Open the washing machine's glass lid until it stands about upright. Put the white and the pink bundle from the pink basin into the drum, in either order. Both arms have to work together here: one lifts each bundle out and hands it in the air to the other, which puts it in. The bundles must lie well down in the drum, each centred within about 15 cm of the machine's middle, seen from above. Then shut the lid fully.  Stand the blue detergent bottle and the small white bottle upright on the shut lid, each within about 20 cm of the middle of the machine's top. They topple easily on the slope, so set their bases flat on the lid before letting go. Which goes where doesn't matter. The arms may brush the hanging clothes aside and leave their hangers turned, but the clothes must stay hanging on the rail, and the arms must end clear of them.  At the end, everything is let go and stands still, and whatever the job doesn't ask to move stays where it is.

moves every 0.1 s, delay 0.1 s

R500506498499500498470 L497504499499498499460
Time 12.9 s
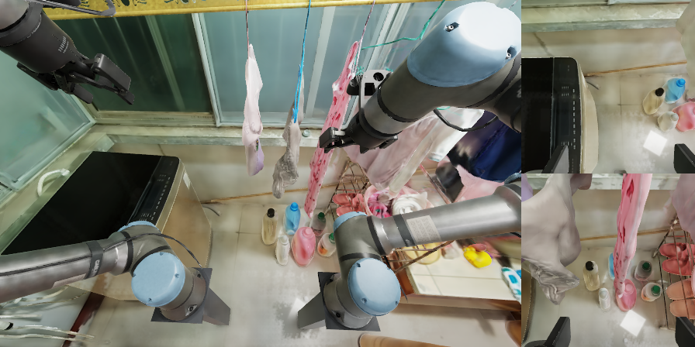C548 R552584345501587549600500497088 L419551349503589546600500494087

R500511496497500496470 L493509497498497498460
R500516494496501495471 L491512496497495498460
R500516494496501495485 L491512497497495498472
R500511496498500497500 L494508498498497498486
R500511496498500496500 L495508499499497498500
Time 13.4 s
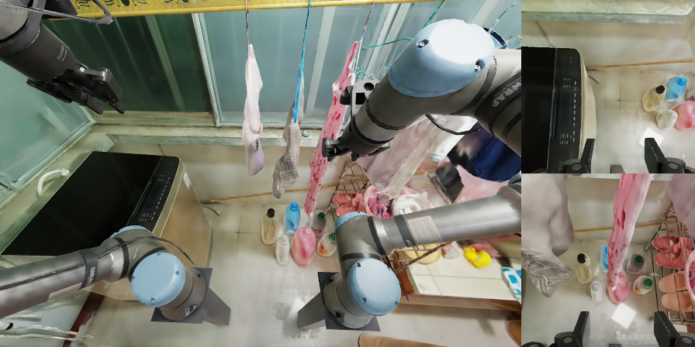C548 R552590343507589545600494496058 L415555347503590543600497500042

R500512495497500496500 L495508498499498498500
R500516494496501495500 L493509498498496498500
R500516494496500495500 L492509497498497498500
R500516495497501495500 L494509498498496498500
R500516494496500495500 L494510498498497498500
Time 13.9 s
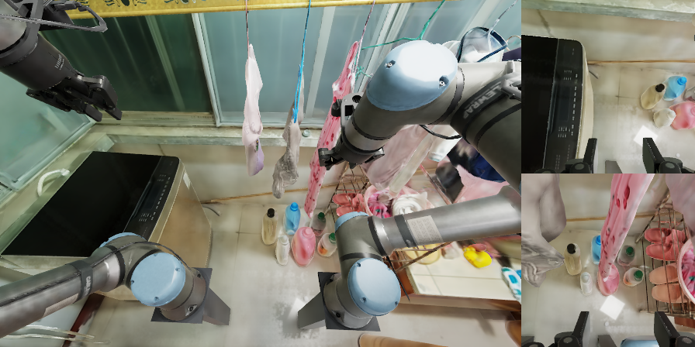C548 R552596341513591540599487497058 L413559346503591541600494505041

R500516494496501495500 L493509498498497498500
R500511496497500497500 L495507499
R500511496498501497500 L496507499499498498500
R500512496497500497500 L495507499499497498500
R501516494496500496500 L493509498498496497500
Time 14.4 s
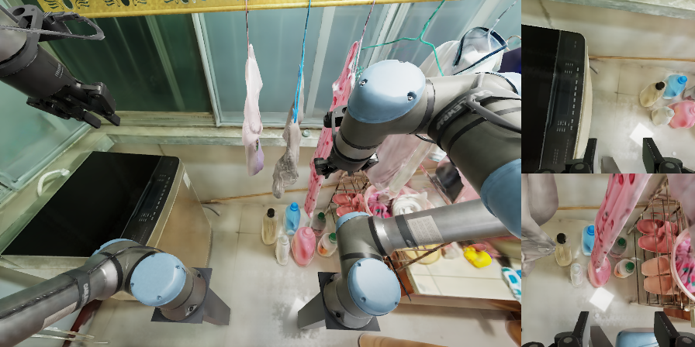C548 R552602339519591536598481496058 L410562345505592540599491509041

R501516495496500495500 L493509498498497498500
R501516494497501495500 L493510498498497497500
R500516495497501495500 L493510498499497497500
R500516494496501496500 L493510498498496497500
R500513495497500497500 L495508499499497498500
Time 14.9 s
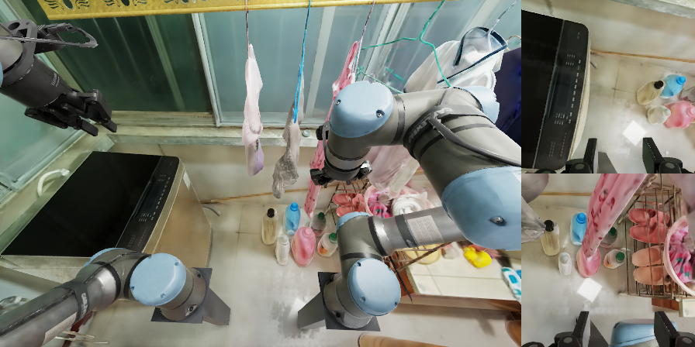C548 R553609336526592530596474497058 L407566344506592538598487515041

R501513495497500497500 L494508499499497498500
R501514496497500497500 L494509499499498498500
R502516495496501496500 L492510497498497497500
R501516495496501496500 L493510498498497497500
R502515495496500496500 L492510498499497497500
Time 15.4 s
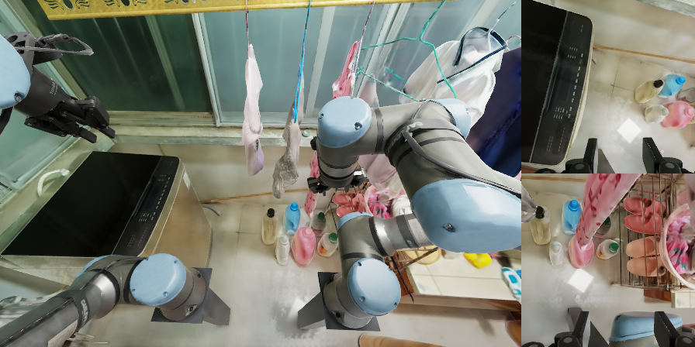C548 R553616334531592525595468498058 L404570342508593536597484520041

R501516495496500496500 L493510498499497497500
R502516495496500496500 L492510498498497497500
R501515495496501497500 L493509499498497497500
R502514495496501498500 L492510499499497497500
R502514495496501498500 L492510498499497496500
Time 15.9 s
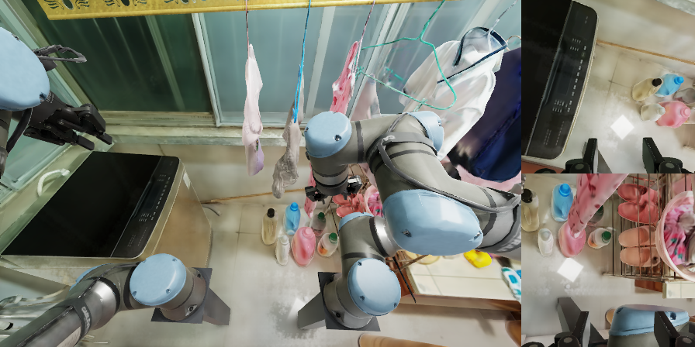C548 R554622332536591519593464499058 L400574341511593535595480524041

R503516496496500497500 L492511497499497496500
R503516496496500497500 L492511498499497496500
R503516496495500498500 L492512498499497497500
R503516495495501498500 L491511498499496496500
R503516495495501498500 L491511497499497496500
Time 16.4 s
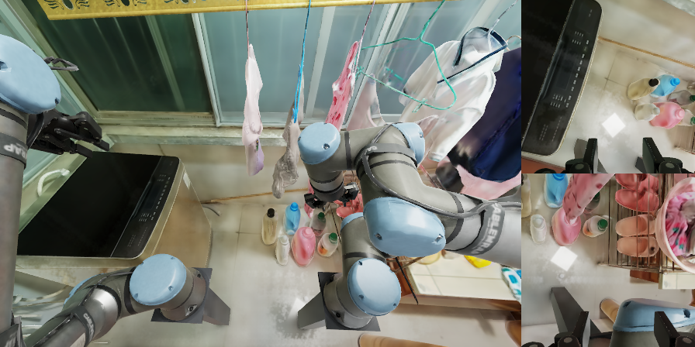C548 R556629330539591512592460502058 L397579340514593534592475529041

R502514496497501498500 L492510498499497496500
R503514497496500499500 L492511498499497497500
R503515497496500499500 L492511498500496496500
R504516496495501499500 L490512497500496496500
R504516496496501499500 L490512497500497496500
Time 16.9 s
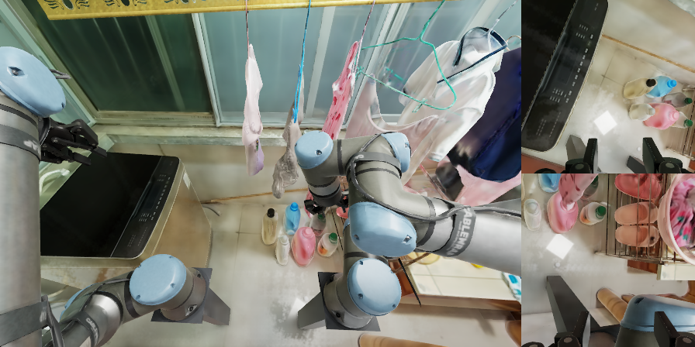C548 R557636328541591506591458503058 L393583339518592534589469534041

R505516496496501499500 L490513497500497496500
R504516496496500499500 L491513497500497495500
R504515496495501499500 L491512497500496495500
R504514497496501499500 L492511497499497496500
R504514497496501500500 L492511496500497496500
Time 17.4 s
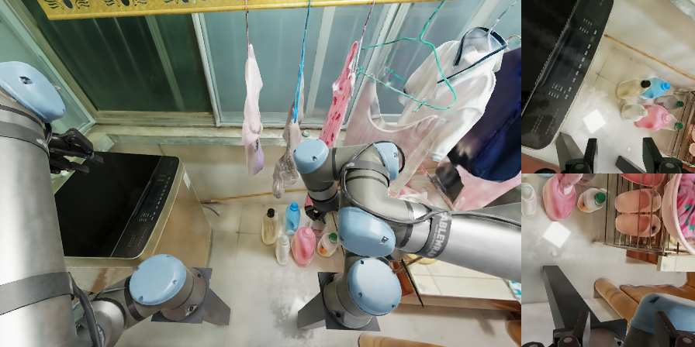C548 R559643326543590499590457505058 L389589337523591535585464539041

R504515497496500500500 L491512496500497496500
R505516497495501500500 L491512496501496496500
R506516497495501500500 L491512497501496496500
R506516497496501500500 L491512496501496496500
R505515497496501501500 L490513496501496496500
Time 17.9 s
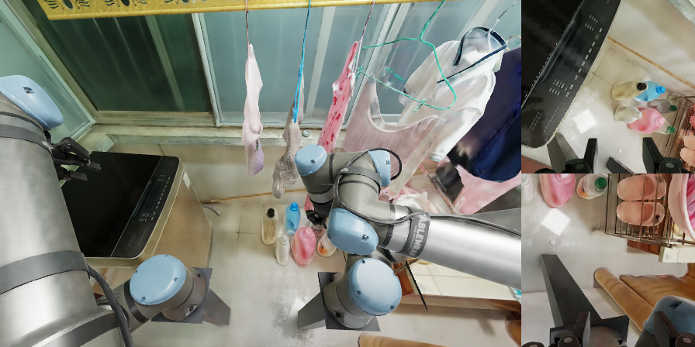C548 R561650325543590493590458507058 L385594335526589538580458543041

R505515498496501500500 L491512496501496496500
R504514498496501500500 L492511497501497496500
R505515498496501500500 L492511496501497496500
R505515497496501501500 L492511496502496497500
R507515498495501502500 L492512495502496497500
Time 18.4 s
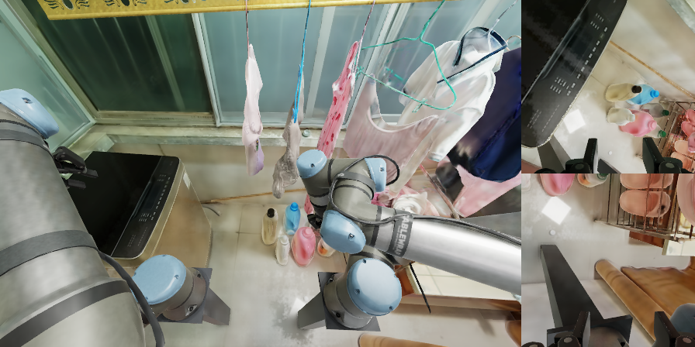C548 R563657324542590486591459508058 L381599333529587541575453547041

R506515498496501502500 L492511496502496497500
R507515498496501501500 L492511495502496497500
R506515497496501501500 L492511496502496497500
R506515497496501501500 L492512495502496496500
R505514498496501501500 L492511496502497496500
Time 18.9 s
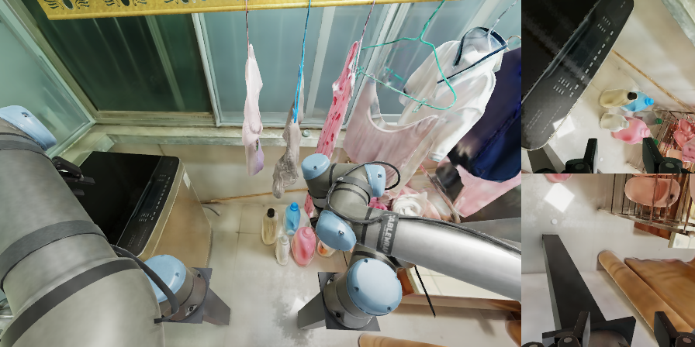C548 R566663323539590480592462509058 L377604331530584545570448550041

R506514498497501502500 L493511495503496497500
R507514499496501502500 L493510496503496498500
R508515499497502503500 L493511495503496498500
R508514499497502502500 L493510495503496497500
R508514498497502503500 L493511495503496497500
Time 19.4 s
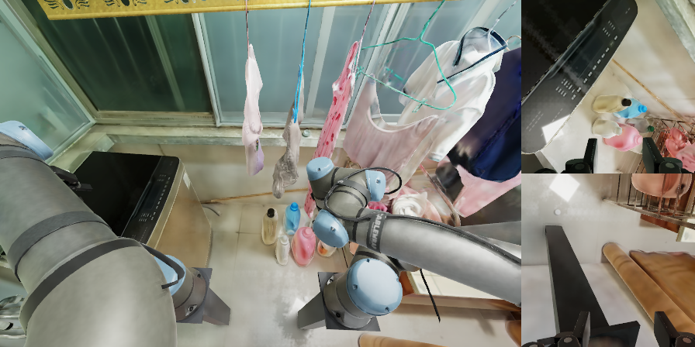C548 R569670322536590474593465509058 L374608329531580551564443551041

R508514498496501503500 L493511495503495497500
R508515498496501503500 L493511495502496498500
R507514499497501502500 L493510495502496498500
R508513499498501503500 L493510496502496498500
R509512500499502504500 L493511495503496497500
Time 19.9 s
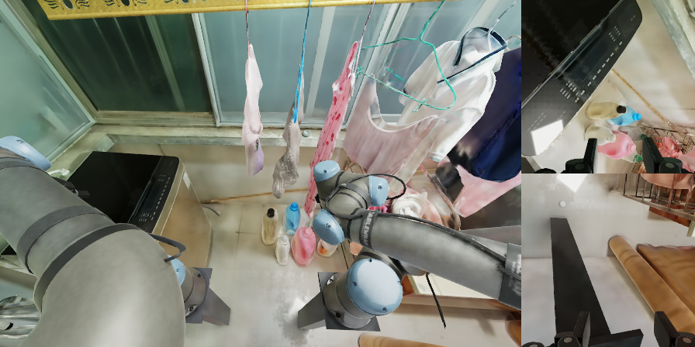C548 R573676322532590469595470509058 L371613326530577556559439553041

R511512500499502505500 L493512495504496497500
R510513501499502505500 L493511494504496498500
R510513500499502505500 L493511495503495498500
R510513500499502505500 L493511494503495498500
R511512500499503505500 L493512494503495497500
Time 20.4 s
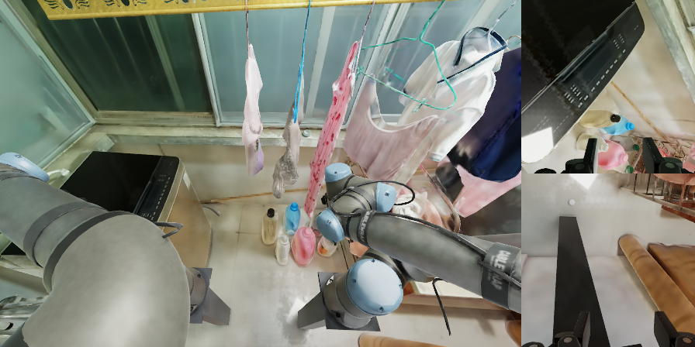C548 R577682322523592467597477506058 L368618324529573562552434554041

R508509501499502503500 L495508496503497498500
R508507501500502504500 L495509496503497498500
R508506502502502505500 L494510495503496498500
R511507503503503506500 L492514493504495498500
R511507504503503506500 L492513493504495498500
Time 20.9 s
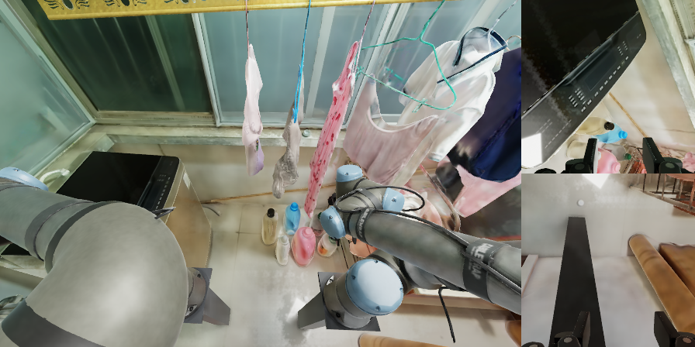C548 R581685323515593468599485502058 L365622321527569567547430553041

R511508503502503506500 L492513493504495498500
R511508503502503506500 L493513493504494497500
R508505502501502504500 L495509496503496498500
R507503503502501504500 L495509495503496498500
R507502503503501504500 L494510495503496499500
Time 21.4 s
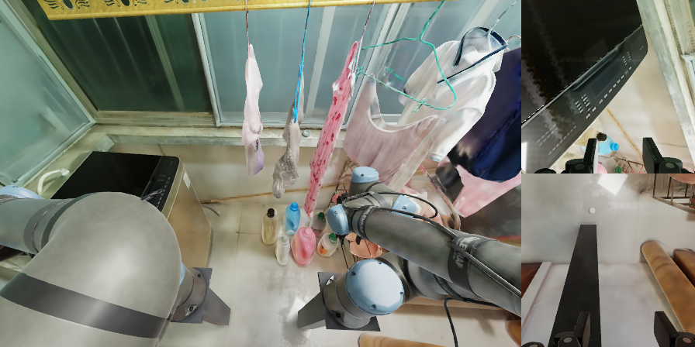C548 R586688324507595470600492498058 L363627319524564573541425552041

R509502504505502505500 L493514493504495498500
R510502504504503505500 L493513493504495498500
R510502504504503505500 L493513493504495498500
R510503504504503505500 L492513493504494498500
R506502503503501503500 L495509496503496498500
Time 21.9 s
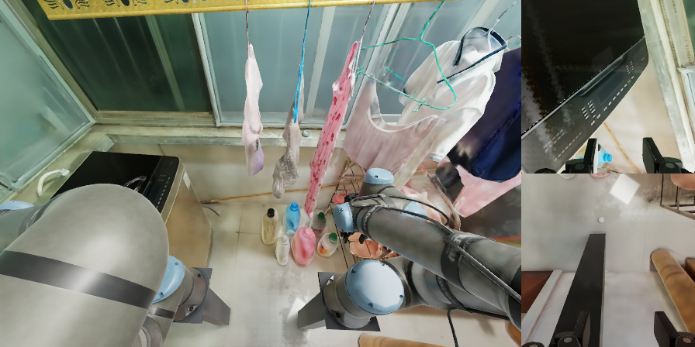C548 R590689326498597476600500494058 L359633316519559578535421551041

R506501503503501503500 L495509495503496498500
R506500504504502503500 L495510495504496498500
R509499506506503504500 L493514493505495498500
R508500505506502504500 L493513493504495498500
R509500505506502504500 L493513493504495498500
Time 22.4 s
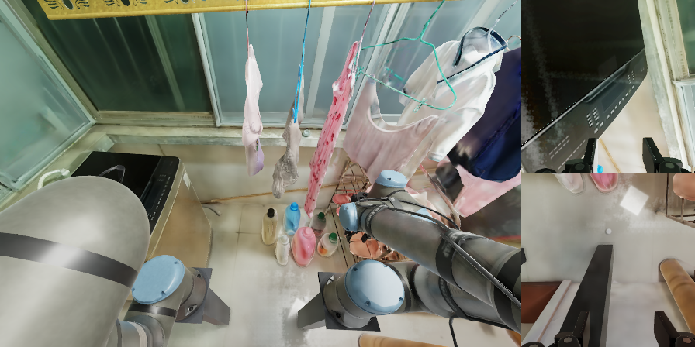C548 R593689328492598483599506491058 L357638313516554583529417548041

R508500505505502504500 L493513493504494498500
R506500504503502503500 L495510495503496499500
R505500504503501503500 L496510495503496499500
R506499506505502502500 L496511495503496498500
R508498507506502503500 L494514493504495498500
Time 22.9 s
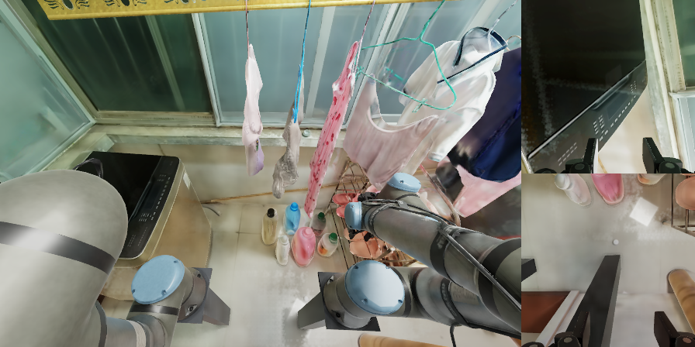C548 R596689330487599490599512489058 L354643311511549587524414546041

R508498507506502503500 L494514494504495498500
R508498507506502503500 L494514493505495498500
R508498508506502503500 L494514494505495498500
R507499505505501502500 L495511494504496499500
R506498505504501502500 L495511495503497499500
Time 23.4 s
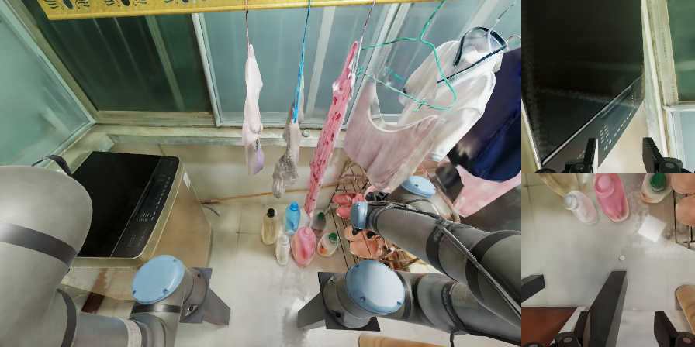C548 R600688333482598500598518488058 L351649308505543590518411541041

R506497506505502501500 L496513495503497498500
R507497507505502501500 L495515495503496498500
R507497507506502501500 L496515495503496498500
R507497506505501502500 L495515495503496499500
R507497507506502502500 L495516495504496499500
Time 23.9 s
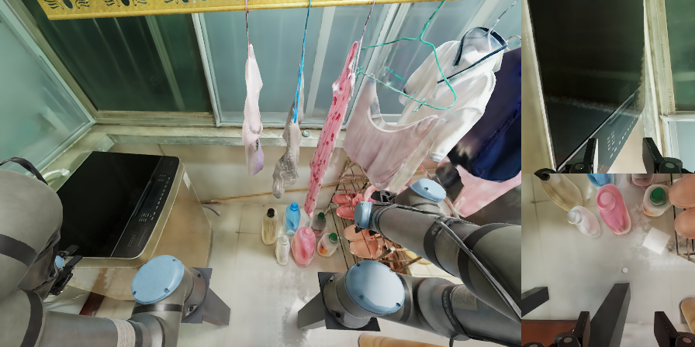C548 R603687336481598508597520487058 L349655306501539592514409538041

R507497507505502502500 L495516495504496499500
R505498506505502501500 L497512496503497498500
R505497505504501501500 L498512498
R506496507505501500500 L499514500501499499500
R507495508505502500500 L499517501
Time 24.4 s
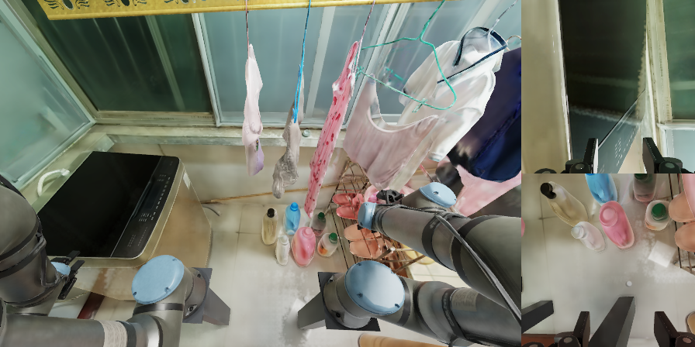C548 R606686338479596516596523486058 L348661304498535594511407535041

R508494508506502500500 L500517501
R507495507506502501500 L500516500501499500500
R508495507506502501500 L500517501
R507495508506502501500 L499517501
R505496506504501500500 L500512501
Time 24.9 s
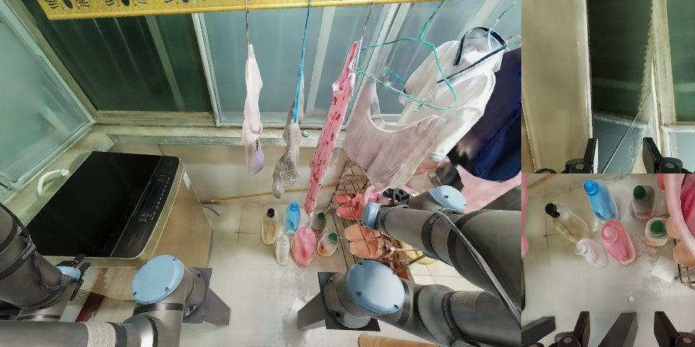C548 R609683342479594525595526485058 L348668304497534594511407534041

R506494507505502500500 L500509501
R508493508506503499500 L501509501
R511490510507504499500 L500511501
R511491509507503499500 L500511501
R511491509507503499500 L500511501
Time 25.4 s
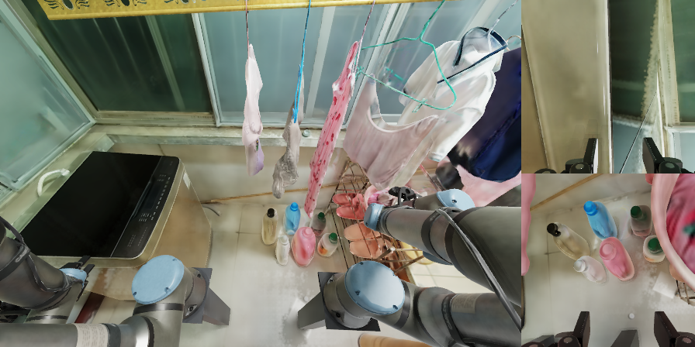C548 R613680345481592535595526483058 L347673305497534594511407534041

R509493508506502499500 L501509501
R509492507505503499500 L501505501
R510491506505503499500
R512489507506504498500
R512490507506503498500
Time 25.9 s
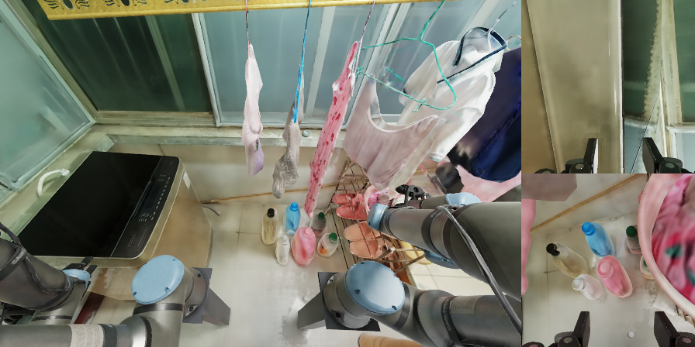C548 R617676348485588544595526482058 L348675305497534594511407534041

R512490507506504498500
R512491506506503498500
R513491505506504498500
R514492503505504497500
R515492502504505497500
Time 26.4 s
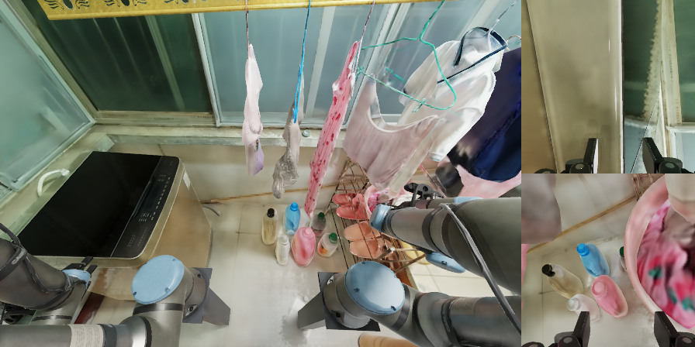C548 R623672351490584553595524478058 L348675305497534594511407534041

R515493501503504497500
R515493501503504497500
R516492502504504497500
R514492502504504497500
R514494500502505498500
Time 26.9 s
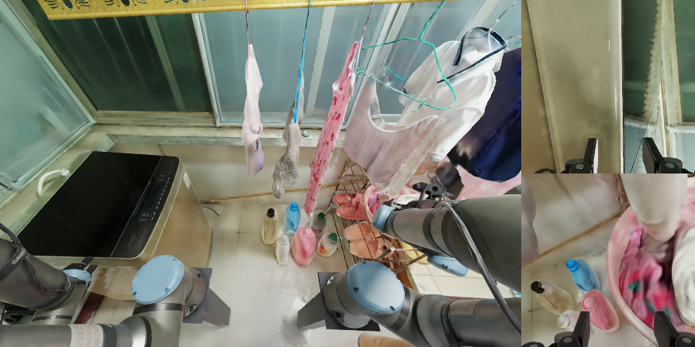C548 R630669352498582558594521473058 L348675305497534594510407534041

R515496499501505497500
R517496498501505497500
R517496497501504497500
R517496497501504497500
R517497497501505497500
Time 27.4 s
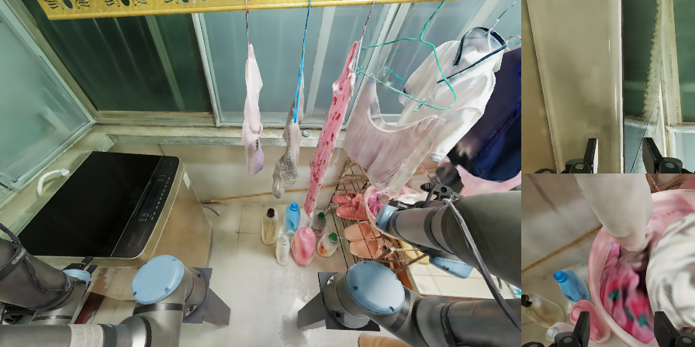C548 R637667351505581559593518467058 L348675305497534594510407534041

R517497498501505497500
R515497498501504498500
R515497497500504497500
R515498496500504497500
R516498496499505497500
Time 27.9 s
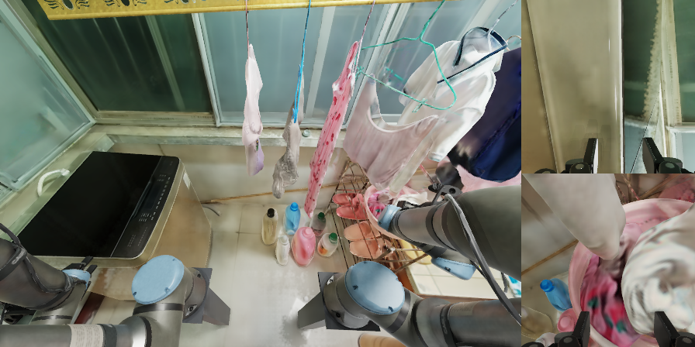C548 R643666349513580559591514461058 L348675305497534594510407534041

R515498497500504498500
R513498497499504498500
R512498497500503498500
R511498498499503498500
R510499498500503498500
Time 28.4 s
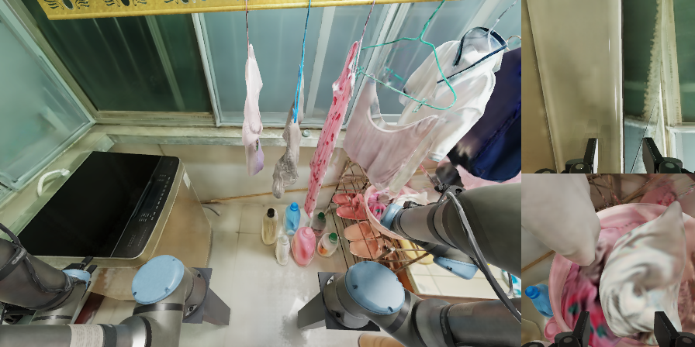C548 R649665348519580557589511456058 L348675305497534594510407534041

R509499498
R508499498500502499500
R507499498
R506499499499502499500
R506499499
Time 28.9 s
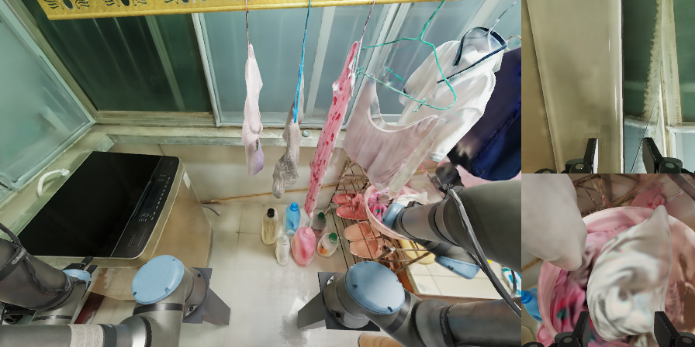C548 R653665347522580556588509453058 L348675305497534594510407534041

R506499499500502499500
R505499499
R504500499500501499500
R504500499
R504500499499501499500
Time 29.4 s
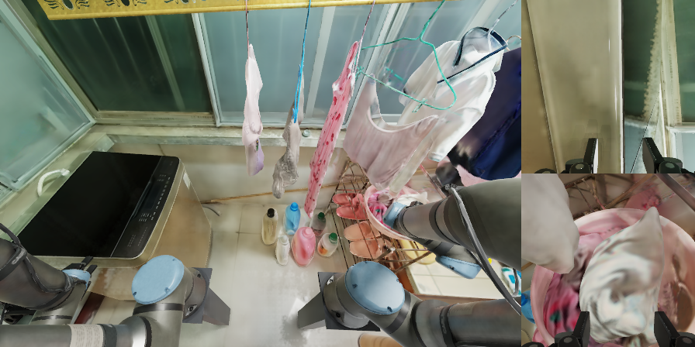C548 R655665346524580555587508451058 L348675305497534594510407534041

R504499500
R503500499
R503499500500501499500
R503500499
R503500499
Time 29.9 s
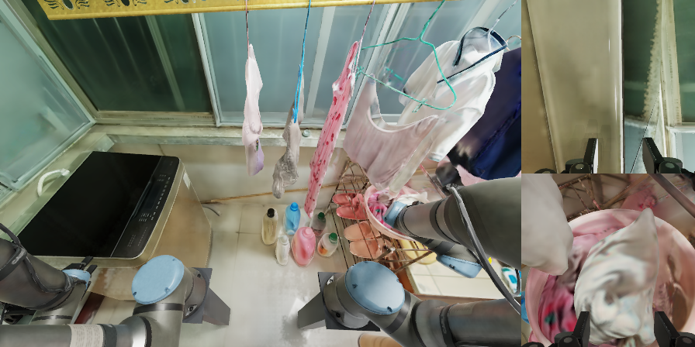C548 R656664346526580554586506450058 L348675305497534594510407534041

R503500499
R503499500500501500500
R503499500
R503500499500502499500
R503499500
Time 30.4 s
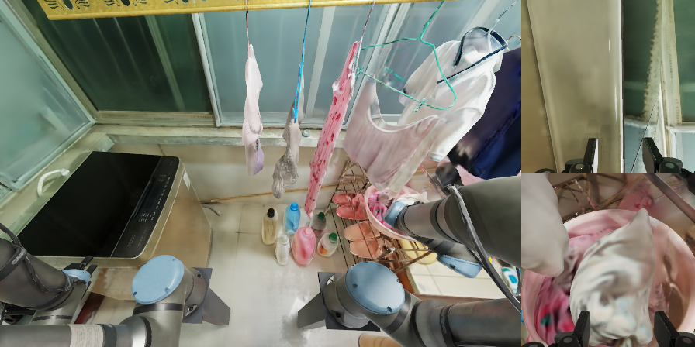C548 R657664346526580554586506449058 L348675305497534594510407534041

hold
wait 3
L500500501
L500500502
L500499503
L500499503
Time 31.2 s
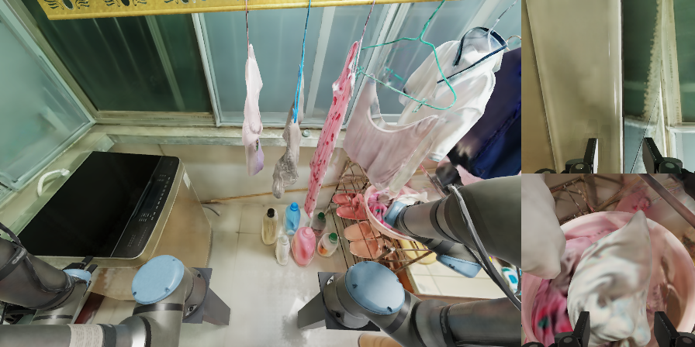C548 R658664346527580554585506448058 L348675306497534594510407534041

L500498502
L500498502
L500498502
L500499502
L500499502
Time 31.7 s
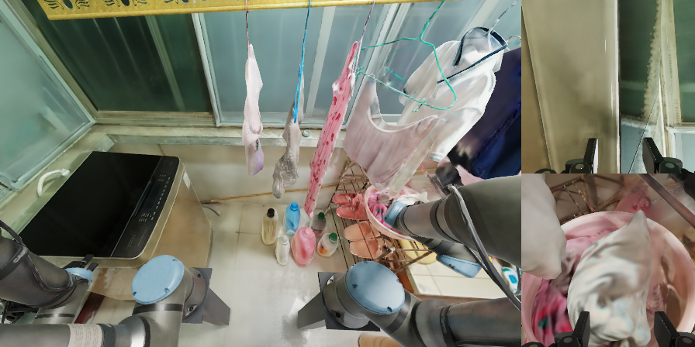C548 R658664346527580554585506448058 L348674307497534594510407534041

L500500502
L500500503
L500500503
L500499503
L500500503
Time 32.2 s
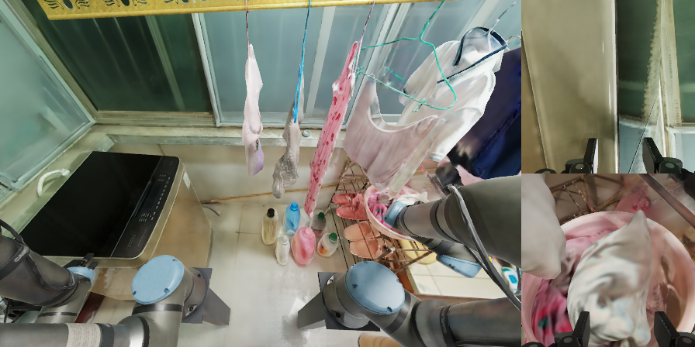C548 R658664346527580554585506448058 L348674308497534594511407534041

L500500503
L500500503
L500499502
L500500502
L500500502
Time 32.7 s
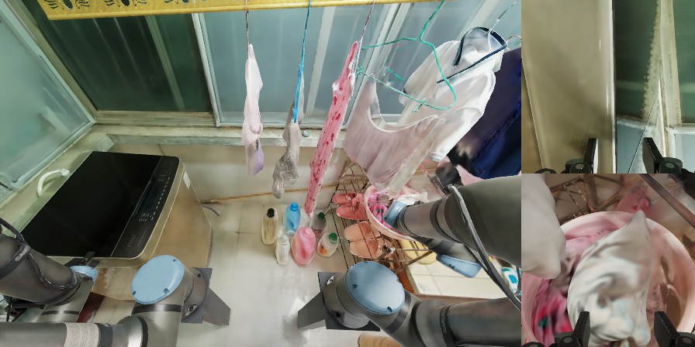C548 R658664346527580554585506448058 L348674309497534594511407534041

L500500502
L500500502
hold
L500500502
hold
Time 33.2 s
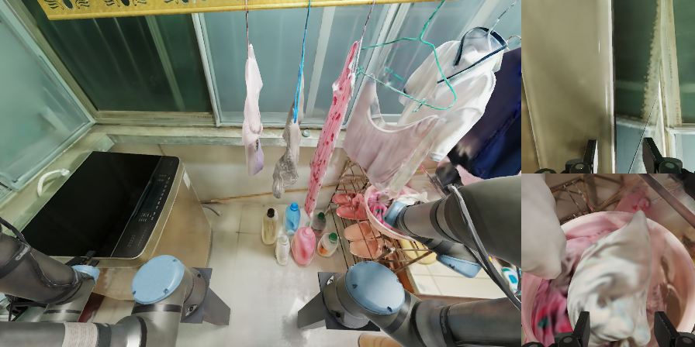C548 R658664346527580554585506448058 L348674310497534594511407534041

hold
hold
hold
L500500501
hold
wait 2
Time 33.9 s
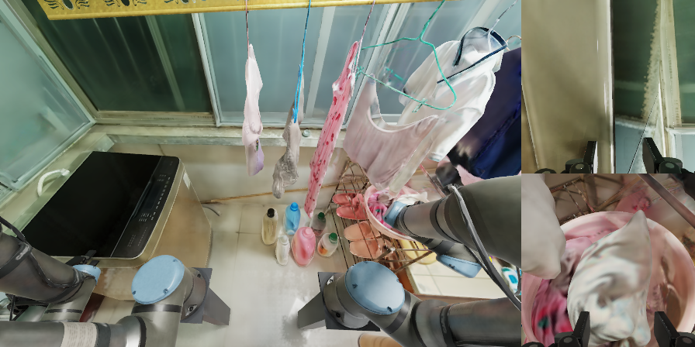C548 R658664346527580554585506448058 L348674310497534594510407534041

hold
L500500501
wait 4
L500500501
hold
hold
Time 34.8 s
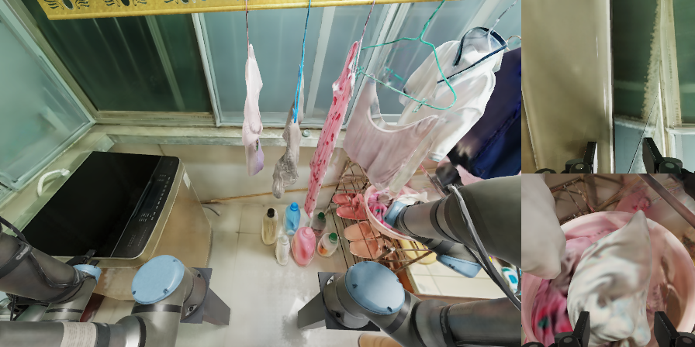C548 R658664346527580554585506448058 L348674311497534594510407534041

hold
L500500501
hold
hold
hold
hold
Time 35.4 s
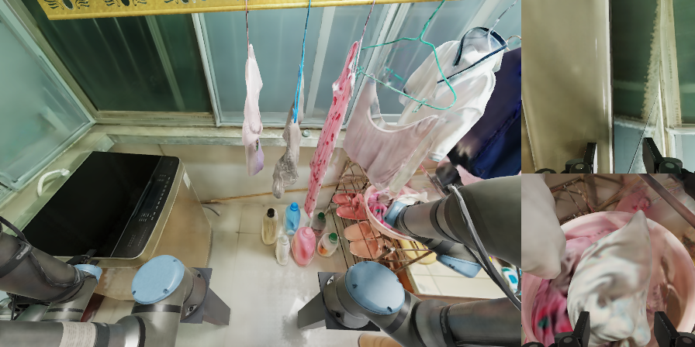C548 R658664346527580554585506448058 L348674311497534594510407534041

L500500501
hold
hold
hold
L500500501
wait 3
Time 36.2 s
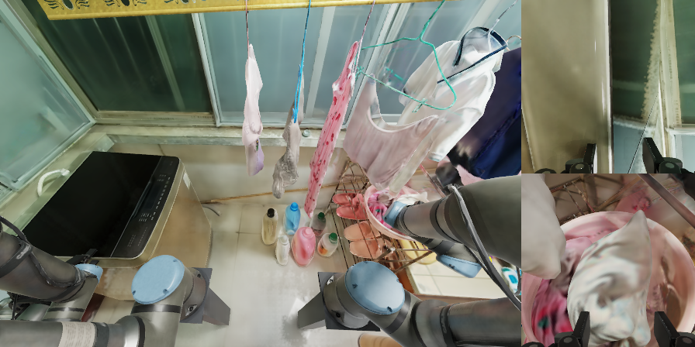C548 R658664346527580554585506448058 L348674311497534594510407534041

hold
L500500501
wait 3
L500500501
hold
L500500500
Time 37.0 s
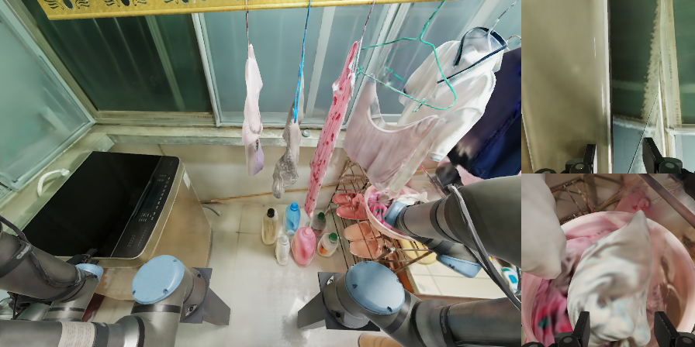C548 R658664346527580554585506448058 L348674311497534594510407534041

hold
L500500499
L499499498
L499498498
L499498498
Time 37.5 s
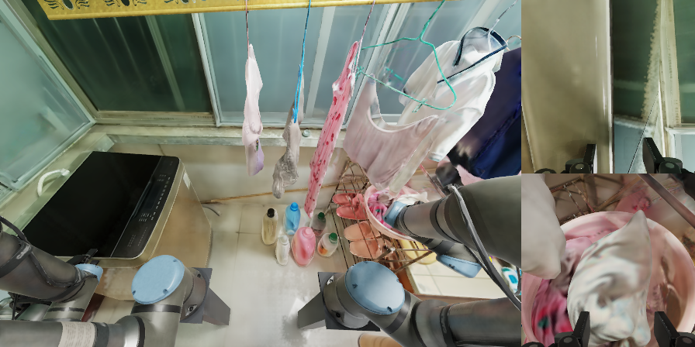C548 R658664346527580554585506448058 L348674311497534594510406534041

hold
hold
hold
hold
R499504502497503500500 L499496499
R499507504495507500500 L499493499500499499500
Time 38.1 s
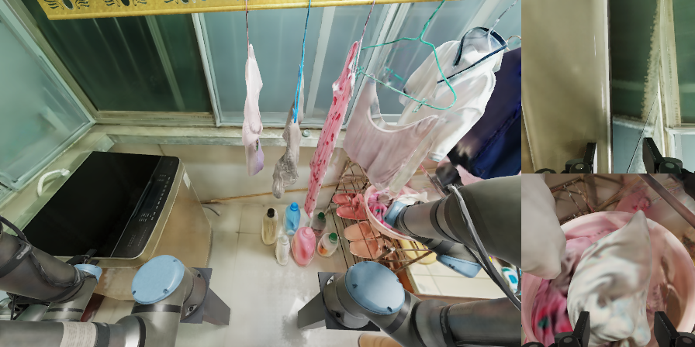C548 R658665346528580553585505448058 L348674311497534594510407534041

R498511506493511500500 L499490500500499498500
R498513506493513500500 L500490502500499497500
R497511505494511500500 L500492502500500497500
R498511506494511499500 L500492502501500497500
R498512506493511499500 L500491502501501497500
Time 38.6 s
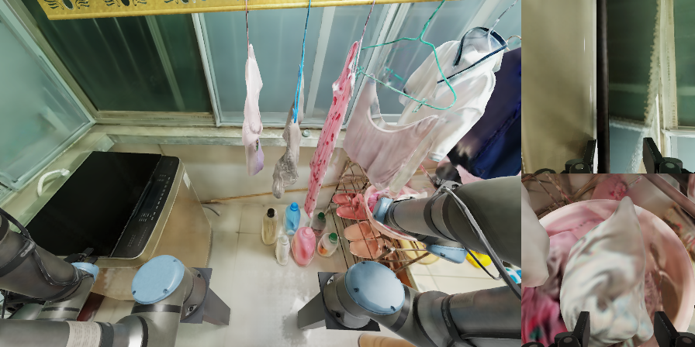C548 R657669348536585539575499433058 L348671311498534594506406535041

R498512506494511499500 L500490502502501497500
R501512505496507500500 L500491502502501498500
R503513505498504500500 L499493502503501498500
R505515506 L499493501503501498500
R505514506499502500500 L499493501503501498500
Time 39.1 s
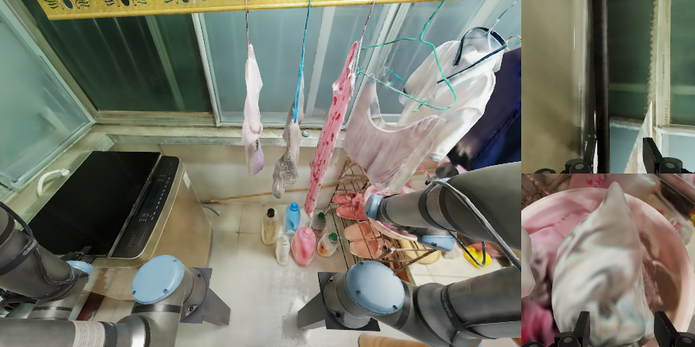C548 R658676351541587529567494426058 L348668311501532595502405532041

R506514505499502500500 L499492500
R506514505499503500500 L499493500502500499500
R504510504 L499494500
R504509504 L499492501503501498500
R505510504 L499488501504501497500
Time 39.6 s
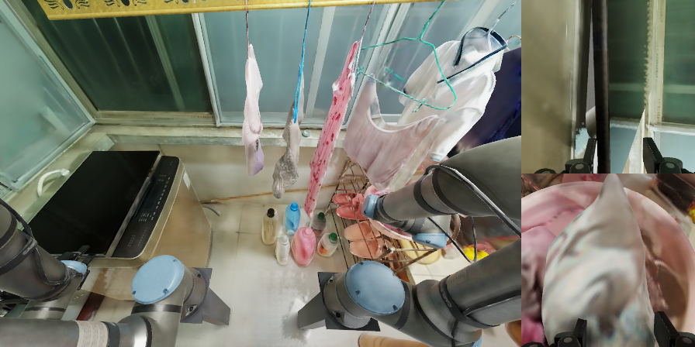C548 R660681353541587527564493424058 L348665311502530596500404530041

R506514504 L498485501505502495500
R504509503 L498484501505501495500
R502504502 L497483502505502495500
L497484502504501496500
L497484502503501495500
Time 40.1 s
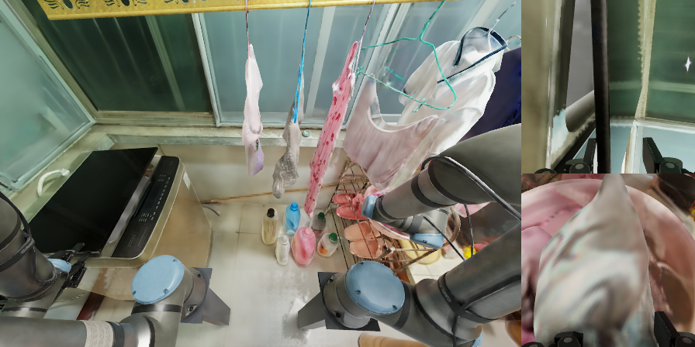C548 R661685354541587527564493424058 L348659312507522597492403523041

L497484502503500495500
L497483502503500495500
R500500500500500500460 L496483503502499495500
R500500500500500500460 L496482503500498494500
R500500500500500500460 L495482503499497494500
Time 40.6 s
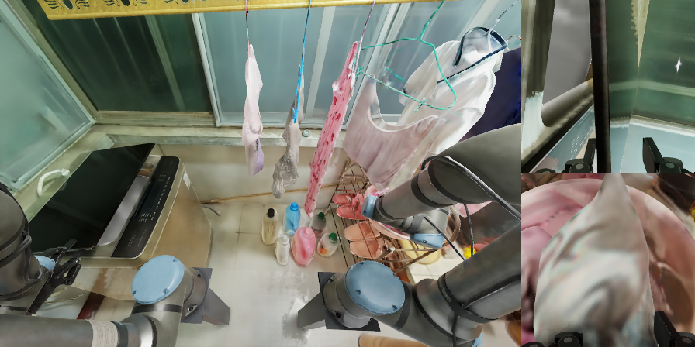C548 R661685354541587527564493424043 L347652312508519598483403520041

R500500500500500500460 L496487502500498496500
R500500500500500500471 L496488503500497496500
R500500500500500500478 L496486503499497495500
R500500500500500500478 L495483504499496494500
R500500500500500500478 L496486503499497496500
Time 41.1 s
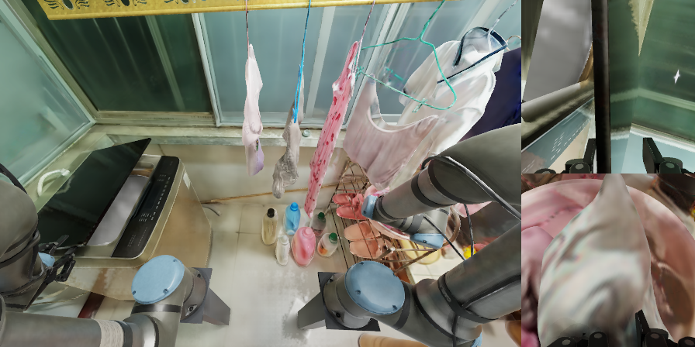C548 R661685354541587527564493424022 L345646313505521598475406521041

L496487503499496495500
L495485502499496495500
L495485502499495494500
L495485502499495495500
L494484502499493495500
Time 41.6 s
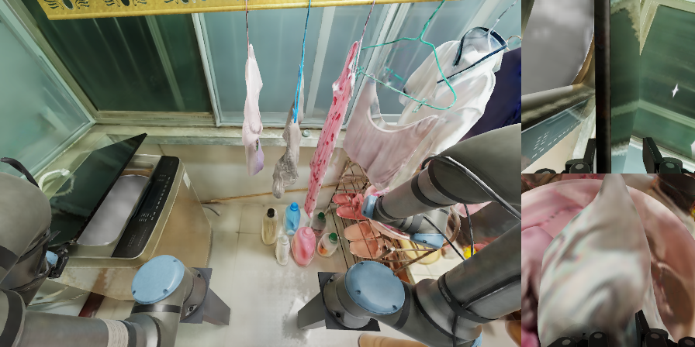C548 R661685354541587527564493424022 L343640314500522597465409521041

L496488502499495496500
R500494500 L497491501499496497500
R501488499 L498493501499498498500
R502483500 L497492501499497497500
R503483500 L498492501499497497500
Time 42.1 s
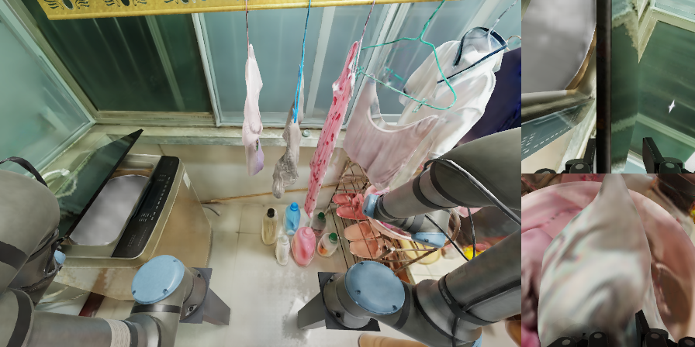C548 R662681353541587527564493424023 L341636314494525597459411520041

R502484501 L498493501500497498500
R503478500 L496488501499494496500
R503473501 L493483501498492494500
R506460500508498498490 L491478501496489491500
R507454499516497496490 L490475500496489491500
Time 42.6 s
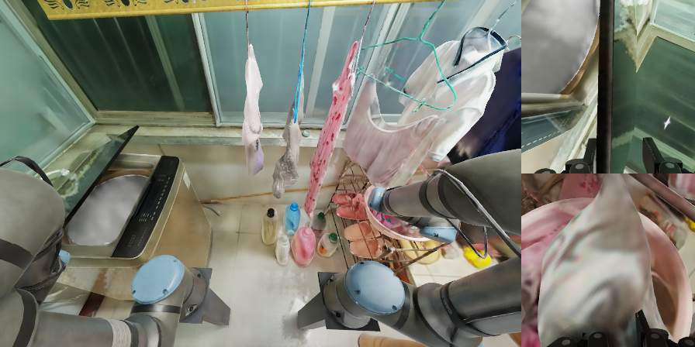C548 R663671354541587528565494424023 L338630314486528595450415518041

R508449496521496494490 L486470500494487490500
R507450495521495493490 L482467500494486489500
R507450493520494492490 L477463500493484488500
R507450492520493492490 L474462500494483488500
R504468494512496495490 L479469500495487491500
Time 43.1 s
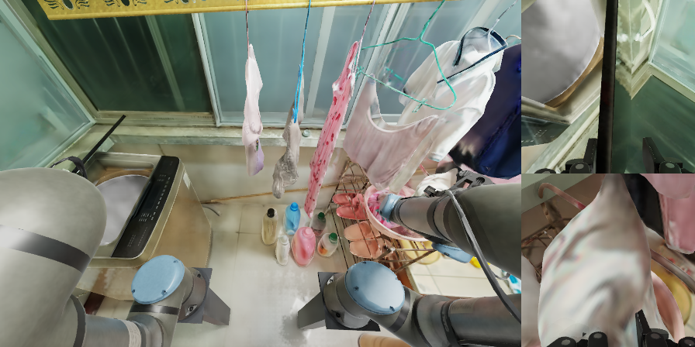C548 R667648351546567558571511431023 L330615314471541586432428512041

R502487497505498498490 L485479500497492494500
L490486500498495496500
L489486500498495496500
L489486501498495496500
L489486501498495496500
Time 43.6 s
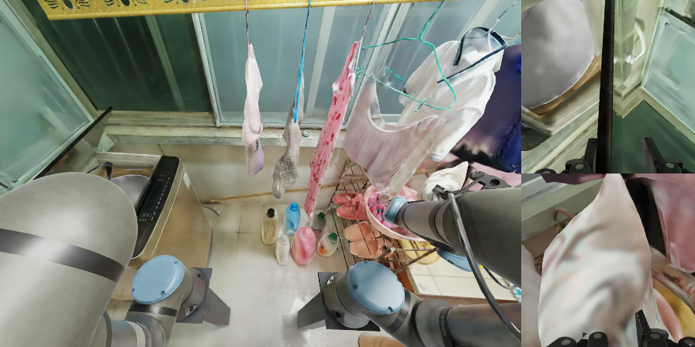C548 R667645351546564561573512432023 L324608313466548581425435507041

L493490501498497497500
L493491500498497498500
L491491500498496497500
L488488500497495497500
L488487501497495496500
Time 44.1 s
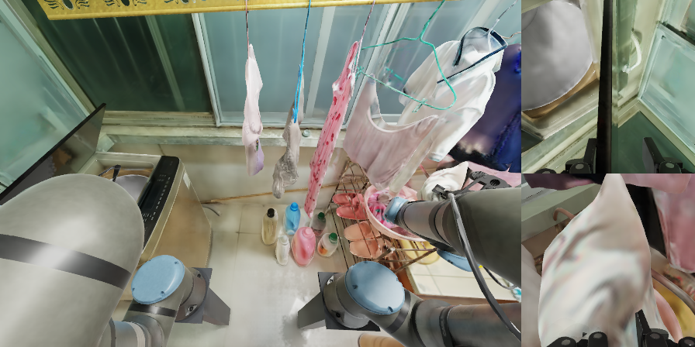C548 R667645351546564561573512432023 L319604313463553577421439504041

L488487501497495497500
L488487500497495496500
L491490500498497497500
L490490500498497497500
L489491501499497497500
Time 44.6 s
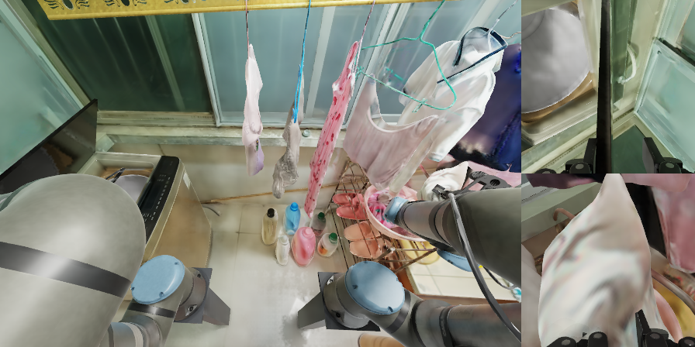C548 R667645351546564561573512432023 L315599313461558572418443501041

L486490501498497497500
L486491501499498496500
L486490500498497496500
L486490500499497496500
L489492500499497497500
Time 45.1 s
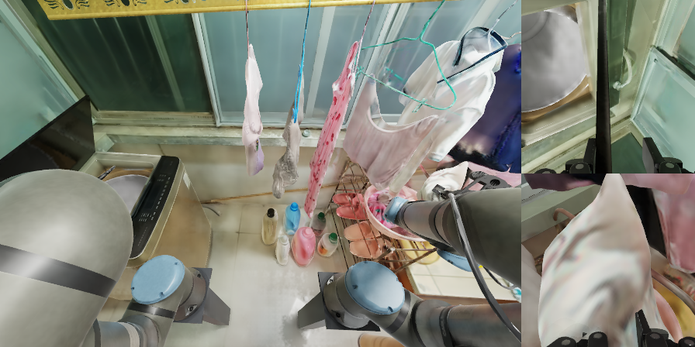C548 R667645351546564561573512432023 L309595313461562568414448498041

L488493501499498497500
L487493500498498497500
L484492501498498496500
L485493500499498496500
L485493501499498496500
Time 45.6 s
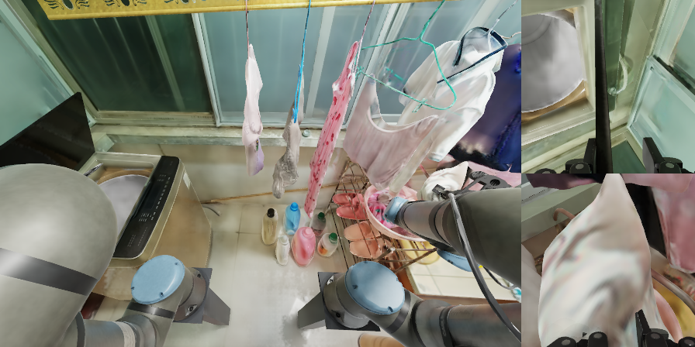C548 R667645351546564561573512432023 L303591313463566566412453496041

L485493500499498496500
L487493500499498497500
L487494500499498497500
L486495500498498497500
L484495500498498496500
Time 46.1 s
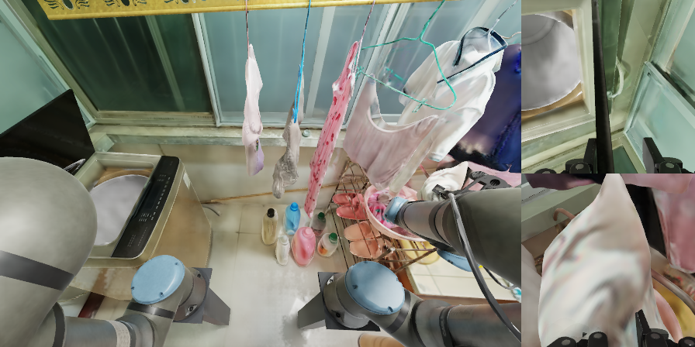C548 R667645351546564561573512432023 L297588313464569563409458494041

L484496501498498496500
L484496501499498496500
L483495501499498496500
L486496500499498497500
L486497500498498497500
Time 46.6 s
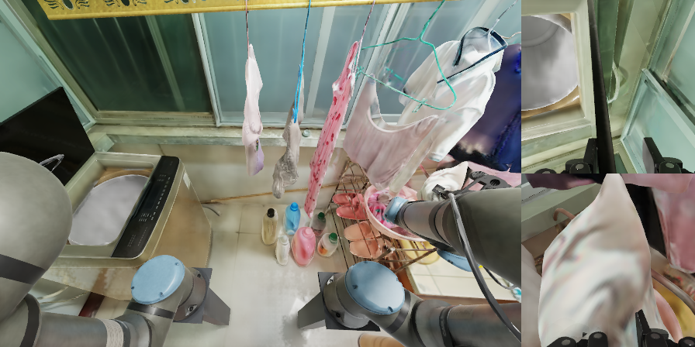C548 R667645351546564561573512432023 L290586313466572561407463492041

L486498500498498497500
L484498501498498496500
L486499500498499496500
L487499500498499497500
L488499500499499498500
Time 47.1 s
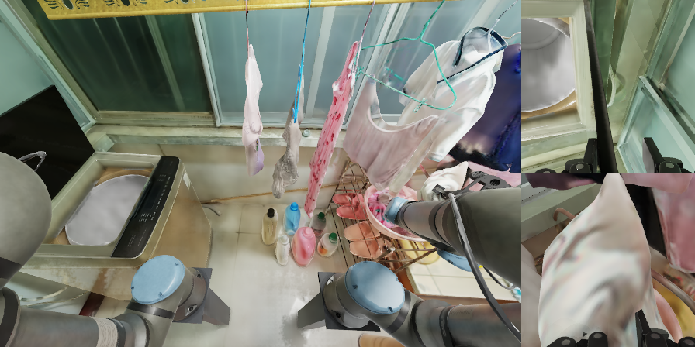C548 R667645351546564561573512432023 L284585312469576557406468491041

L489499501499499498500
L491500501499499498500
L492500500499499498500
L494500500
L494500501499500498500
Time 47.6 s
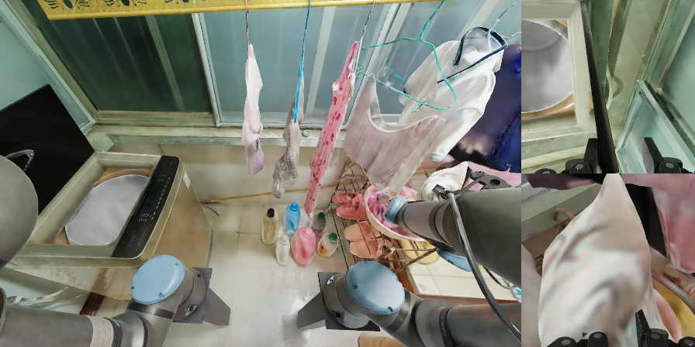C548 R667645351546564561573512432023 L280584312470577556405470490041

L494500501
L493500500499499498500
L494500500
L494500500
L495500501
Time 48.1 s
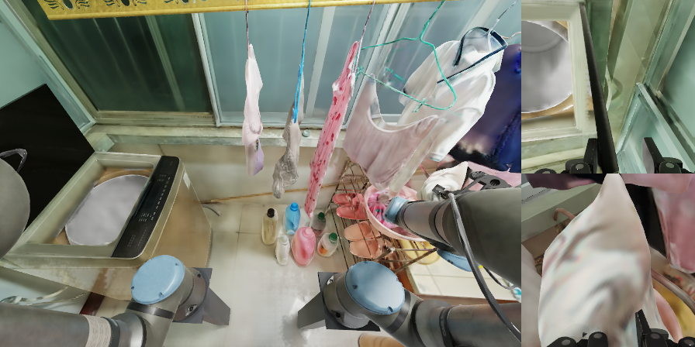C548 R667645351546564561573512432023 L278584312471578555405472489041

L496501501499500499500
L496501500
L496501500
L496500500500500499500
L497501500
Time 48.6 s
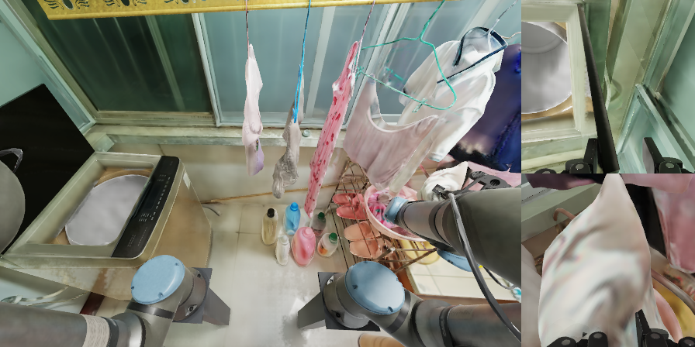C548 R667645351546564561573512432023 L276584312471579554404473489041

L496500500
L497501501499499499500
L496500501
L497501501
L496500501
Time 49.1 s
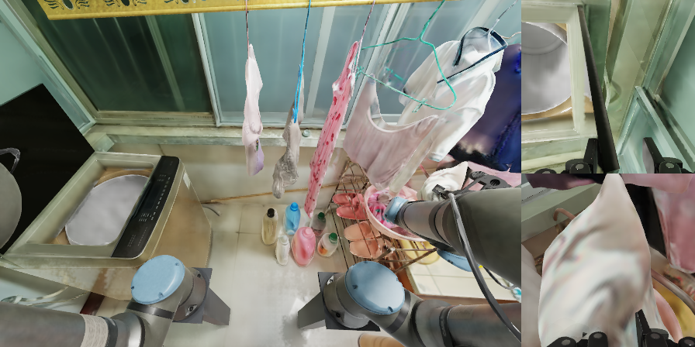C548 R667645351546564561573512432023 L275583312472580553404474488041

L497501500
L496500500500500499500
L498501500
L498501500
hold
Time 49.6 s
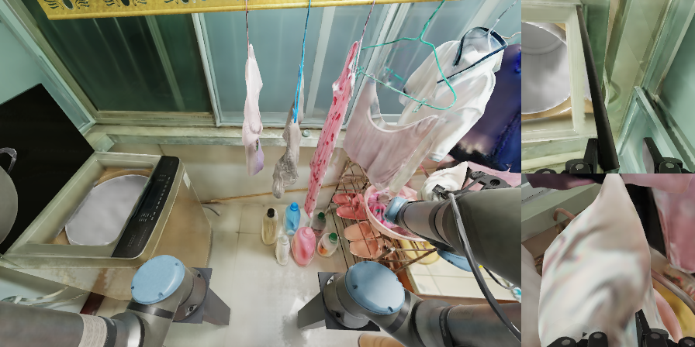C548 R667645351546564561573512432023 L274583312472580553404474488041

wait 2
R503499500502496501490 L500499499
R506497500503493503490 L501497498
R511495498505488505490 L502495496
R512495497505487506490 L502493496
R512496496505488505490 L502493497
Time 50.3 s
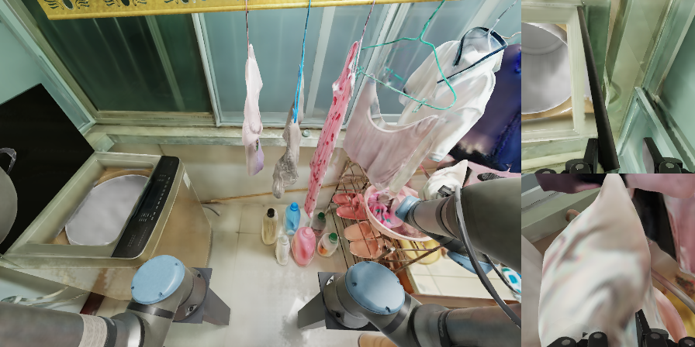C548 R670643350535562570580520443023 L274583311473580553404475488041

R511497497502486506490 L502492497
R511498496500483507490 L503493497
R511499495498481509490 L503491496
R508501493497482509490 L503492496
R504501492495484508490 L502492496
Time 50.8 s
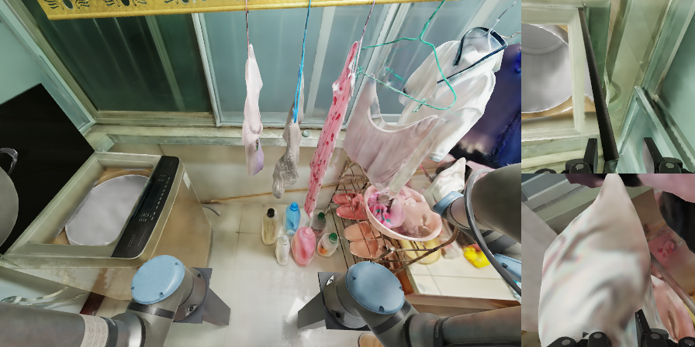C548 R675642348508565575589530464023 L275580310473580553404475488041

R502500490494485508490 L503492496
R499500489493486508490 L503492496500500500516
R498500487492486508490 L504491496500500500516
R494501486492487507490 L505491496500501500515
R493500485492487506490 L507490496
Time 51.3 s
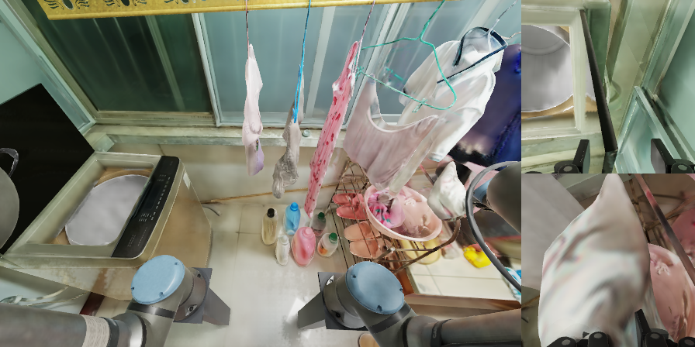C548 R674642343483573567591538481023 L276577308473580553404475489057

R494500488494491505490 L506492496
R494499489494491504490 L506492496
R492500488494492504490 L506491496499501500500
R490500486493490505490 L507490496
R491500488495492504490 L506491496
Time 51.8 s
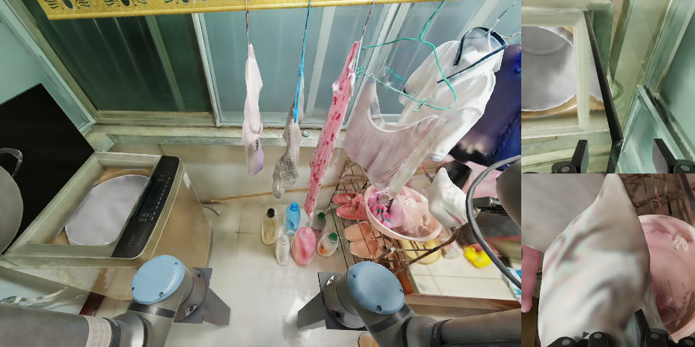C548 R671642337469577555590543491023 L279574306474581553404476490057

R491500489495493504490 L506492496500501501500
R490500489495493503490 L507491496
R489501487494492504490 L507490496500502500500
R489501487495491504490 L507490495
R492501491496494503490 L505492496
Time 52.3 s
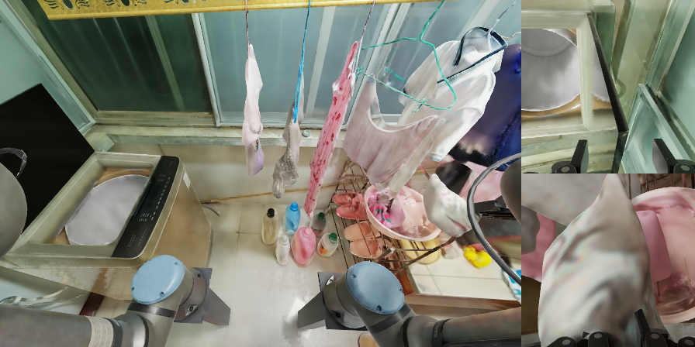C548 R666641331458579544588548498023 L282571304475581553403475492057

R491501492497494502490 L507497499499502500500
R489502491496494502490 L510497501499503500500
R487501488496492503490 L513498502499504500500
R488501488496493503490 L513498502499503500500
R488502489496492503490 L514500503499504500500
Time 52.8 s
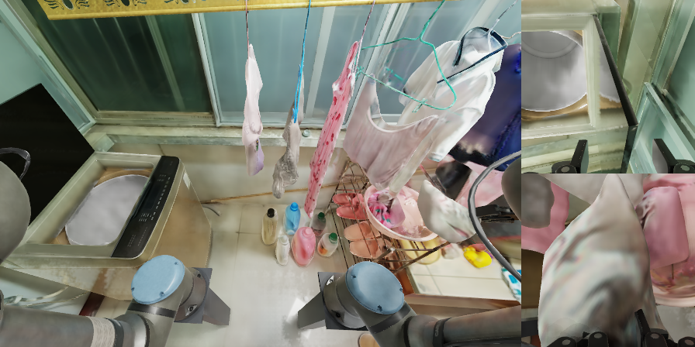C548 R661642327450579535586551505023 L286570304477582553403476496057

R491502493497495502490 L509499502
R491503494498495501490 L509500502500503500500
R490504493498495501490 L510499502500503499500
R486505490498493502490 L514499503499504499500
R485504490498493502490 L513499503499504499500
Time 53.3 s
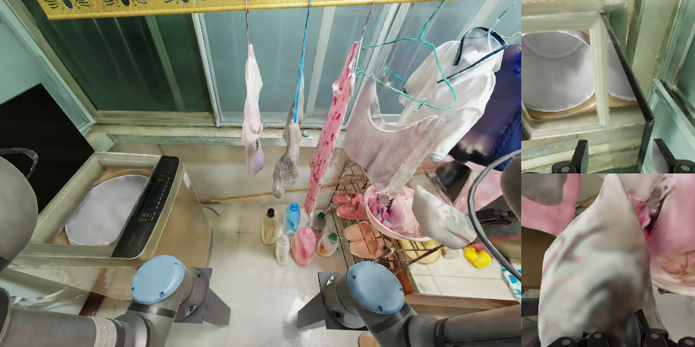C548 R657643323446580527584554510023 L290571305481582554403477501057

R485504490498493502490 L513498503499504500500
R486504491497493502490 L512500502499503500500
R486505493498493502490 L513501503499504500500
R485506494499493502490 L513502503499504500500
R484507495500493502490 L513502503499504500500
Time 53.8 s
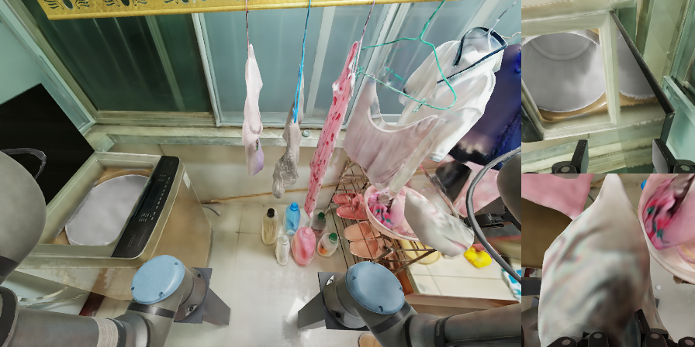C548 R650645320441578519581556518023 L296571306484583553403477507057

R485507495500494502490 L513502504500504499500
R485506495500494502490 L513502504500504499500
R485506494500494501490 L513502504500504499500
R485506495500494501490 L512501504499503500500
R486507497500494501490 L511501504499503500500
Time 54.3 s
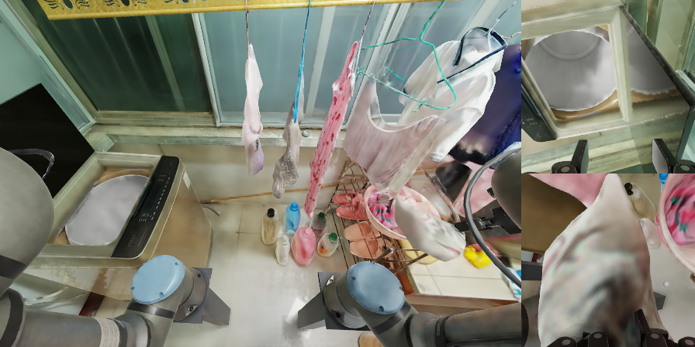C548 R644648317438577513577558526023 L301572308488584554403478513057

R486508499501494502490 L512502504499504500500
R485508499502494501490 L513503503499504499500
R485508499503494501490 L513503503499504499500
R485508500503494501490 L512502504499504499500
R485509500502494502490 L512502504499504500500
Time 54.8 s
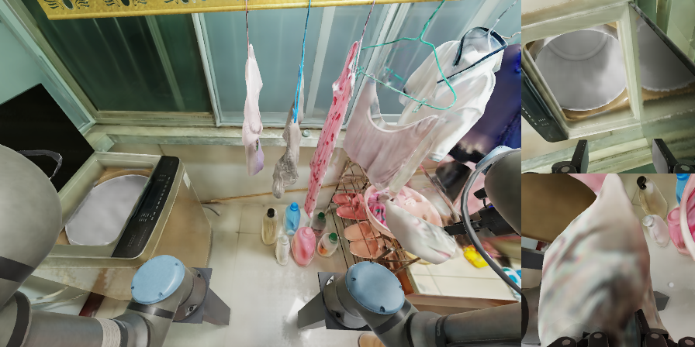C548 R638652317435576509573559535023 L306573309492584553404479518057

R485508500502494501490 L512502504500504500500
R486508501503494501490 L512503503500504500500
R486508502504494501490 L512503504500504499500
R486508503504495501490 L513503504499504499500
R485508503504495501490 L513502504499504499500
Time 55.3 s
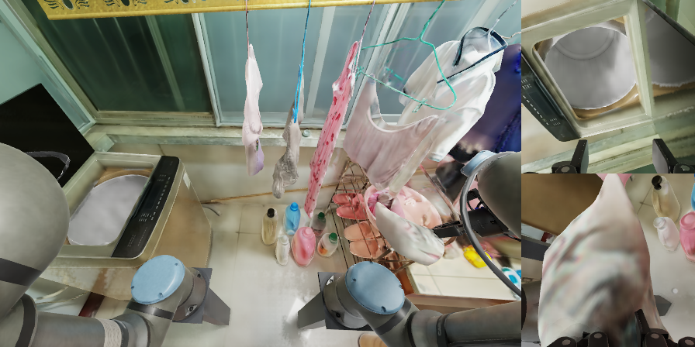C548 R631655318433574507569558544023 L311574311496585553405480524057

R485508503505494501490 L513502504499504500500
R485509504505494501490 L512503504499504500500
R490506503503496500490 L509502503
R490505503503497500490 L509502502500503499500
R489505504505496500490 L510502503500503499500
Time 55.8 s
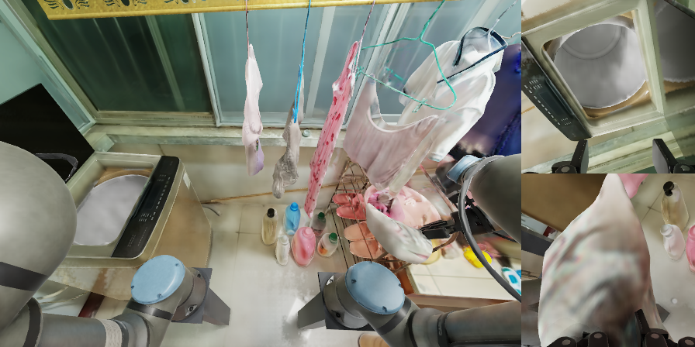C548 R626658319433574506565555552023 L315575312499585552406481529057

R486507505506494501490 L512503504500504499500
R486508506506494501490 L512503504499504500500
R486508506506494501490 L512503504499504500500
R488507505505495500490 L511502503499503500500
R488505505505495500490 L510502503500503499500
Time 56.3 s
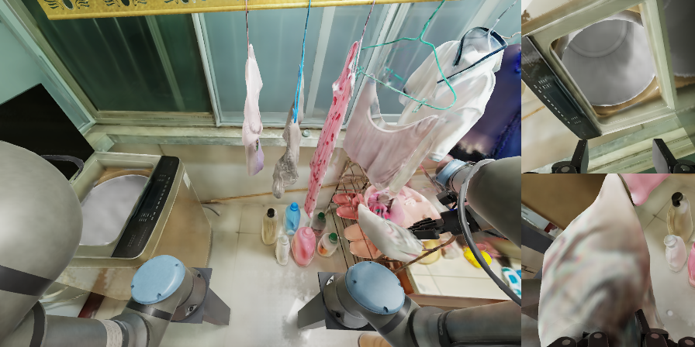C548 R620662322431572507559550563023 L320577314503586552408482535057

R488505505505495500490 L511503503500503499500
R486506506505494500490 L512504504500504499500
R486507506505494500490 L513503504499504500500
R485507507505494500490 L512503504499504500500
R489505505505495500490 L509502503499503500500
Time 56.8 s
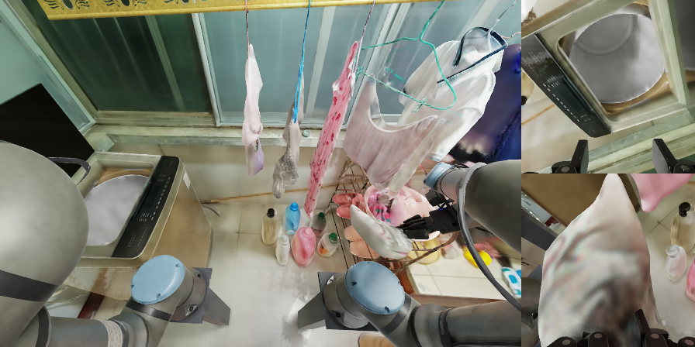C548 R614664324431572507554544572023 L325578315506586551410483540057

R489504505504495500490 L509503503500503499500
R488504504504494499490 L510503503500504499500
R484505505504493499490 L513503504500504499500
R485505505504493499490 L512503504499504500500
R485505506504493500490 L512503504499504500500
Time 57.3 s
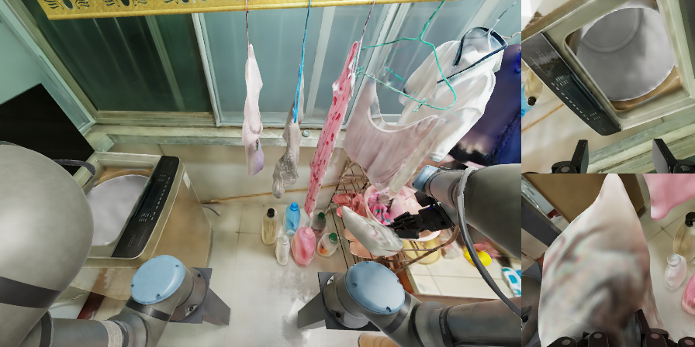C548 R609666327431573505547539579023 L329580317510586550412484544057

R488504505504495500490 L510503503499503500500
R487504504503495499490 L510502503500503499500
R487504503503494499490 L511503503500503499500
R484505503503493499490 L512503504500504499500
R484505503503493499490 L513504504500504500500
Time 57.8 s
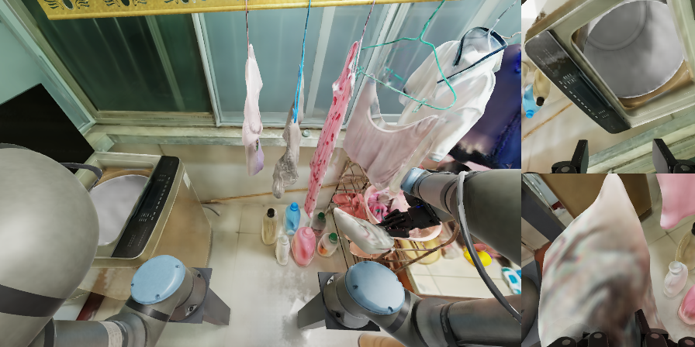C548 R603668329432573502539534586023 L334581318513586549414485549057

R484505503503493499490 L512503504499504500500
R485504503503493499490 L512503504499504499500
R485504502502493499490 L511503504499504499500
R484504502502494499490 L512503504500504499500
R484504502502493499490 L512503504500504500500
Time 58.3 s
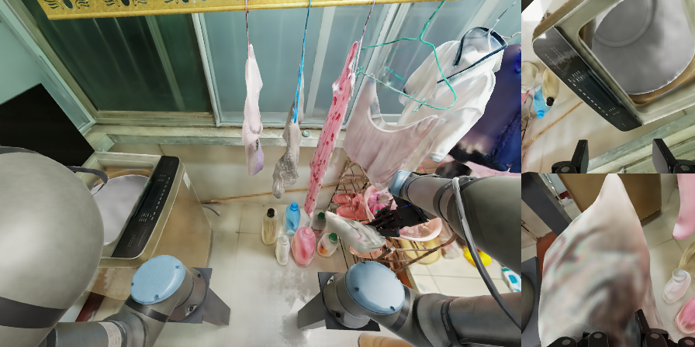C548 R596670330433574498530529591023 L338583320517587547417487554057

R484504502502493499490 L512503504500504499500
R484504502502493499490 L512504504500504499500
R484504501502493499490 L512504504500504499500
R489503500501495500490 L509502503500503500500
R488502500501495500490 L509502502500503500500
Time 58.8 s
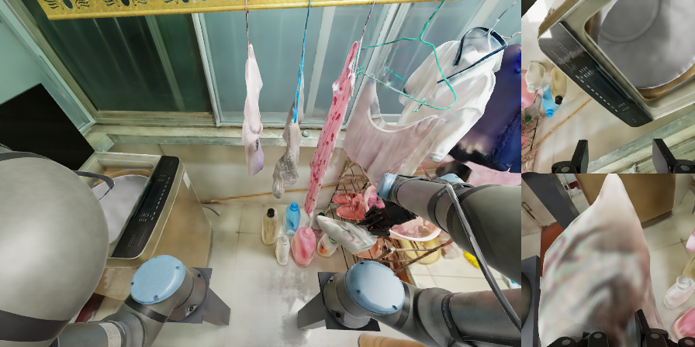C548 R589672331435576494521526594023 L343584322520586546420487559057

R487503500501495499490 L510503503499503500500
R483503501502494499490 L512504503499504499500
R484503501502494499490 L512504504499504499500
R483503500502494499490 L512504503500504499500
R483503500502493499490 L512503504500504499500
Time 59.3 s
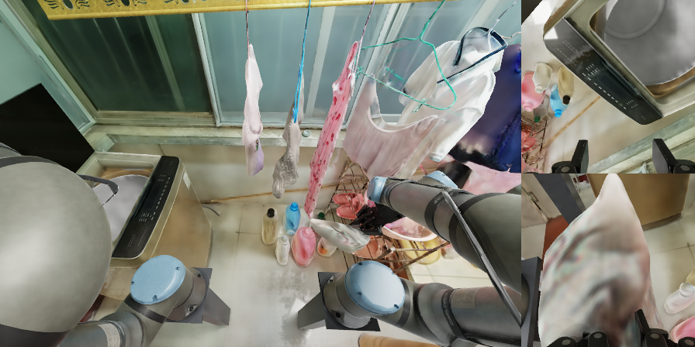C548 R583673332437577490513523597023 L348586323524587544423489563057

R486502500501495499490 L510502503500504499500
R487502500501495500490 L510503503500504499500
R485502500502495500490 L511503504500504500500
R483502499502494500490 L513504504500504500500
R483502499502494499490 L513503504499504500500
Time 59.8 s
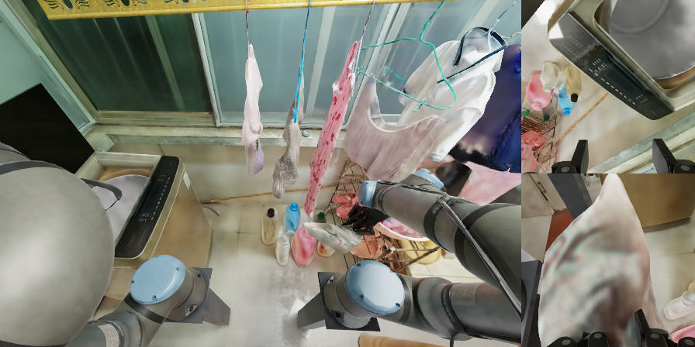C548 R576674332438578487504520598023 L352587325527586543427490568057

R484502499501494499490 L512504503499504499500
R483502500502494500490 L512503503499504499500
R484502500502494500490 L512504503500504499500
R489501499501496500490 L508502503
R489501499501496500490 L508503503500503499500
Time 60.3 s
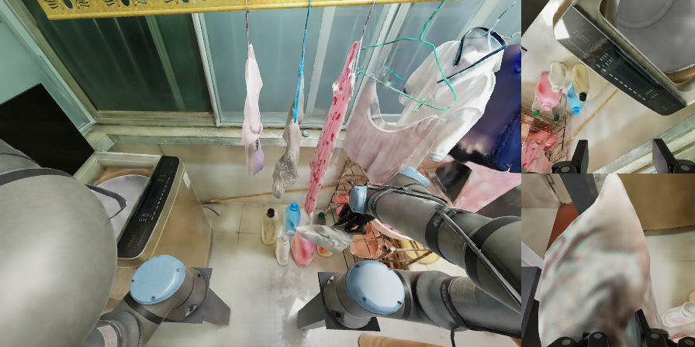C548 R569674332440579484495517598023 L357589326531586540431491572057

R488501499501496500490 L509503503500503499500
R483501499502494500490 L512504504500504499500
R483500499501494500490 L512503504500504500500
R483500498502494501490 L512503504500505499500
R484501499502495501490 L512504503500505499500
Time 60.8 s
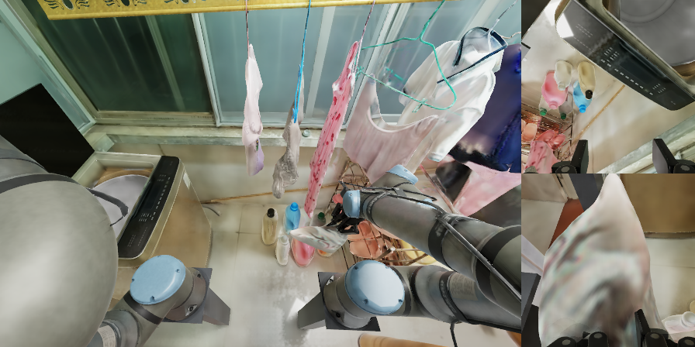C548 R562674332442579481487515598023 L361590328534586539435492575057

R484501498502495500490 L512504503500504499500
R485501499501495500490 L511504503499503500500
R485500498501495500490 L511503503499503500500
R485500499501496501490 L510503503500504499500
R484499498502496501490 L511503503500504499500
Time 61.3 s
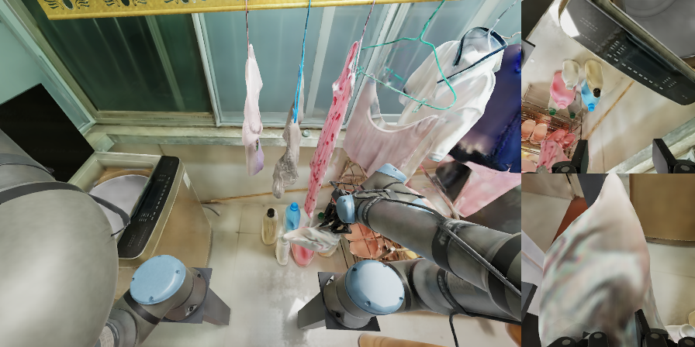C548 R555674331443579478479512597023 L366592329537586536439493579057

R484499498502496501490 L512503504500504499500
R484499498502495501490 L512504504499504499500
R483499499501495501490 L512504503500505499500
R483499499502495501490 L512504503500505499500
R483499498502495500490 L512504503500504499500
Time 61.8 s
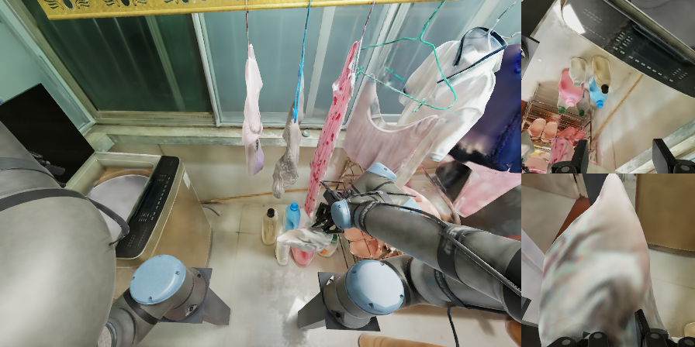C548 R548674331443579477472508596023 L371594331541585533445494583057

R490499498501497500490 L508502502
R490499498501497500490 L508502502500503500500
R489498498501498501490 L509503503500503500500
R483497498502497501490 L512504504500504499500
R484496498501497501490 L511504503500504499500
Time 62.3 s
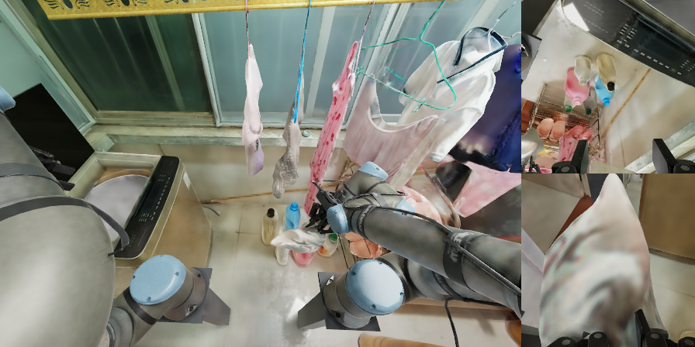C548 R542673330444579476467505594023 L375595332543585531448495586057

R484497498502496501490 L512503503500505499500
R484497499502496501490 L512504503500505499500
R484496499502497501490 L512504503499504499500
R484496498501497500490 L512504503500504499500
R490498498 L508502502
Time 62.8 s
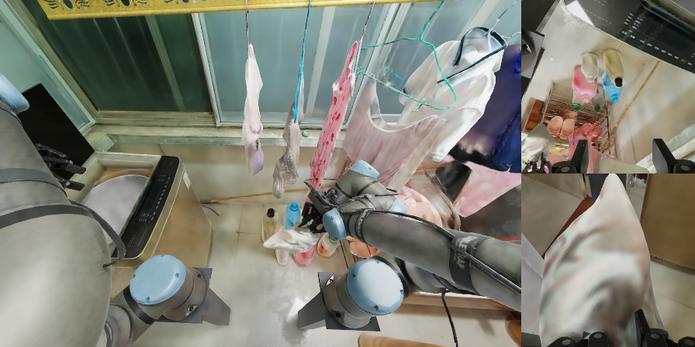C548 R535671330444579475462502593023 L380597334546584528454496589057

R490498499501498500490 L508502502500503500500
R489496500502499500490 L509502503499503499500
R485494499 L512504503499504499500
R485494498502499500490 L511504503500504499500
R485495498 L511504503500504499500
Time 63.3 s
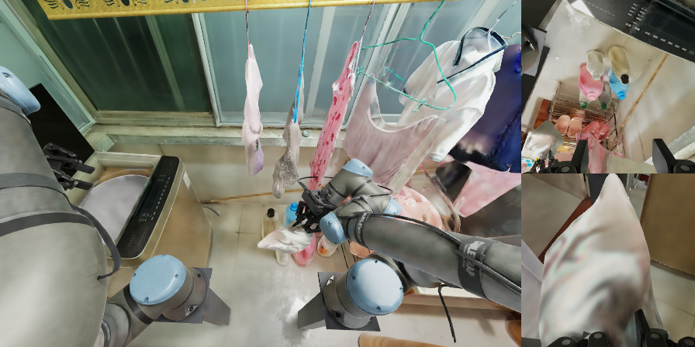C548 R529669330445580476460500592023 L384598335548584525459497591057

R485495499502498500490 L511503504500504499500
R485495499 L512504503500504499500
R485494500502498500490 L512504503500504499500
R490496500 L508502502500503500500
R490495500502500500490 L507502502500503500500
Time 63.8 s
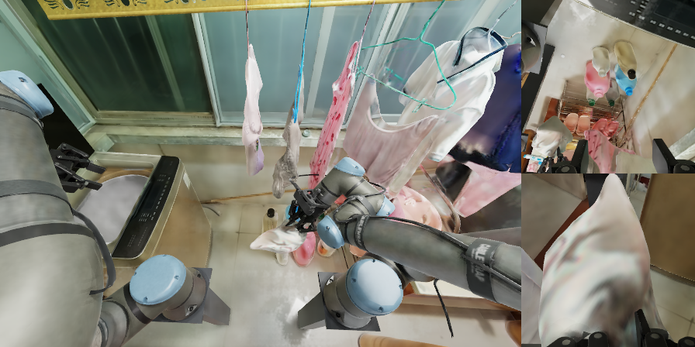C548 R523667329445580477458497591023 L389600336551583522464497593057

R489494500 L508503502500503500500
R486492500502501499490 L511504503500504499500
R486493501 L512503504500504499500
R485492501 L512503503500504499500
R485493501501501500490 L511504503500504499500
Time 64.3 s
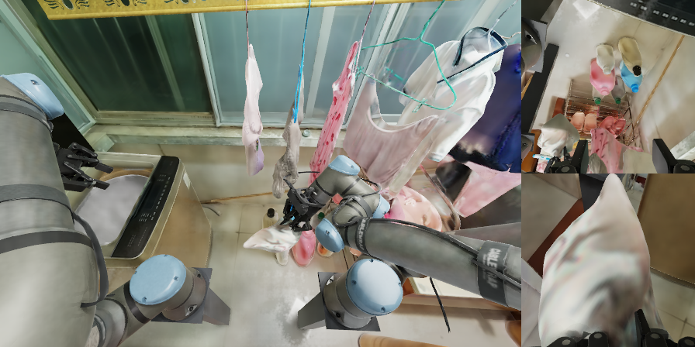C548 R517663330446581479459496591023 L393601338553583519469498595057

R486493501 L511504503500505499500
R486492501502501499490 L511503504500505499500
R491495500 L508502502500503499500
R490494500501501499490 L508502502500502499500
R490494501500502500490 L509503502500503499500
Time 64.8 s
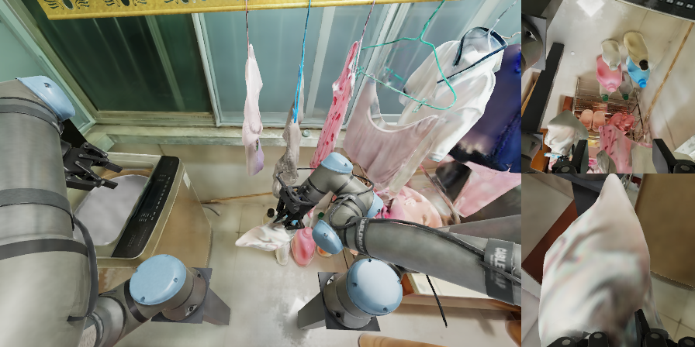C548 R512661330446582482460494591023 L397603339555582516474498597057

R486491502501503500490 L511504503500504499500
R486492502501503499490 L511504503500504499500
R486491501501503499490 L511504503500504499500
R486491501 L511503503500504500500
R487491501501502500490 L511503503500504500500
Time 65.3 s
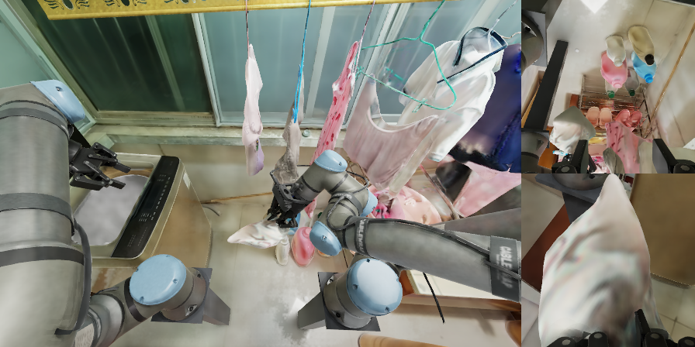C548 R505657330446583485464494593023 L402605340557581512480499598057

R486491502501502499490 L511503503500504499500
R491495501 L507503502500503499500
R491494502500502499490 L507503502500503499500
R490494502501503500490 L508503502500503499500
R486491502501504500490 L511504503500504499500
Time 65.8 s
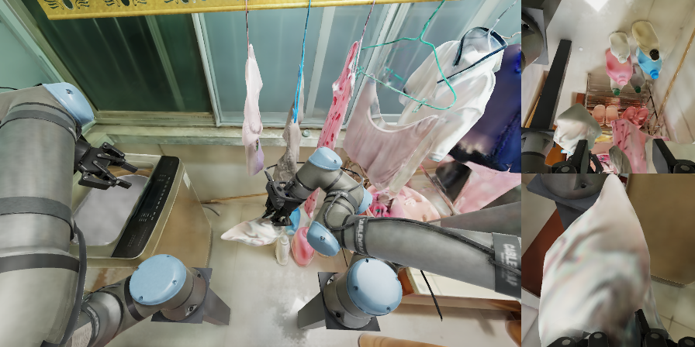C548 R500653331447584488467493594023 L405606341559580509485499599057

R486491502501504500490 L511503503500504499500
R486490502500504499490 L511504503500505499500
R486490502500504499490 L511503503500505499500
R487491502500504499490 L511504503500504499500
R487491502501503500490 L511504503500504499500
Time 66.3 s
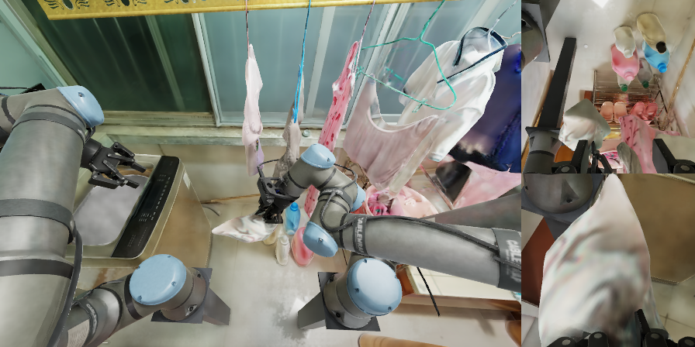C548 R494649332446584492473492596023 L410607343561579505492500600057

R492495502 L507503502
R491494502500503500490 L507502502500503500500
R490493503500504499490 L508503503500503500500
R486490503500505499490 L511504503500504499500
R487491503500504499490 L511504503500504499500
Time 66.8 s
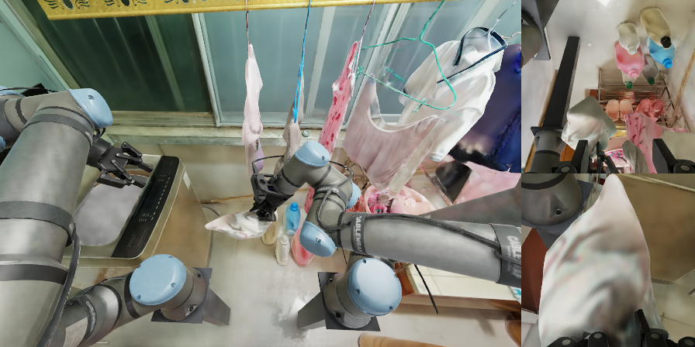C548 R489645333447584495478491597023 L414609344561579502497500600057

R487491502500505500490 L511503503500504499500
R487491503500505500490 L510503503500504499500
R487491503500505500490 L510504503500504499500
R487490503500504500490 L510504503500504499500
R492494501 L507503502
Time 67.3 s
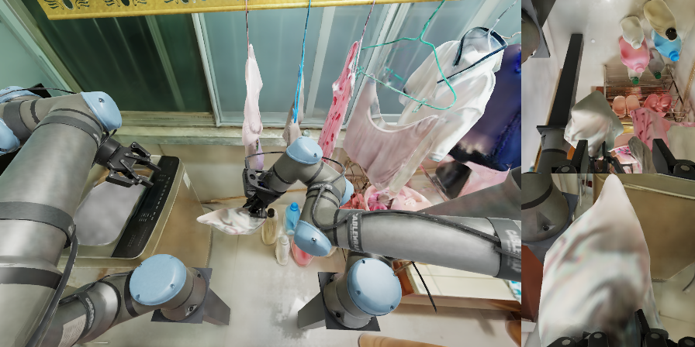C548 R483641335446584499485491598023 L419610345563578498503500600057

R492494502499503500490 L507502502500502499500
R491493503499504500490 L507503502500503499500
R487490504499506500490 L509503503500504499500
R488490504500506500490 L509503503500504500500
R488491504499506500490 L509503503500503500500
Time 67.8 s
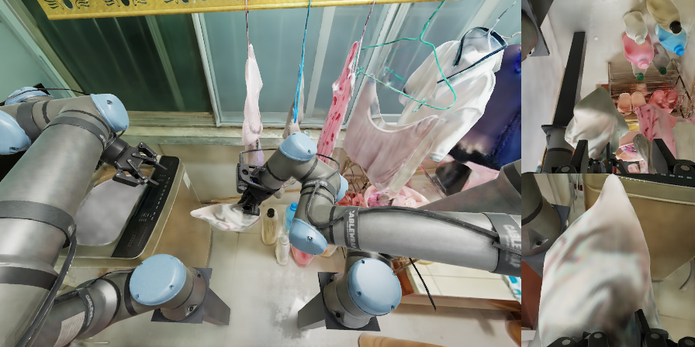C548 R479637336446584502492492599023 L422611346563577495508500600057

R488491504499505500490 L510504502499503499500
R487491504499505500490 L509503502500503499500
R488490504499505500490 L509503502500504499500
R489491505499505500490 L507503502500503500500
R490491505498505500490 L506502501
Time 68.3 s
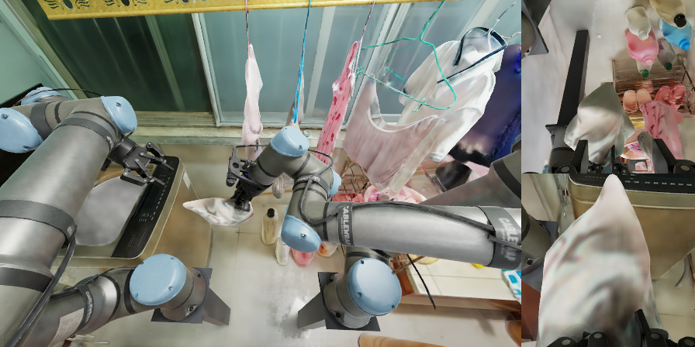C548 R473633338446584505500494600023 L426613347564577492513500599057

R490492505498505500490 L504502501500501500500
R491493504498505500490 L504501501500502499500
R492494503499504501490 L504501501
R493495503499504501490 L504501501
R494495503499503501490 L503500501
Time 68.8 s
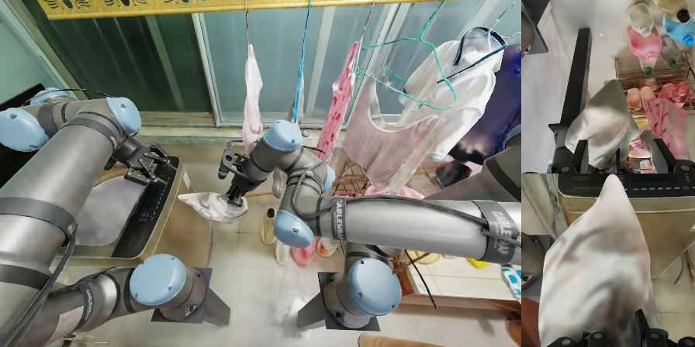C548 R470629340446584507507496600023 L427613348564576490515500599057

R494495503499503500490 L502501500500501500500
R495496502499503500490 L502501500
R496496502 L502501500
R496497502499502500490 L502501500
R496497502 L502501500500501500500
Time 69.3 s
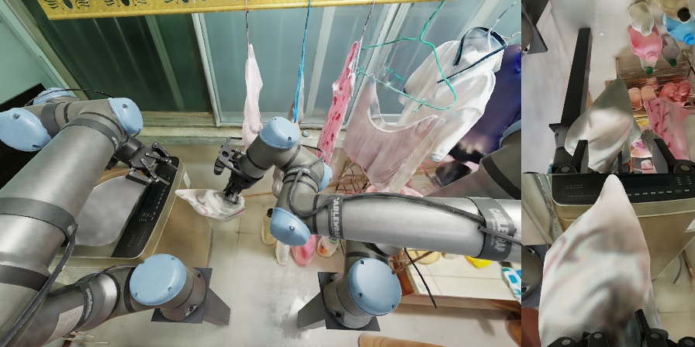C548 R467627341446583508511497599023 L428614348564576490515500599057

R498499502
R498499501500502500490
R498499501 L501500500
R497498501499502500490
R498497502 L502500500
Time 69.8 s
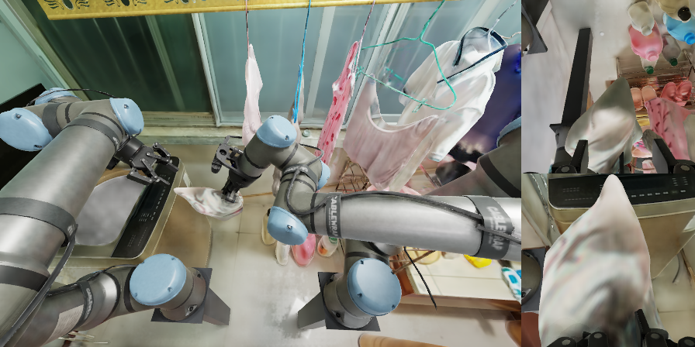C548 R466626341446583509513498599023 L429614348564576489516500599057

R498498502499501500490
R498499501 L501500501
R498499501500502501490 L501500501500501500500
R498499501
R498499501499502500490
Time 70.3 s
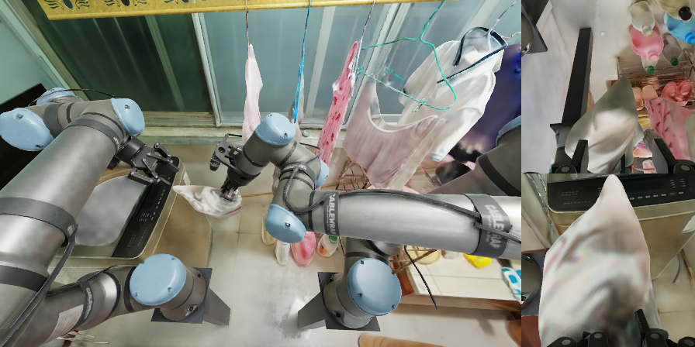C548 R465625342445583510515499599023 L429614348564576489517500599057

R498499501 L500500500
R498499501 L501500500
R498499502500501500490
R499499501
R498498502499502501490 L501501500500501499500
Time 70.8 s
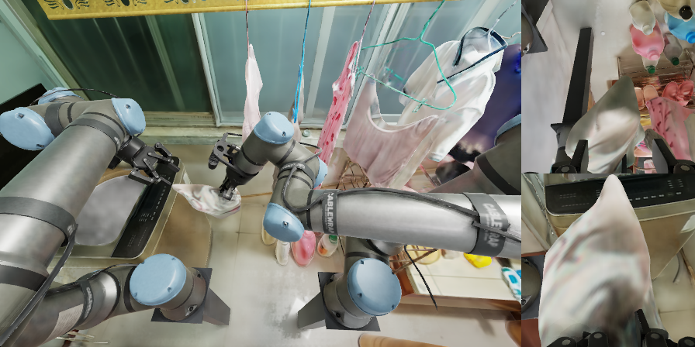C548 R465625343446583510517499599023 L429614348564576489517500599057

hold
hold
hold
hold
L504504500501500502500
L508509499501500503500
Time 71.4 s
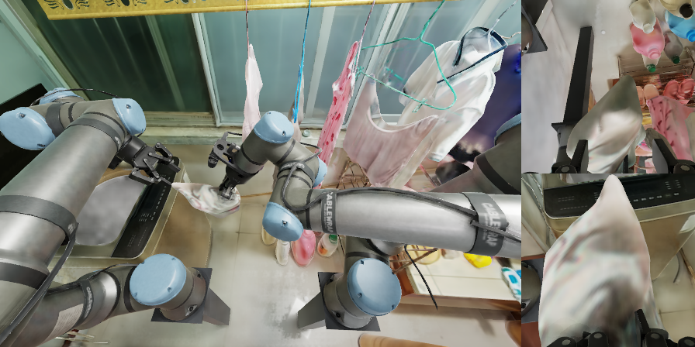C548 R464624343445583510518500598023 L430614349564576488518500598057

L511512498501500504500
L511512498500500503500
L511512498501500504500
L510511499501501504500
L509510498501501503500
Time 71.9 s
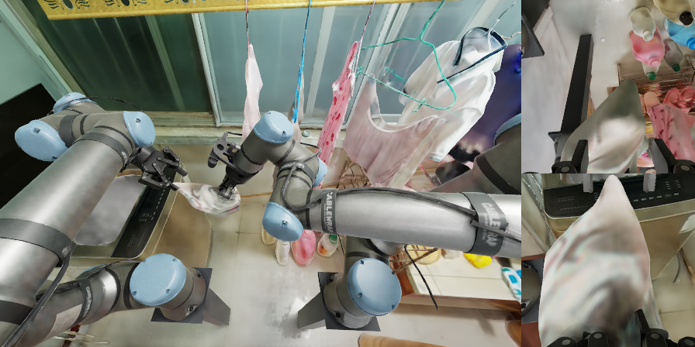C548 R464624343445583510518500598023 L435620348559580490518500598057

L508509499500500502500
L508508499500500502500
L507507499500500503500
L506506499
L506506499501500502500
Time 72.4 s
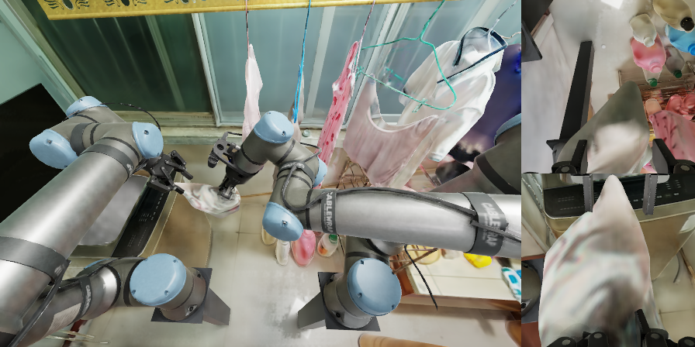C548 R464624343445583510518500598023 L438623347556582489518501598057

L505506499
L505505499501500502500
L504505499
L504504500
L503504500500501501500
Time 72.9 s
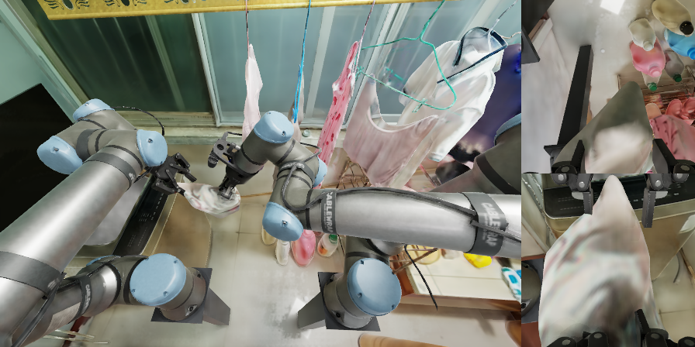C548 R464624343445583510518500598023 L440626347555583490517500598057

L503503500
L503503499
L502503499
L502502500500500501500
L502502500
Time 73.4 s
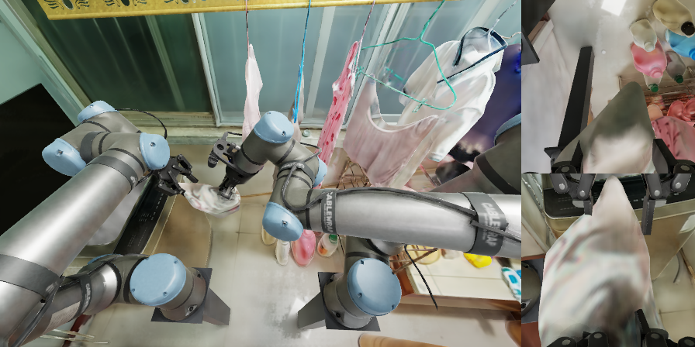C548 R464624343445583510518500598023 L441627347554584490518500598057

L502502500
L502502500
L502502500501500501500
L503502500
L502503499
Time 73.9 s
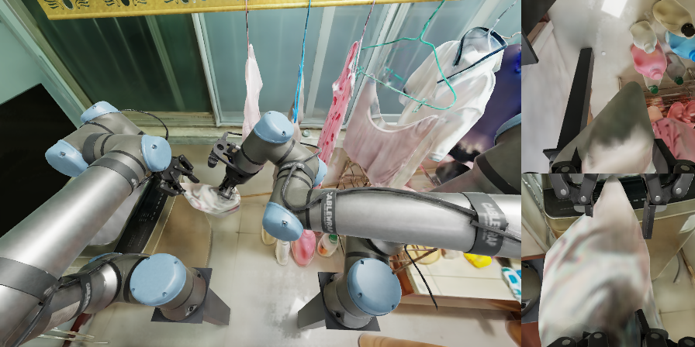C548 R464624343445583510518500598023 L442628347553584491518500598057

L502502500
L502502500
L502502500500500501500
L502502499
hold
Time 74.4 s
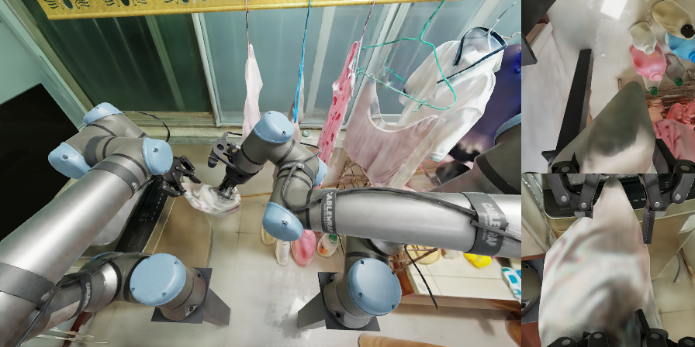C548 R464624343445583510518500598023 L443629346552585490518500598057

hold
hold
hold
L500500500500501500460
L500500500500501500460
L500500500500500500460
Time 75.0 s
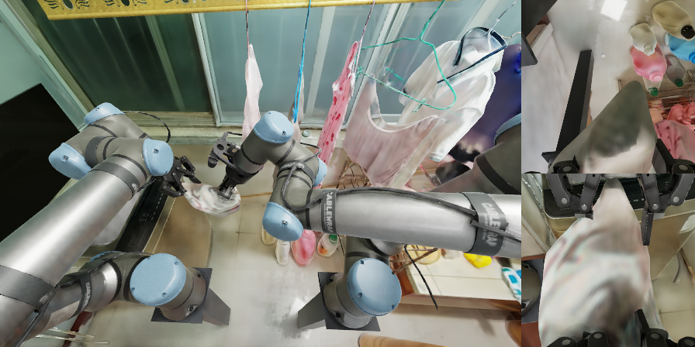C548 R464624343445583510518500598023 L443629346552585490518500598040

L500500501500500500460
L500500501500500500473
L500500501500500500477
L500499500500500500477
L500499500500500500477
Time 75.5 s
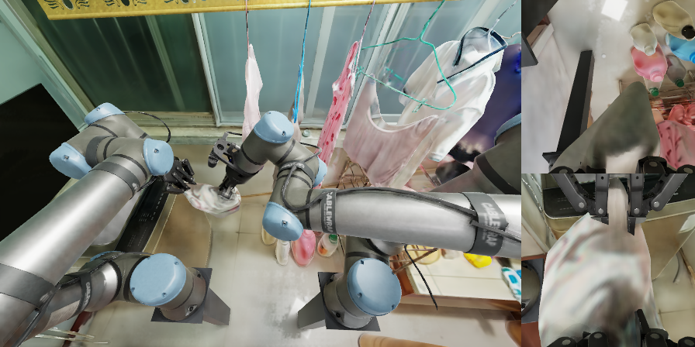C548 R464624343445583510518500598022 L443629346552585490518501598022

hold
hold
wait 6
R500500499500500500536
R500500499500500500536
R500500499500500500536
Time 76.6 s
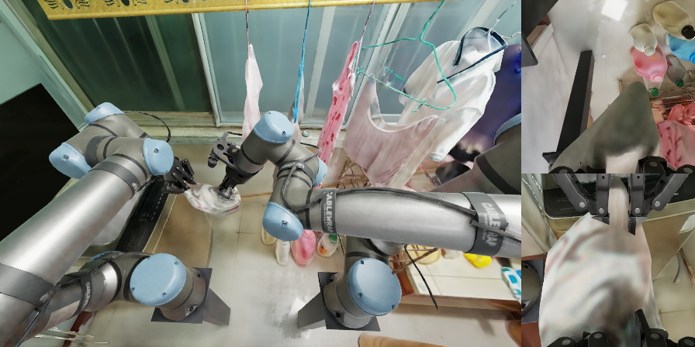C548 R464624343445583510518500598030 L443629346552585490518500598022

R501501501500500500528
R501501501500500500516
hold
hold
hold
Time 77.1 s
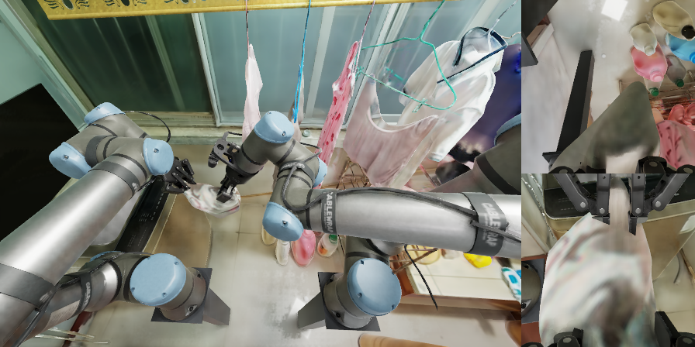C548 R464625343445583510518501598059 L443628346552585490518501598022

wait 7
R504499499 L494499501499497501490
R507498498 L488498501498494501490
R509497498 L485498502498492502490
R509497498 L485498502498492501490
R510497498 L484498502498492502490
R511497498 L483497501497491501490
R510497498 L483498501497491502490
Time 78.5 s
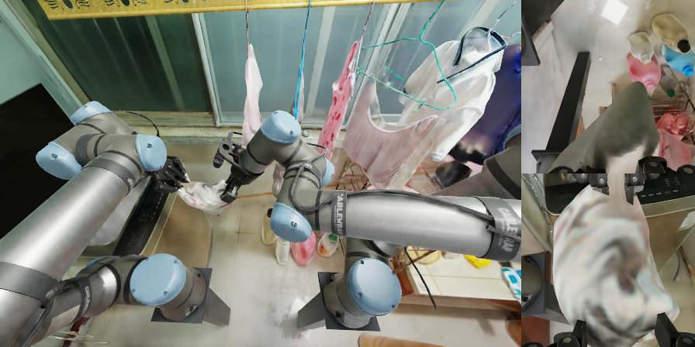C548 R469624342445583510518500598059 L436627347551586494505504600022

R510497498 L484498501497492502490
R511498497501499500500 L483498501497492502490
R514499496501498500500 L483498501497492501490
R515500495502497500500 L483498502497491501490
R515500495 L484498502497492502490
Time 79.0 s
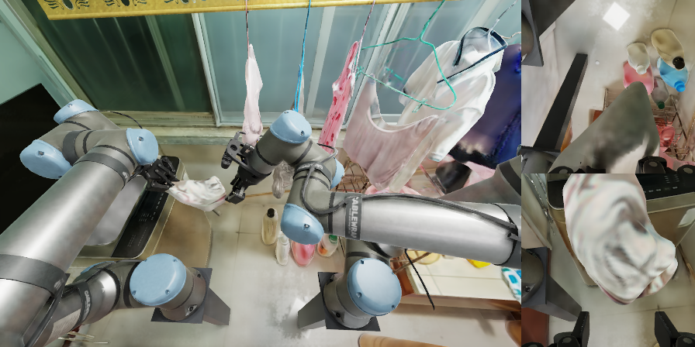C548 R474623340445583510516499599059 L428626348550587497492508599022

R515501495501498500500 L483497501497492502490
R510500496 L488498501498494501490
R509502496501498501500 L488499501498494501490
R510503496501497501500 L488499501498494501490
R513504495502496501500 L483498501498492502490
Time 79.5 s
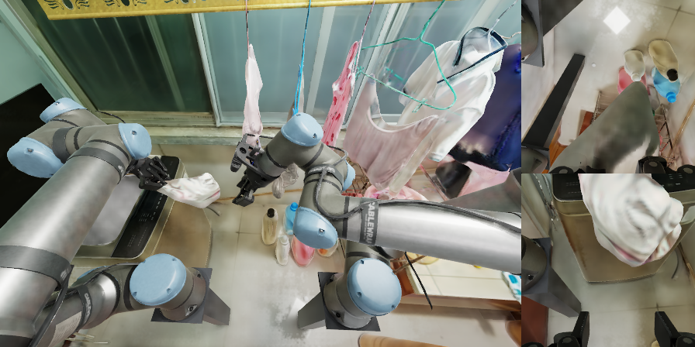C548 R480624338444582509513498599059 L422625348548588499481512597022

R513503496501496501500 L483498501497492502490
R513504495501496501500 L483498501497491502490
R509502497 L488499501498494501490
R508504497501497500500 L488499501498494501490
R509507497501496500500 L487498501498494501490
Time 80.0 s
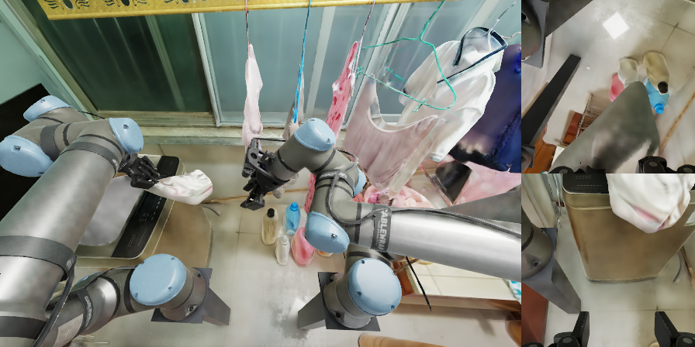C548 R485626337443582507508496600059 L416623349546589501470514594022

R511509496501495501500 L483498501497492501490
R511509496501495502500 L483498501497492501490
R511509497501495501500 L483498501497492501490
R508506498501496501500 L488498501498494501490
R507506498501496501500 L488499500498494501490
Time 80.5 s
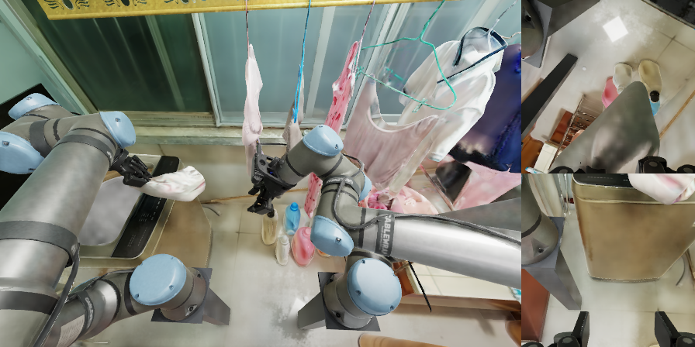C548 R490630335442581504500495600059 L409622349545589503459517590022

R507508497501495501500 L487499501498493501490
R510511497501494501500 L483498501497492502490
R510510498501494501500 L483498501497492502490
R510511498501495501500 L483498501497492502490
R506507498501496501500 L488499500498494501490
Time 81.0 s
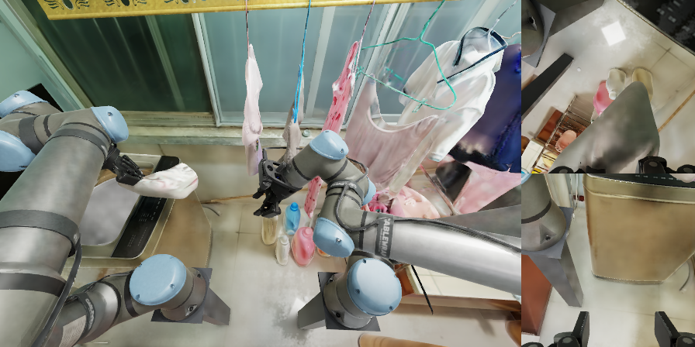C548 R494634334440580501492493599059 L403621349542591505449519584022

R507508498500496501500 L488499500498494501490
R507508498500496501500 L486499500498493501490
R510511498500495501500 L482499501497492501490
R509511498501495501500 L483498501497492501490
R510511498501494501500 L483498501497492501490
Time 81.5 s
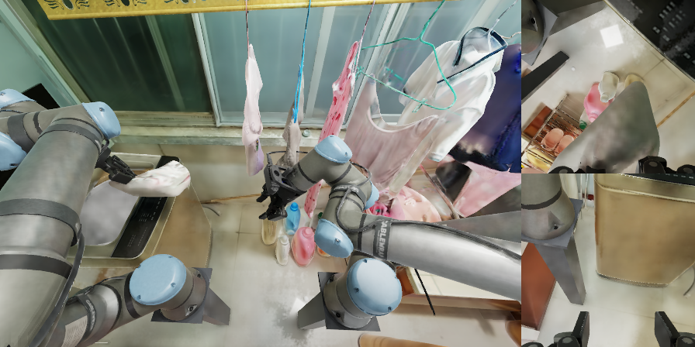C548 R497639333439580497485492599059 L396620350540591506440521577022

R507508498501496501500 L488499500498494501490
R507508499500496501500 L487500501498494501490
R507509499500496501500 L486499501498493501490
R510511499500495501500 L482498501497491501490
R510511498501495501500 L483498501497492502490
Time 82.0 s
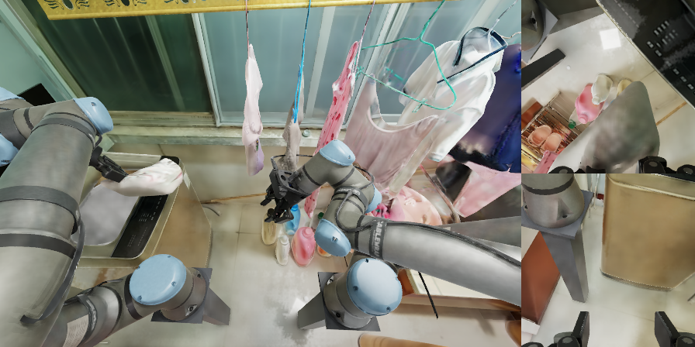C548 R501643333439579493478492597059 L390619350538592508431523569022

R510511499501495501500 L483499501497492502490
R506507499501497501500 L488500500498495501490
R507507499500497501500 L487500500498494501490
R508508499500497501500 L487499500498494501490
R511511499500496501500 L483499501497491501490
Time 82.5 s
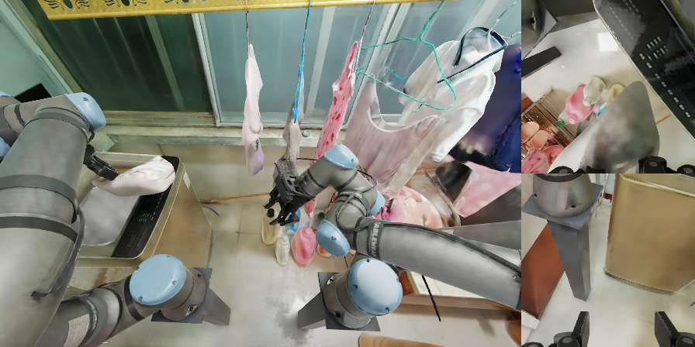C548 R505648332438578490472490596059 L384618350535593508424524560022

R510511499500496501500 L483499501497492501490
R510510499500496501500 L482499501497491501490
R507507500 L488499500498494501490
R507506500501498500500 L488500500498494501490
R508508500501498500500 L487500501498494501490
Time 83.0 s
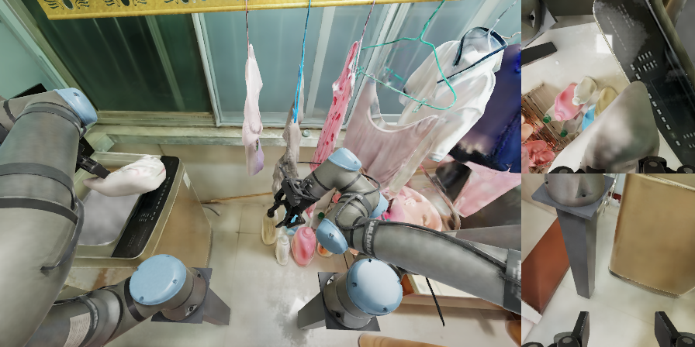C548 R509652332438578487468490594059 L378618350534594508418525551022

R511510500500497501500 L482500501497492502490
R512510500500497501500 L482500501497491501490
R512510500500497501500 L482500501497491501490
R512510499 L482500501498491501490
R513510500500498501500 L483500501497492502490
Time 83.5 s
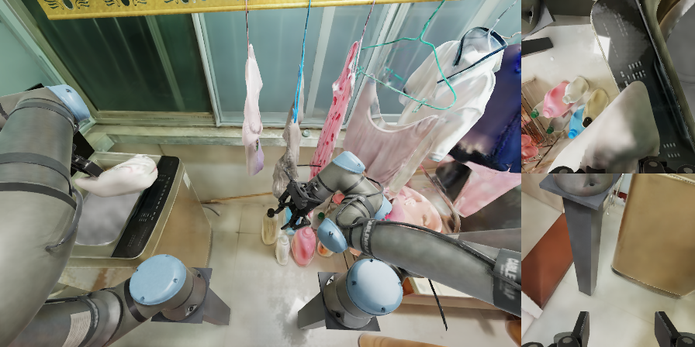C548 R514657332438577485464489593059 L370617351531595509411525538022

R513508501 L483500500497492502490
R513509501499498501500 L483500501497492501490
R513509501 L483501500497491501490
R513509501 L482501501497491501490
R514507502 L482501500497491501490
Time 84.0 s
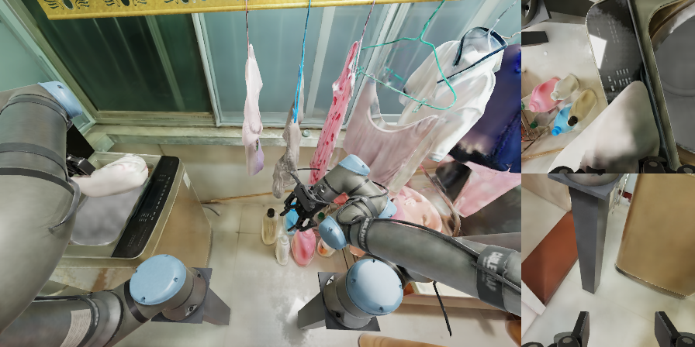C548 R520661332438576483462489592059 L363617351528596508406525525022

R514507502 L482502501497491501490
R514507502499501499500 L483502501497491501490
R513507501 L484502501497492502490
R513506502 L484502500497492501490
R514506503499501500500 L484503500497492501490
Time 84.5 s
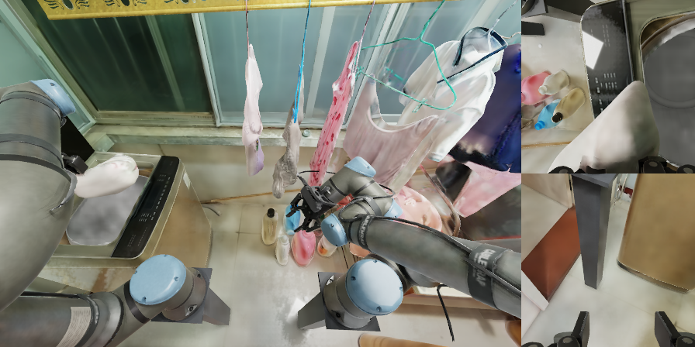C548 R527664333438577483463491592059 L356618351525597507404524511022

R514506504499502500500 L483503500497491501490
R514505504 L483504500497491502490
R512504503500502500500 L485503500497492501490
R513504503499503499500 L485504501497492501490
R513504504499504499500 L485505501496491501490
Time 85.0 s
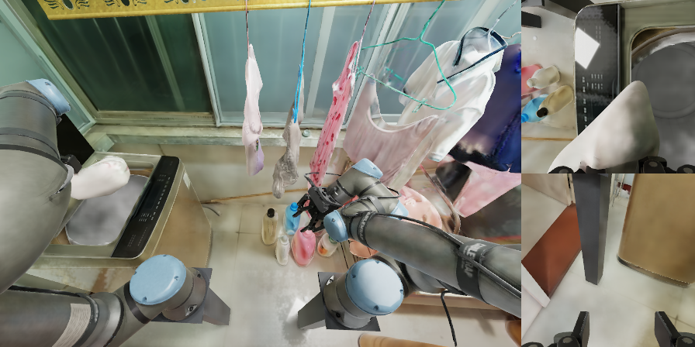C548 R533666334438577484466492594059 L349619352523597506403523498022

R515505504499504499500 L483506500496490501490
R515504504499504499500 L483506500496490501490
R512503503499504499500 L486505500497493501490
R512503503499504499500 L487506500497493501490
R513503504499504500500 L487507500497492501490
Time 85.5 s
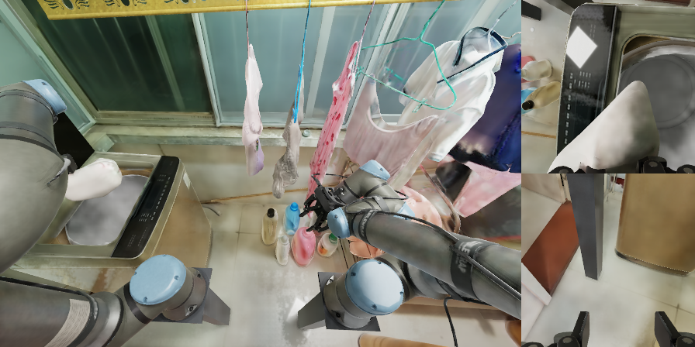C548 R539668336439578486472494596059 L343621352521598504404521484022

R516504504499504499500 L485509500496490501490
R516504504499505499500 L485510500496490501490
R512503503500504499500 L487508500497493500490
R511502503500504500500 L488509500497493500490
R511502503500504500500 L489510501496492500490
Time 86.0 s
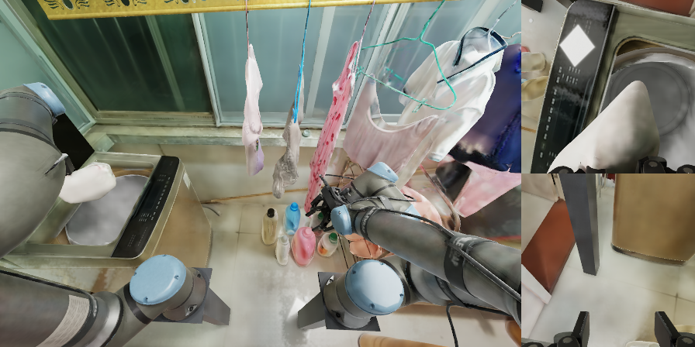C548 R545670337439578489478496597059 L337624352520598502407519470022

R514502504499506500500 L488512500496490501490
R514502504499506500500 L487512500496491501490
R511501503500505499500 L489510499497493501490
R511501503500504499500 L490512499496493500490
R512501503500505499500 L490512500496492500490
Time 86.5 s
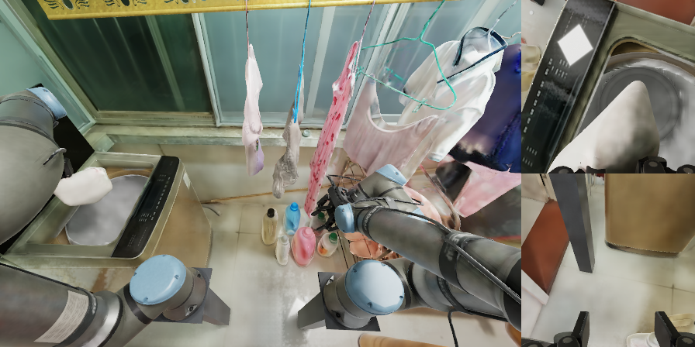C548 R551671338439579494486497599059 L333629352519598498411516457022

R514502503500506500500 L489514500496491500490
R513502503500506500500 L489514500496491500490
R512502503500505500500 L490513500497492501490
R512502503499505500500 L491514500496493500490
R512501503500505500500 L491514500496493500490
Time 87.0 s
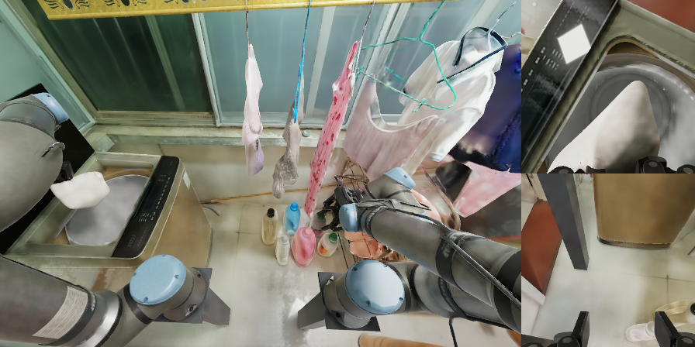C548 R557672339439579499494497600059 L328634352519598495417513445022

R512501503500506500500 L491516499496492500490
R512501503500505500500 L491515499496491500490
R512501503500505500500 L492515500496492500490
R512501503500505500500 L492516499496492500490
R512500503500506500500 L493516499496492500490
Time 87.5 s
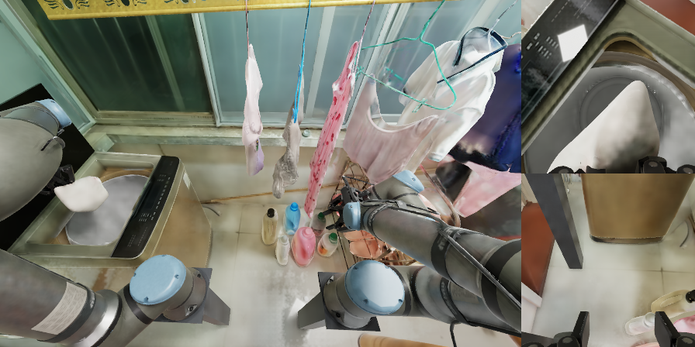C548 R562673341439579503503498600059 L325641352520598492425510435022

R512501503500506500500 L493517499496492500490
R512501503500506500500 L493518499496492499490
R512501503500506500500 L492516500496492500490
R509501501500504500500 L494511500497494500490
R509501502500504500500 L495511500497495500490
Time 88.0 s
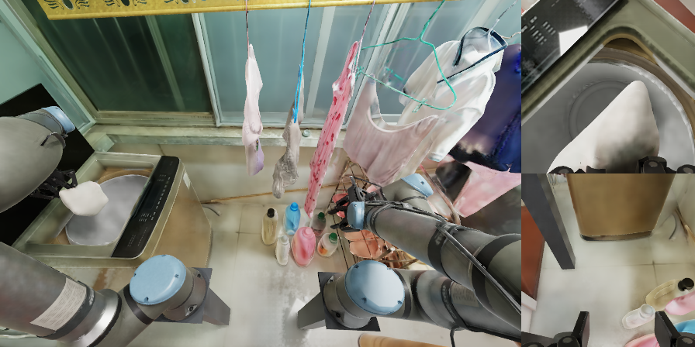C548 R567673341439579509512498599059 L322648352522597489434506425022

R509501502500504500500 L495513500497494500490
R512501503500506500500 L494517500496493500490
R512500503500506500500 L494517500496492500490
R512500503500506500500 L494517499497493500490
R509500502500504500500 L495513499498494500490
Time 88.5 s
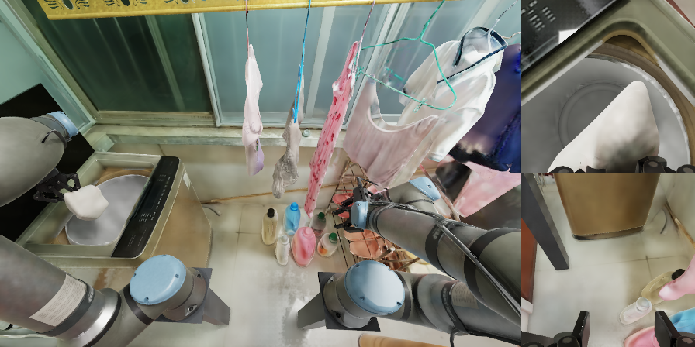C548 R572674342440579513519499598059 L320654352523596486442503419022

R509500503501504500500 L496513499497494500490
R510500503501505501500 L497515499496494499490
R512500503500506501500 L496518499496493499490
R511500502500506501500 L496518500497493500490
R511499503500506500500 L496518500497492500490
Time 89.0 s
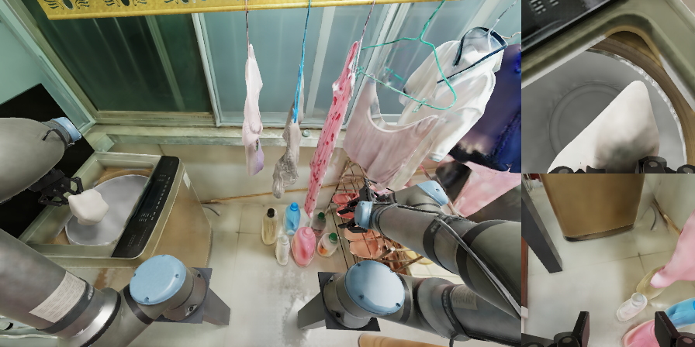C548 R577674343440578518527499596058 L318660352525595484450499413022

R510500502501505500500 L497516499497493500490
R510500501500505500500 L497516498497494499490
R511500502500505500500 L497516499497494499490
R511499502500506500500 L498518499497494499490
R512500503501506500500 L498518500497494499490
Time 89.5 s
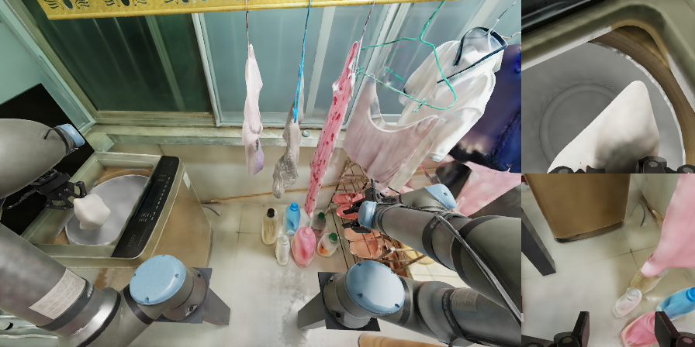C548 R582674344442578523535499594058 L317667352528594483459495409022

R512500502501506501500 L498518500497494500490
R512500502500506501500 L499518499496493499490
R509499501500504501500 L499514499497495500490
R509499502500504500500 L500515499498496499490
R510499502501505500500 L501515499499497499490
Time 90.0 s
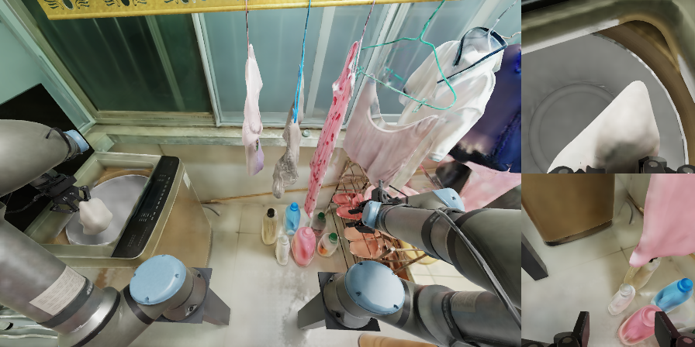C548 R586675344443578528542499591058 L317673352530594481467492406022

R511499502501506500500 L502518499498496499490
R511499502501506500500 L503518498498496499490
R511500501500505500500 L502519499498496499490
R512499501500506500500 L503519499498496498490
R512499501500506500500 L502519499498496498490
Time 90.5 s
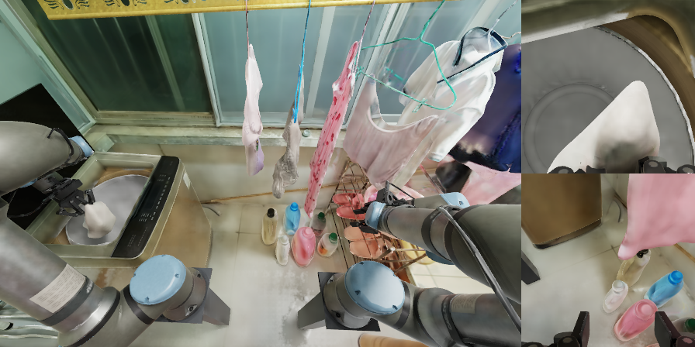C548 R591675344446578533550498586058 L318681353533593481472490404022

R511499502501506500500 L502517498498496499490
R511500502501505501500 L501517499
R511499502501505501500 L501517498
R511499501500506501500 L501519499
R511498501500506500500 L501519499
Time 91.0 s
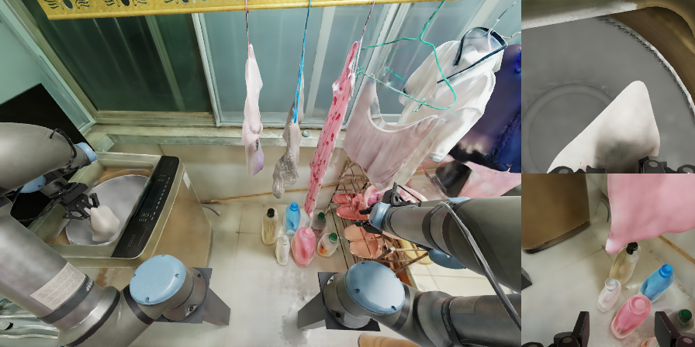C548 R596674345449577538558498582058 L318688352534592481475489404022

R512499501500506500500 L500519499
R512499501501505500500 L500518499
R512499502501506500500 L500519498
R511498502501506500500 L501518498
R512498501500506500500 L501518498
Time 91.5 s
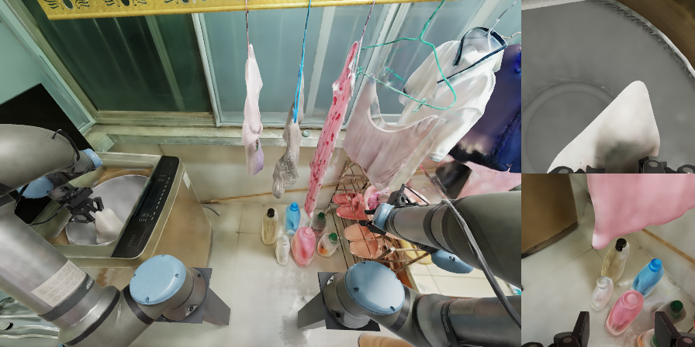C548 R601674345452577543565498576058 L318695353534592481475489404022

R512499500500505500500 L501518498
R512499501500505500500 L500519498
R512499501501506500500 L500519498
R512498501501506500500 L500519499
R512498501501506501500 L501519498
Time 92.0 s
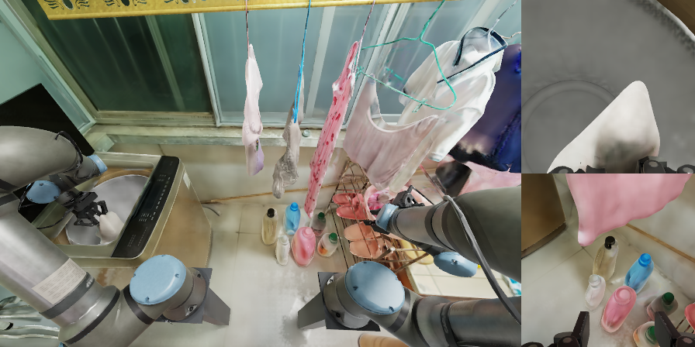C548 R607674345456576548572497570058 L318703353534592481475489404022

R511498501500506501500 L501518498
R512498501501506500500 L501518498
R512498501501506500500 L501518499
R512499500501505500500 L501519498
R512499501500505501500 L501518498
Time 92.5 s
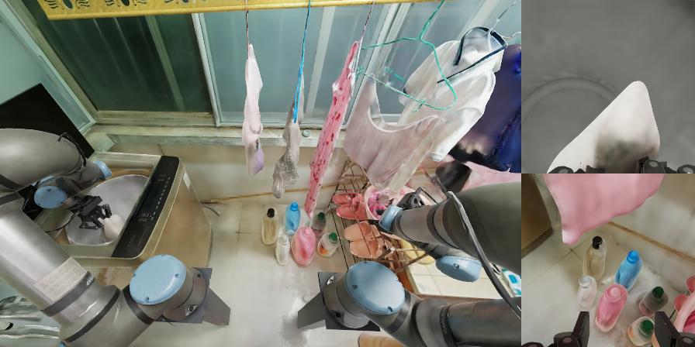C548 R612673345460576552578498563058 L318710353534592481475489404022

R512498501500505500500 L501518498
R513498501501506500500 L501518499
R512498500501506500500 L501519498
R512498500501506501500 L501519498
R511498501500506501500 L501518498
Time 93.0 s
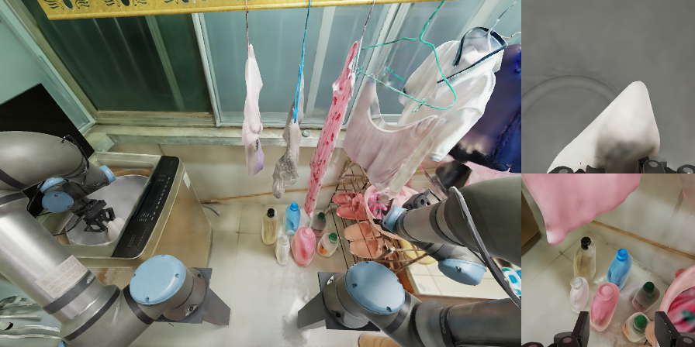C548 R617673345464575556583498556058 L318717353534592481475489404022

R512498501501506500500 L501518498
R512498501501506500500 L501518498
R513498500501506500500 L501519498
R512498500500506501500 L501519498
R513498500500505500500 L501519499
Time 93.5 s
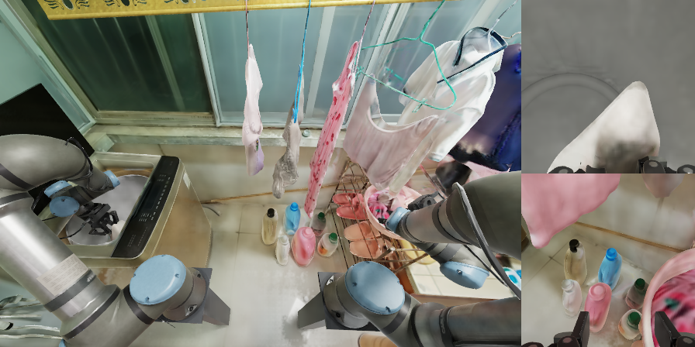C548 R622672345469574559588498548058 L318725352534592481475489404022

R513498500500505500500 L500518499
R513498500501506500500 L500518499
R512498501501506500500 L500517499
R512498500501506500500 L500517499
R512498500500505500500 L500517499
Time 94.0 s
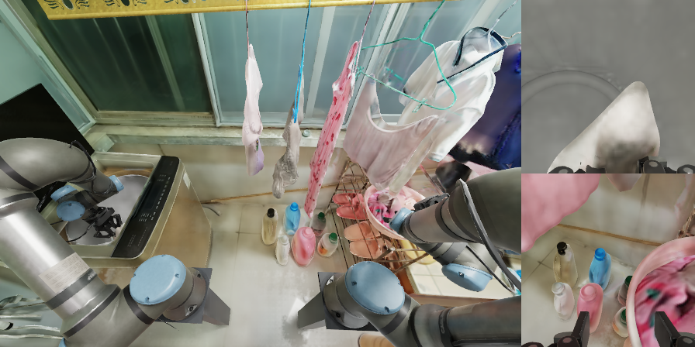C548 R627672345474574562592498540058 L318732352534592481475489404022

R513498500501506501500 L500518499
R513498501501506501500 L500519499
R512498500501506501500 L500518499
R512497500500505500500 L500518499
R513498500500505500500 L500518499
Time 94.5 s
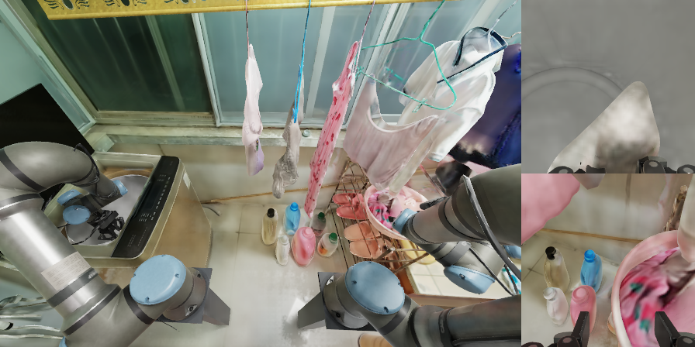C548 R633671345479573565595499532058 L318740352534592481475489404022

R513498500501506500500 L500518499
R513498500501506500500 L500517499
R512498500501506500500 L500517499
R512498500500505500500 L500518499
R512498500501506500500 L500518499
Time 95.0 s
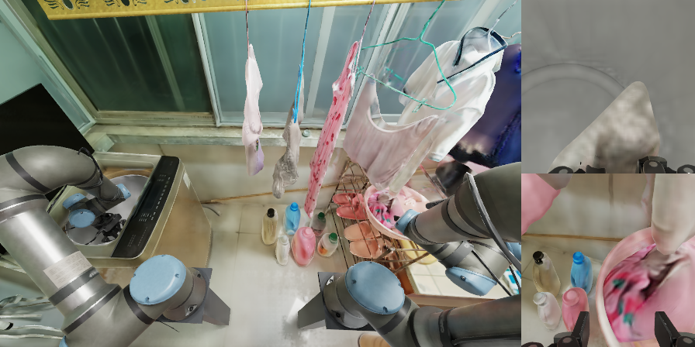C548 R638670344485573567597499523058 L318747352534592481475489404022

R513498500501506500500 L500518499
R513498499501506501500 L500518499
R512498499500505501500 L501518498
R512498500501505500500 L501518499
R510498500501505500500 L501518499
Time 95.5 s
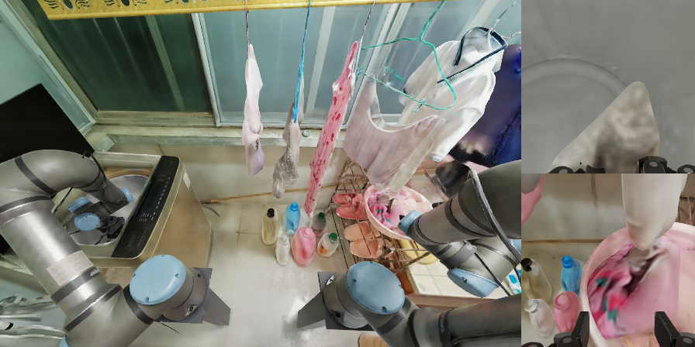C548 R643670344490572569599499515058 L318755352534592481475489404022

R510498500501504500500 L500518499
R508498500500504501500 L500517499
R509499500500503500500 L500516499
R508499500500503500500 L500515499
R507499500501503500500 L501514498
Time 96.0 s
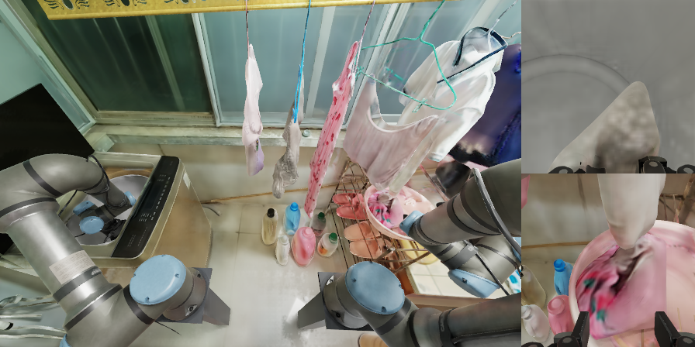C548 R647669344494572569600500509058 L318761352534592481475489404022

R506498500501503500500 L500513499
R506499500 L501512499
R505499500500502500500 L500511499
R505499500 L501510498
R504499500 L500508499
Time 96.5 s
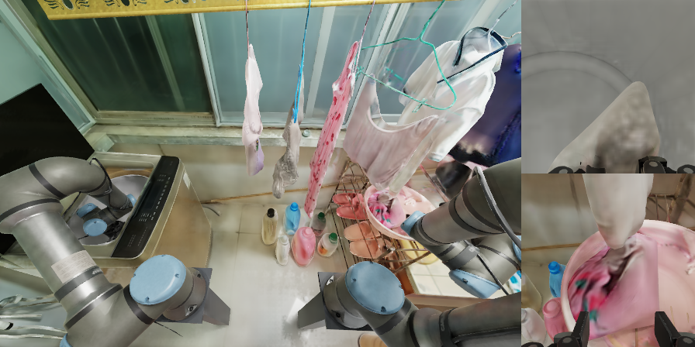C548 R649669344496571570600500505058 L318766352534592481475489404022

R503499500500501500500 L500508499
R502499501 L500507499
R502499500 L501507498
R502499500501501500500 L501506498
R502499500 L500506499
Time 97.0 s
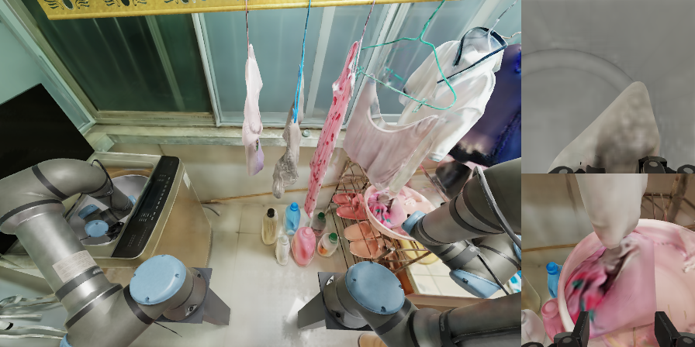C548 R650669344497571570600500504058 L318769352534592481475489404022

R502499501 L500506499
L500506499
R502499500 L501505498
R501499500500501500500 L500505499
R502499500 L501504499
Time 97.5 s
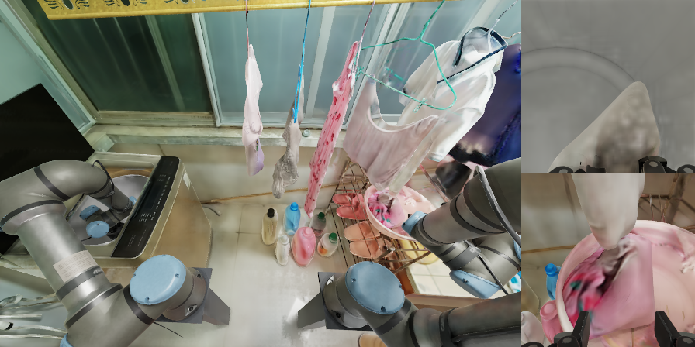C548 R651669344497571571600500503058 L318770352534592481475489404022

L501505499
L501504498
L501505498
R501500500 L500504499
R502500500500501500500 L500504499
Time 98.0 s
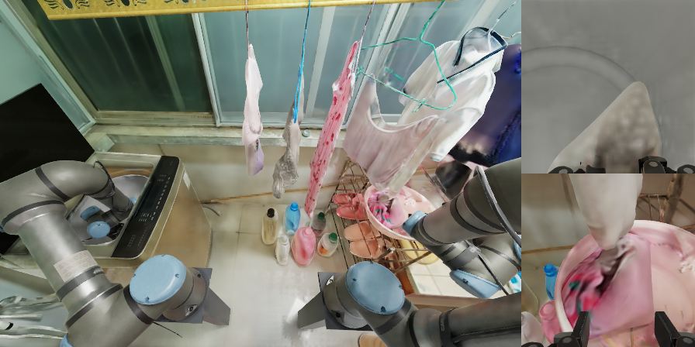C548 R651669344498571571600500503058 L318772352534592481475489404022

L500504499
L501505498
L501504499
L501503499
L500502499
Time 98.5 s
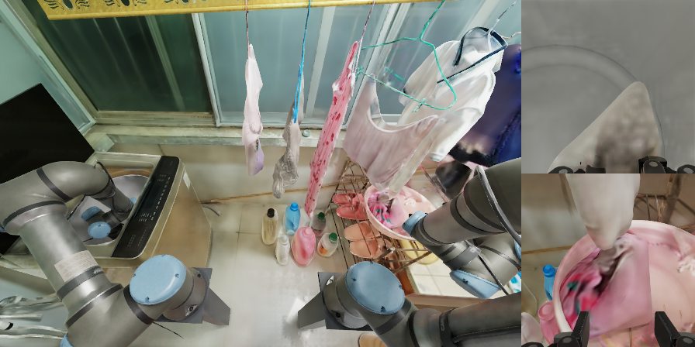C548 R652669344499571571600500502058 L318773352534592481475489404022

L501502498
hold
hold
hold
hold
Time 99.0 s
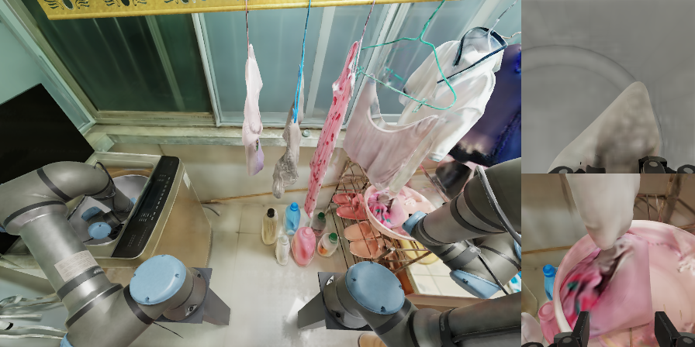C548 R652669344499571571600500502058 L318773352534592481475489404022

R498503504499505500500 L500500500500500500535
R494507507498509501500 L500500500500500500535
R494507507498509501500 L500500500500500500535
R494507507498509501500 L500500500500500500526
R494507508498510500500 L500500500500500500514
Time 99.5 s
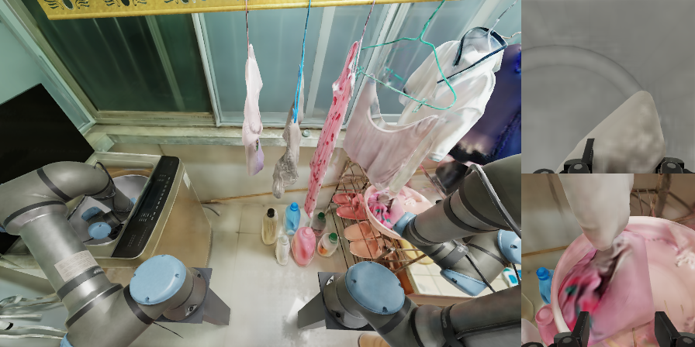C548 R650671346505572569600501492058 L318773352534592480475489404055

R491510510498512500500
R493509509498510500500
R493509509498510501500
R493509509498511501500
R491510509498512501500
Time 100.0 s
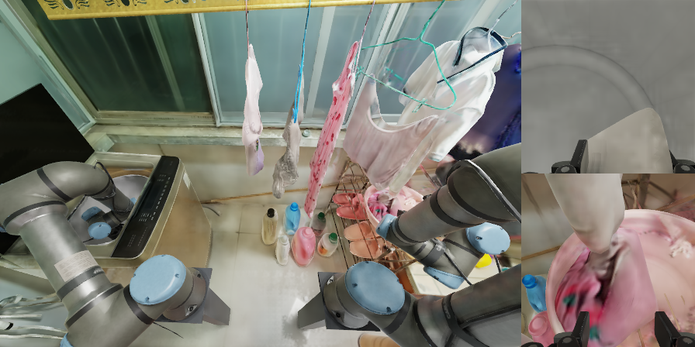C548 R647675350516575564597501474058 L318773352534592480475489404057

R492509509498511500500
R493508508498510500500 L500494500
R494507508498510500500 L500488500
R493508508498510501500 L500483500
R493508508498510501500 L499481501
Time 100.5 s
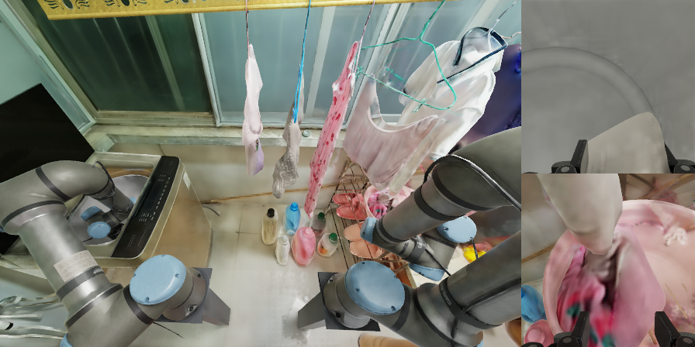C548 R643679354527577558591500458058 L319770352534592480475489404057

R494507506498508500500 L499485501
R496505505499506500500 L499485501
R496504505499505500500 L499484501
R496505505499506501500 L499481501
R496505505498506500500 L499481501
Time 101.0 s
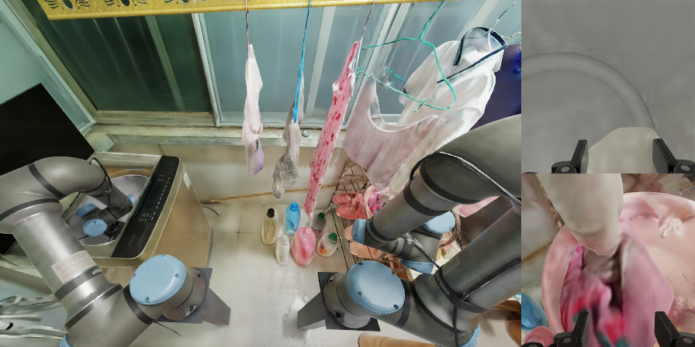C548 R641681357532578553586500449058 L319763352534592480475489404057

R496505504499506500500 L499482501
R496505504499506500500 L499482501
R496505504499506501500 L499482501
R497503504499505500500 L499485501
R497503505499504500500 L499484501
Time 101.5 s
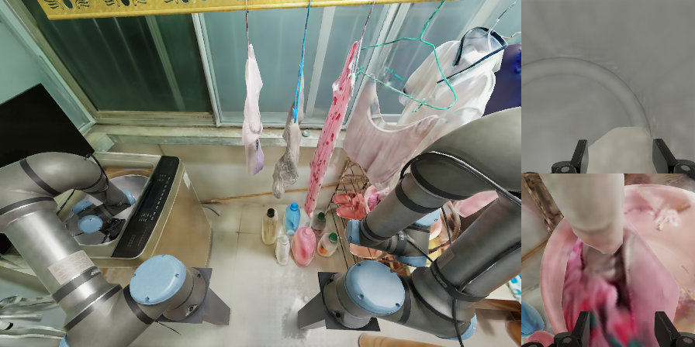C548 R639684359537579549581499441058 L318756352534592480475489404057

R496503505499505500500 L499484501
R496505505499506501500 L499481501
R496505505499506500500 L499482501
R496504505499506500500 L499481501
R496505505498506500500 L499482501
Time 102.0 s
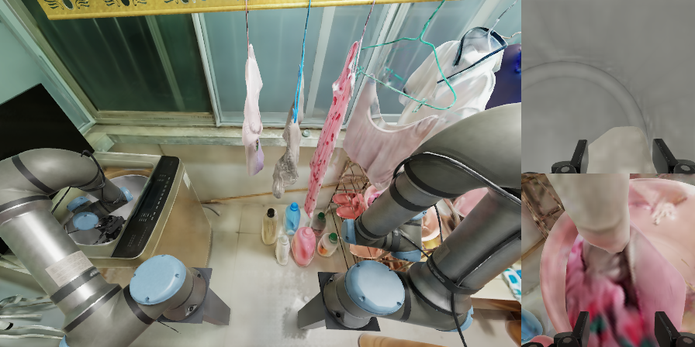C548 R638686361541580544575498434058 L318749352534592480475489404057

R496504505499506500500 L499481501
R497503504499505500500 L499484500
R498506505500504500500 L499484500
R501509506499503501500 L500484500
R502511507499503500500 L499482501
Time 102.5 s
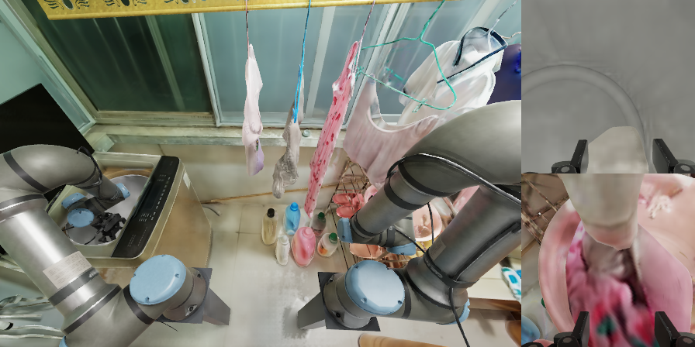C548 R636688363543581540570497429058 L318743352534592480475489404057

R503510507499503500500 L499481501
R502511506500504500500 L499481501
R502511507500504500500 L500481500
R502511506499504500500 L500482500
R502509506 L499485501
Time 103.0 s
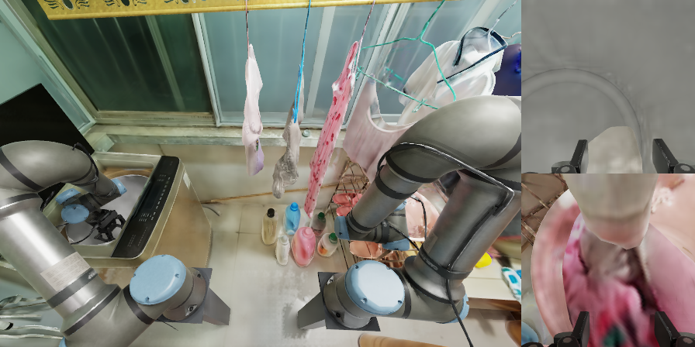C548 R637693366546581536566496425058 L318735352534592480475489404057

R503508504 L499484501
R503507503 L499484501
R504506503 L499481501
R504506504 L500482500
R504506504 L500481500
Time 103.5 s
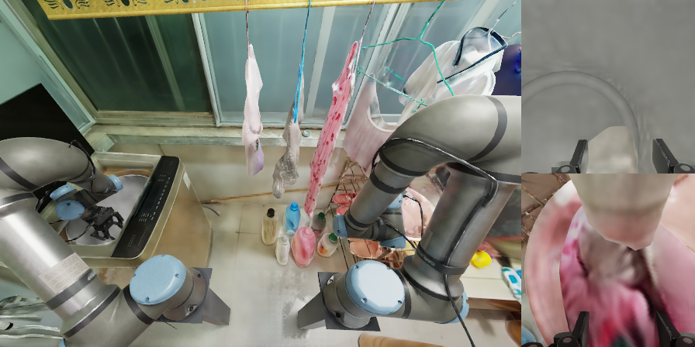C548 R639696367546582535565496424058 L318728352534592480475489404057

R504507503 L500481500
R504507503 L499482501
R503506502 L499485501
R502503502 L499485501
L499483501
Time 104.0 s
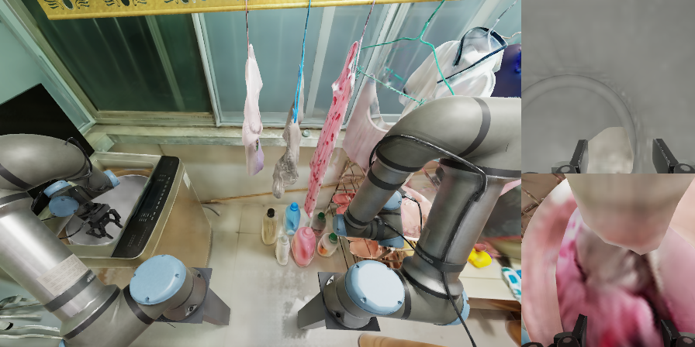C548 R640699369546582535565496424058 L319722352534592480475488404057

L499480501
L499481501
L499481501
L499482501
L499481501
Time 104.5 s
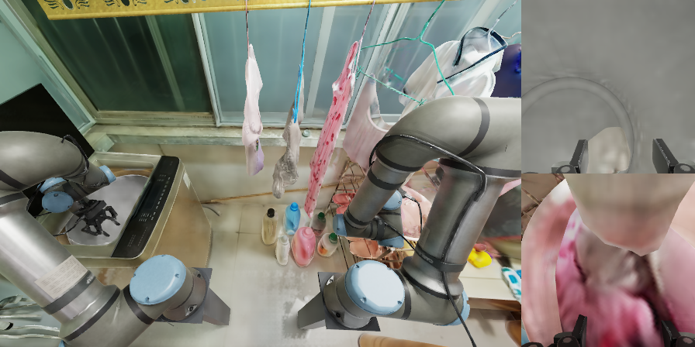C548 R640699369546582535565496424058 L318714352534592480475488404057

L499484501
L499484502
L499483502501501501500
L499481502
L499481502501502501500
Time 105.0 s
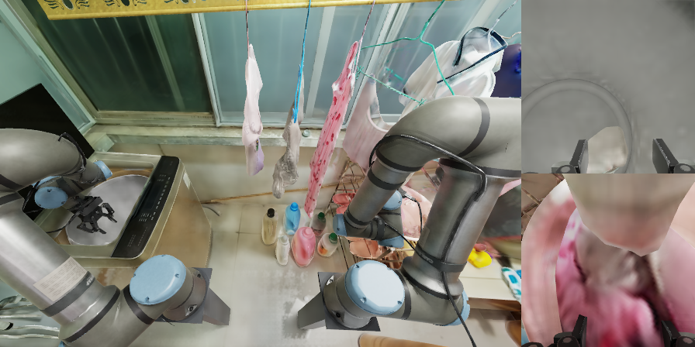C548 R640699369546582535565496424058 L318707352534592481475489404057

L500482502
L499481503501502501500
L499481502
L499484502501502501500
R500500500500501500460 L500484502501502501500
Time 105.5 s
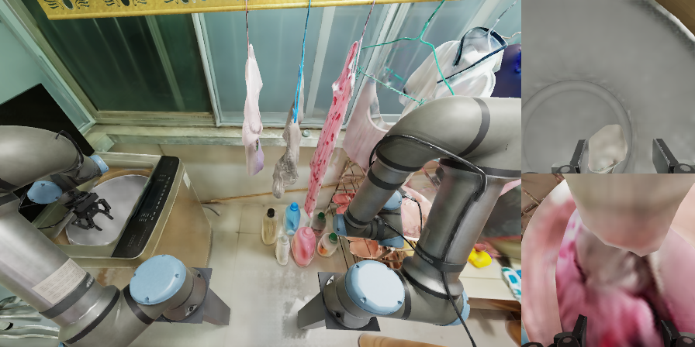C548 R640699369546582535565496424058 L319700352533592480473489404057

R500500500500501500460 L500483503502503502500
R500500500500501500460 L500481503502503502500
R499500500500500500460 L501482503502503502500
R499500500500500500471 L501482503502503502500
R500500499500500500478 L501482503502503502500
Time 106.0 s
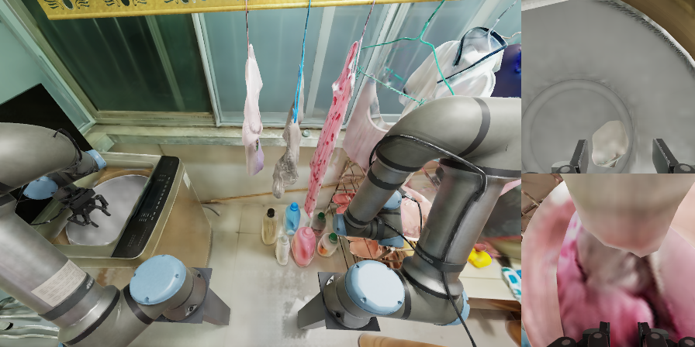C548 R640699369546582535565496424022 L319693354529594482469491405057

R500500499500500500478 L501482502502504501500
R500500500500500500478 L501485502501503501500
L500484502502503502500
L500483503502504502500
L501482503503505502500
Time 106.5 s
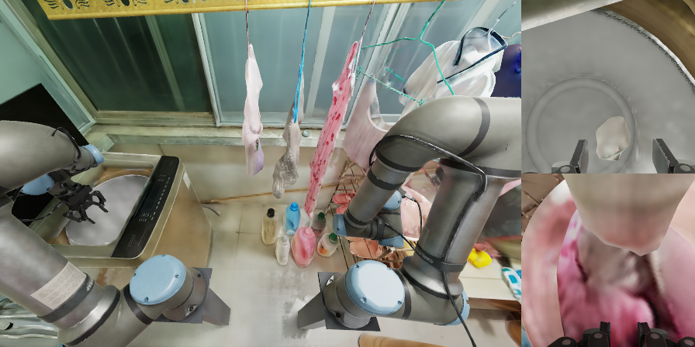C548 R640699369546582535565496424022 L319686354526595483465493407057

L501482504502505502500
L501482504502504503500
L501482504502504503500
L501482503503504502500
L501485503502504502500
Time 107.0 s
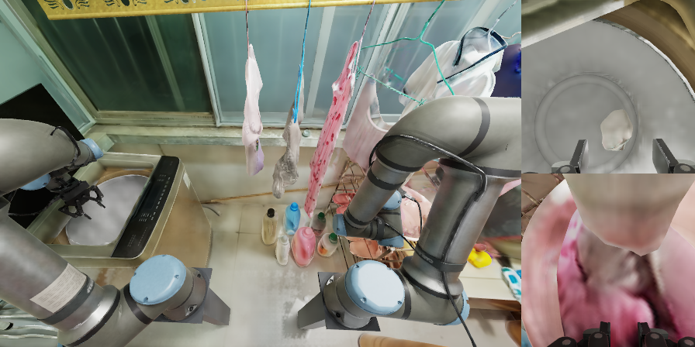C548 R640699369546582535565496424022 L319679356522596484458495409057

L501485503502504502500
L502484503502504502500
L501482503503505502500
L502482503503505502500
L501482504502505502500
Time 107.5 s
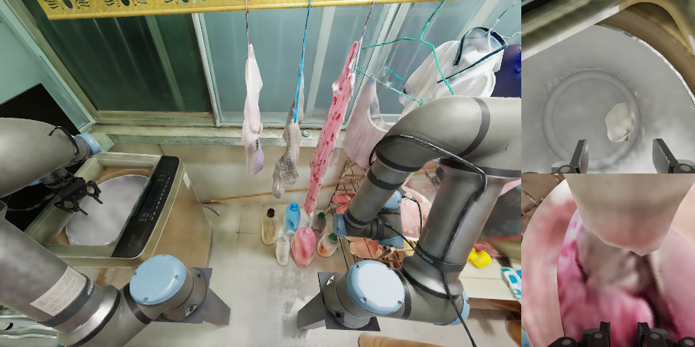C548 R640699369546582535565496424022 L320672357518597486452497412057

L501482504502504502500
L501482504502504503500
L501484503503504503500
L501485503502504502500
L501485503502504502500
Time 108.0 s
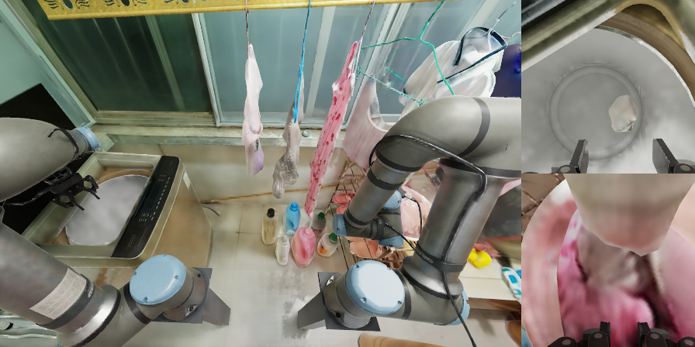C548 R640699369546582535565496424022 L320666358514598488447498415057

L501482504502504502500
L501481504503505503500
L501482503503505502500
L501481504503505503500
L501482503503504502500
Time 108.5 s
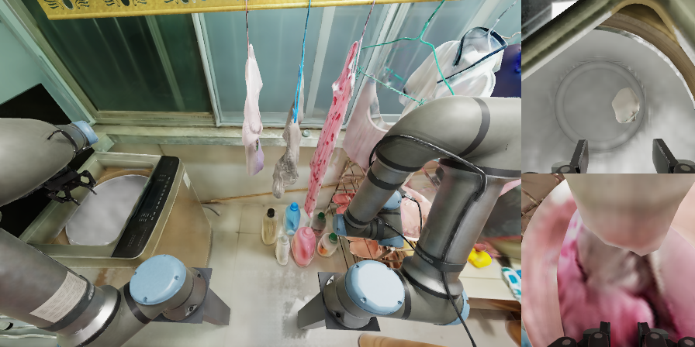C548 R640699369546582535565496424022 L321658360510599491441499419057

L501484503502504502500
R502497497 L501485503502504502500
R504494495 L501484504502504502500
R505492493 L501482504503504503500
R505492493 L501481503503505503500
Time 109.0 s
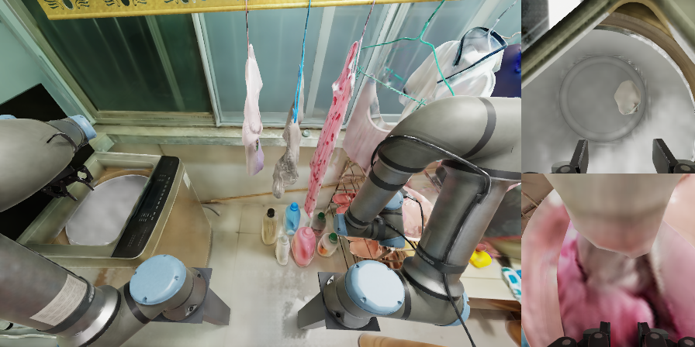C548 R641697368546582535565496424022 L321652361507600494437500423057

R505492493 L501481504503505503500
R506492493 L501482504502505502500
R506492494 L501482504502504502500
R504495495 L501486502502503502500
R505495494 L501490502502502501500
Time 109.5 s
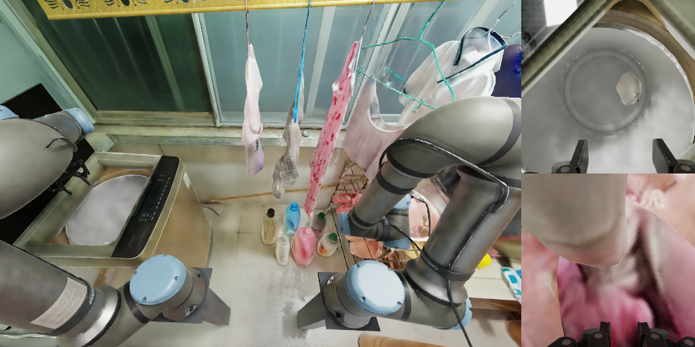C548 R644694365546582535565496424022 L322645363503600497431500427057

R507495491 L501493502501502501500
R511493488 L501492502
R511494487 L500491501501502501500
R511494488 L500490501502502501500
R510494488 L500490502502502501500
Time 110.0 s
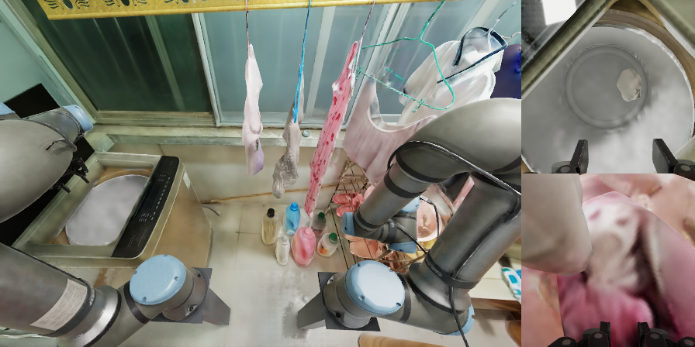C548 R648692360546582535565496424022 L322642363502600498429500429057

R510494488 L500490502501502502500
R510494488 L500492502501502501500
R507496492 L501493501
R505493494 L500496501
R503489496 L500497500
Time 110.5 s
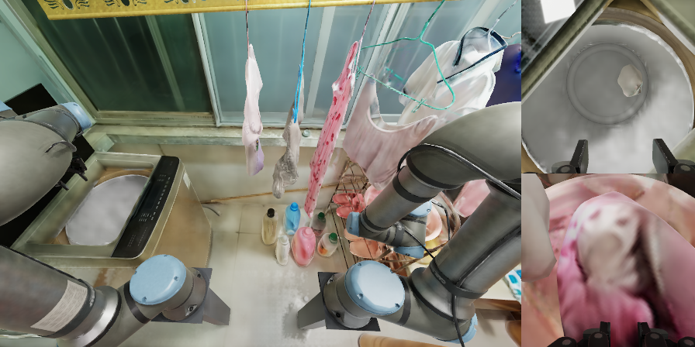C548 R651689356546582535565496424022 L322640364501600499428500431057

R504484495 L500498500
R504484495
R505485494500500501490
R503489496
R503488498
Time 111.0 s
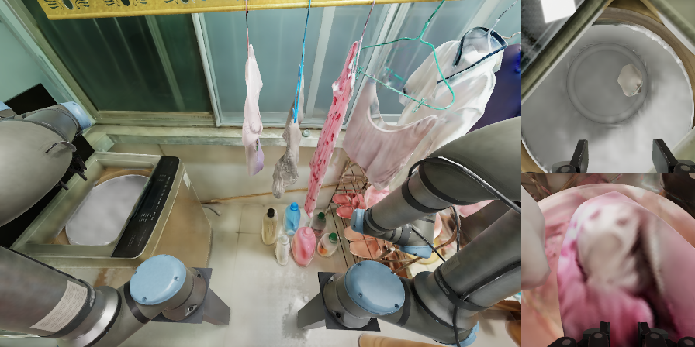C548 R653683354545582535565496424022 L322639364501600500428500431057

R503487499501500499490
R504483499502499498490
R503484498502499498490
R503483497502499498490
R503484497
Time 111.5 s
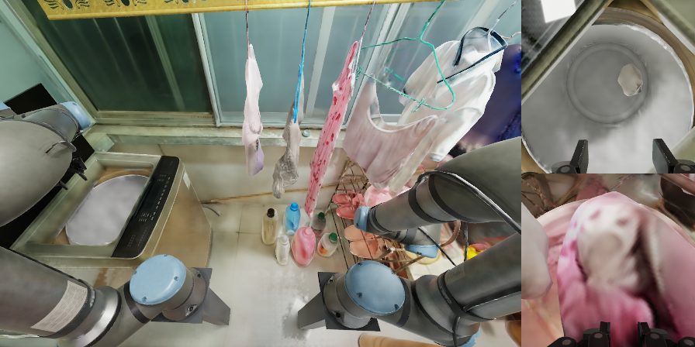C548 R654676353547580537566497425022 L322639364501600500428500431057

R503488498501499499490
R503489499502499498490
R503487499503498497490
R503483499504498497490
R504483498504498497490
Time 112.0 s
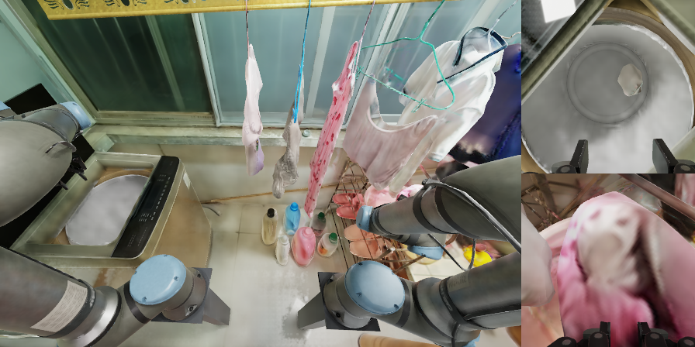C548 R655670353548577541567497426022 L322639364501600500428500431057

R504484499504498497490
R504484498503498497490
R503484499503498498490
R503485498503499498490
R502489499503499498490
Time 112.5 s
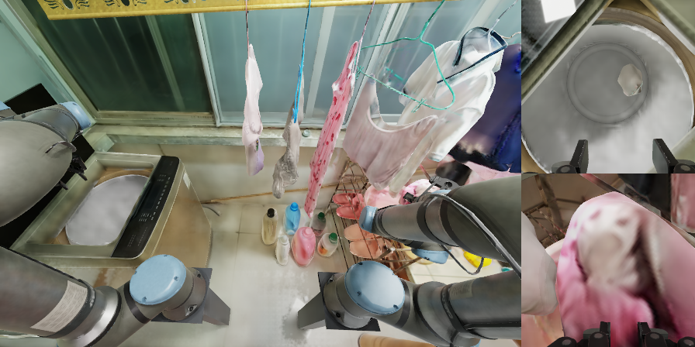C548 R657663352550573546569499428022 L322639364501600500428500431057

R503490499503499498490
R503491498502498498490
R504490499502498498490
R503490499502497498490
R503491500503498499490
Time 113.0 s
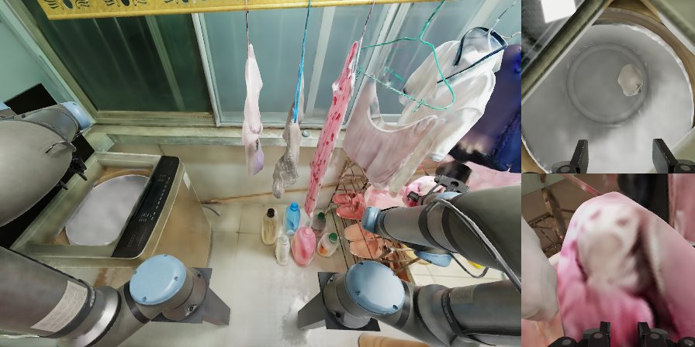C548 R658658352551570550571499430022 L322639364501600500428500431057

R503492499503498499490
R503492500
R503493499501499499490
R502494500501499499490
R502495499502498499490
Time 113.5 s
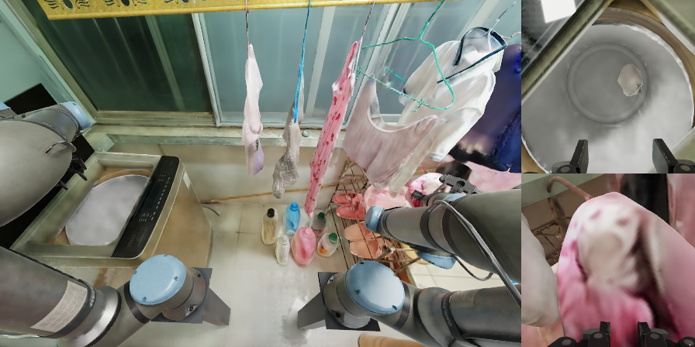C548 R659655352550568553573500431022 L322639364501600500428500431057

R502495500
R502496499
R501497500501500499490
R501497499
R501497499
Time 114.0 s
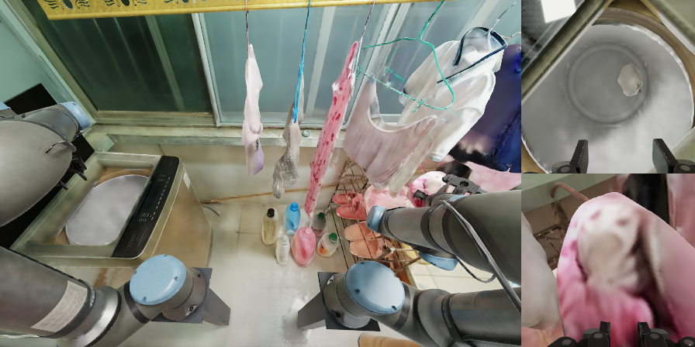C548 R660653352550566556574501432022 L322639364501600500428500431057

R501497499500499500490
R501497500
R501497500501499499490
R501497500
R502497499501499499490
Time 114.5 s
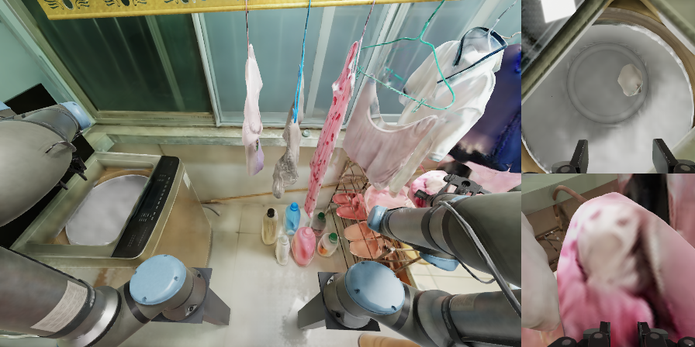C548 R660652352550565557575501433022 L322639364501600500428500431057

R502498499
R502497500501499500490
R501497500
R501497500
R500498500
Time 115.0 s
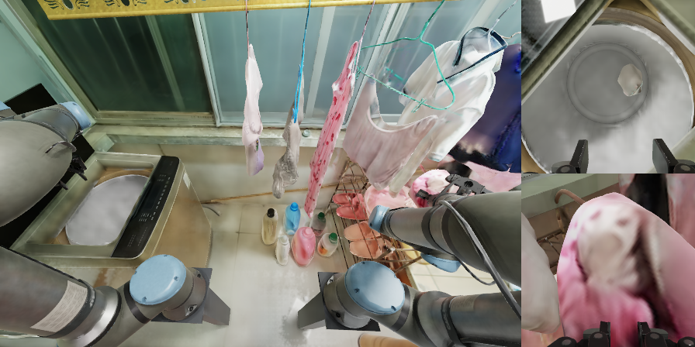C548 R660651351549565558575501434022 L322639364501600500428500431057

hold
hold
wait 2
R502501498501496501490 L501499500500501500500
R504502496502491503490 L502499500500502500500
R507502494503485505490 L504499500501503500500
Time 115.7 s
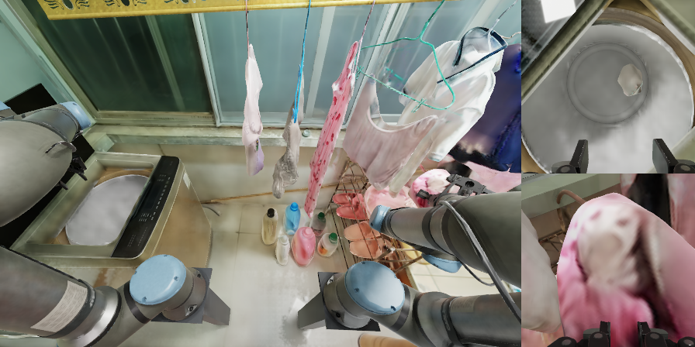C548 R661651351546565561578503438022 L322639363501600500427500431057

R507501493503482507490 L504499500
R509501492502481508490 L504499501501503499500
R510501492501480509490 L504498501
R512501492498481509490 L505499500501503499500
R512500491497482510490 L504498500501502500500
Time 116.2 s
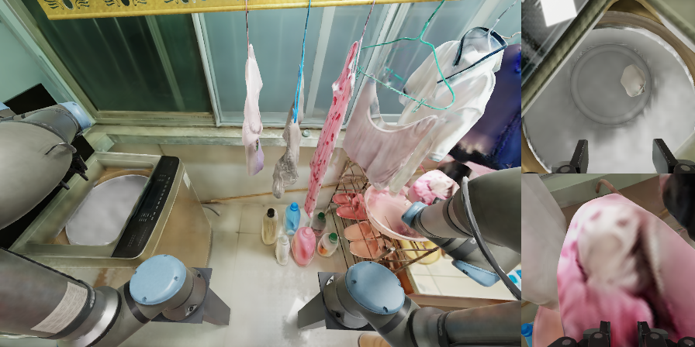C548 R665652347517568572592516464022 L324638363502600501425502434057

R510499491495485509490 L504499500501503500500
R509498490494487509490 L504498501501503499500
R506498488492488509490 L506498500501504499500
R505497487492489509490 L507498500501504499500
R502497485491489509490 L507498499501505499500
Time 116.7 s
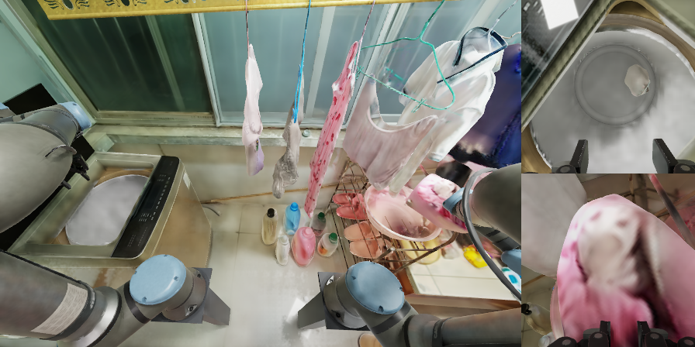C548 R668651342491576565594527481022 L327638363503600502421504438057

R501496485491490508490 L507498500501505499500
R500497488493493506490 L505498500501504499500
R497498488493494505490 L505498500501503499500
R495498487493493506490 L507499500501504499500
R494496484491492507490 L508498499501505499500
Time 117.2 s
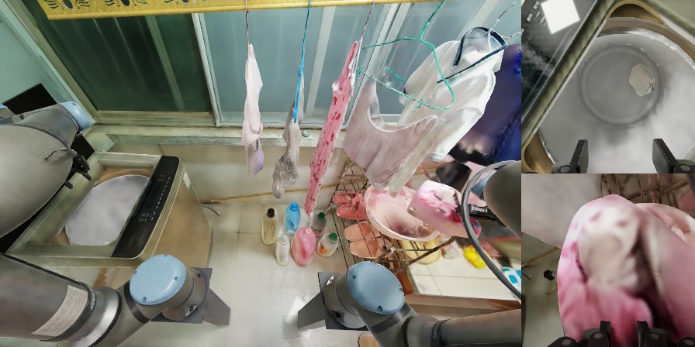C548 R667650336475581553593535489022 L329637363505600504418506444057

R497497490494495505490 L506499499501504499500
R495499490495496504490 L505498500501503499500
R492500490495495505490 L506499500501504499500
R489499487493493506490 L507498499502505499500
R489498488493493506490 L508498500502505499500
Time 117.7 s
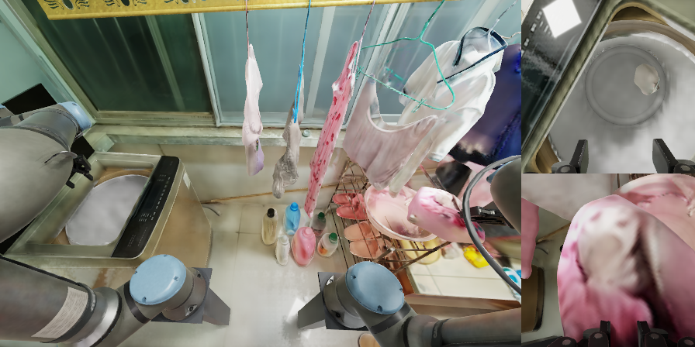C548 R664649330464583542590543494022 L332636362507600505414508449057

R492499492496496504490 L505498500501503499500
R491500493497497504490 L505498500501503500500
R490500493496496504490 L506499500501504499500
R486500491495495505490 L508498500502505499500
R486500491495495505490 L508498500501505499500
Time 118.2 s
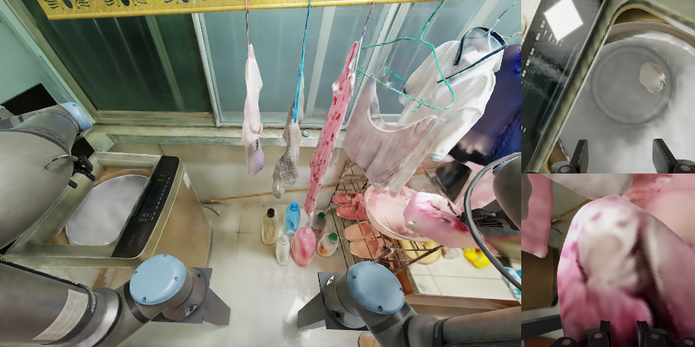C548 R659649326455583532587549497022 L335635362508599507411511455057

R486501491496495505490 L508497499501505499500
R490500493497496503490 L506498500501504499500
R489501495497496503490 L506498500501504499500
R487501495497497503490 L506499499501504499500
R484502495497496504490 L508498499501505499500
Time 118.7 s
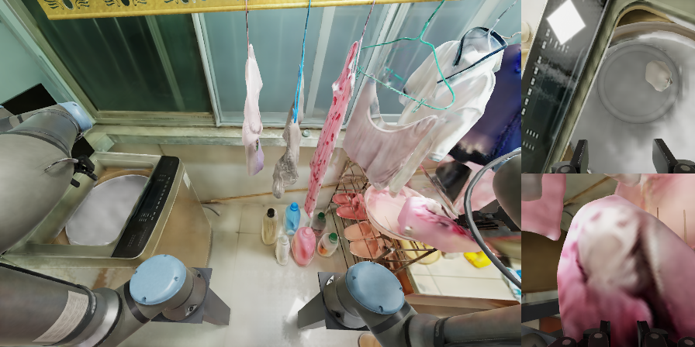C548 R653649323448582524584554499022 L338634361510599508409512461057

R484502494498496504490 L508498499502505499500
R484502494497496504490 L508498499502505499500
R484502494497496504490 L508498499502505499500
R484502495497496504490 L507498500501505499500
R489501496499497503490 L505498500501503499500
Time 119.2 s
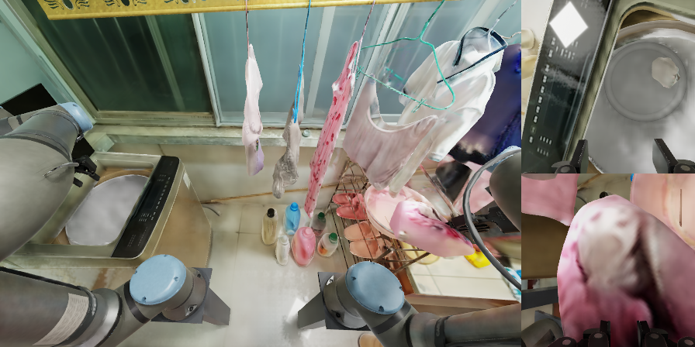C548 R646650321442579518581559502022 L341633361512599509406515469057

R489501497499498503490 L506499500501503499500
R487502498499498503490 L506498500501504499500
R483503498499497504490 L508498499501505499500
R483502498499497504490 L508498500502505499500
R484502497499497504490 L508497500502505499500
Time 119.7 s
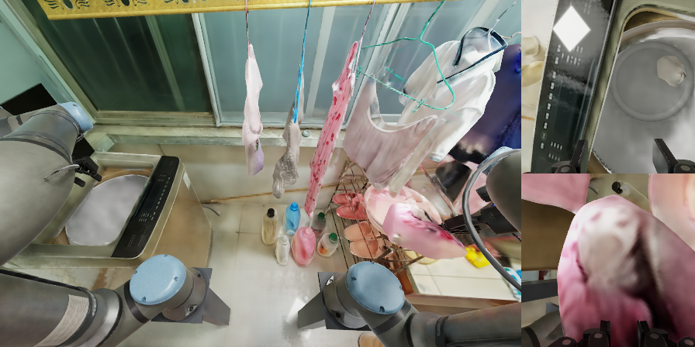C548 R640651319437576514577563504022 L344633360515598510405517475057

R483502498499497504490 L508498500502505499500
R483503498499497503490 L508497499501505499500
R483502498499497503490 L508497500502505499500
R490502498 L505499500501503500500
R490501499500499503490 L505499500501503500500
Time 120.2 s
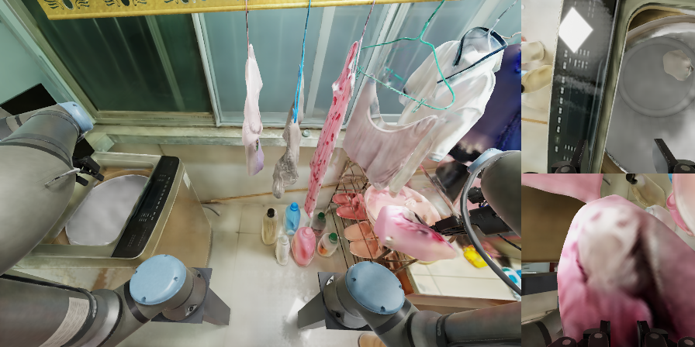C548 R633652318433573509574567506022 L348632360517598511403519482057

R488502500501499503490 L506498500501504500500
R483503500501498504490 L507497500501505499500
R483503500501498504490 L508498500502505498500
R483502501500498504490 L508498499502505499500
R483502501501498504490 L508498499502505499500
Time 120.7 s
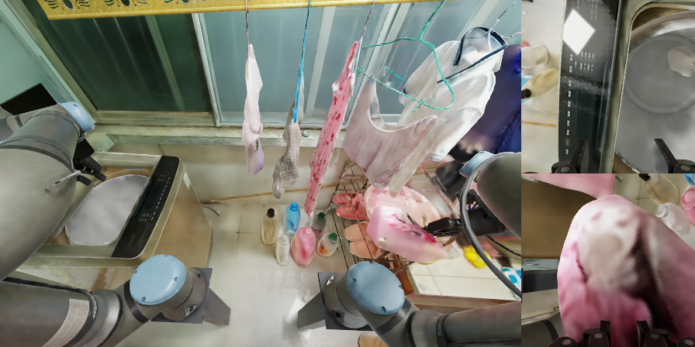C548 R627653318428569509570571508022 L350631360519597513403520489057

R483502501501498503490 L508498499501505499500
R483503500501498503490 L508498500501505499500
R489502500 L505498500501503499500
R489502501501499502490 L505498500501503499500
R488502502501499503490 L506499499501504499500
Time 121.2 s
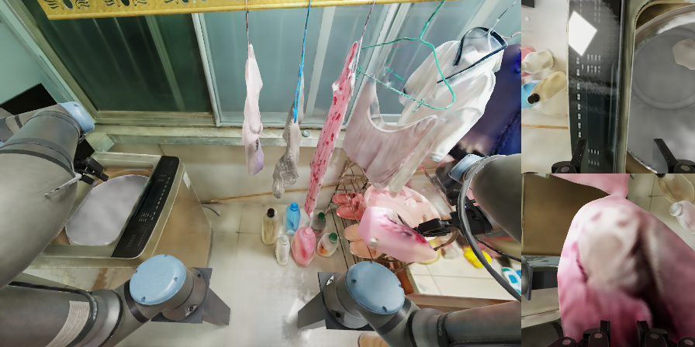C548 R621654318426566507567574511022 L353630359521597513403522495057

R483502503502499504490 L508498500502505499500
R484502502502499504490 L508498499502505499500
R483503502502499503490 L508498500502505499500
R484503502502498503490 L508498499501505499500
R484503503502498503490 L508498499501505499500
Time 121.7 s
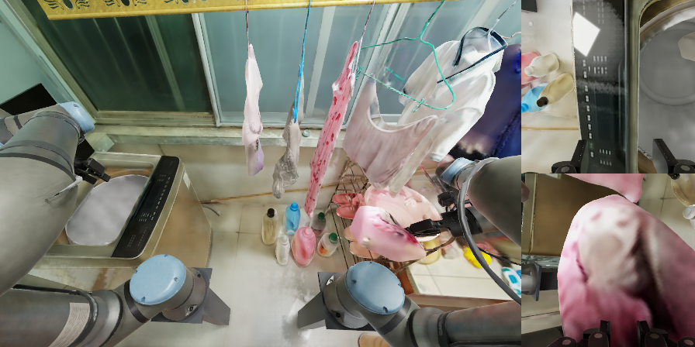C548 R613655319422562507562577514022 L357629359523596514403523504057

R484502503502498504490 L508498499501505499500
R489501502 L505498500501503500500
R489501502502499502490 L506499500501503499500
R488501503502499501490 L506499500501504499500
R484502504503498502490 L508498499502505499500
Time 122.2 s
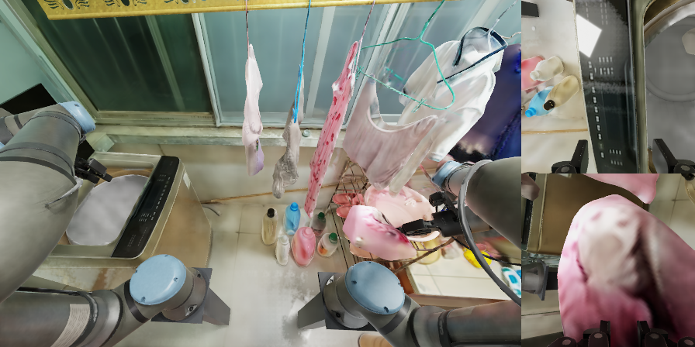C548 R607656320419559507559579518022 L359628358526596514404525510057

R484502504503498502490 L508498499502505499500
R484502504503498503490 L509498499502505499500
R484502504502498503490 L509498500502505499500
R484502505502497503490 L508498499502505499500
R483502504502497502490 L508498499501505499500
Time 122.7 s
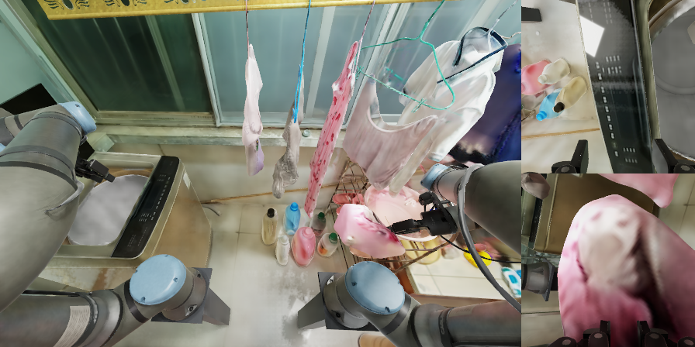C548 R600657322417555506555580523022 L363627358528595515405525518057

R489501503 L505499500501503499500
R490501503502499501490 L505498500501503499500
R489501504503498501490 L506498500501504499500
R484501504503497502490 L508498499501505499500
R483501504503497502490 L508497500502505499500
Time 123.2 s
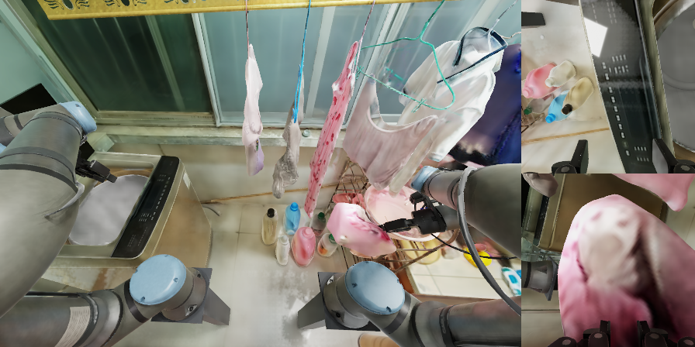C548 R594658324416553505553580528022 L366627357530594514407527524057

R484501504503497502490 L508497500502505499500
R484501505503497501490 L508498499502505499500
R484501505503497501490 L508498499502505499500
R484502504503497501490 L508498499502505499500
R489501502502498501490 L505499500501503500500
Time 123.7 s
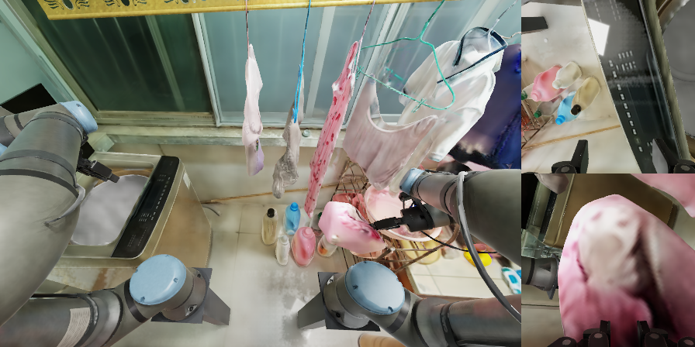C548 R587658326414551504549580534022 L369625357533593515409527532057

R490501502502497501490 L506499500501503500500
R488501503502497501490 L506499499501503499500
R484502503503496501490 L508498499502505499500
R483501503503496501490 L508498499501505499500
R483501503503496501490 L508498499502505499500
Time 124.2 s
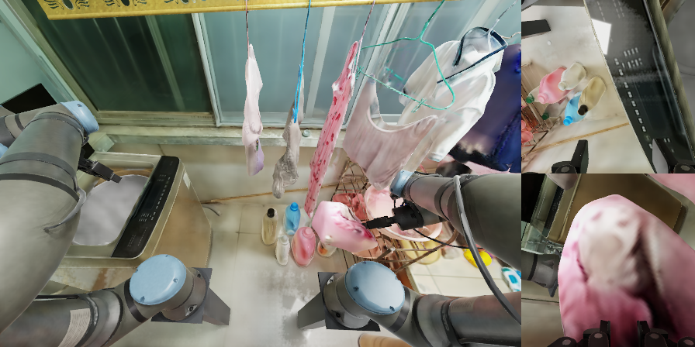C548 R581659327413550501546580539022 L372625356535593515412527538057

R484501503504496501490 L508498499501505499500
R484502503504496500490 L508497500502505499500
R484502503504496500490 L508498499501505499500
R489501502502497500490 L505498500502503499500
R489500501502497501490 L505498500501503499500
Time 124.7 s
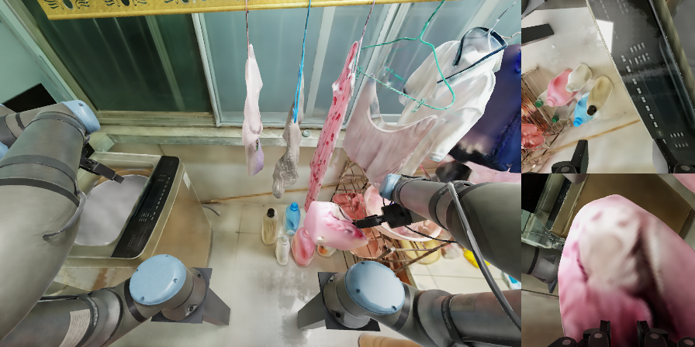C548 R574660328413550498543578546022 L376624356537592514415528545057

R488501500503496501490 L506498500501504499500
R483501501504495501490 L508498499502505499500
R484502501504495500490 L508497500502505499500
R483501501504496500490 L508497499502505499500
R484502500504495500490 L508498500501505499500
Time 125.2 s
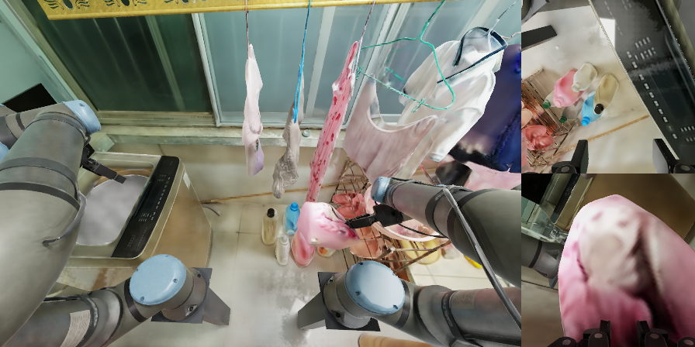C548 R567660328413549494539575553022 L379623355540591514419528551057

R483501500504495501490 L507497500502505499500
R489501500503496501490 L505498500501503500500
R489500500503497501490 L505498499502503500500
R488501499504496500490 L506498499502504499500
R483501498505494500490 L508498499502505499500
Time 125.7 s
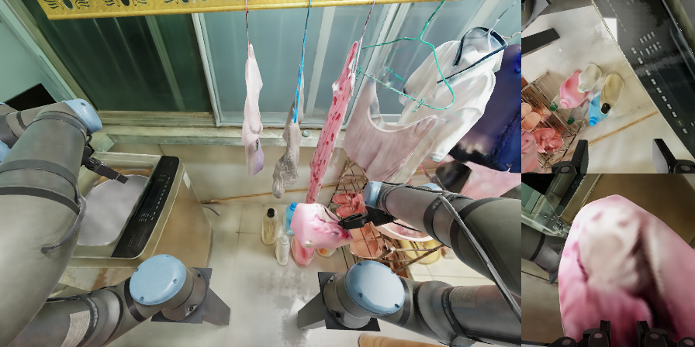C548 R561661328413549491535573559022 L381622355541590514422527557057

R483501498505494500490 L508498499501505499500
R483500498504494501490 L508498500502505499500
R484501498504495501490 L508498500502505499500
R484501498505494501490 L508498500502505499500
R484500497506494501490 L508498499501504499500
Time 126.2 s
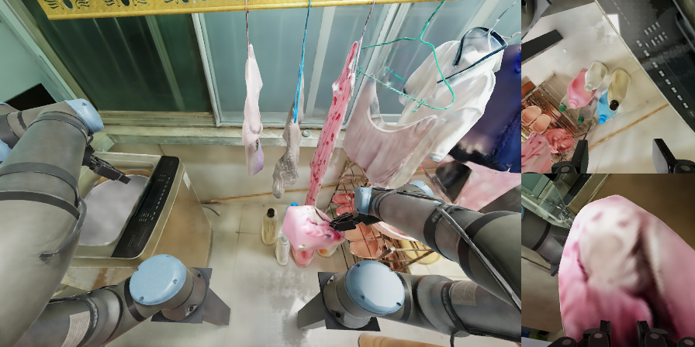C548 R554661327414549487529568567022 L385621354544589513427527563057

R484500496506493501490 L508498499501505499500
R484500496505493501490 L508498499502505499500
R484500496505493501490 L508498499502505499500
R488499498503495501490 L506498499502503499500
R489499497504495501490 L506499499501503499500
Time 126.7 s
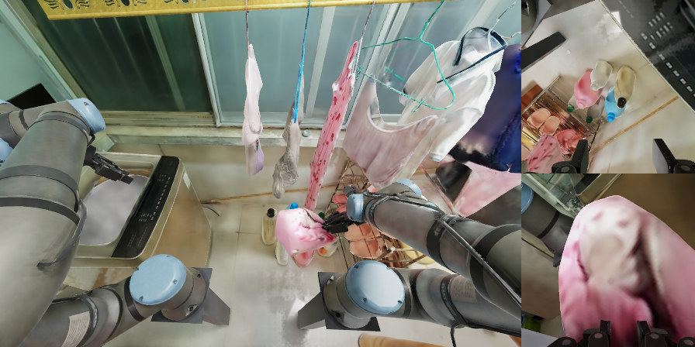C548 R547661325415549482520563575022 L388620354546588512432526569057

R488500496504494501490 L506499499501504499500
R484500494506492501490 L508498499501505499500
R484500494505492501490 L508497500502505499500
R486499495505493501490 L507497500502504499500
R487499495504493501490 L507498500502504499500
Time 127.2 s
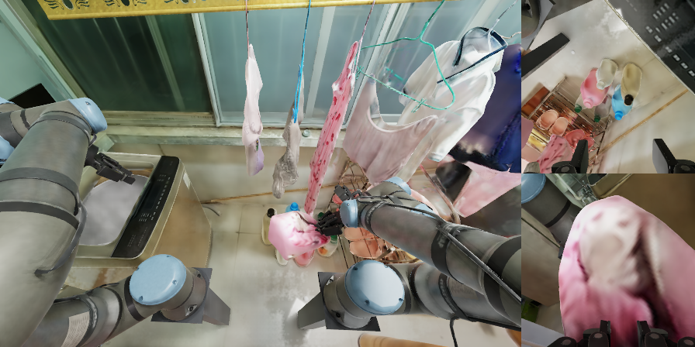C548 R541661323417550476511557581022 L391619353548587511437525574057

R486498495504492501490 L507498499502505499500
R484498494505491501490 L508498499502505499500
R484498494505491502490 L508498499502505499500
R488499495504493501490 L506498500501503499500
R489498496503493501490 L506499499501504499500
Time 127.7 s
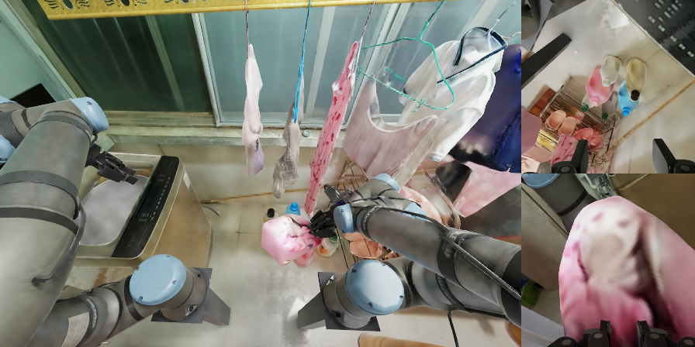C548 R535661321419550469499551586022 L394619353550586510443524578057

R488498496504492501490 L507498499501504499500
R485497495505490501490 L508498500502505499500
R484497495506490501490 L508497500502505499500
R489498496504494501490 L505499500501504499500
R489498497504494501490 L506498499501504499500
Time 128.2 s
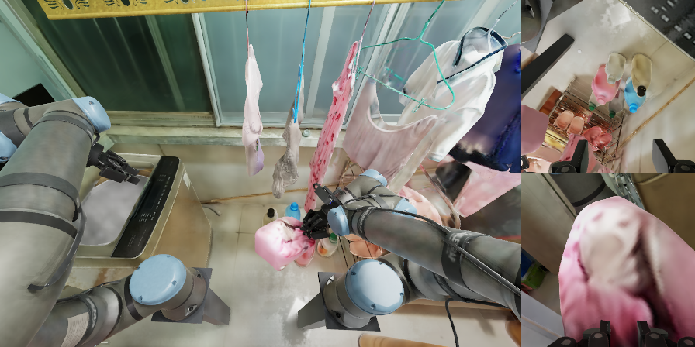C548 R529660318423552462487545588022 L397618352552585508449523583057

R488497496504494501490 L506498499502503499500
R485496495506492501490 L508497499502504499500
R485496495506492501490 L508498499502505499500
R488497496505493500490 L506498500501505499500
R488496497504494500490 L506497500502504499500
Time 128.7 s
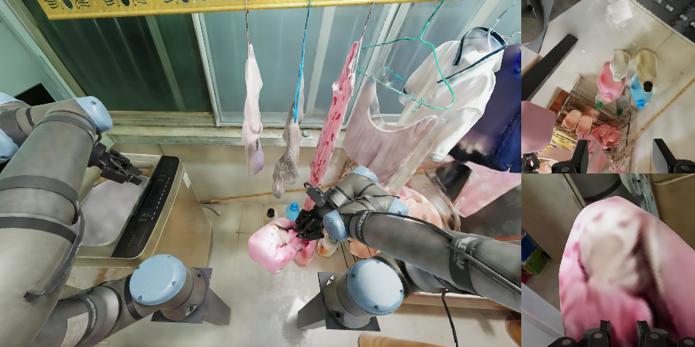C548 R523658316427554458476538589022 L400617351554584507454522586057

R487495498505495500490 L506497500502504499500
R485494497506495500490 L508498500502505499500
R484494497506495499490 L508498499502505499500
R485494497506495499490 L508498499502505499500
R486495498505495500490 L507498499502504499500
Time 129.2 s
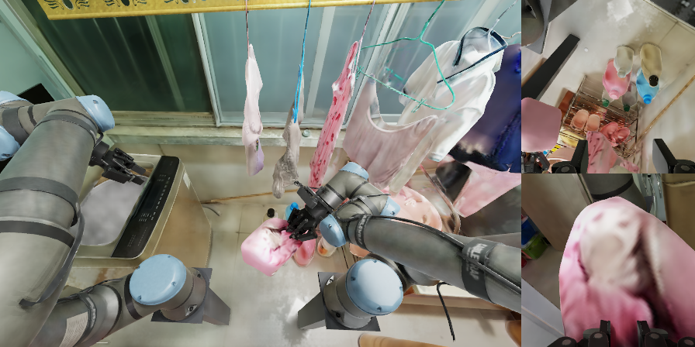C548 R516656315431558457470531590022 L403616351556583506461520590057

R487494500505497500490 L507499499501504499500
R486493502504498499490 L507498499501504499500
R485492503504499498490 L508498499502505499500
R485492503504499499490 L508497499502505499500
R486492503504500499490 L508497499502505499500
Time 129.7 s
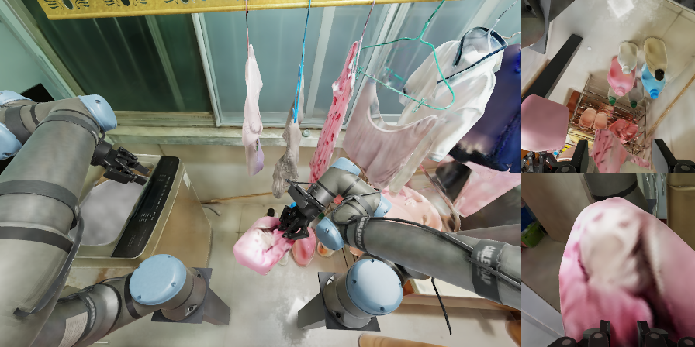C548 R510653316434562459467525591022 L406615351557582504467518593057

R486492503504500499490 L508498499501505499500
R485491503505500498490 L508497500502505499500
R485492503505499499490 L508497500502505499500
R490494502503499499490 L505498500502503499500
R491495503502501499490 L505498500501503499500
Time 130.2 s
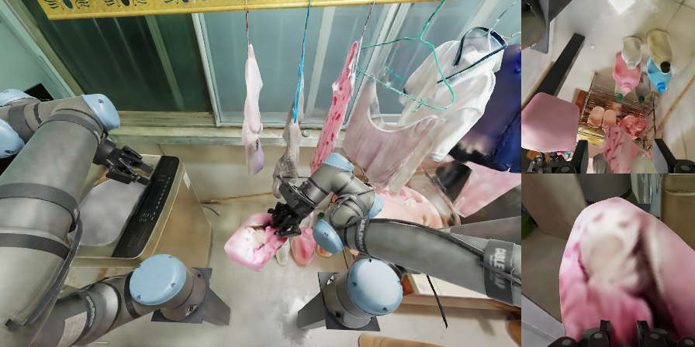C548 R504650317435566463467519592022 L410614350559581502474516595057

R490494504502502499490 L505498499502503499500
R486491505503503499490 L507498499502505499500
R486491506503502499490 L507497499502505499500
R486491505503503499490 L508498499501505499500
R486491506504503499490 L508497499502505499500
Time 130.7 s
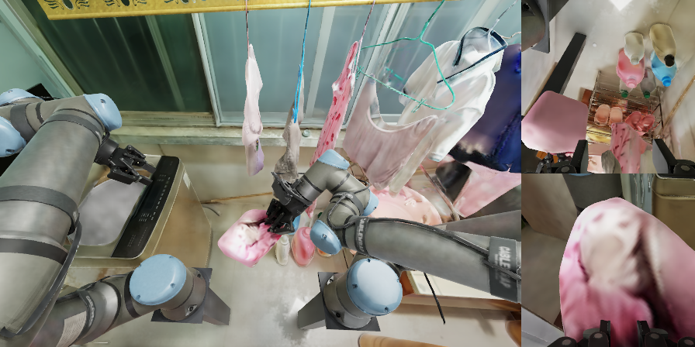C548 R499647319435569468470516594022 L413614349560580500481515597057

R486492505503503499490 L508497500502505499500
R486491506503502498490 L508498499502505498500
R491494504 L505499500501503499500
R491494504502502499490 L505498500501503499500
R491494505502503500490 L505498499501503499500
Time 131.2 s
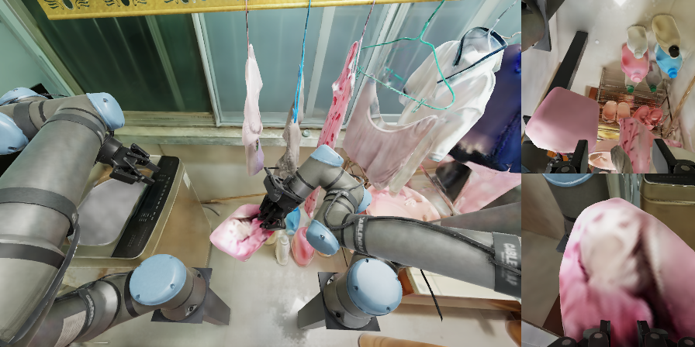C548 R494644321436572472474514596022 L415613349561579498487512598057

R487491507503504499490 L507498499502505499500
R487491507503504499490 L507497500503505499500
R486491507503505499490 L508497499502505499500
R486491507502505499490 L507497499502505499500
R486491507502504499490 L508498499502505499500
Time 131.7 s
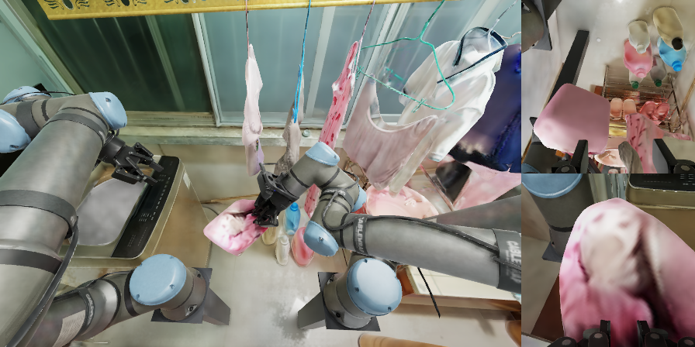C548 R488640324435574480481510598022 L419612348563578496494510599057

R487491507502504499490 L507497500502505499500
R492495505502503499490 L505498500501503499500
R491494505502503500490 L505499499501503499500
R490493506502504500490 L506498500501503499500
R487491508502505500490 L507498499502504499500
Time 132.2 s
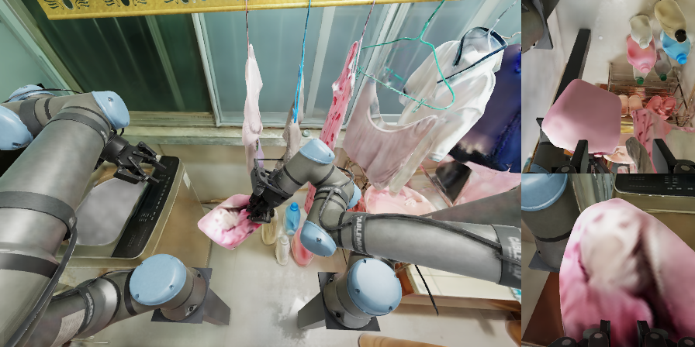C548 R484637327435575486487507599022 L421611348563577494500507600057

R487491508501505499490 L507498499502504499500
R487491508501505499490 L507498499502505499500
R487491507501505499490 L507498499501505499500
R488492508502505499490 L507498499501505498500
R487492508502505499490 L507497500502504498500
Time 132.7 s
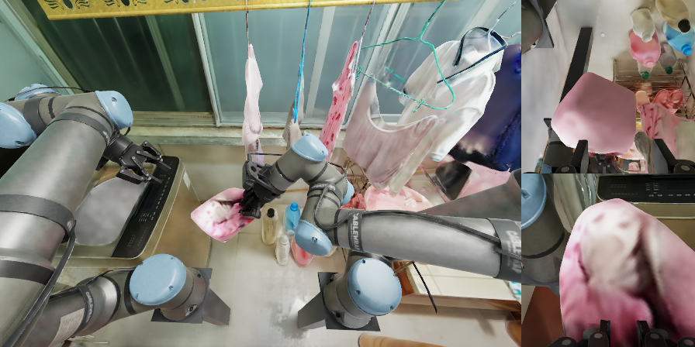C548 R478633330436576493495505600022 L424610347564576492507505600057

R491495505501503499490 L505498500502503499500
R491495505501503500490 L503499500
R491494506501504500490 L503500500501502500500
R488491509501506500490 L503500500501503499500
R489492508501505499490 L504499500501503499500
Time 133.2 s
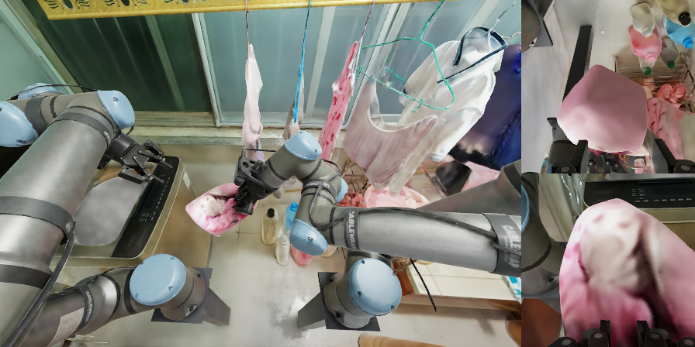C548 R474631333436577499502503600022 L426610347565576491511502599057

R490493507501504499490 L503499500
R491494506501504499490 L503498501501502500500
R492495506501504500490 L503498500
R493496505501503500490 L503498500501502500500
R493496504501503500490 L502499500
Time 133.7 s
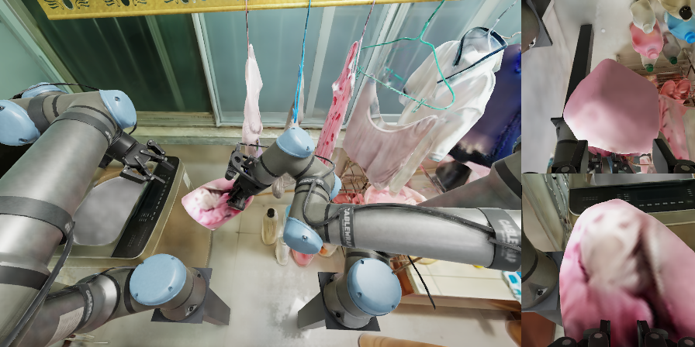C548 R470628336437577504508501600022 L427609346565575490514501599057

R493495504 L502500500500502499500
R494496504500503500490
R496497503
R497498502 L501499501
R496498502500501500490 L501499501
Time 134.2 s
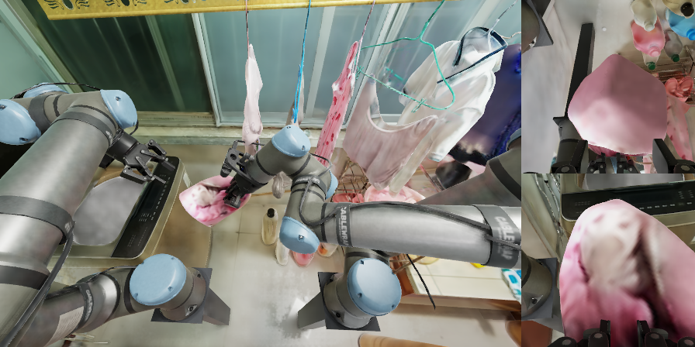C548 R468627337437577507512501599022 L428609346565575489516501599057

R496497503
R496497503500502499490 L501499501501501500500
R497497503
R497498502
R497499502500501500490
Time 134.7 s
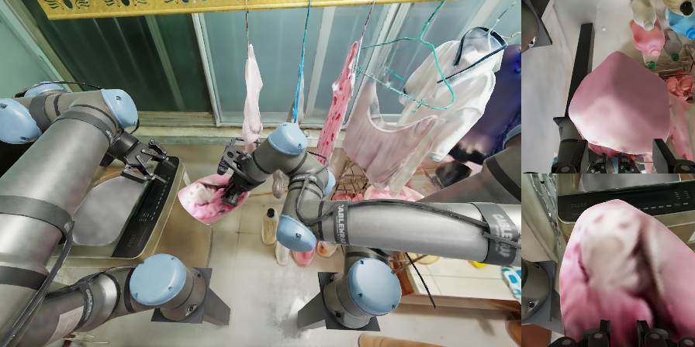C548 R466626339438578508514501599022 L428609346565575489517501599057

R497499502 L501500499
R497498502501502500490
R498497502
R498498501
R498499502
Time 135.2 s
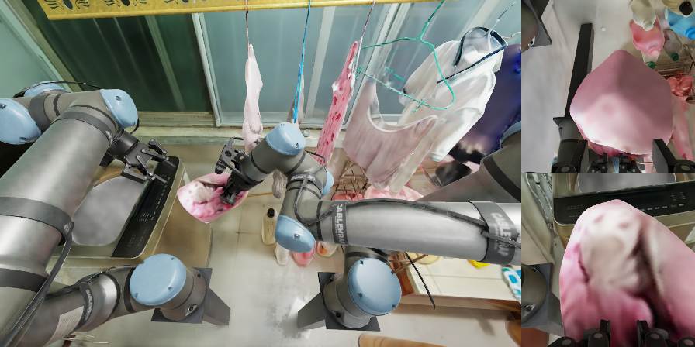C548 R465625339438578510516500599022 L428609346565575489517500599057

R497498502500501500490 L501500500500501500500
R497498502
R498498502
R498499501
R498498502500501500490
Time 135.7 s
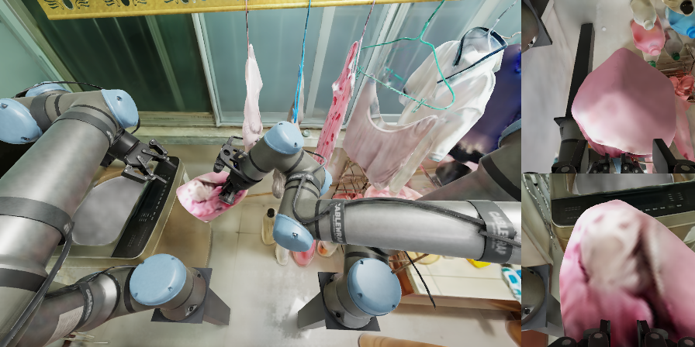C548 R464625340438578510517500599022 L429609346565575488517500598057

R498499501
hold
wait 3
L504504499
L508509498
L512512498501501501500
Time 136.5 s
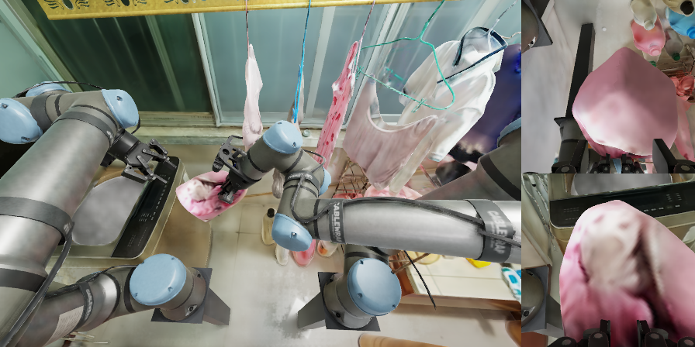C548 R464624340439578511517500598022 L430610346565575488517500598057

L512512498
L509508499
L508509498500500501500
L509509498
L511511498500500502500
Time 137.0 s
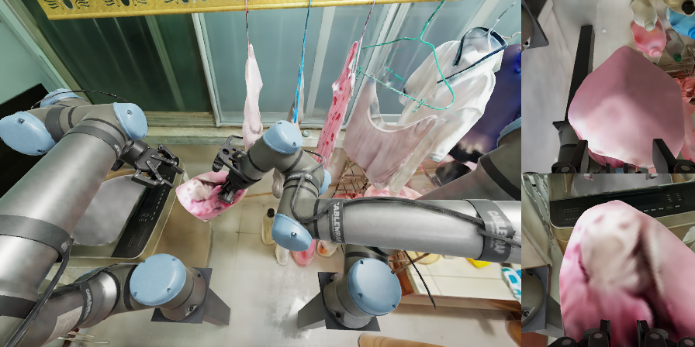C548 R464624340438578511517500598022 L434615345564576488518500598057

L509510498
L508509498
L507508498
L507507499501500501500
L507506499
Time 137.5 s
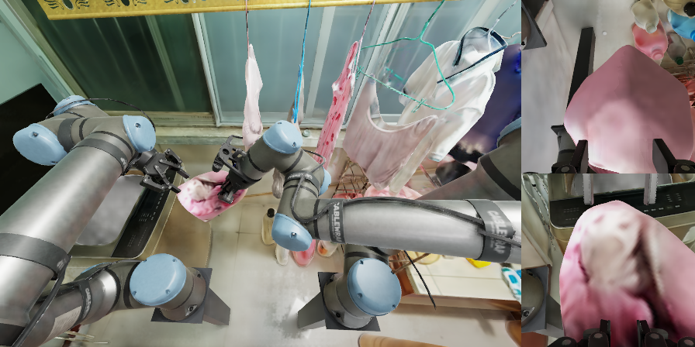C548 R464624340438578511517500598022 L438618345563577488518500598057

L506506499
L505506499
L504505499
L504504499
L504504499
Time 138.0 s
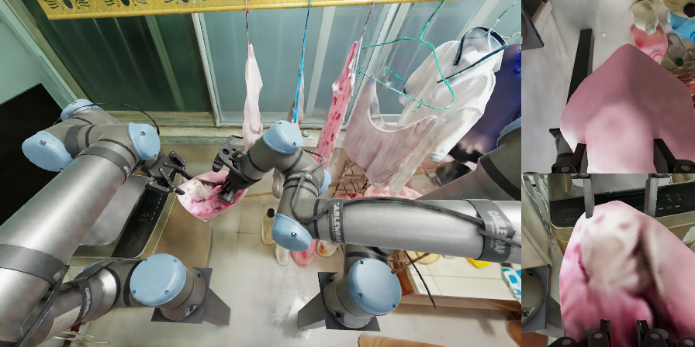C548 R464624340438578511517500598022 L440621344562578489518500598057

L504504499500500501500
L504504499
L503503499
L502503499
L502502499
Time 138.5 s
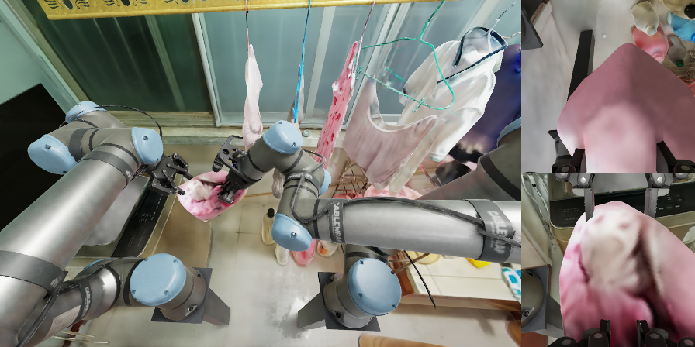C548 R464624340438578511517500598022 L441622344561578489518500598057

L502502499
L503502499
L503503500
L503503500
L502503500
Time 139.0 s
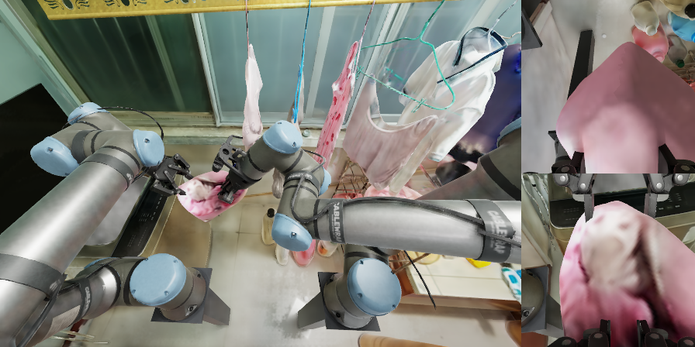C548 R464624340438578511517500598022 L442623344561578489518500598057

L502502499
L502502499
L503502499
L503503499500500501500
L502502499
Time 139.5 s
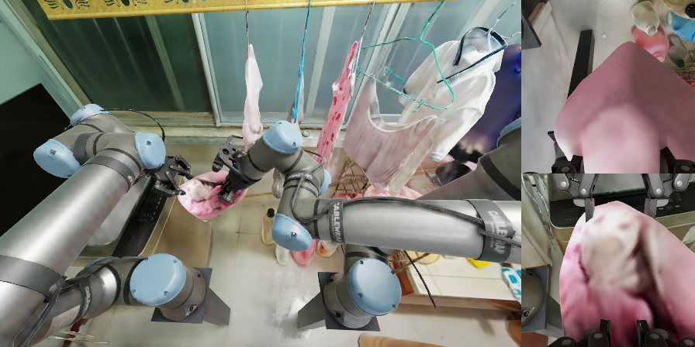C548 R464624340438578511517500598022 L443624344561578489518500598057

hold
hold
hold
hold
L500500500500500500460
L500500500500500500460
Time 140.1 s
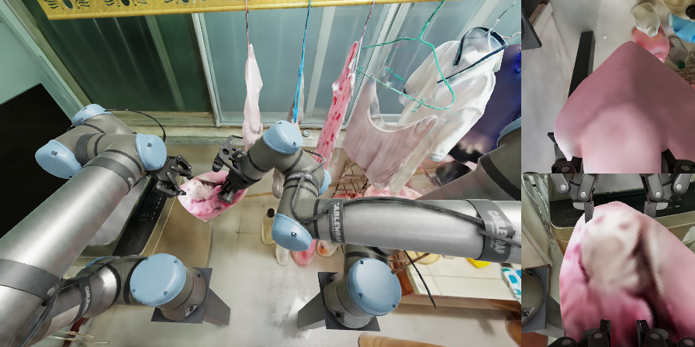C548 R464624340438578511517500598022 L443624344560579489518500598055

L500500500500500500460
L500500500500500500460
L500500500500500500473
L500500500500500500478
L500500500500500500478
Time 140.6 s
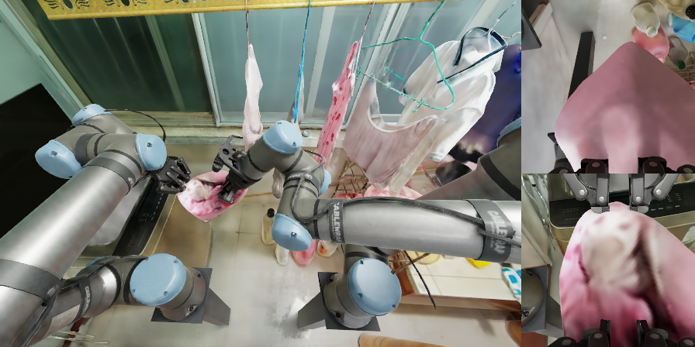C548 R464624340438578511517500598022 L443624344560579489518500598022

L500500500500500500478
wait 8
R500500500500500500536
R500500500500500500536
R500500500500500500536
R501500500500500500528
R501500500500500500516
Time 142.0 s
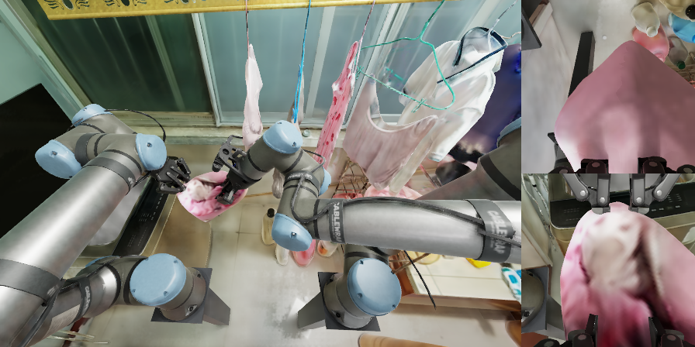C548 R464624340438578511517500598053 L443624344560579489518500598022

R500500500500500500505
hold
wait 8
R504496499 L496499502500498500490
R508491498 L492499503500496500490
R510487497 L488498504500494500490
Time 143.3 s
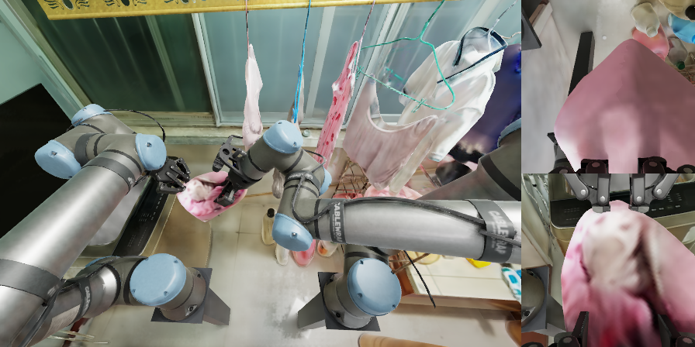C548 R465623340439578511517500598058 L442624344561579490516500599022

R510486497 L488498504500494500490
R508487497 L489498504500495500490
R508487496 L489499504499495500490
R508487494 L488498505499495500490
R508487493 L486498505499494500490
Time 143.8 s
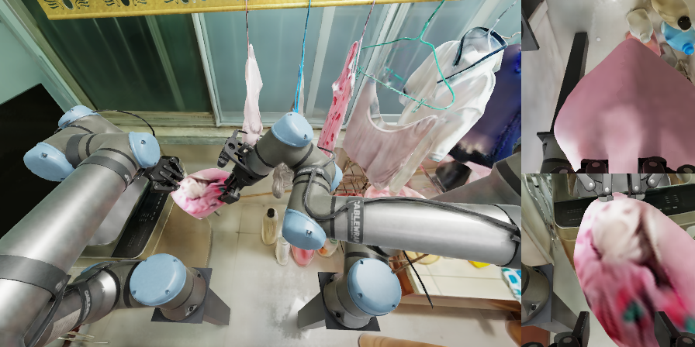C548 R469618338438578511517500598058 L437624346561579494508501600022

R508487493 L486498505499494500490
R508487493 L486499504499494500490
R508486493 L487499504499494501490
R508486493 L487498504500494501490
R506489494 L489498504500495501490
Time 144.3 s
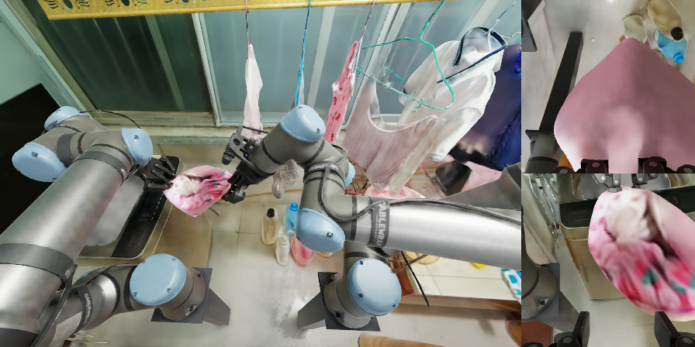C548 R473612335438578511517500598058 L431623347561579499498502600022

R505492495 L488498504500495500490
R503493495 L486499505499495500490
R504492495 L484498505499493500490
R504492494 L484498505499493500490
R504493495 L484498505499493500490
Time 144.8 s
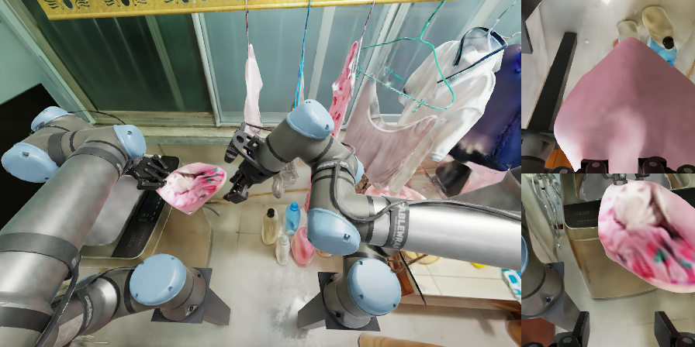C548 R475609333438578511517500598058 L425622349561579504489503599022

R503493495 L483498506499493500490
R503494496 L487498505500495500490
R501496498 L487499504500495501490
L487498504500495501490
L483498505499493500490
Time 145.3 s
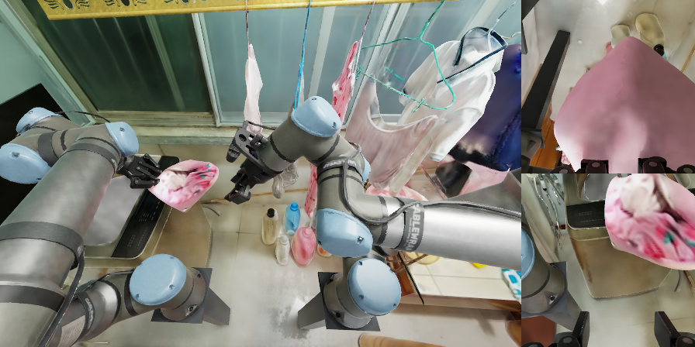C548 R476607331438578511517500598058 L418622351560580509480504598022

L483498505499493500490
L483499506499493500490
L484498505499493500490
L486498505499494500490
L487498504500494500490
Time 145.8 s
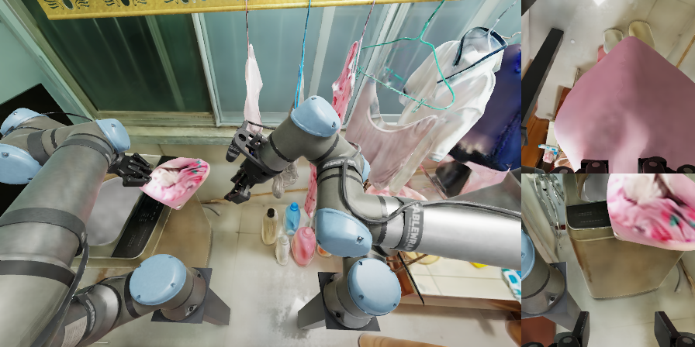C548 R476607331438578511517500598058 L411621353559580514470506595022

L486499505500494500490
L483499505500493500490
L483498505499494500490
L484498505499494500490
L484498505499494500490
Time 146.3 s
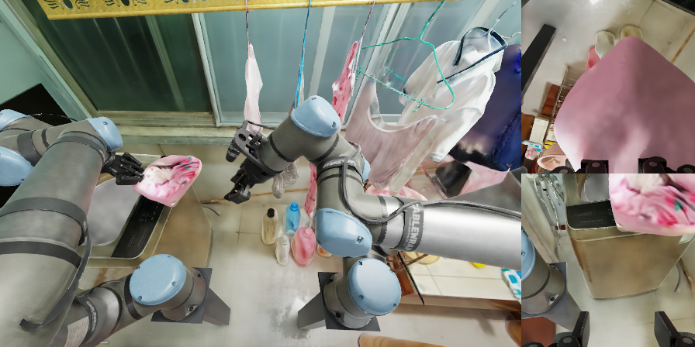C548 R476607331438578511517500598058 L404621355557580519461506592022

L486499504499494500490
L485498504499494500490
L485499504499494500490
L483499505499493500490
L483499505499493501490
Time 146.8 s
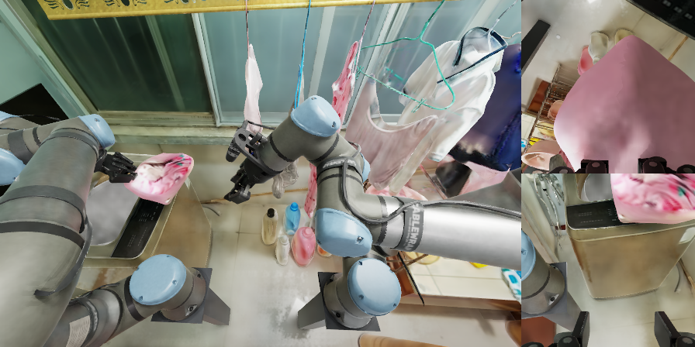C548 R476607331438578511517500598058 L398620357556580523452508588022

L483499505499493501490
L483499505500494500490
L485499504500494500490
L485498505500494500490
L485499505499494500490
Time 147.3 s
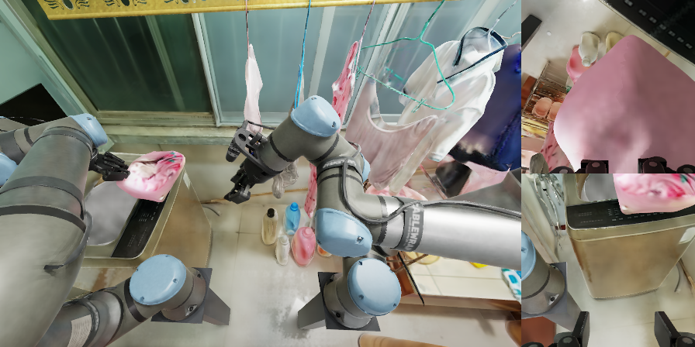C548 R476607331438578511517500598058 L391620359553580528444508582022

L483499505499494500490
L483500504499493500490
L483499504499493500490
L482499505499493500490
L485499504499495500490
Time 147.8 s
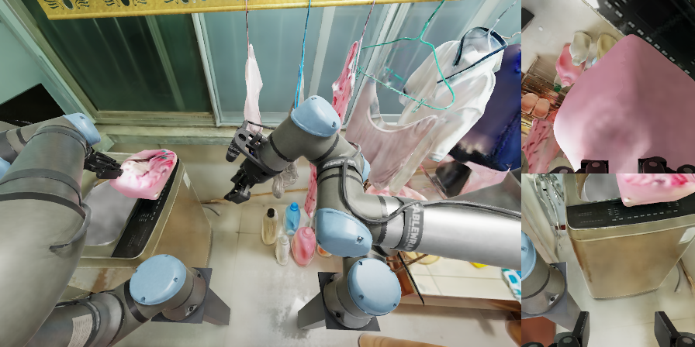C548 R476607331438578511517500598058 L384620361550581532436510576022

L485500504499494500490
L485500504499494500490
L482500505499493500490
L482500505499494500490
L483500504499493500490
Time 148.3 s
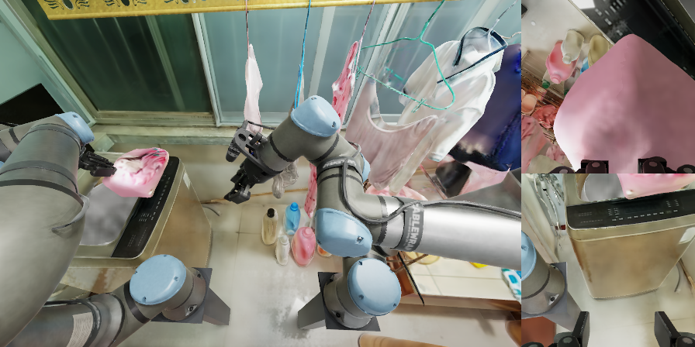C548 R476607331438578511517500598058 L377620362547581535429511569022

L483500504499493500490
L485500504499494500490
L485501504499495499490
L485501504499494499490
L483501504499493500490
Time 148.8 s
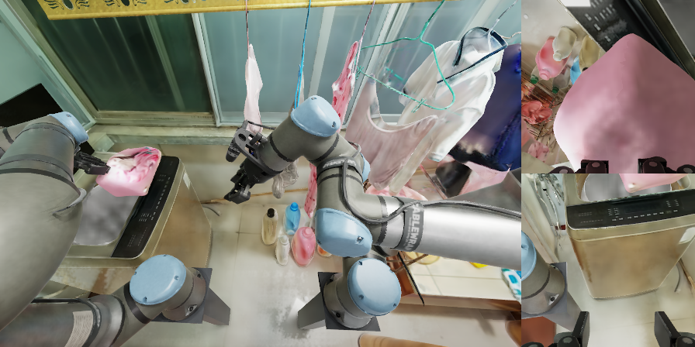C548 R476607331438578511517500598058 L370620364544581538423513562022

L483501505499493500490
L482502505499494500490
L483502505499493499490
L486501504499494500490
L486501503499494500490
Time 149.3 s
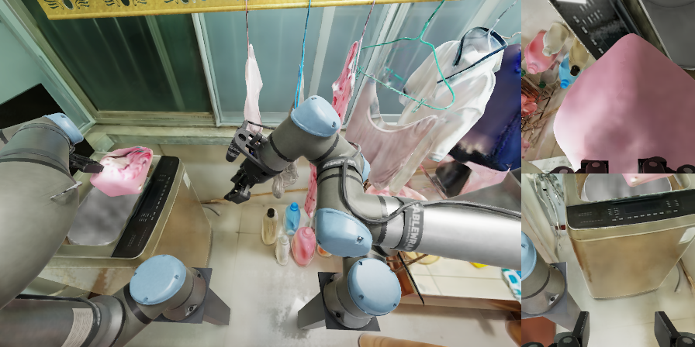C548 R476607331438578511517500598058 L363621366540581542416514553022

L485502504498495500490
L483503504498493499490
L483503505498493499490
L483504504499493499490
L483504505499494500490
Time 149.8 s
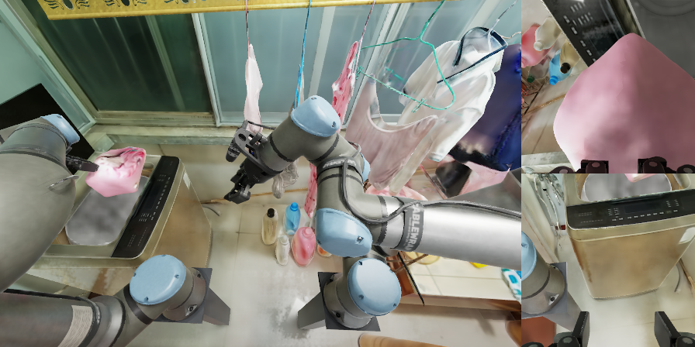C548 R476607331438578511517500598058 L356622368537582543412516544022

L486503503499495500490
L486503504499495500490
L486504504498494499490
L484506504498493499490
L484506504498493499490
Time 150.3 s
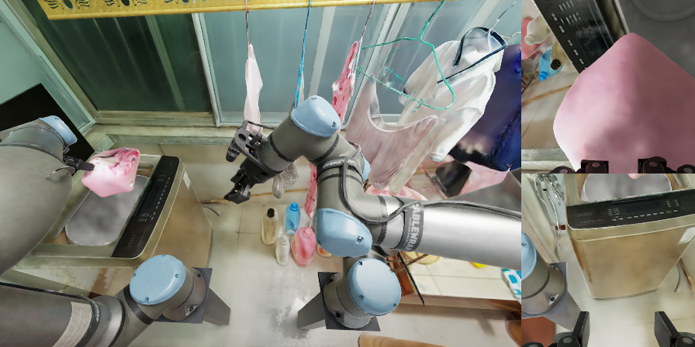C548 R476607331438578511517500598058 L350624369534583545408518536022

L484507504498493499490
L484507505498493499490
L488505503498495500490
L488506503498495500490
L488507503498495499490
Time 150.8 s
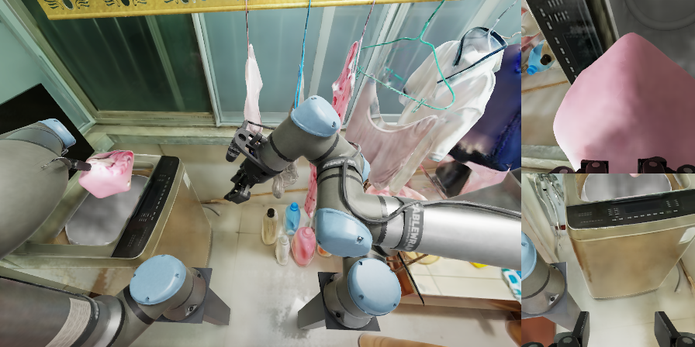C548 R476607331438578511517500598058 L344627371531584545406520527022

L486510505498494498490
L486510504498494499490
L486510504498493499490
L486510504498493499490
L489508503498495499490
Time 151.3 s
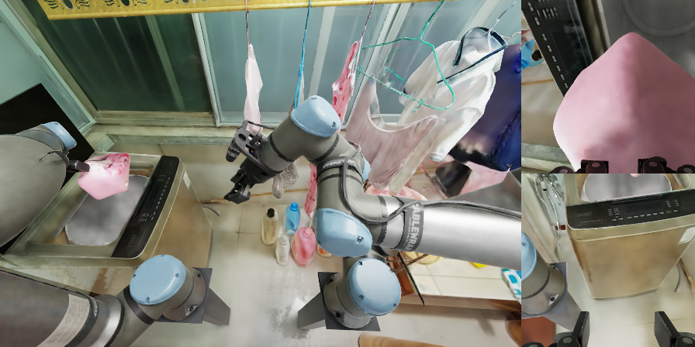C548 R476607331438578511517500598058 L338632373528584546404523516022

L490509503498495499490
L489509503497495499490
L488512504497494498490
L488512504497494498490
L488513504498494499490
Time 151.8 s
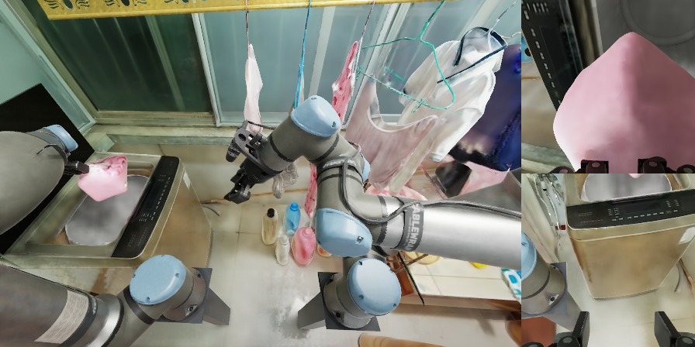C548 R476607331438578511517500598058 L334636374526586544404526508022

L488512504498494499490
L489511503498495499490
L490512503497495498490
L490512504497495499490
L490513504497494499490
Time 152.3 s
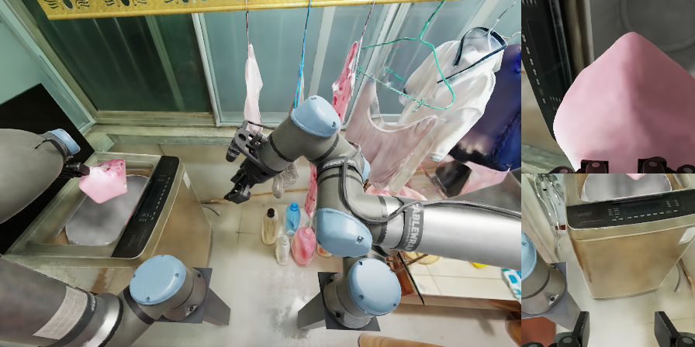C548 R476607331438578511517500598058 L329642376525587543404528498022

L490513504498494499490
L490514504498495498490
L490515504497495498490
L489514503497495498490
L493509502498496499490
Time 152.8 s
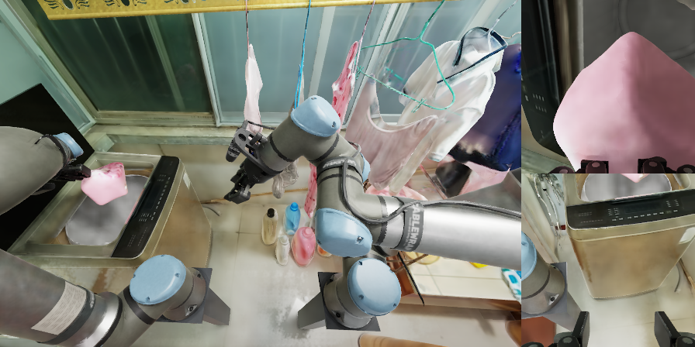C548 R476607331438578511517500598058 L325648377523588542405530489022

L494509503499496499490
L493510503498496499490
L491515503497495498490
L491515503497495498490
L491515504498495499490
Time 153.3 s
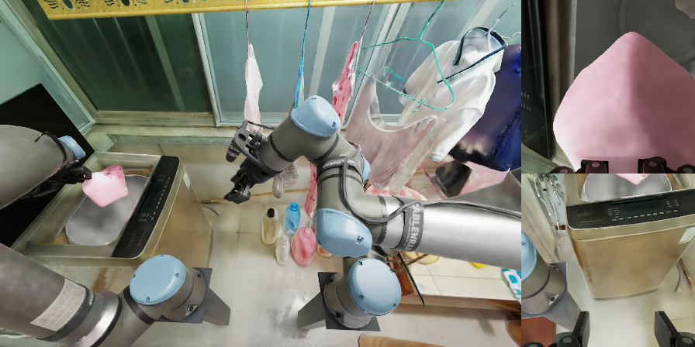C548 R476607331438578511517500598058 L322653378523589541407532482022

L491514504498495499490
L491514504497495499490
L493511503498496498490
L493512503498496499490
L493513503498496499490
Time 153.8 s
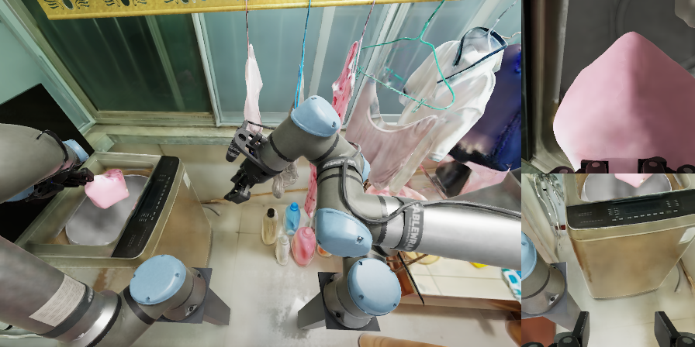C548 R476607331438578511517500598058 L319658380522589539409533474022

L492515504498495499490
L492515504498495498490
L492514504498495498490
L492514503497495499490
L492515503498495499490
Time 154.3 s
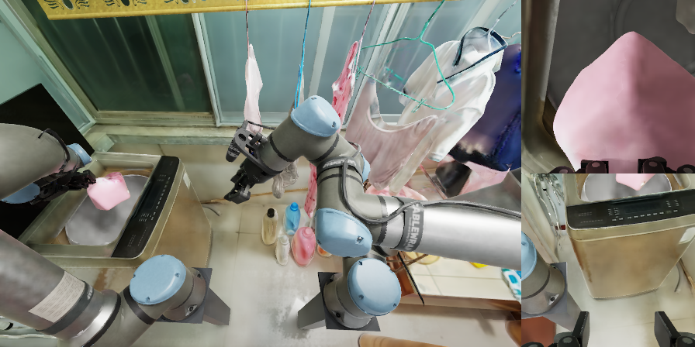C548 R476607331438578511517500598058 L315665381521590538412534466022

L493514504498496499490
L493515504498496498490
L493514504498496499490
L493516504498496499490
L493515504498496499490
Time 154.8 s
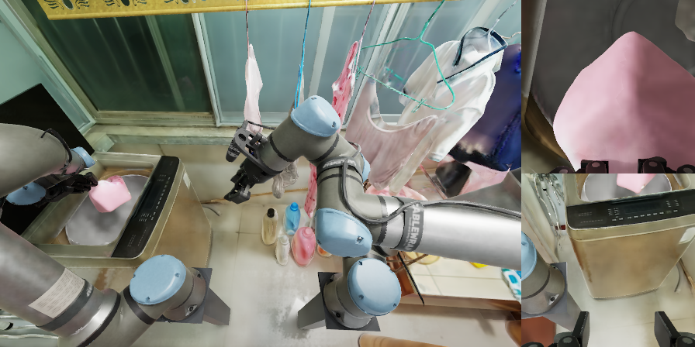C548 R476607331438578511517500598058 L313671383520591536416535459022

L494516503498496499490
L494515503498496499490
L494516504499496499490
L494515504498496499490
L495515504499497499490
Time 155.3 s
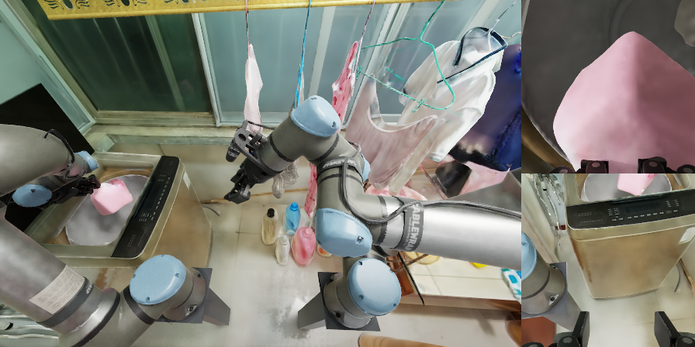C548 R476607331438578511517500598058 L310678384520592535419535453022

L495515503
L496517503500498499490
L496516502
L496516502499498500490
L496517502499498500490
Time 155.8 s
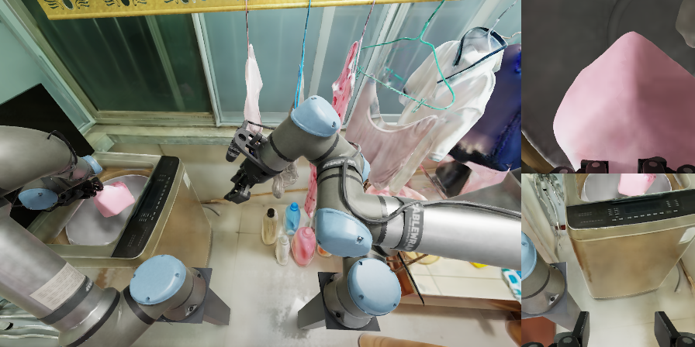C548 R476607331438578511517500598058 L309685385519592535421536451022

L496518502
L497515503499498499490
L498515502
L499516501
L500518501
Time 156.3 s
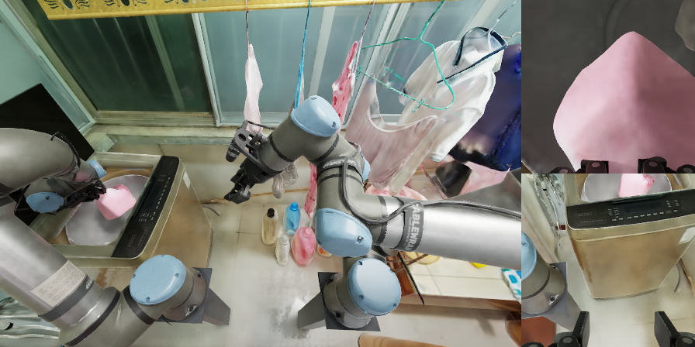C548 R476607331438578511517500598058 L307692386519592534422536448022

L500518500
L500518500
L500518499
L501518499
L500517499
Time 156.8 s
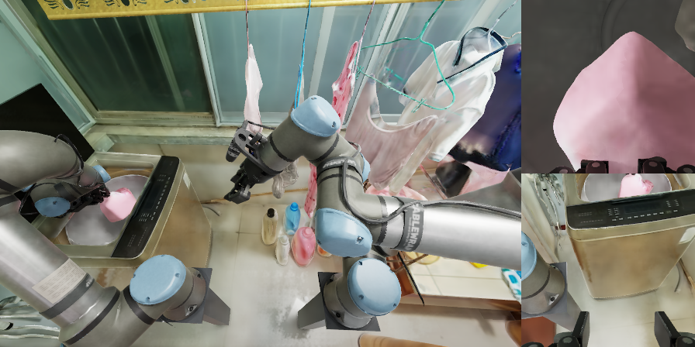C548 R476607331438578511517500598058 L307700386519592534422536448022

L500517499
L500517500
L500518500
L500518499
L500518499
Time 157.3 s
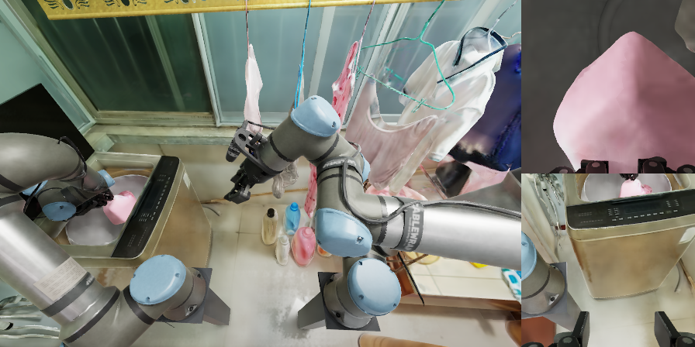C548 R476607331438578511517500598058 L307707386519592534422536448022

L500518499
L500518500
L500517500
L500517500
L499517500
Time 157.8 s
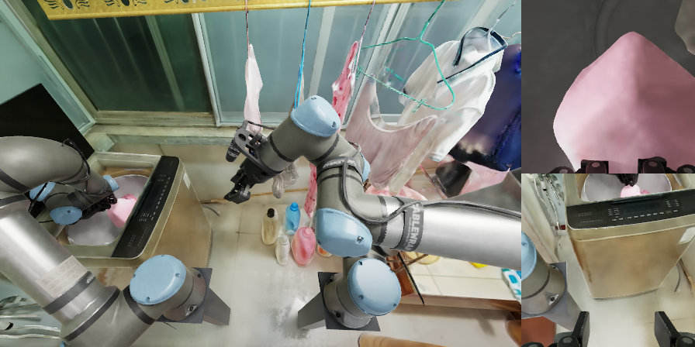C548 R476607331438578511517500598058 L308714386519592534422536448022

L499517500
L499517500
L500517500
L499517500
L499517500
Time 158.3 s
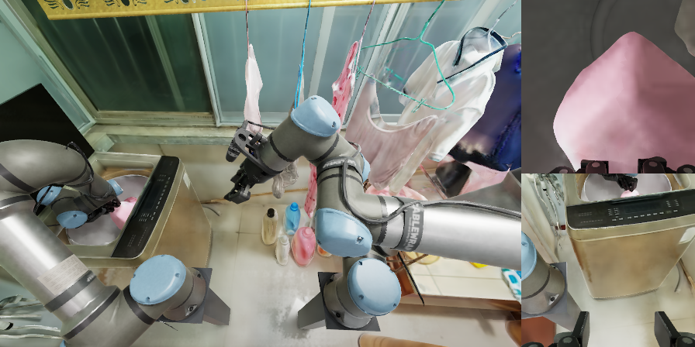C548 R476607331438578511517500598058 L308722386519592534422536448022

L499516500
L499517500
L499517500
L499518500
L500517500
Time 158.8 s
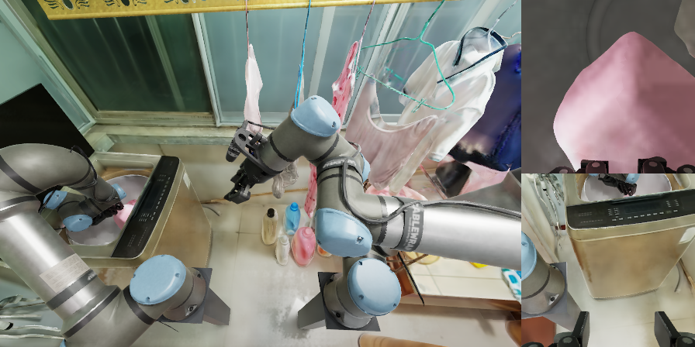C548 R476607331438578511517500598058 L308729386519592534422536448022

L499517500
L499517500
L499517500
L500516500
L499516500
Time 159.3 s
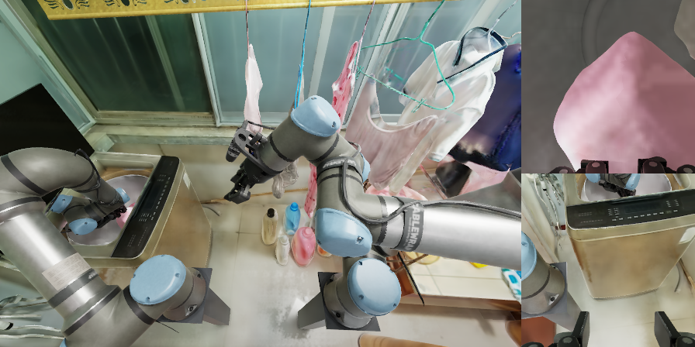C548 R476607331438578511517500598058 L308736386519592534422536448022

L499517500
L499518500
L500518500
L499517500
L499517500
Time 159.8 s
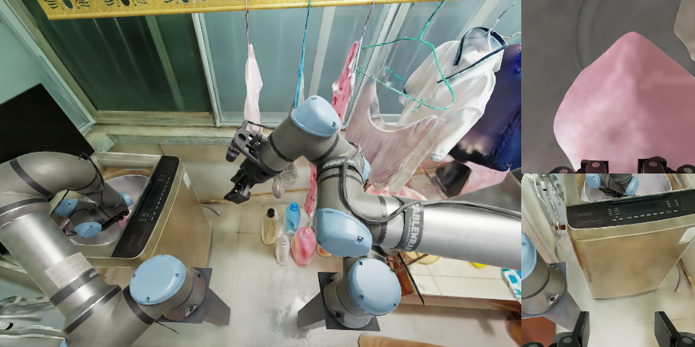C548 R476607331438578511517500598058 L308744386519592534422536448022

L499517500
L500517500
L500517500
L500517500
L499517500
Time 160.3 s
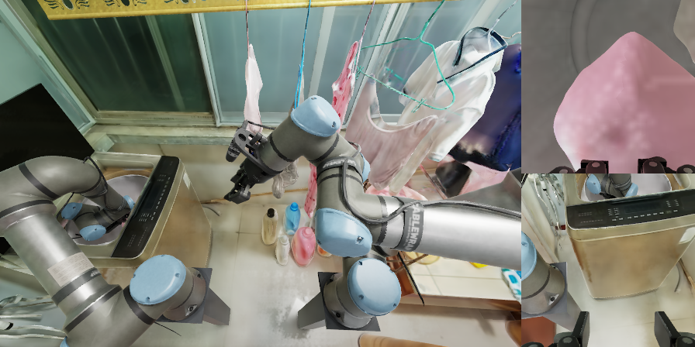C548 R476607331438578511517500598058 L308751386519592534422536448022

L499517500
L499518500
L500518500
L500518500
L500516500
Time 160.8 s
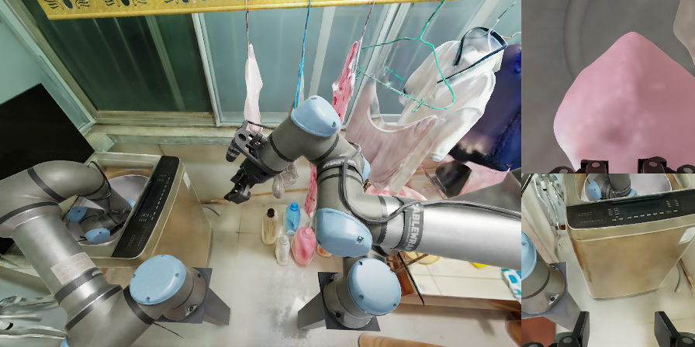C548 R476607331438578511517500598058 L308758386519592534422536448022

L499516500
L499517500
L499517500
L500516500
L500514500
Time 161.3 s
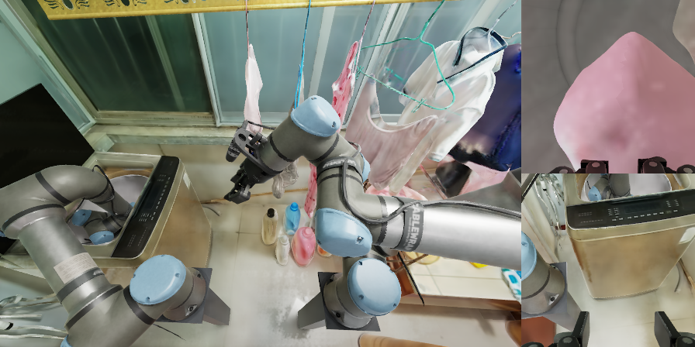C548 R476607331438578511517500598058 L307765386519592534422536448022

L500514500
L500512500
L500511500
L500510500
L499510500
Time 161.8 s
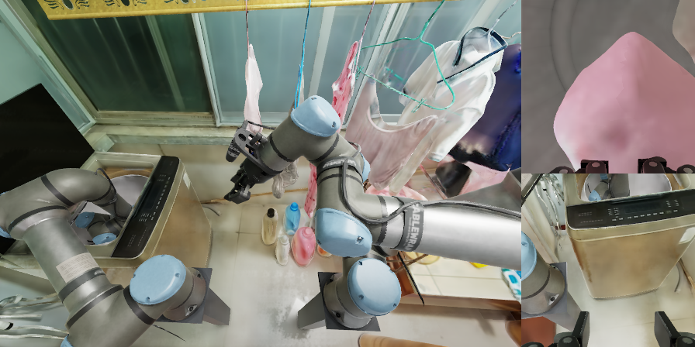C548 R476607331438578511517500598058 L308770386519592534422536448022

L499508500
L500507500
L500506500
L500507500
L499506500
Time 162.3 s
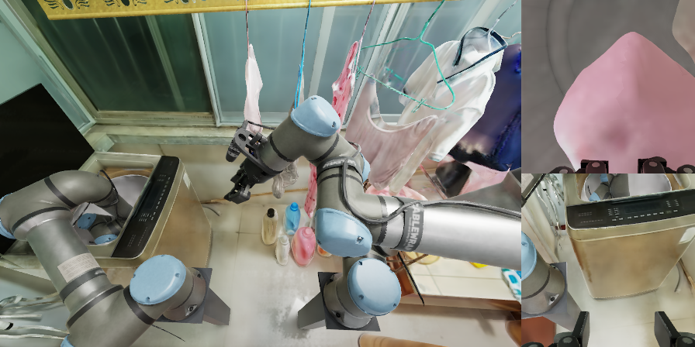C548 R476607331438578511517500598058 L307773386519592534422536448022

L500506500
L500505500
L500505500
L500504500
L500504500
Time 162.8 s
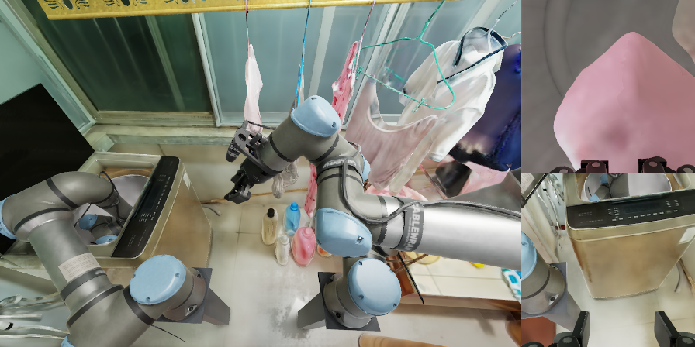C548 R476607331438578511517500598058 L307775386519592534422536448022

L500504500
L500504500
L500504500
L500504500
L499504500
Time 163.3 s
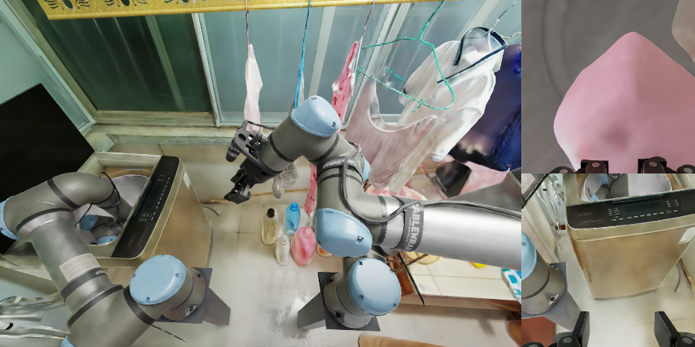C548 R476607331438578511517500598058 L308776386519592534422536448022

L499504500
L500504500
L500504500
L500504500
L500503500
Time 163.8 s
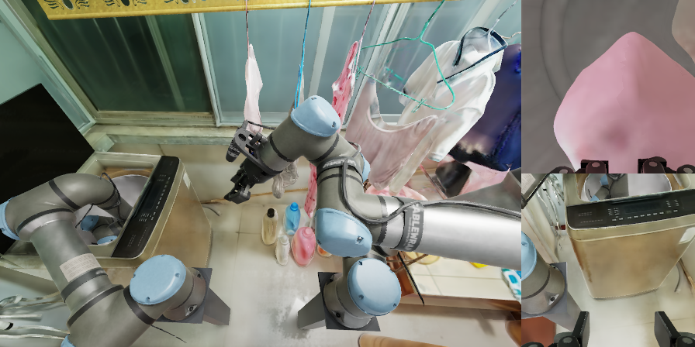C548 R476607331438578511517500598058 L307777386519592534422536448022

L500502499
hold
hold
L500501500500500500536
L500501500500500500536
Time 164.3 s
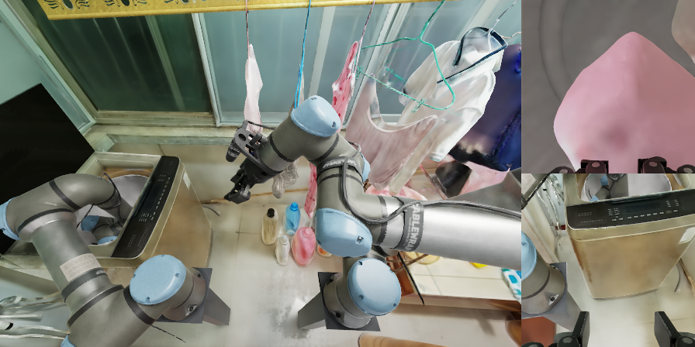C548 R476607331438578511517500598058 L307778386519592534422536448022

L500500500500500500536
L500500500500500500526
L500500500500500500514
hold
hold
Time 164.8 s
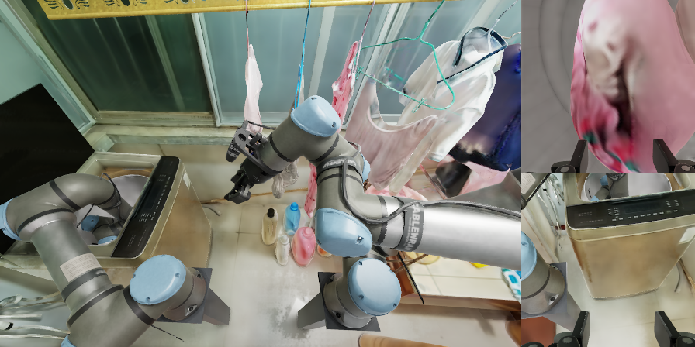C548 R476607331438578511517500598058 L307778386519592534422536448058

hold
hold
hold
hold
hold
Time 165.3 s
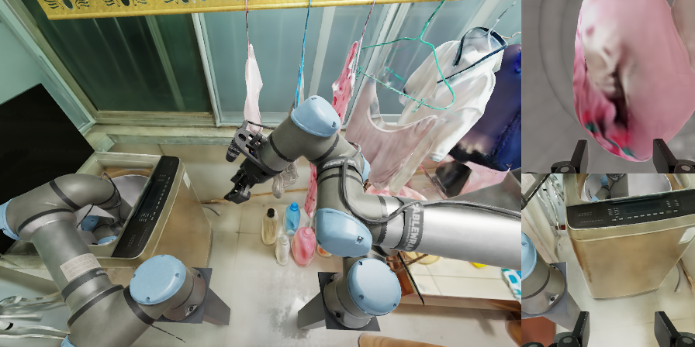C548 R476607331438578511517500598058 L307778386519592534422536448058

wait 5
L500486500
L500472500
L500451500
L499442501
L500435500
L500435500
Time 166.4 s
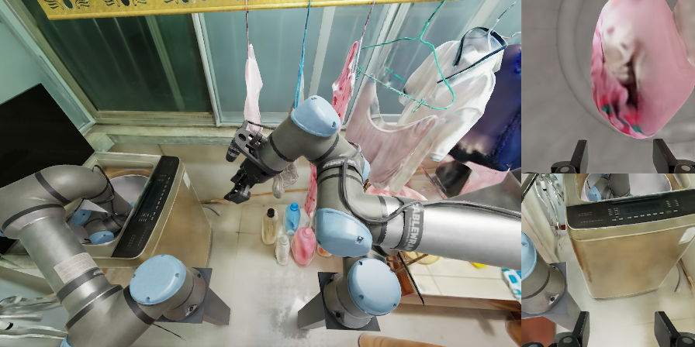C548 R476607331438578511517500598058 L307758386519592534422536448058

L500435500
L499435501
L500435500
L500435500
L500435500
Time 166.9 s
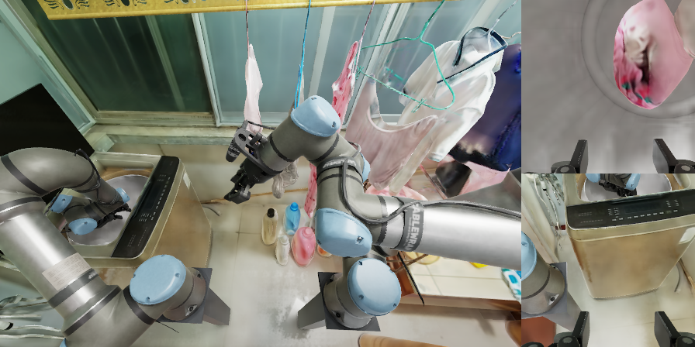C548 R476607331438578511517500598058 L307729386519592534422536448058

L500435500
L502435497500504502500
L503435494499507503500
L504438489497513505500
L506440486496515505500
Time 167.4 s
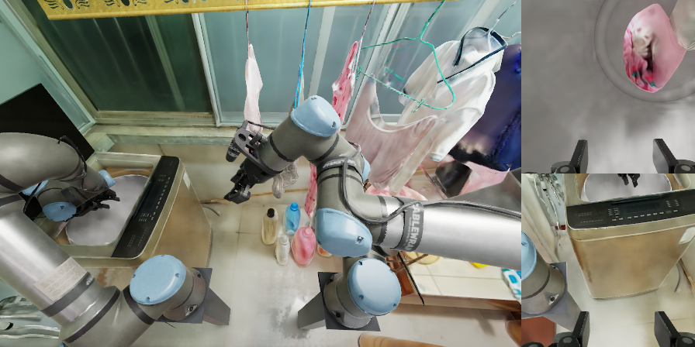C548 R476607331438578511517500598058 L308700384519593531418533454058

L506444485496519507500
L507447484496519507500
L507450484496520508500
L507450483496520507500
L507449484496521507500
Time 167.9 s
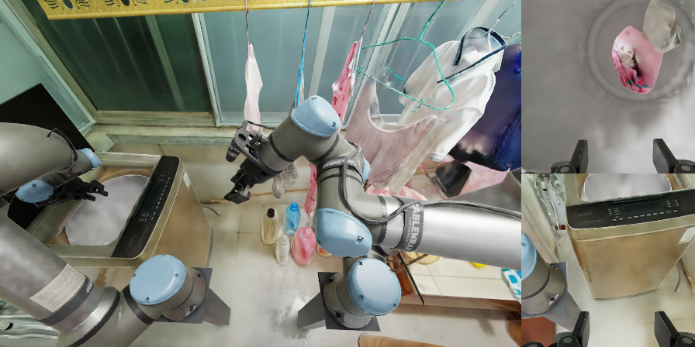C548 R476607331438578511517500598058 L311677376516597519404520479058

L506449484495520507500
L507450484495520508500
L507450483495520508500
L507450483496521507500
L506449483496520507500
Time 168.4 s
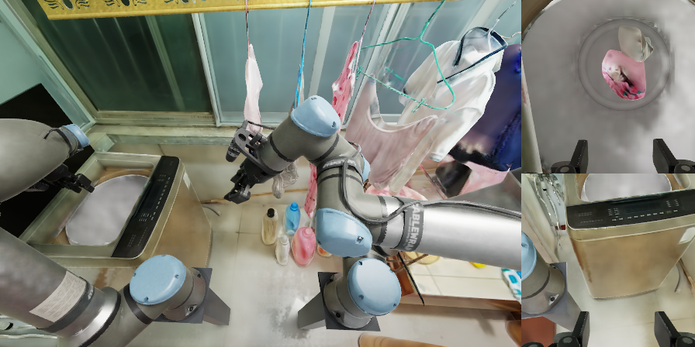C548 R476607331438578511517500598058 L314655368510599507401509510058

L506451484496520507500
L507451484496519508500
L506461487497516506500
L504470490498512504500
L502485495499506502500
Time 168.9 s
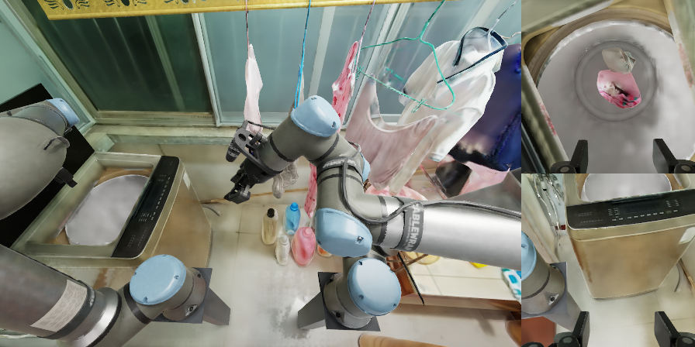C548 R476607331438578511517500598058 L317636362501600500407501536058

L501493498
hold
hold
hold
L496490492502498500484
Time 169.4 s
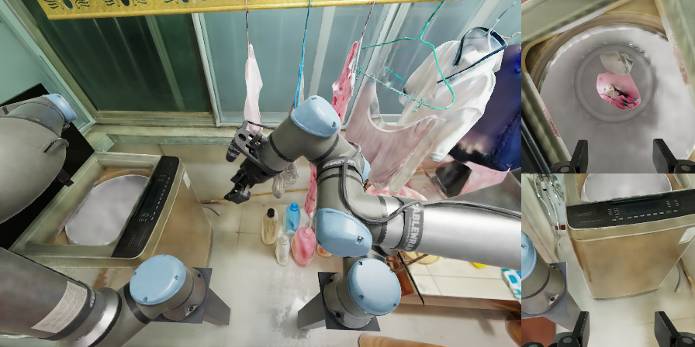C548 R476607331438578511517500598058 L317634361500600500407500538058

L491480483504497500484
L484465470508494501485
L481458464510494502500
L479453460512492503500
L479453460512493502500
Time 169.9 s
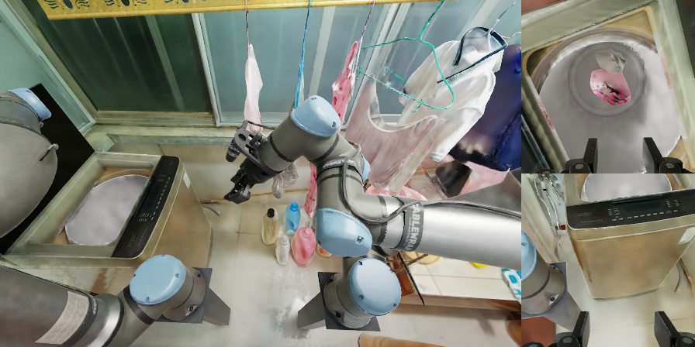C548 R476607331438578511517500598058 L310620349498599511405494530041

L479453459512492502500
L478453459512493503500
L478453459512492504500
L478453459512492504500
L477453459512492504500
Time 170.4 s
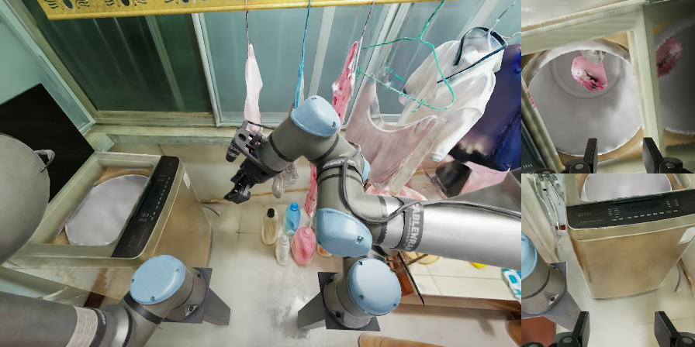C548 R476607331438578511517500598058 L300599330490595529402485516041

L477454459512492504500
L475454459513492504500
L475456459513492504500
L470459460514491505500
L467461461515490506500
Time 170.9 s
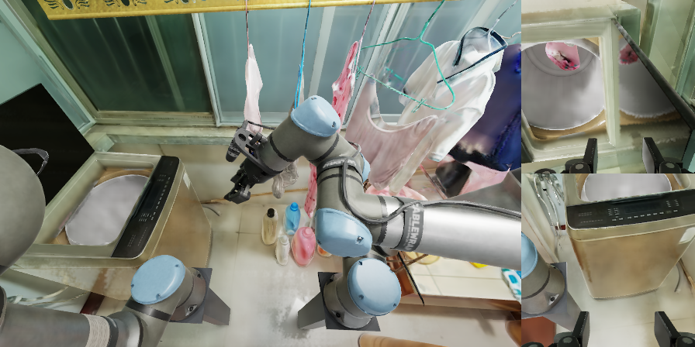C548 R476607331438578511517500598058 L289579312479586546403477500041

L473480478511493504500
L484498494506497502500
L491511506
L492511506501499500500
L493510505
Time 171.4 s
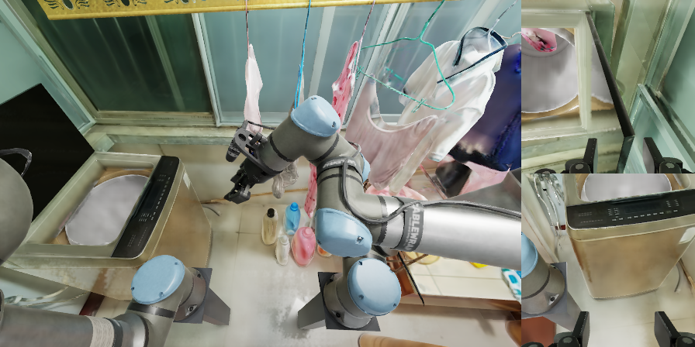C548 R476607331438578511517500598058 L281575307473580553404473491041

L494509505501499500500
L494508504
L494507504501499500500
L495507504
L496506503
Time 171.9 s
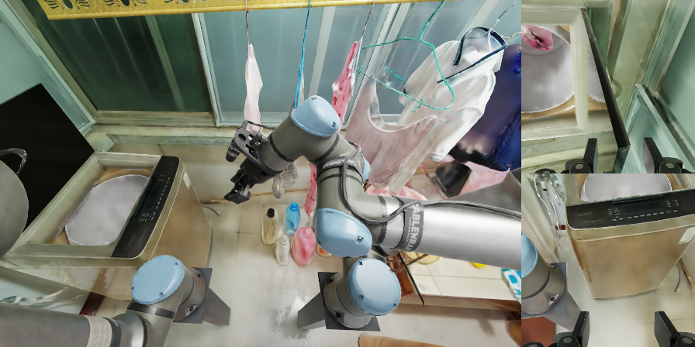C548 R476607331438578511517500598058 L278578309471579554404473489041

L498505503
L498505502
L498506503
L498505503
L498505503
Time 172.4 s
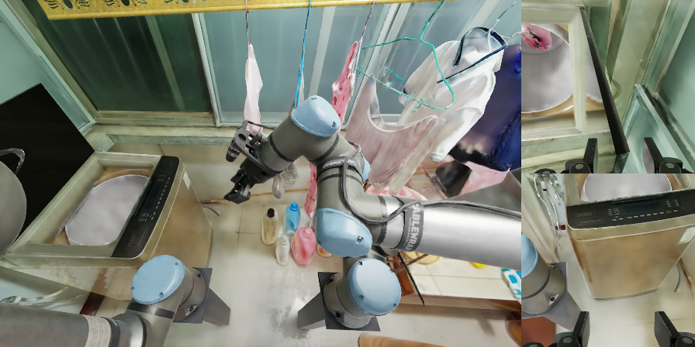C548 R476607331438578511517500598058 L277580310471579554404473489041

L499505502
L499505502
L499504502
L498503502
L498504502
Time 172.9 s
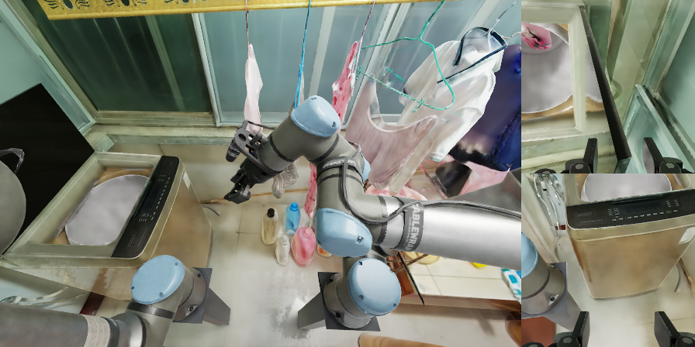C548 R476607331438578511517500598058 L277581311471579554404473489041

L499504502
L499504502
L499503502
L499503502
L499504501
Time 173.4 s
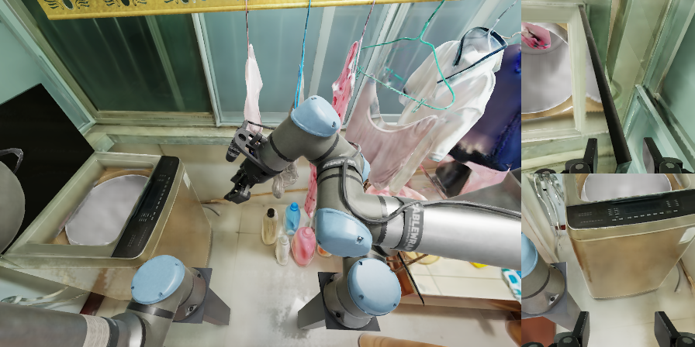C548 R476607331438578511517500598058 L277582312471579554404473489041

L499504501
L499504501
L499503502
L499503501
L499502501
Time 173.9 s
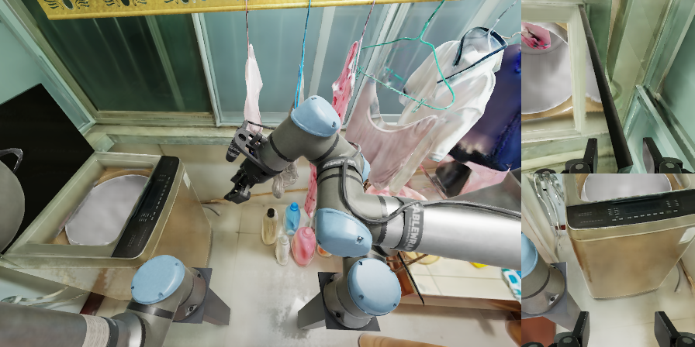C548 R476607331438578511517500598058 L276583313471579554404473489041

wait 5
L506501500502501502500
L512502500502501503500
L517502500503502504500
L517500500502502504500
L517500500502502504500
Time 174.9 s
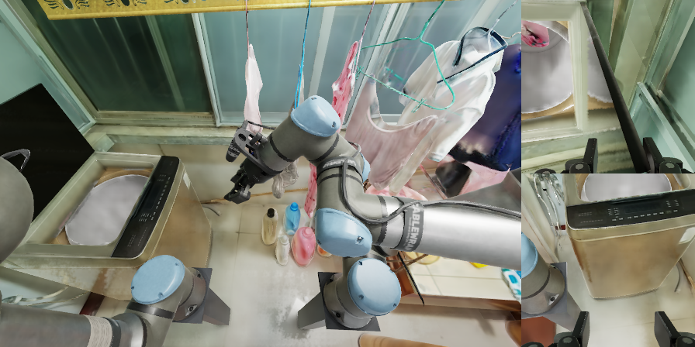C548 R476607331438578511517500598058 L281585313470577556405470490041

L511499499501501503500
L511500500501501503500
L512501500502502503500
L517503500502502504500
L517502500502502504500
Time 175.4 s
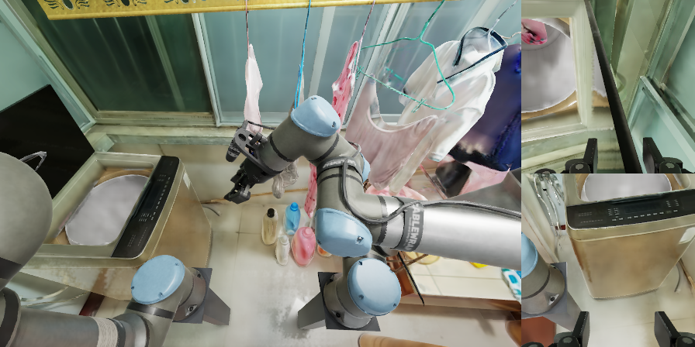C548 R476607331438578511517500598058 L287586313468574559406466492041

L517502500502502504500
L516502500502502504500
L516502500502502504500
L515502499502502504500
L515503500502502504500
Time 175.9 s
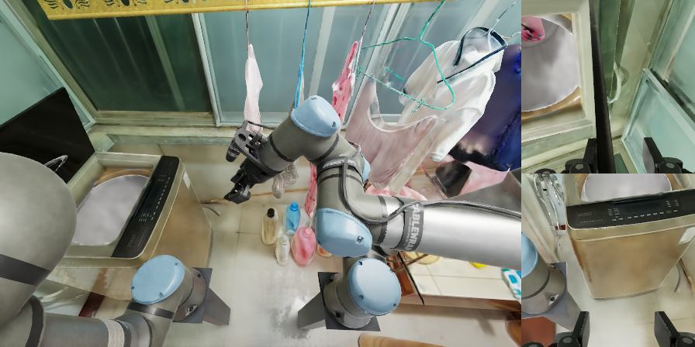C548 R476607331438578511517500598058 L294588313465570562408461493042

L515504500502502504500
L516505500501502504500
L516504500501503504500
L515504500501503505500
L515504500502503505500
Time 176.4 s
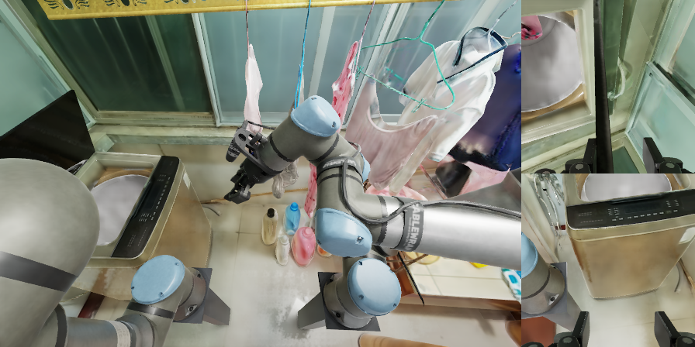C548 R476607331438578511517500598058 L301591313464567565411455496042

L515505500502502505500
L515505499502502504500
L514505500501502504500
L514506500501503504500
L514507500502503504500
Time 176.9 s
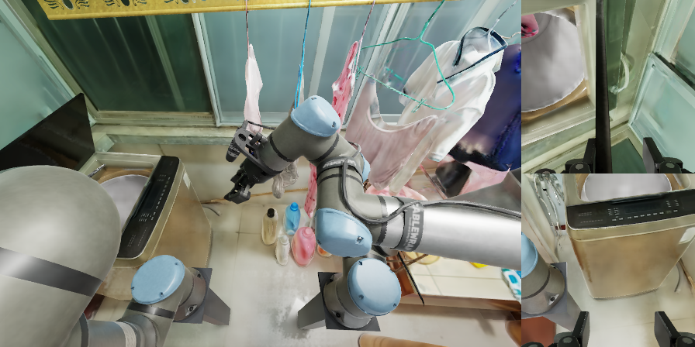C548 R476607331438578511517500598058 L307594313462563567414450498042

L514508500502503504500
L513507500502503504500
L513507500501503504500
L514507500502503504500
L513507499501502504500
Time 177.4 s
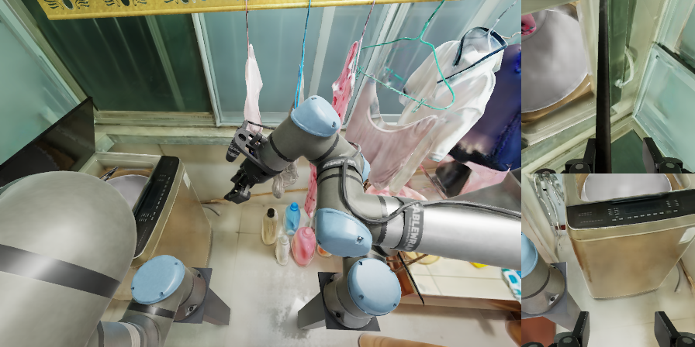C548 R476607331438578511517500598058 L313598313462559571417445501042

L512507499502503504500
L511508499502504504500
L512510500503505504500
L512511500503505504500
L512511500504505504500
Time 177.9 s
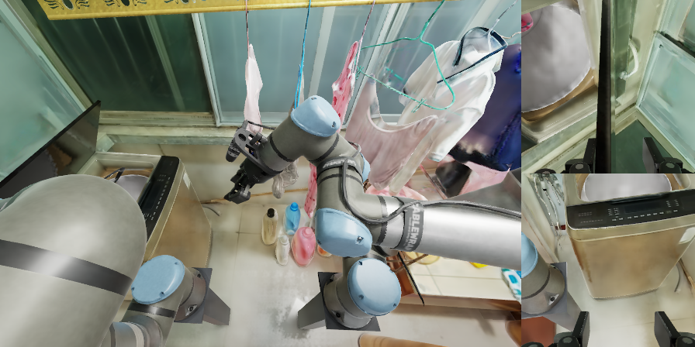C548 R476607331438578511517500598058 L319603314463554575420440504042

L511510500504505505500
L508508500503504504500
L508508500502504503500
L509509500502504503500
L511512500502505504500
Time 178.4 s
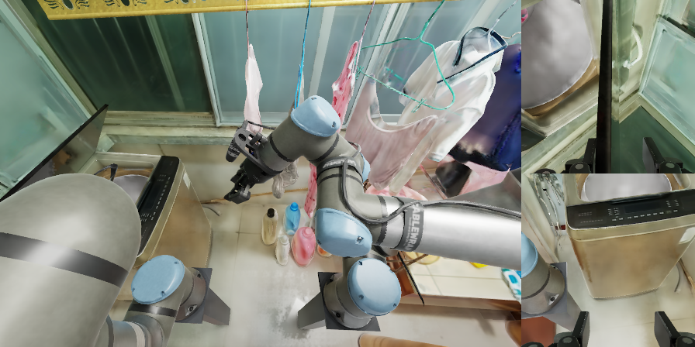C548 R476607331438578511517500598058 L323607314466548580424435507042

L510512500502505505500
L510512500502506505500
L510512500503505504500
L507507499502504503500
L507507499502503503500
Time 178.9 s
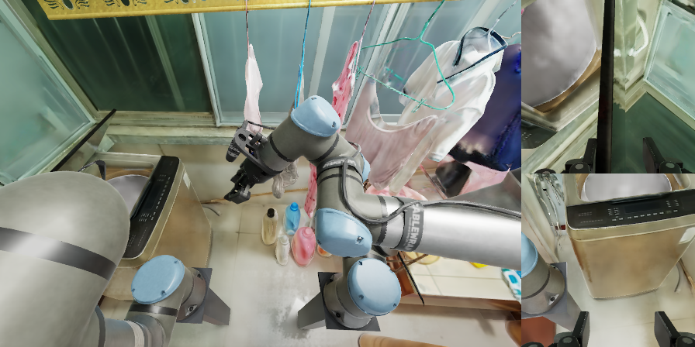C548 R476607331438578511517500598058 L328613314469543585429430510042

L507508500501504504500
L509512500502506504500
L509513500502506505500
L510513500502506504500
L510512500502505505500
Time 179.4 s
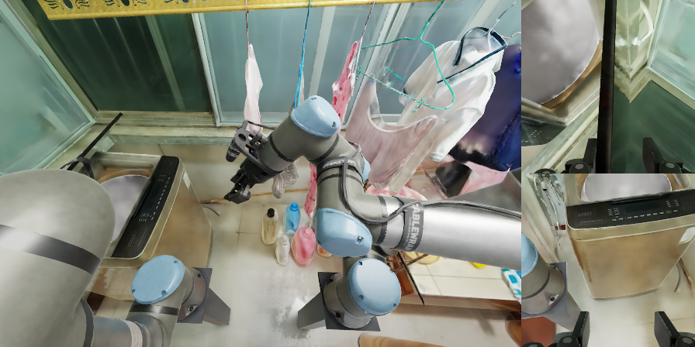C548 R476607331438578511517500598058 L332618314474539588435426514042

L508512500503506505500
L508513500503506505500
L507513500503507505500
L508513500503507505500
L507512499503506505500
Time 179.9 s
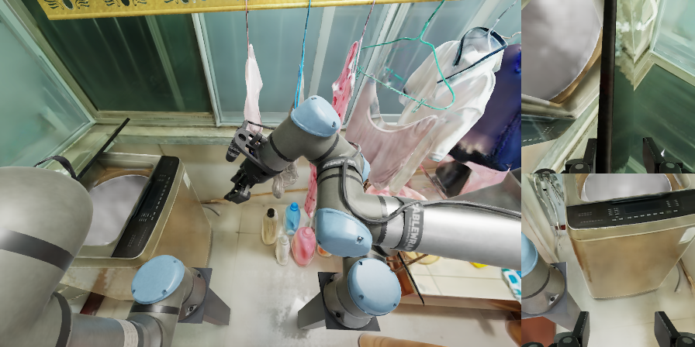C548 R476607331438578511517500598058 L335624314480534592442420517042

L507512500503506505500
L506512500503506506500
L507514500503507506500
L505511499503505504500
L505511499502506504500
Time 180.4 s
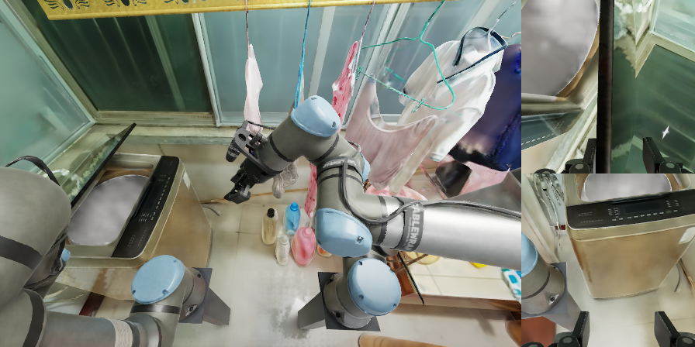C548 R476607331438578511517500598058 L339630314487528595451415518042

L505512500503506505500
L505512500502506506500
L505511500503506506500
L506512499502507505500
L503509499502506505500
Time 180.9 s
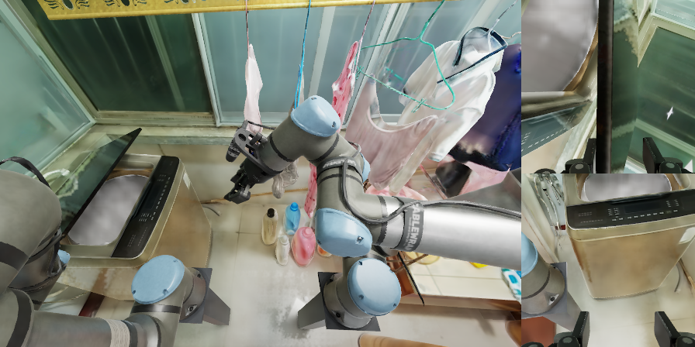C548 R476607331438578511517500598058 L341636314495524597459411520042

L503509499501505505500
L503510499502506505500
L503508499502505504500
L502508499502504505500
L503509499502504505500
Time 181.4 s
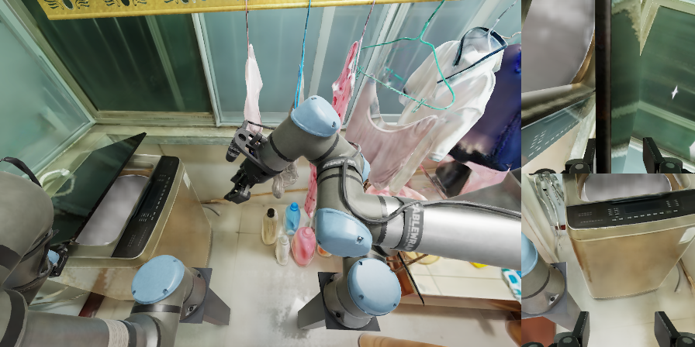C548 R476607331438578511517500598058 L343640314501522598467408521042

L504512498502505506500
L503512498502504506500
L503513497501503507500
L503514497502503507500
L503510497501502505500
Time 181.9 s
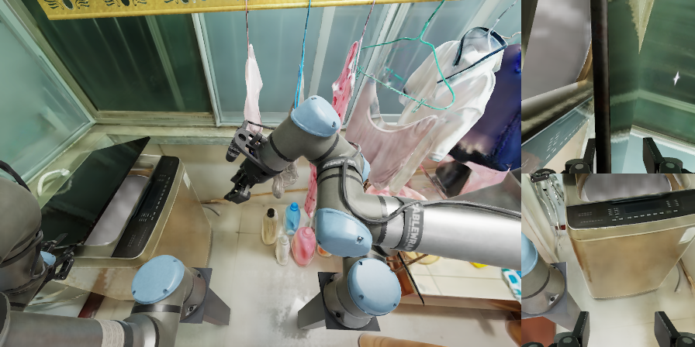C548 R476607331438578511517500598058 L346647313506520598477405521042

L501511498501502504500
L501511498501502505500
L502514498502503506500
L502513497501502506500
L501514497499502506500
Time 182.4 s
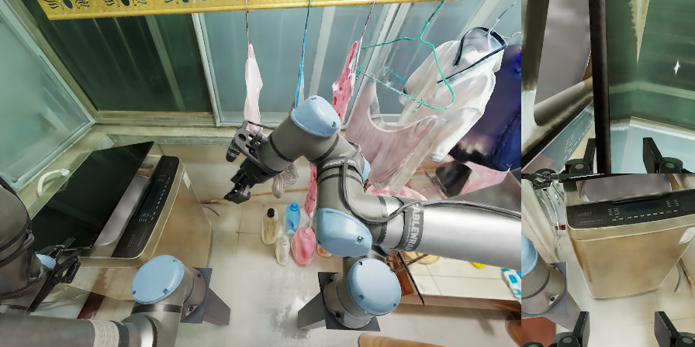C548 R476607331438578511517500598058 L347653313508518598485403519042

L500511498499501505500
L501512498498500505500
L501513499497498506500
L501515498496498506500
L501514499496498506500
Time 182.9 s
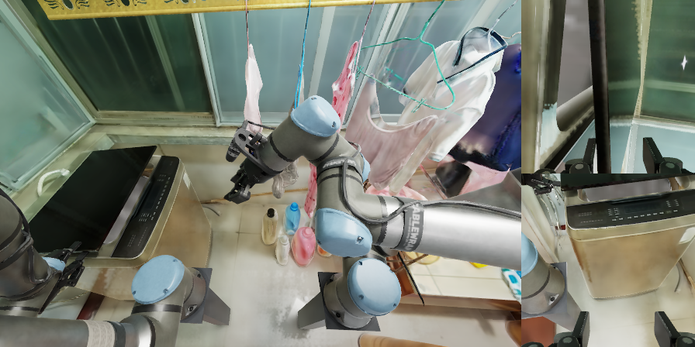C548 R476607331438578511517500598058 L348659312506523597494403524042

L500512499497499505500
L501512499497498505500
L500510499497498504500
L500510499496498504500
L499509499496499503500
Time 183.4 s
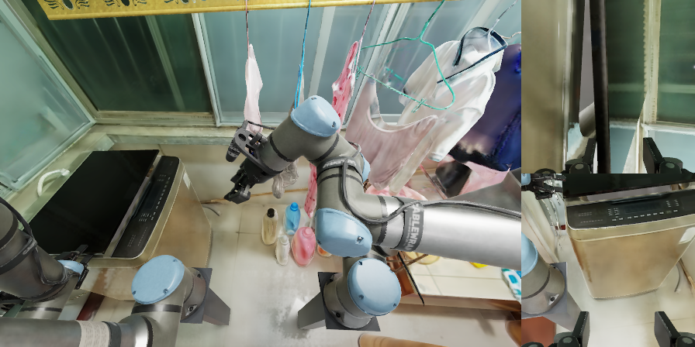C548 R476607331438578511517500598058 L348665311502529596500404529042

L499509499497499503500
L500507499498499503500
L500507500498499503500
L500506499498499503500
L499507499498499503500
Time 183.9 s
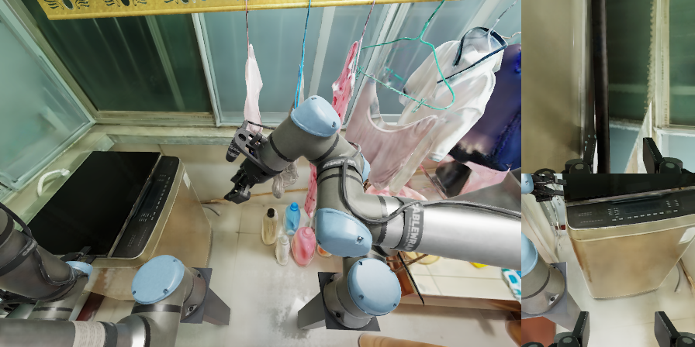C548 R476607331438578511517500598058 L348669311499533594504406533042

L499506499
L499506499499500502500
L499506499500500503500
L499506499500500503500
L499506500500500503500
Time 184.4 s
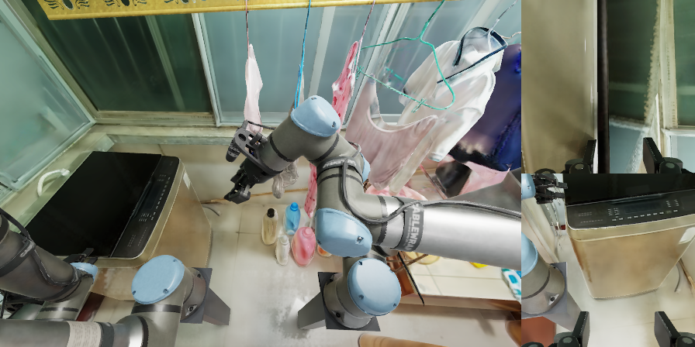C548 R476607331438578511517500598058 L348672310497534594508406534042

L499505500
L499505499
L499505498
L499502496
L499501495
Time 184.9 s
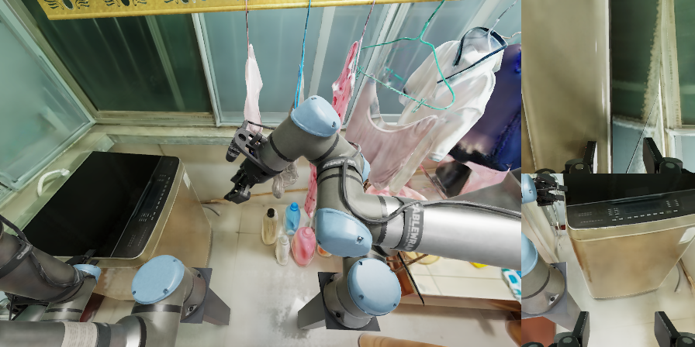C548 R476607331438578511517500598058 L348674310497534594509407535042

L499499494
L498499495
L498499495
L499499496
L499499496
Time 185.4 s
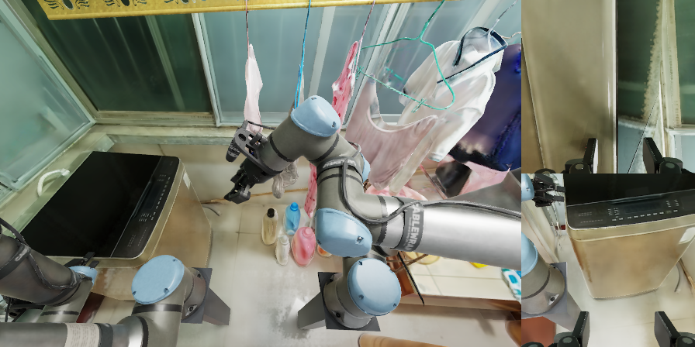C548 R476607331438578511517500598058 L348674308497534594509407534042

L499498496
L498499496
L498499496
L498499497
L499499497
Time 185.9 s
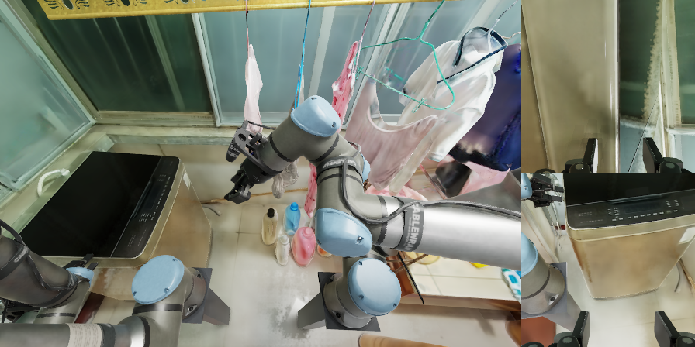C548 R476607331438578511517500598058 L348674306497534594509407534042

L499499497
L499499496
L499499496
L499498497
L498499497
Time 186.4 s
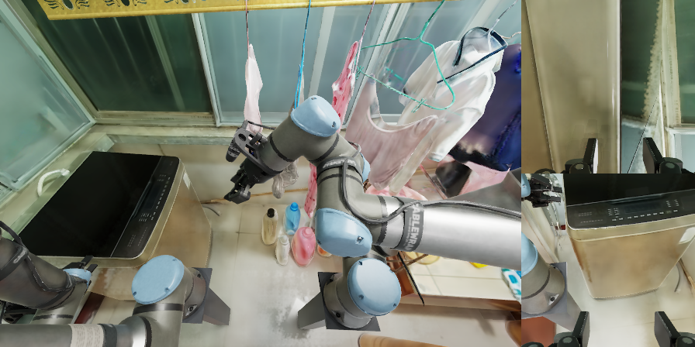C548 R476607331438578511517500598058 L348674305497534594509407534042

L498499497
L498499498
hold
L499498500
hold
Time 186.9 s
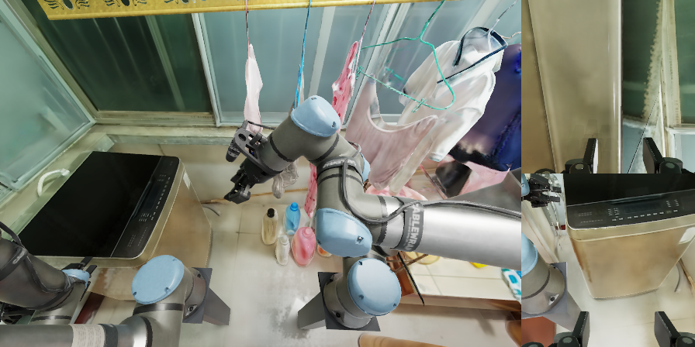C548 R476607331438578511517500598058 L348674305497534594509407534042

hold
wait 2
L499485498
L499470496500500501500
L505454491496501502500
L512450488492503503500
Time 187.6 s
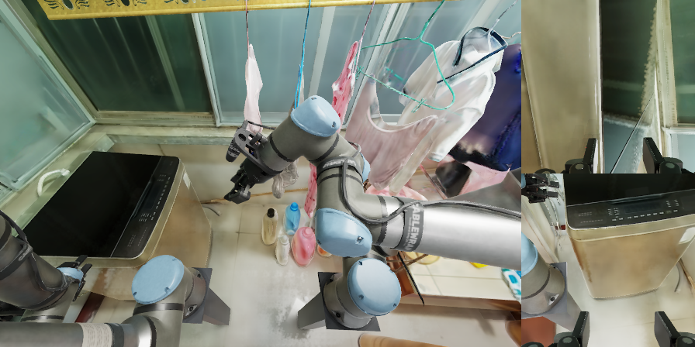C548 R476607331438578511517500598058 L348665303497535594510407535042

L526456498487508505500
L535466509486513505500
L532483515489512504500
L521491511493509502500
L513498509496506501500
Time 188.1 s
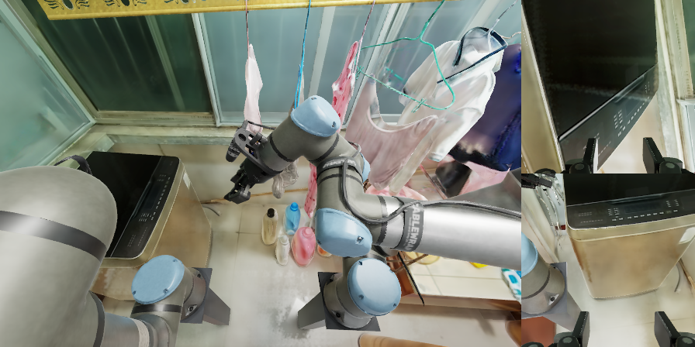C548 R476607331438578511517500598058 L359651305507551586522415548042

L514497509496506501500
L514497509497505501500
L515498509497505501500
L512499508497505500500
L512499508497505500500
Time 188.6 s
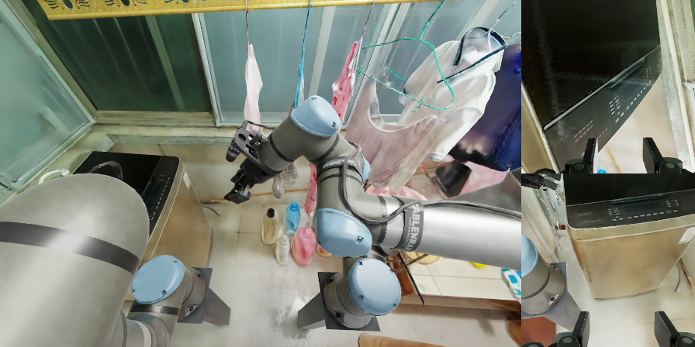C548 R476607331438578511517500598058 L365650310513556582528419551042

L513500509497506500500
L514500510497506501500
L514501510497506501500
L514500509497506501500
L514500509497506501500
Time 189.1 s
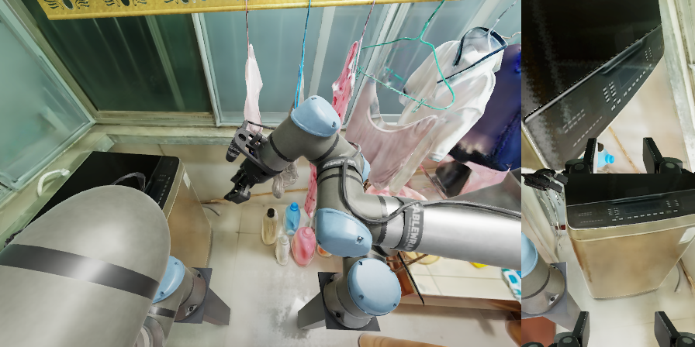C548 R476607331438578511517500598058 L371650314520560578534421551042

L513500509497506500500
L513501509498505500500
L513502509498506500500
L514502510498506500500
L514502510497506500500
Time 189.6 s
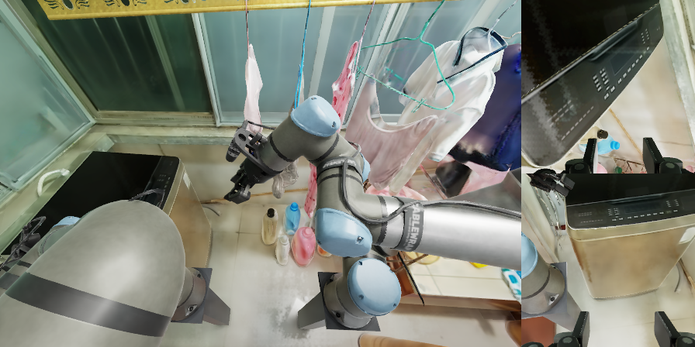C548 R476607331438578511517500598058 L376650318526563574540424551042

L515502510497506500500
L514502509497506501500
L513502509498506501500
L513503509498506501540
L513504509498506500540
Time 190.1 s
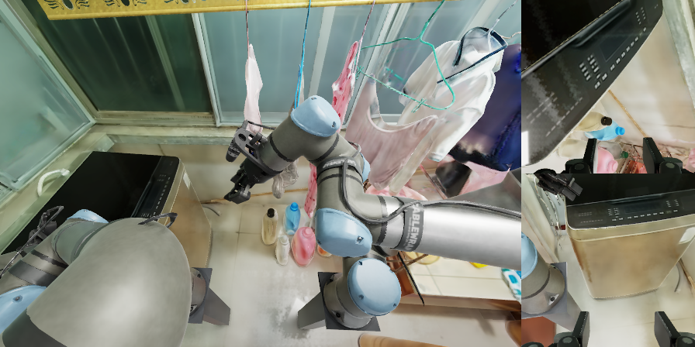C548 R476607331438578511517500598058 L383650323532566568545426550043

L514504509498506500540
L514504509498506500532
L514504509498506500520
L513504509497506500508
L513503508498506500500
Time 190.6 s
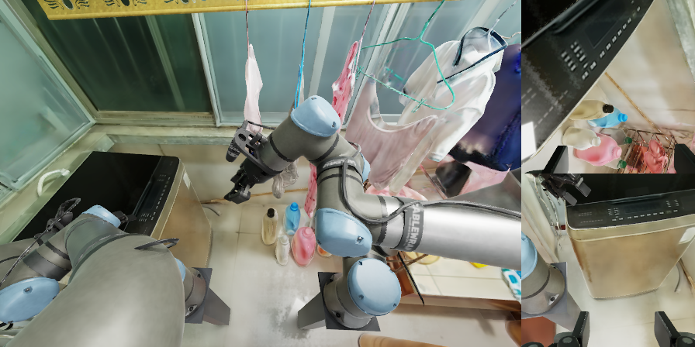C548 R476607331438578511517500598058 L388652327538568563550428547087

L513504508498506501500
L513505508498506500500
L513506509498506500500
L513506509498507500500
L514507508498507500500
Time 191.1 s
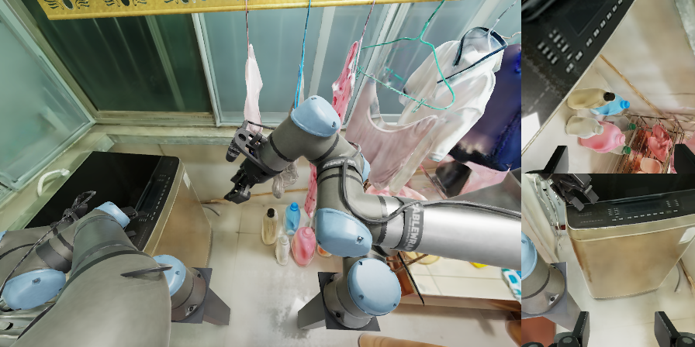C548 R476607331438578511517500598058 L394653331543570557555429544087

L514507508497506500500
L514507508498506500500
L513507508498506500500
L513507508498506500500
L513508507498506500500
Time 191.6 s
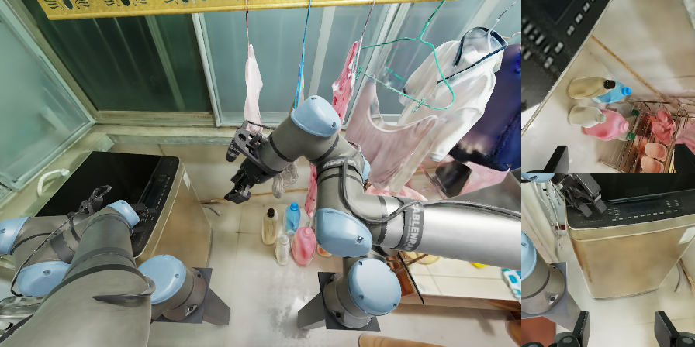C548 R476607331438578511517500598058 L400656335549572550560431541087

L513508507498506500500
L513508507498506500500
L513508508497506500500
L513508507498506500500
L509507505498504500500
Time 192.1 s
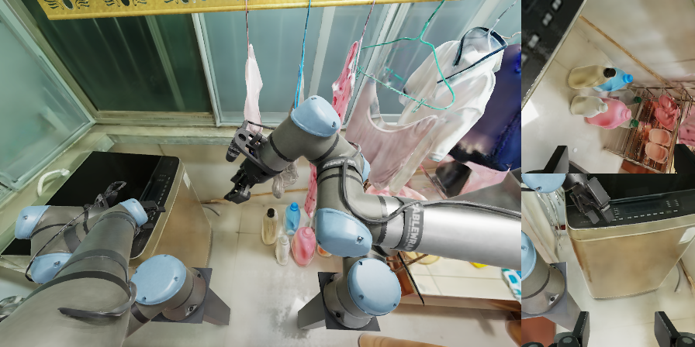C548 R476607331438578511517500598058 L406659339553573543564432537087

L509507504499504500500
L510508505498505500500
L513510507498506500500
L513510507498506500500
L512510507498505500500
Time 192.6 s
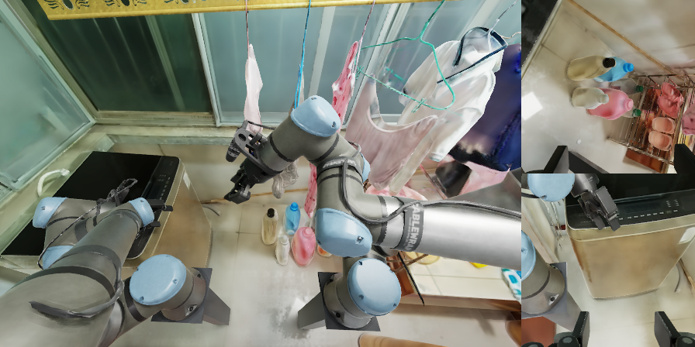C548 R476607331438578511517500598058 L411662342555574538567433533087

L512510506498506500500
L512510506498506501500
L511508505498505501500
L510509505498504500500
L510510505498504500500
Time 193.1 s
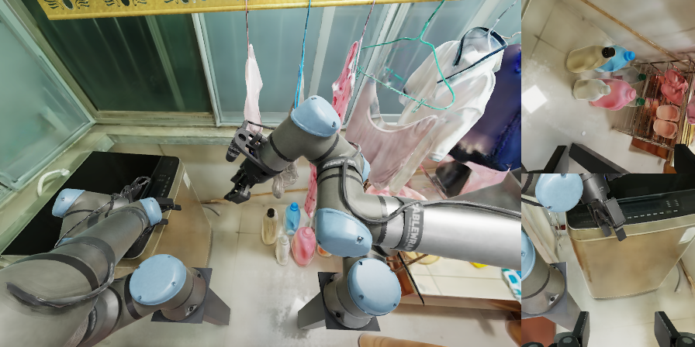C548 R476607331438578511517500598058 L415665345558576531570435529087

L512512506498505500500
L512511506499506501500
L512511506498506500500
L511511505498506500500
L511511506498505500500
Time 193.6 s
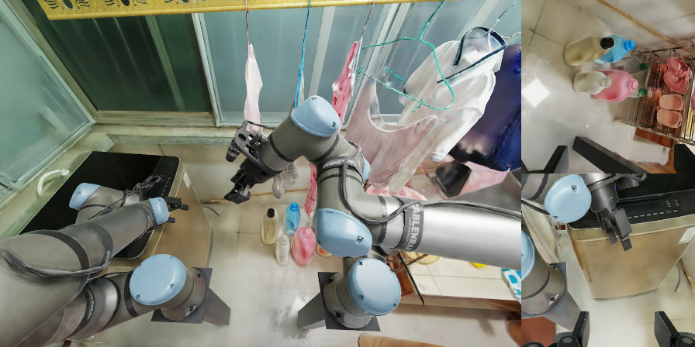C548 R476607331438578511517500598058 L421670347560576524573436524087

L511510507499505501500
L507507504499503501500
L507508502499503501500
L508510503499503500500
L511513505499505500500
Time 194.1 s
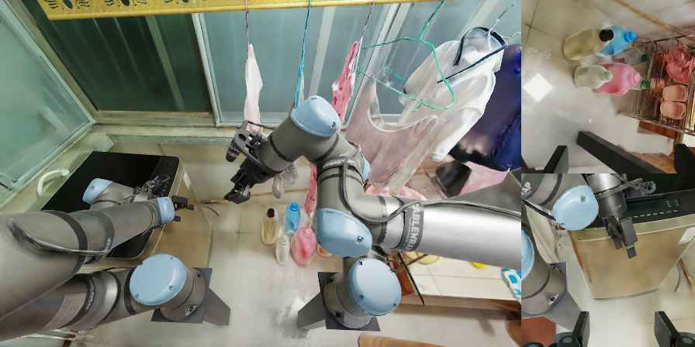C548 R476607331438578511517500598058 L425674350560577520575437520087

L511513505499505500500
L511512505499505501500
L511512505499505501500
L510512505499505501500
L510512505499505500500
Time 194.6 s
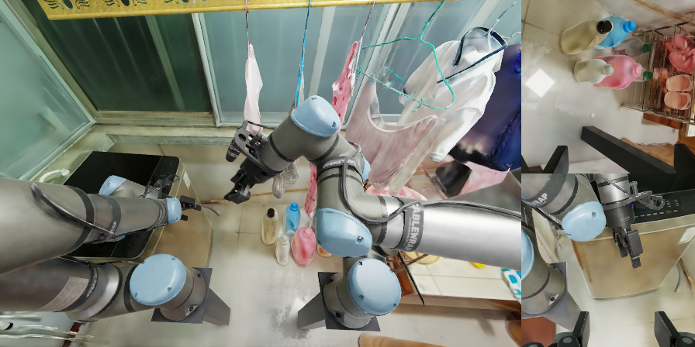C548 R476607331438578511517500598058 L429679353561578514577438515087

L507508504
L507509503500503500500
L508509504501503501500
L510513504500504501500
L510513504500504501500
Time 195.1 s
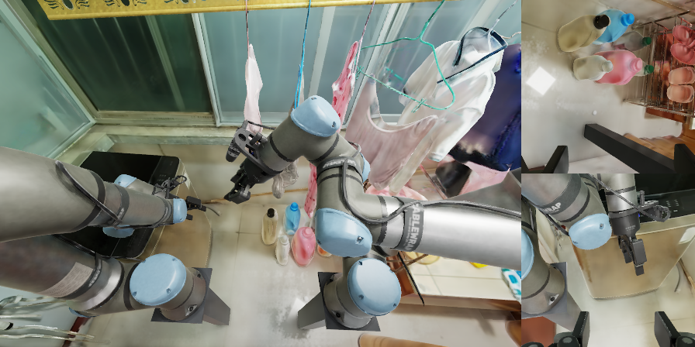C548 R476607331438578511517500598058 L433683355561579511578438510087

L510514503500504500500
L510513504500504500500
L510513503500504500500
L510513504500504501500
L506509503
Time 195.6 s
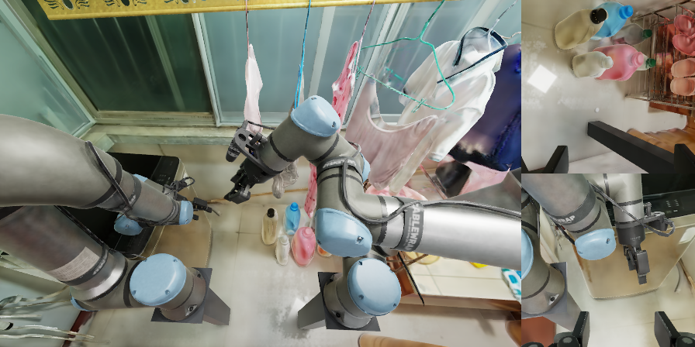C548 R476607331438578511517500598058 L438689357561579508579439505087

L506509503500502501500
L507510503501503500500
L510513504501504500500
L510514504501504500500
L510513504501503501500
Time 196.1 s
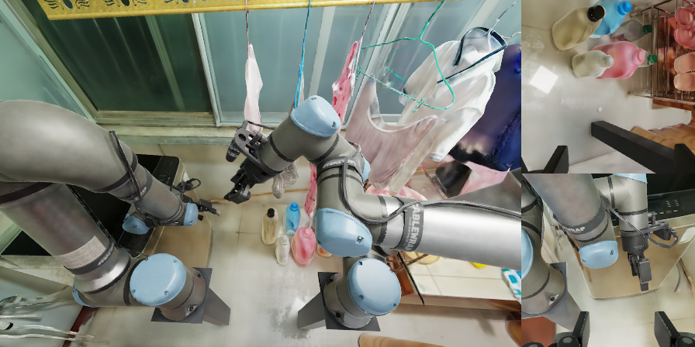C548 R476607331438578511517500598058 L441693359561579506579439500087

L510514504501503501500
L509513504501503501500
L509514503500504500500
L506509503
L506509502501502500500
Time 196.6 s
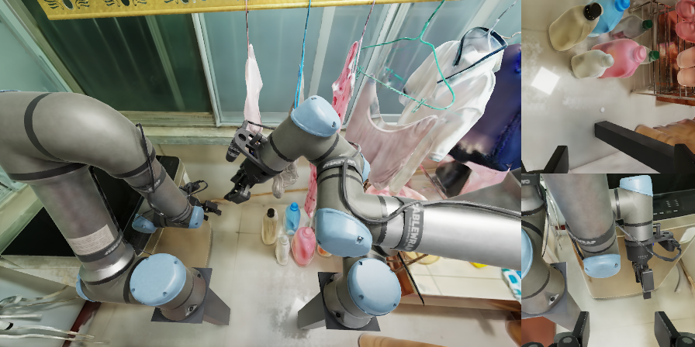C548 R476607331438578511517500598058 L445699360560580504580440495087

L507510503502502500500
L510514502501503500500
L509515503501503500500
L509514503501503500500
L509514504502503500500
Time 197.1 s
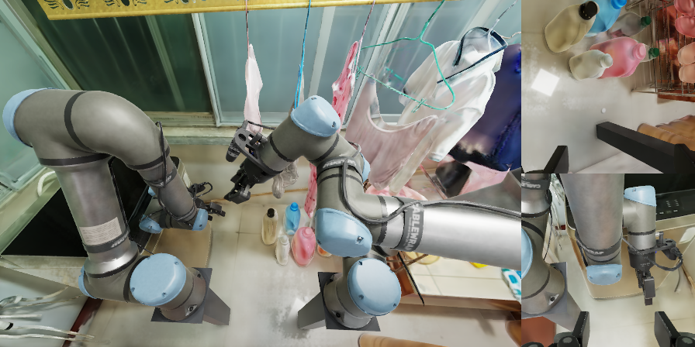C548 R476607331438578511517500598058 L449704362561579504579440490087

L510513503502503501500
L509514503502503501500
L506510502
L505510502501502500500
L507511502502502499500
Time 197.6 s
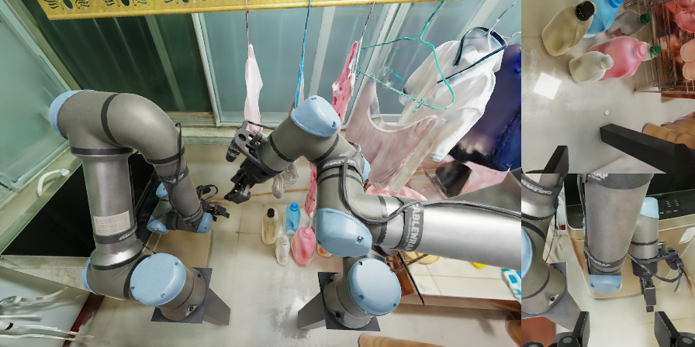C548 R476607331438578511517500598058 L452709364560580504579441486087

L509515503502503499500
L509515503502503499500
L509514503502503499500
L509514502502503499500
L509514503502503499500
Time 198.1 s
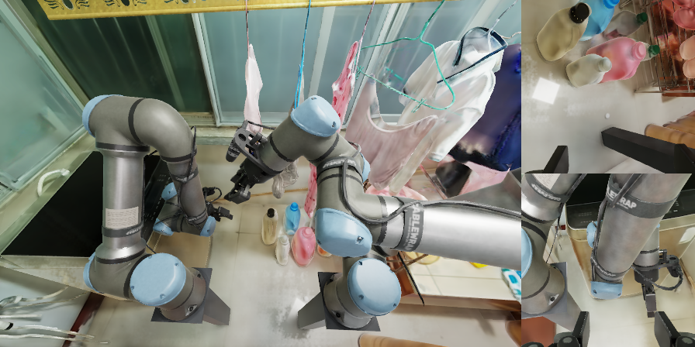C548 R476607331438578511517500598058 L456715365562579504578440480087

L508514503502503500500
L506510502
L505510501502501499500
L506511502503501498500
L507515502503502497500
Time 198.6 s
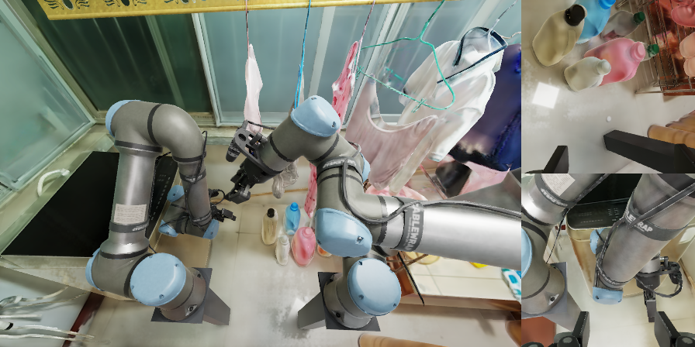C548 R476607331438578511517500598058 L459720367563578505576440475087

L508515502503502498500
L508515502503502498500
L508515502503502498500
L507515503503503497500
L507515502503503497500
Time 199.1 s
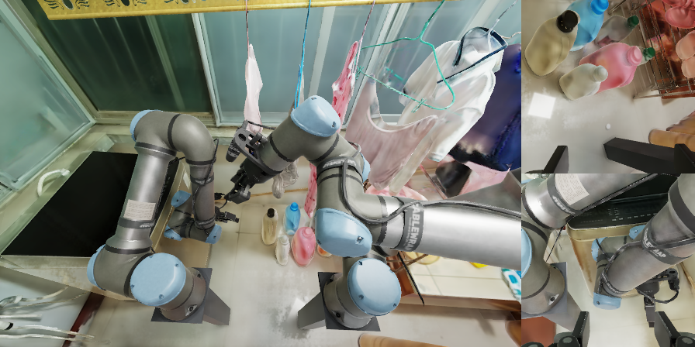C548 R476607331438578511517500598058 L463727368566575507573439470087

L507515502503502497500
L507516502503501497500
L507516502503502497500
L507515501504502496500
L507515501504502496500
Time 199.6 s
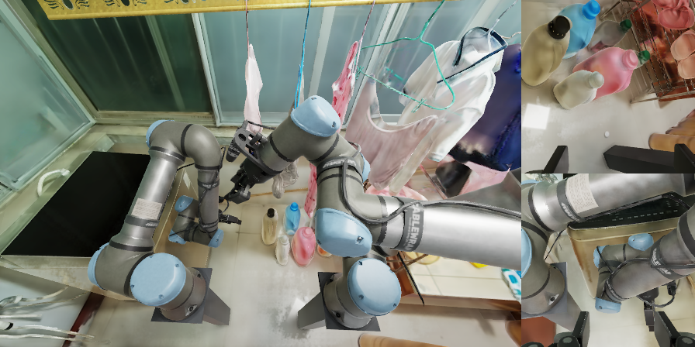C548 R476607331438578511517500598058 L466733370570571509569437464087

L507516501504502496500
L507516502503502497500
L506514501503502497500
L506514501504501497500
L506514501504501496500
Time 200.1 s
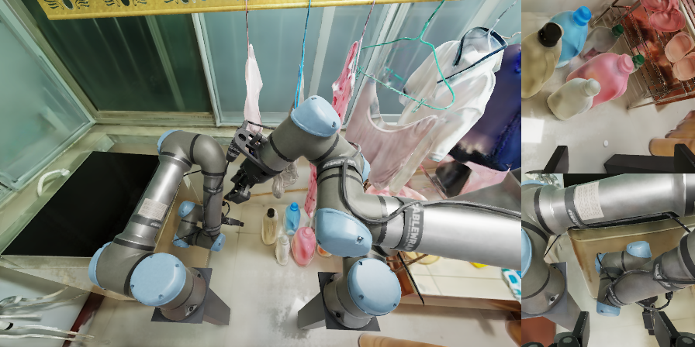C548 R476607331438578511517500598058 L469740371574566512564436458087

L506515501504501496500
L506515501504502495500
L506516501505502496500
L506516501505502496500
L506516501504501496500
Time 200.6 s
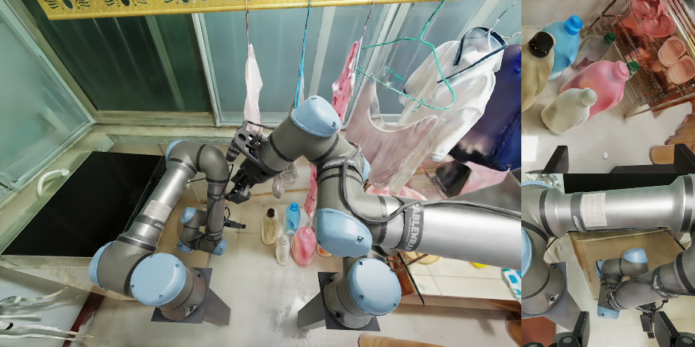C548 R476607331438578511517500598058 L472746372578560515559435451087

L504510500502501497500
L504510500503501497500
L505511501504501497500
L507516501505501496500
L507516500504501497500
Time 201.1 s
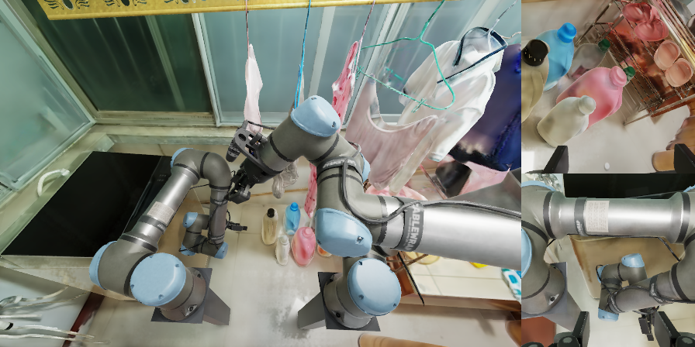C548 R476607331438578511517500598058 L475752373582555517555435446087

L507515500504502497500
L507515501505502497500
L507515501505502496500
L505511499503501497500
L505510499503501498500
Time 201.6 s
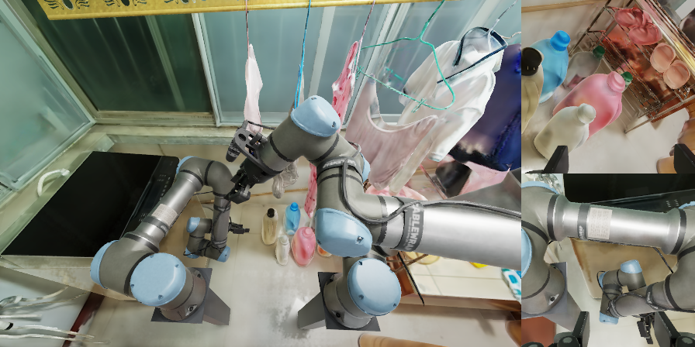C548 R476607331438578511517500598058 L478758374585549519550437440087

L507511500503501499500
L508515501505501499500
L509515500505501498500
L508515500505501498500
L509514500504501498500
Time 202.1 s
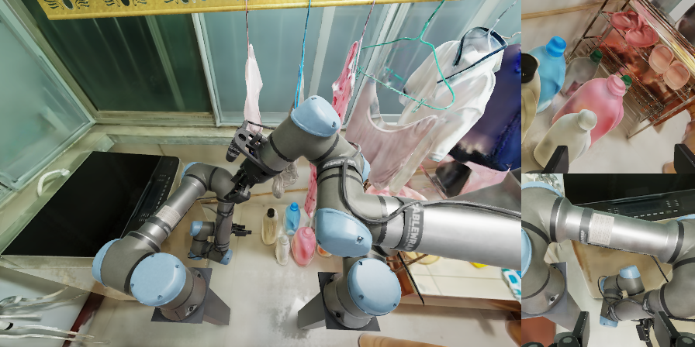C548 R476607331438578511517500598058 L482763374587546521547440435087

L508514501504501499500
L508514500505501499500
L509514500505501500500
L510513500504501501500
L511512500504501501500
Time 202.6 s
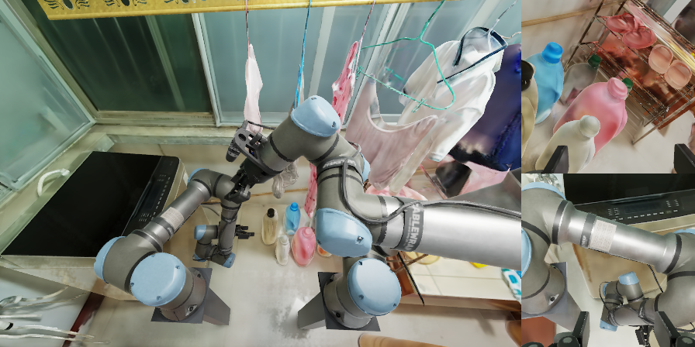C548 R476607331438578511517500598058 L486769375587543523546445430087

L511512500504501502500
L512513500504501502500
L512513500504501502500
L511513500505501501500
L511512500505501502500
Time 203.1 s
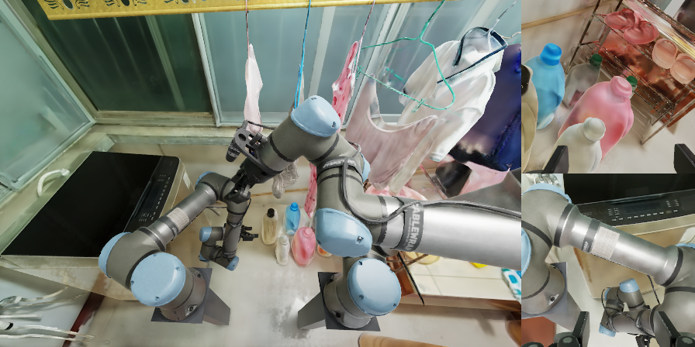C548 R476607331438578511517500598058 L491774375587543525546451426087

L507508500503501501500
L508508500502501502500
L509509500502501503500
L512512500503500505500
L512511500504500505500
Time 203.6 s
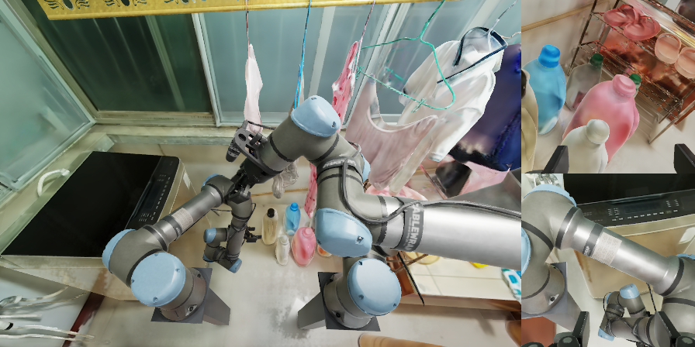C548 R476607331438578511517500598058 L496778376585546526546457423087

L512511500504500504500
L513511500504501504500
L513511500504501504500
L512511500503501504500
L512511500503500505500
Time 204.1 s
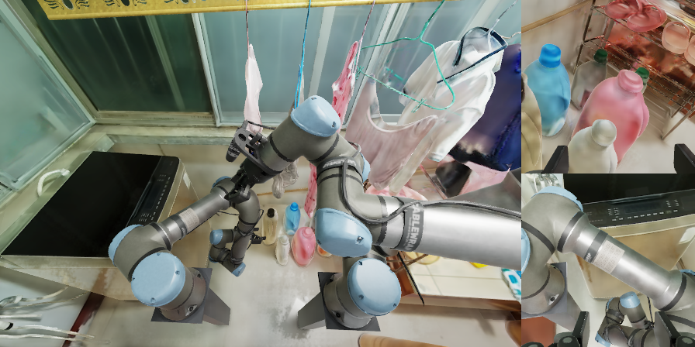C548 R476607331438578511517500598058 L502782377583549528548465420087

L512511500503500505500
L513511499503500506500
L512511499503500506500
L512511500503500506500
L512510500504500505500
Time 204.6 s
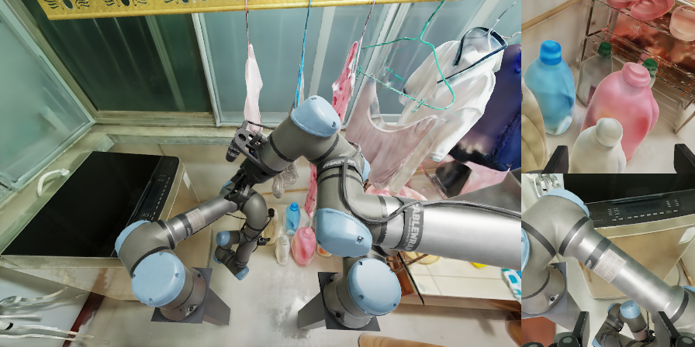C548 R476607331438578511517500598058 L508786377578554531551473418087

L512511501503501505500
L509508500502501504500
L508509500502500505500
L511508501503500505500
L513511501503500506500
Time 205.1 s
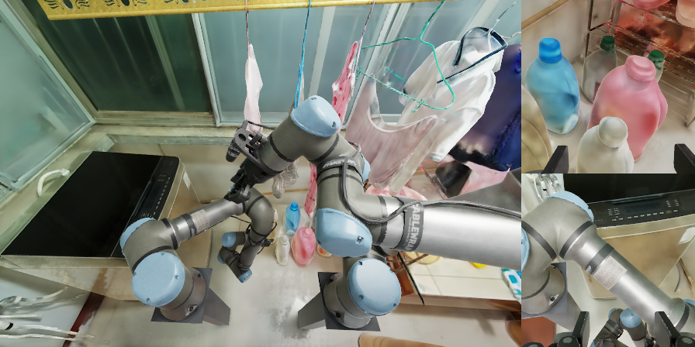C548 R476607331438578511517500598058 L513790377574558533552481417087

L512511501503500506500
L513511501503500506500
L513511501503500506500
L513510501503500506500
L511511501502500505500
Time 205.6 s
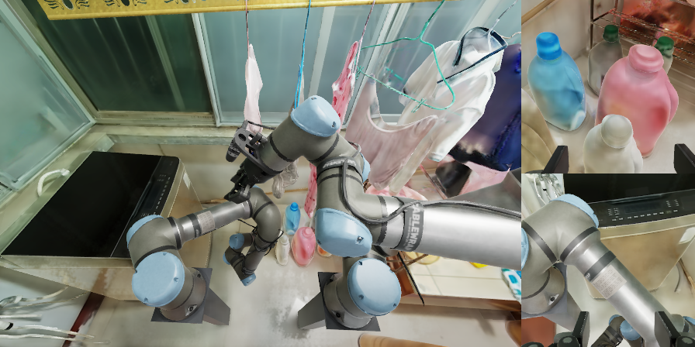C548 R476607331438578511517500598058 L519795378569563536554490416087

L510513501502500505500
L508514501501500505500
L506515500501500505500
L505513500501500505500
L505512500501500504500
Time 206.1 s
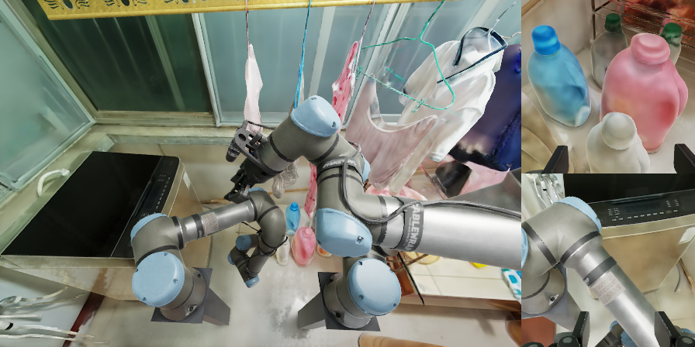C548 R476607331438578511517500598058 L523800379564567538554496416087

L504511499501500504500
L504510500500500503500
L503510499500500504500
L503509500500500503500
L502506500
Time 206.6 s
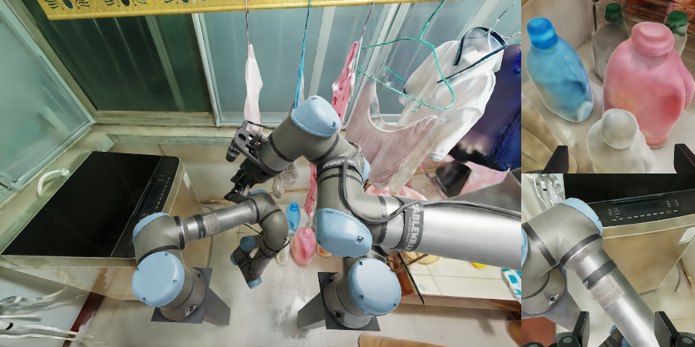C548 R476607331438578511517500598058 L525804379560570538554499416087

L501505500
L498507499
L498508499
L498507499
L498507499
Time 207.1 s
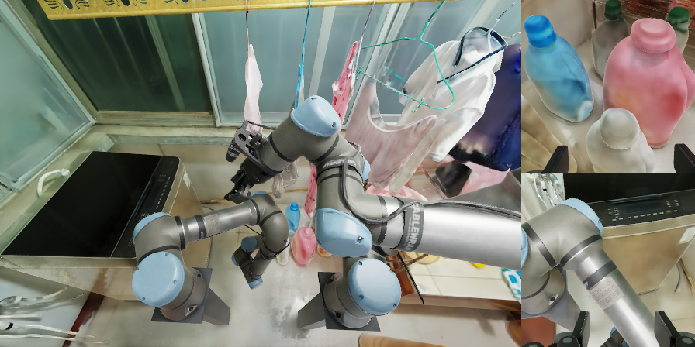C548 R476607331438578511517500598058 L526806379560570539554500416087

L498506499
L498506499
L498505499
L498506499
L498505499
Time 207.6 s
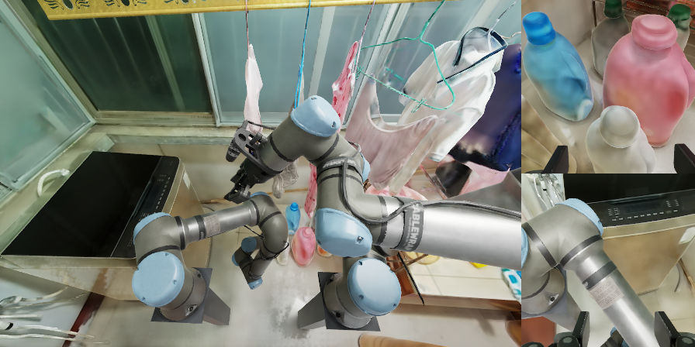C548 R476607331438578511517500598058 L526808379560570539554500416087

L498505499
L498505499
L498505499
L498505499
L498505499
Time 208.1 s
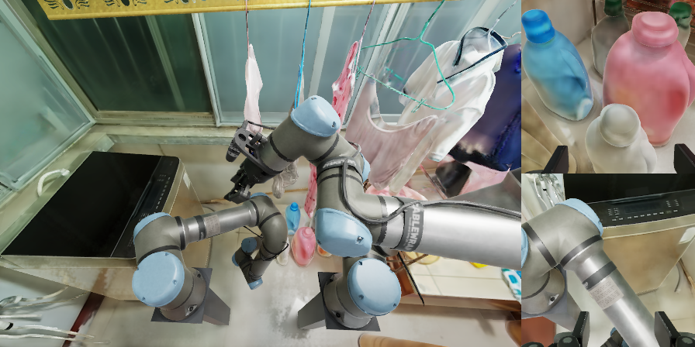C548 R476607331438578511517500598058 L526809379560570539554500416087

L498505499
L498505499
L498505499
L498504499
L498503499
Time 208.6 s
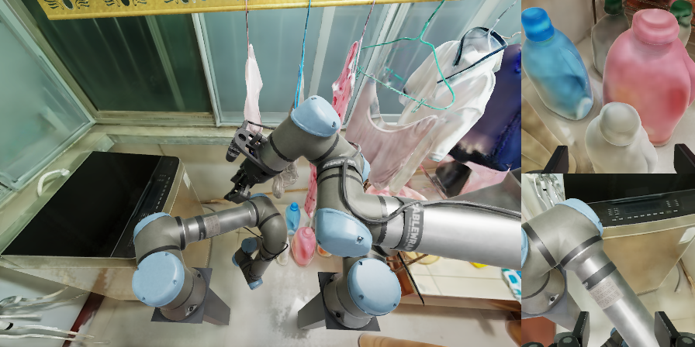C548 R476607331438578511517500598058 L526810379560570539554500416087

L498502499
L498502499
L498501499
L499501499
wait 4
L503505502
L507510503
L509513504
L509513504
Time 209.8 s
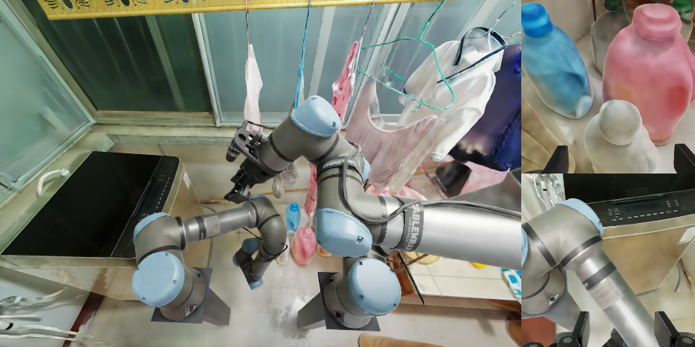C548 R476607331438578511517500598058 L527813379560570539554500416087

L509513504
L510513505
L509512505
L509512505
L508511504
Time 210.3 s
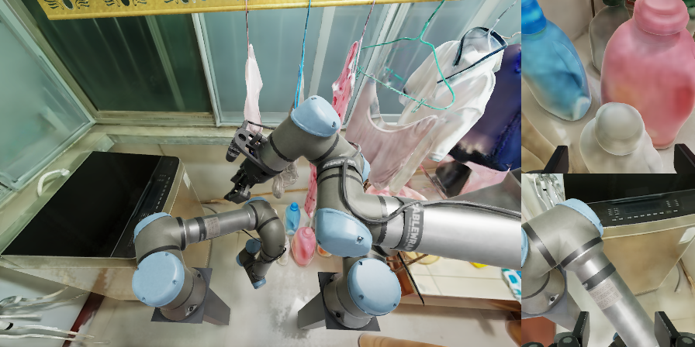C548 R476607331438578511517500598058 L531819381560570539554500416087

L508511504
L508510504
L507509504
L506507503
L505507503
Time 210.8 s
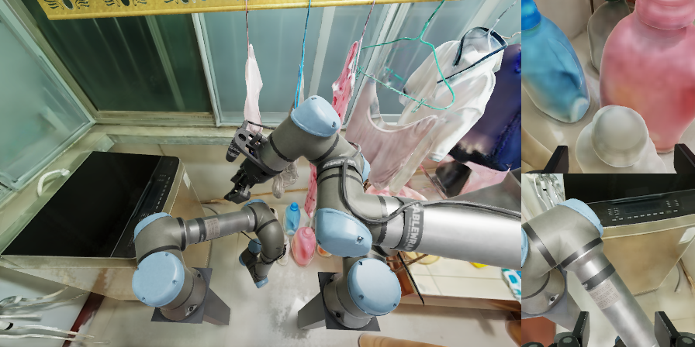C548 R476607331438578511517500598058 L534824383560570539554500416087

L505506502
L505506502
L504504502
L504504503
L503504502
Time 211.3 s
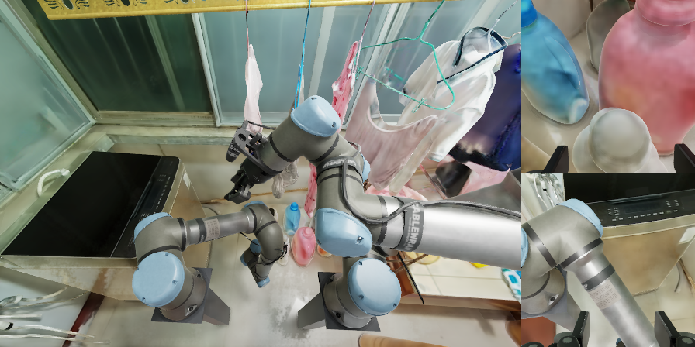C548 R476607331438578511517500598058 L536826384560570539554500416087

L503504502
L502503502
L503502502
L502502502
L502502502
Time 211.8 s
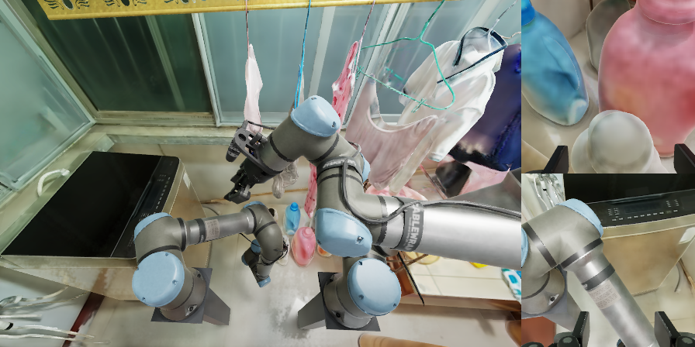C548 R476607331438578511517500598058 L538827385560570539554500416087

L502502502
L502502501
L502502501
L501502501
L502502502
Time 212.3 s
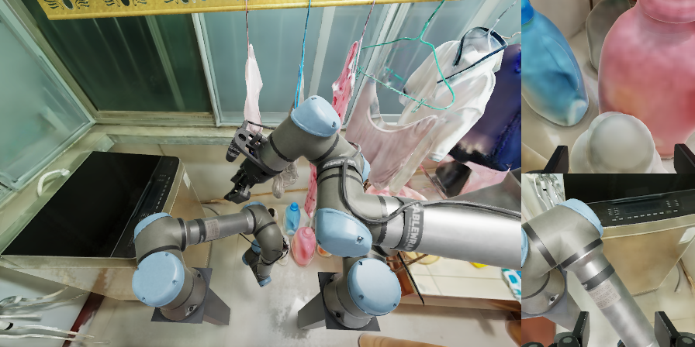C548 R476607331438578511517500598058 L538828385560570539554500416087

L502502501
L502502502
L501502501
L502502501
L501502501
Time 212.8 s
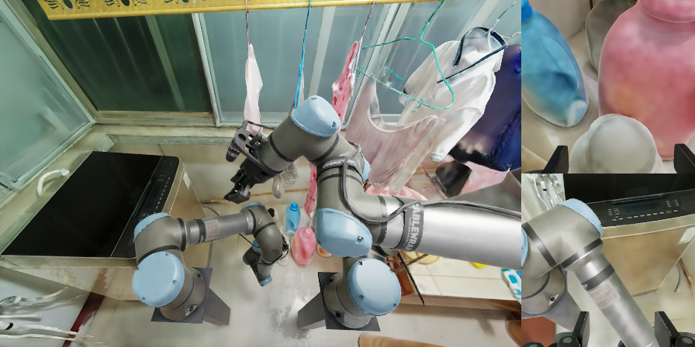C548 R476607331438578511517500598058 L539829386560570539554500416087

hold
hold
hold
hold
L500500500500500501460
L500500500500500501460
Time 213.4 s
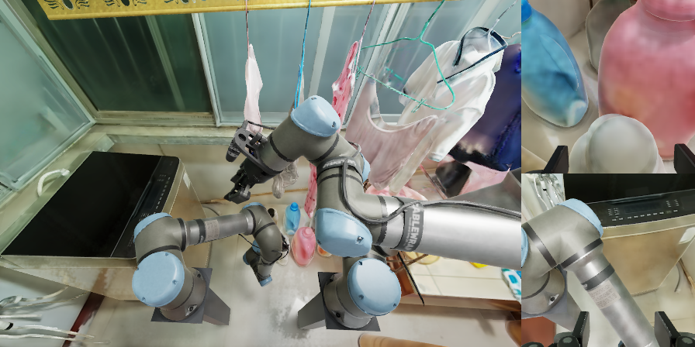C548 R476607331438578511517500598058 L539830386560570538554500416085

L500499500500500501460
L502498501501500500460
L502498501500500500460
L502499501500500500460
L500500500500500500460
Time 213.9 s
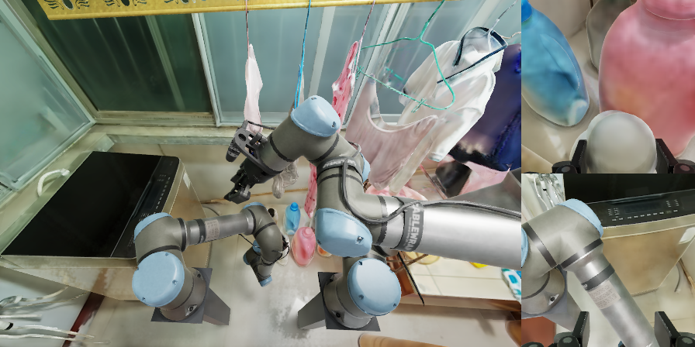C548 R476607331438578511517500598058 L539830386559571538554500416057

hold
hold
hold
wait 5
L500485500
L500471500
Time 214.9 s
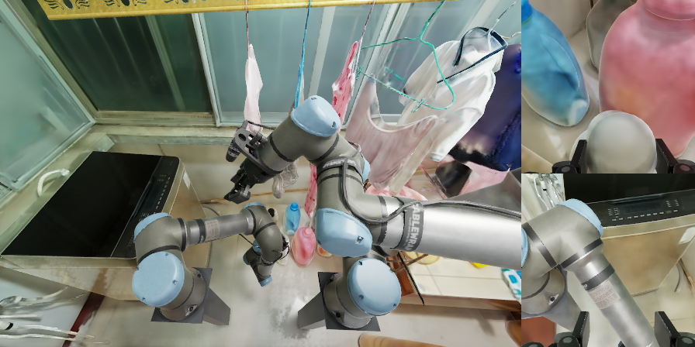C548 R476607331438578511517500598058 L539829386559571539554500416057

L485456498500502500490
L472452497500504499490
L469465497500503500490
L480480499500502499490
L487492500
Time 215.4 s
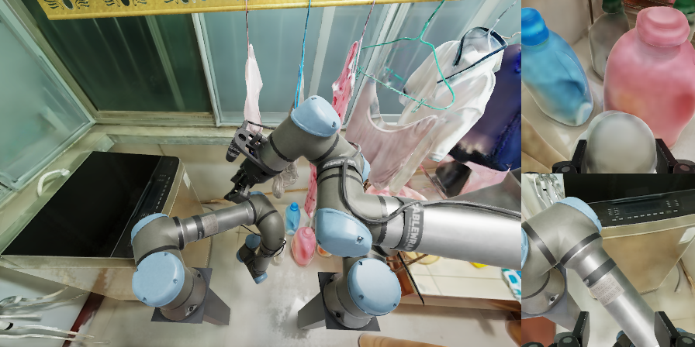C548 R476607331438578511517500598058 L530813384561571537551500414057

L486491500
L486492499500501500490
L486491499
L486491500500502500490
L487491500
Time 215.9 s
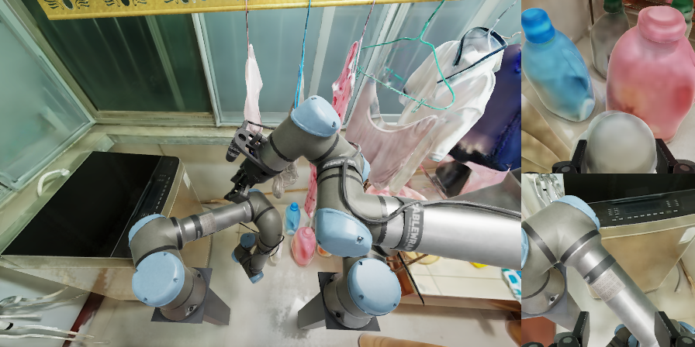C548 R476607331438578511517500598058 L523810383562570535550500413057

L486492500
L486493500
L485493500500501500490
L485493501
L485494500
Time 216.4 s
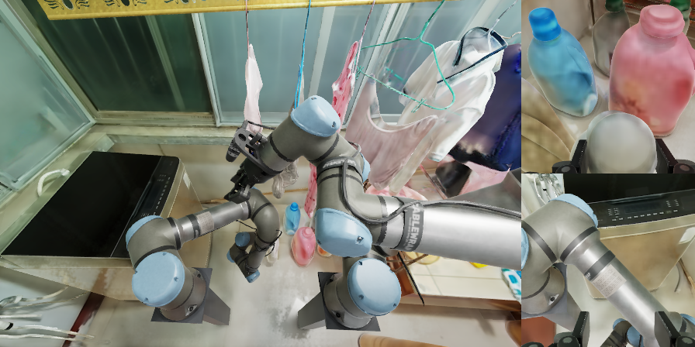C548 R476607331438578511517500598058 L516807383562571534548500412057

L485494500
L485494500500501500490
L485494500
L485493501
L485494500
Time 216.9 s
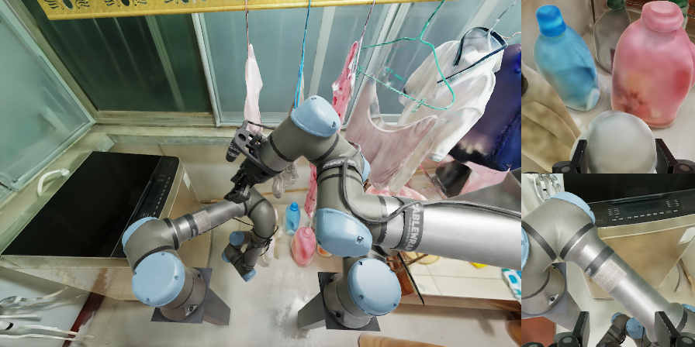C548 R476607331438578511517500598058 L509805382562571533547500412057

L484494501
L485494501
L484494500
L485494500
L485494500
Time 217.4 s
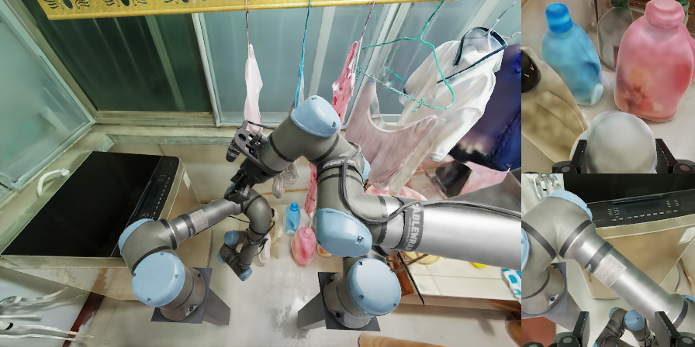C548 R476607331438578511517500598058 L502803382562571533547500412057

L485495501
L485494501
L485494501
L485494501
L485494501
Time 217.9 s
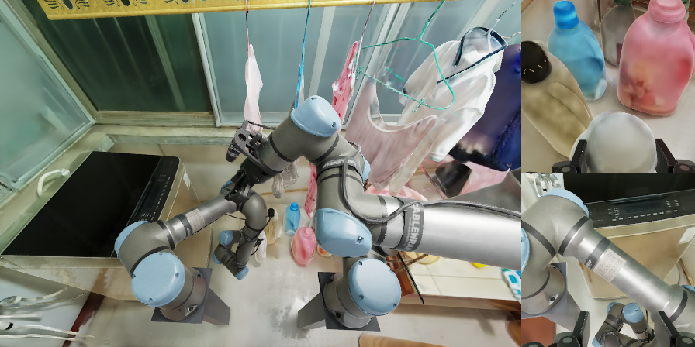C548 R476607331438578511517500598058 L495801382562571533547500412057

L484494501
L484494500
L484494501501499500490
L485494501
L485493501500498500490
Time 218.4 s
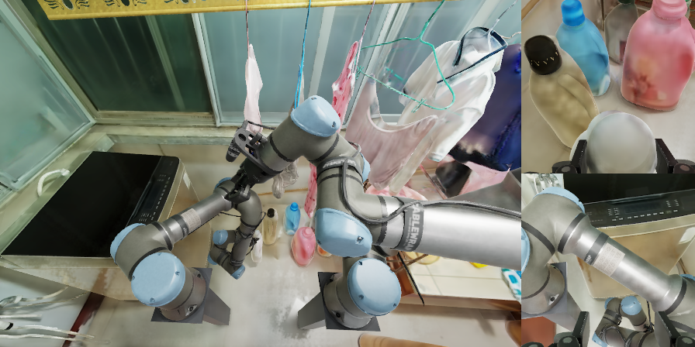C548 R476607331438578511517500598058 L488799382562570534548501412057

L485493500
L485492501
L485493501501499499490
L485493501
L485493501500498499490
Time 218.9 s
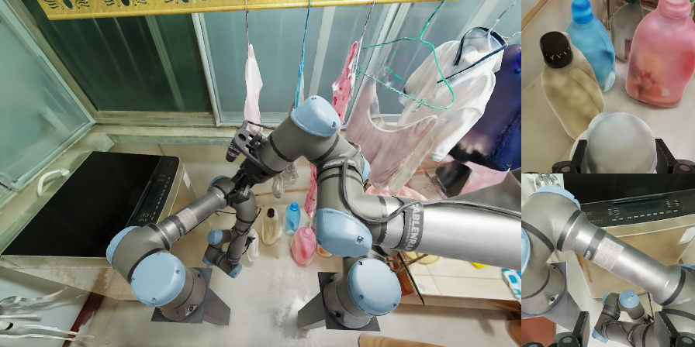C548 R476607331438578511517500598058 L481796382562570536549501413057

L483494500
L485493501500498500490
L471482502501496500490
L457471504501493499490
L450458508500491499490
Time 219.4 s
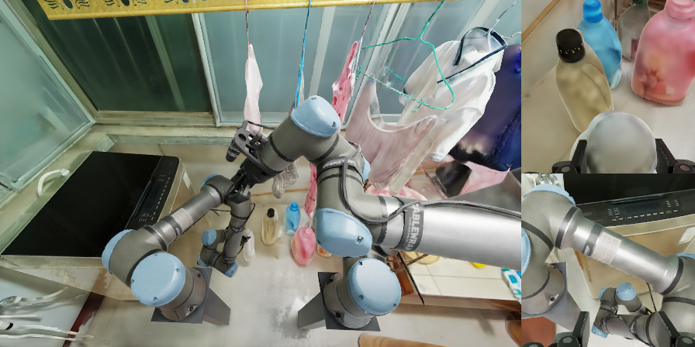C548 R476607331438578511517500598058 L470791382560570539554500416057

L455453509500490500490
L465446511500490501490
L470443513500489501490
L478439515500490501490
L481438515500490500490
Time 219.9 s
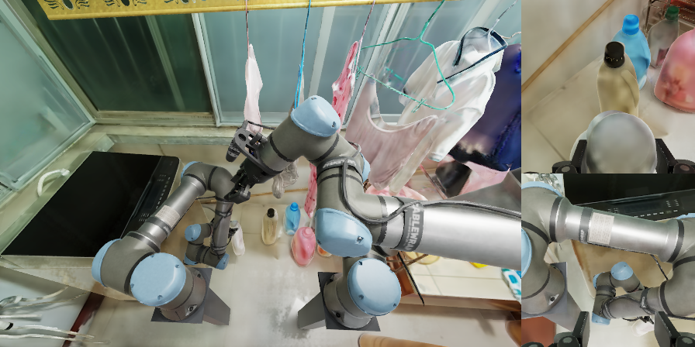C548 R476607331438578511517500598058 L453767387553570548567500425057

L485436514500491500490
L486436514500490500490
L488436514500491500490
L489437514500492500490
L490436513500494500490
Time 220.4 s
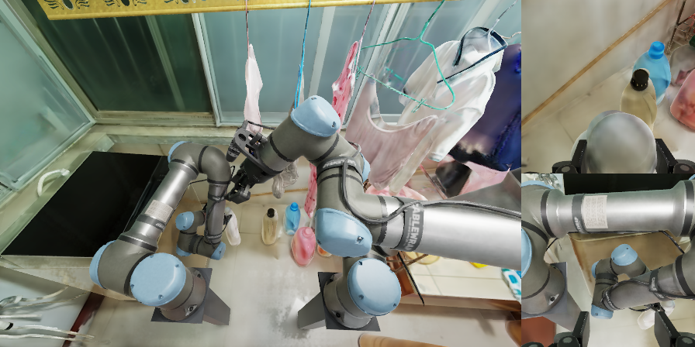C548 R476607331438578511517500598058 L448738393546570554576500435057

L490436512499494500490
L490436511499494500490
L490435511500494500490
L489435509500494500490
L488435509500494500490
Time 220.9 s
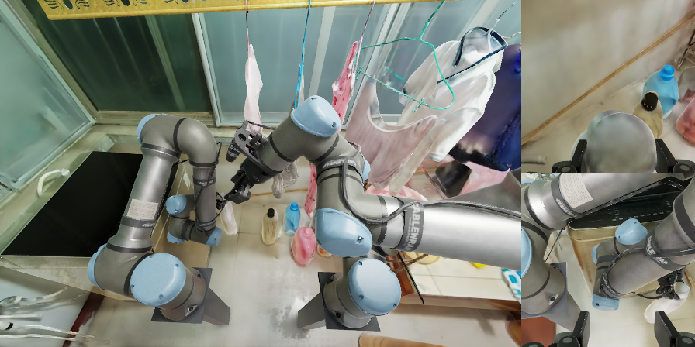C548 R476607331438578511517500598058 L443709398541571558582500442057

L488436507500494500490
L488436507501495500490
L487436505501495500490
L486435505500495500490
L486435503500495500490
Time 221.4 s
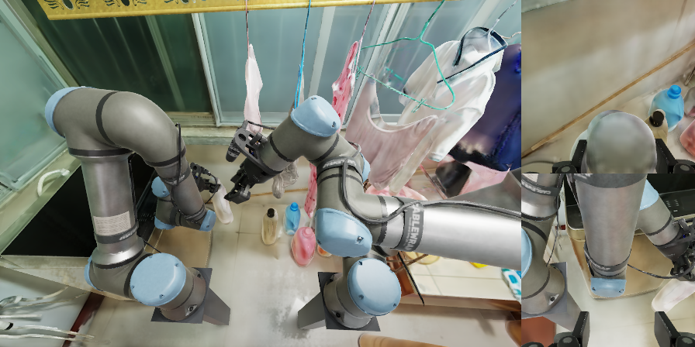C548 R476607331438578511517500598058 L438681401536571561586500449057

L486435503500495500490
L486435503501495500490
L485435503501495500490
L484435502500495500490
L483436501500495500490
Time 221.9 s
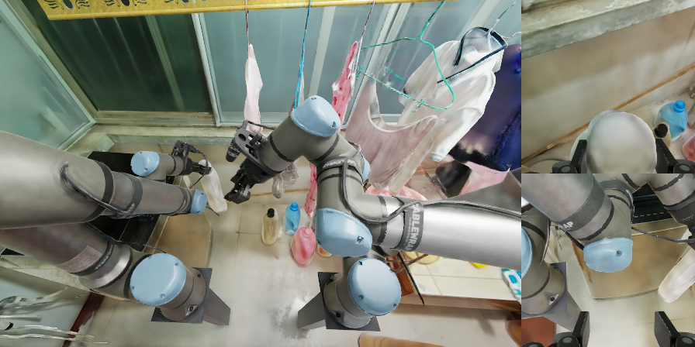C548 R476607331438578511517500598058 L432651402531570564590500456057

L483436500500495500490
L482437500501495500490
L480436499500494500490
L478437498500493500490
L475438497500492499490
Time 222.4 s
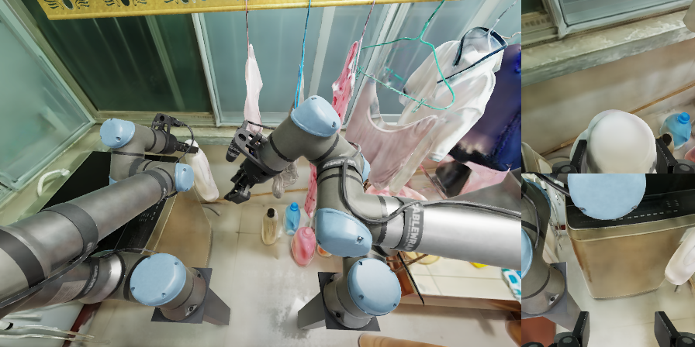C548 R476607331438578511517500598058 L424623402526571566593500463057

L472440498500492499490
L466444497500491499490
L462446496500489499490
L453455495500487500490
L447461496500486500490
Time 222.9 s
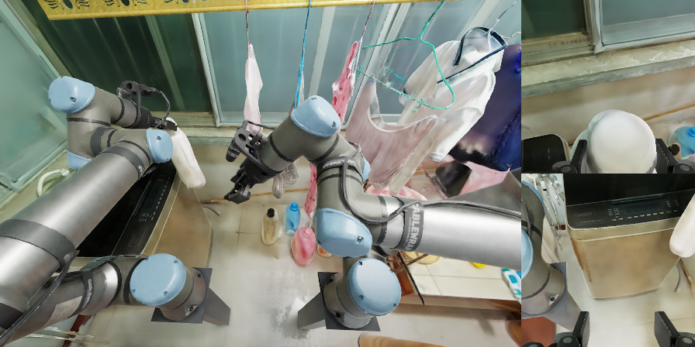C548 R476607331438578511517500598058 L408598401516570569598499478057

L457478497500489501490
L472488498500493500490
L483496499500496500490
L483495499500496500490
L484496499500496500490
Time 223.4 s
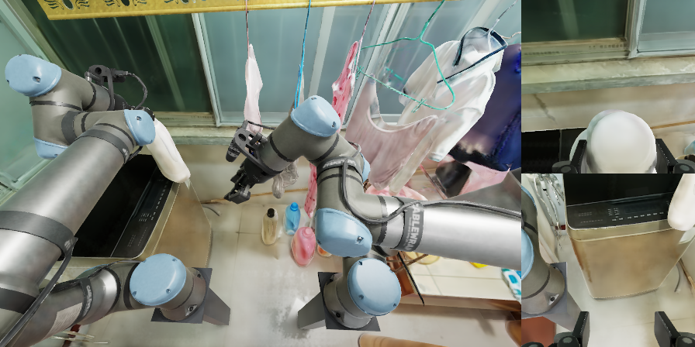C548 R476607331438578511517500598058 L394591401508570571599500490057

L483496498500496501490
L483496498500496500490
L484496498500496500490
L483496499500495500490
L483497499500496500490
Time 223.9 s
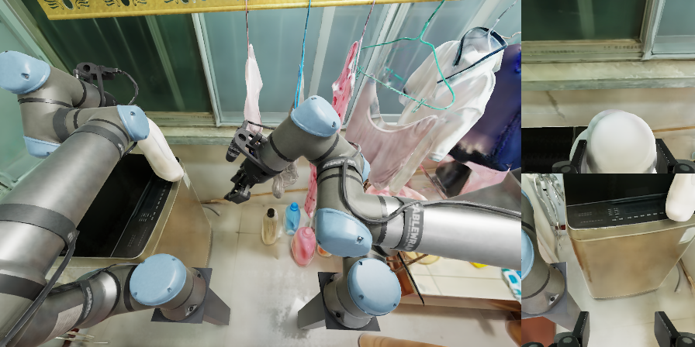C548 R476607331438578511517500598058 L387589400503570571600500496057

L482498499499496500490
L483498498499496500490
L483498498500495500490
L483498498500495500490
L482497499500496500490
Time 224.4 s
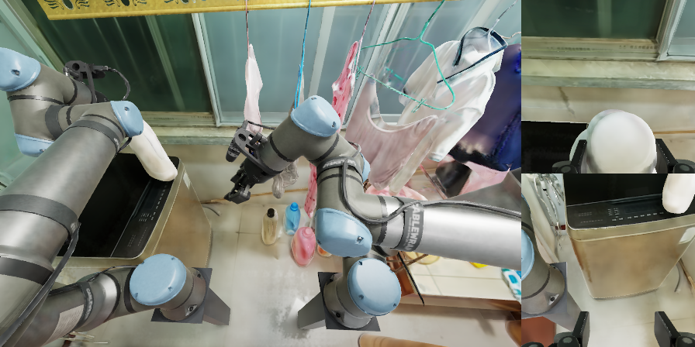C548 R476607331438578511517500598058 L380589400498570571600500503057

L483497499500496500490
L483498499500496500490
L484498499500496500490
L482498499500496500490
L482499498500496500490
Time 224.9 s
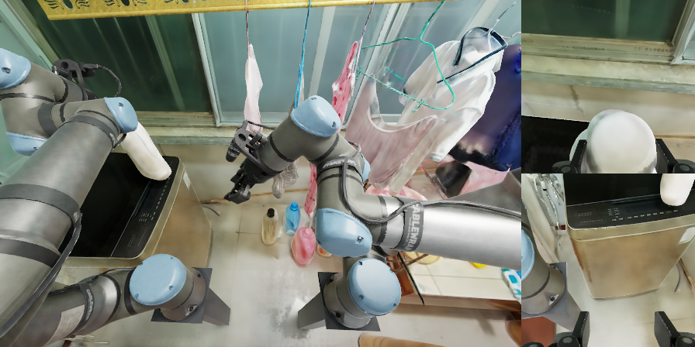C548 R476607331438578511517500598058 L372588399494570571600500509057

L482499498500495500490
L483498499500495500490
L483498499500495500490
L483498499500496500490
L483498498500496500490
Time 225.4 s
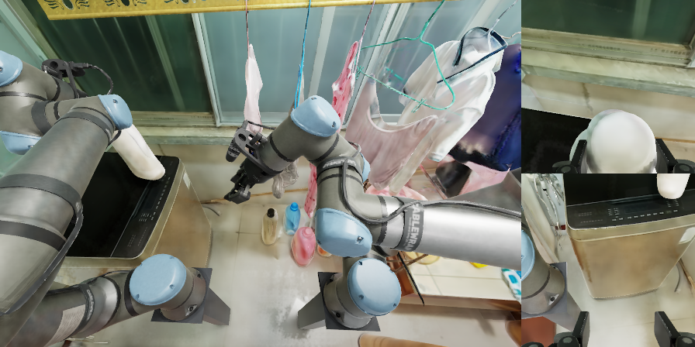C548 R476607331438578511517500598058 L365587399489571570599500515057

L482499499500496500490
L482499499500496500490
L482499499500496500490
L483498498500496500490
L483499498500496500490
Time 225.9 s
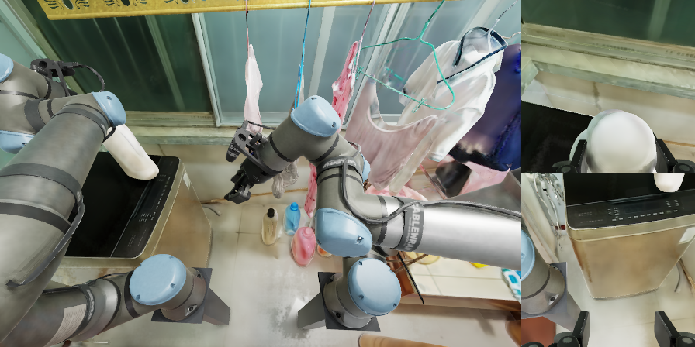C548 R476607331438578511517500598058 L357587399485571569598500521057

L482499499501495500490
L482499499501495500490
L483498499500496501490
L483498498500496501490
L483499498500496500490
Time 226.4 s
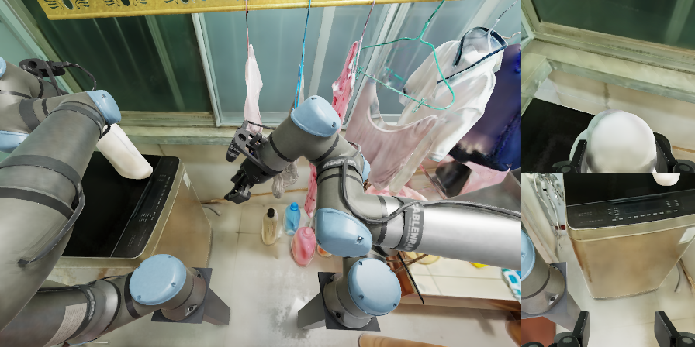C548 R476607331438578511517500598058 L350587398480571568596501527057

L482500498500496500490
L482499499500496500490
L483499499500496500490
L482499499500495500490
L483499498500496500490
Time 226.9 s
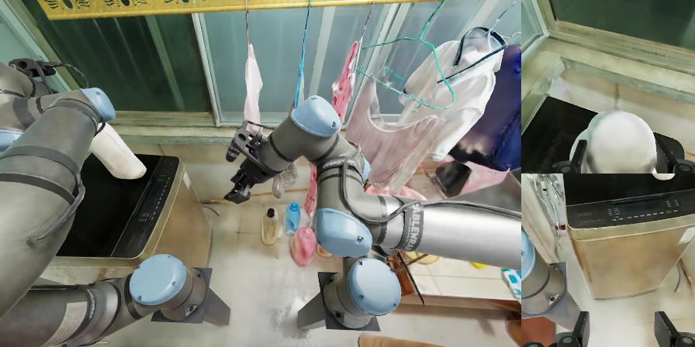C548 R476607331438578511517500598058 L342587398476571567594500533057

L483499498500496501490
L483499498501496501490
L483500499501496502490
L482500499500496502490
L482499499500496502490
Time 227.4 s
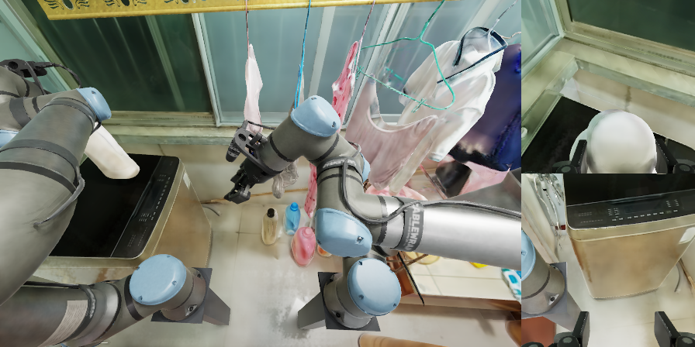C548 R476607331438578511517500598058 L335587398471570566592502539057

L482499499500496501490
L482500498500496501490
L483500498500496501490
L486504498500497502490
L490507499500498503490
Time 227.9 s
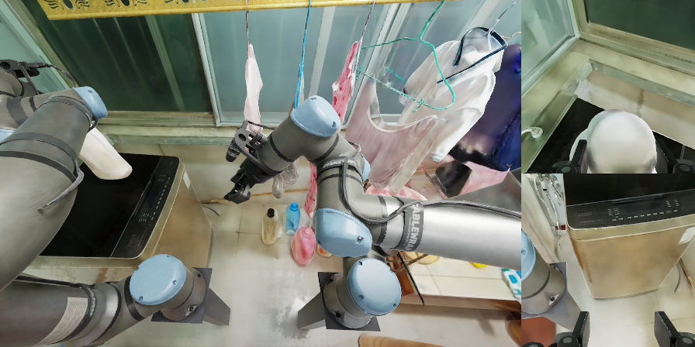C548 R476607331438578511517500598058 L327587397466569564590504544057

L492510499500499503490
L493510499500499503490
L494509499
L494508498500498502490
L495507499
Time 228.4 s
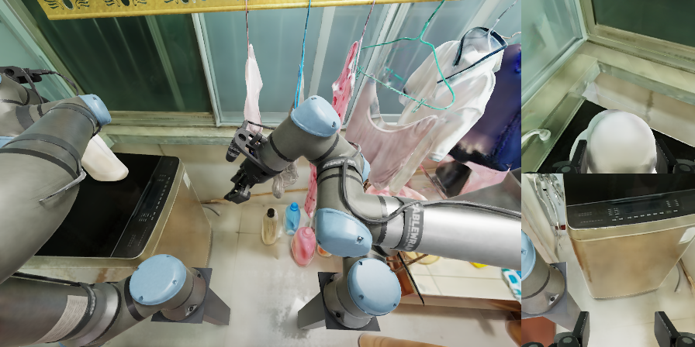C548 R476607331438578511517500598058 L324591397463568564589507545057

L495507499500498502490
L497506500
L497506499
L497505499500500501490
L497505499
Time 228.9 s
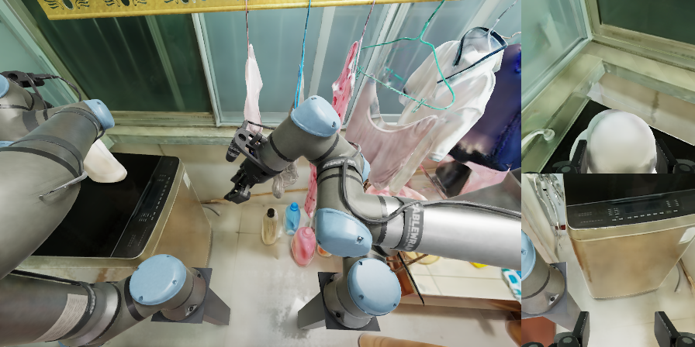C548 R476607331438578511517500598058 L323593397460567563588509546057

L498504498
L499504498
L499504498
L499504499
L499504499
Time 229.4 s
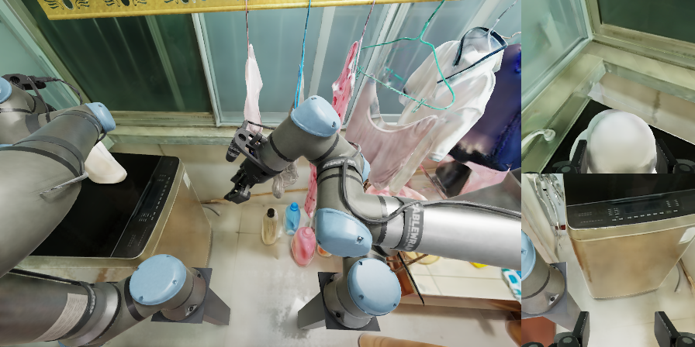C548 R476607331438578511517500598058 L322595397460566563588509546057

L500504499
L500503499
L500503499
L500503499
L500504499
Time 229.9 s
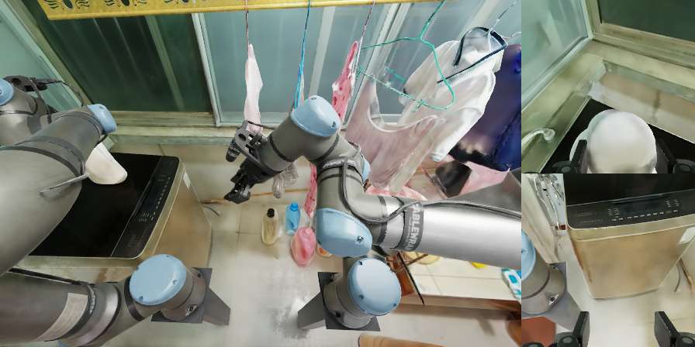C548 R476607331438578511517500598058 L322596397460566563588509546057

L500504499
L500504499
L500504499
L500504499
L500503500
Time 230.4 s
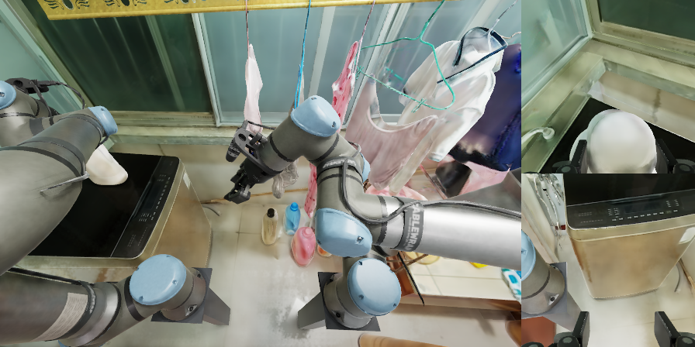C548 R476607331438578511517500598058 L322597397460566563588509546057

hold
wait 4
L500501499
hold
L500501499
L500501500
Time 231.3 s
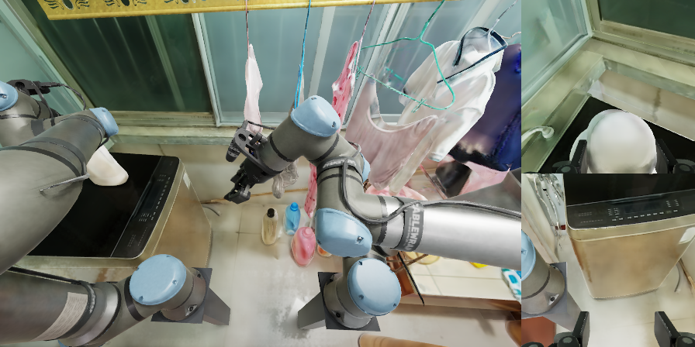C548 R476607331438578511517500598058 L323598397460566563588509546057

hold
L500501500
L500502500
L500502500
L500502500
L500502500
L500503500
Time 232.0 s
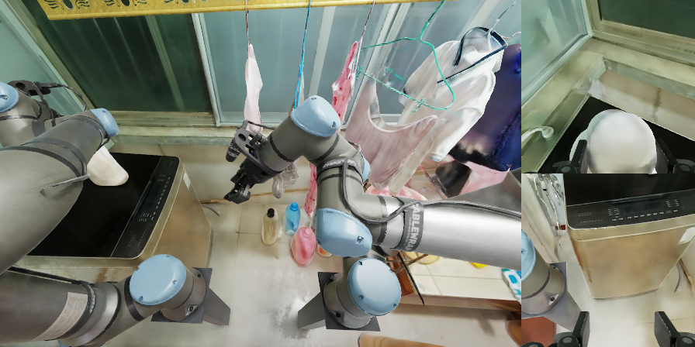C548 R476607331438578511517500598058 L323599397460566563588509547057

L499502500
L499502500
hold
L500501500
hold
L500502500
hold
L500502500
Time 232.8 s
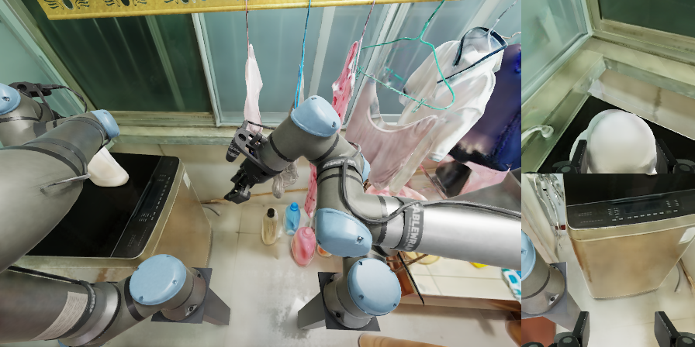C548 R476607331438578511517500598058 L322600397460566563588509547057

hold
L500502500
L500502500
L500503500
L500503499
L500500500
hold
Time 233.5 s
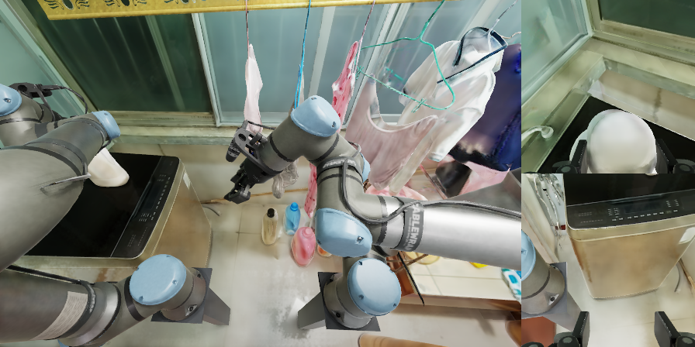C548 R476607331438578511517500598058 L322600397460566563588509547057

hold
hold
hold
R497505502500501499530 L500500500500500500530
R494509504500503498530 L500500500500500500530
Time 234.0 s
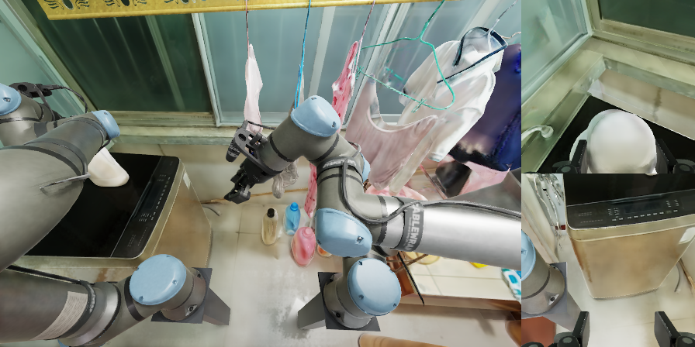C548 R476607331438578511518500598058 L322600397460566563588509547057

R491513506500504498529 L500500500500500500530
R491513506500504498517 L500500500500500500523
R492512506500503498506 L500500500500500500511
R492512506501503497500
R492512506501503497500
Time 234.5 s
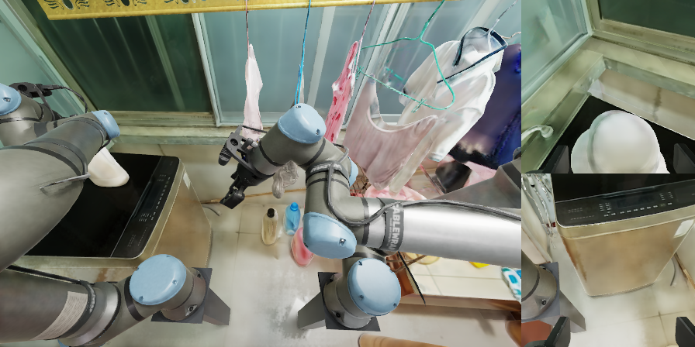C548 R472613334442580514523499597088 L322600397460566563588509547087

R491512506501503497500
R491512506500503498500
R491512506500503498500
R491512507500503498500
R491513507500503497500
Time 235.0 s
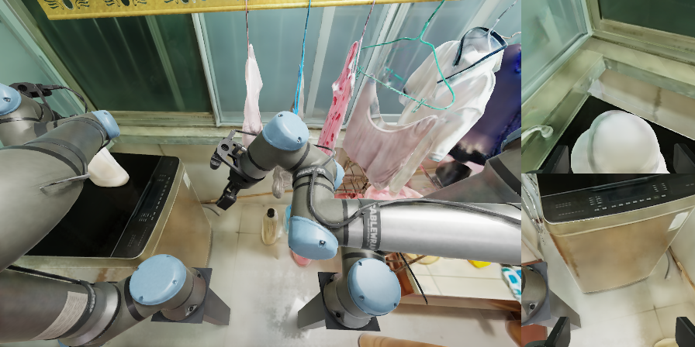C548 R468618337446582518528497596088 L322600397460566563588509547087

R491511506501503497500
R492511506501504498500 L501498498
R492511507501504498500 L503495495
R492513508500504498500 L504493493
R492513507500503497500 L505493493
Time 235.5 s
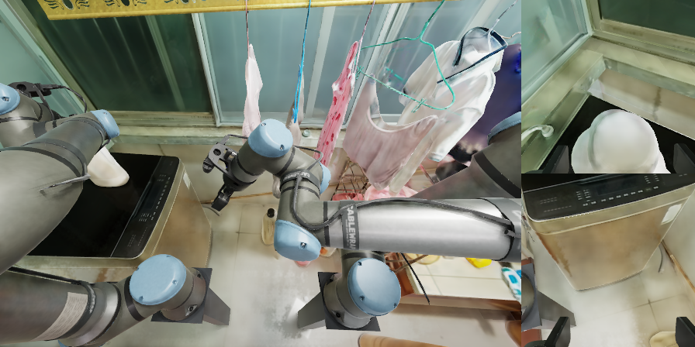C548 R465624340451584521533495594088 L323599396460566563588509547087

R492512507500503498500 L504494493
R492512507500503498500 L504494493
R492512508500504498500 L504493493
R492512508501504498500 L505494493
R493512508501504498500 L506492492
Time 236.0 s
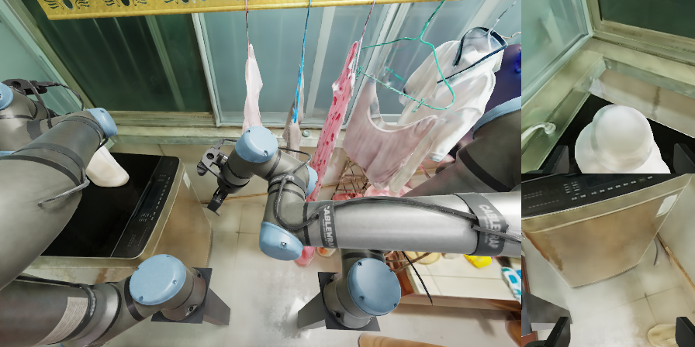C548 R461630343455586524538494592088 L325596393460566563588509547087

R493512508501503498500 L506491490
R494513508500503497500 L507489489
R494512509500503498500 L507490489
R494513509500503498500 L507490489
R494512509501504498500 L507490489
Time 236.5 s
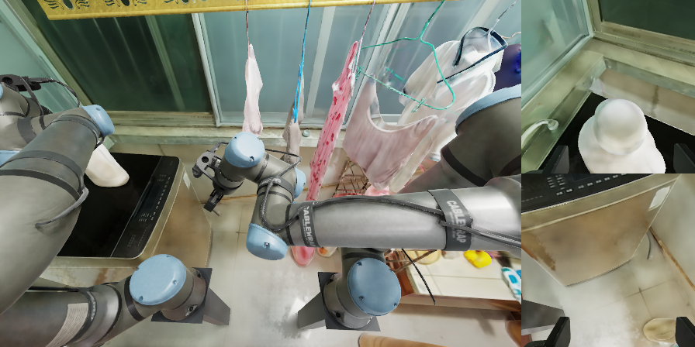C548 R459636347459587527542492590088 L328591389460566563588509547087

R494513509501504498500 L507489489
R494512508501504498500 L507490489
R494512509500503498500 L505494488501500499500
R495512509500503498500 L504498486
R496513510500503498500 L503501484501500498500
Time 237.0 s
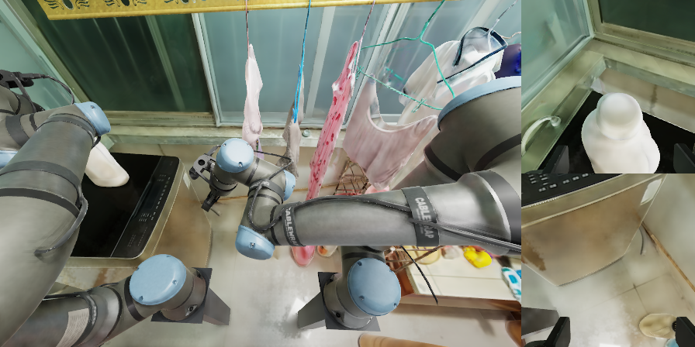C548 R456641351464589529546490588088 L330588383460566564588508547087

R496513509501503499500 L504500483
R495512510501503498500 L503501483501500498500
R495512510501504498500 L504501484
R496513510500504498500 L503501484501500498500
R497513509500504499500 L504501484501500498500
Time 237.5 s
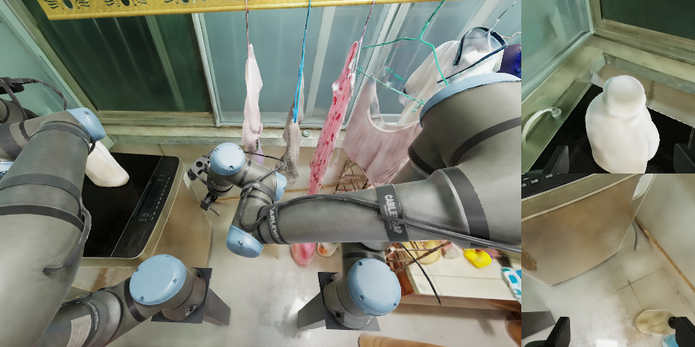C548 R454647355468589532551487585088 L332588376462566564588506547087

R497513510500503499500 L502503484501500497500
R497513510501503498500 L501506485501500498500
R497513510501503498500 L500507485501500498500
R497513509501503499500 L501507485502499498500
R497513510501503499500 L501506485502499498500
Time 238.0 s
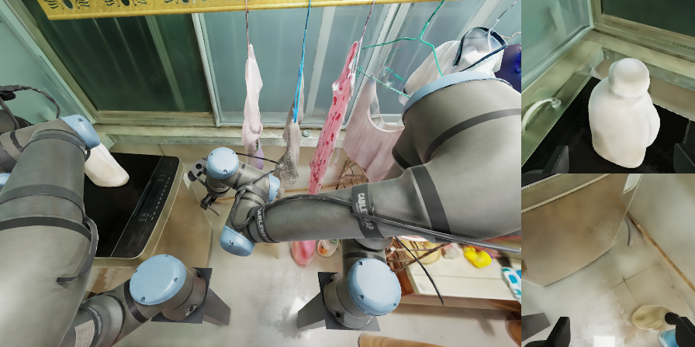C548 R453653359472590534554485583088 L332590370464567565588501547087

R497513510501504499500 L501507485502499498500
R497513510500504498500 L500507485501500498500
R497512509500504499500 L500507485501500497500
R498513509501503499500 L500507486
R498514509501503499500 L500509486502500498500
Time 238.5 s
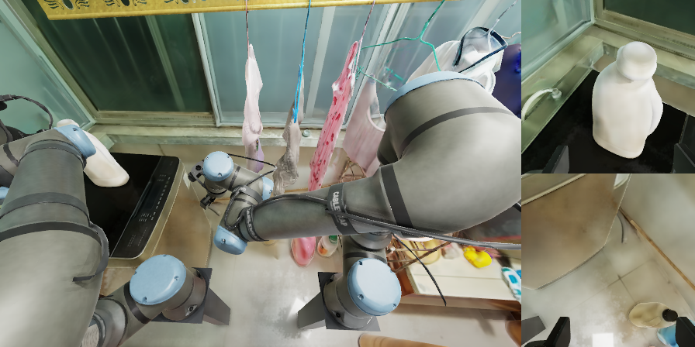C548 R452659363475590537559484579088 L332594363466567566588497548087

R499515509501503499500 L500509486502500498500
R499514510501503499500 L499509486502499497500
R499514509502503499500 L500508486
R499515509501503498500 L500509486501499498500
R498514509501504499500 L500508486501500498500
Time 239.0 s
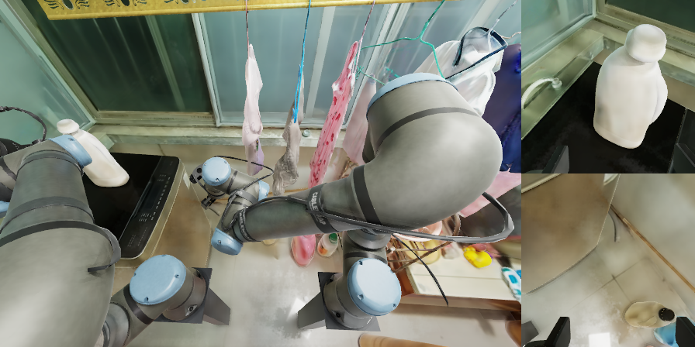C548 R451666367479589540562481576088 L332598357468566567587493548087

R498513509501503499500 L499508487502500498500
R499514509502503499500 L499509487502500498500
R500514508502503499500 L499511487502499498500
R500514508502504500500 L499511487501499498500
R500514508501504500500 L499511487501499498500
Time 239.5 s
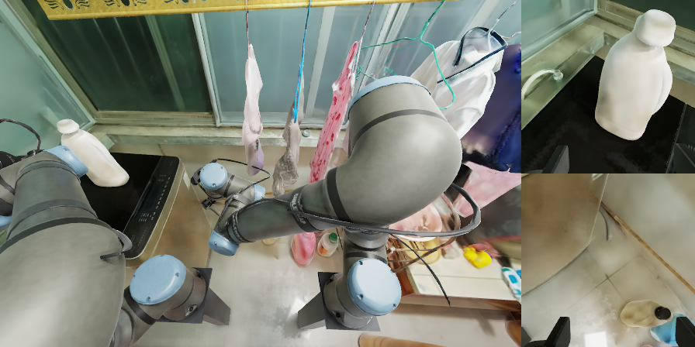C548 R451672371482589543565478572088 L331602351469566569587489549087

R500515508501503499500 L499510487501500498500
R500515508501503499500 L499510487501500497500
R500515508502503499500 L499510487501500497500
R500515508502503500500 L499511487
R500515508502503499500 L499511487502499498500
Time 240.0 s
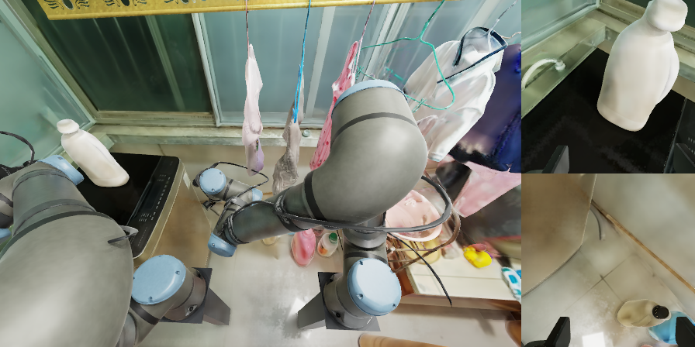C548 R451678375486588545569476569088 L331606345472566570586485549087

R501514508502503500500 L499511488
R501515507502503499500 L499511487502499498500
R501515507502503500500 L499511487501499498500
R501516507502503499500 L499511487502499497500
R501515507502504500500 L499511488
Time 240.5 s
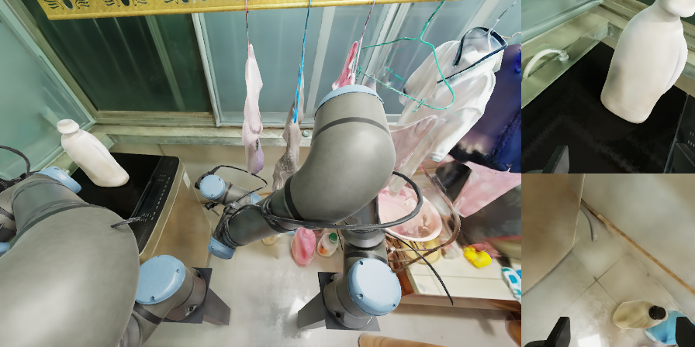C548 R451685378488587549572473565088 L330611339473565571585481550087

R501515508502504500500 L499511488501500498500
R501514507502503500500 L499510488501499498500
R501515507502503500500 L499511488502499497500
R502515506502503500500 L499511488502499498500
R502516506502503500500 L499511488501499498500
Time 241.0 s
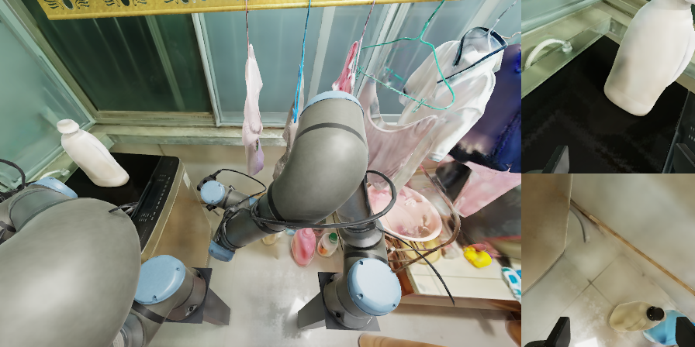C548 R452692381491585552575471560088 L329616334474564572583477550087

R502515507502503499500 L499511488501499498500
R503516507502503499500 L499512487
R502515507503503500500 L499512487502499498500
R503515506503503500500 L499511488
R503515505503503500500 L499511489502499498500
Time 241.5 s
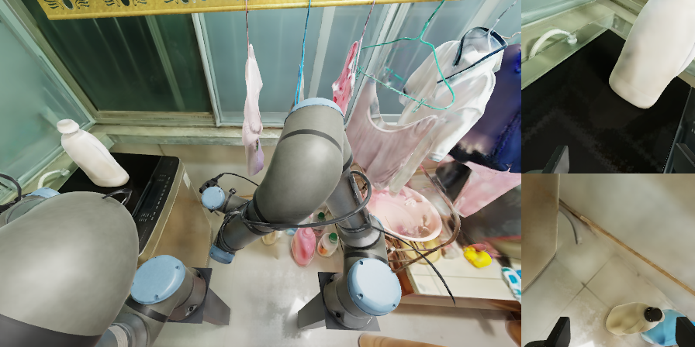C548 R453699384494583556577469555088 L329620328475563573582473551087

R503516505502503500500 L499511488502500498500
R502516505502503500500 L499512488502499497500
R503516505502503500500 L499512488
R503515505503503500500 L500512489501499498500
R504515504503503500500 L499511488502499498500
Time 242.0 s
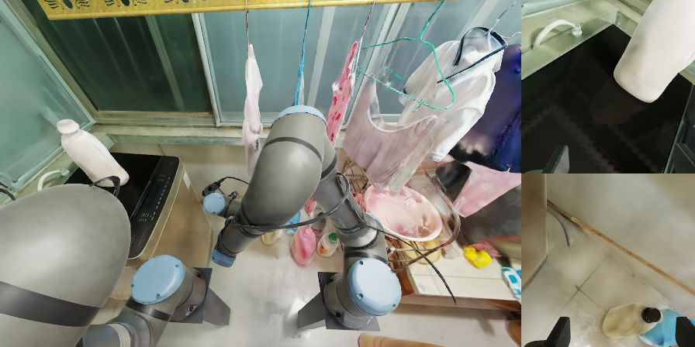C548 R454705386496581559580467550088 L328625323476562574580470551087

R504516504503503500500 L499511488502499498500
R504516504503503500500 L499512488502499498500
R503516505503503500500 L499512489
R504515504503503500500 L499512489502499498500
R504515503503502501500 L499511489
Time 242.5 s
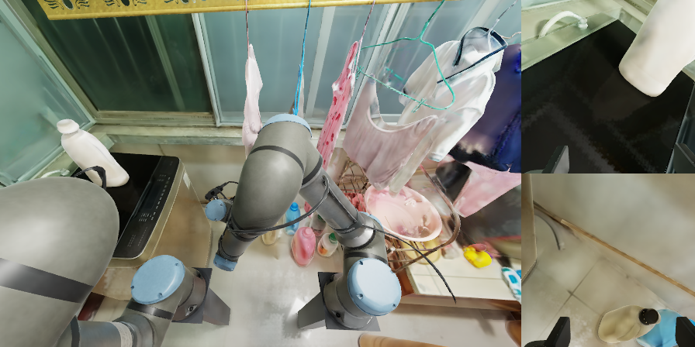C548 R456712388500578563582465545088 L328630318477561576579466551087

R505515503503502501500 L500512488502498498500
R506516503503502501500 L499512488502498498500
R506516503503503500500 L499512489502498498500
R506516502503503500500 L499512489502499498500
R505515502503503500500 L500512489
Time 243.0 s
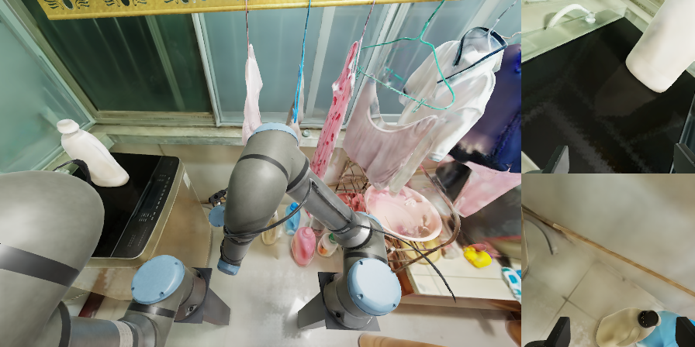C548 R459719389501575566584463540088 L327636313477559577576462552087

R505515503503503501500 L499512489502499498500
R506514503503502501500 L499512489
R507515502503502501500 L499512489502499498500
R508515501503502501500 L500512489502499498500
R508515501504503501500 L500513490502498498500
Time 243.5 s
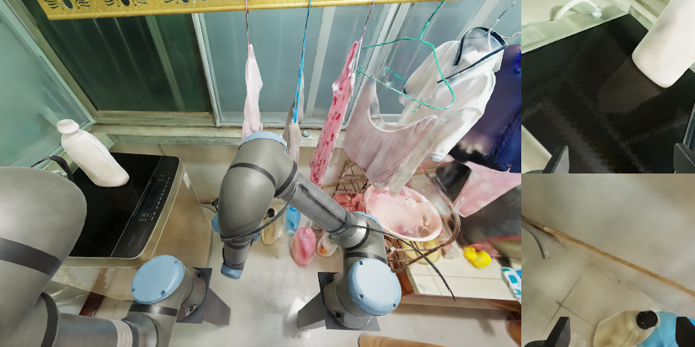C548 R461726390503572570586463535088 L327641308477558578574459552087

R508515501504503501500 L499513490502498498500
R508515501503502501500 L499513489
R507515502503502501500 L499512489502499498500
R507514502503502501500 L499512489
R508514502504503500500 L499512490502499498500
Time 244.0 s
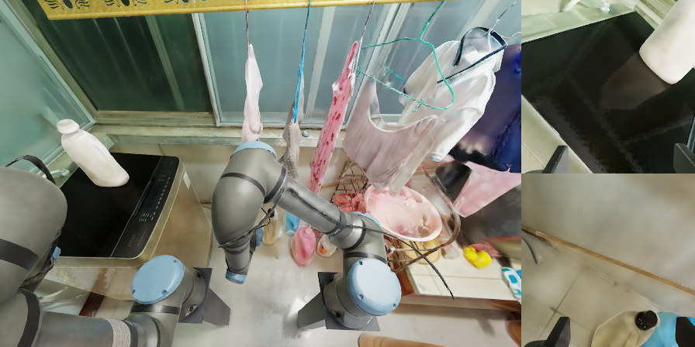C548 R465732391504568573588463529088 L326647303477557579572455553087

R509514501503502501500 L499513490502499498500
R509514501503502501500 L499513491502498498500
R509514501503502501500 L499513491502498498500
R510514501503503501500 L499513491
R509514501503502501500 L499513490502499498500
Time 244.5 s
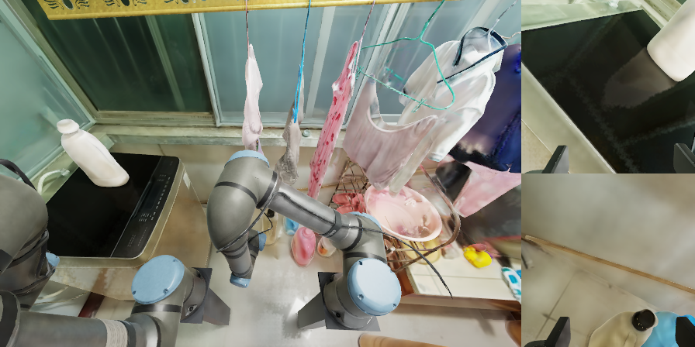C548 R469738392506564576589462524088 L326652299477555580569452553087

R509514501503502501500 L499513490
R508514501504502501500 L499512490502499498500
R509513501503502501500 L499513491502499498500
R510513501503502501500 L499513492502498498500
R510513501503502501500 L498514492
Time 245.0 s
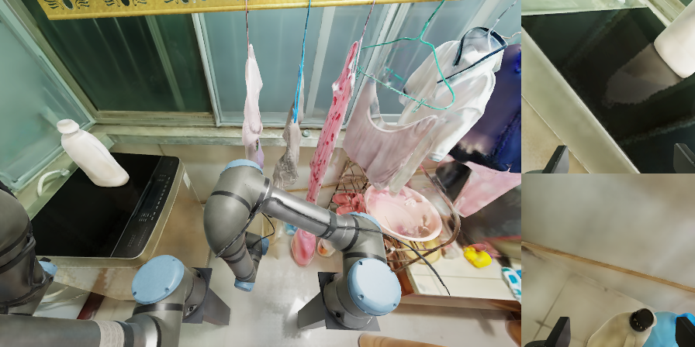C548 R473744392508561579591463520088 L325658294477553581567448553087

R510513502503502502500 L499513492501498499500
R510513501503502502500 L499514492502499498500
R510513502503502502500 L499513492502499498500
R511514502503503501500 L499514492502499498500
R510513502503502501500 L499514492
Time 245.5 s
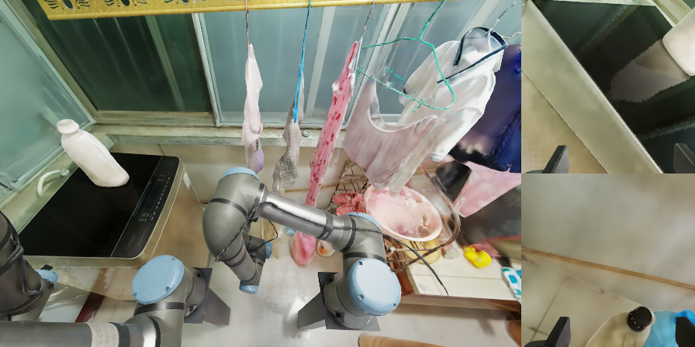C548 R478750393509557582592465515088 L325665291477552582565445553087

R511513502503502501500 L498514493501498499500
R511512502503502501500 L498514494501499499500
R511512503502502501500 L499515495502498498500
R511512503502502502500 L500515495
R511513503503502502500 L499515495501499498500
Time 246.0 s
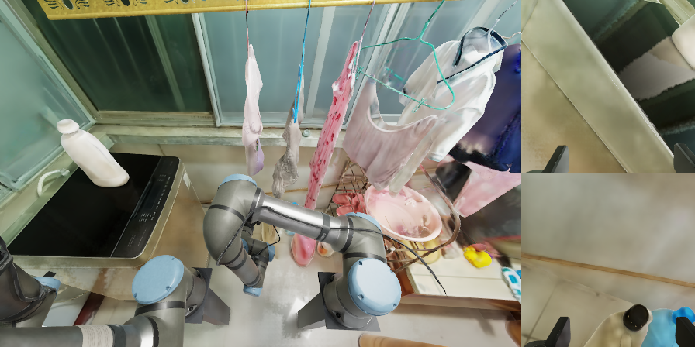C548 R482756394510554584593466511088 L324671288476551583562443553087

R511513503503502501500 L500515495
R511513503503502501500 L499516495501499498500
R511512503502502501500 L499515495
R511512503502502502500 L498515496501498498500
R511511503502502502500 L499514497
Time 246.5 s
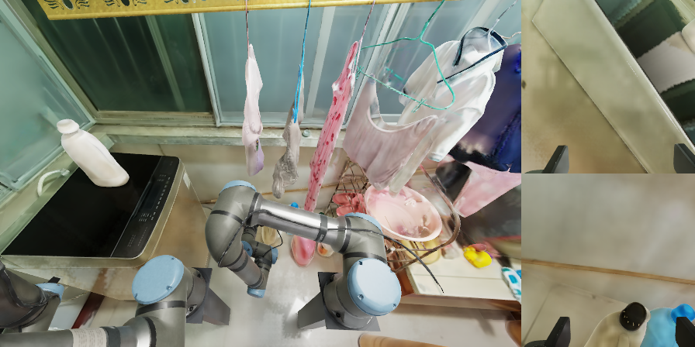C548 R487761395512551585594468506088 L324678286476551583560441554087

R512512503503502502500 L499515498501499498500
R512512504503502501500 L499515498
R512512504502502501500 L499515499501499499500
R511512504502502501500 L499515498501499499500
R512512503502502502500 L499515498
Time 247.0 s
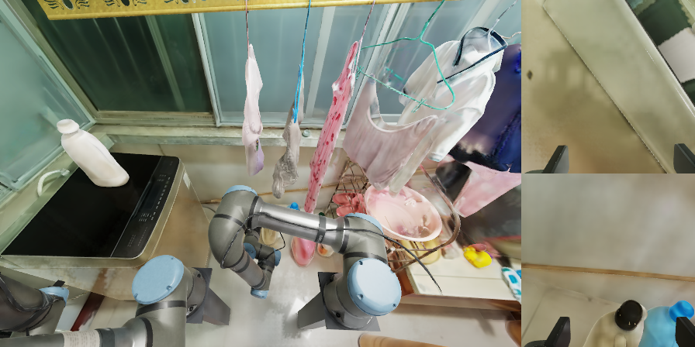C548 R492767397513548587595470502088 L323685285476550583558438554087

R512512504502502502500 L499515498501499498500
R512511504502502502500 L500512499
R511511504502502501500 L500509499
R512511504502502501500 L499507500
R512511504502503501500 L499507500500500499500
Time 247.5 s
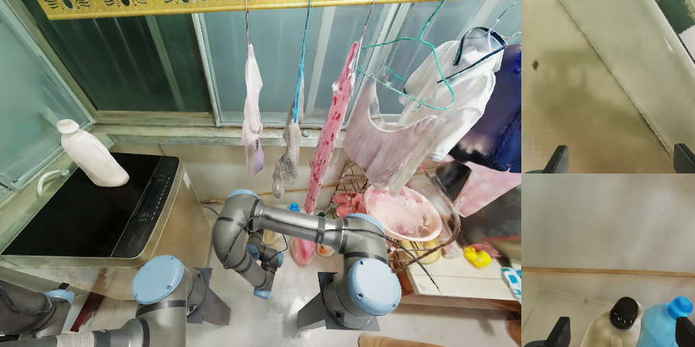C548 R497772399515545588596472498088 L323691285477550583556437554087

R512511505502503502500 L499506500
R512512504502502502500 L500507500
R513512505502502502500 L500507500
R512511504 L499507500
R512510505502502501500 L499504500
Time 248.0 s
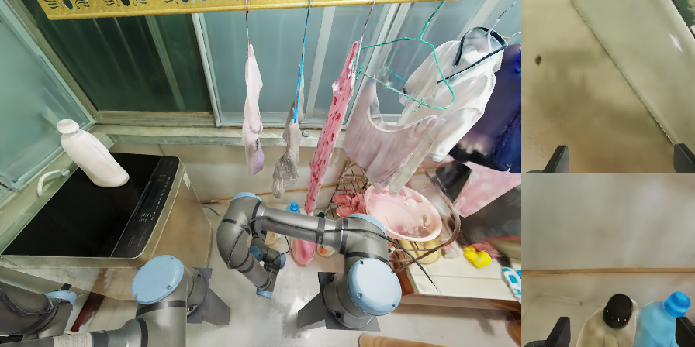C548 R502777401517543589597475494088 L323694285477550583555436554087

R512511504502502501500 L500502500
R513511505502503502500
R512511505501503502500
R512510505501502502500
R512511505501502501500
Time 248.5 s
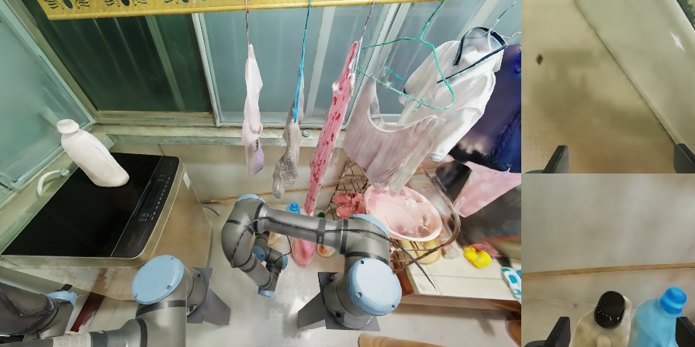C548 R507781403519542589597478490088 L323694285477550583555436554087

R513511505502502501500
R513510505502503501500
R513510505501503502500
R512509506501503502500
R512510507501502502500
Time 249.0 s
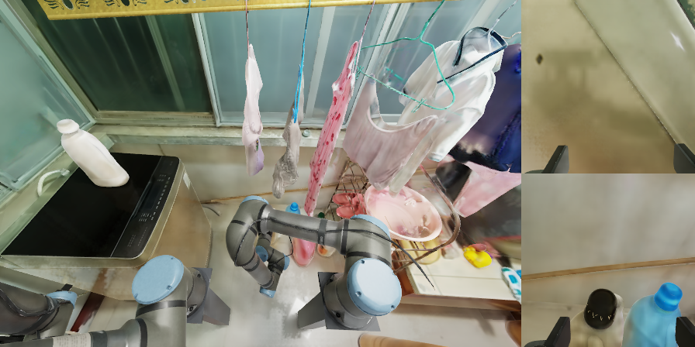C548 R513786405521540589597480486088 L323694285477550583555436554087

R512510507501502501500
R513510507500503501500
R513510506500503502500
R513510506501503502500
R512510506501502502500
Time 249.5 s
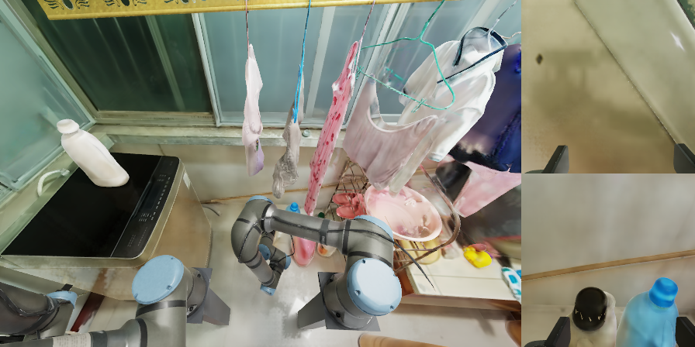C548 R518790408524540589597483482088 L323694285477550583555436554087

R512509507501503501500
R513509507500503502500
R513509508500503502500
R513509508500503502500
R512508508
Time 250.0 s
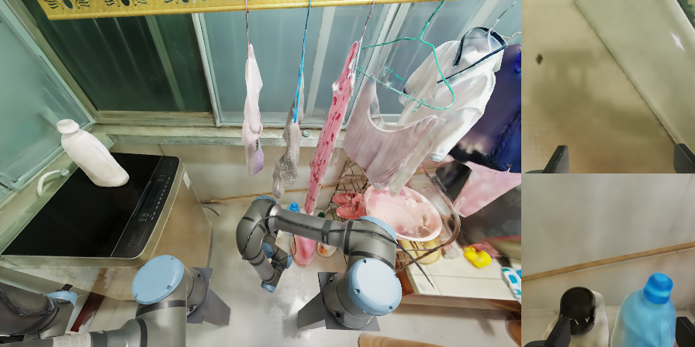C548 R524794412527540588596486477088 L323694285477550583555436554087

R512509507500503501500
R512509507499503502500
R512509507499503502500
R513508508499503502500
R512508509500503501500
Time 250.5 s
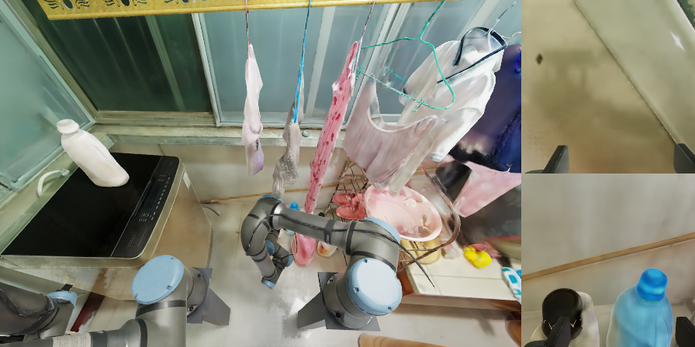C548 R529798415529541586596488473088 L323694285477550583555436554087

R513508509500503502500
R512508509500503502500
R513508509499503502500
R512508509499503502500
R513508508499503502500
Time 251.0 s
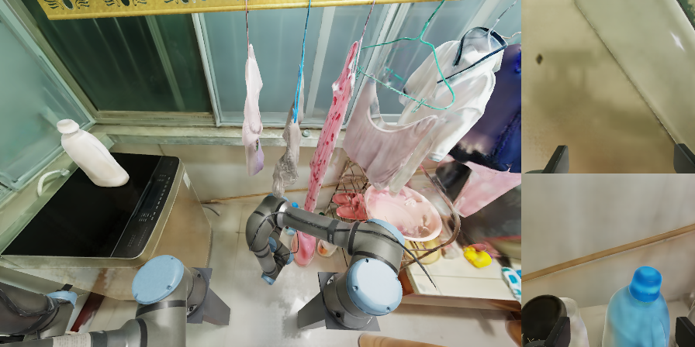C548 R534801420532543584594491468088 L323694285477550583555436554087

R512508508499503502500
R512508509499503501500
R511508509499503501500
R512507510499503501500
R512507509499503502500
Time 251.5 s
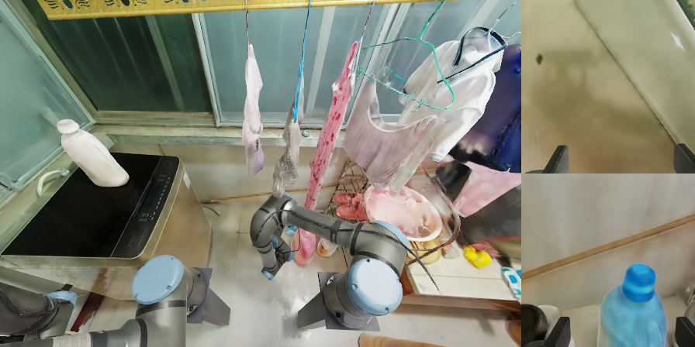C548 R539804424535544582593493464088 L323694285477550583555436554087

R512508510499503502500
R511508509499503502500
R512508510499503502500
R512508509499503502500
R511508510499503502500
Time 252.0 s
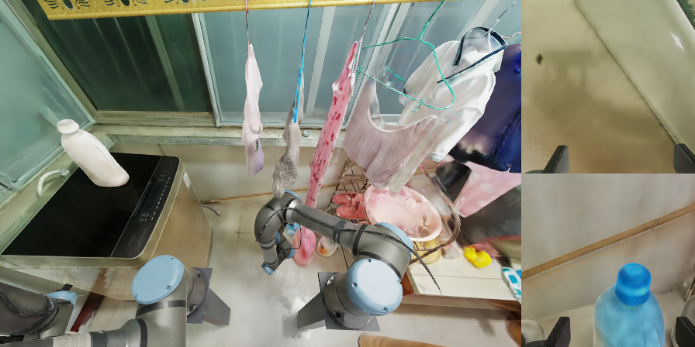C548 R545807429538547580591496460088 L323694285477550583555436554087

R510508510499503502500
R510507510499503502500
R510507509498502501500
R509507508498502501500
R508506507499502501500
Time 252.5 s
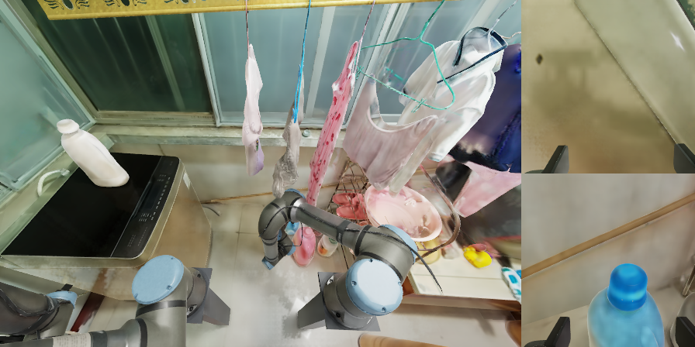C548 R549810433539549577590497456088 L323694285477550583555436554087

R507505507
R507505506499502501500
R506505505
R506504504499502501500
R504502505
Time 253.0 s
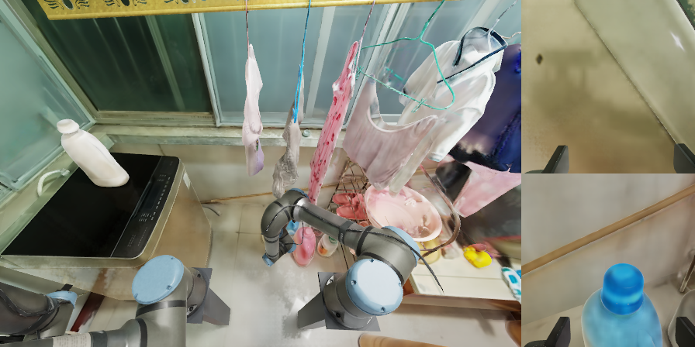C548 R551812436541551576589498454088 L323694285477550583555436554087

R505504504500502501500
R504504504
R504503503
R503503502499500501500
R503503502
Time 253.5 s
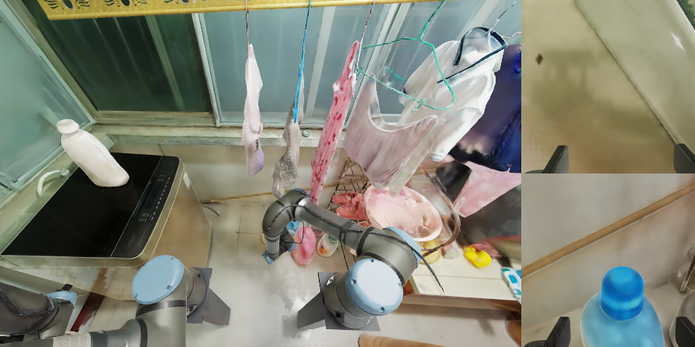C548 R553813438542551575588499452088 L323694285477550583555436554087

R503502502
R502501503500501500500
R502502502
R502502502
R503502501
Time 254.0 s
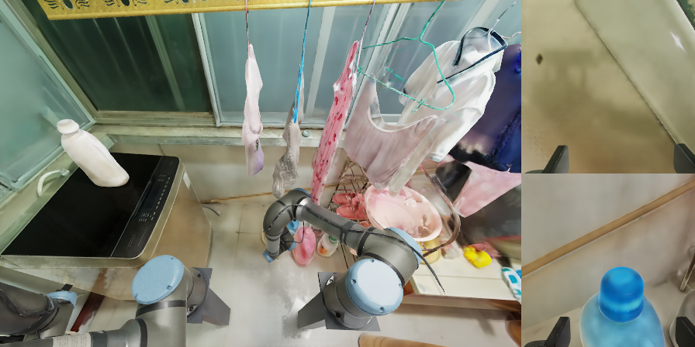C548 R554814439542552575587500451088 L323694285477550583555436554087

R502502501499501501500
R502502501
R502501502
R501500503
R501501503
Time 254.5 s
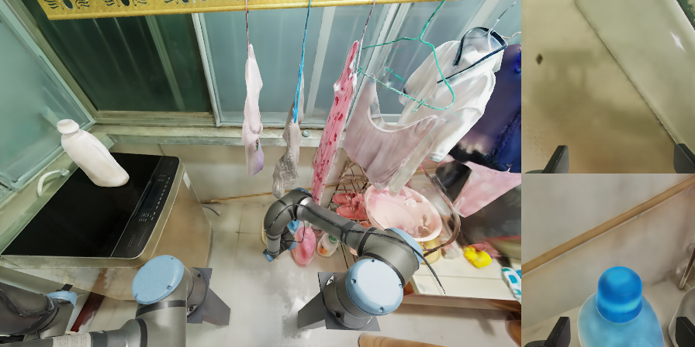C548 R555815439542553574587500451088 L323694285477550583555436554087

R502502502
R503502501
R502502500
hold
hold
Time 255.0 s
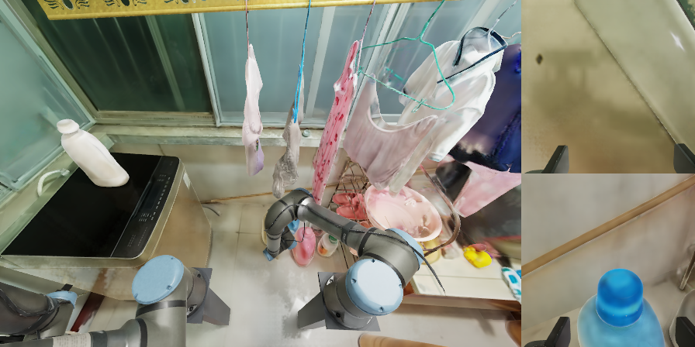C548 R555815440542553574587500451088 L323694285477550583555436554087

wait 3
R502504504499503501500
R504508508498505501500
R506510511498506502500
R505509512499506501500
R505507509499504501500
R505508508499504501500
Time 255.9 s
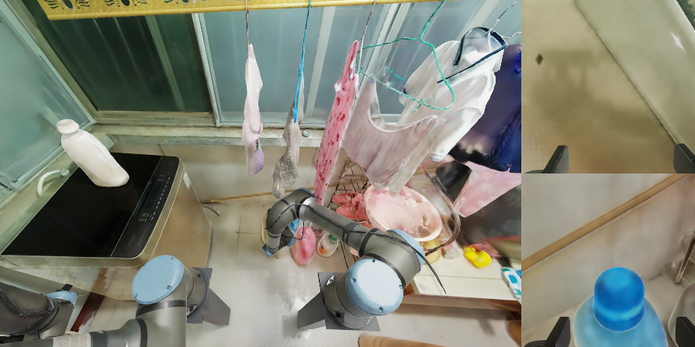C548 R557819444547555569583500444088 L323694285477550583555436554087

R506509509499503501500
R506510510499504501500
R506509509499504501500
R505508508499504501500
R505507508499503501500
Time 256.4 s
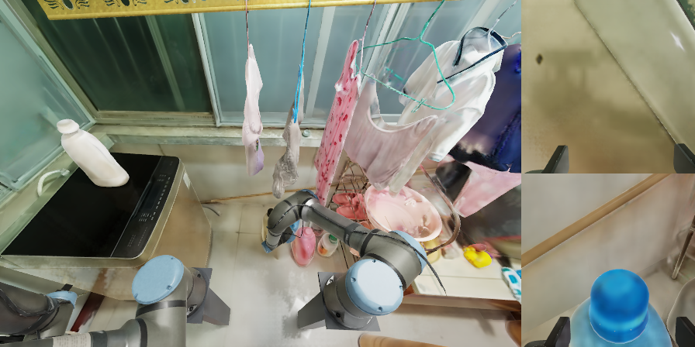C548 R560823448550557565579500439088 L323694285477550583555436554087

R505507506
R504506505499502500500
R503506505
R503504505499503500500
R503504504
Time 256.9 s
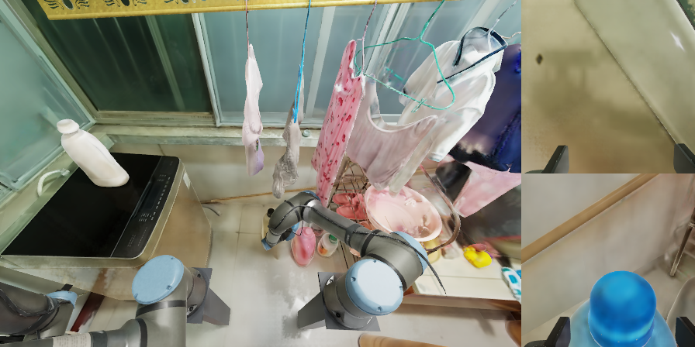C548 R562826451551558563578500437088 L323694285477550583555436554087

R503503503
R502502505
R503503503
R503503503
R503502503
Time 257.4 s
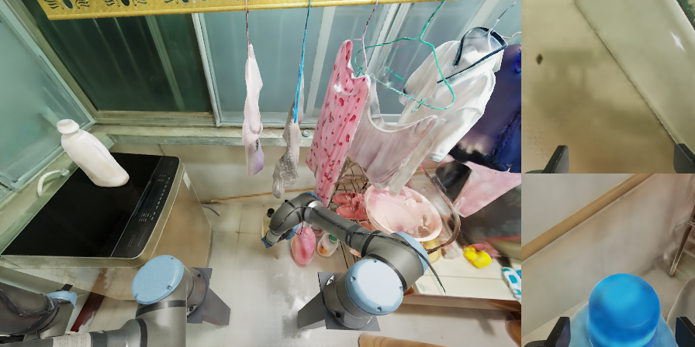C548 R563827452552559562577500436088 L323694285477550583555436554087

R502502502
R502502502
R502502501
R502502502
R501502502
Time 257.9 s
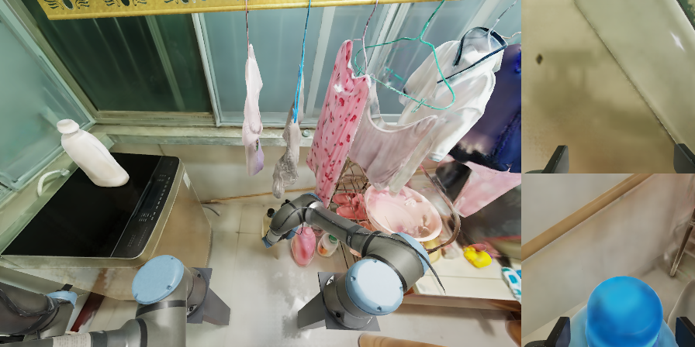C548 R564828453552559562577500436088 L323694285477550583555436554087

R501502502
R502502501
R502502501
R502502502
R502501502
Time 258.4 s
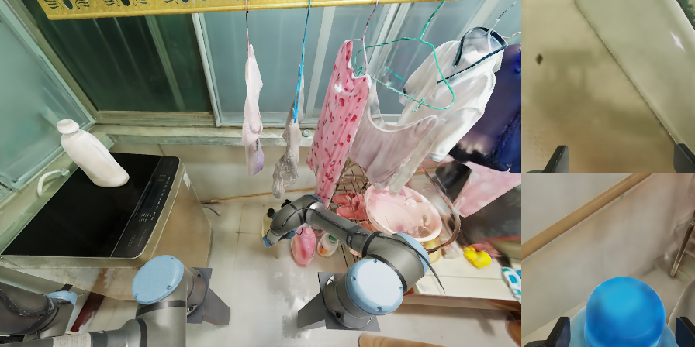C548 R564829454552559562577500436088 L323694285477550583555436554087

R502501502
R502501501
R501501501
hold
hold
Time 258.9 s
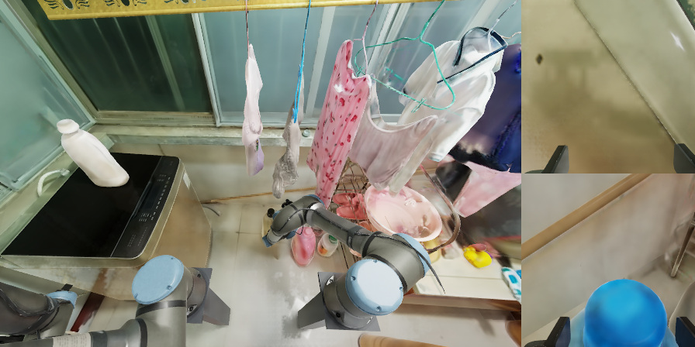C548 R565829454552559562577500436088 L323694285477550583555436554087

hold
R500500500500501501460
R500500500500501501460
R500500500500500500460
R499498502500500500460
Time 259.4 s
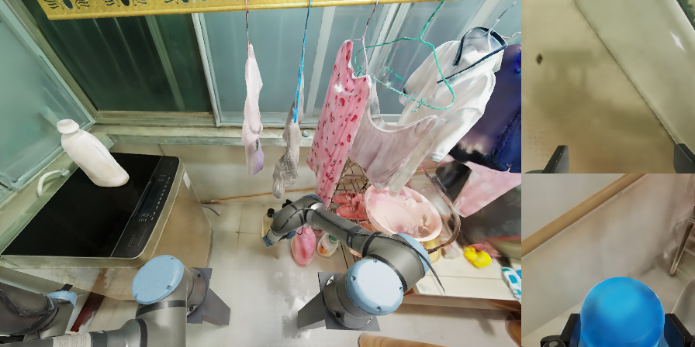C548 R565830454552559561576500436064 L323694285477550583555436554087

R499499502501500500460
R500500500500500500460
R499499501501500500460
hold
hold
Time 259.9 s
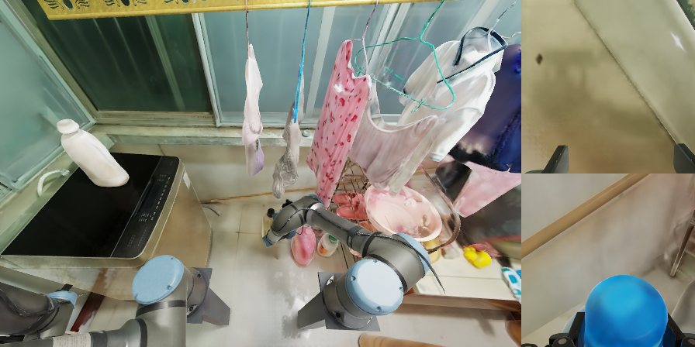C548 R565829454552559562576500435064 L323694285477550583555436554087

hold
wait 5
R500487500
R500473500
R491461506500492500490
R481459513500484500490
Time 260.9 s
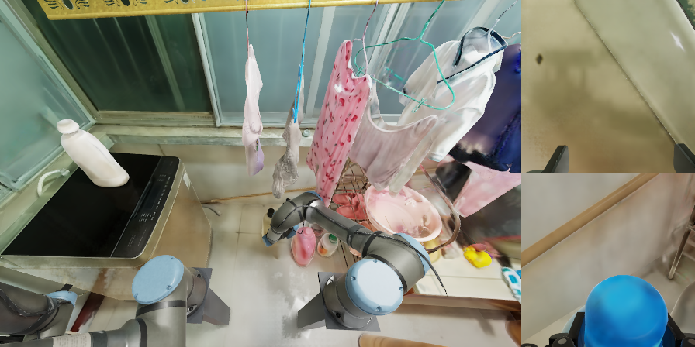C548 R564822454551559563577500437064 L323694285477550583555436554087

R475467516500478500490
R475474516500478500490
R479484514500482500490
R483489511500486500490
R486492510500489501490
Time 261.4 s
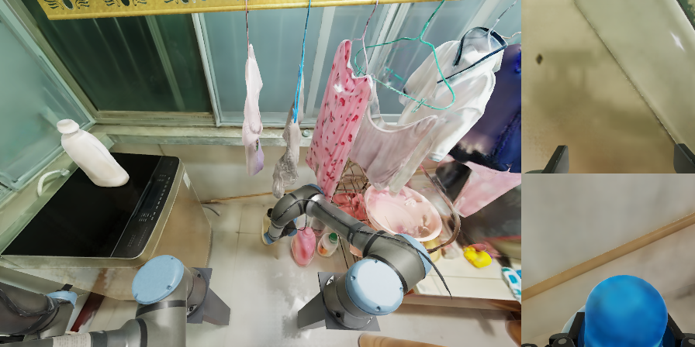C548 R554812460530559575593499463064 L323694285477550583555436554087

R486491510500490501490
R485492510500490500490
R485493509500490500490
R485493509501489500490
R486494508500489500490
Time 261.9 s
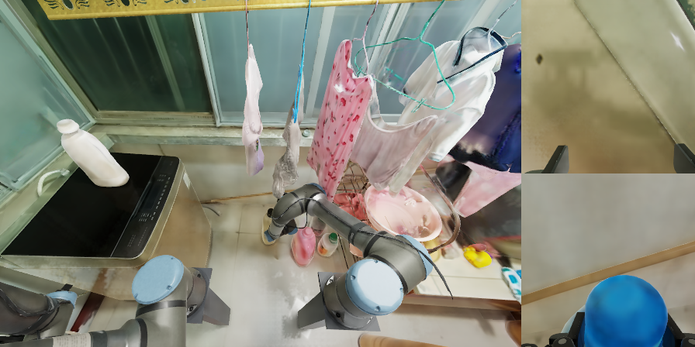C548 R548810464517559579598500479064 L323694285477550583555436554087

R490494507501493500490
R490496506500493500490
R488494508501493501490
R485495508500490500490
R485494509500491501490
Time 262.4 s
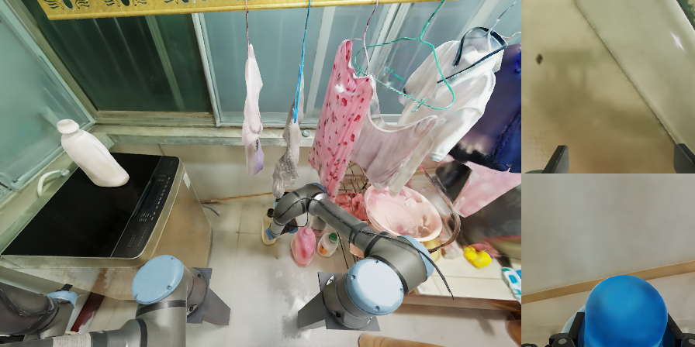C548 R542808466506559581600500492064 L323694285477550583555436554087

R487495507500492500490
R486494508500492501490
R485494508501492500490
R484494508501492500490
R484494508501492500490
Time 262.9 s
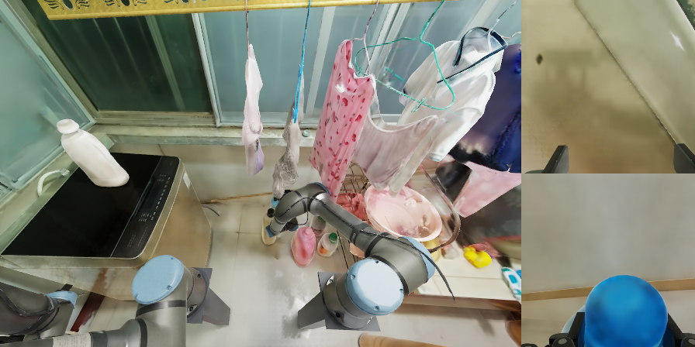C548 R536806470496559581600500505064 L323694285477550583555436554087

R485497506500492500490
R489497505500494500490
R488497505500494500490
R487497504500494500490
R484496506500493500490
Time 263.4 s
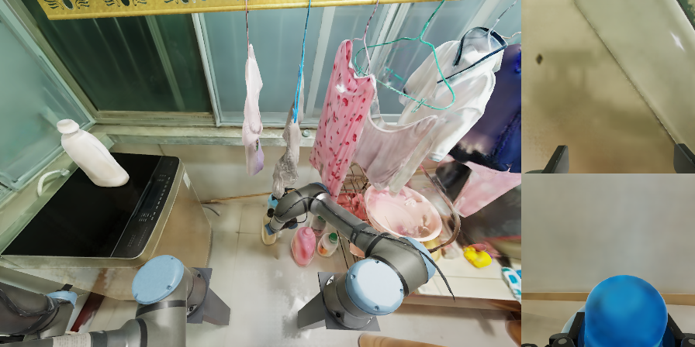C548 R530805472487559580599500516064 L323694285477550583555436554087

R484497505500494500490
R483496506500493500490
R483496506500493500490
R486497504500494500490
R486496504500495500490
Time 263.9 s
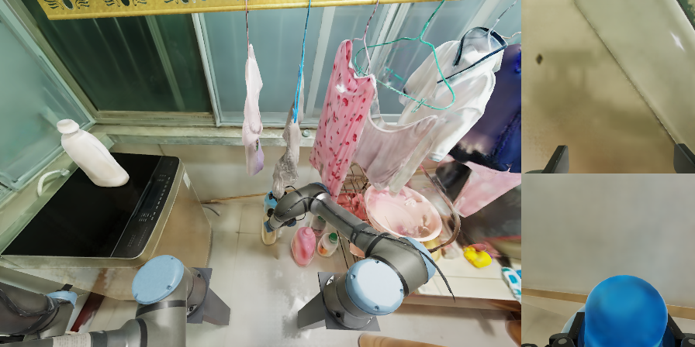C548 R523804474479559578597500526064 L323694285477550583555436554087

R485497503500496500490
R483497503500495500490
R482496504501495501490
R483497503501495500490
R483498503500495500490
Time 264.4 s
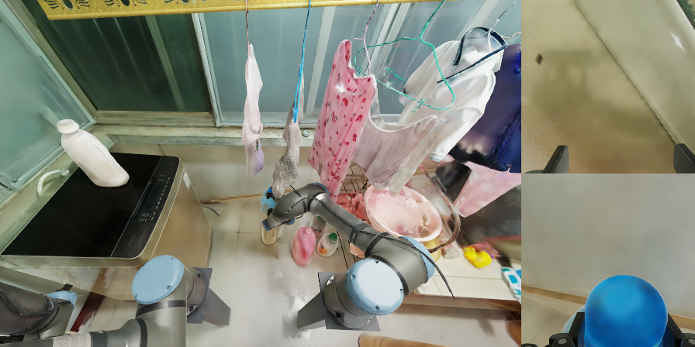C548 R516802475474558577595500533064 L323694285477550583555436554087

R483498502500495500490
R485498502500495500490
R484497502500496500490
R484499500500497500490
R482498500500497500490
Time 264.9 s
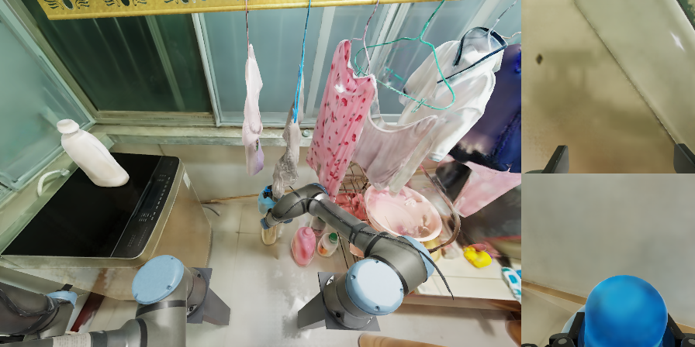C548 R509802476469559575592500539064 L323694285477550583555436554087

R483497500501497500490
R484499499500496500490
R483498500500496500490
R483499499500496500490
R484499499
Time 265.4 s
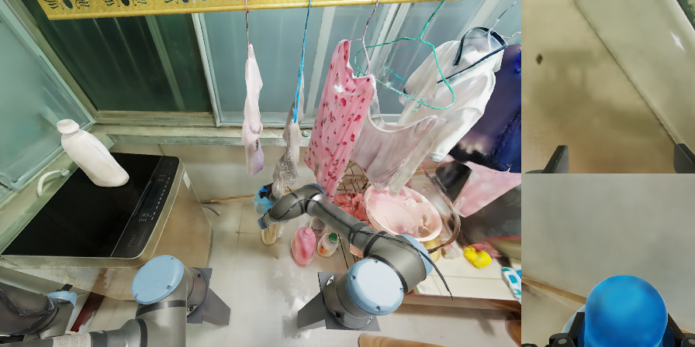C548 R501801476465558573590499544064 L323694285477550583555436554087

R484499498500498500490
R484500497500498500490
R484500496500497500490
R483499496
R484500495500498500490
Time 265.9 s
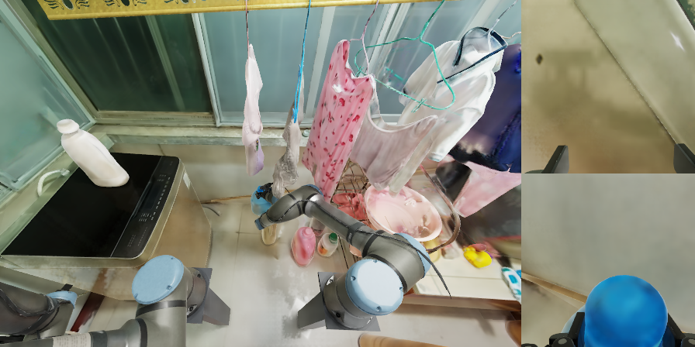C548 R494801474462558572588499547064 L323694285477550583555436554087

R483500496500498501490
R484500496500497501490
R485500496
R486500494
R486501494500499500490
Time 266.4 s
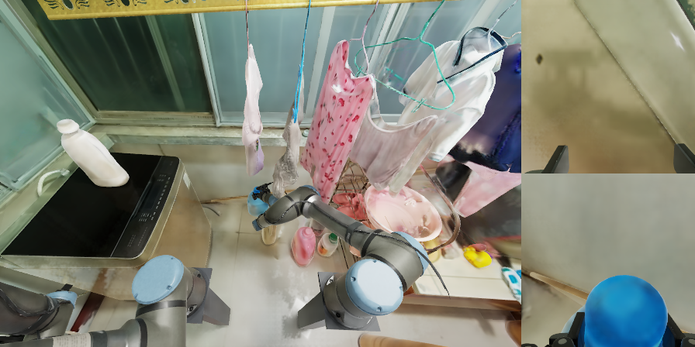C548 R487801472460558571587500549064 L323694285477550583555436554087

R485501492
R485500493500498500490
R485501492
R485500493500498500490
R484500492
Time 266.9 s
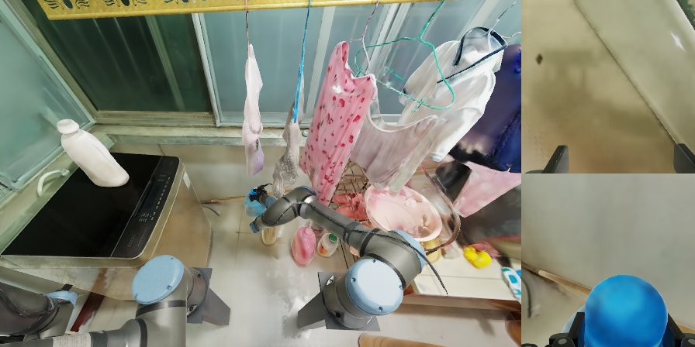C548 R480801469458558570586500551064 L323694285477550583555436554087

R487500493500498501490
R488501491
R489501490
R488502488
R489502488
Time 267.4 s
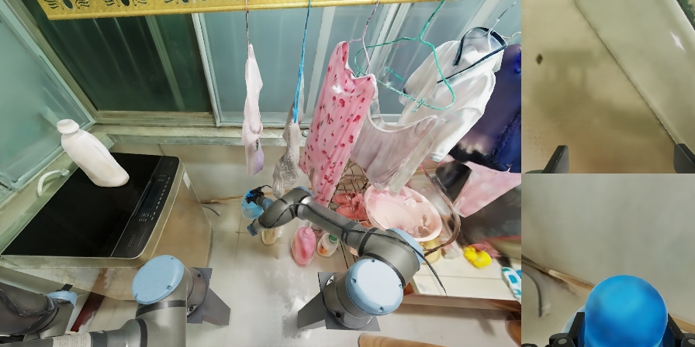C548 R475802465457558569585500553064 L323694285477550583555436554087

R488501489500499500490
R488501488
R488501489
R488500490
R489499491
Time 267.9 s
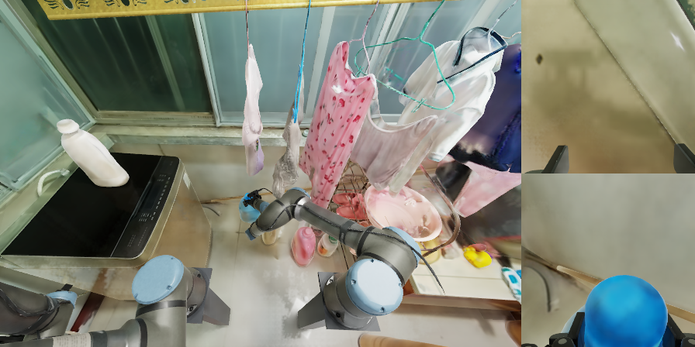C548 R470803459456558569585500553064 L323694285477550583555436554087

R491501488499500500490
R491501487
R490500487
R490499488
R490500488500501500490
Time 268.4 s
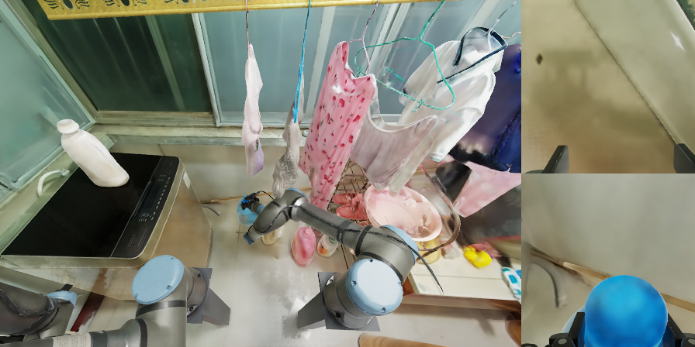C548 R466805453457559568585501553063 L323694285477550583555436554087

R490500488
R491500489
R492499488
R492499488500501500490
R491499486
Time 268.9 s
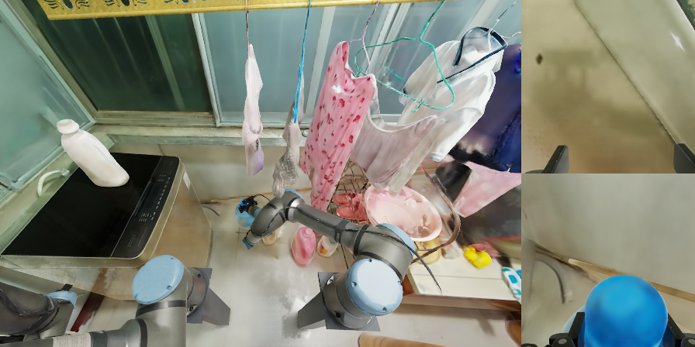C548 R463806447458559569585500552063 L323694285477550583555436554087

R491499487500502500490
R492499486
R492499487501502500490
R492499486
R492499488501502501490
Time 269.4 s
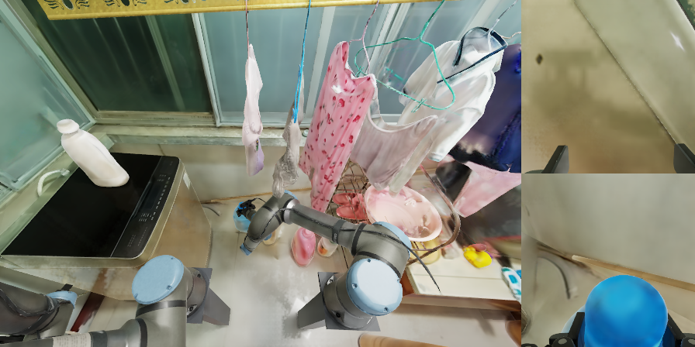C548 R459806441460559570587500550063 L323694285477550583555436554087

R494500486500502501490
R494498487500503501490
R495499485
R493496488501503500490
R493497489
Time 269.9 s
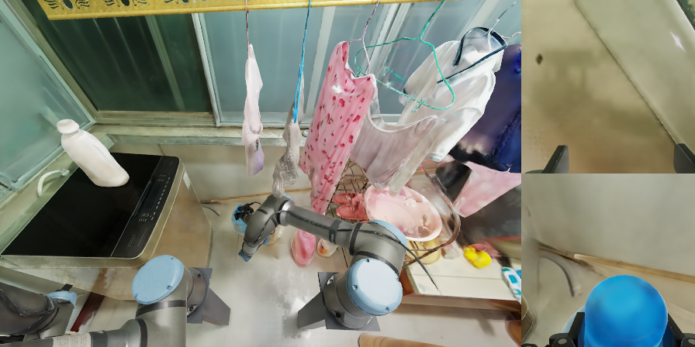C548 R457807434462559572588500547063 L323694285477550583555436554087

R494497490500503500490
R495497492
R495497492500502501490
R496498493
R496498493
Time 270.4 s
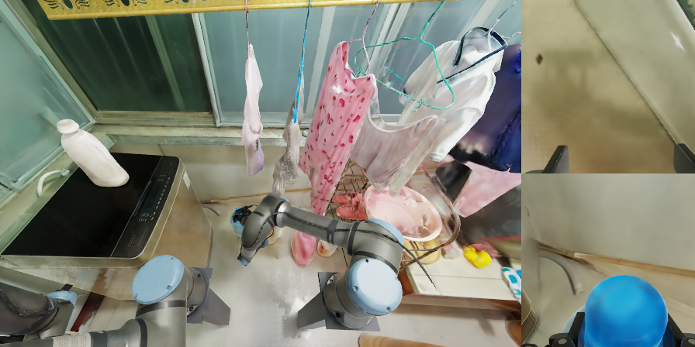C548 R455806430464558573590500544063 L323694285477550583555436554087

R497499494500501500490
R497498495
R497497496
R497496496501501500490
R497496497
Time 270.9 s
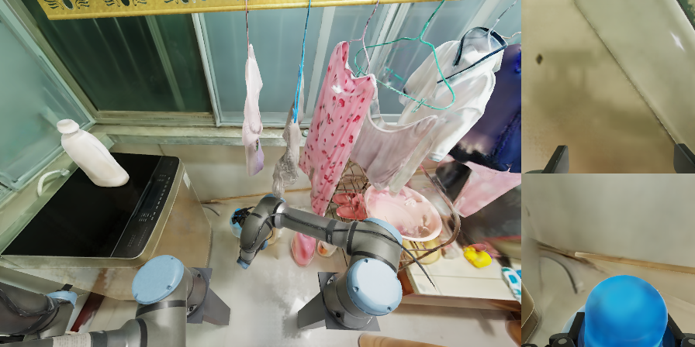C548 R455806427466558573590500543063 L323694285477550583555436554087

R497497497
R497497498500501501490
R497497498
R498497498
R498497498
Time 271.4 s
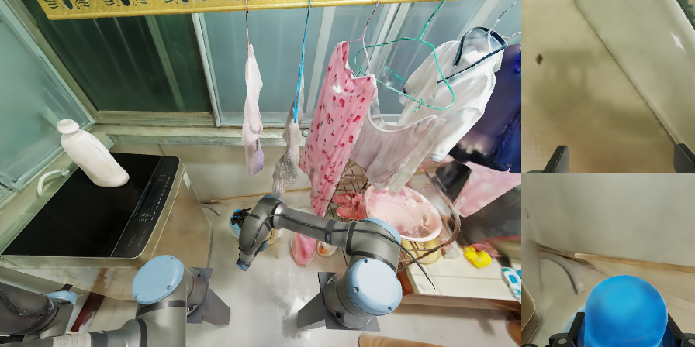C548 R454806426467558574591500541063 L323694285477550583555436554087

R497497498
R497496499
R497497498500501500490
R498497498
R498497498
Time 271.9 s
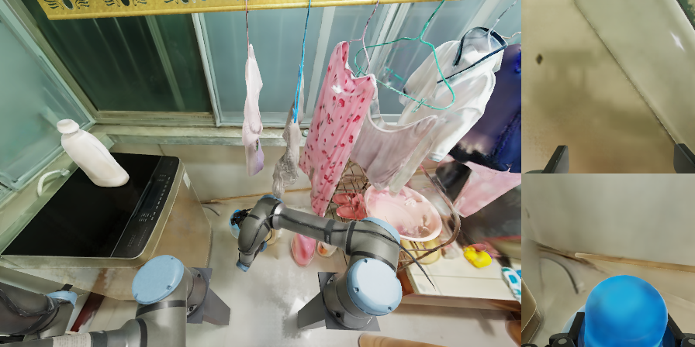C548 R454806424467558575591500540063 L323694285477550583555436554087

R498497499
R497497499500501501490
R497497499
R498497499
R499498500
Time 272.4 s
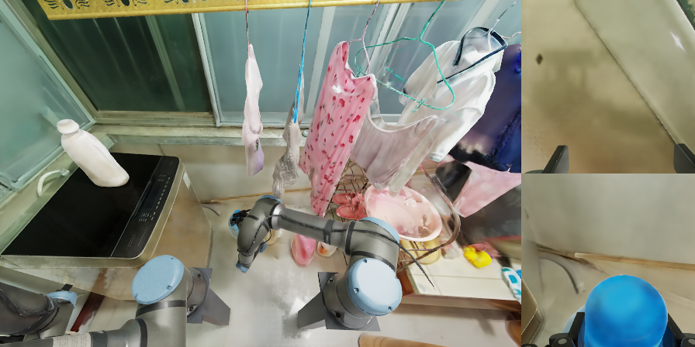C548 R454805424468558575592500540063 L323694285477550583555436554087

R498498501
R498498501
R499498501
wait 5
R498498495501501500490
R497495489501503500490
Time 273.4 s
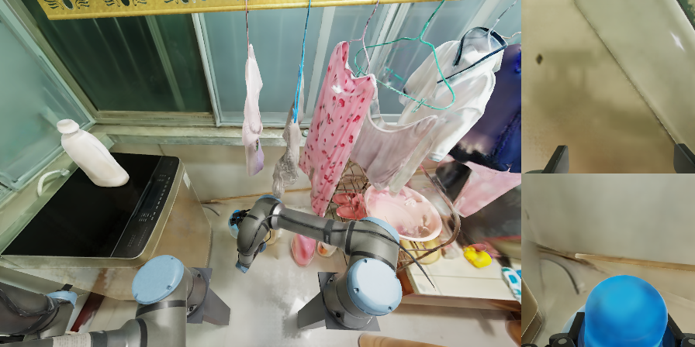C548 R453805424468558575592500539063 L323694285477550583555436554087

R496493485500504500490
R496493485500504500490
R496494486
R493481474500505499490
R491467463499508500490
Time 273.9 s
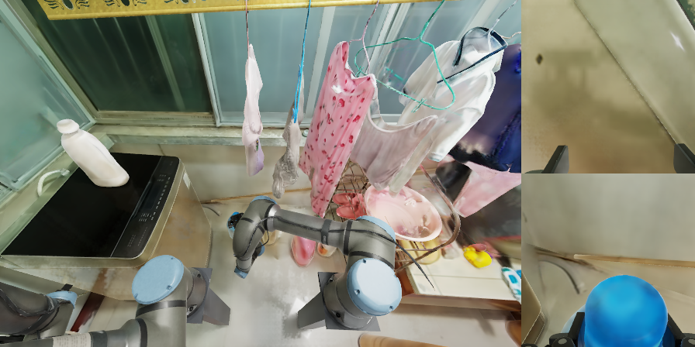C548 R452801416472558577594500534063 L323694285477550583555436554087

R490452458499509500490
R492447464499507500490
R494442471499505499490
R494440475499503500490
R495438479
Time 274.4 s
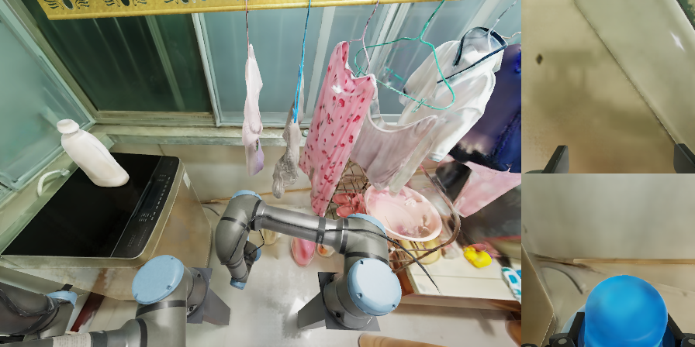C548 R448777400481559578597500524063 L323694285477550583555436554087

R496437481
R495436485
R495436488
R494436491500499499490
R494436493500497499490
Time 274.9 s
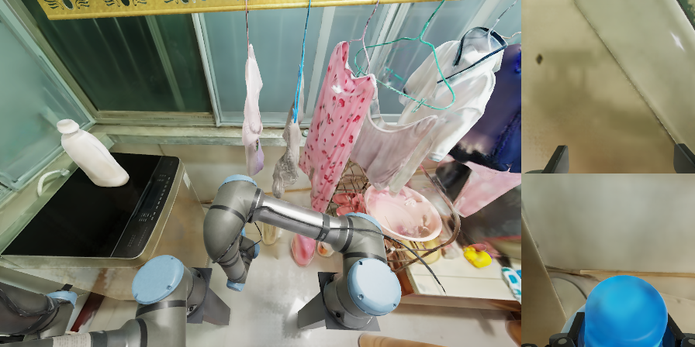C548 R445747394481559578597500524063 L323694285477550583555436554087

R493435496500496500490
R492435497500495500490
R492435499500494500490
R492436500500493500490
R492436502500492500490
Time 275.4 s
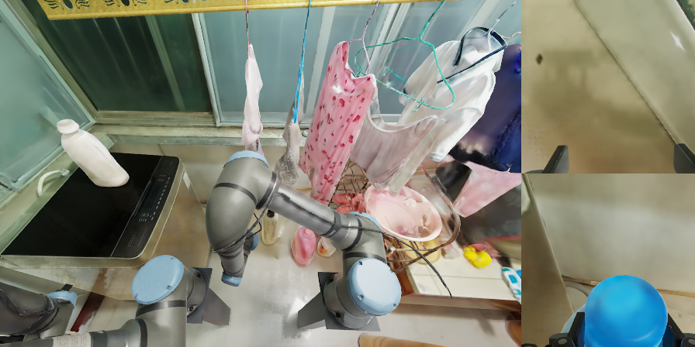C548 R442717393474559576595500532063 L323694285477550583555436554087

R491436501500491500490
R492435501500490499490
R492436499500490499490
R493435497500490500490
R493436495500490500490
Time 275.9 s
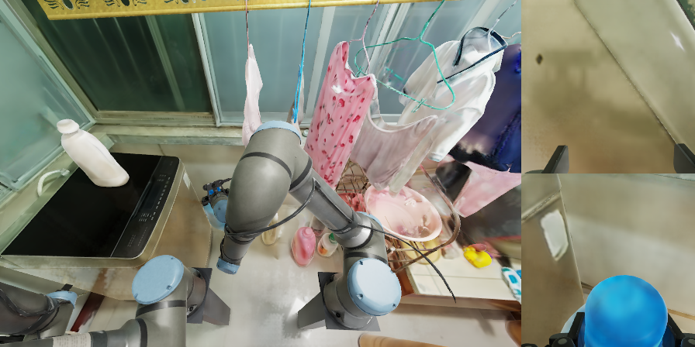C548 R438688393463559572589500546063 L323694285477550583555436554087

R493436492500490500490
R492437490500490500490
R492437487500490500490
R492437486500491500490
R491437485501491500490
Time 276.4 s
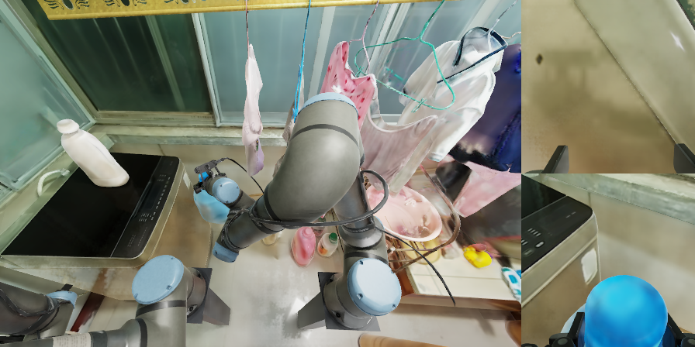C548 R434658388452559565581500559063 L323694285477550583555436554087

R489438484501491500490
R487438483500490500490
R486438482500490500490
R484438481500490500490
R482439481500491500490
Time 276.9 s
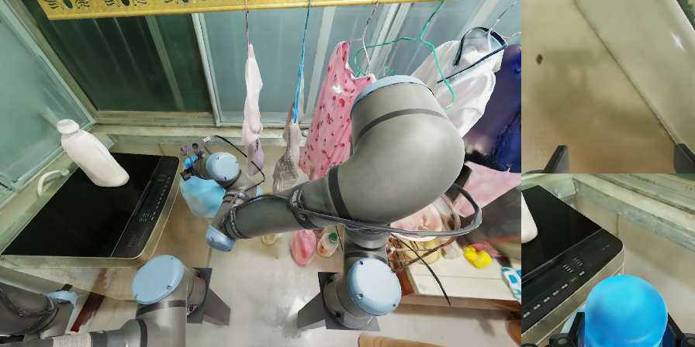C548 R429630380443559557571500571063 L323694285477550583555436554087

R478441481500491500490
R476442481500491500490
R471445480500490499490
R467446480500491499490
R459452480500491499490
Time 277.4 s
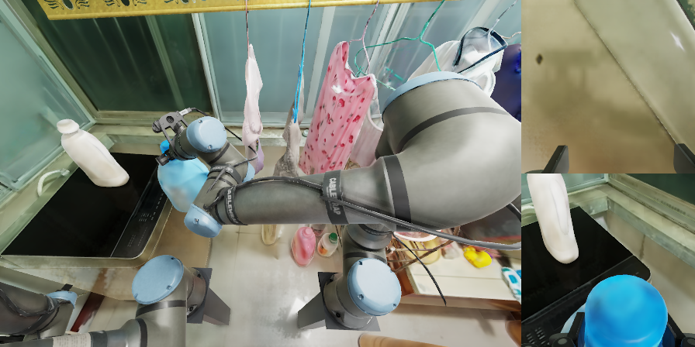C548 R417604372435559548560500580063 L323694285477550583555436554087

R454457480500492500490
R463474486500494500490
R475487491500497500490
R485496496
R484495495500498500490
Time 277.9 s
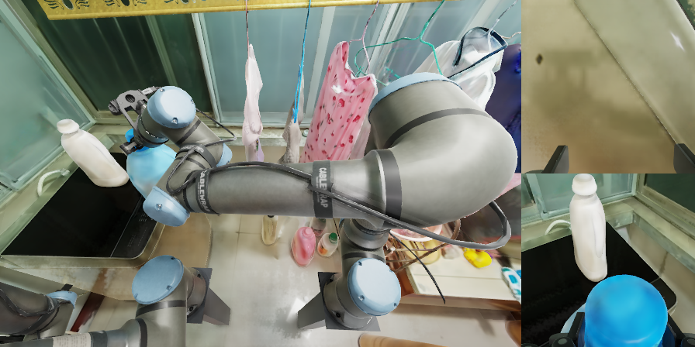C548 R403591366432559543553500585063 L323694285477550583555436554087

R485496495
R484496495500498500490
R484495495500498499490
R484495496
R484496495500498500490
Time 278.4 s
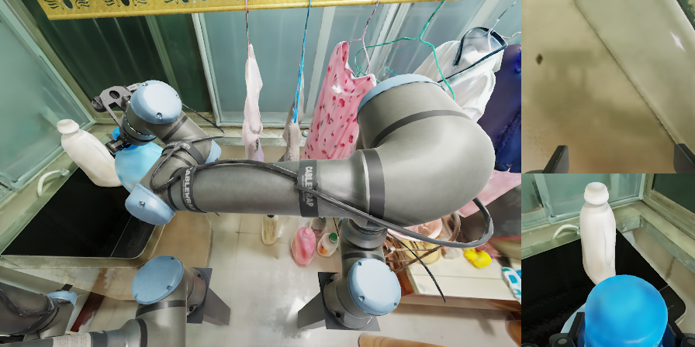C548 R396588364431559541551500586063 L323694285477550583555436554087

R484498495
R484498496500498500490
R483498496
R483498496
R483498495500499500490
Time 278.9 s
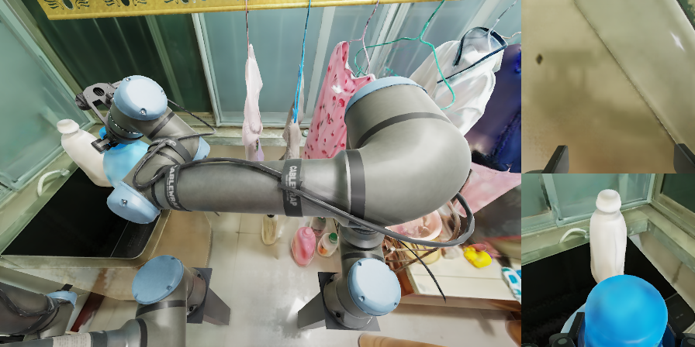C548 R389586362429559540549500587063 L323694285477550583555436554087

R484497495500498500490
R483498496
R489499497
R488500497
R488500497500499499490
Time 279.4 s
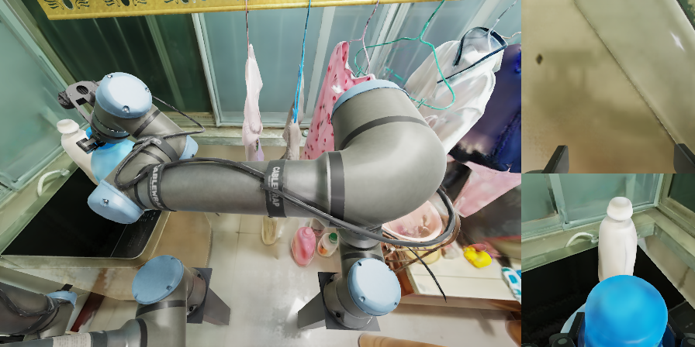C548 R384585361429558539548500588063 L323694285477550583555436554087

R483499496
R483500496500498499490
R483500496
R483500496
R483500496500499500490
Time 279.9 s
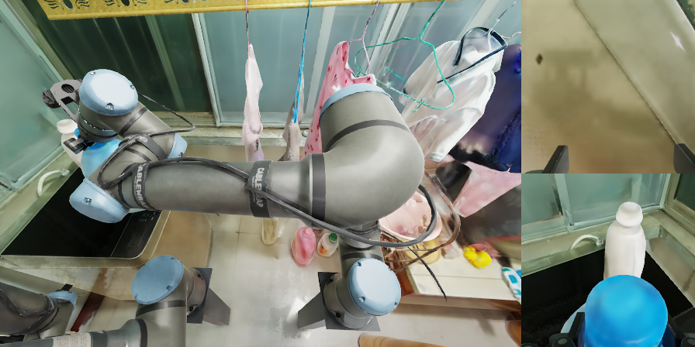C548 R377584359428559537546500589063 L323694285477550583555436554087

R483499496
R483500496500498500490
R483501496
R482502496
R482501496500499499490
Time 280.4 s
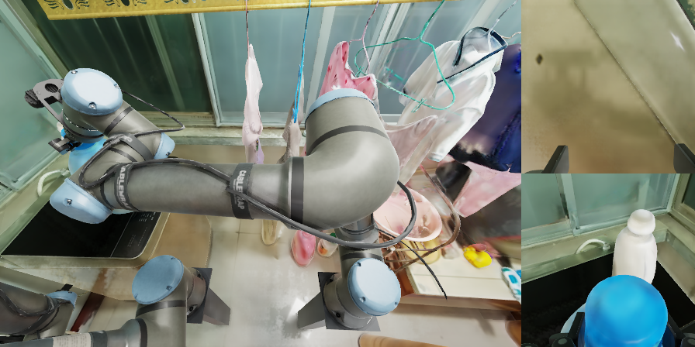C548 R369583358427558536544500590063 L323694285477550583555436554087

R482501496
R483501496500498499490
R483501496
R483501496
R489502497
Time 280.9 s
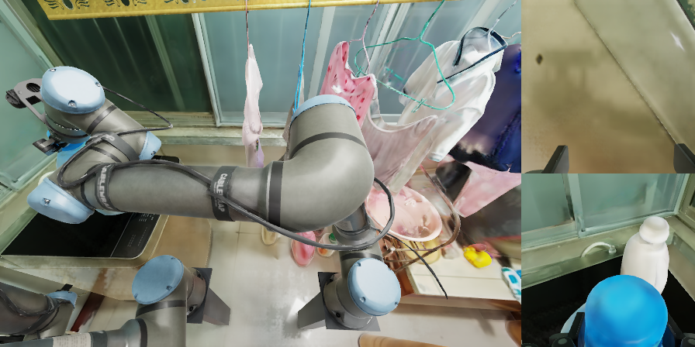C548 R362582356427559535543500591063 L323694285477550583555436554087

R489503497500499500490
R487503498
R482503497
R482503496500499500490
R483504496
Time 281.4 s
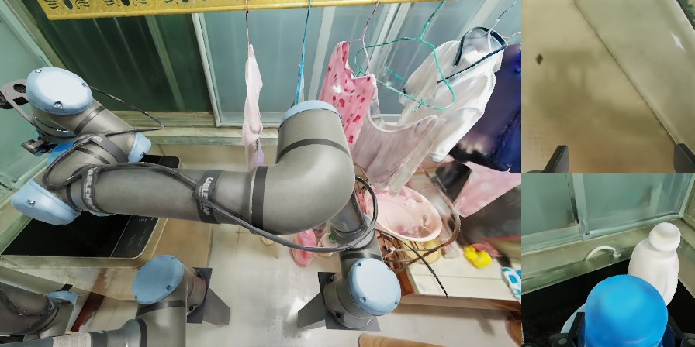C548 R356582355426559534542500591063 L323694285477550583555436554087

R483503496
R483503497500499499490
R482503497
R483505497500498500490
R483507496
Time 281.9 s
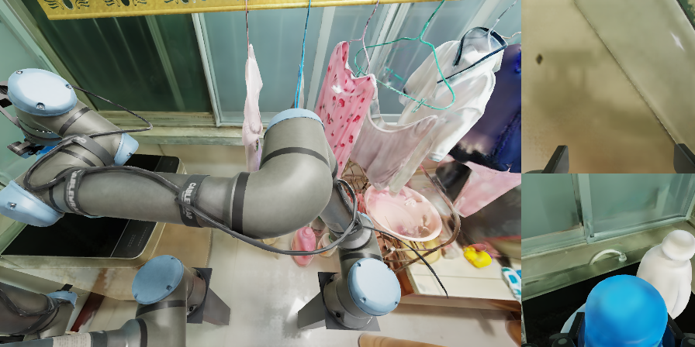C548 R349583354426559533540500592063 L323694285477550583555436554087

R483508496500499502490
R483507497
R483507497500499502490
R483506497
R483508497500499502490
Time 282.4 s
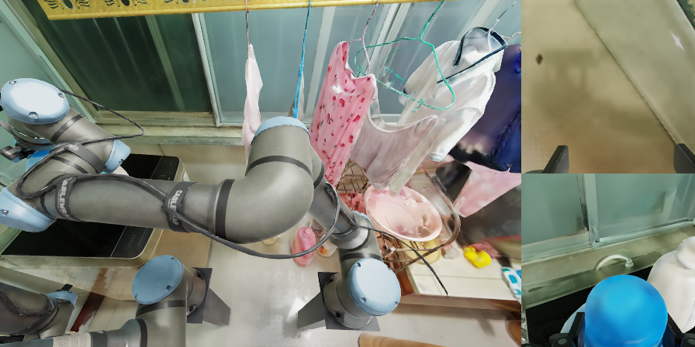C548 R341585353424556531539501592063 L323694285477550583555436554087

R484507497
R487511498500499502490
R490512498
R493515499500499502490
R494514500
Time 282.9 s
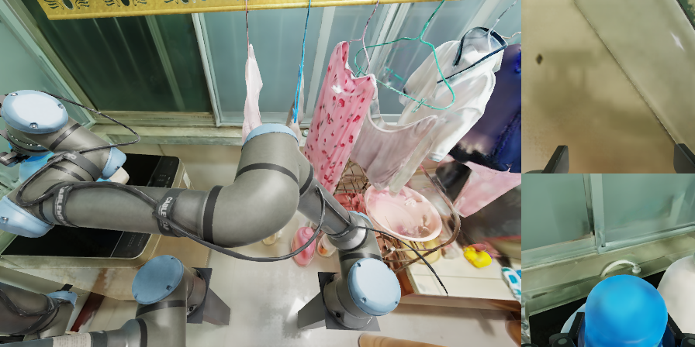C548 R336588352422554531538502593063 L323694285477550583555436554087

R494513499500500502490
R494512499
R495511499499500502490
R495511499
R496510499
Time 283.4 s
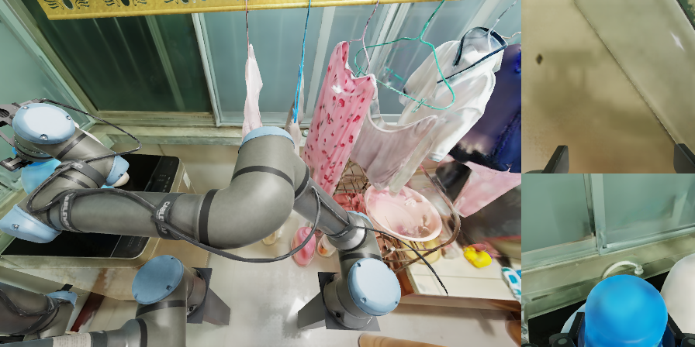C548 R334592352420552530538504593063 L323694285477550583555436554087

R496509500500500501490
R496507500
R497508499
R497508499
R498506499
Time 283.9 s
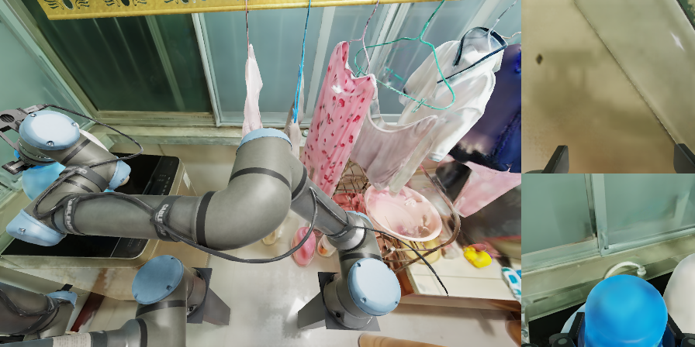C548 R333594352419551530537504593063 L323694285477550583555436554087

R499507500
R500506500
R500507500
R499505499
R499505499
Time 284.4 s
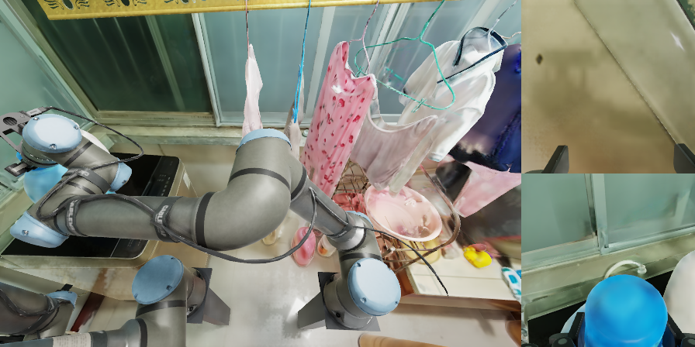C548 R333596352419551530537504593063 L323694285477550583555436554087

R500505500
R500506500
R500506500
R499505499
R500506499
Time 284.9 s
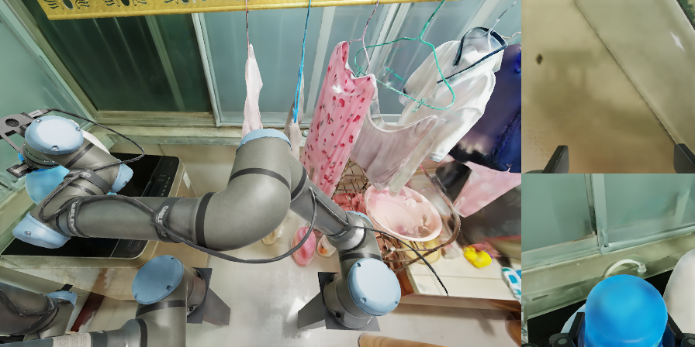C548 R333597352419551530537504593063 L323694285477550583555436554087

R500505500
R500506500
R499503500
R499503500
R499503500
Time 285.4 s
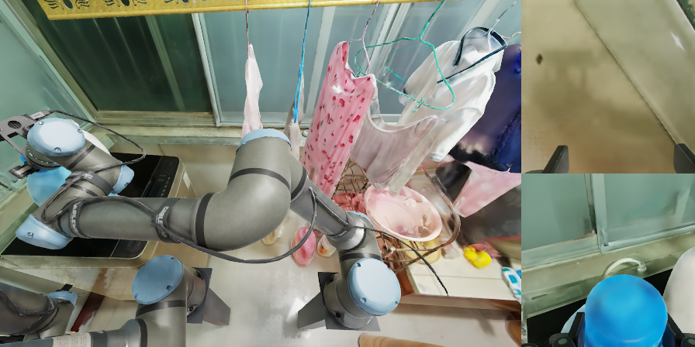C548 R333598352419551530537504593063 L323694285477550583555436554087

R499503500
R499503500
R500502500
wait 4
R500501500
hold
R500501500
R500502500
R499502500
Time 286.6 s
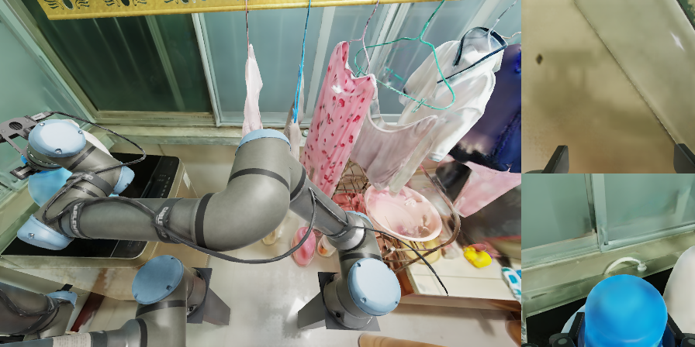C548 R333599352419551530537504593063 L323694285477550583555436554087

R499502500
R499502500
R500501499
R500502499
R500503500
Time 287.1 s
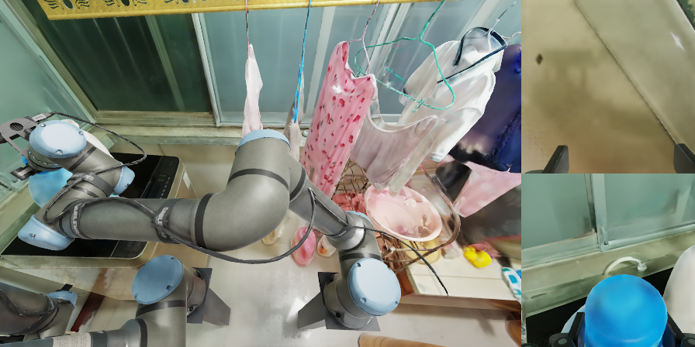C548 R333600352420551530538504593063 L323694285477550583555436554087

hold
R500501500
R500502500
R499502500
R499502500
R499503500
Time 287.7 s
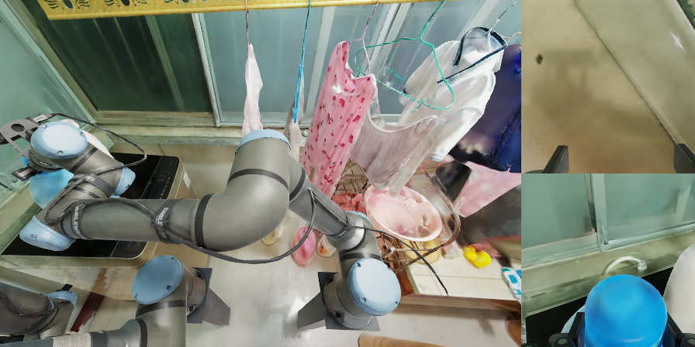C548 R333600352419551530537504593063 L323694285477550583555436554087

R500503499
R500504500
R500504500
R500500500
hold
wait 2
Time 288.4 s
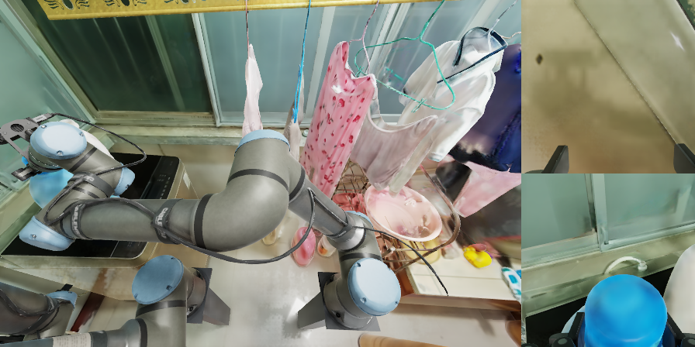C548 R333600352419551530537504593063 L323694285477550583555436554087

hold
R500500500500500501524
R500500500500500501524
R500500500500500500524
R500500500500500500520
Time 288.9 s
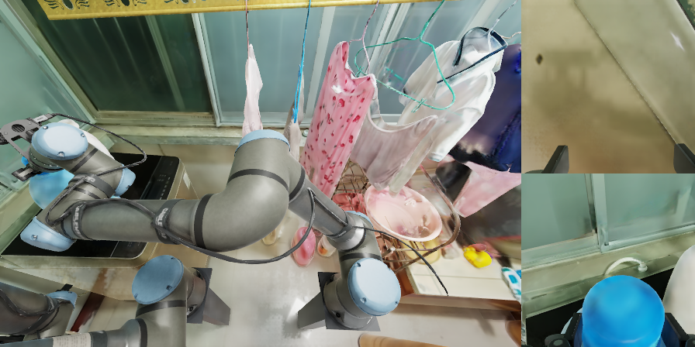C548 R333600352419550530537504593080 L323694285477550583555436554087

R500500500500500500507
hold
hold
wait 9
R509494497
R517489494
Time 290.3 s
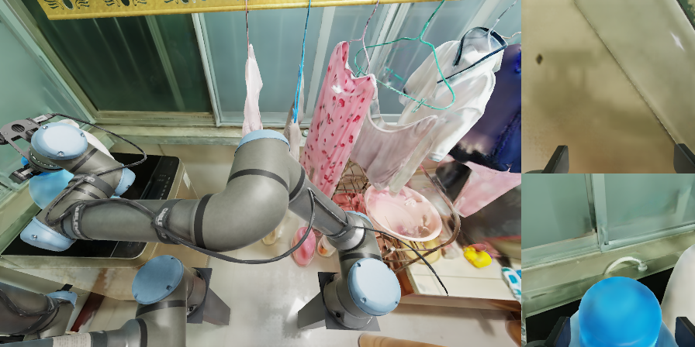C548 R333601352419551530537504593087 L323694285477550583555436554087

R531479488
R537473485
R542471484
R540472485
R531478489
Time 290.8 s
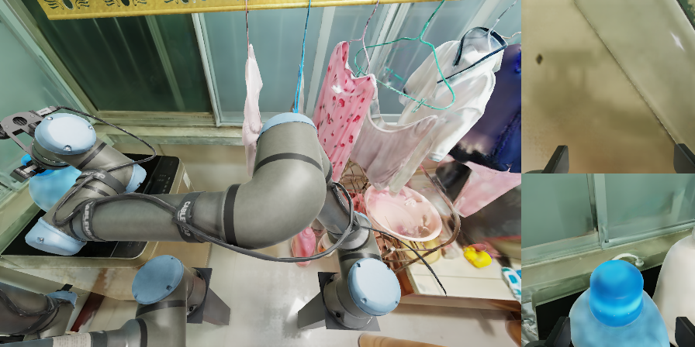C548 R349591346419551530537504593087 L323694285477550583555436554087

R523483491
R511491496
R506495498
R501498500
R500498500
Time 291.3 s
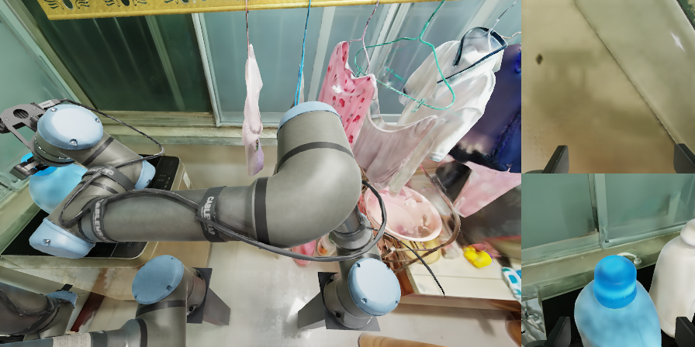C548 R355587343419551530537504593087 L323694285477550583555436554087

R500497500
R500497500
hold
hold
hold
hold
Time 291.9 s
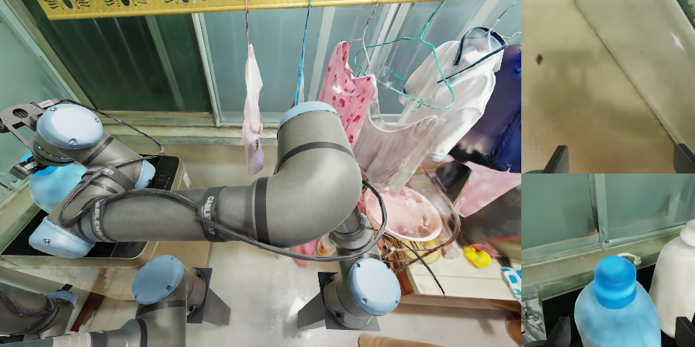C548 R355586343419551530537504593087 L323694285477550583555436554087

hold
hold
hold
hold
hold
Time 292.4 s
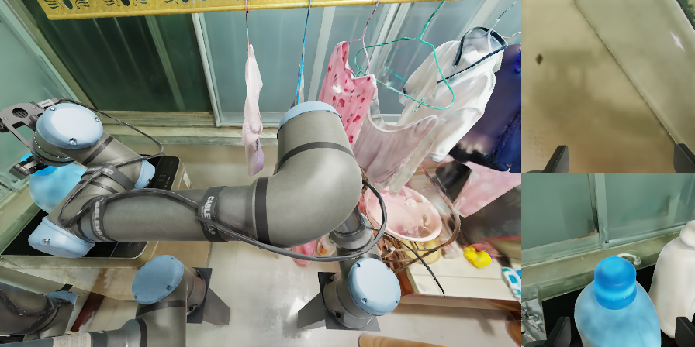C548 R355586343419550530537504593087 L323694285477550583555436554087

hold
hold
hold
hold
hold
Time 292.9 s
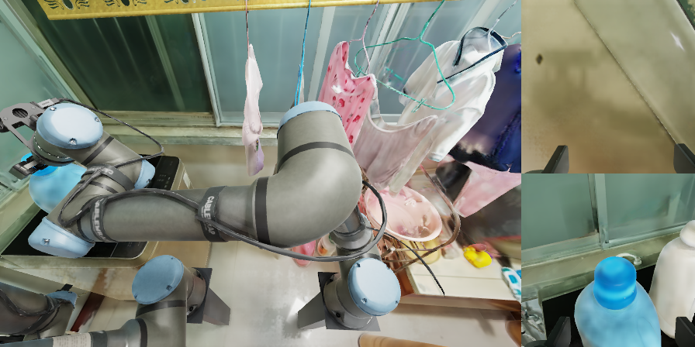C548 R355586343419550530537504593087 L323694285477550583555436554087

done
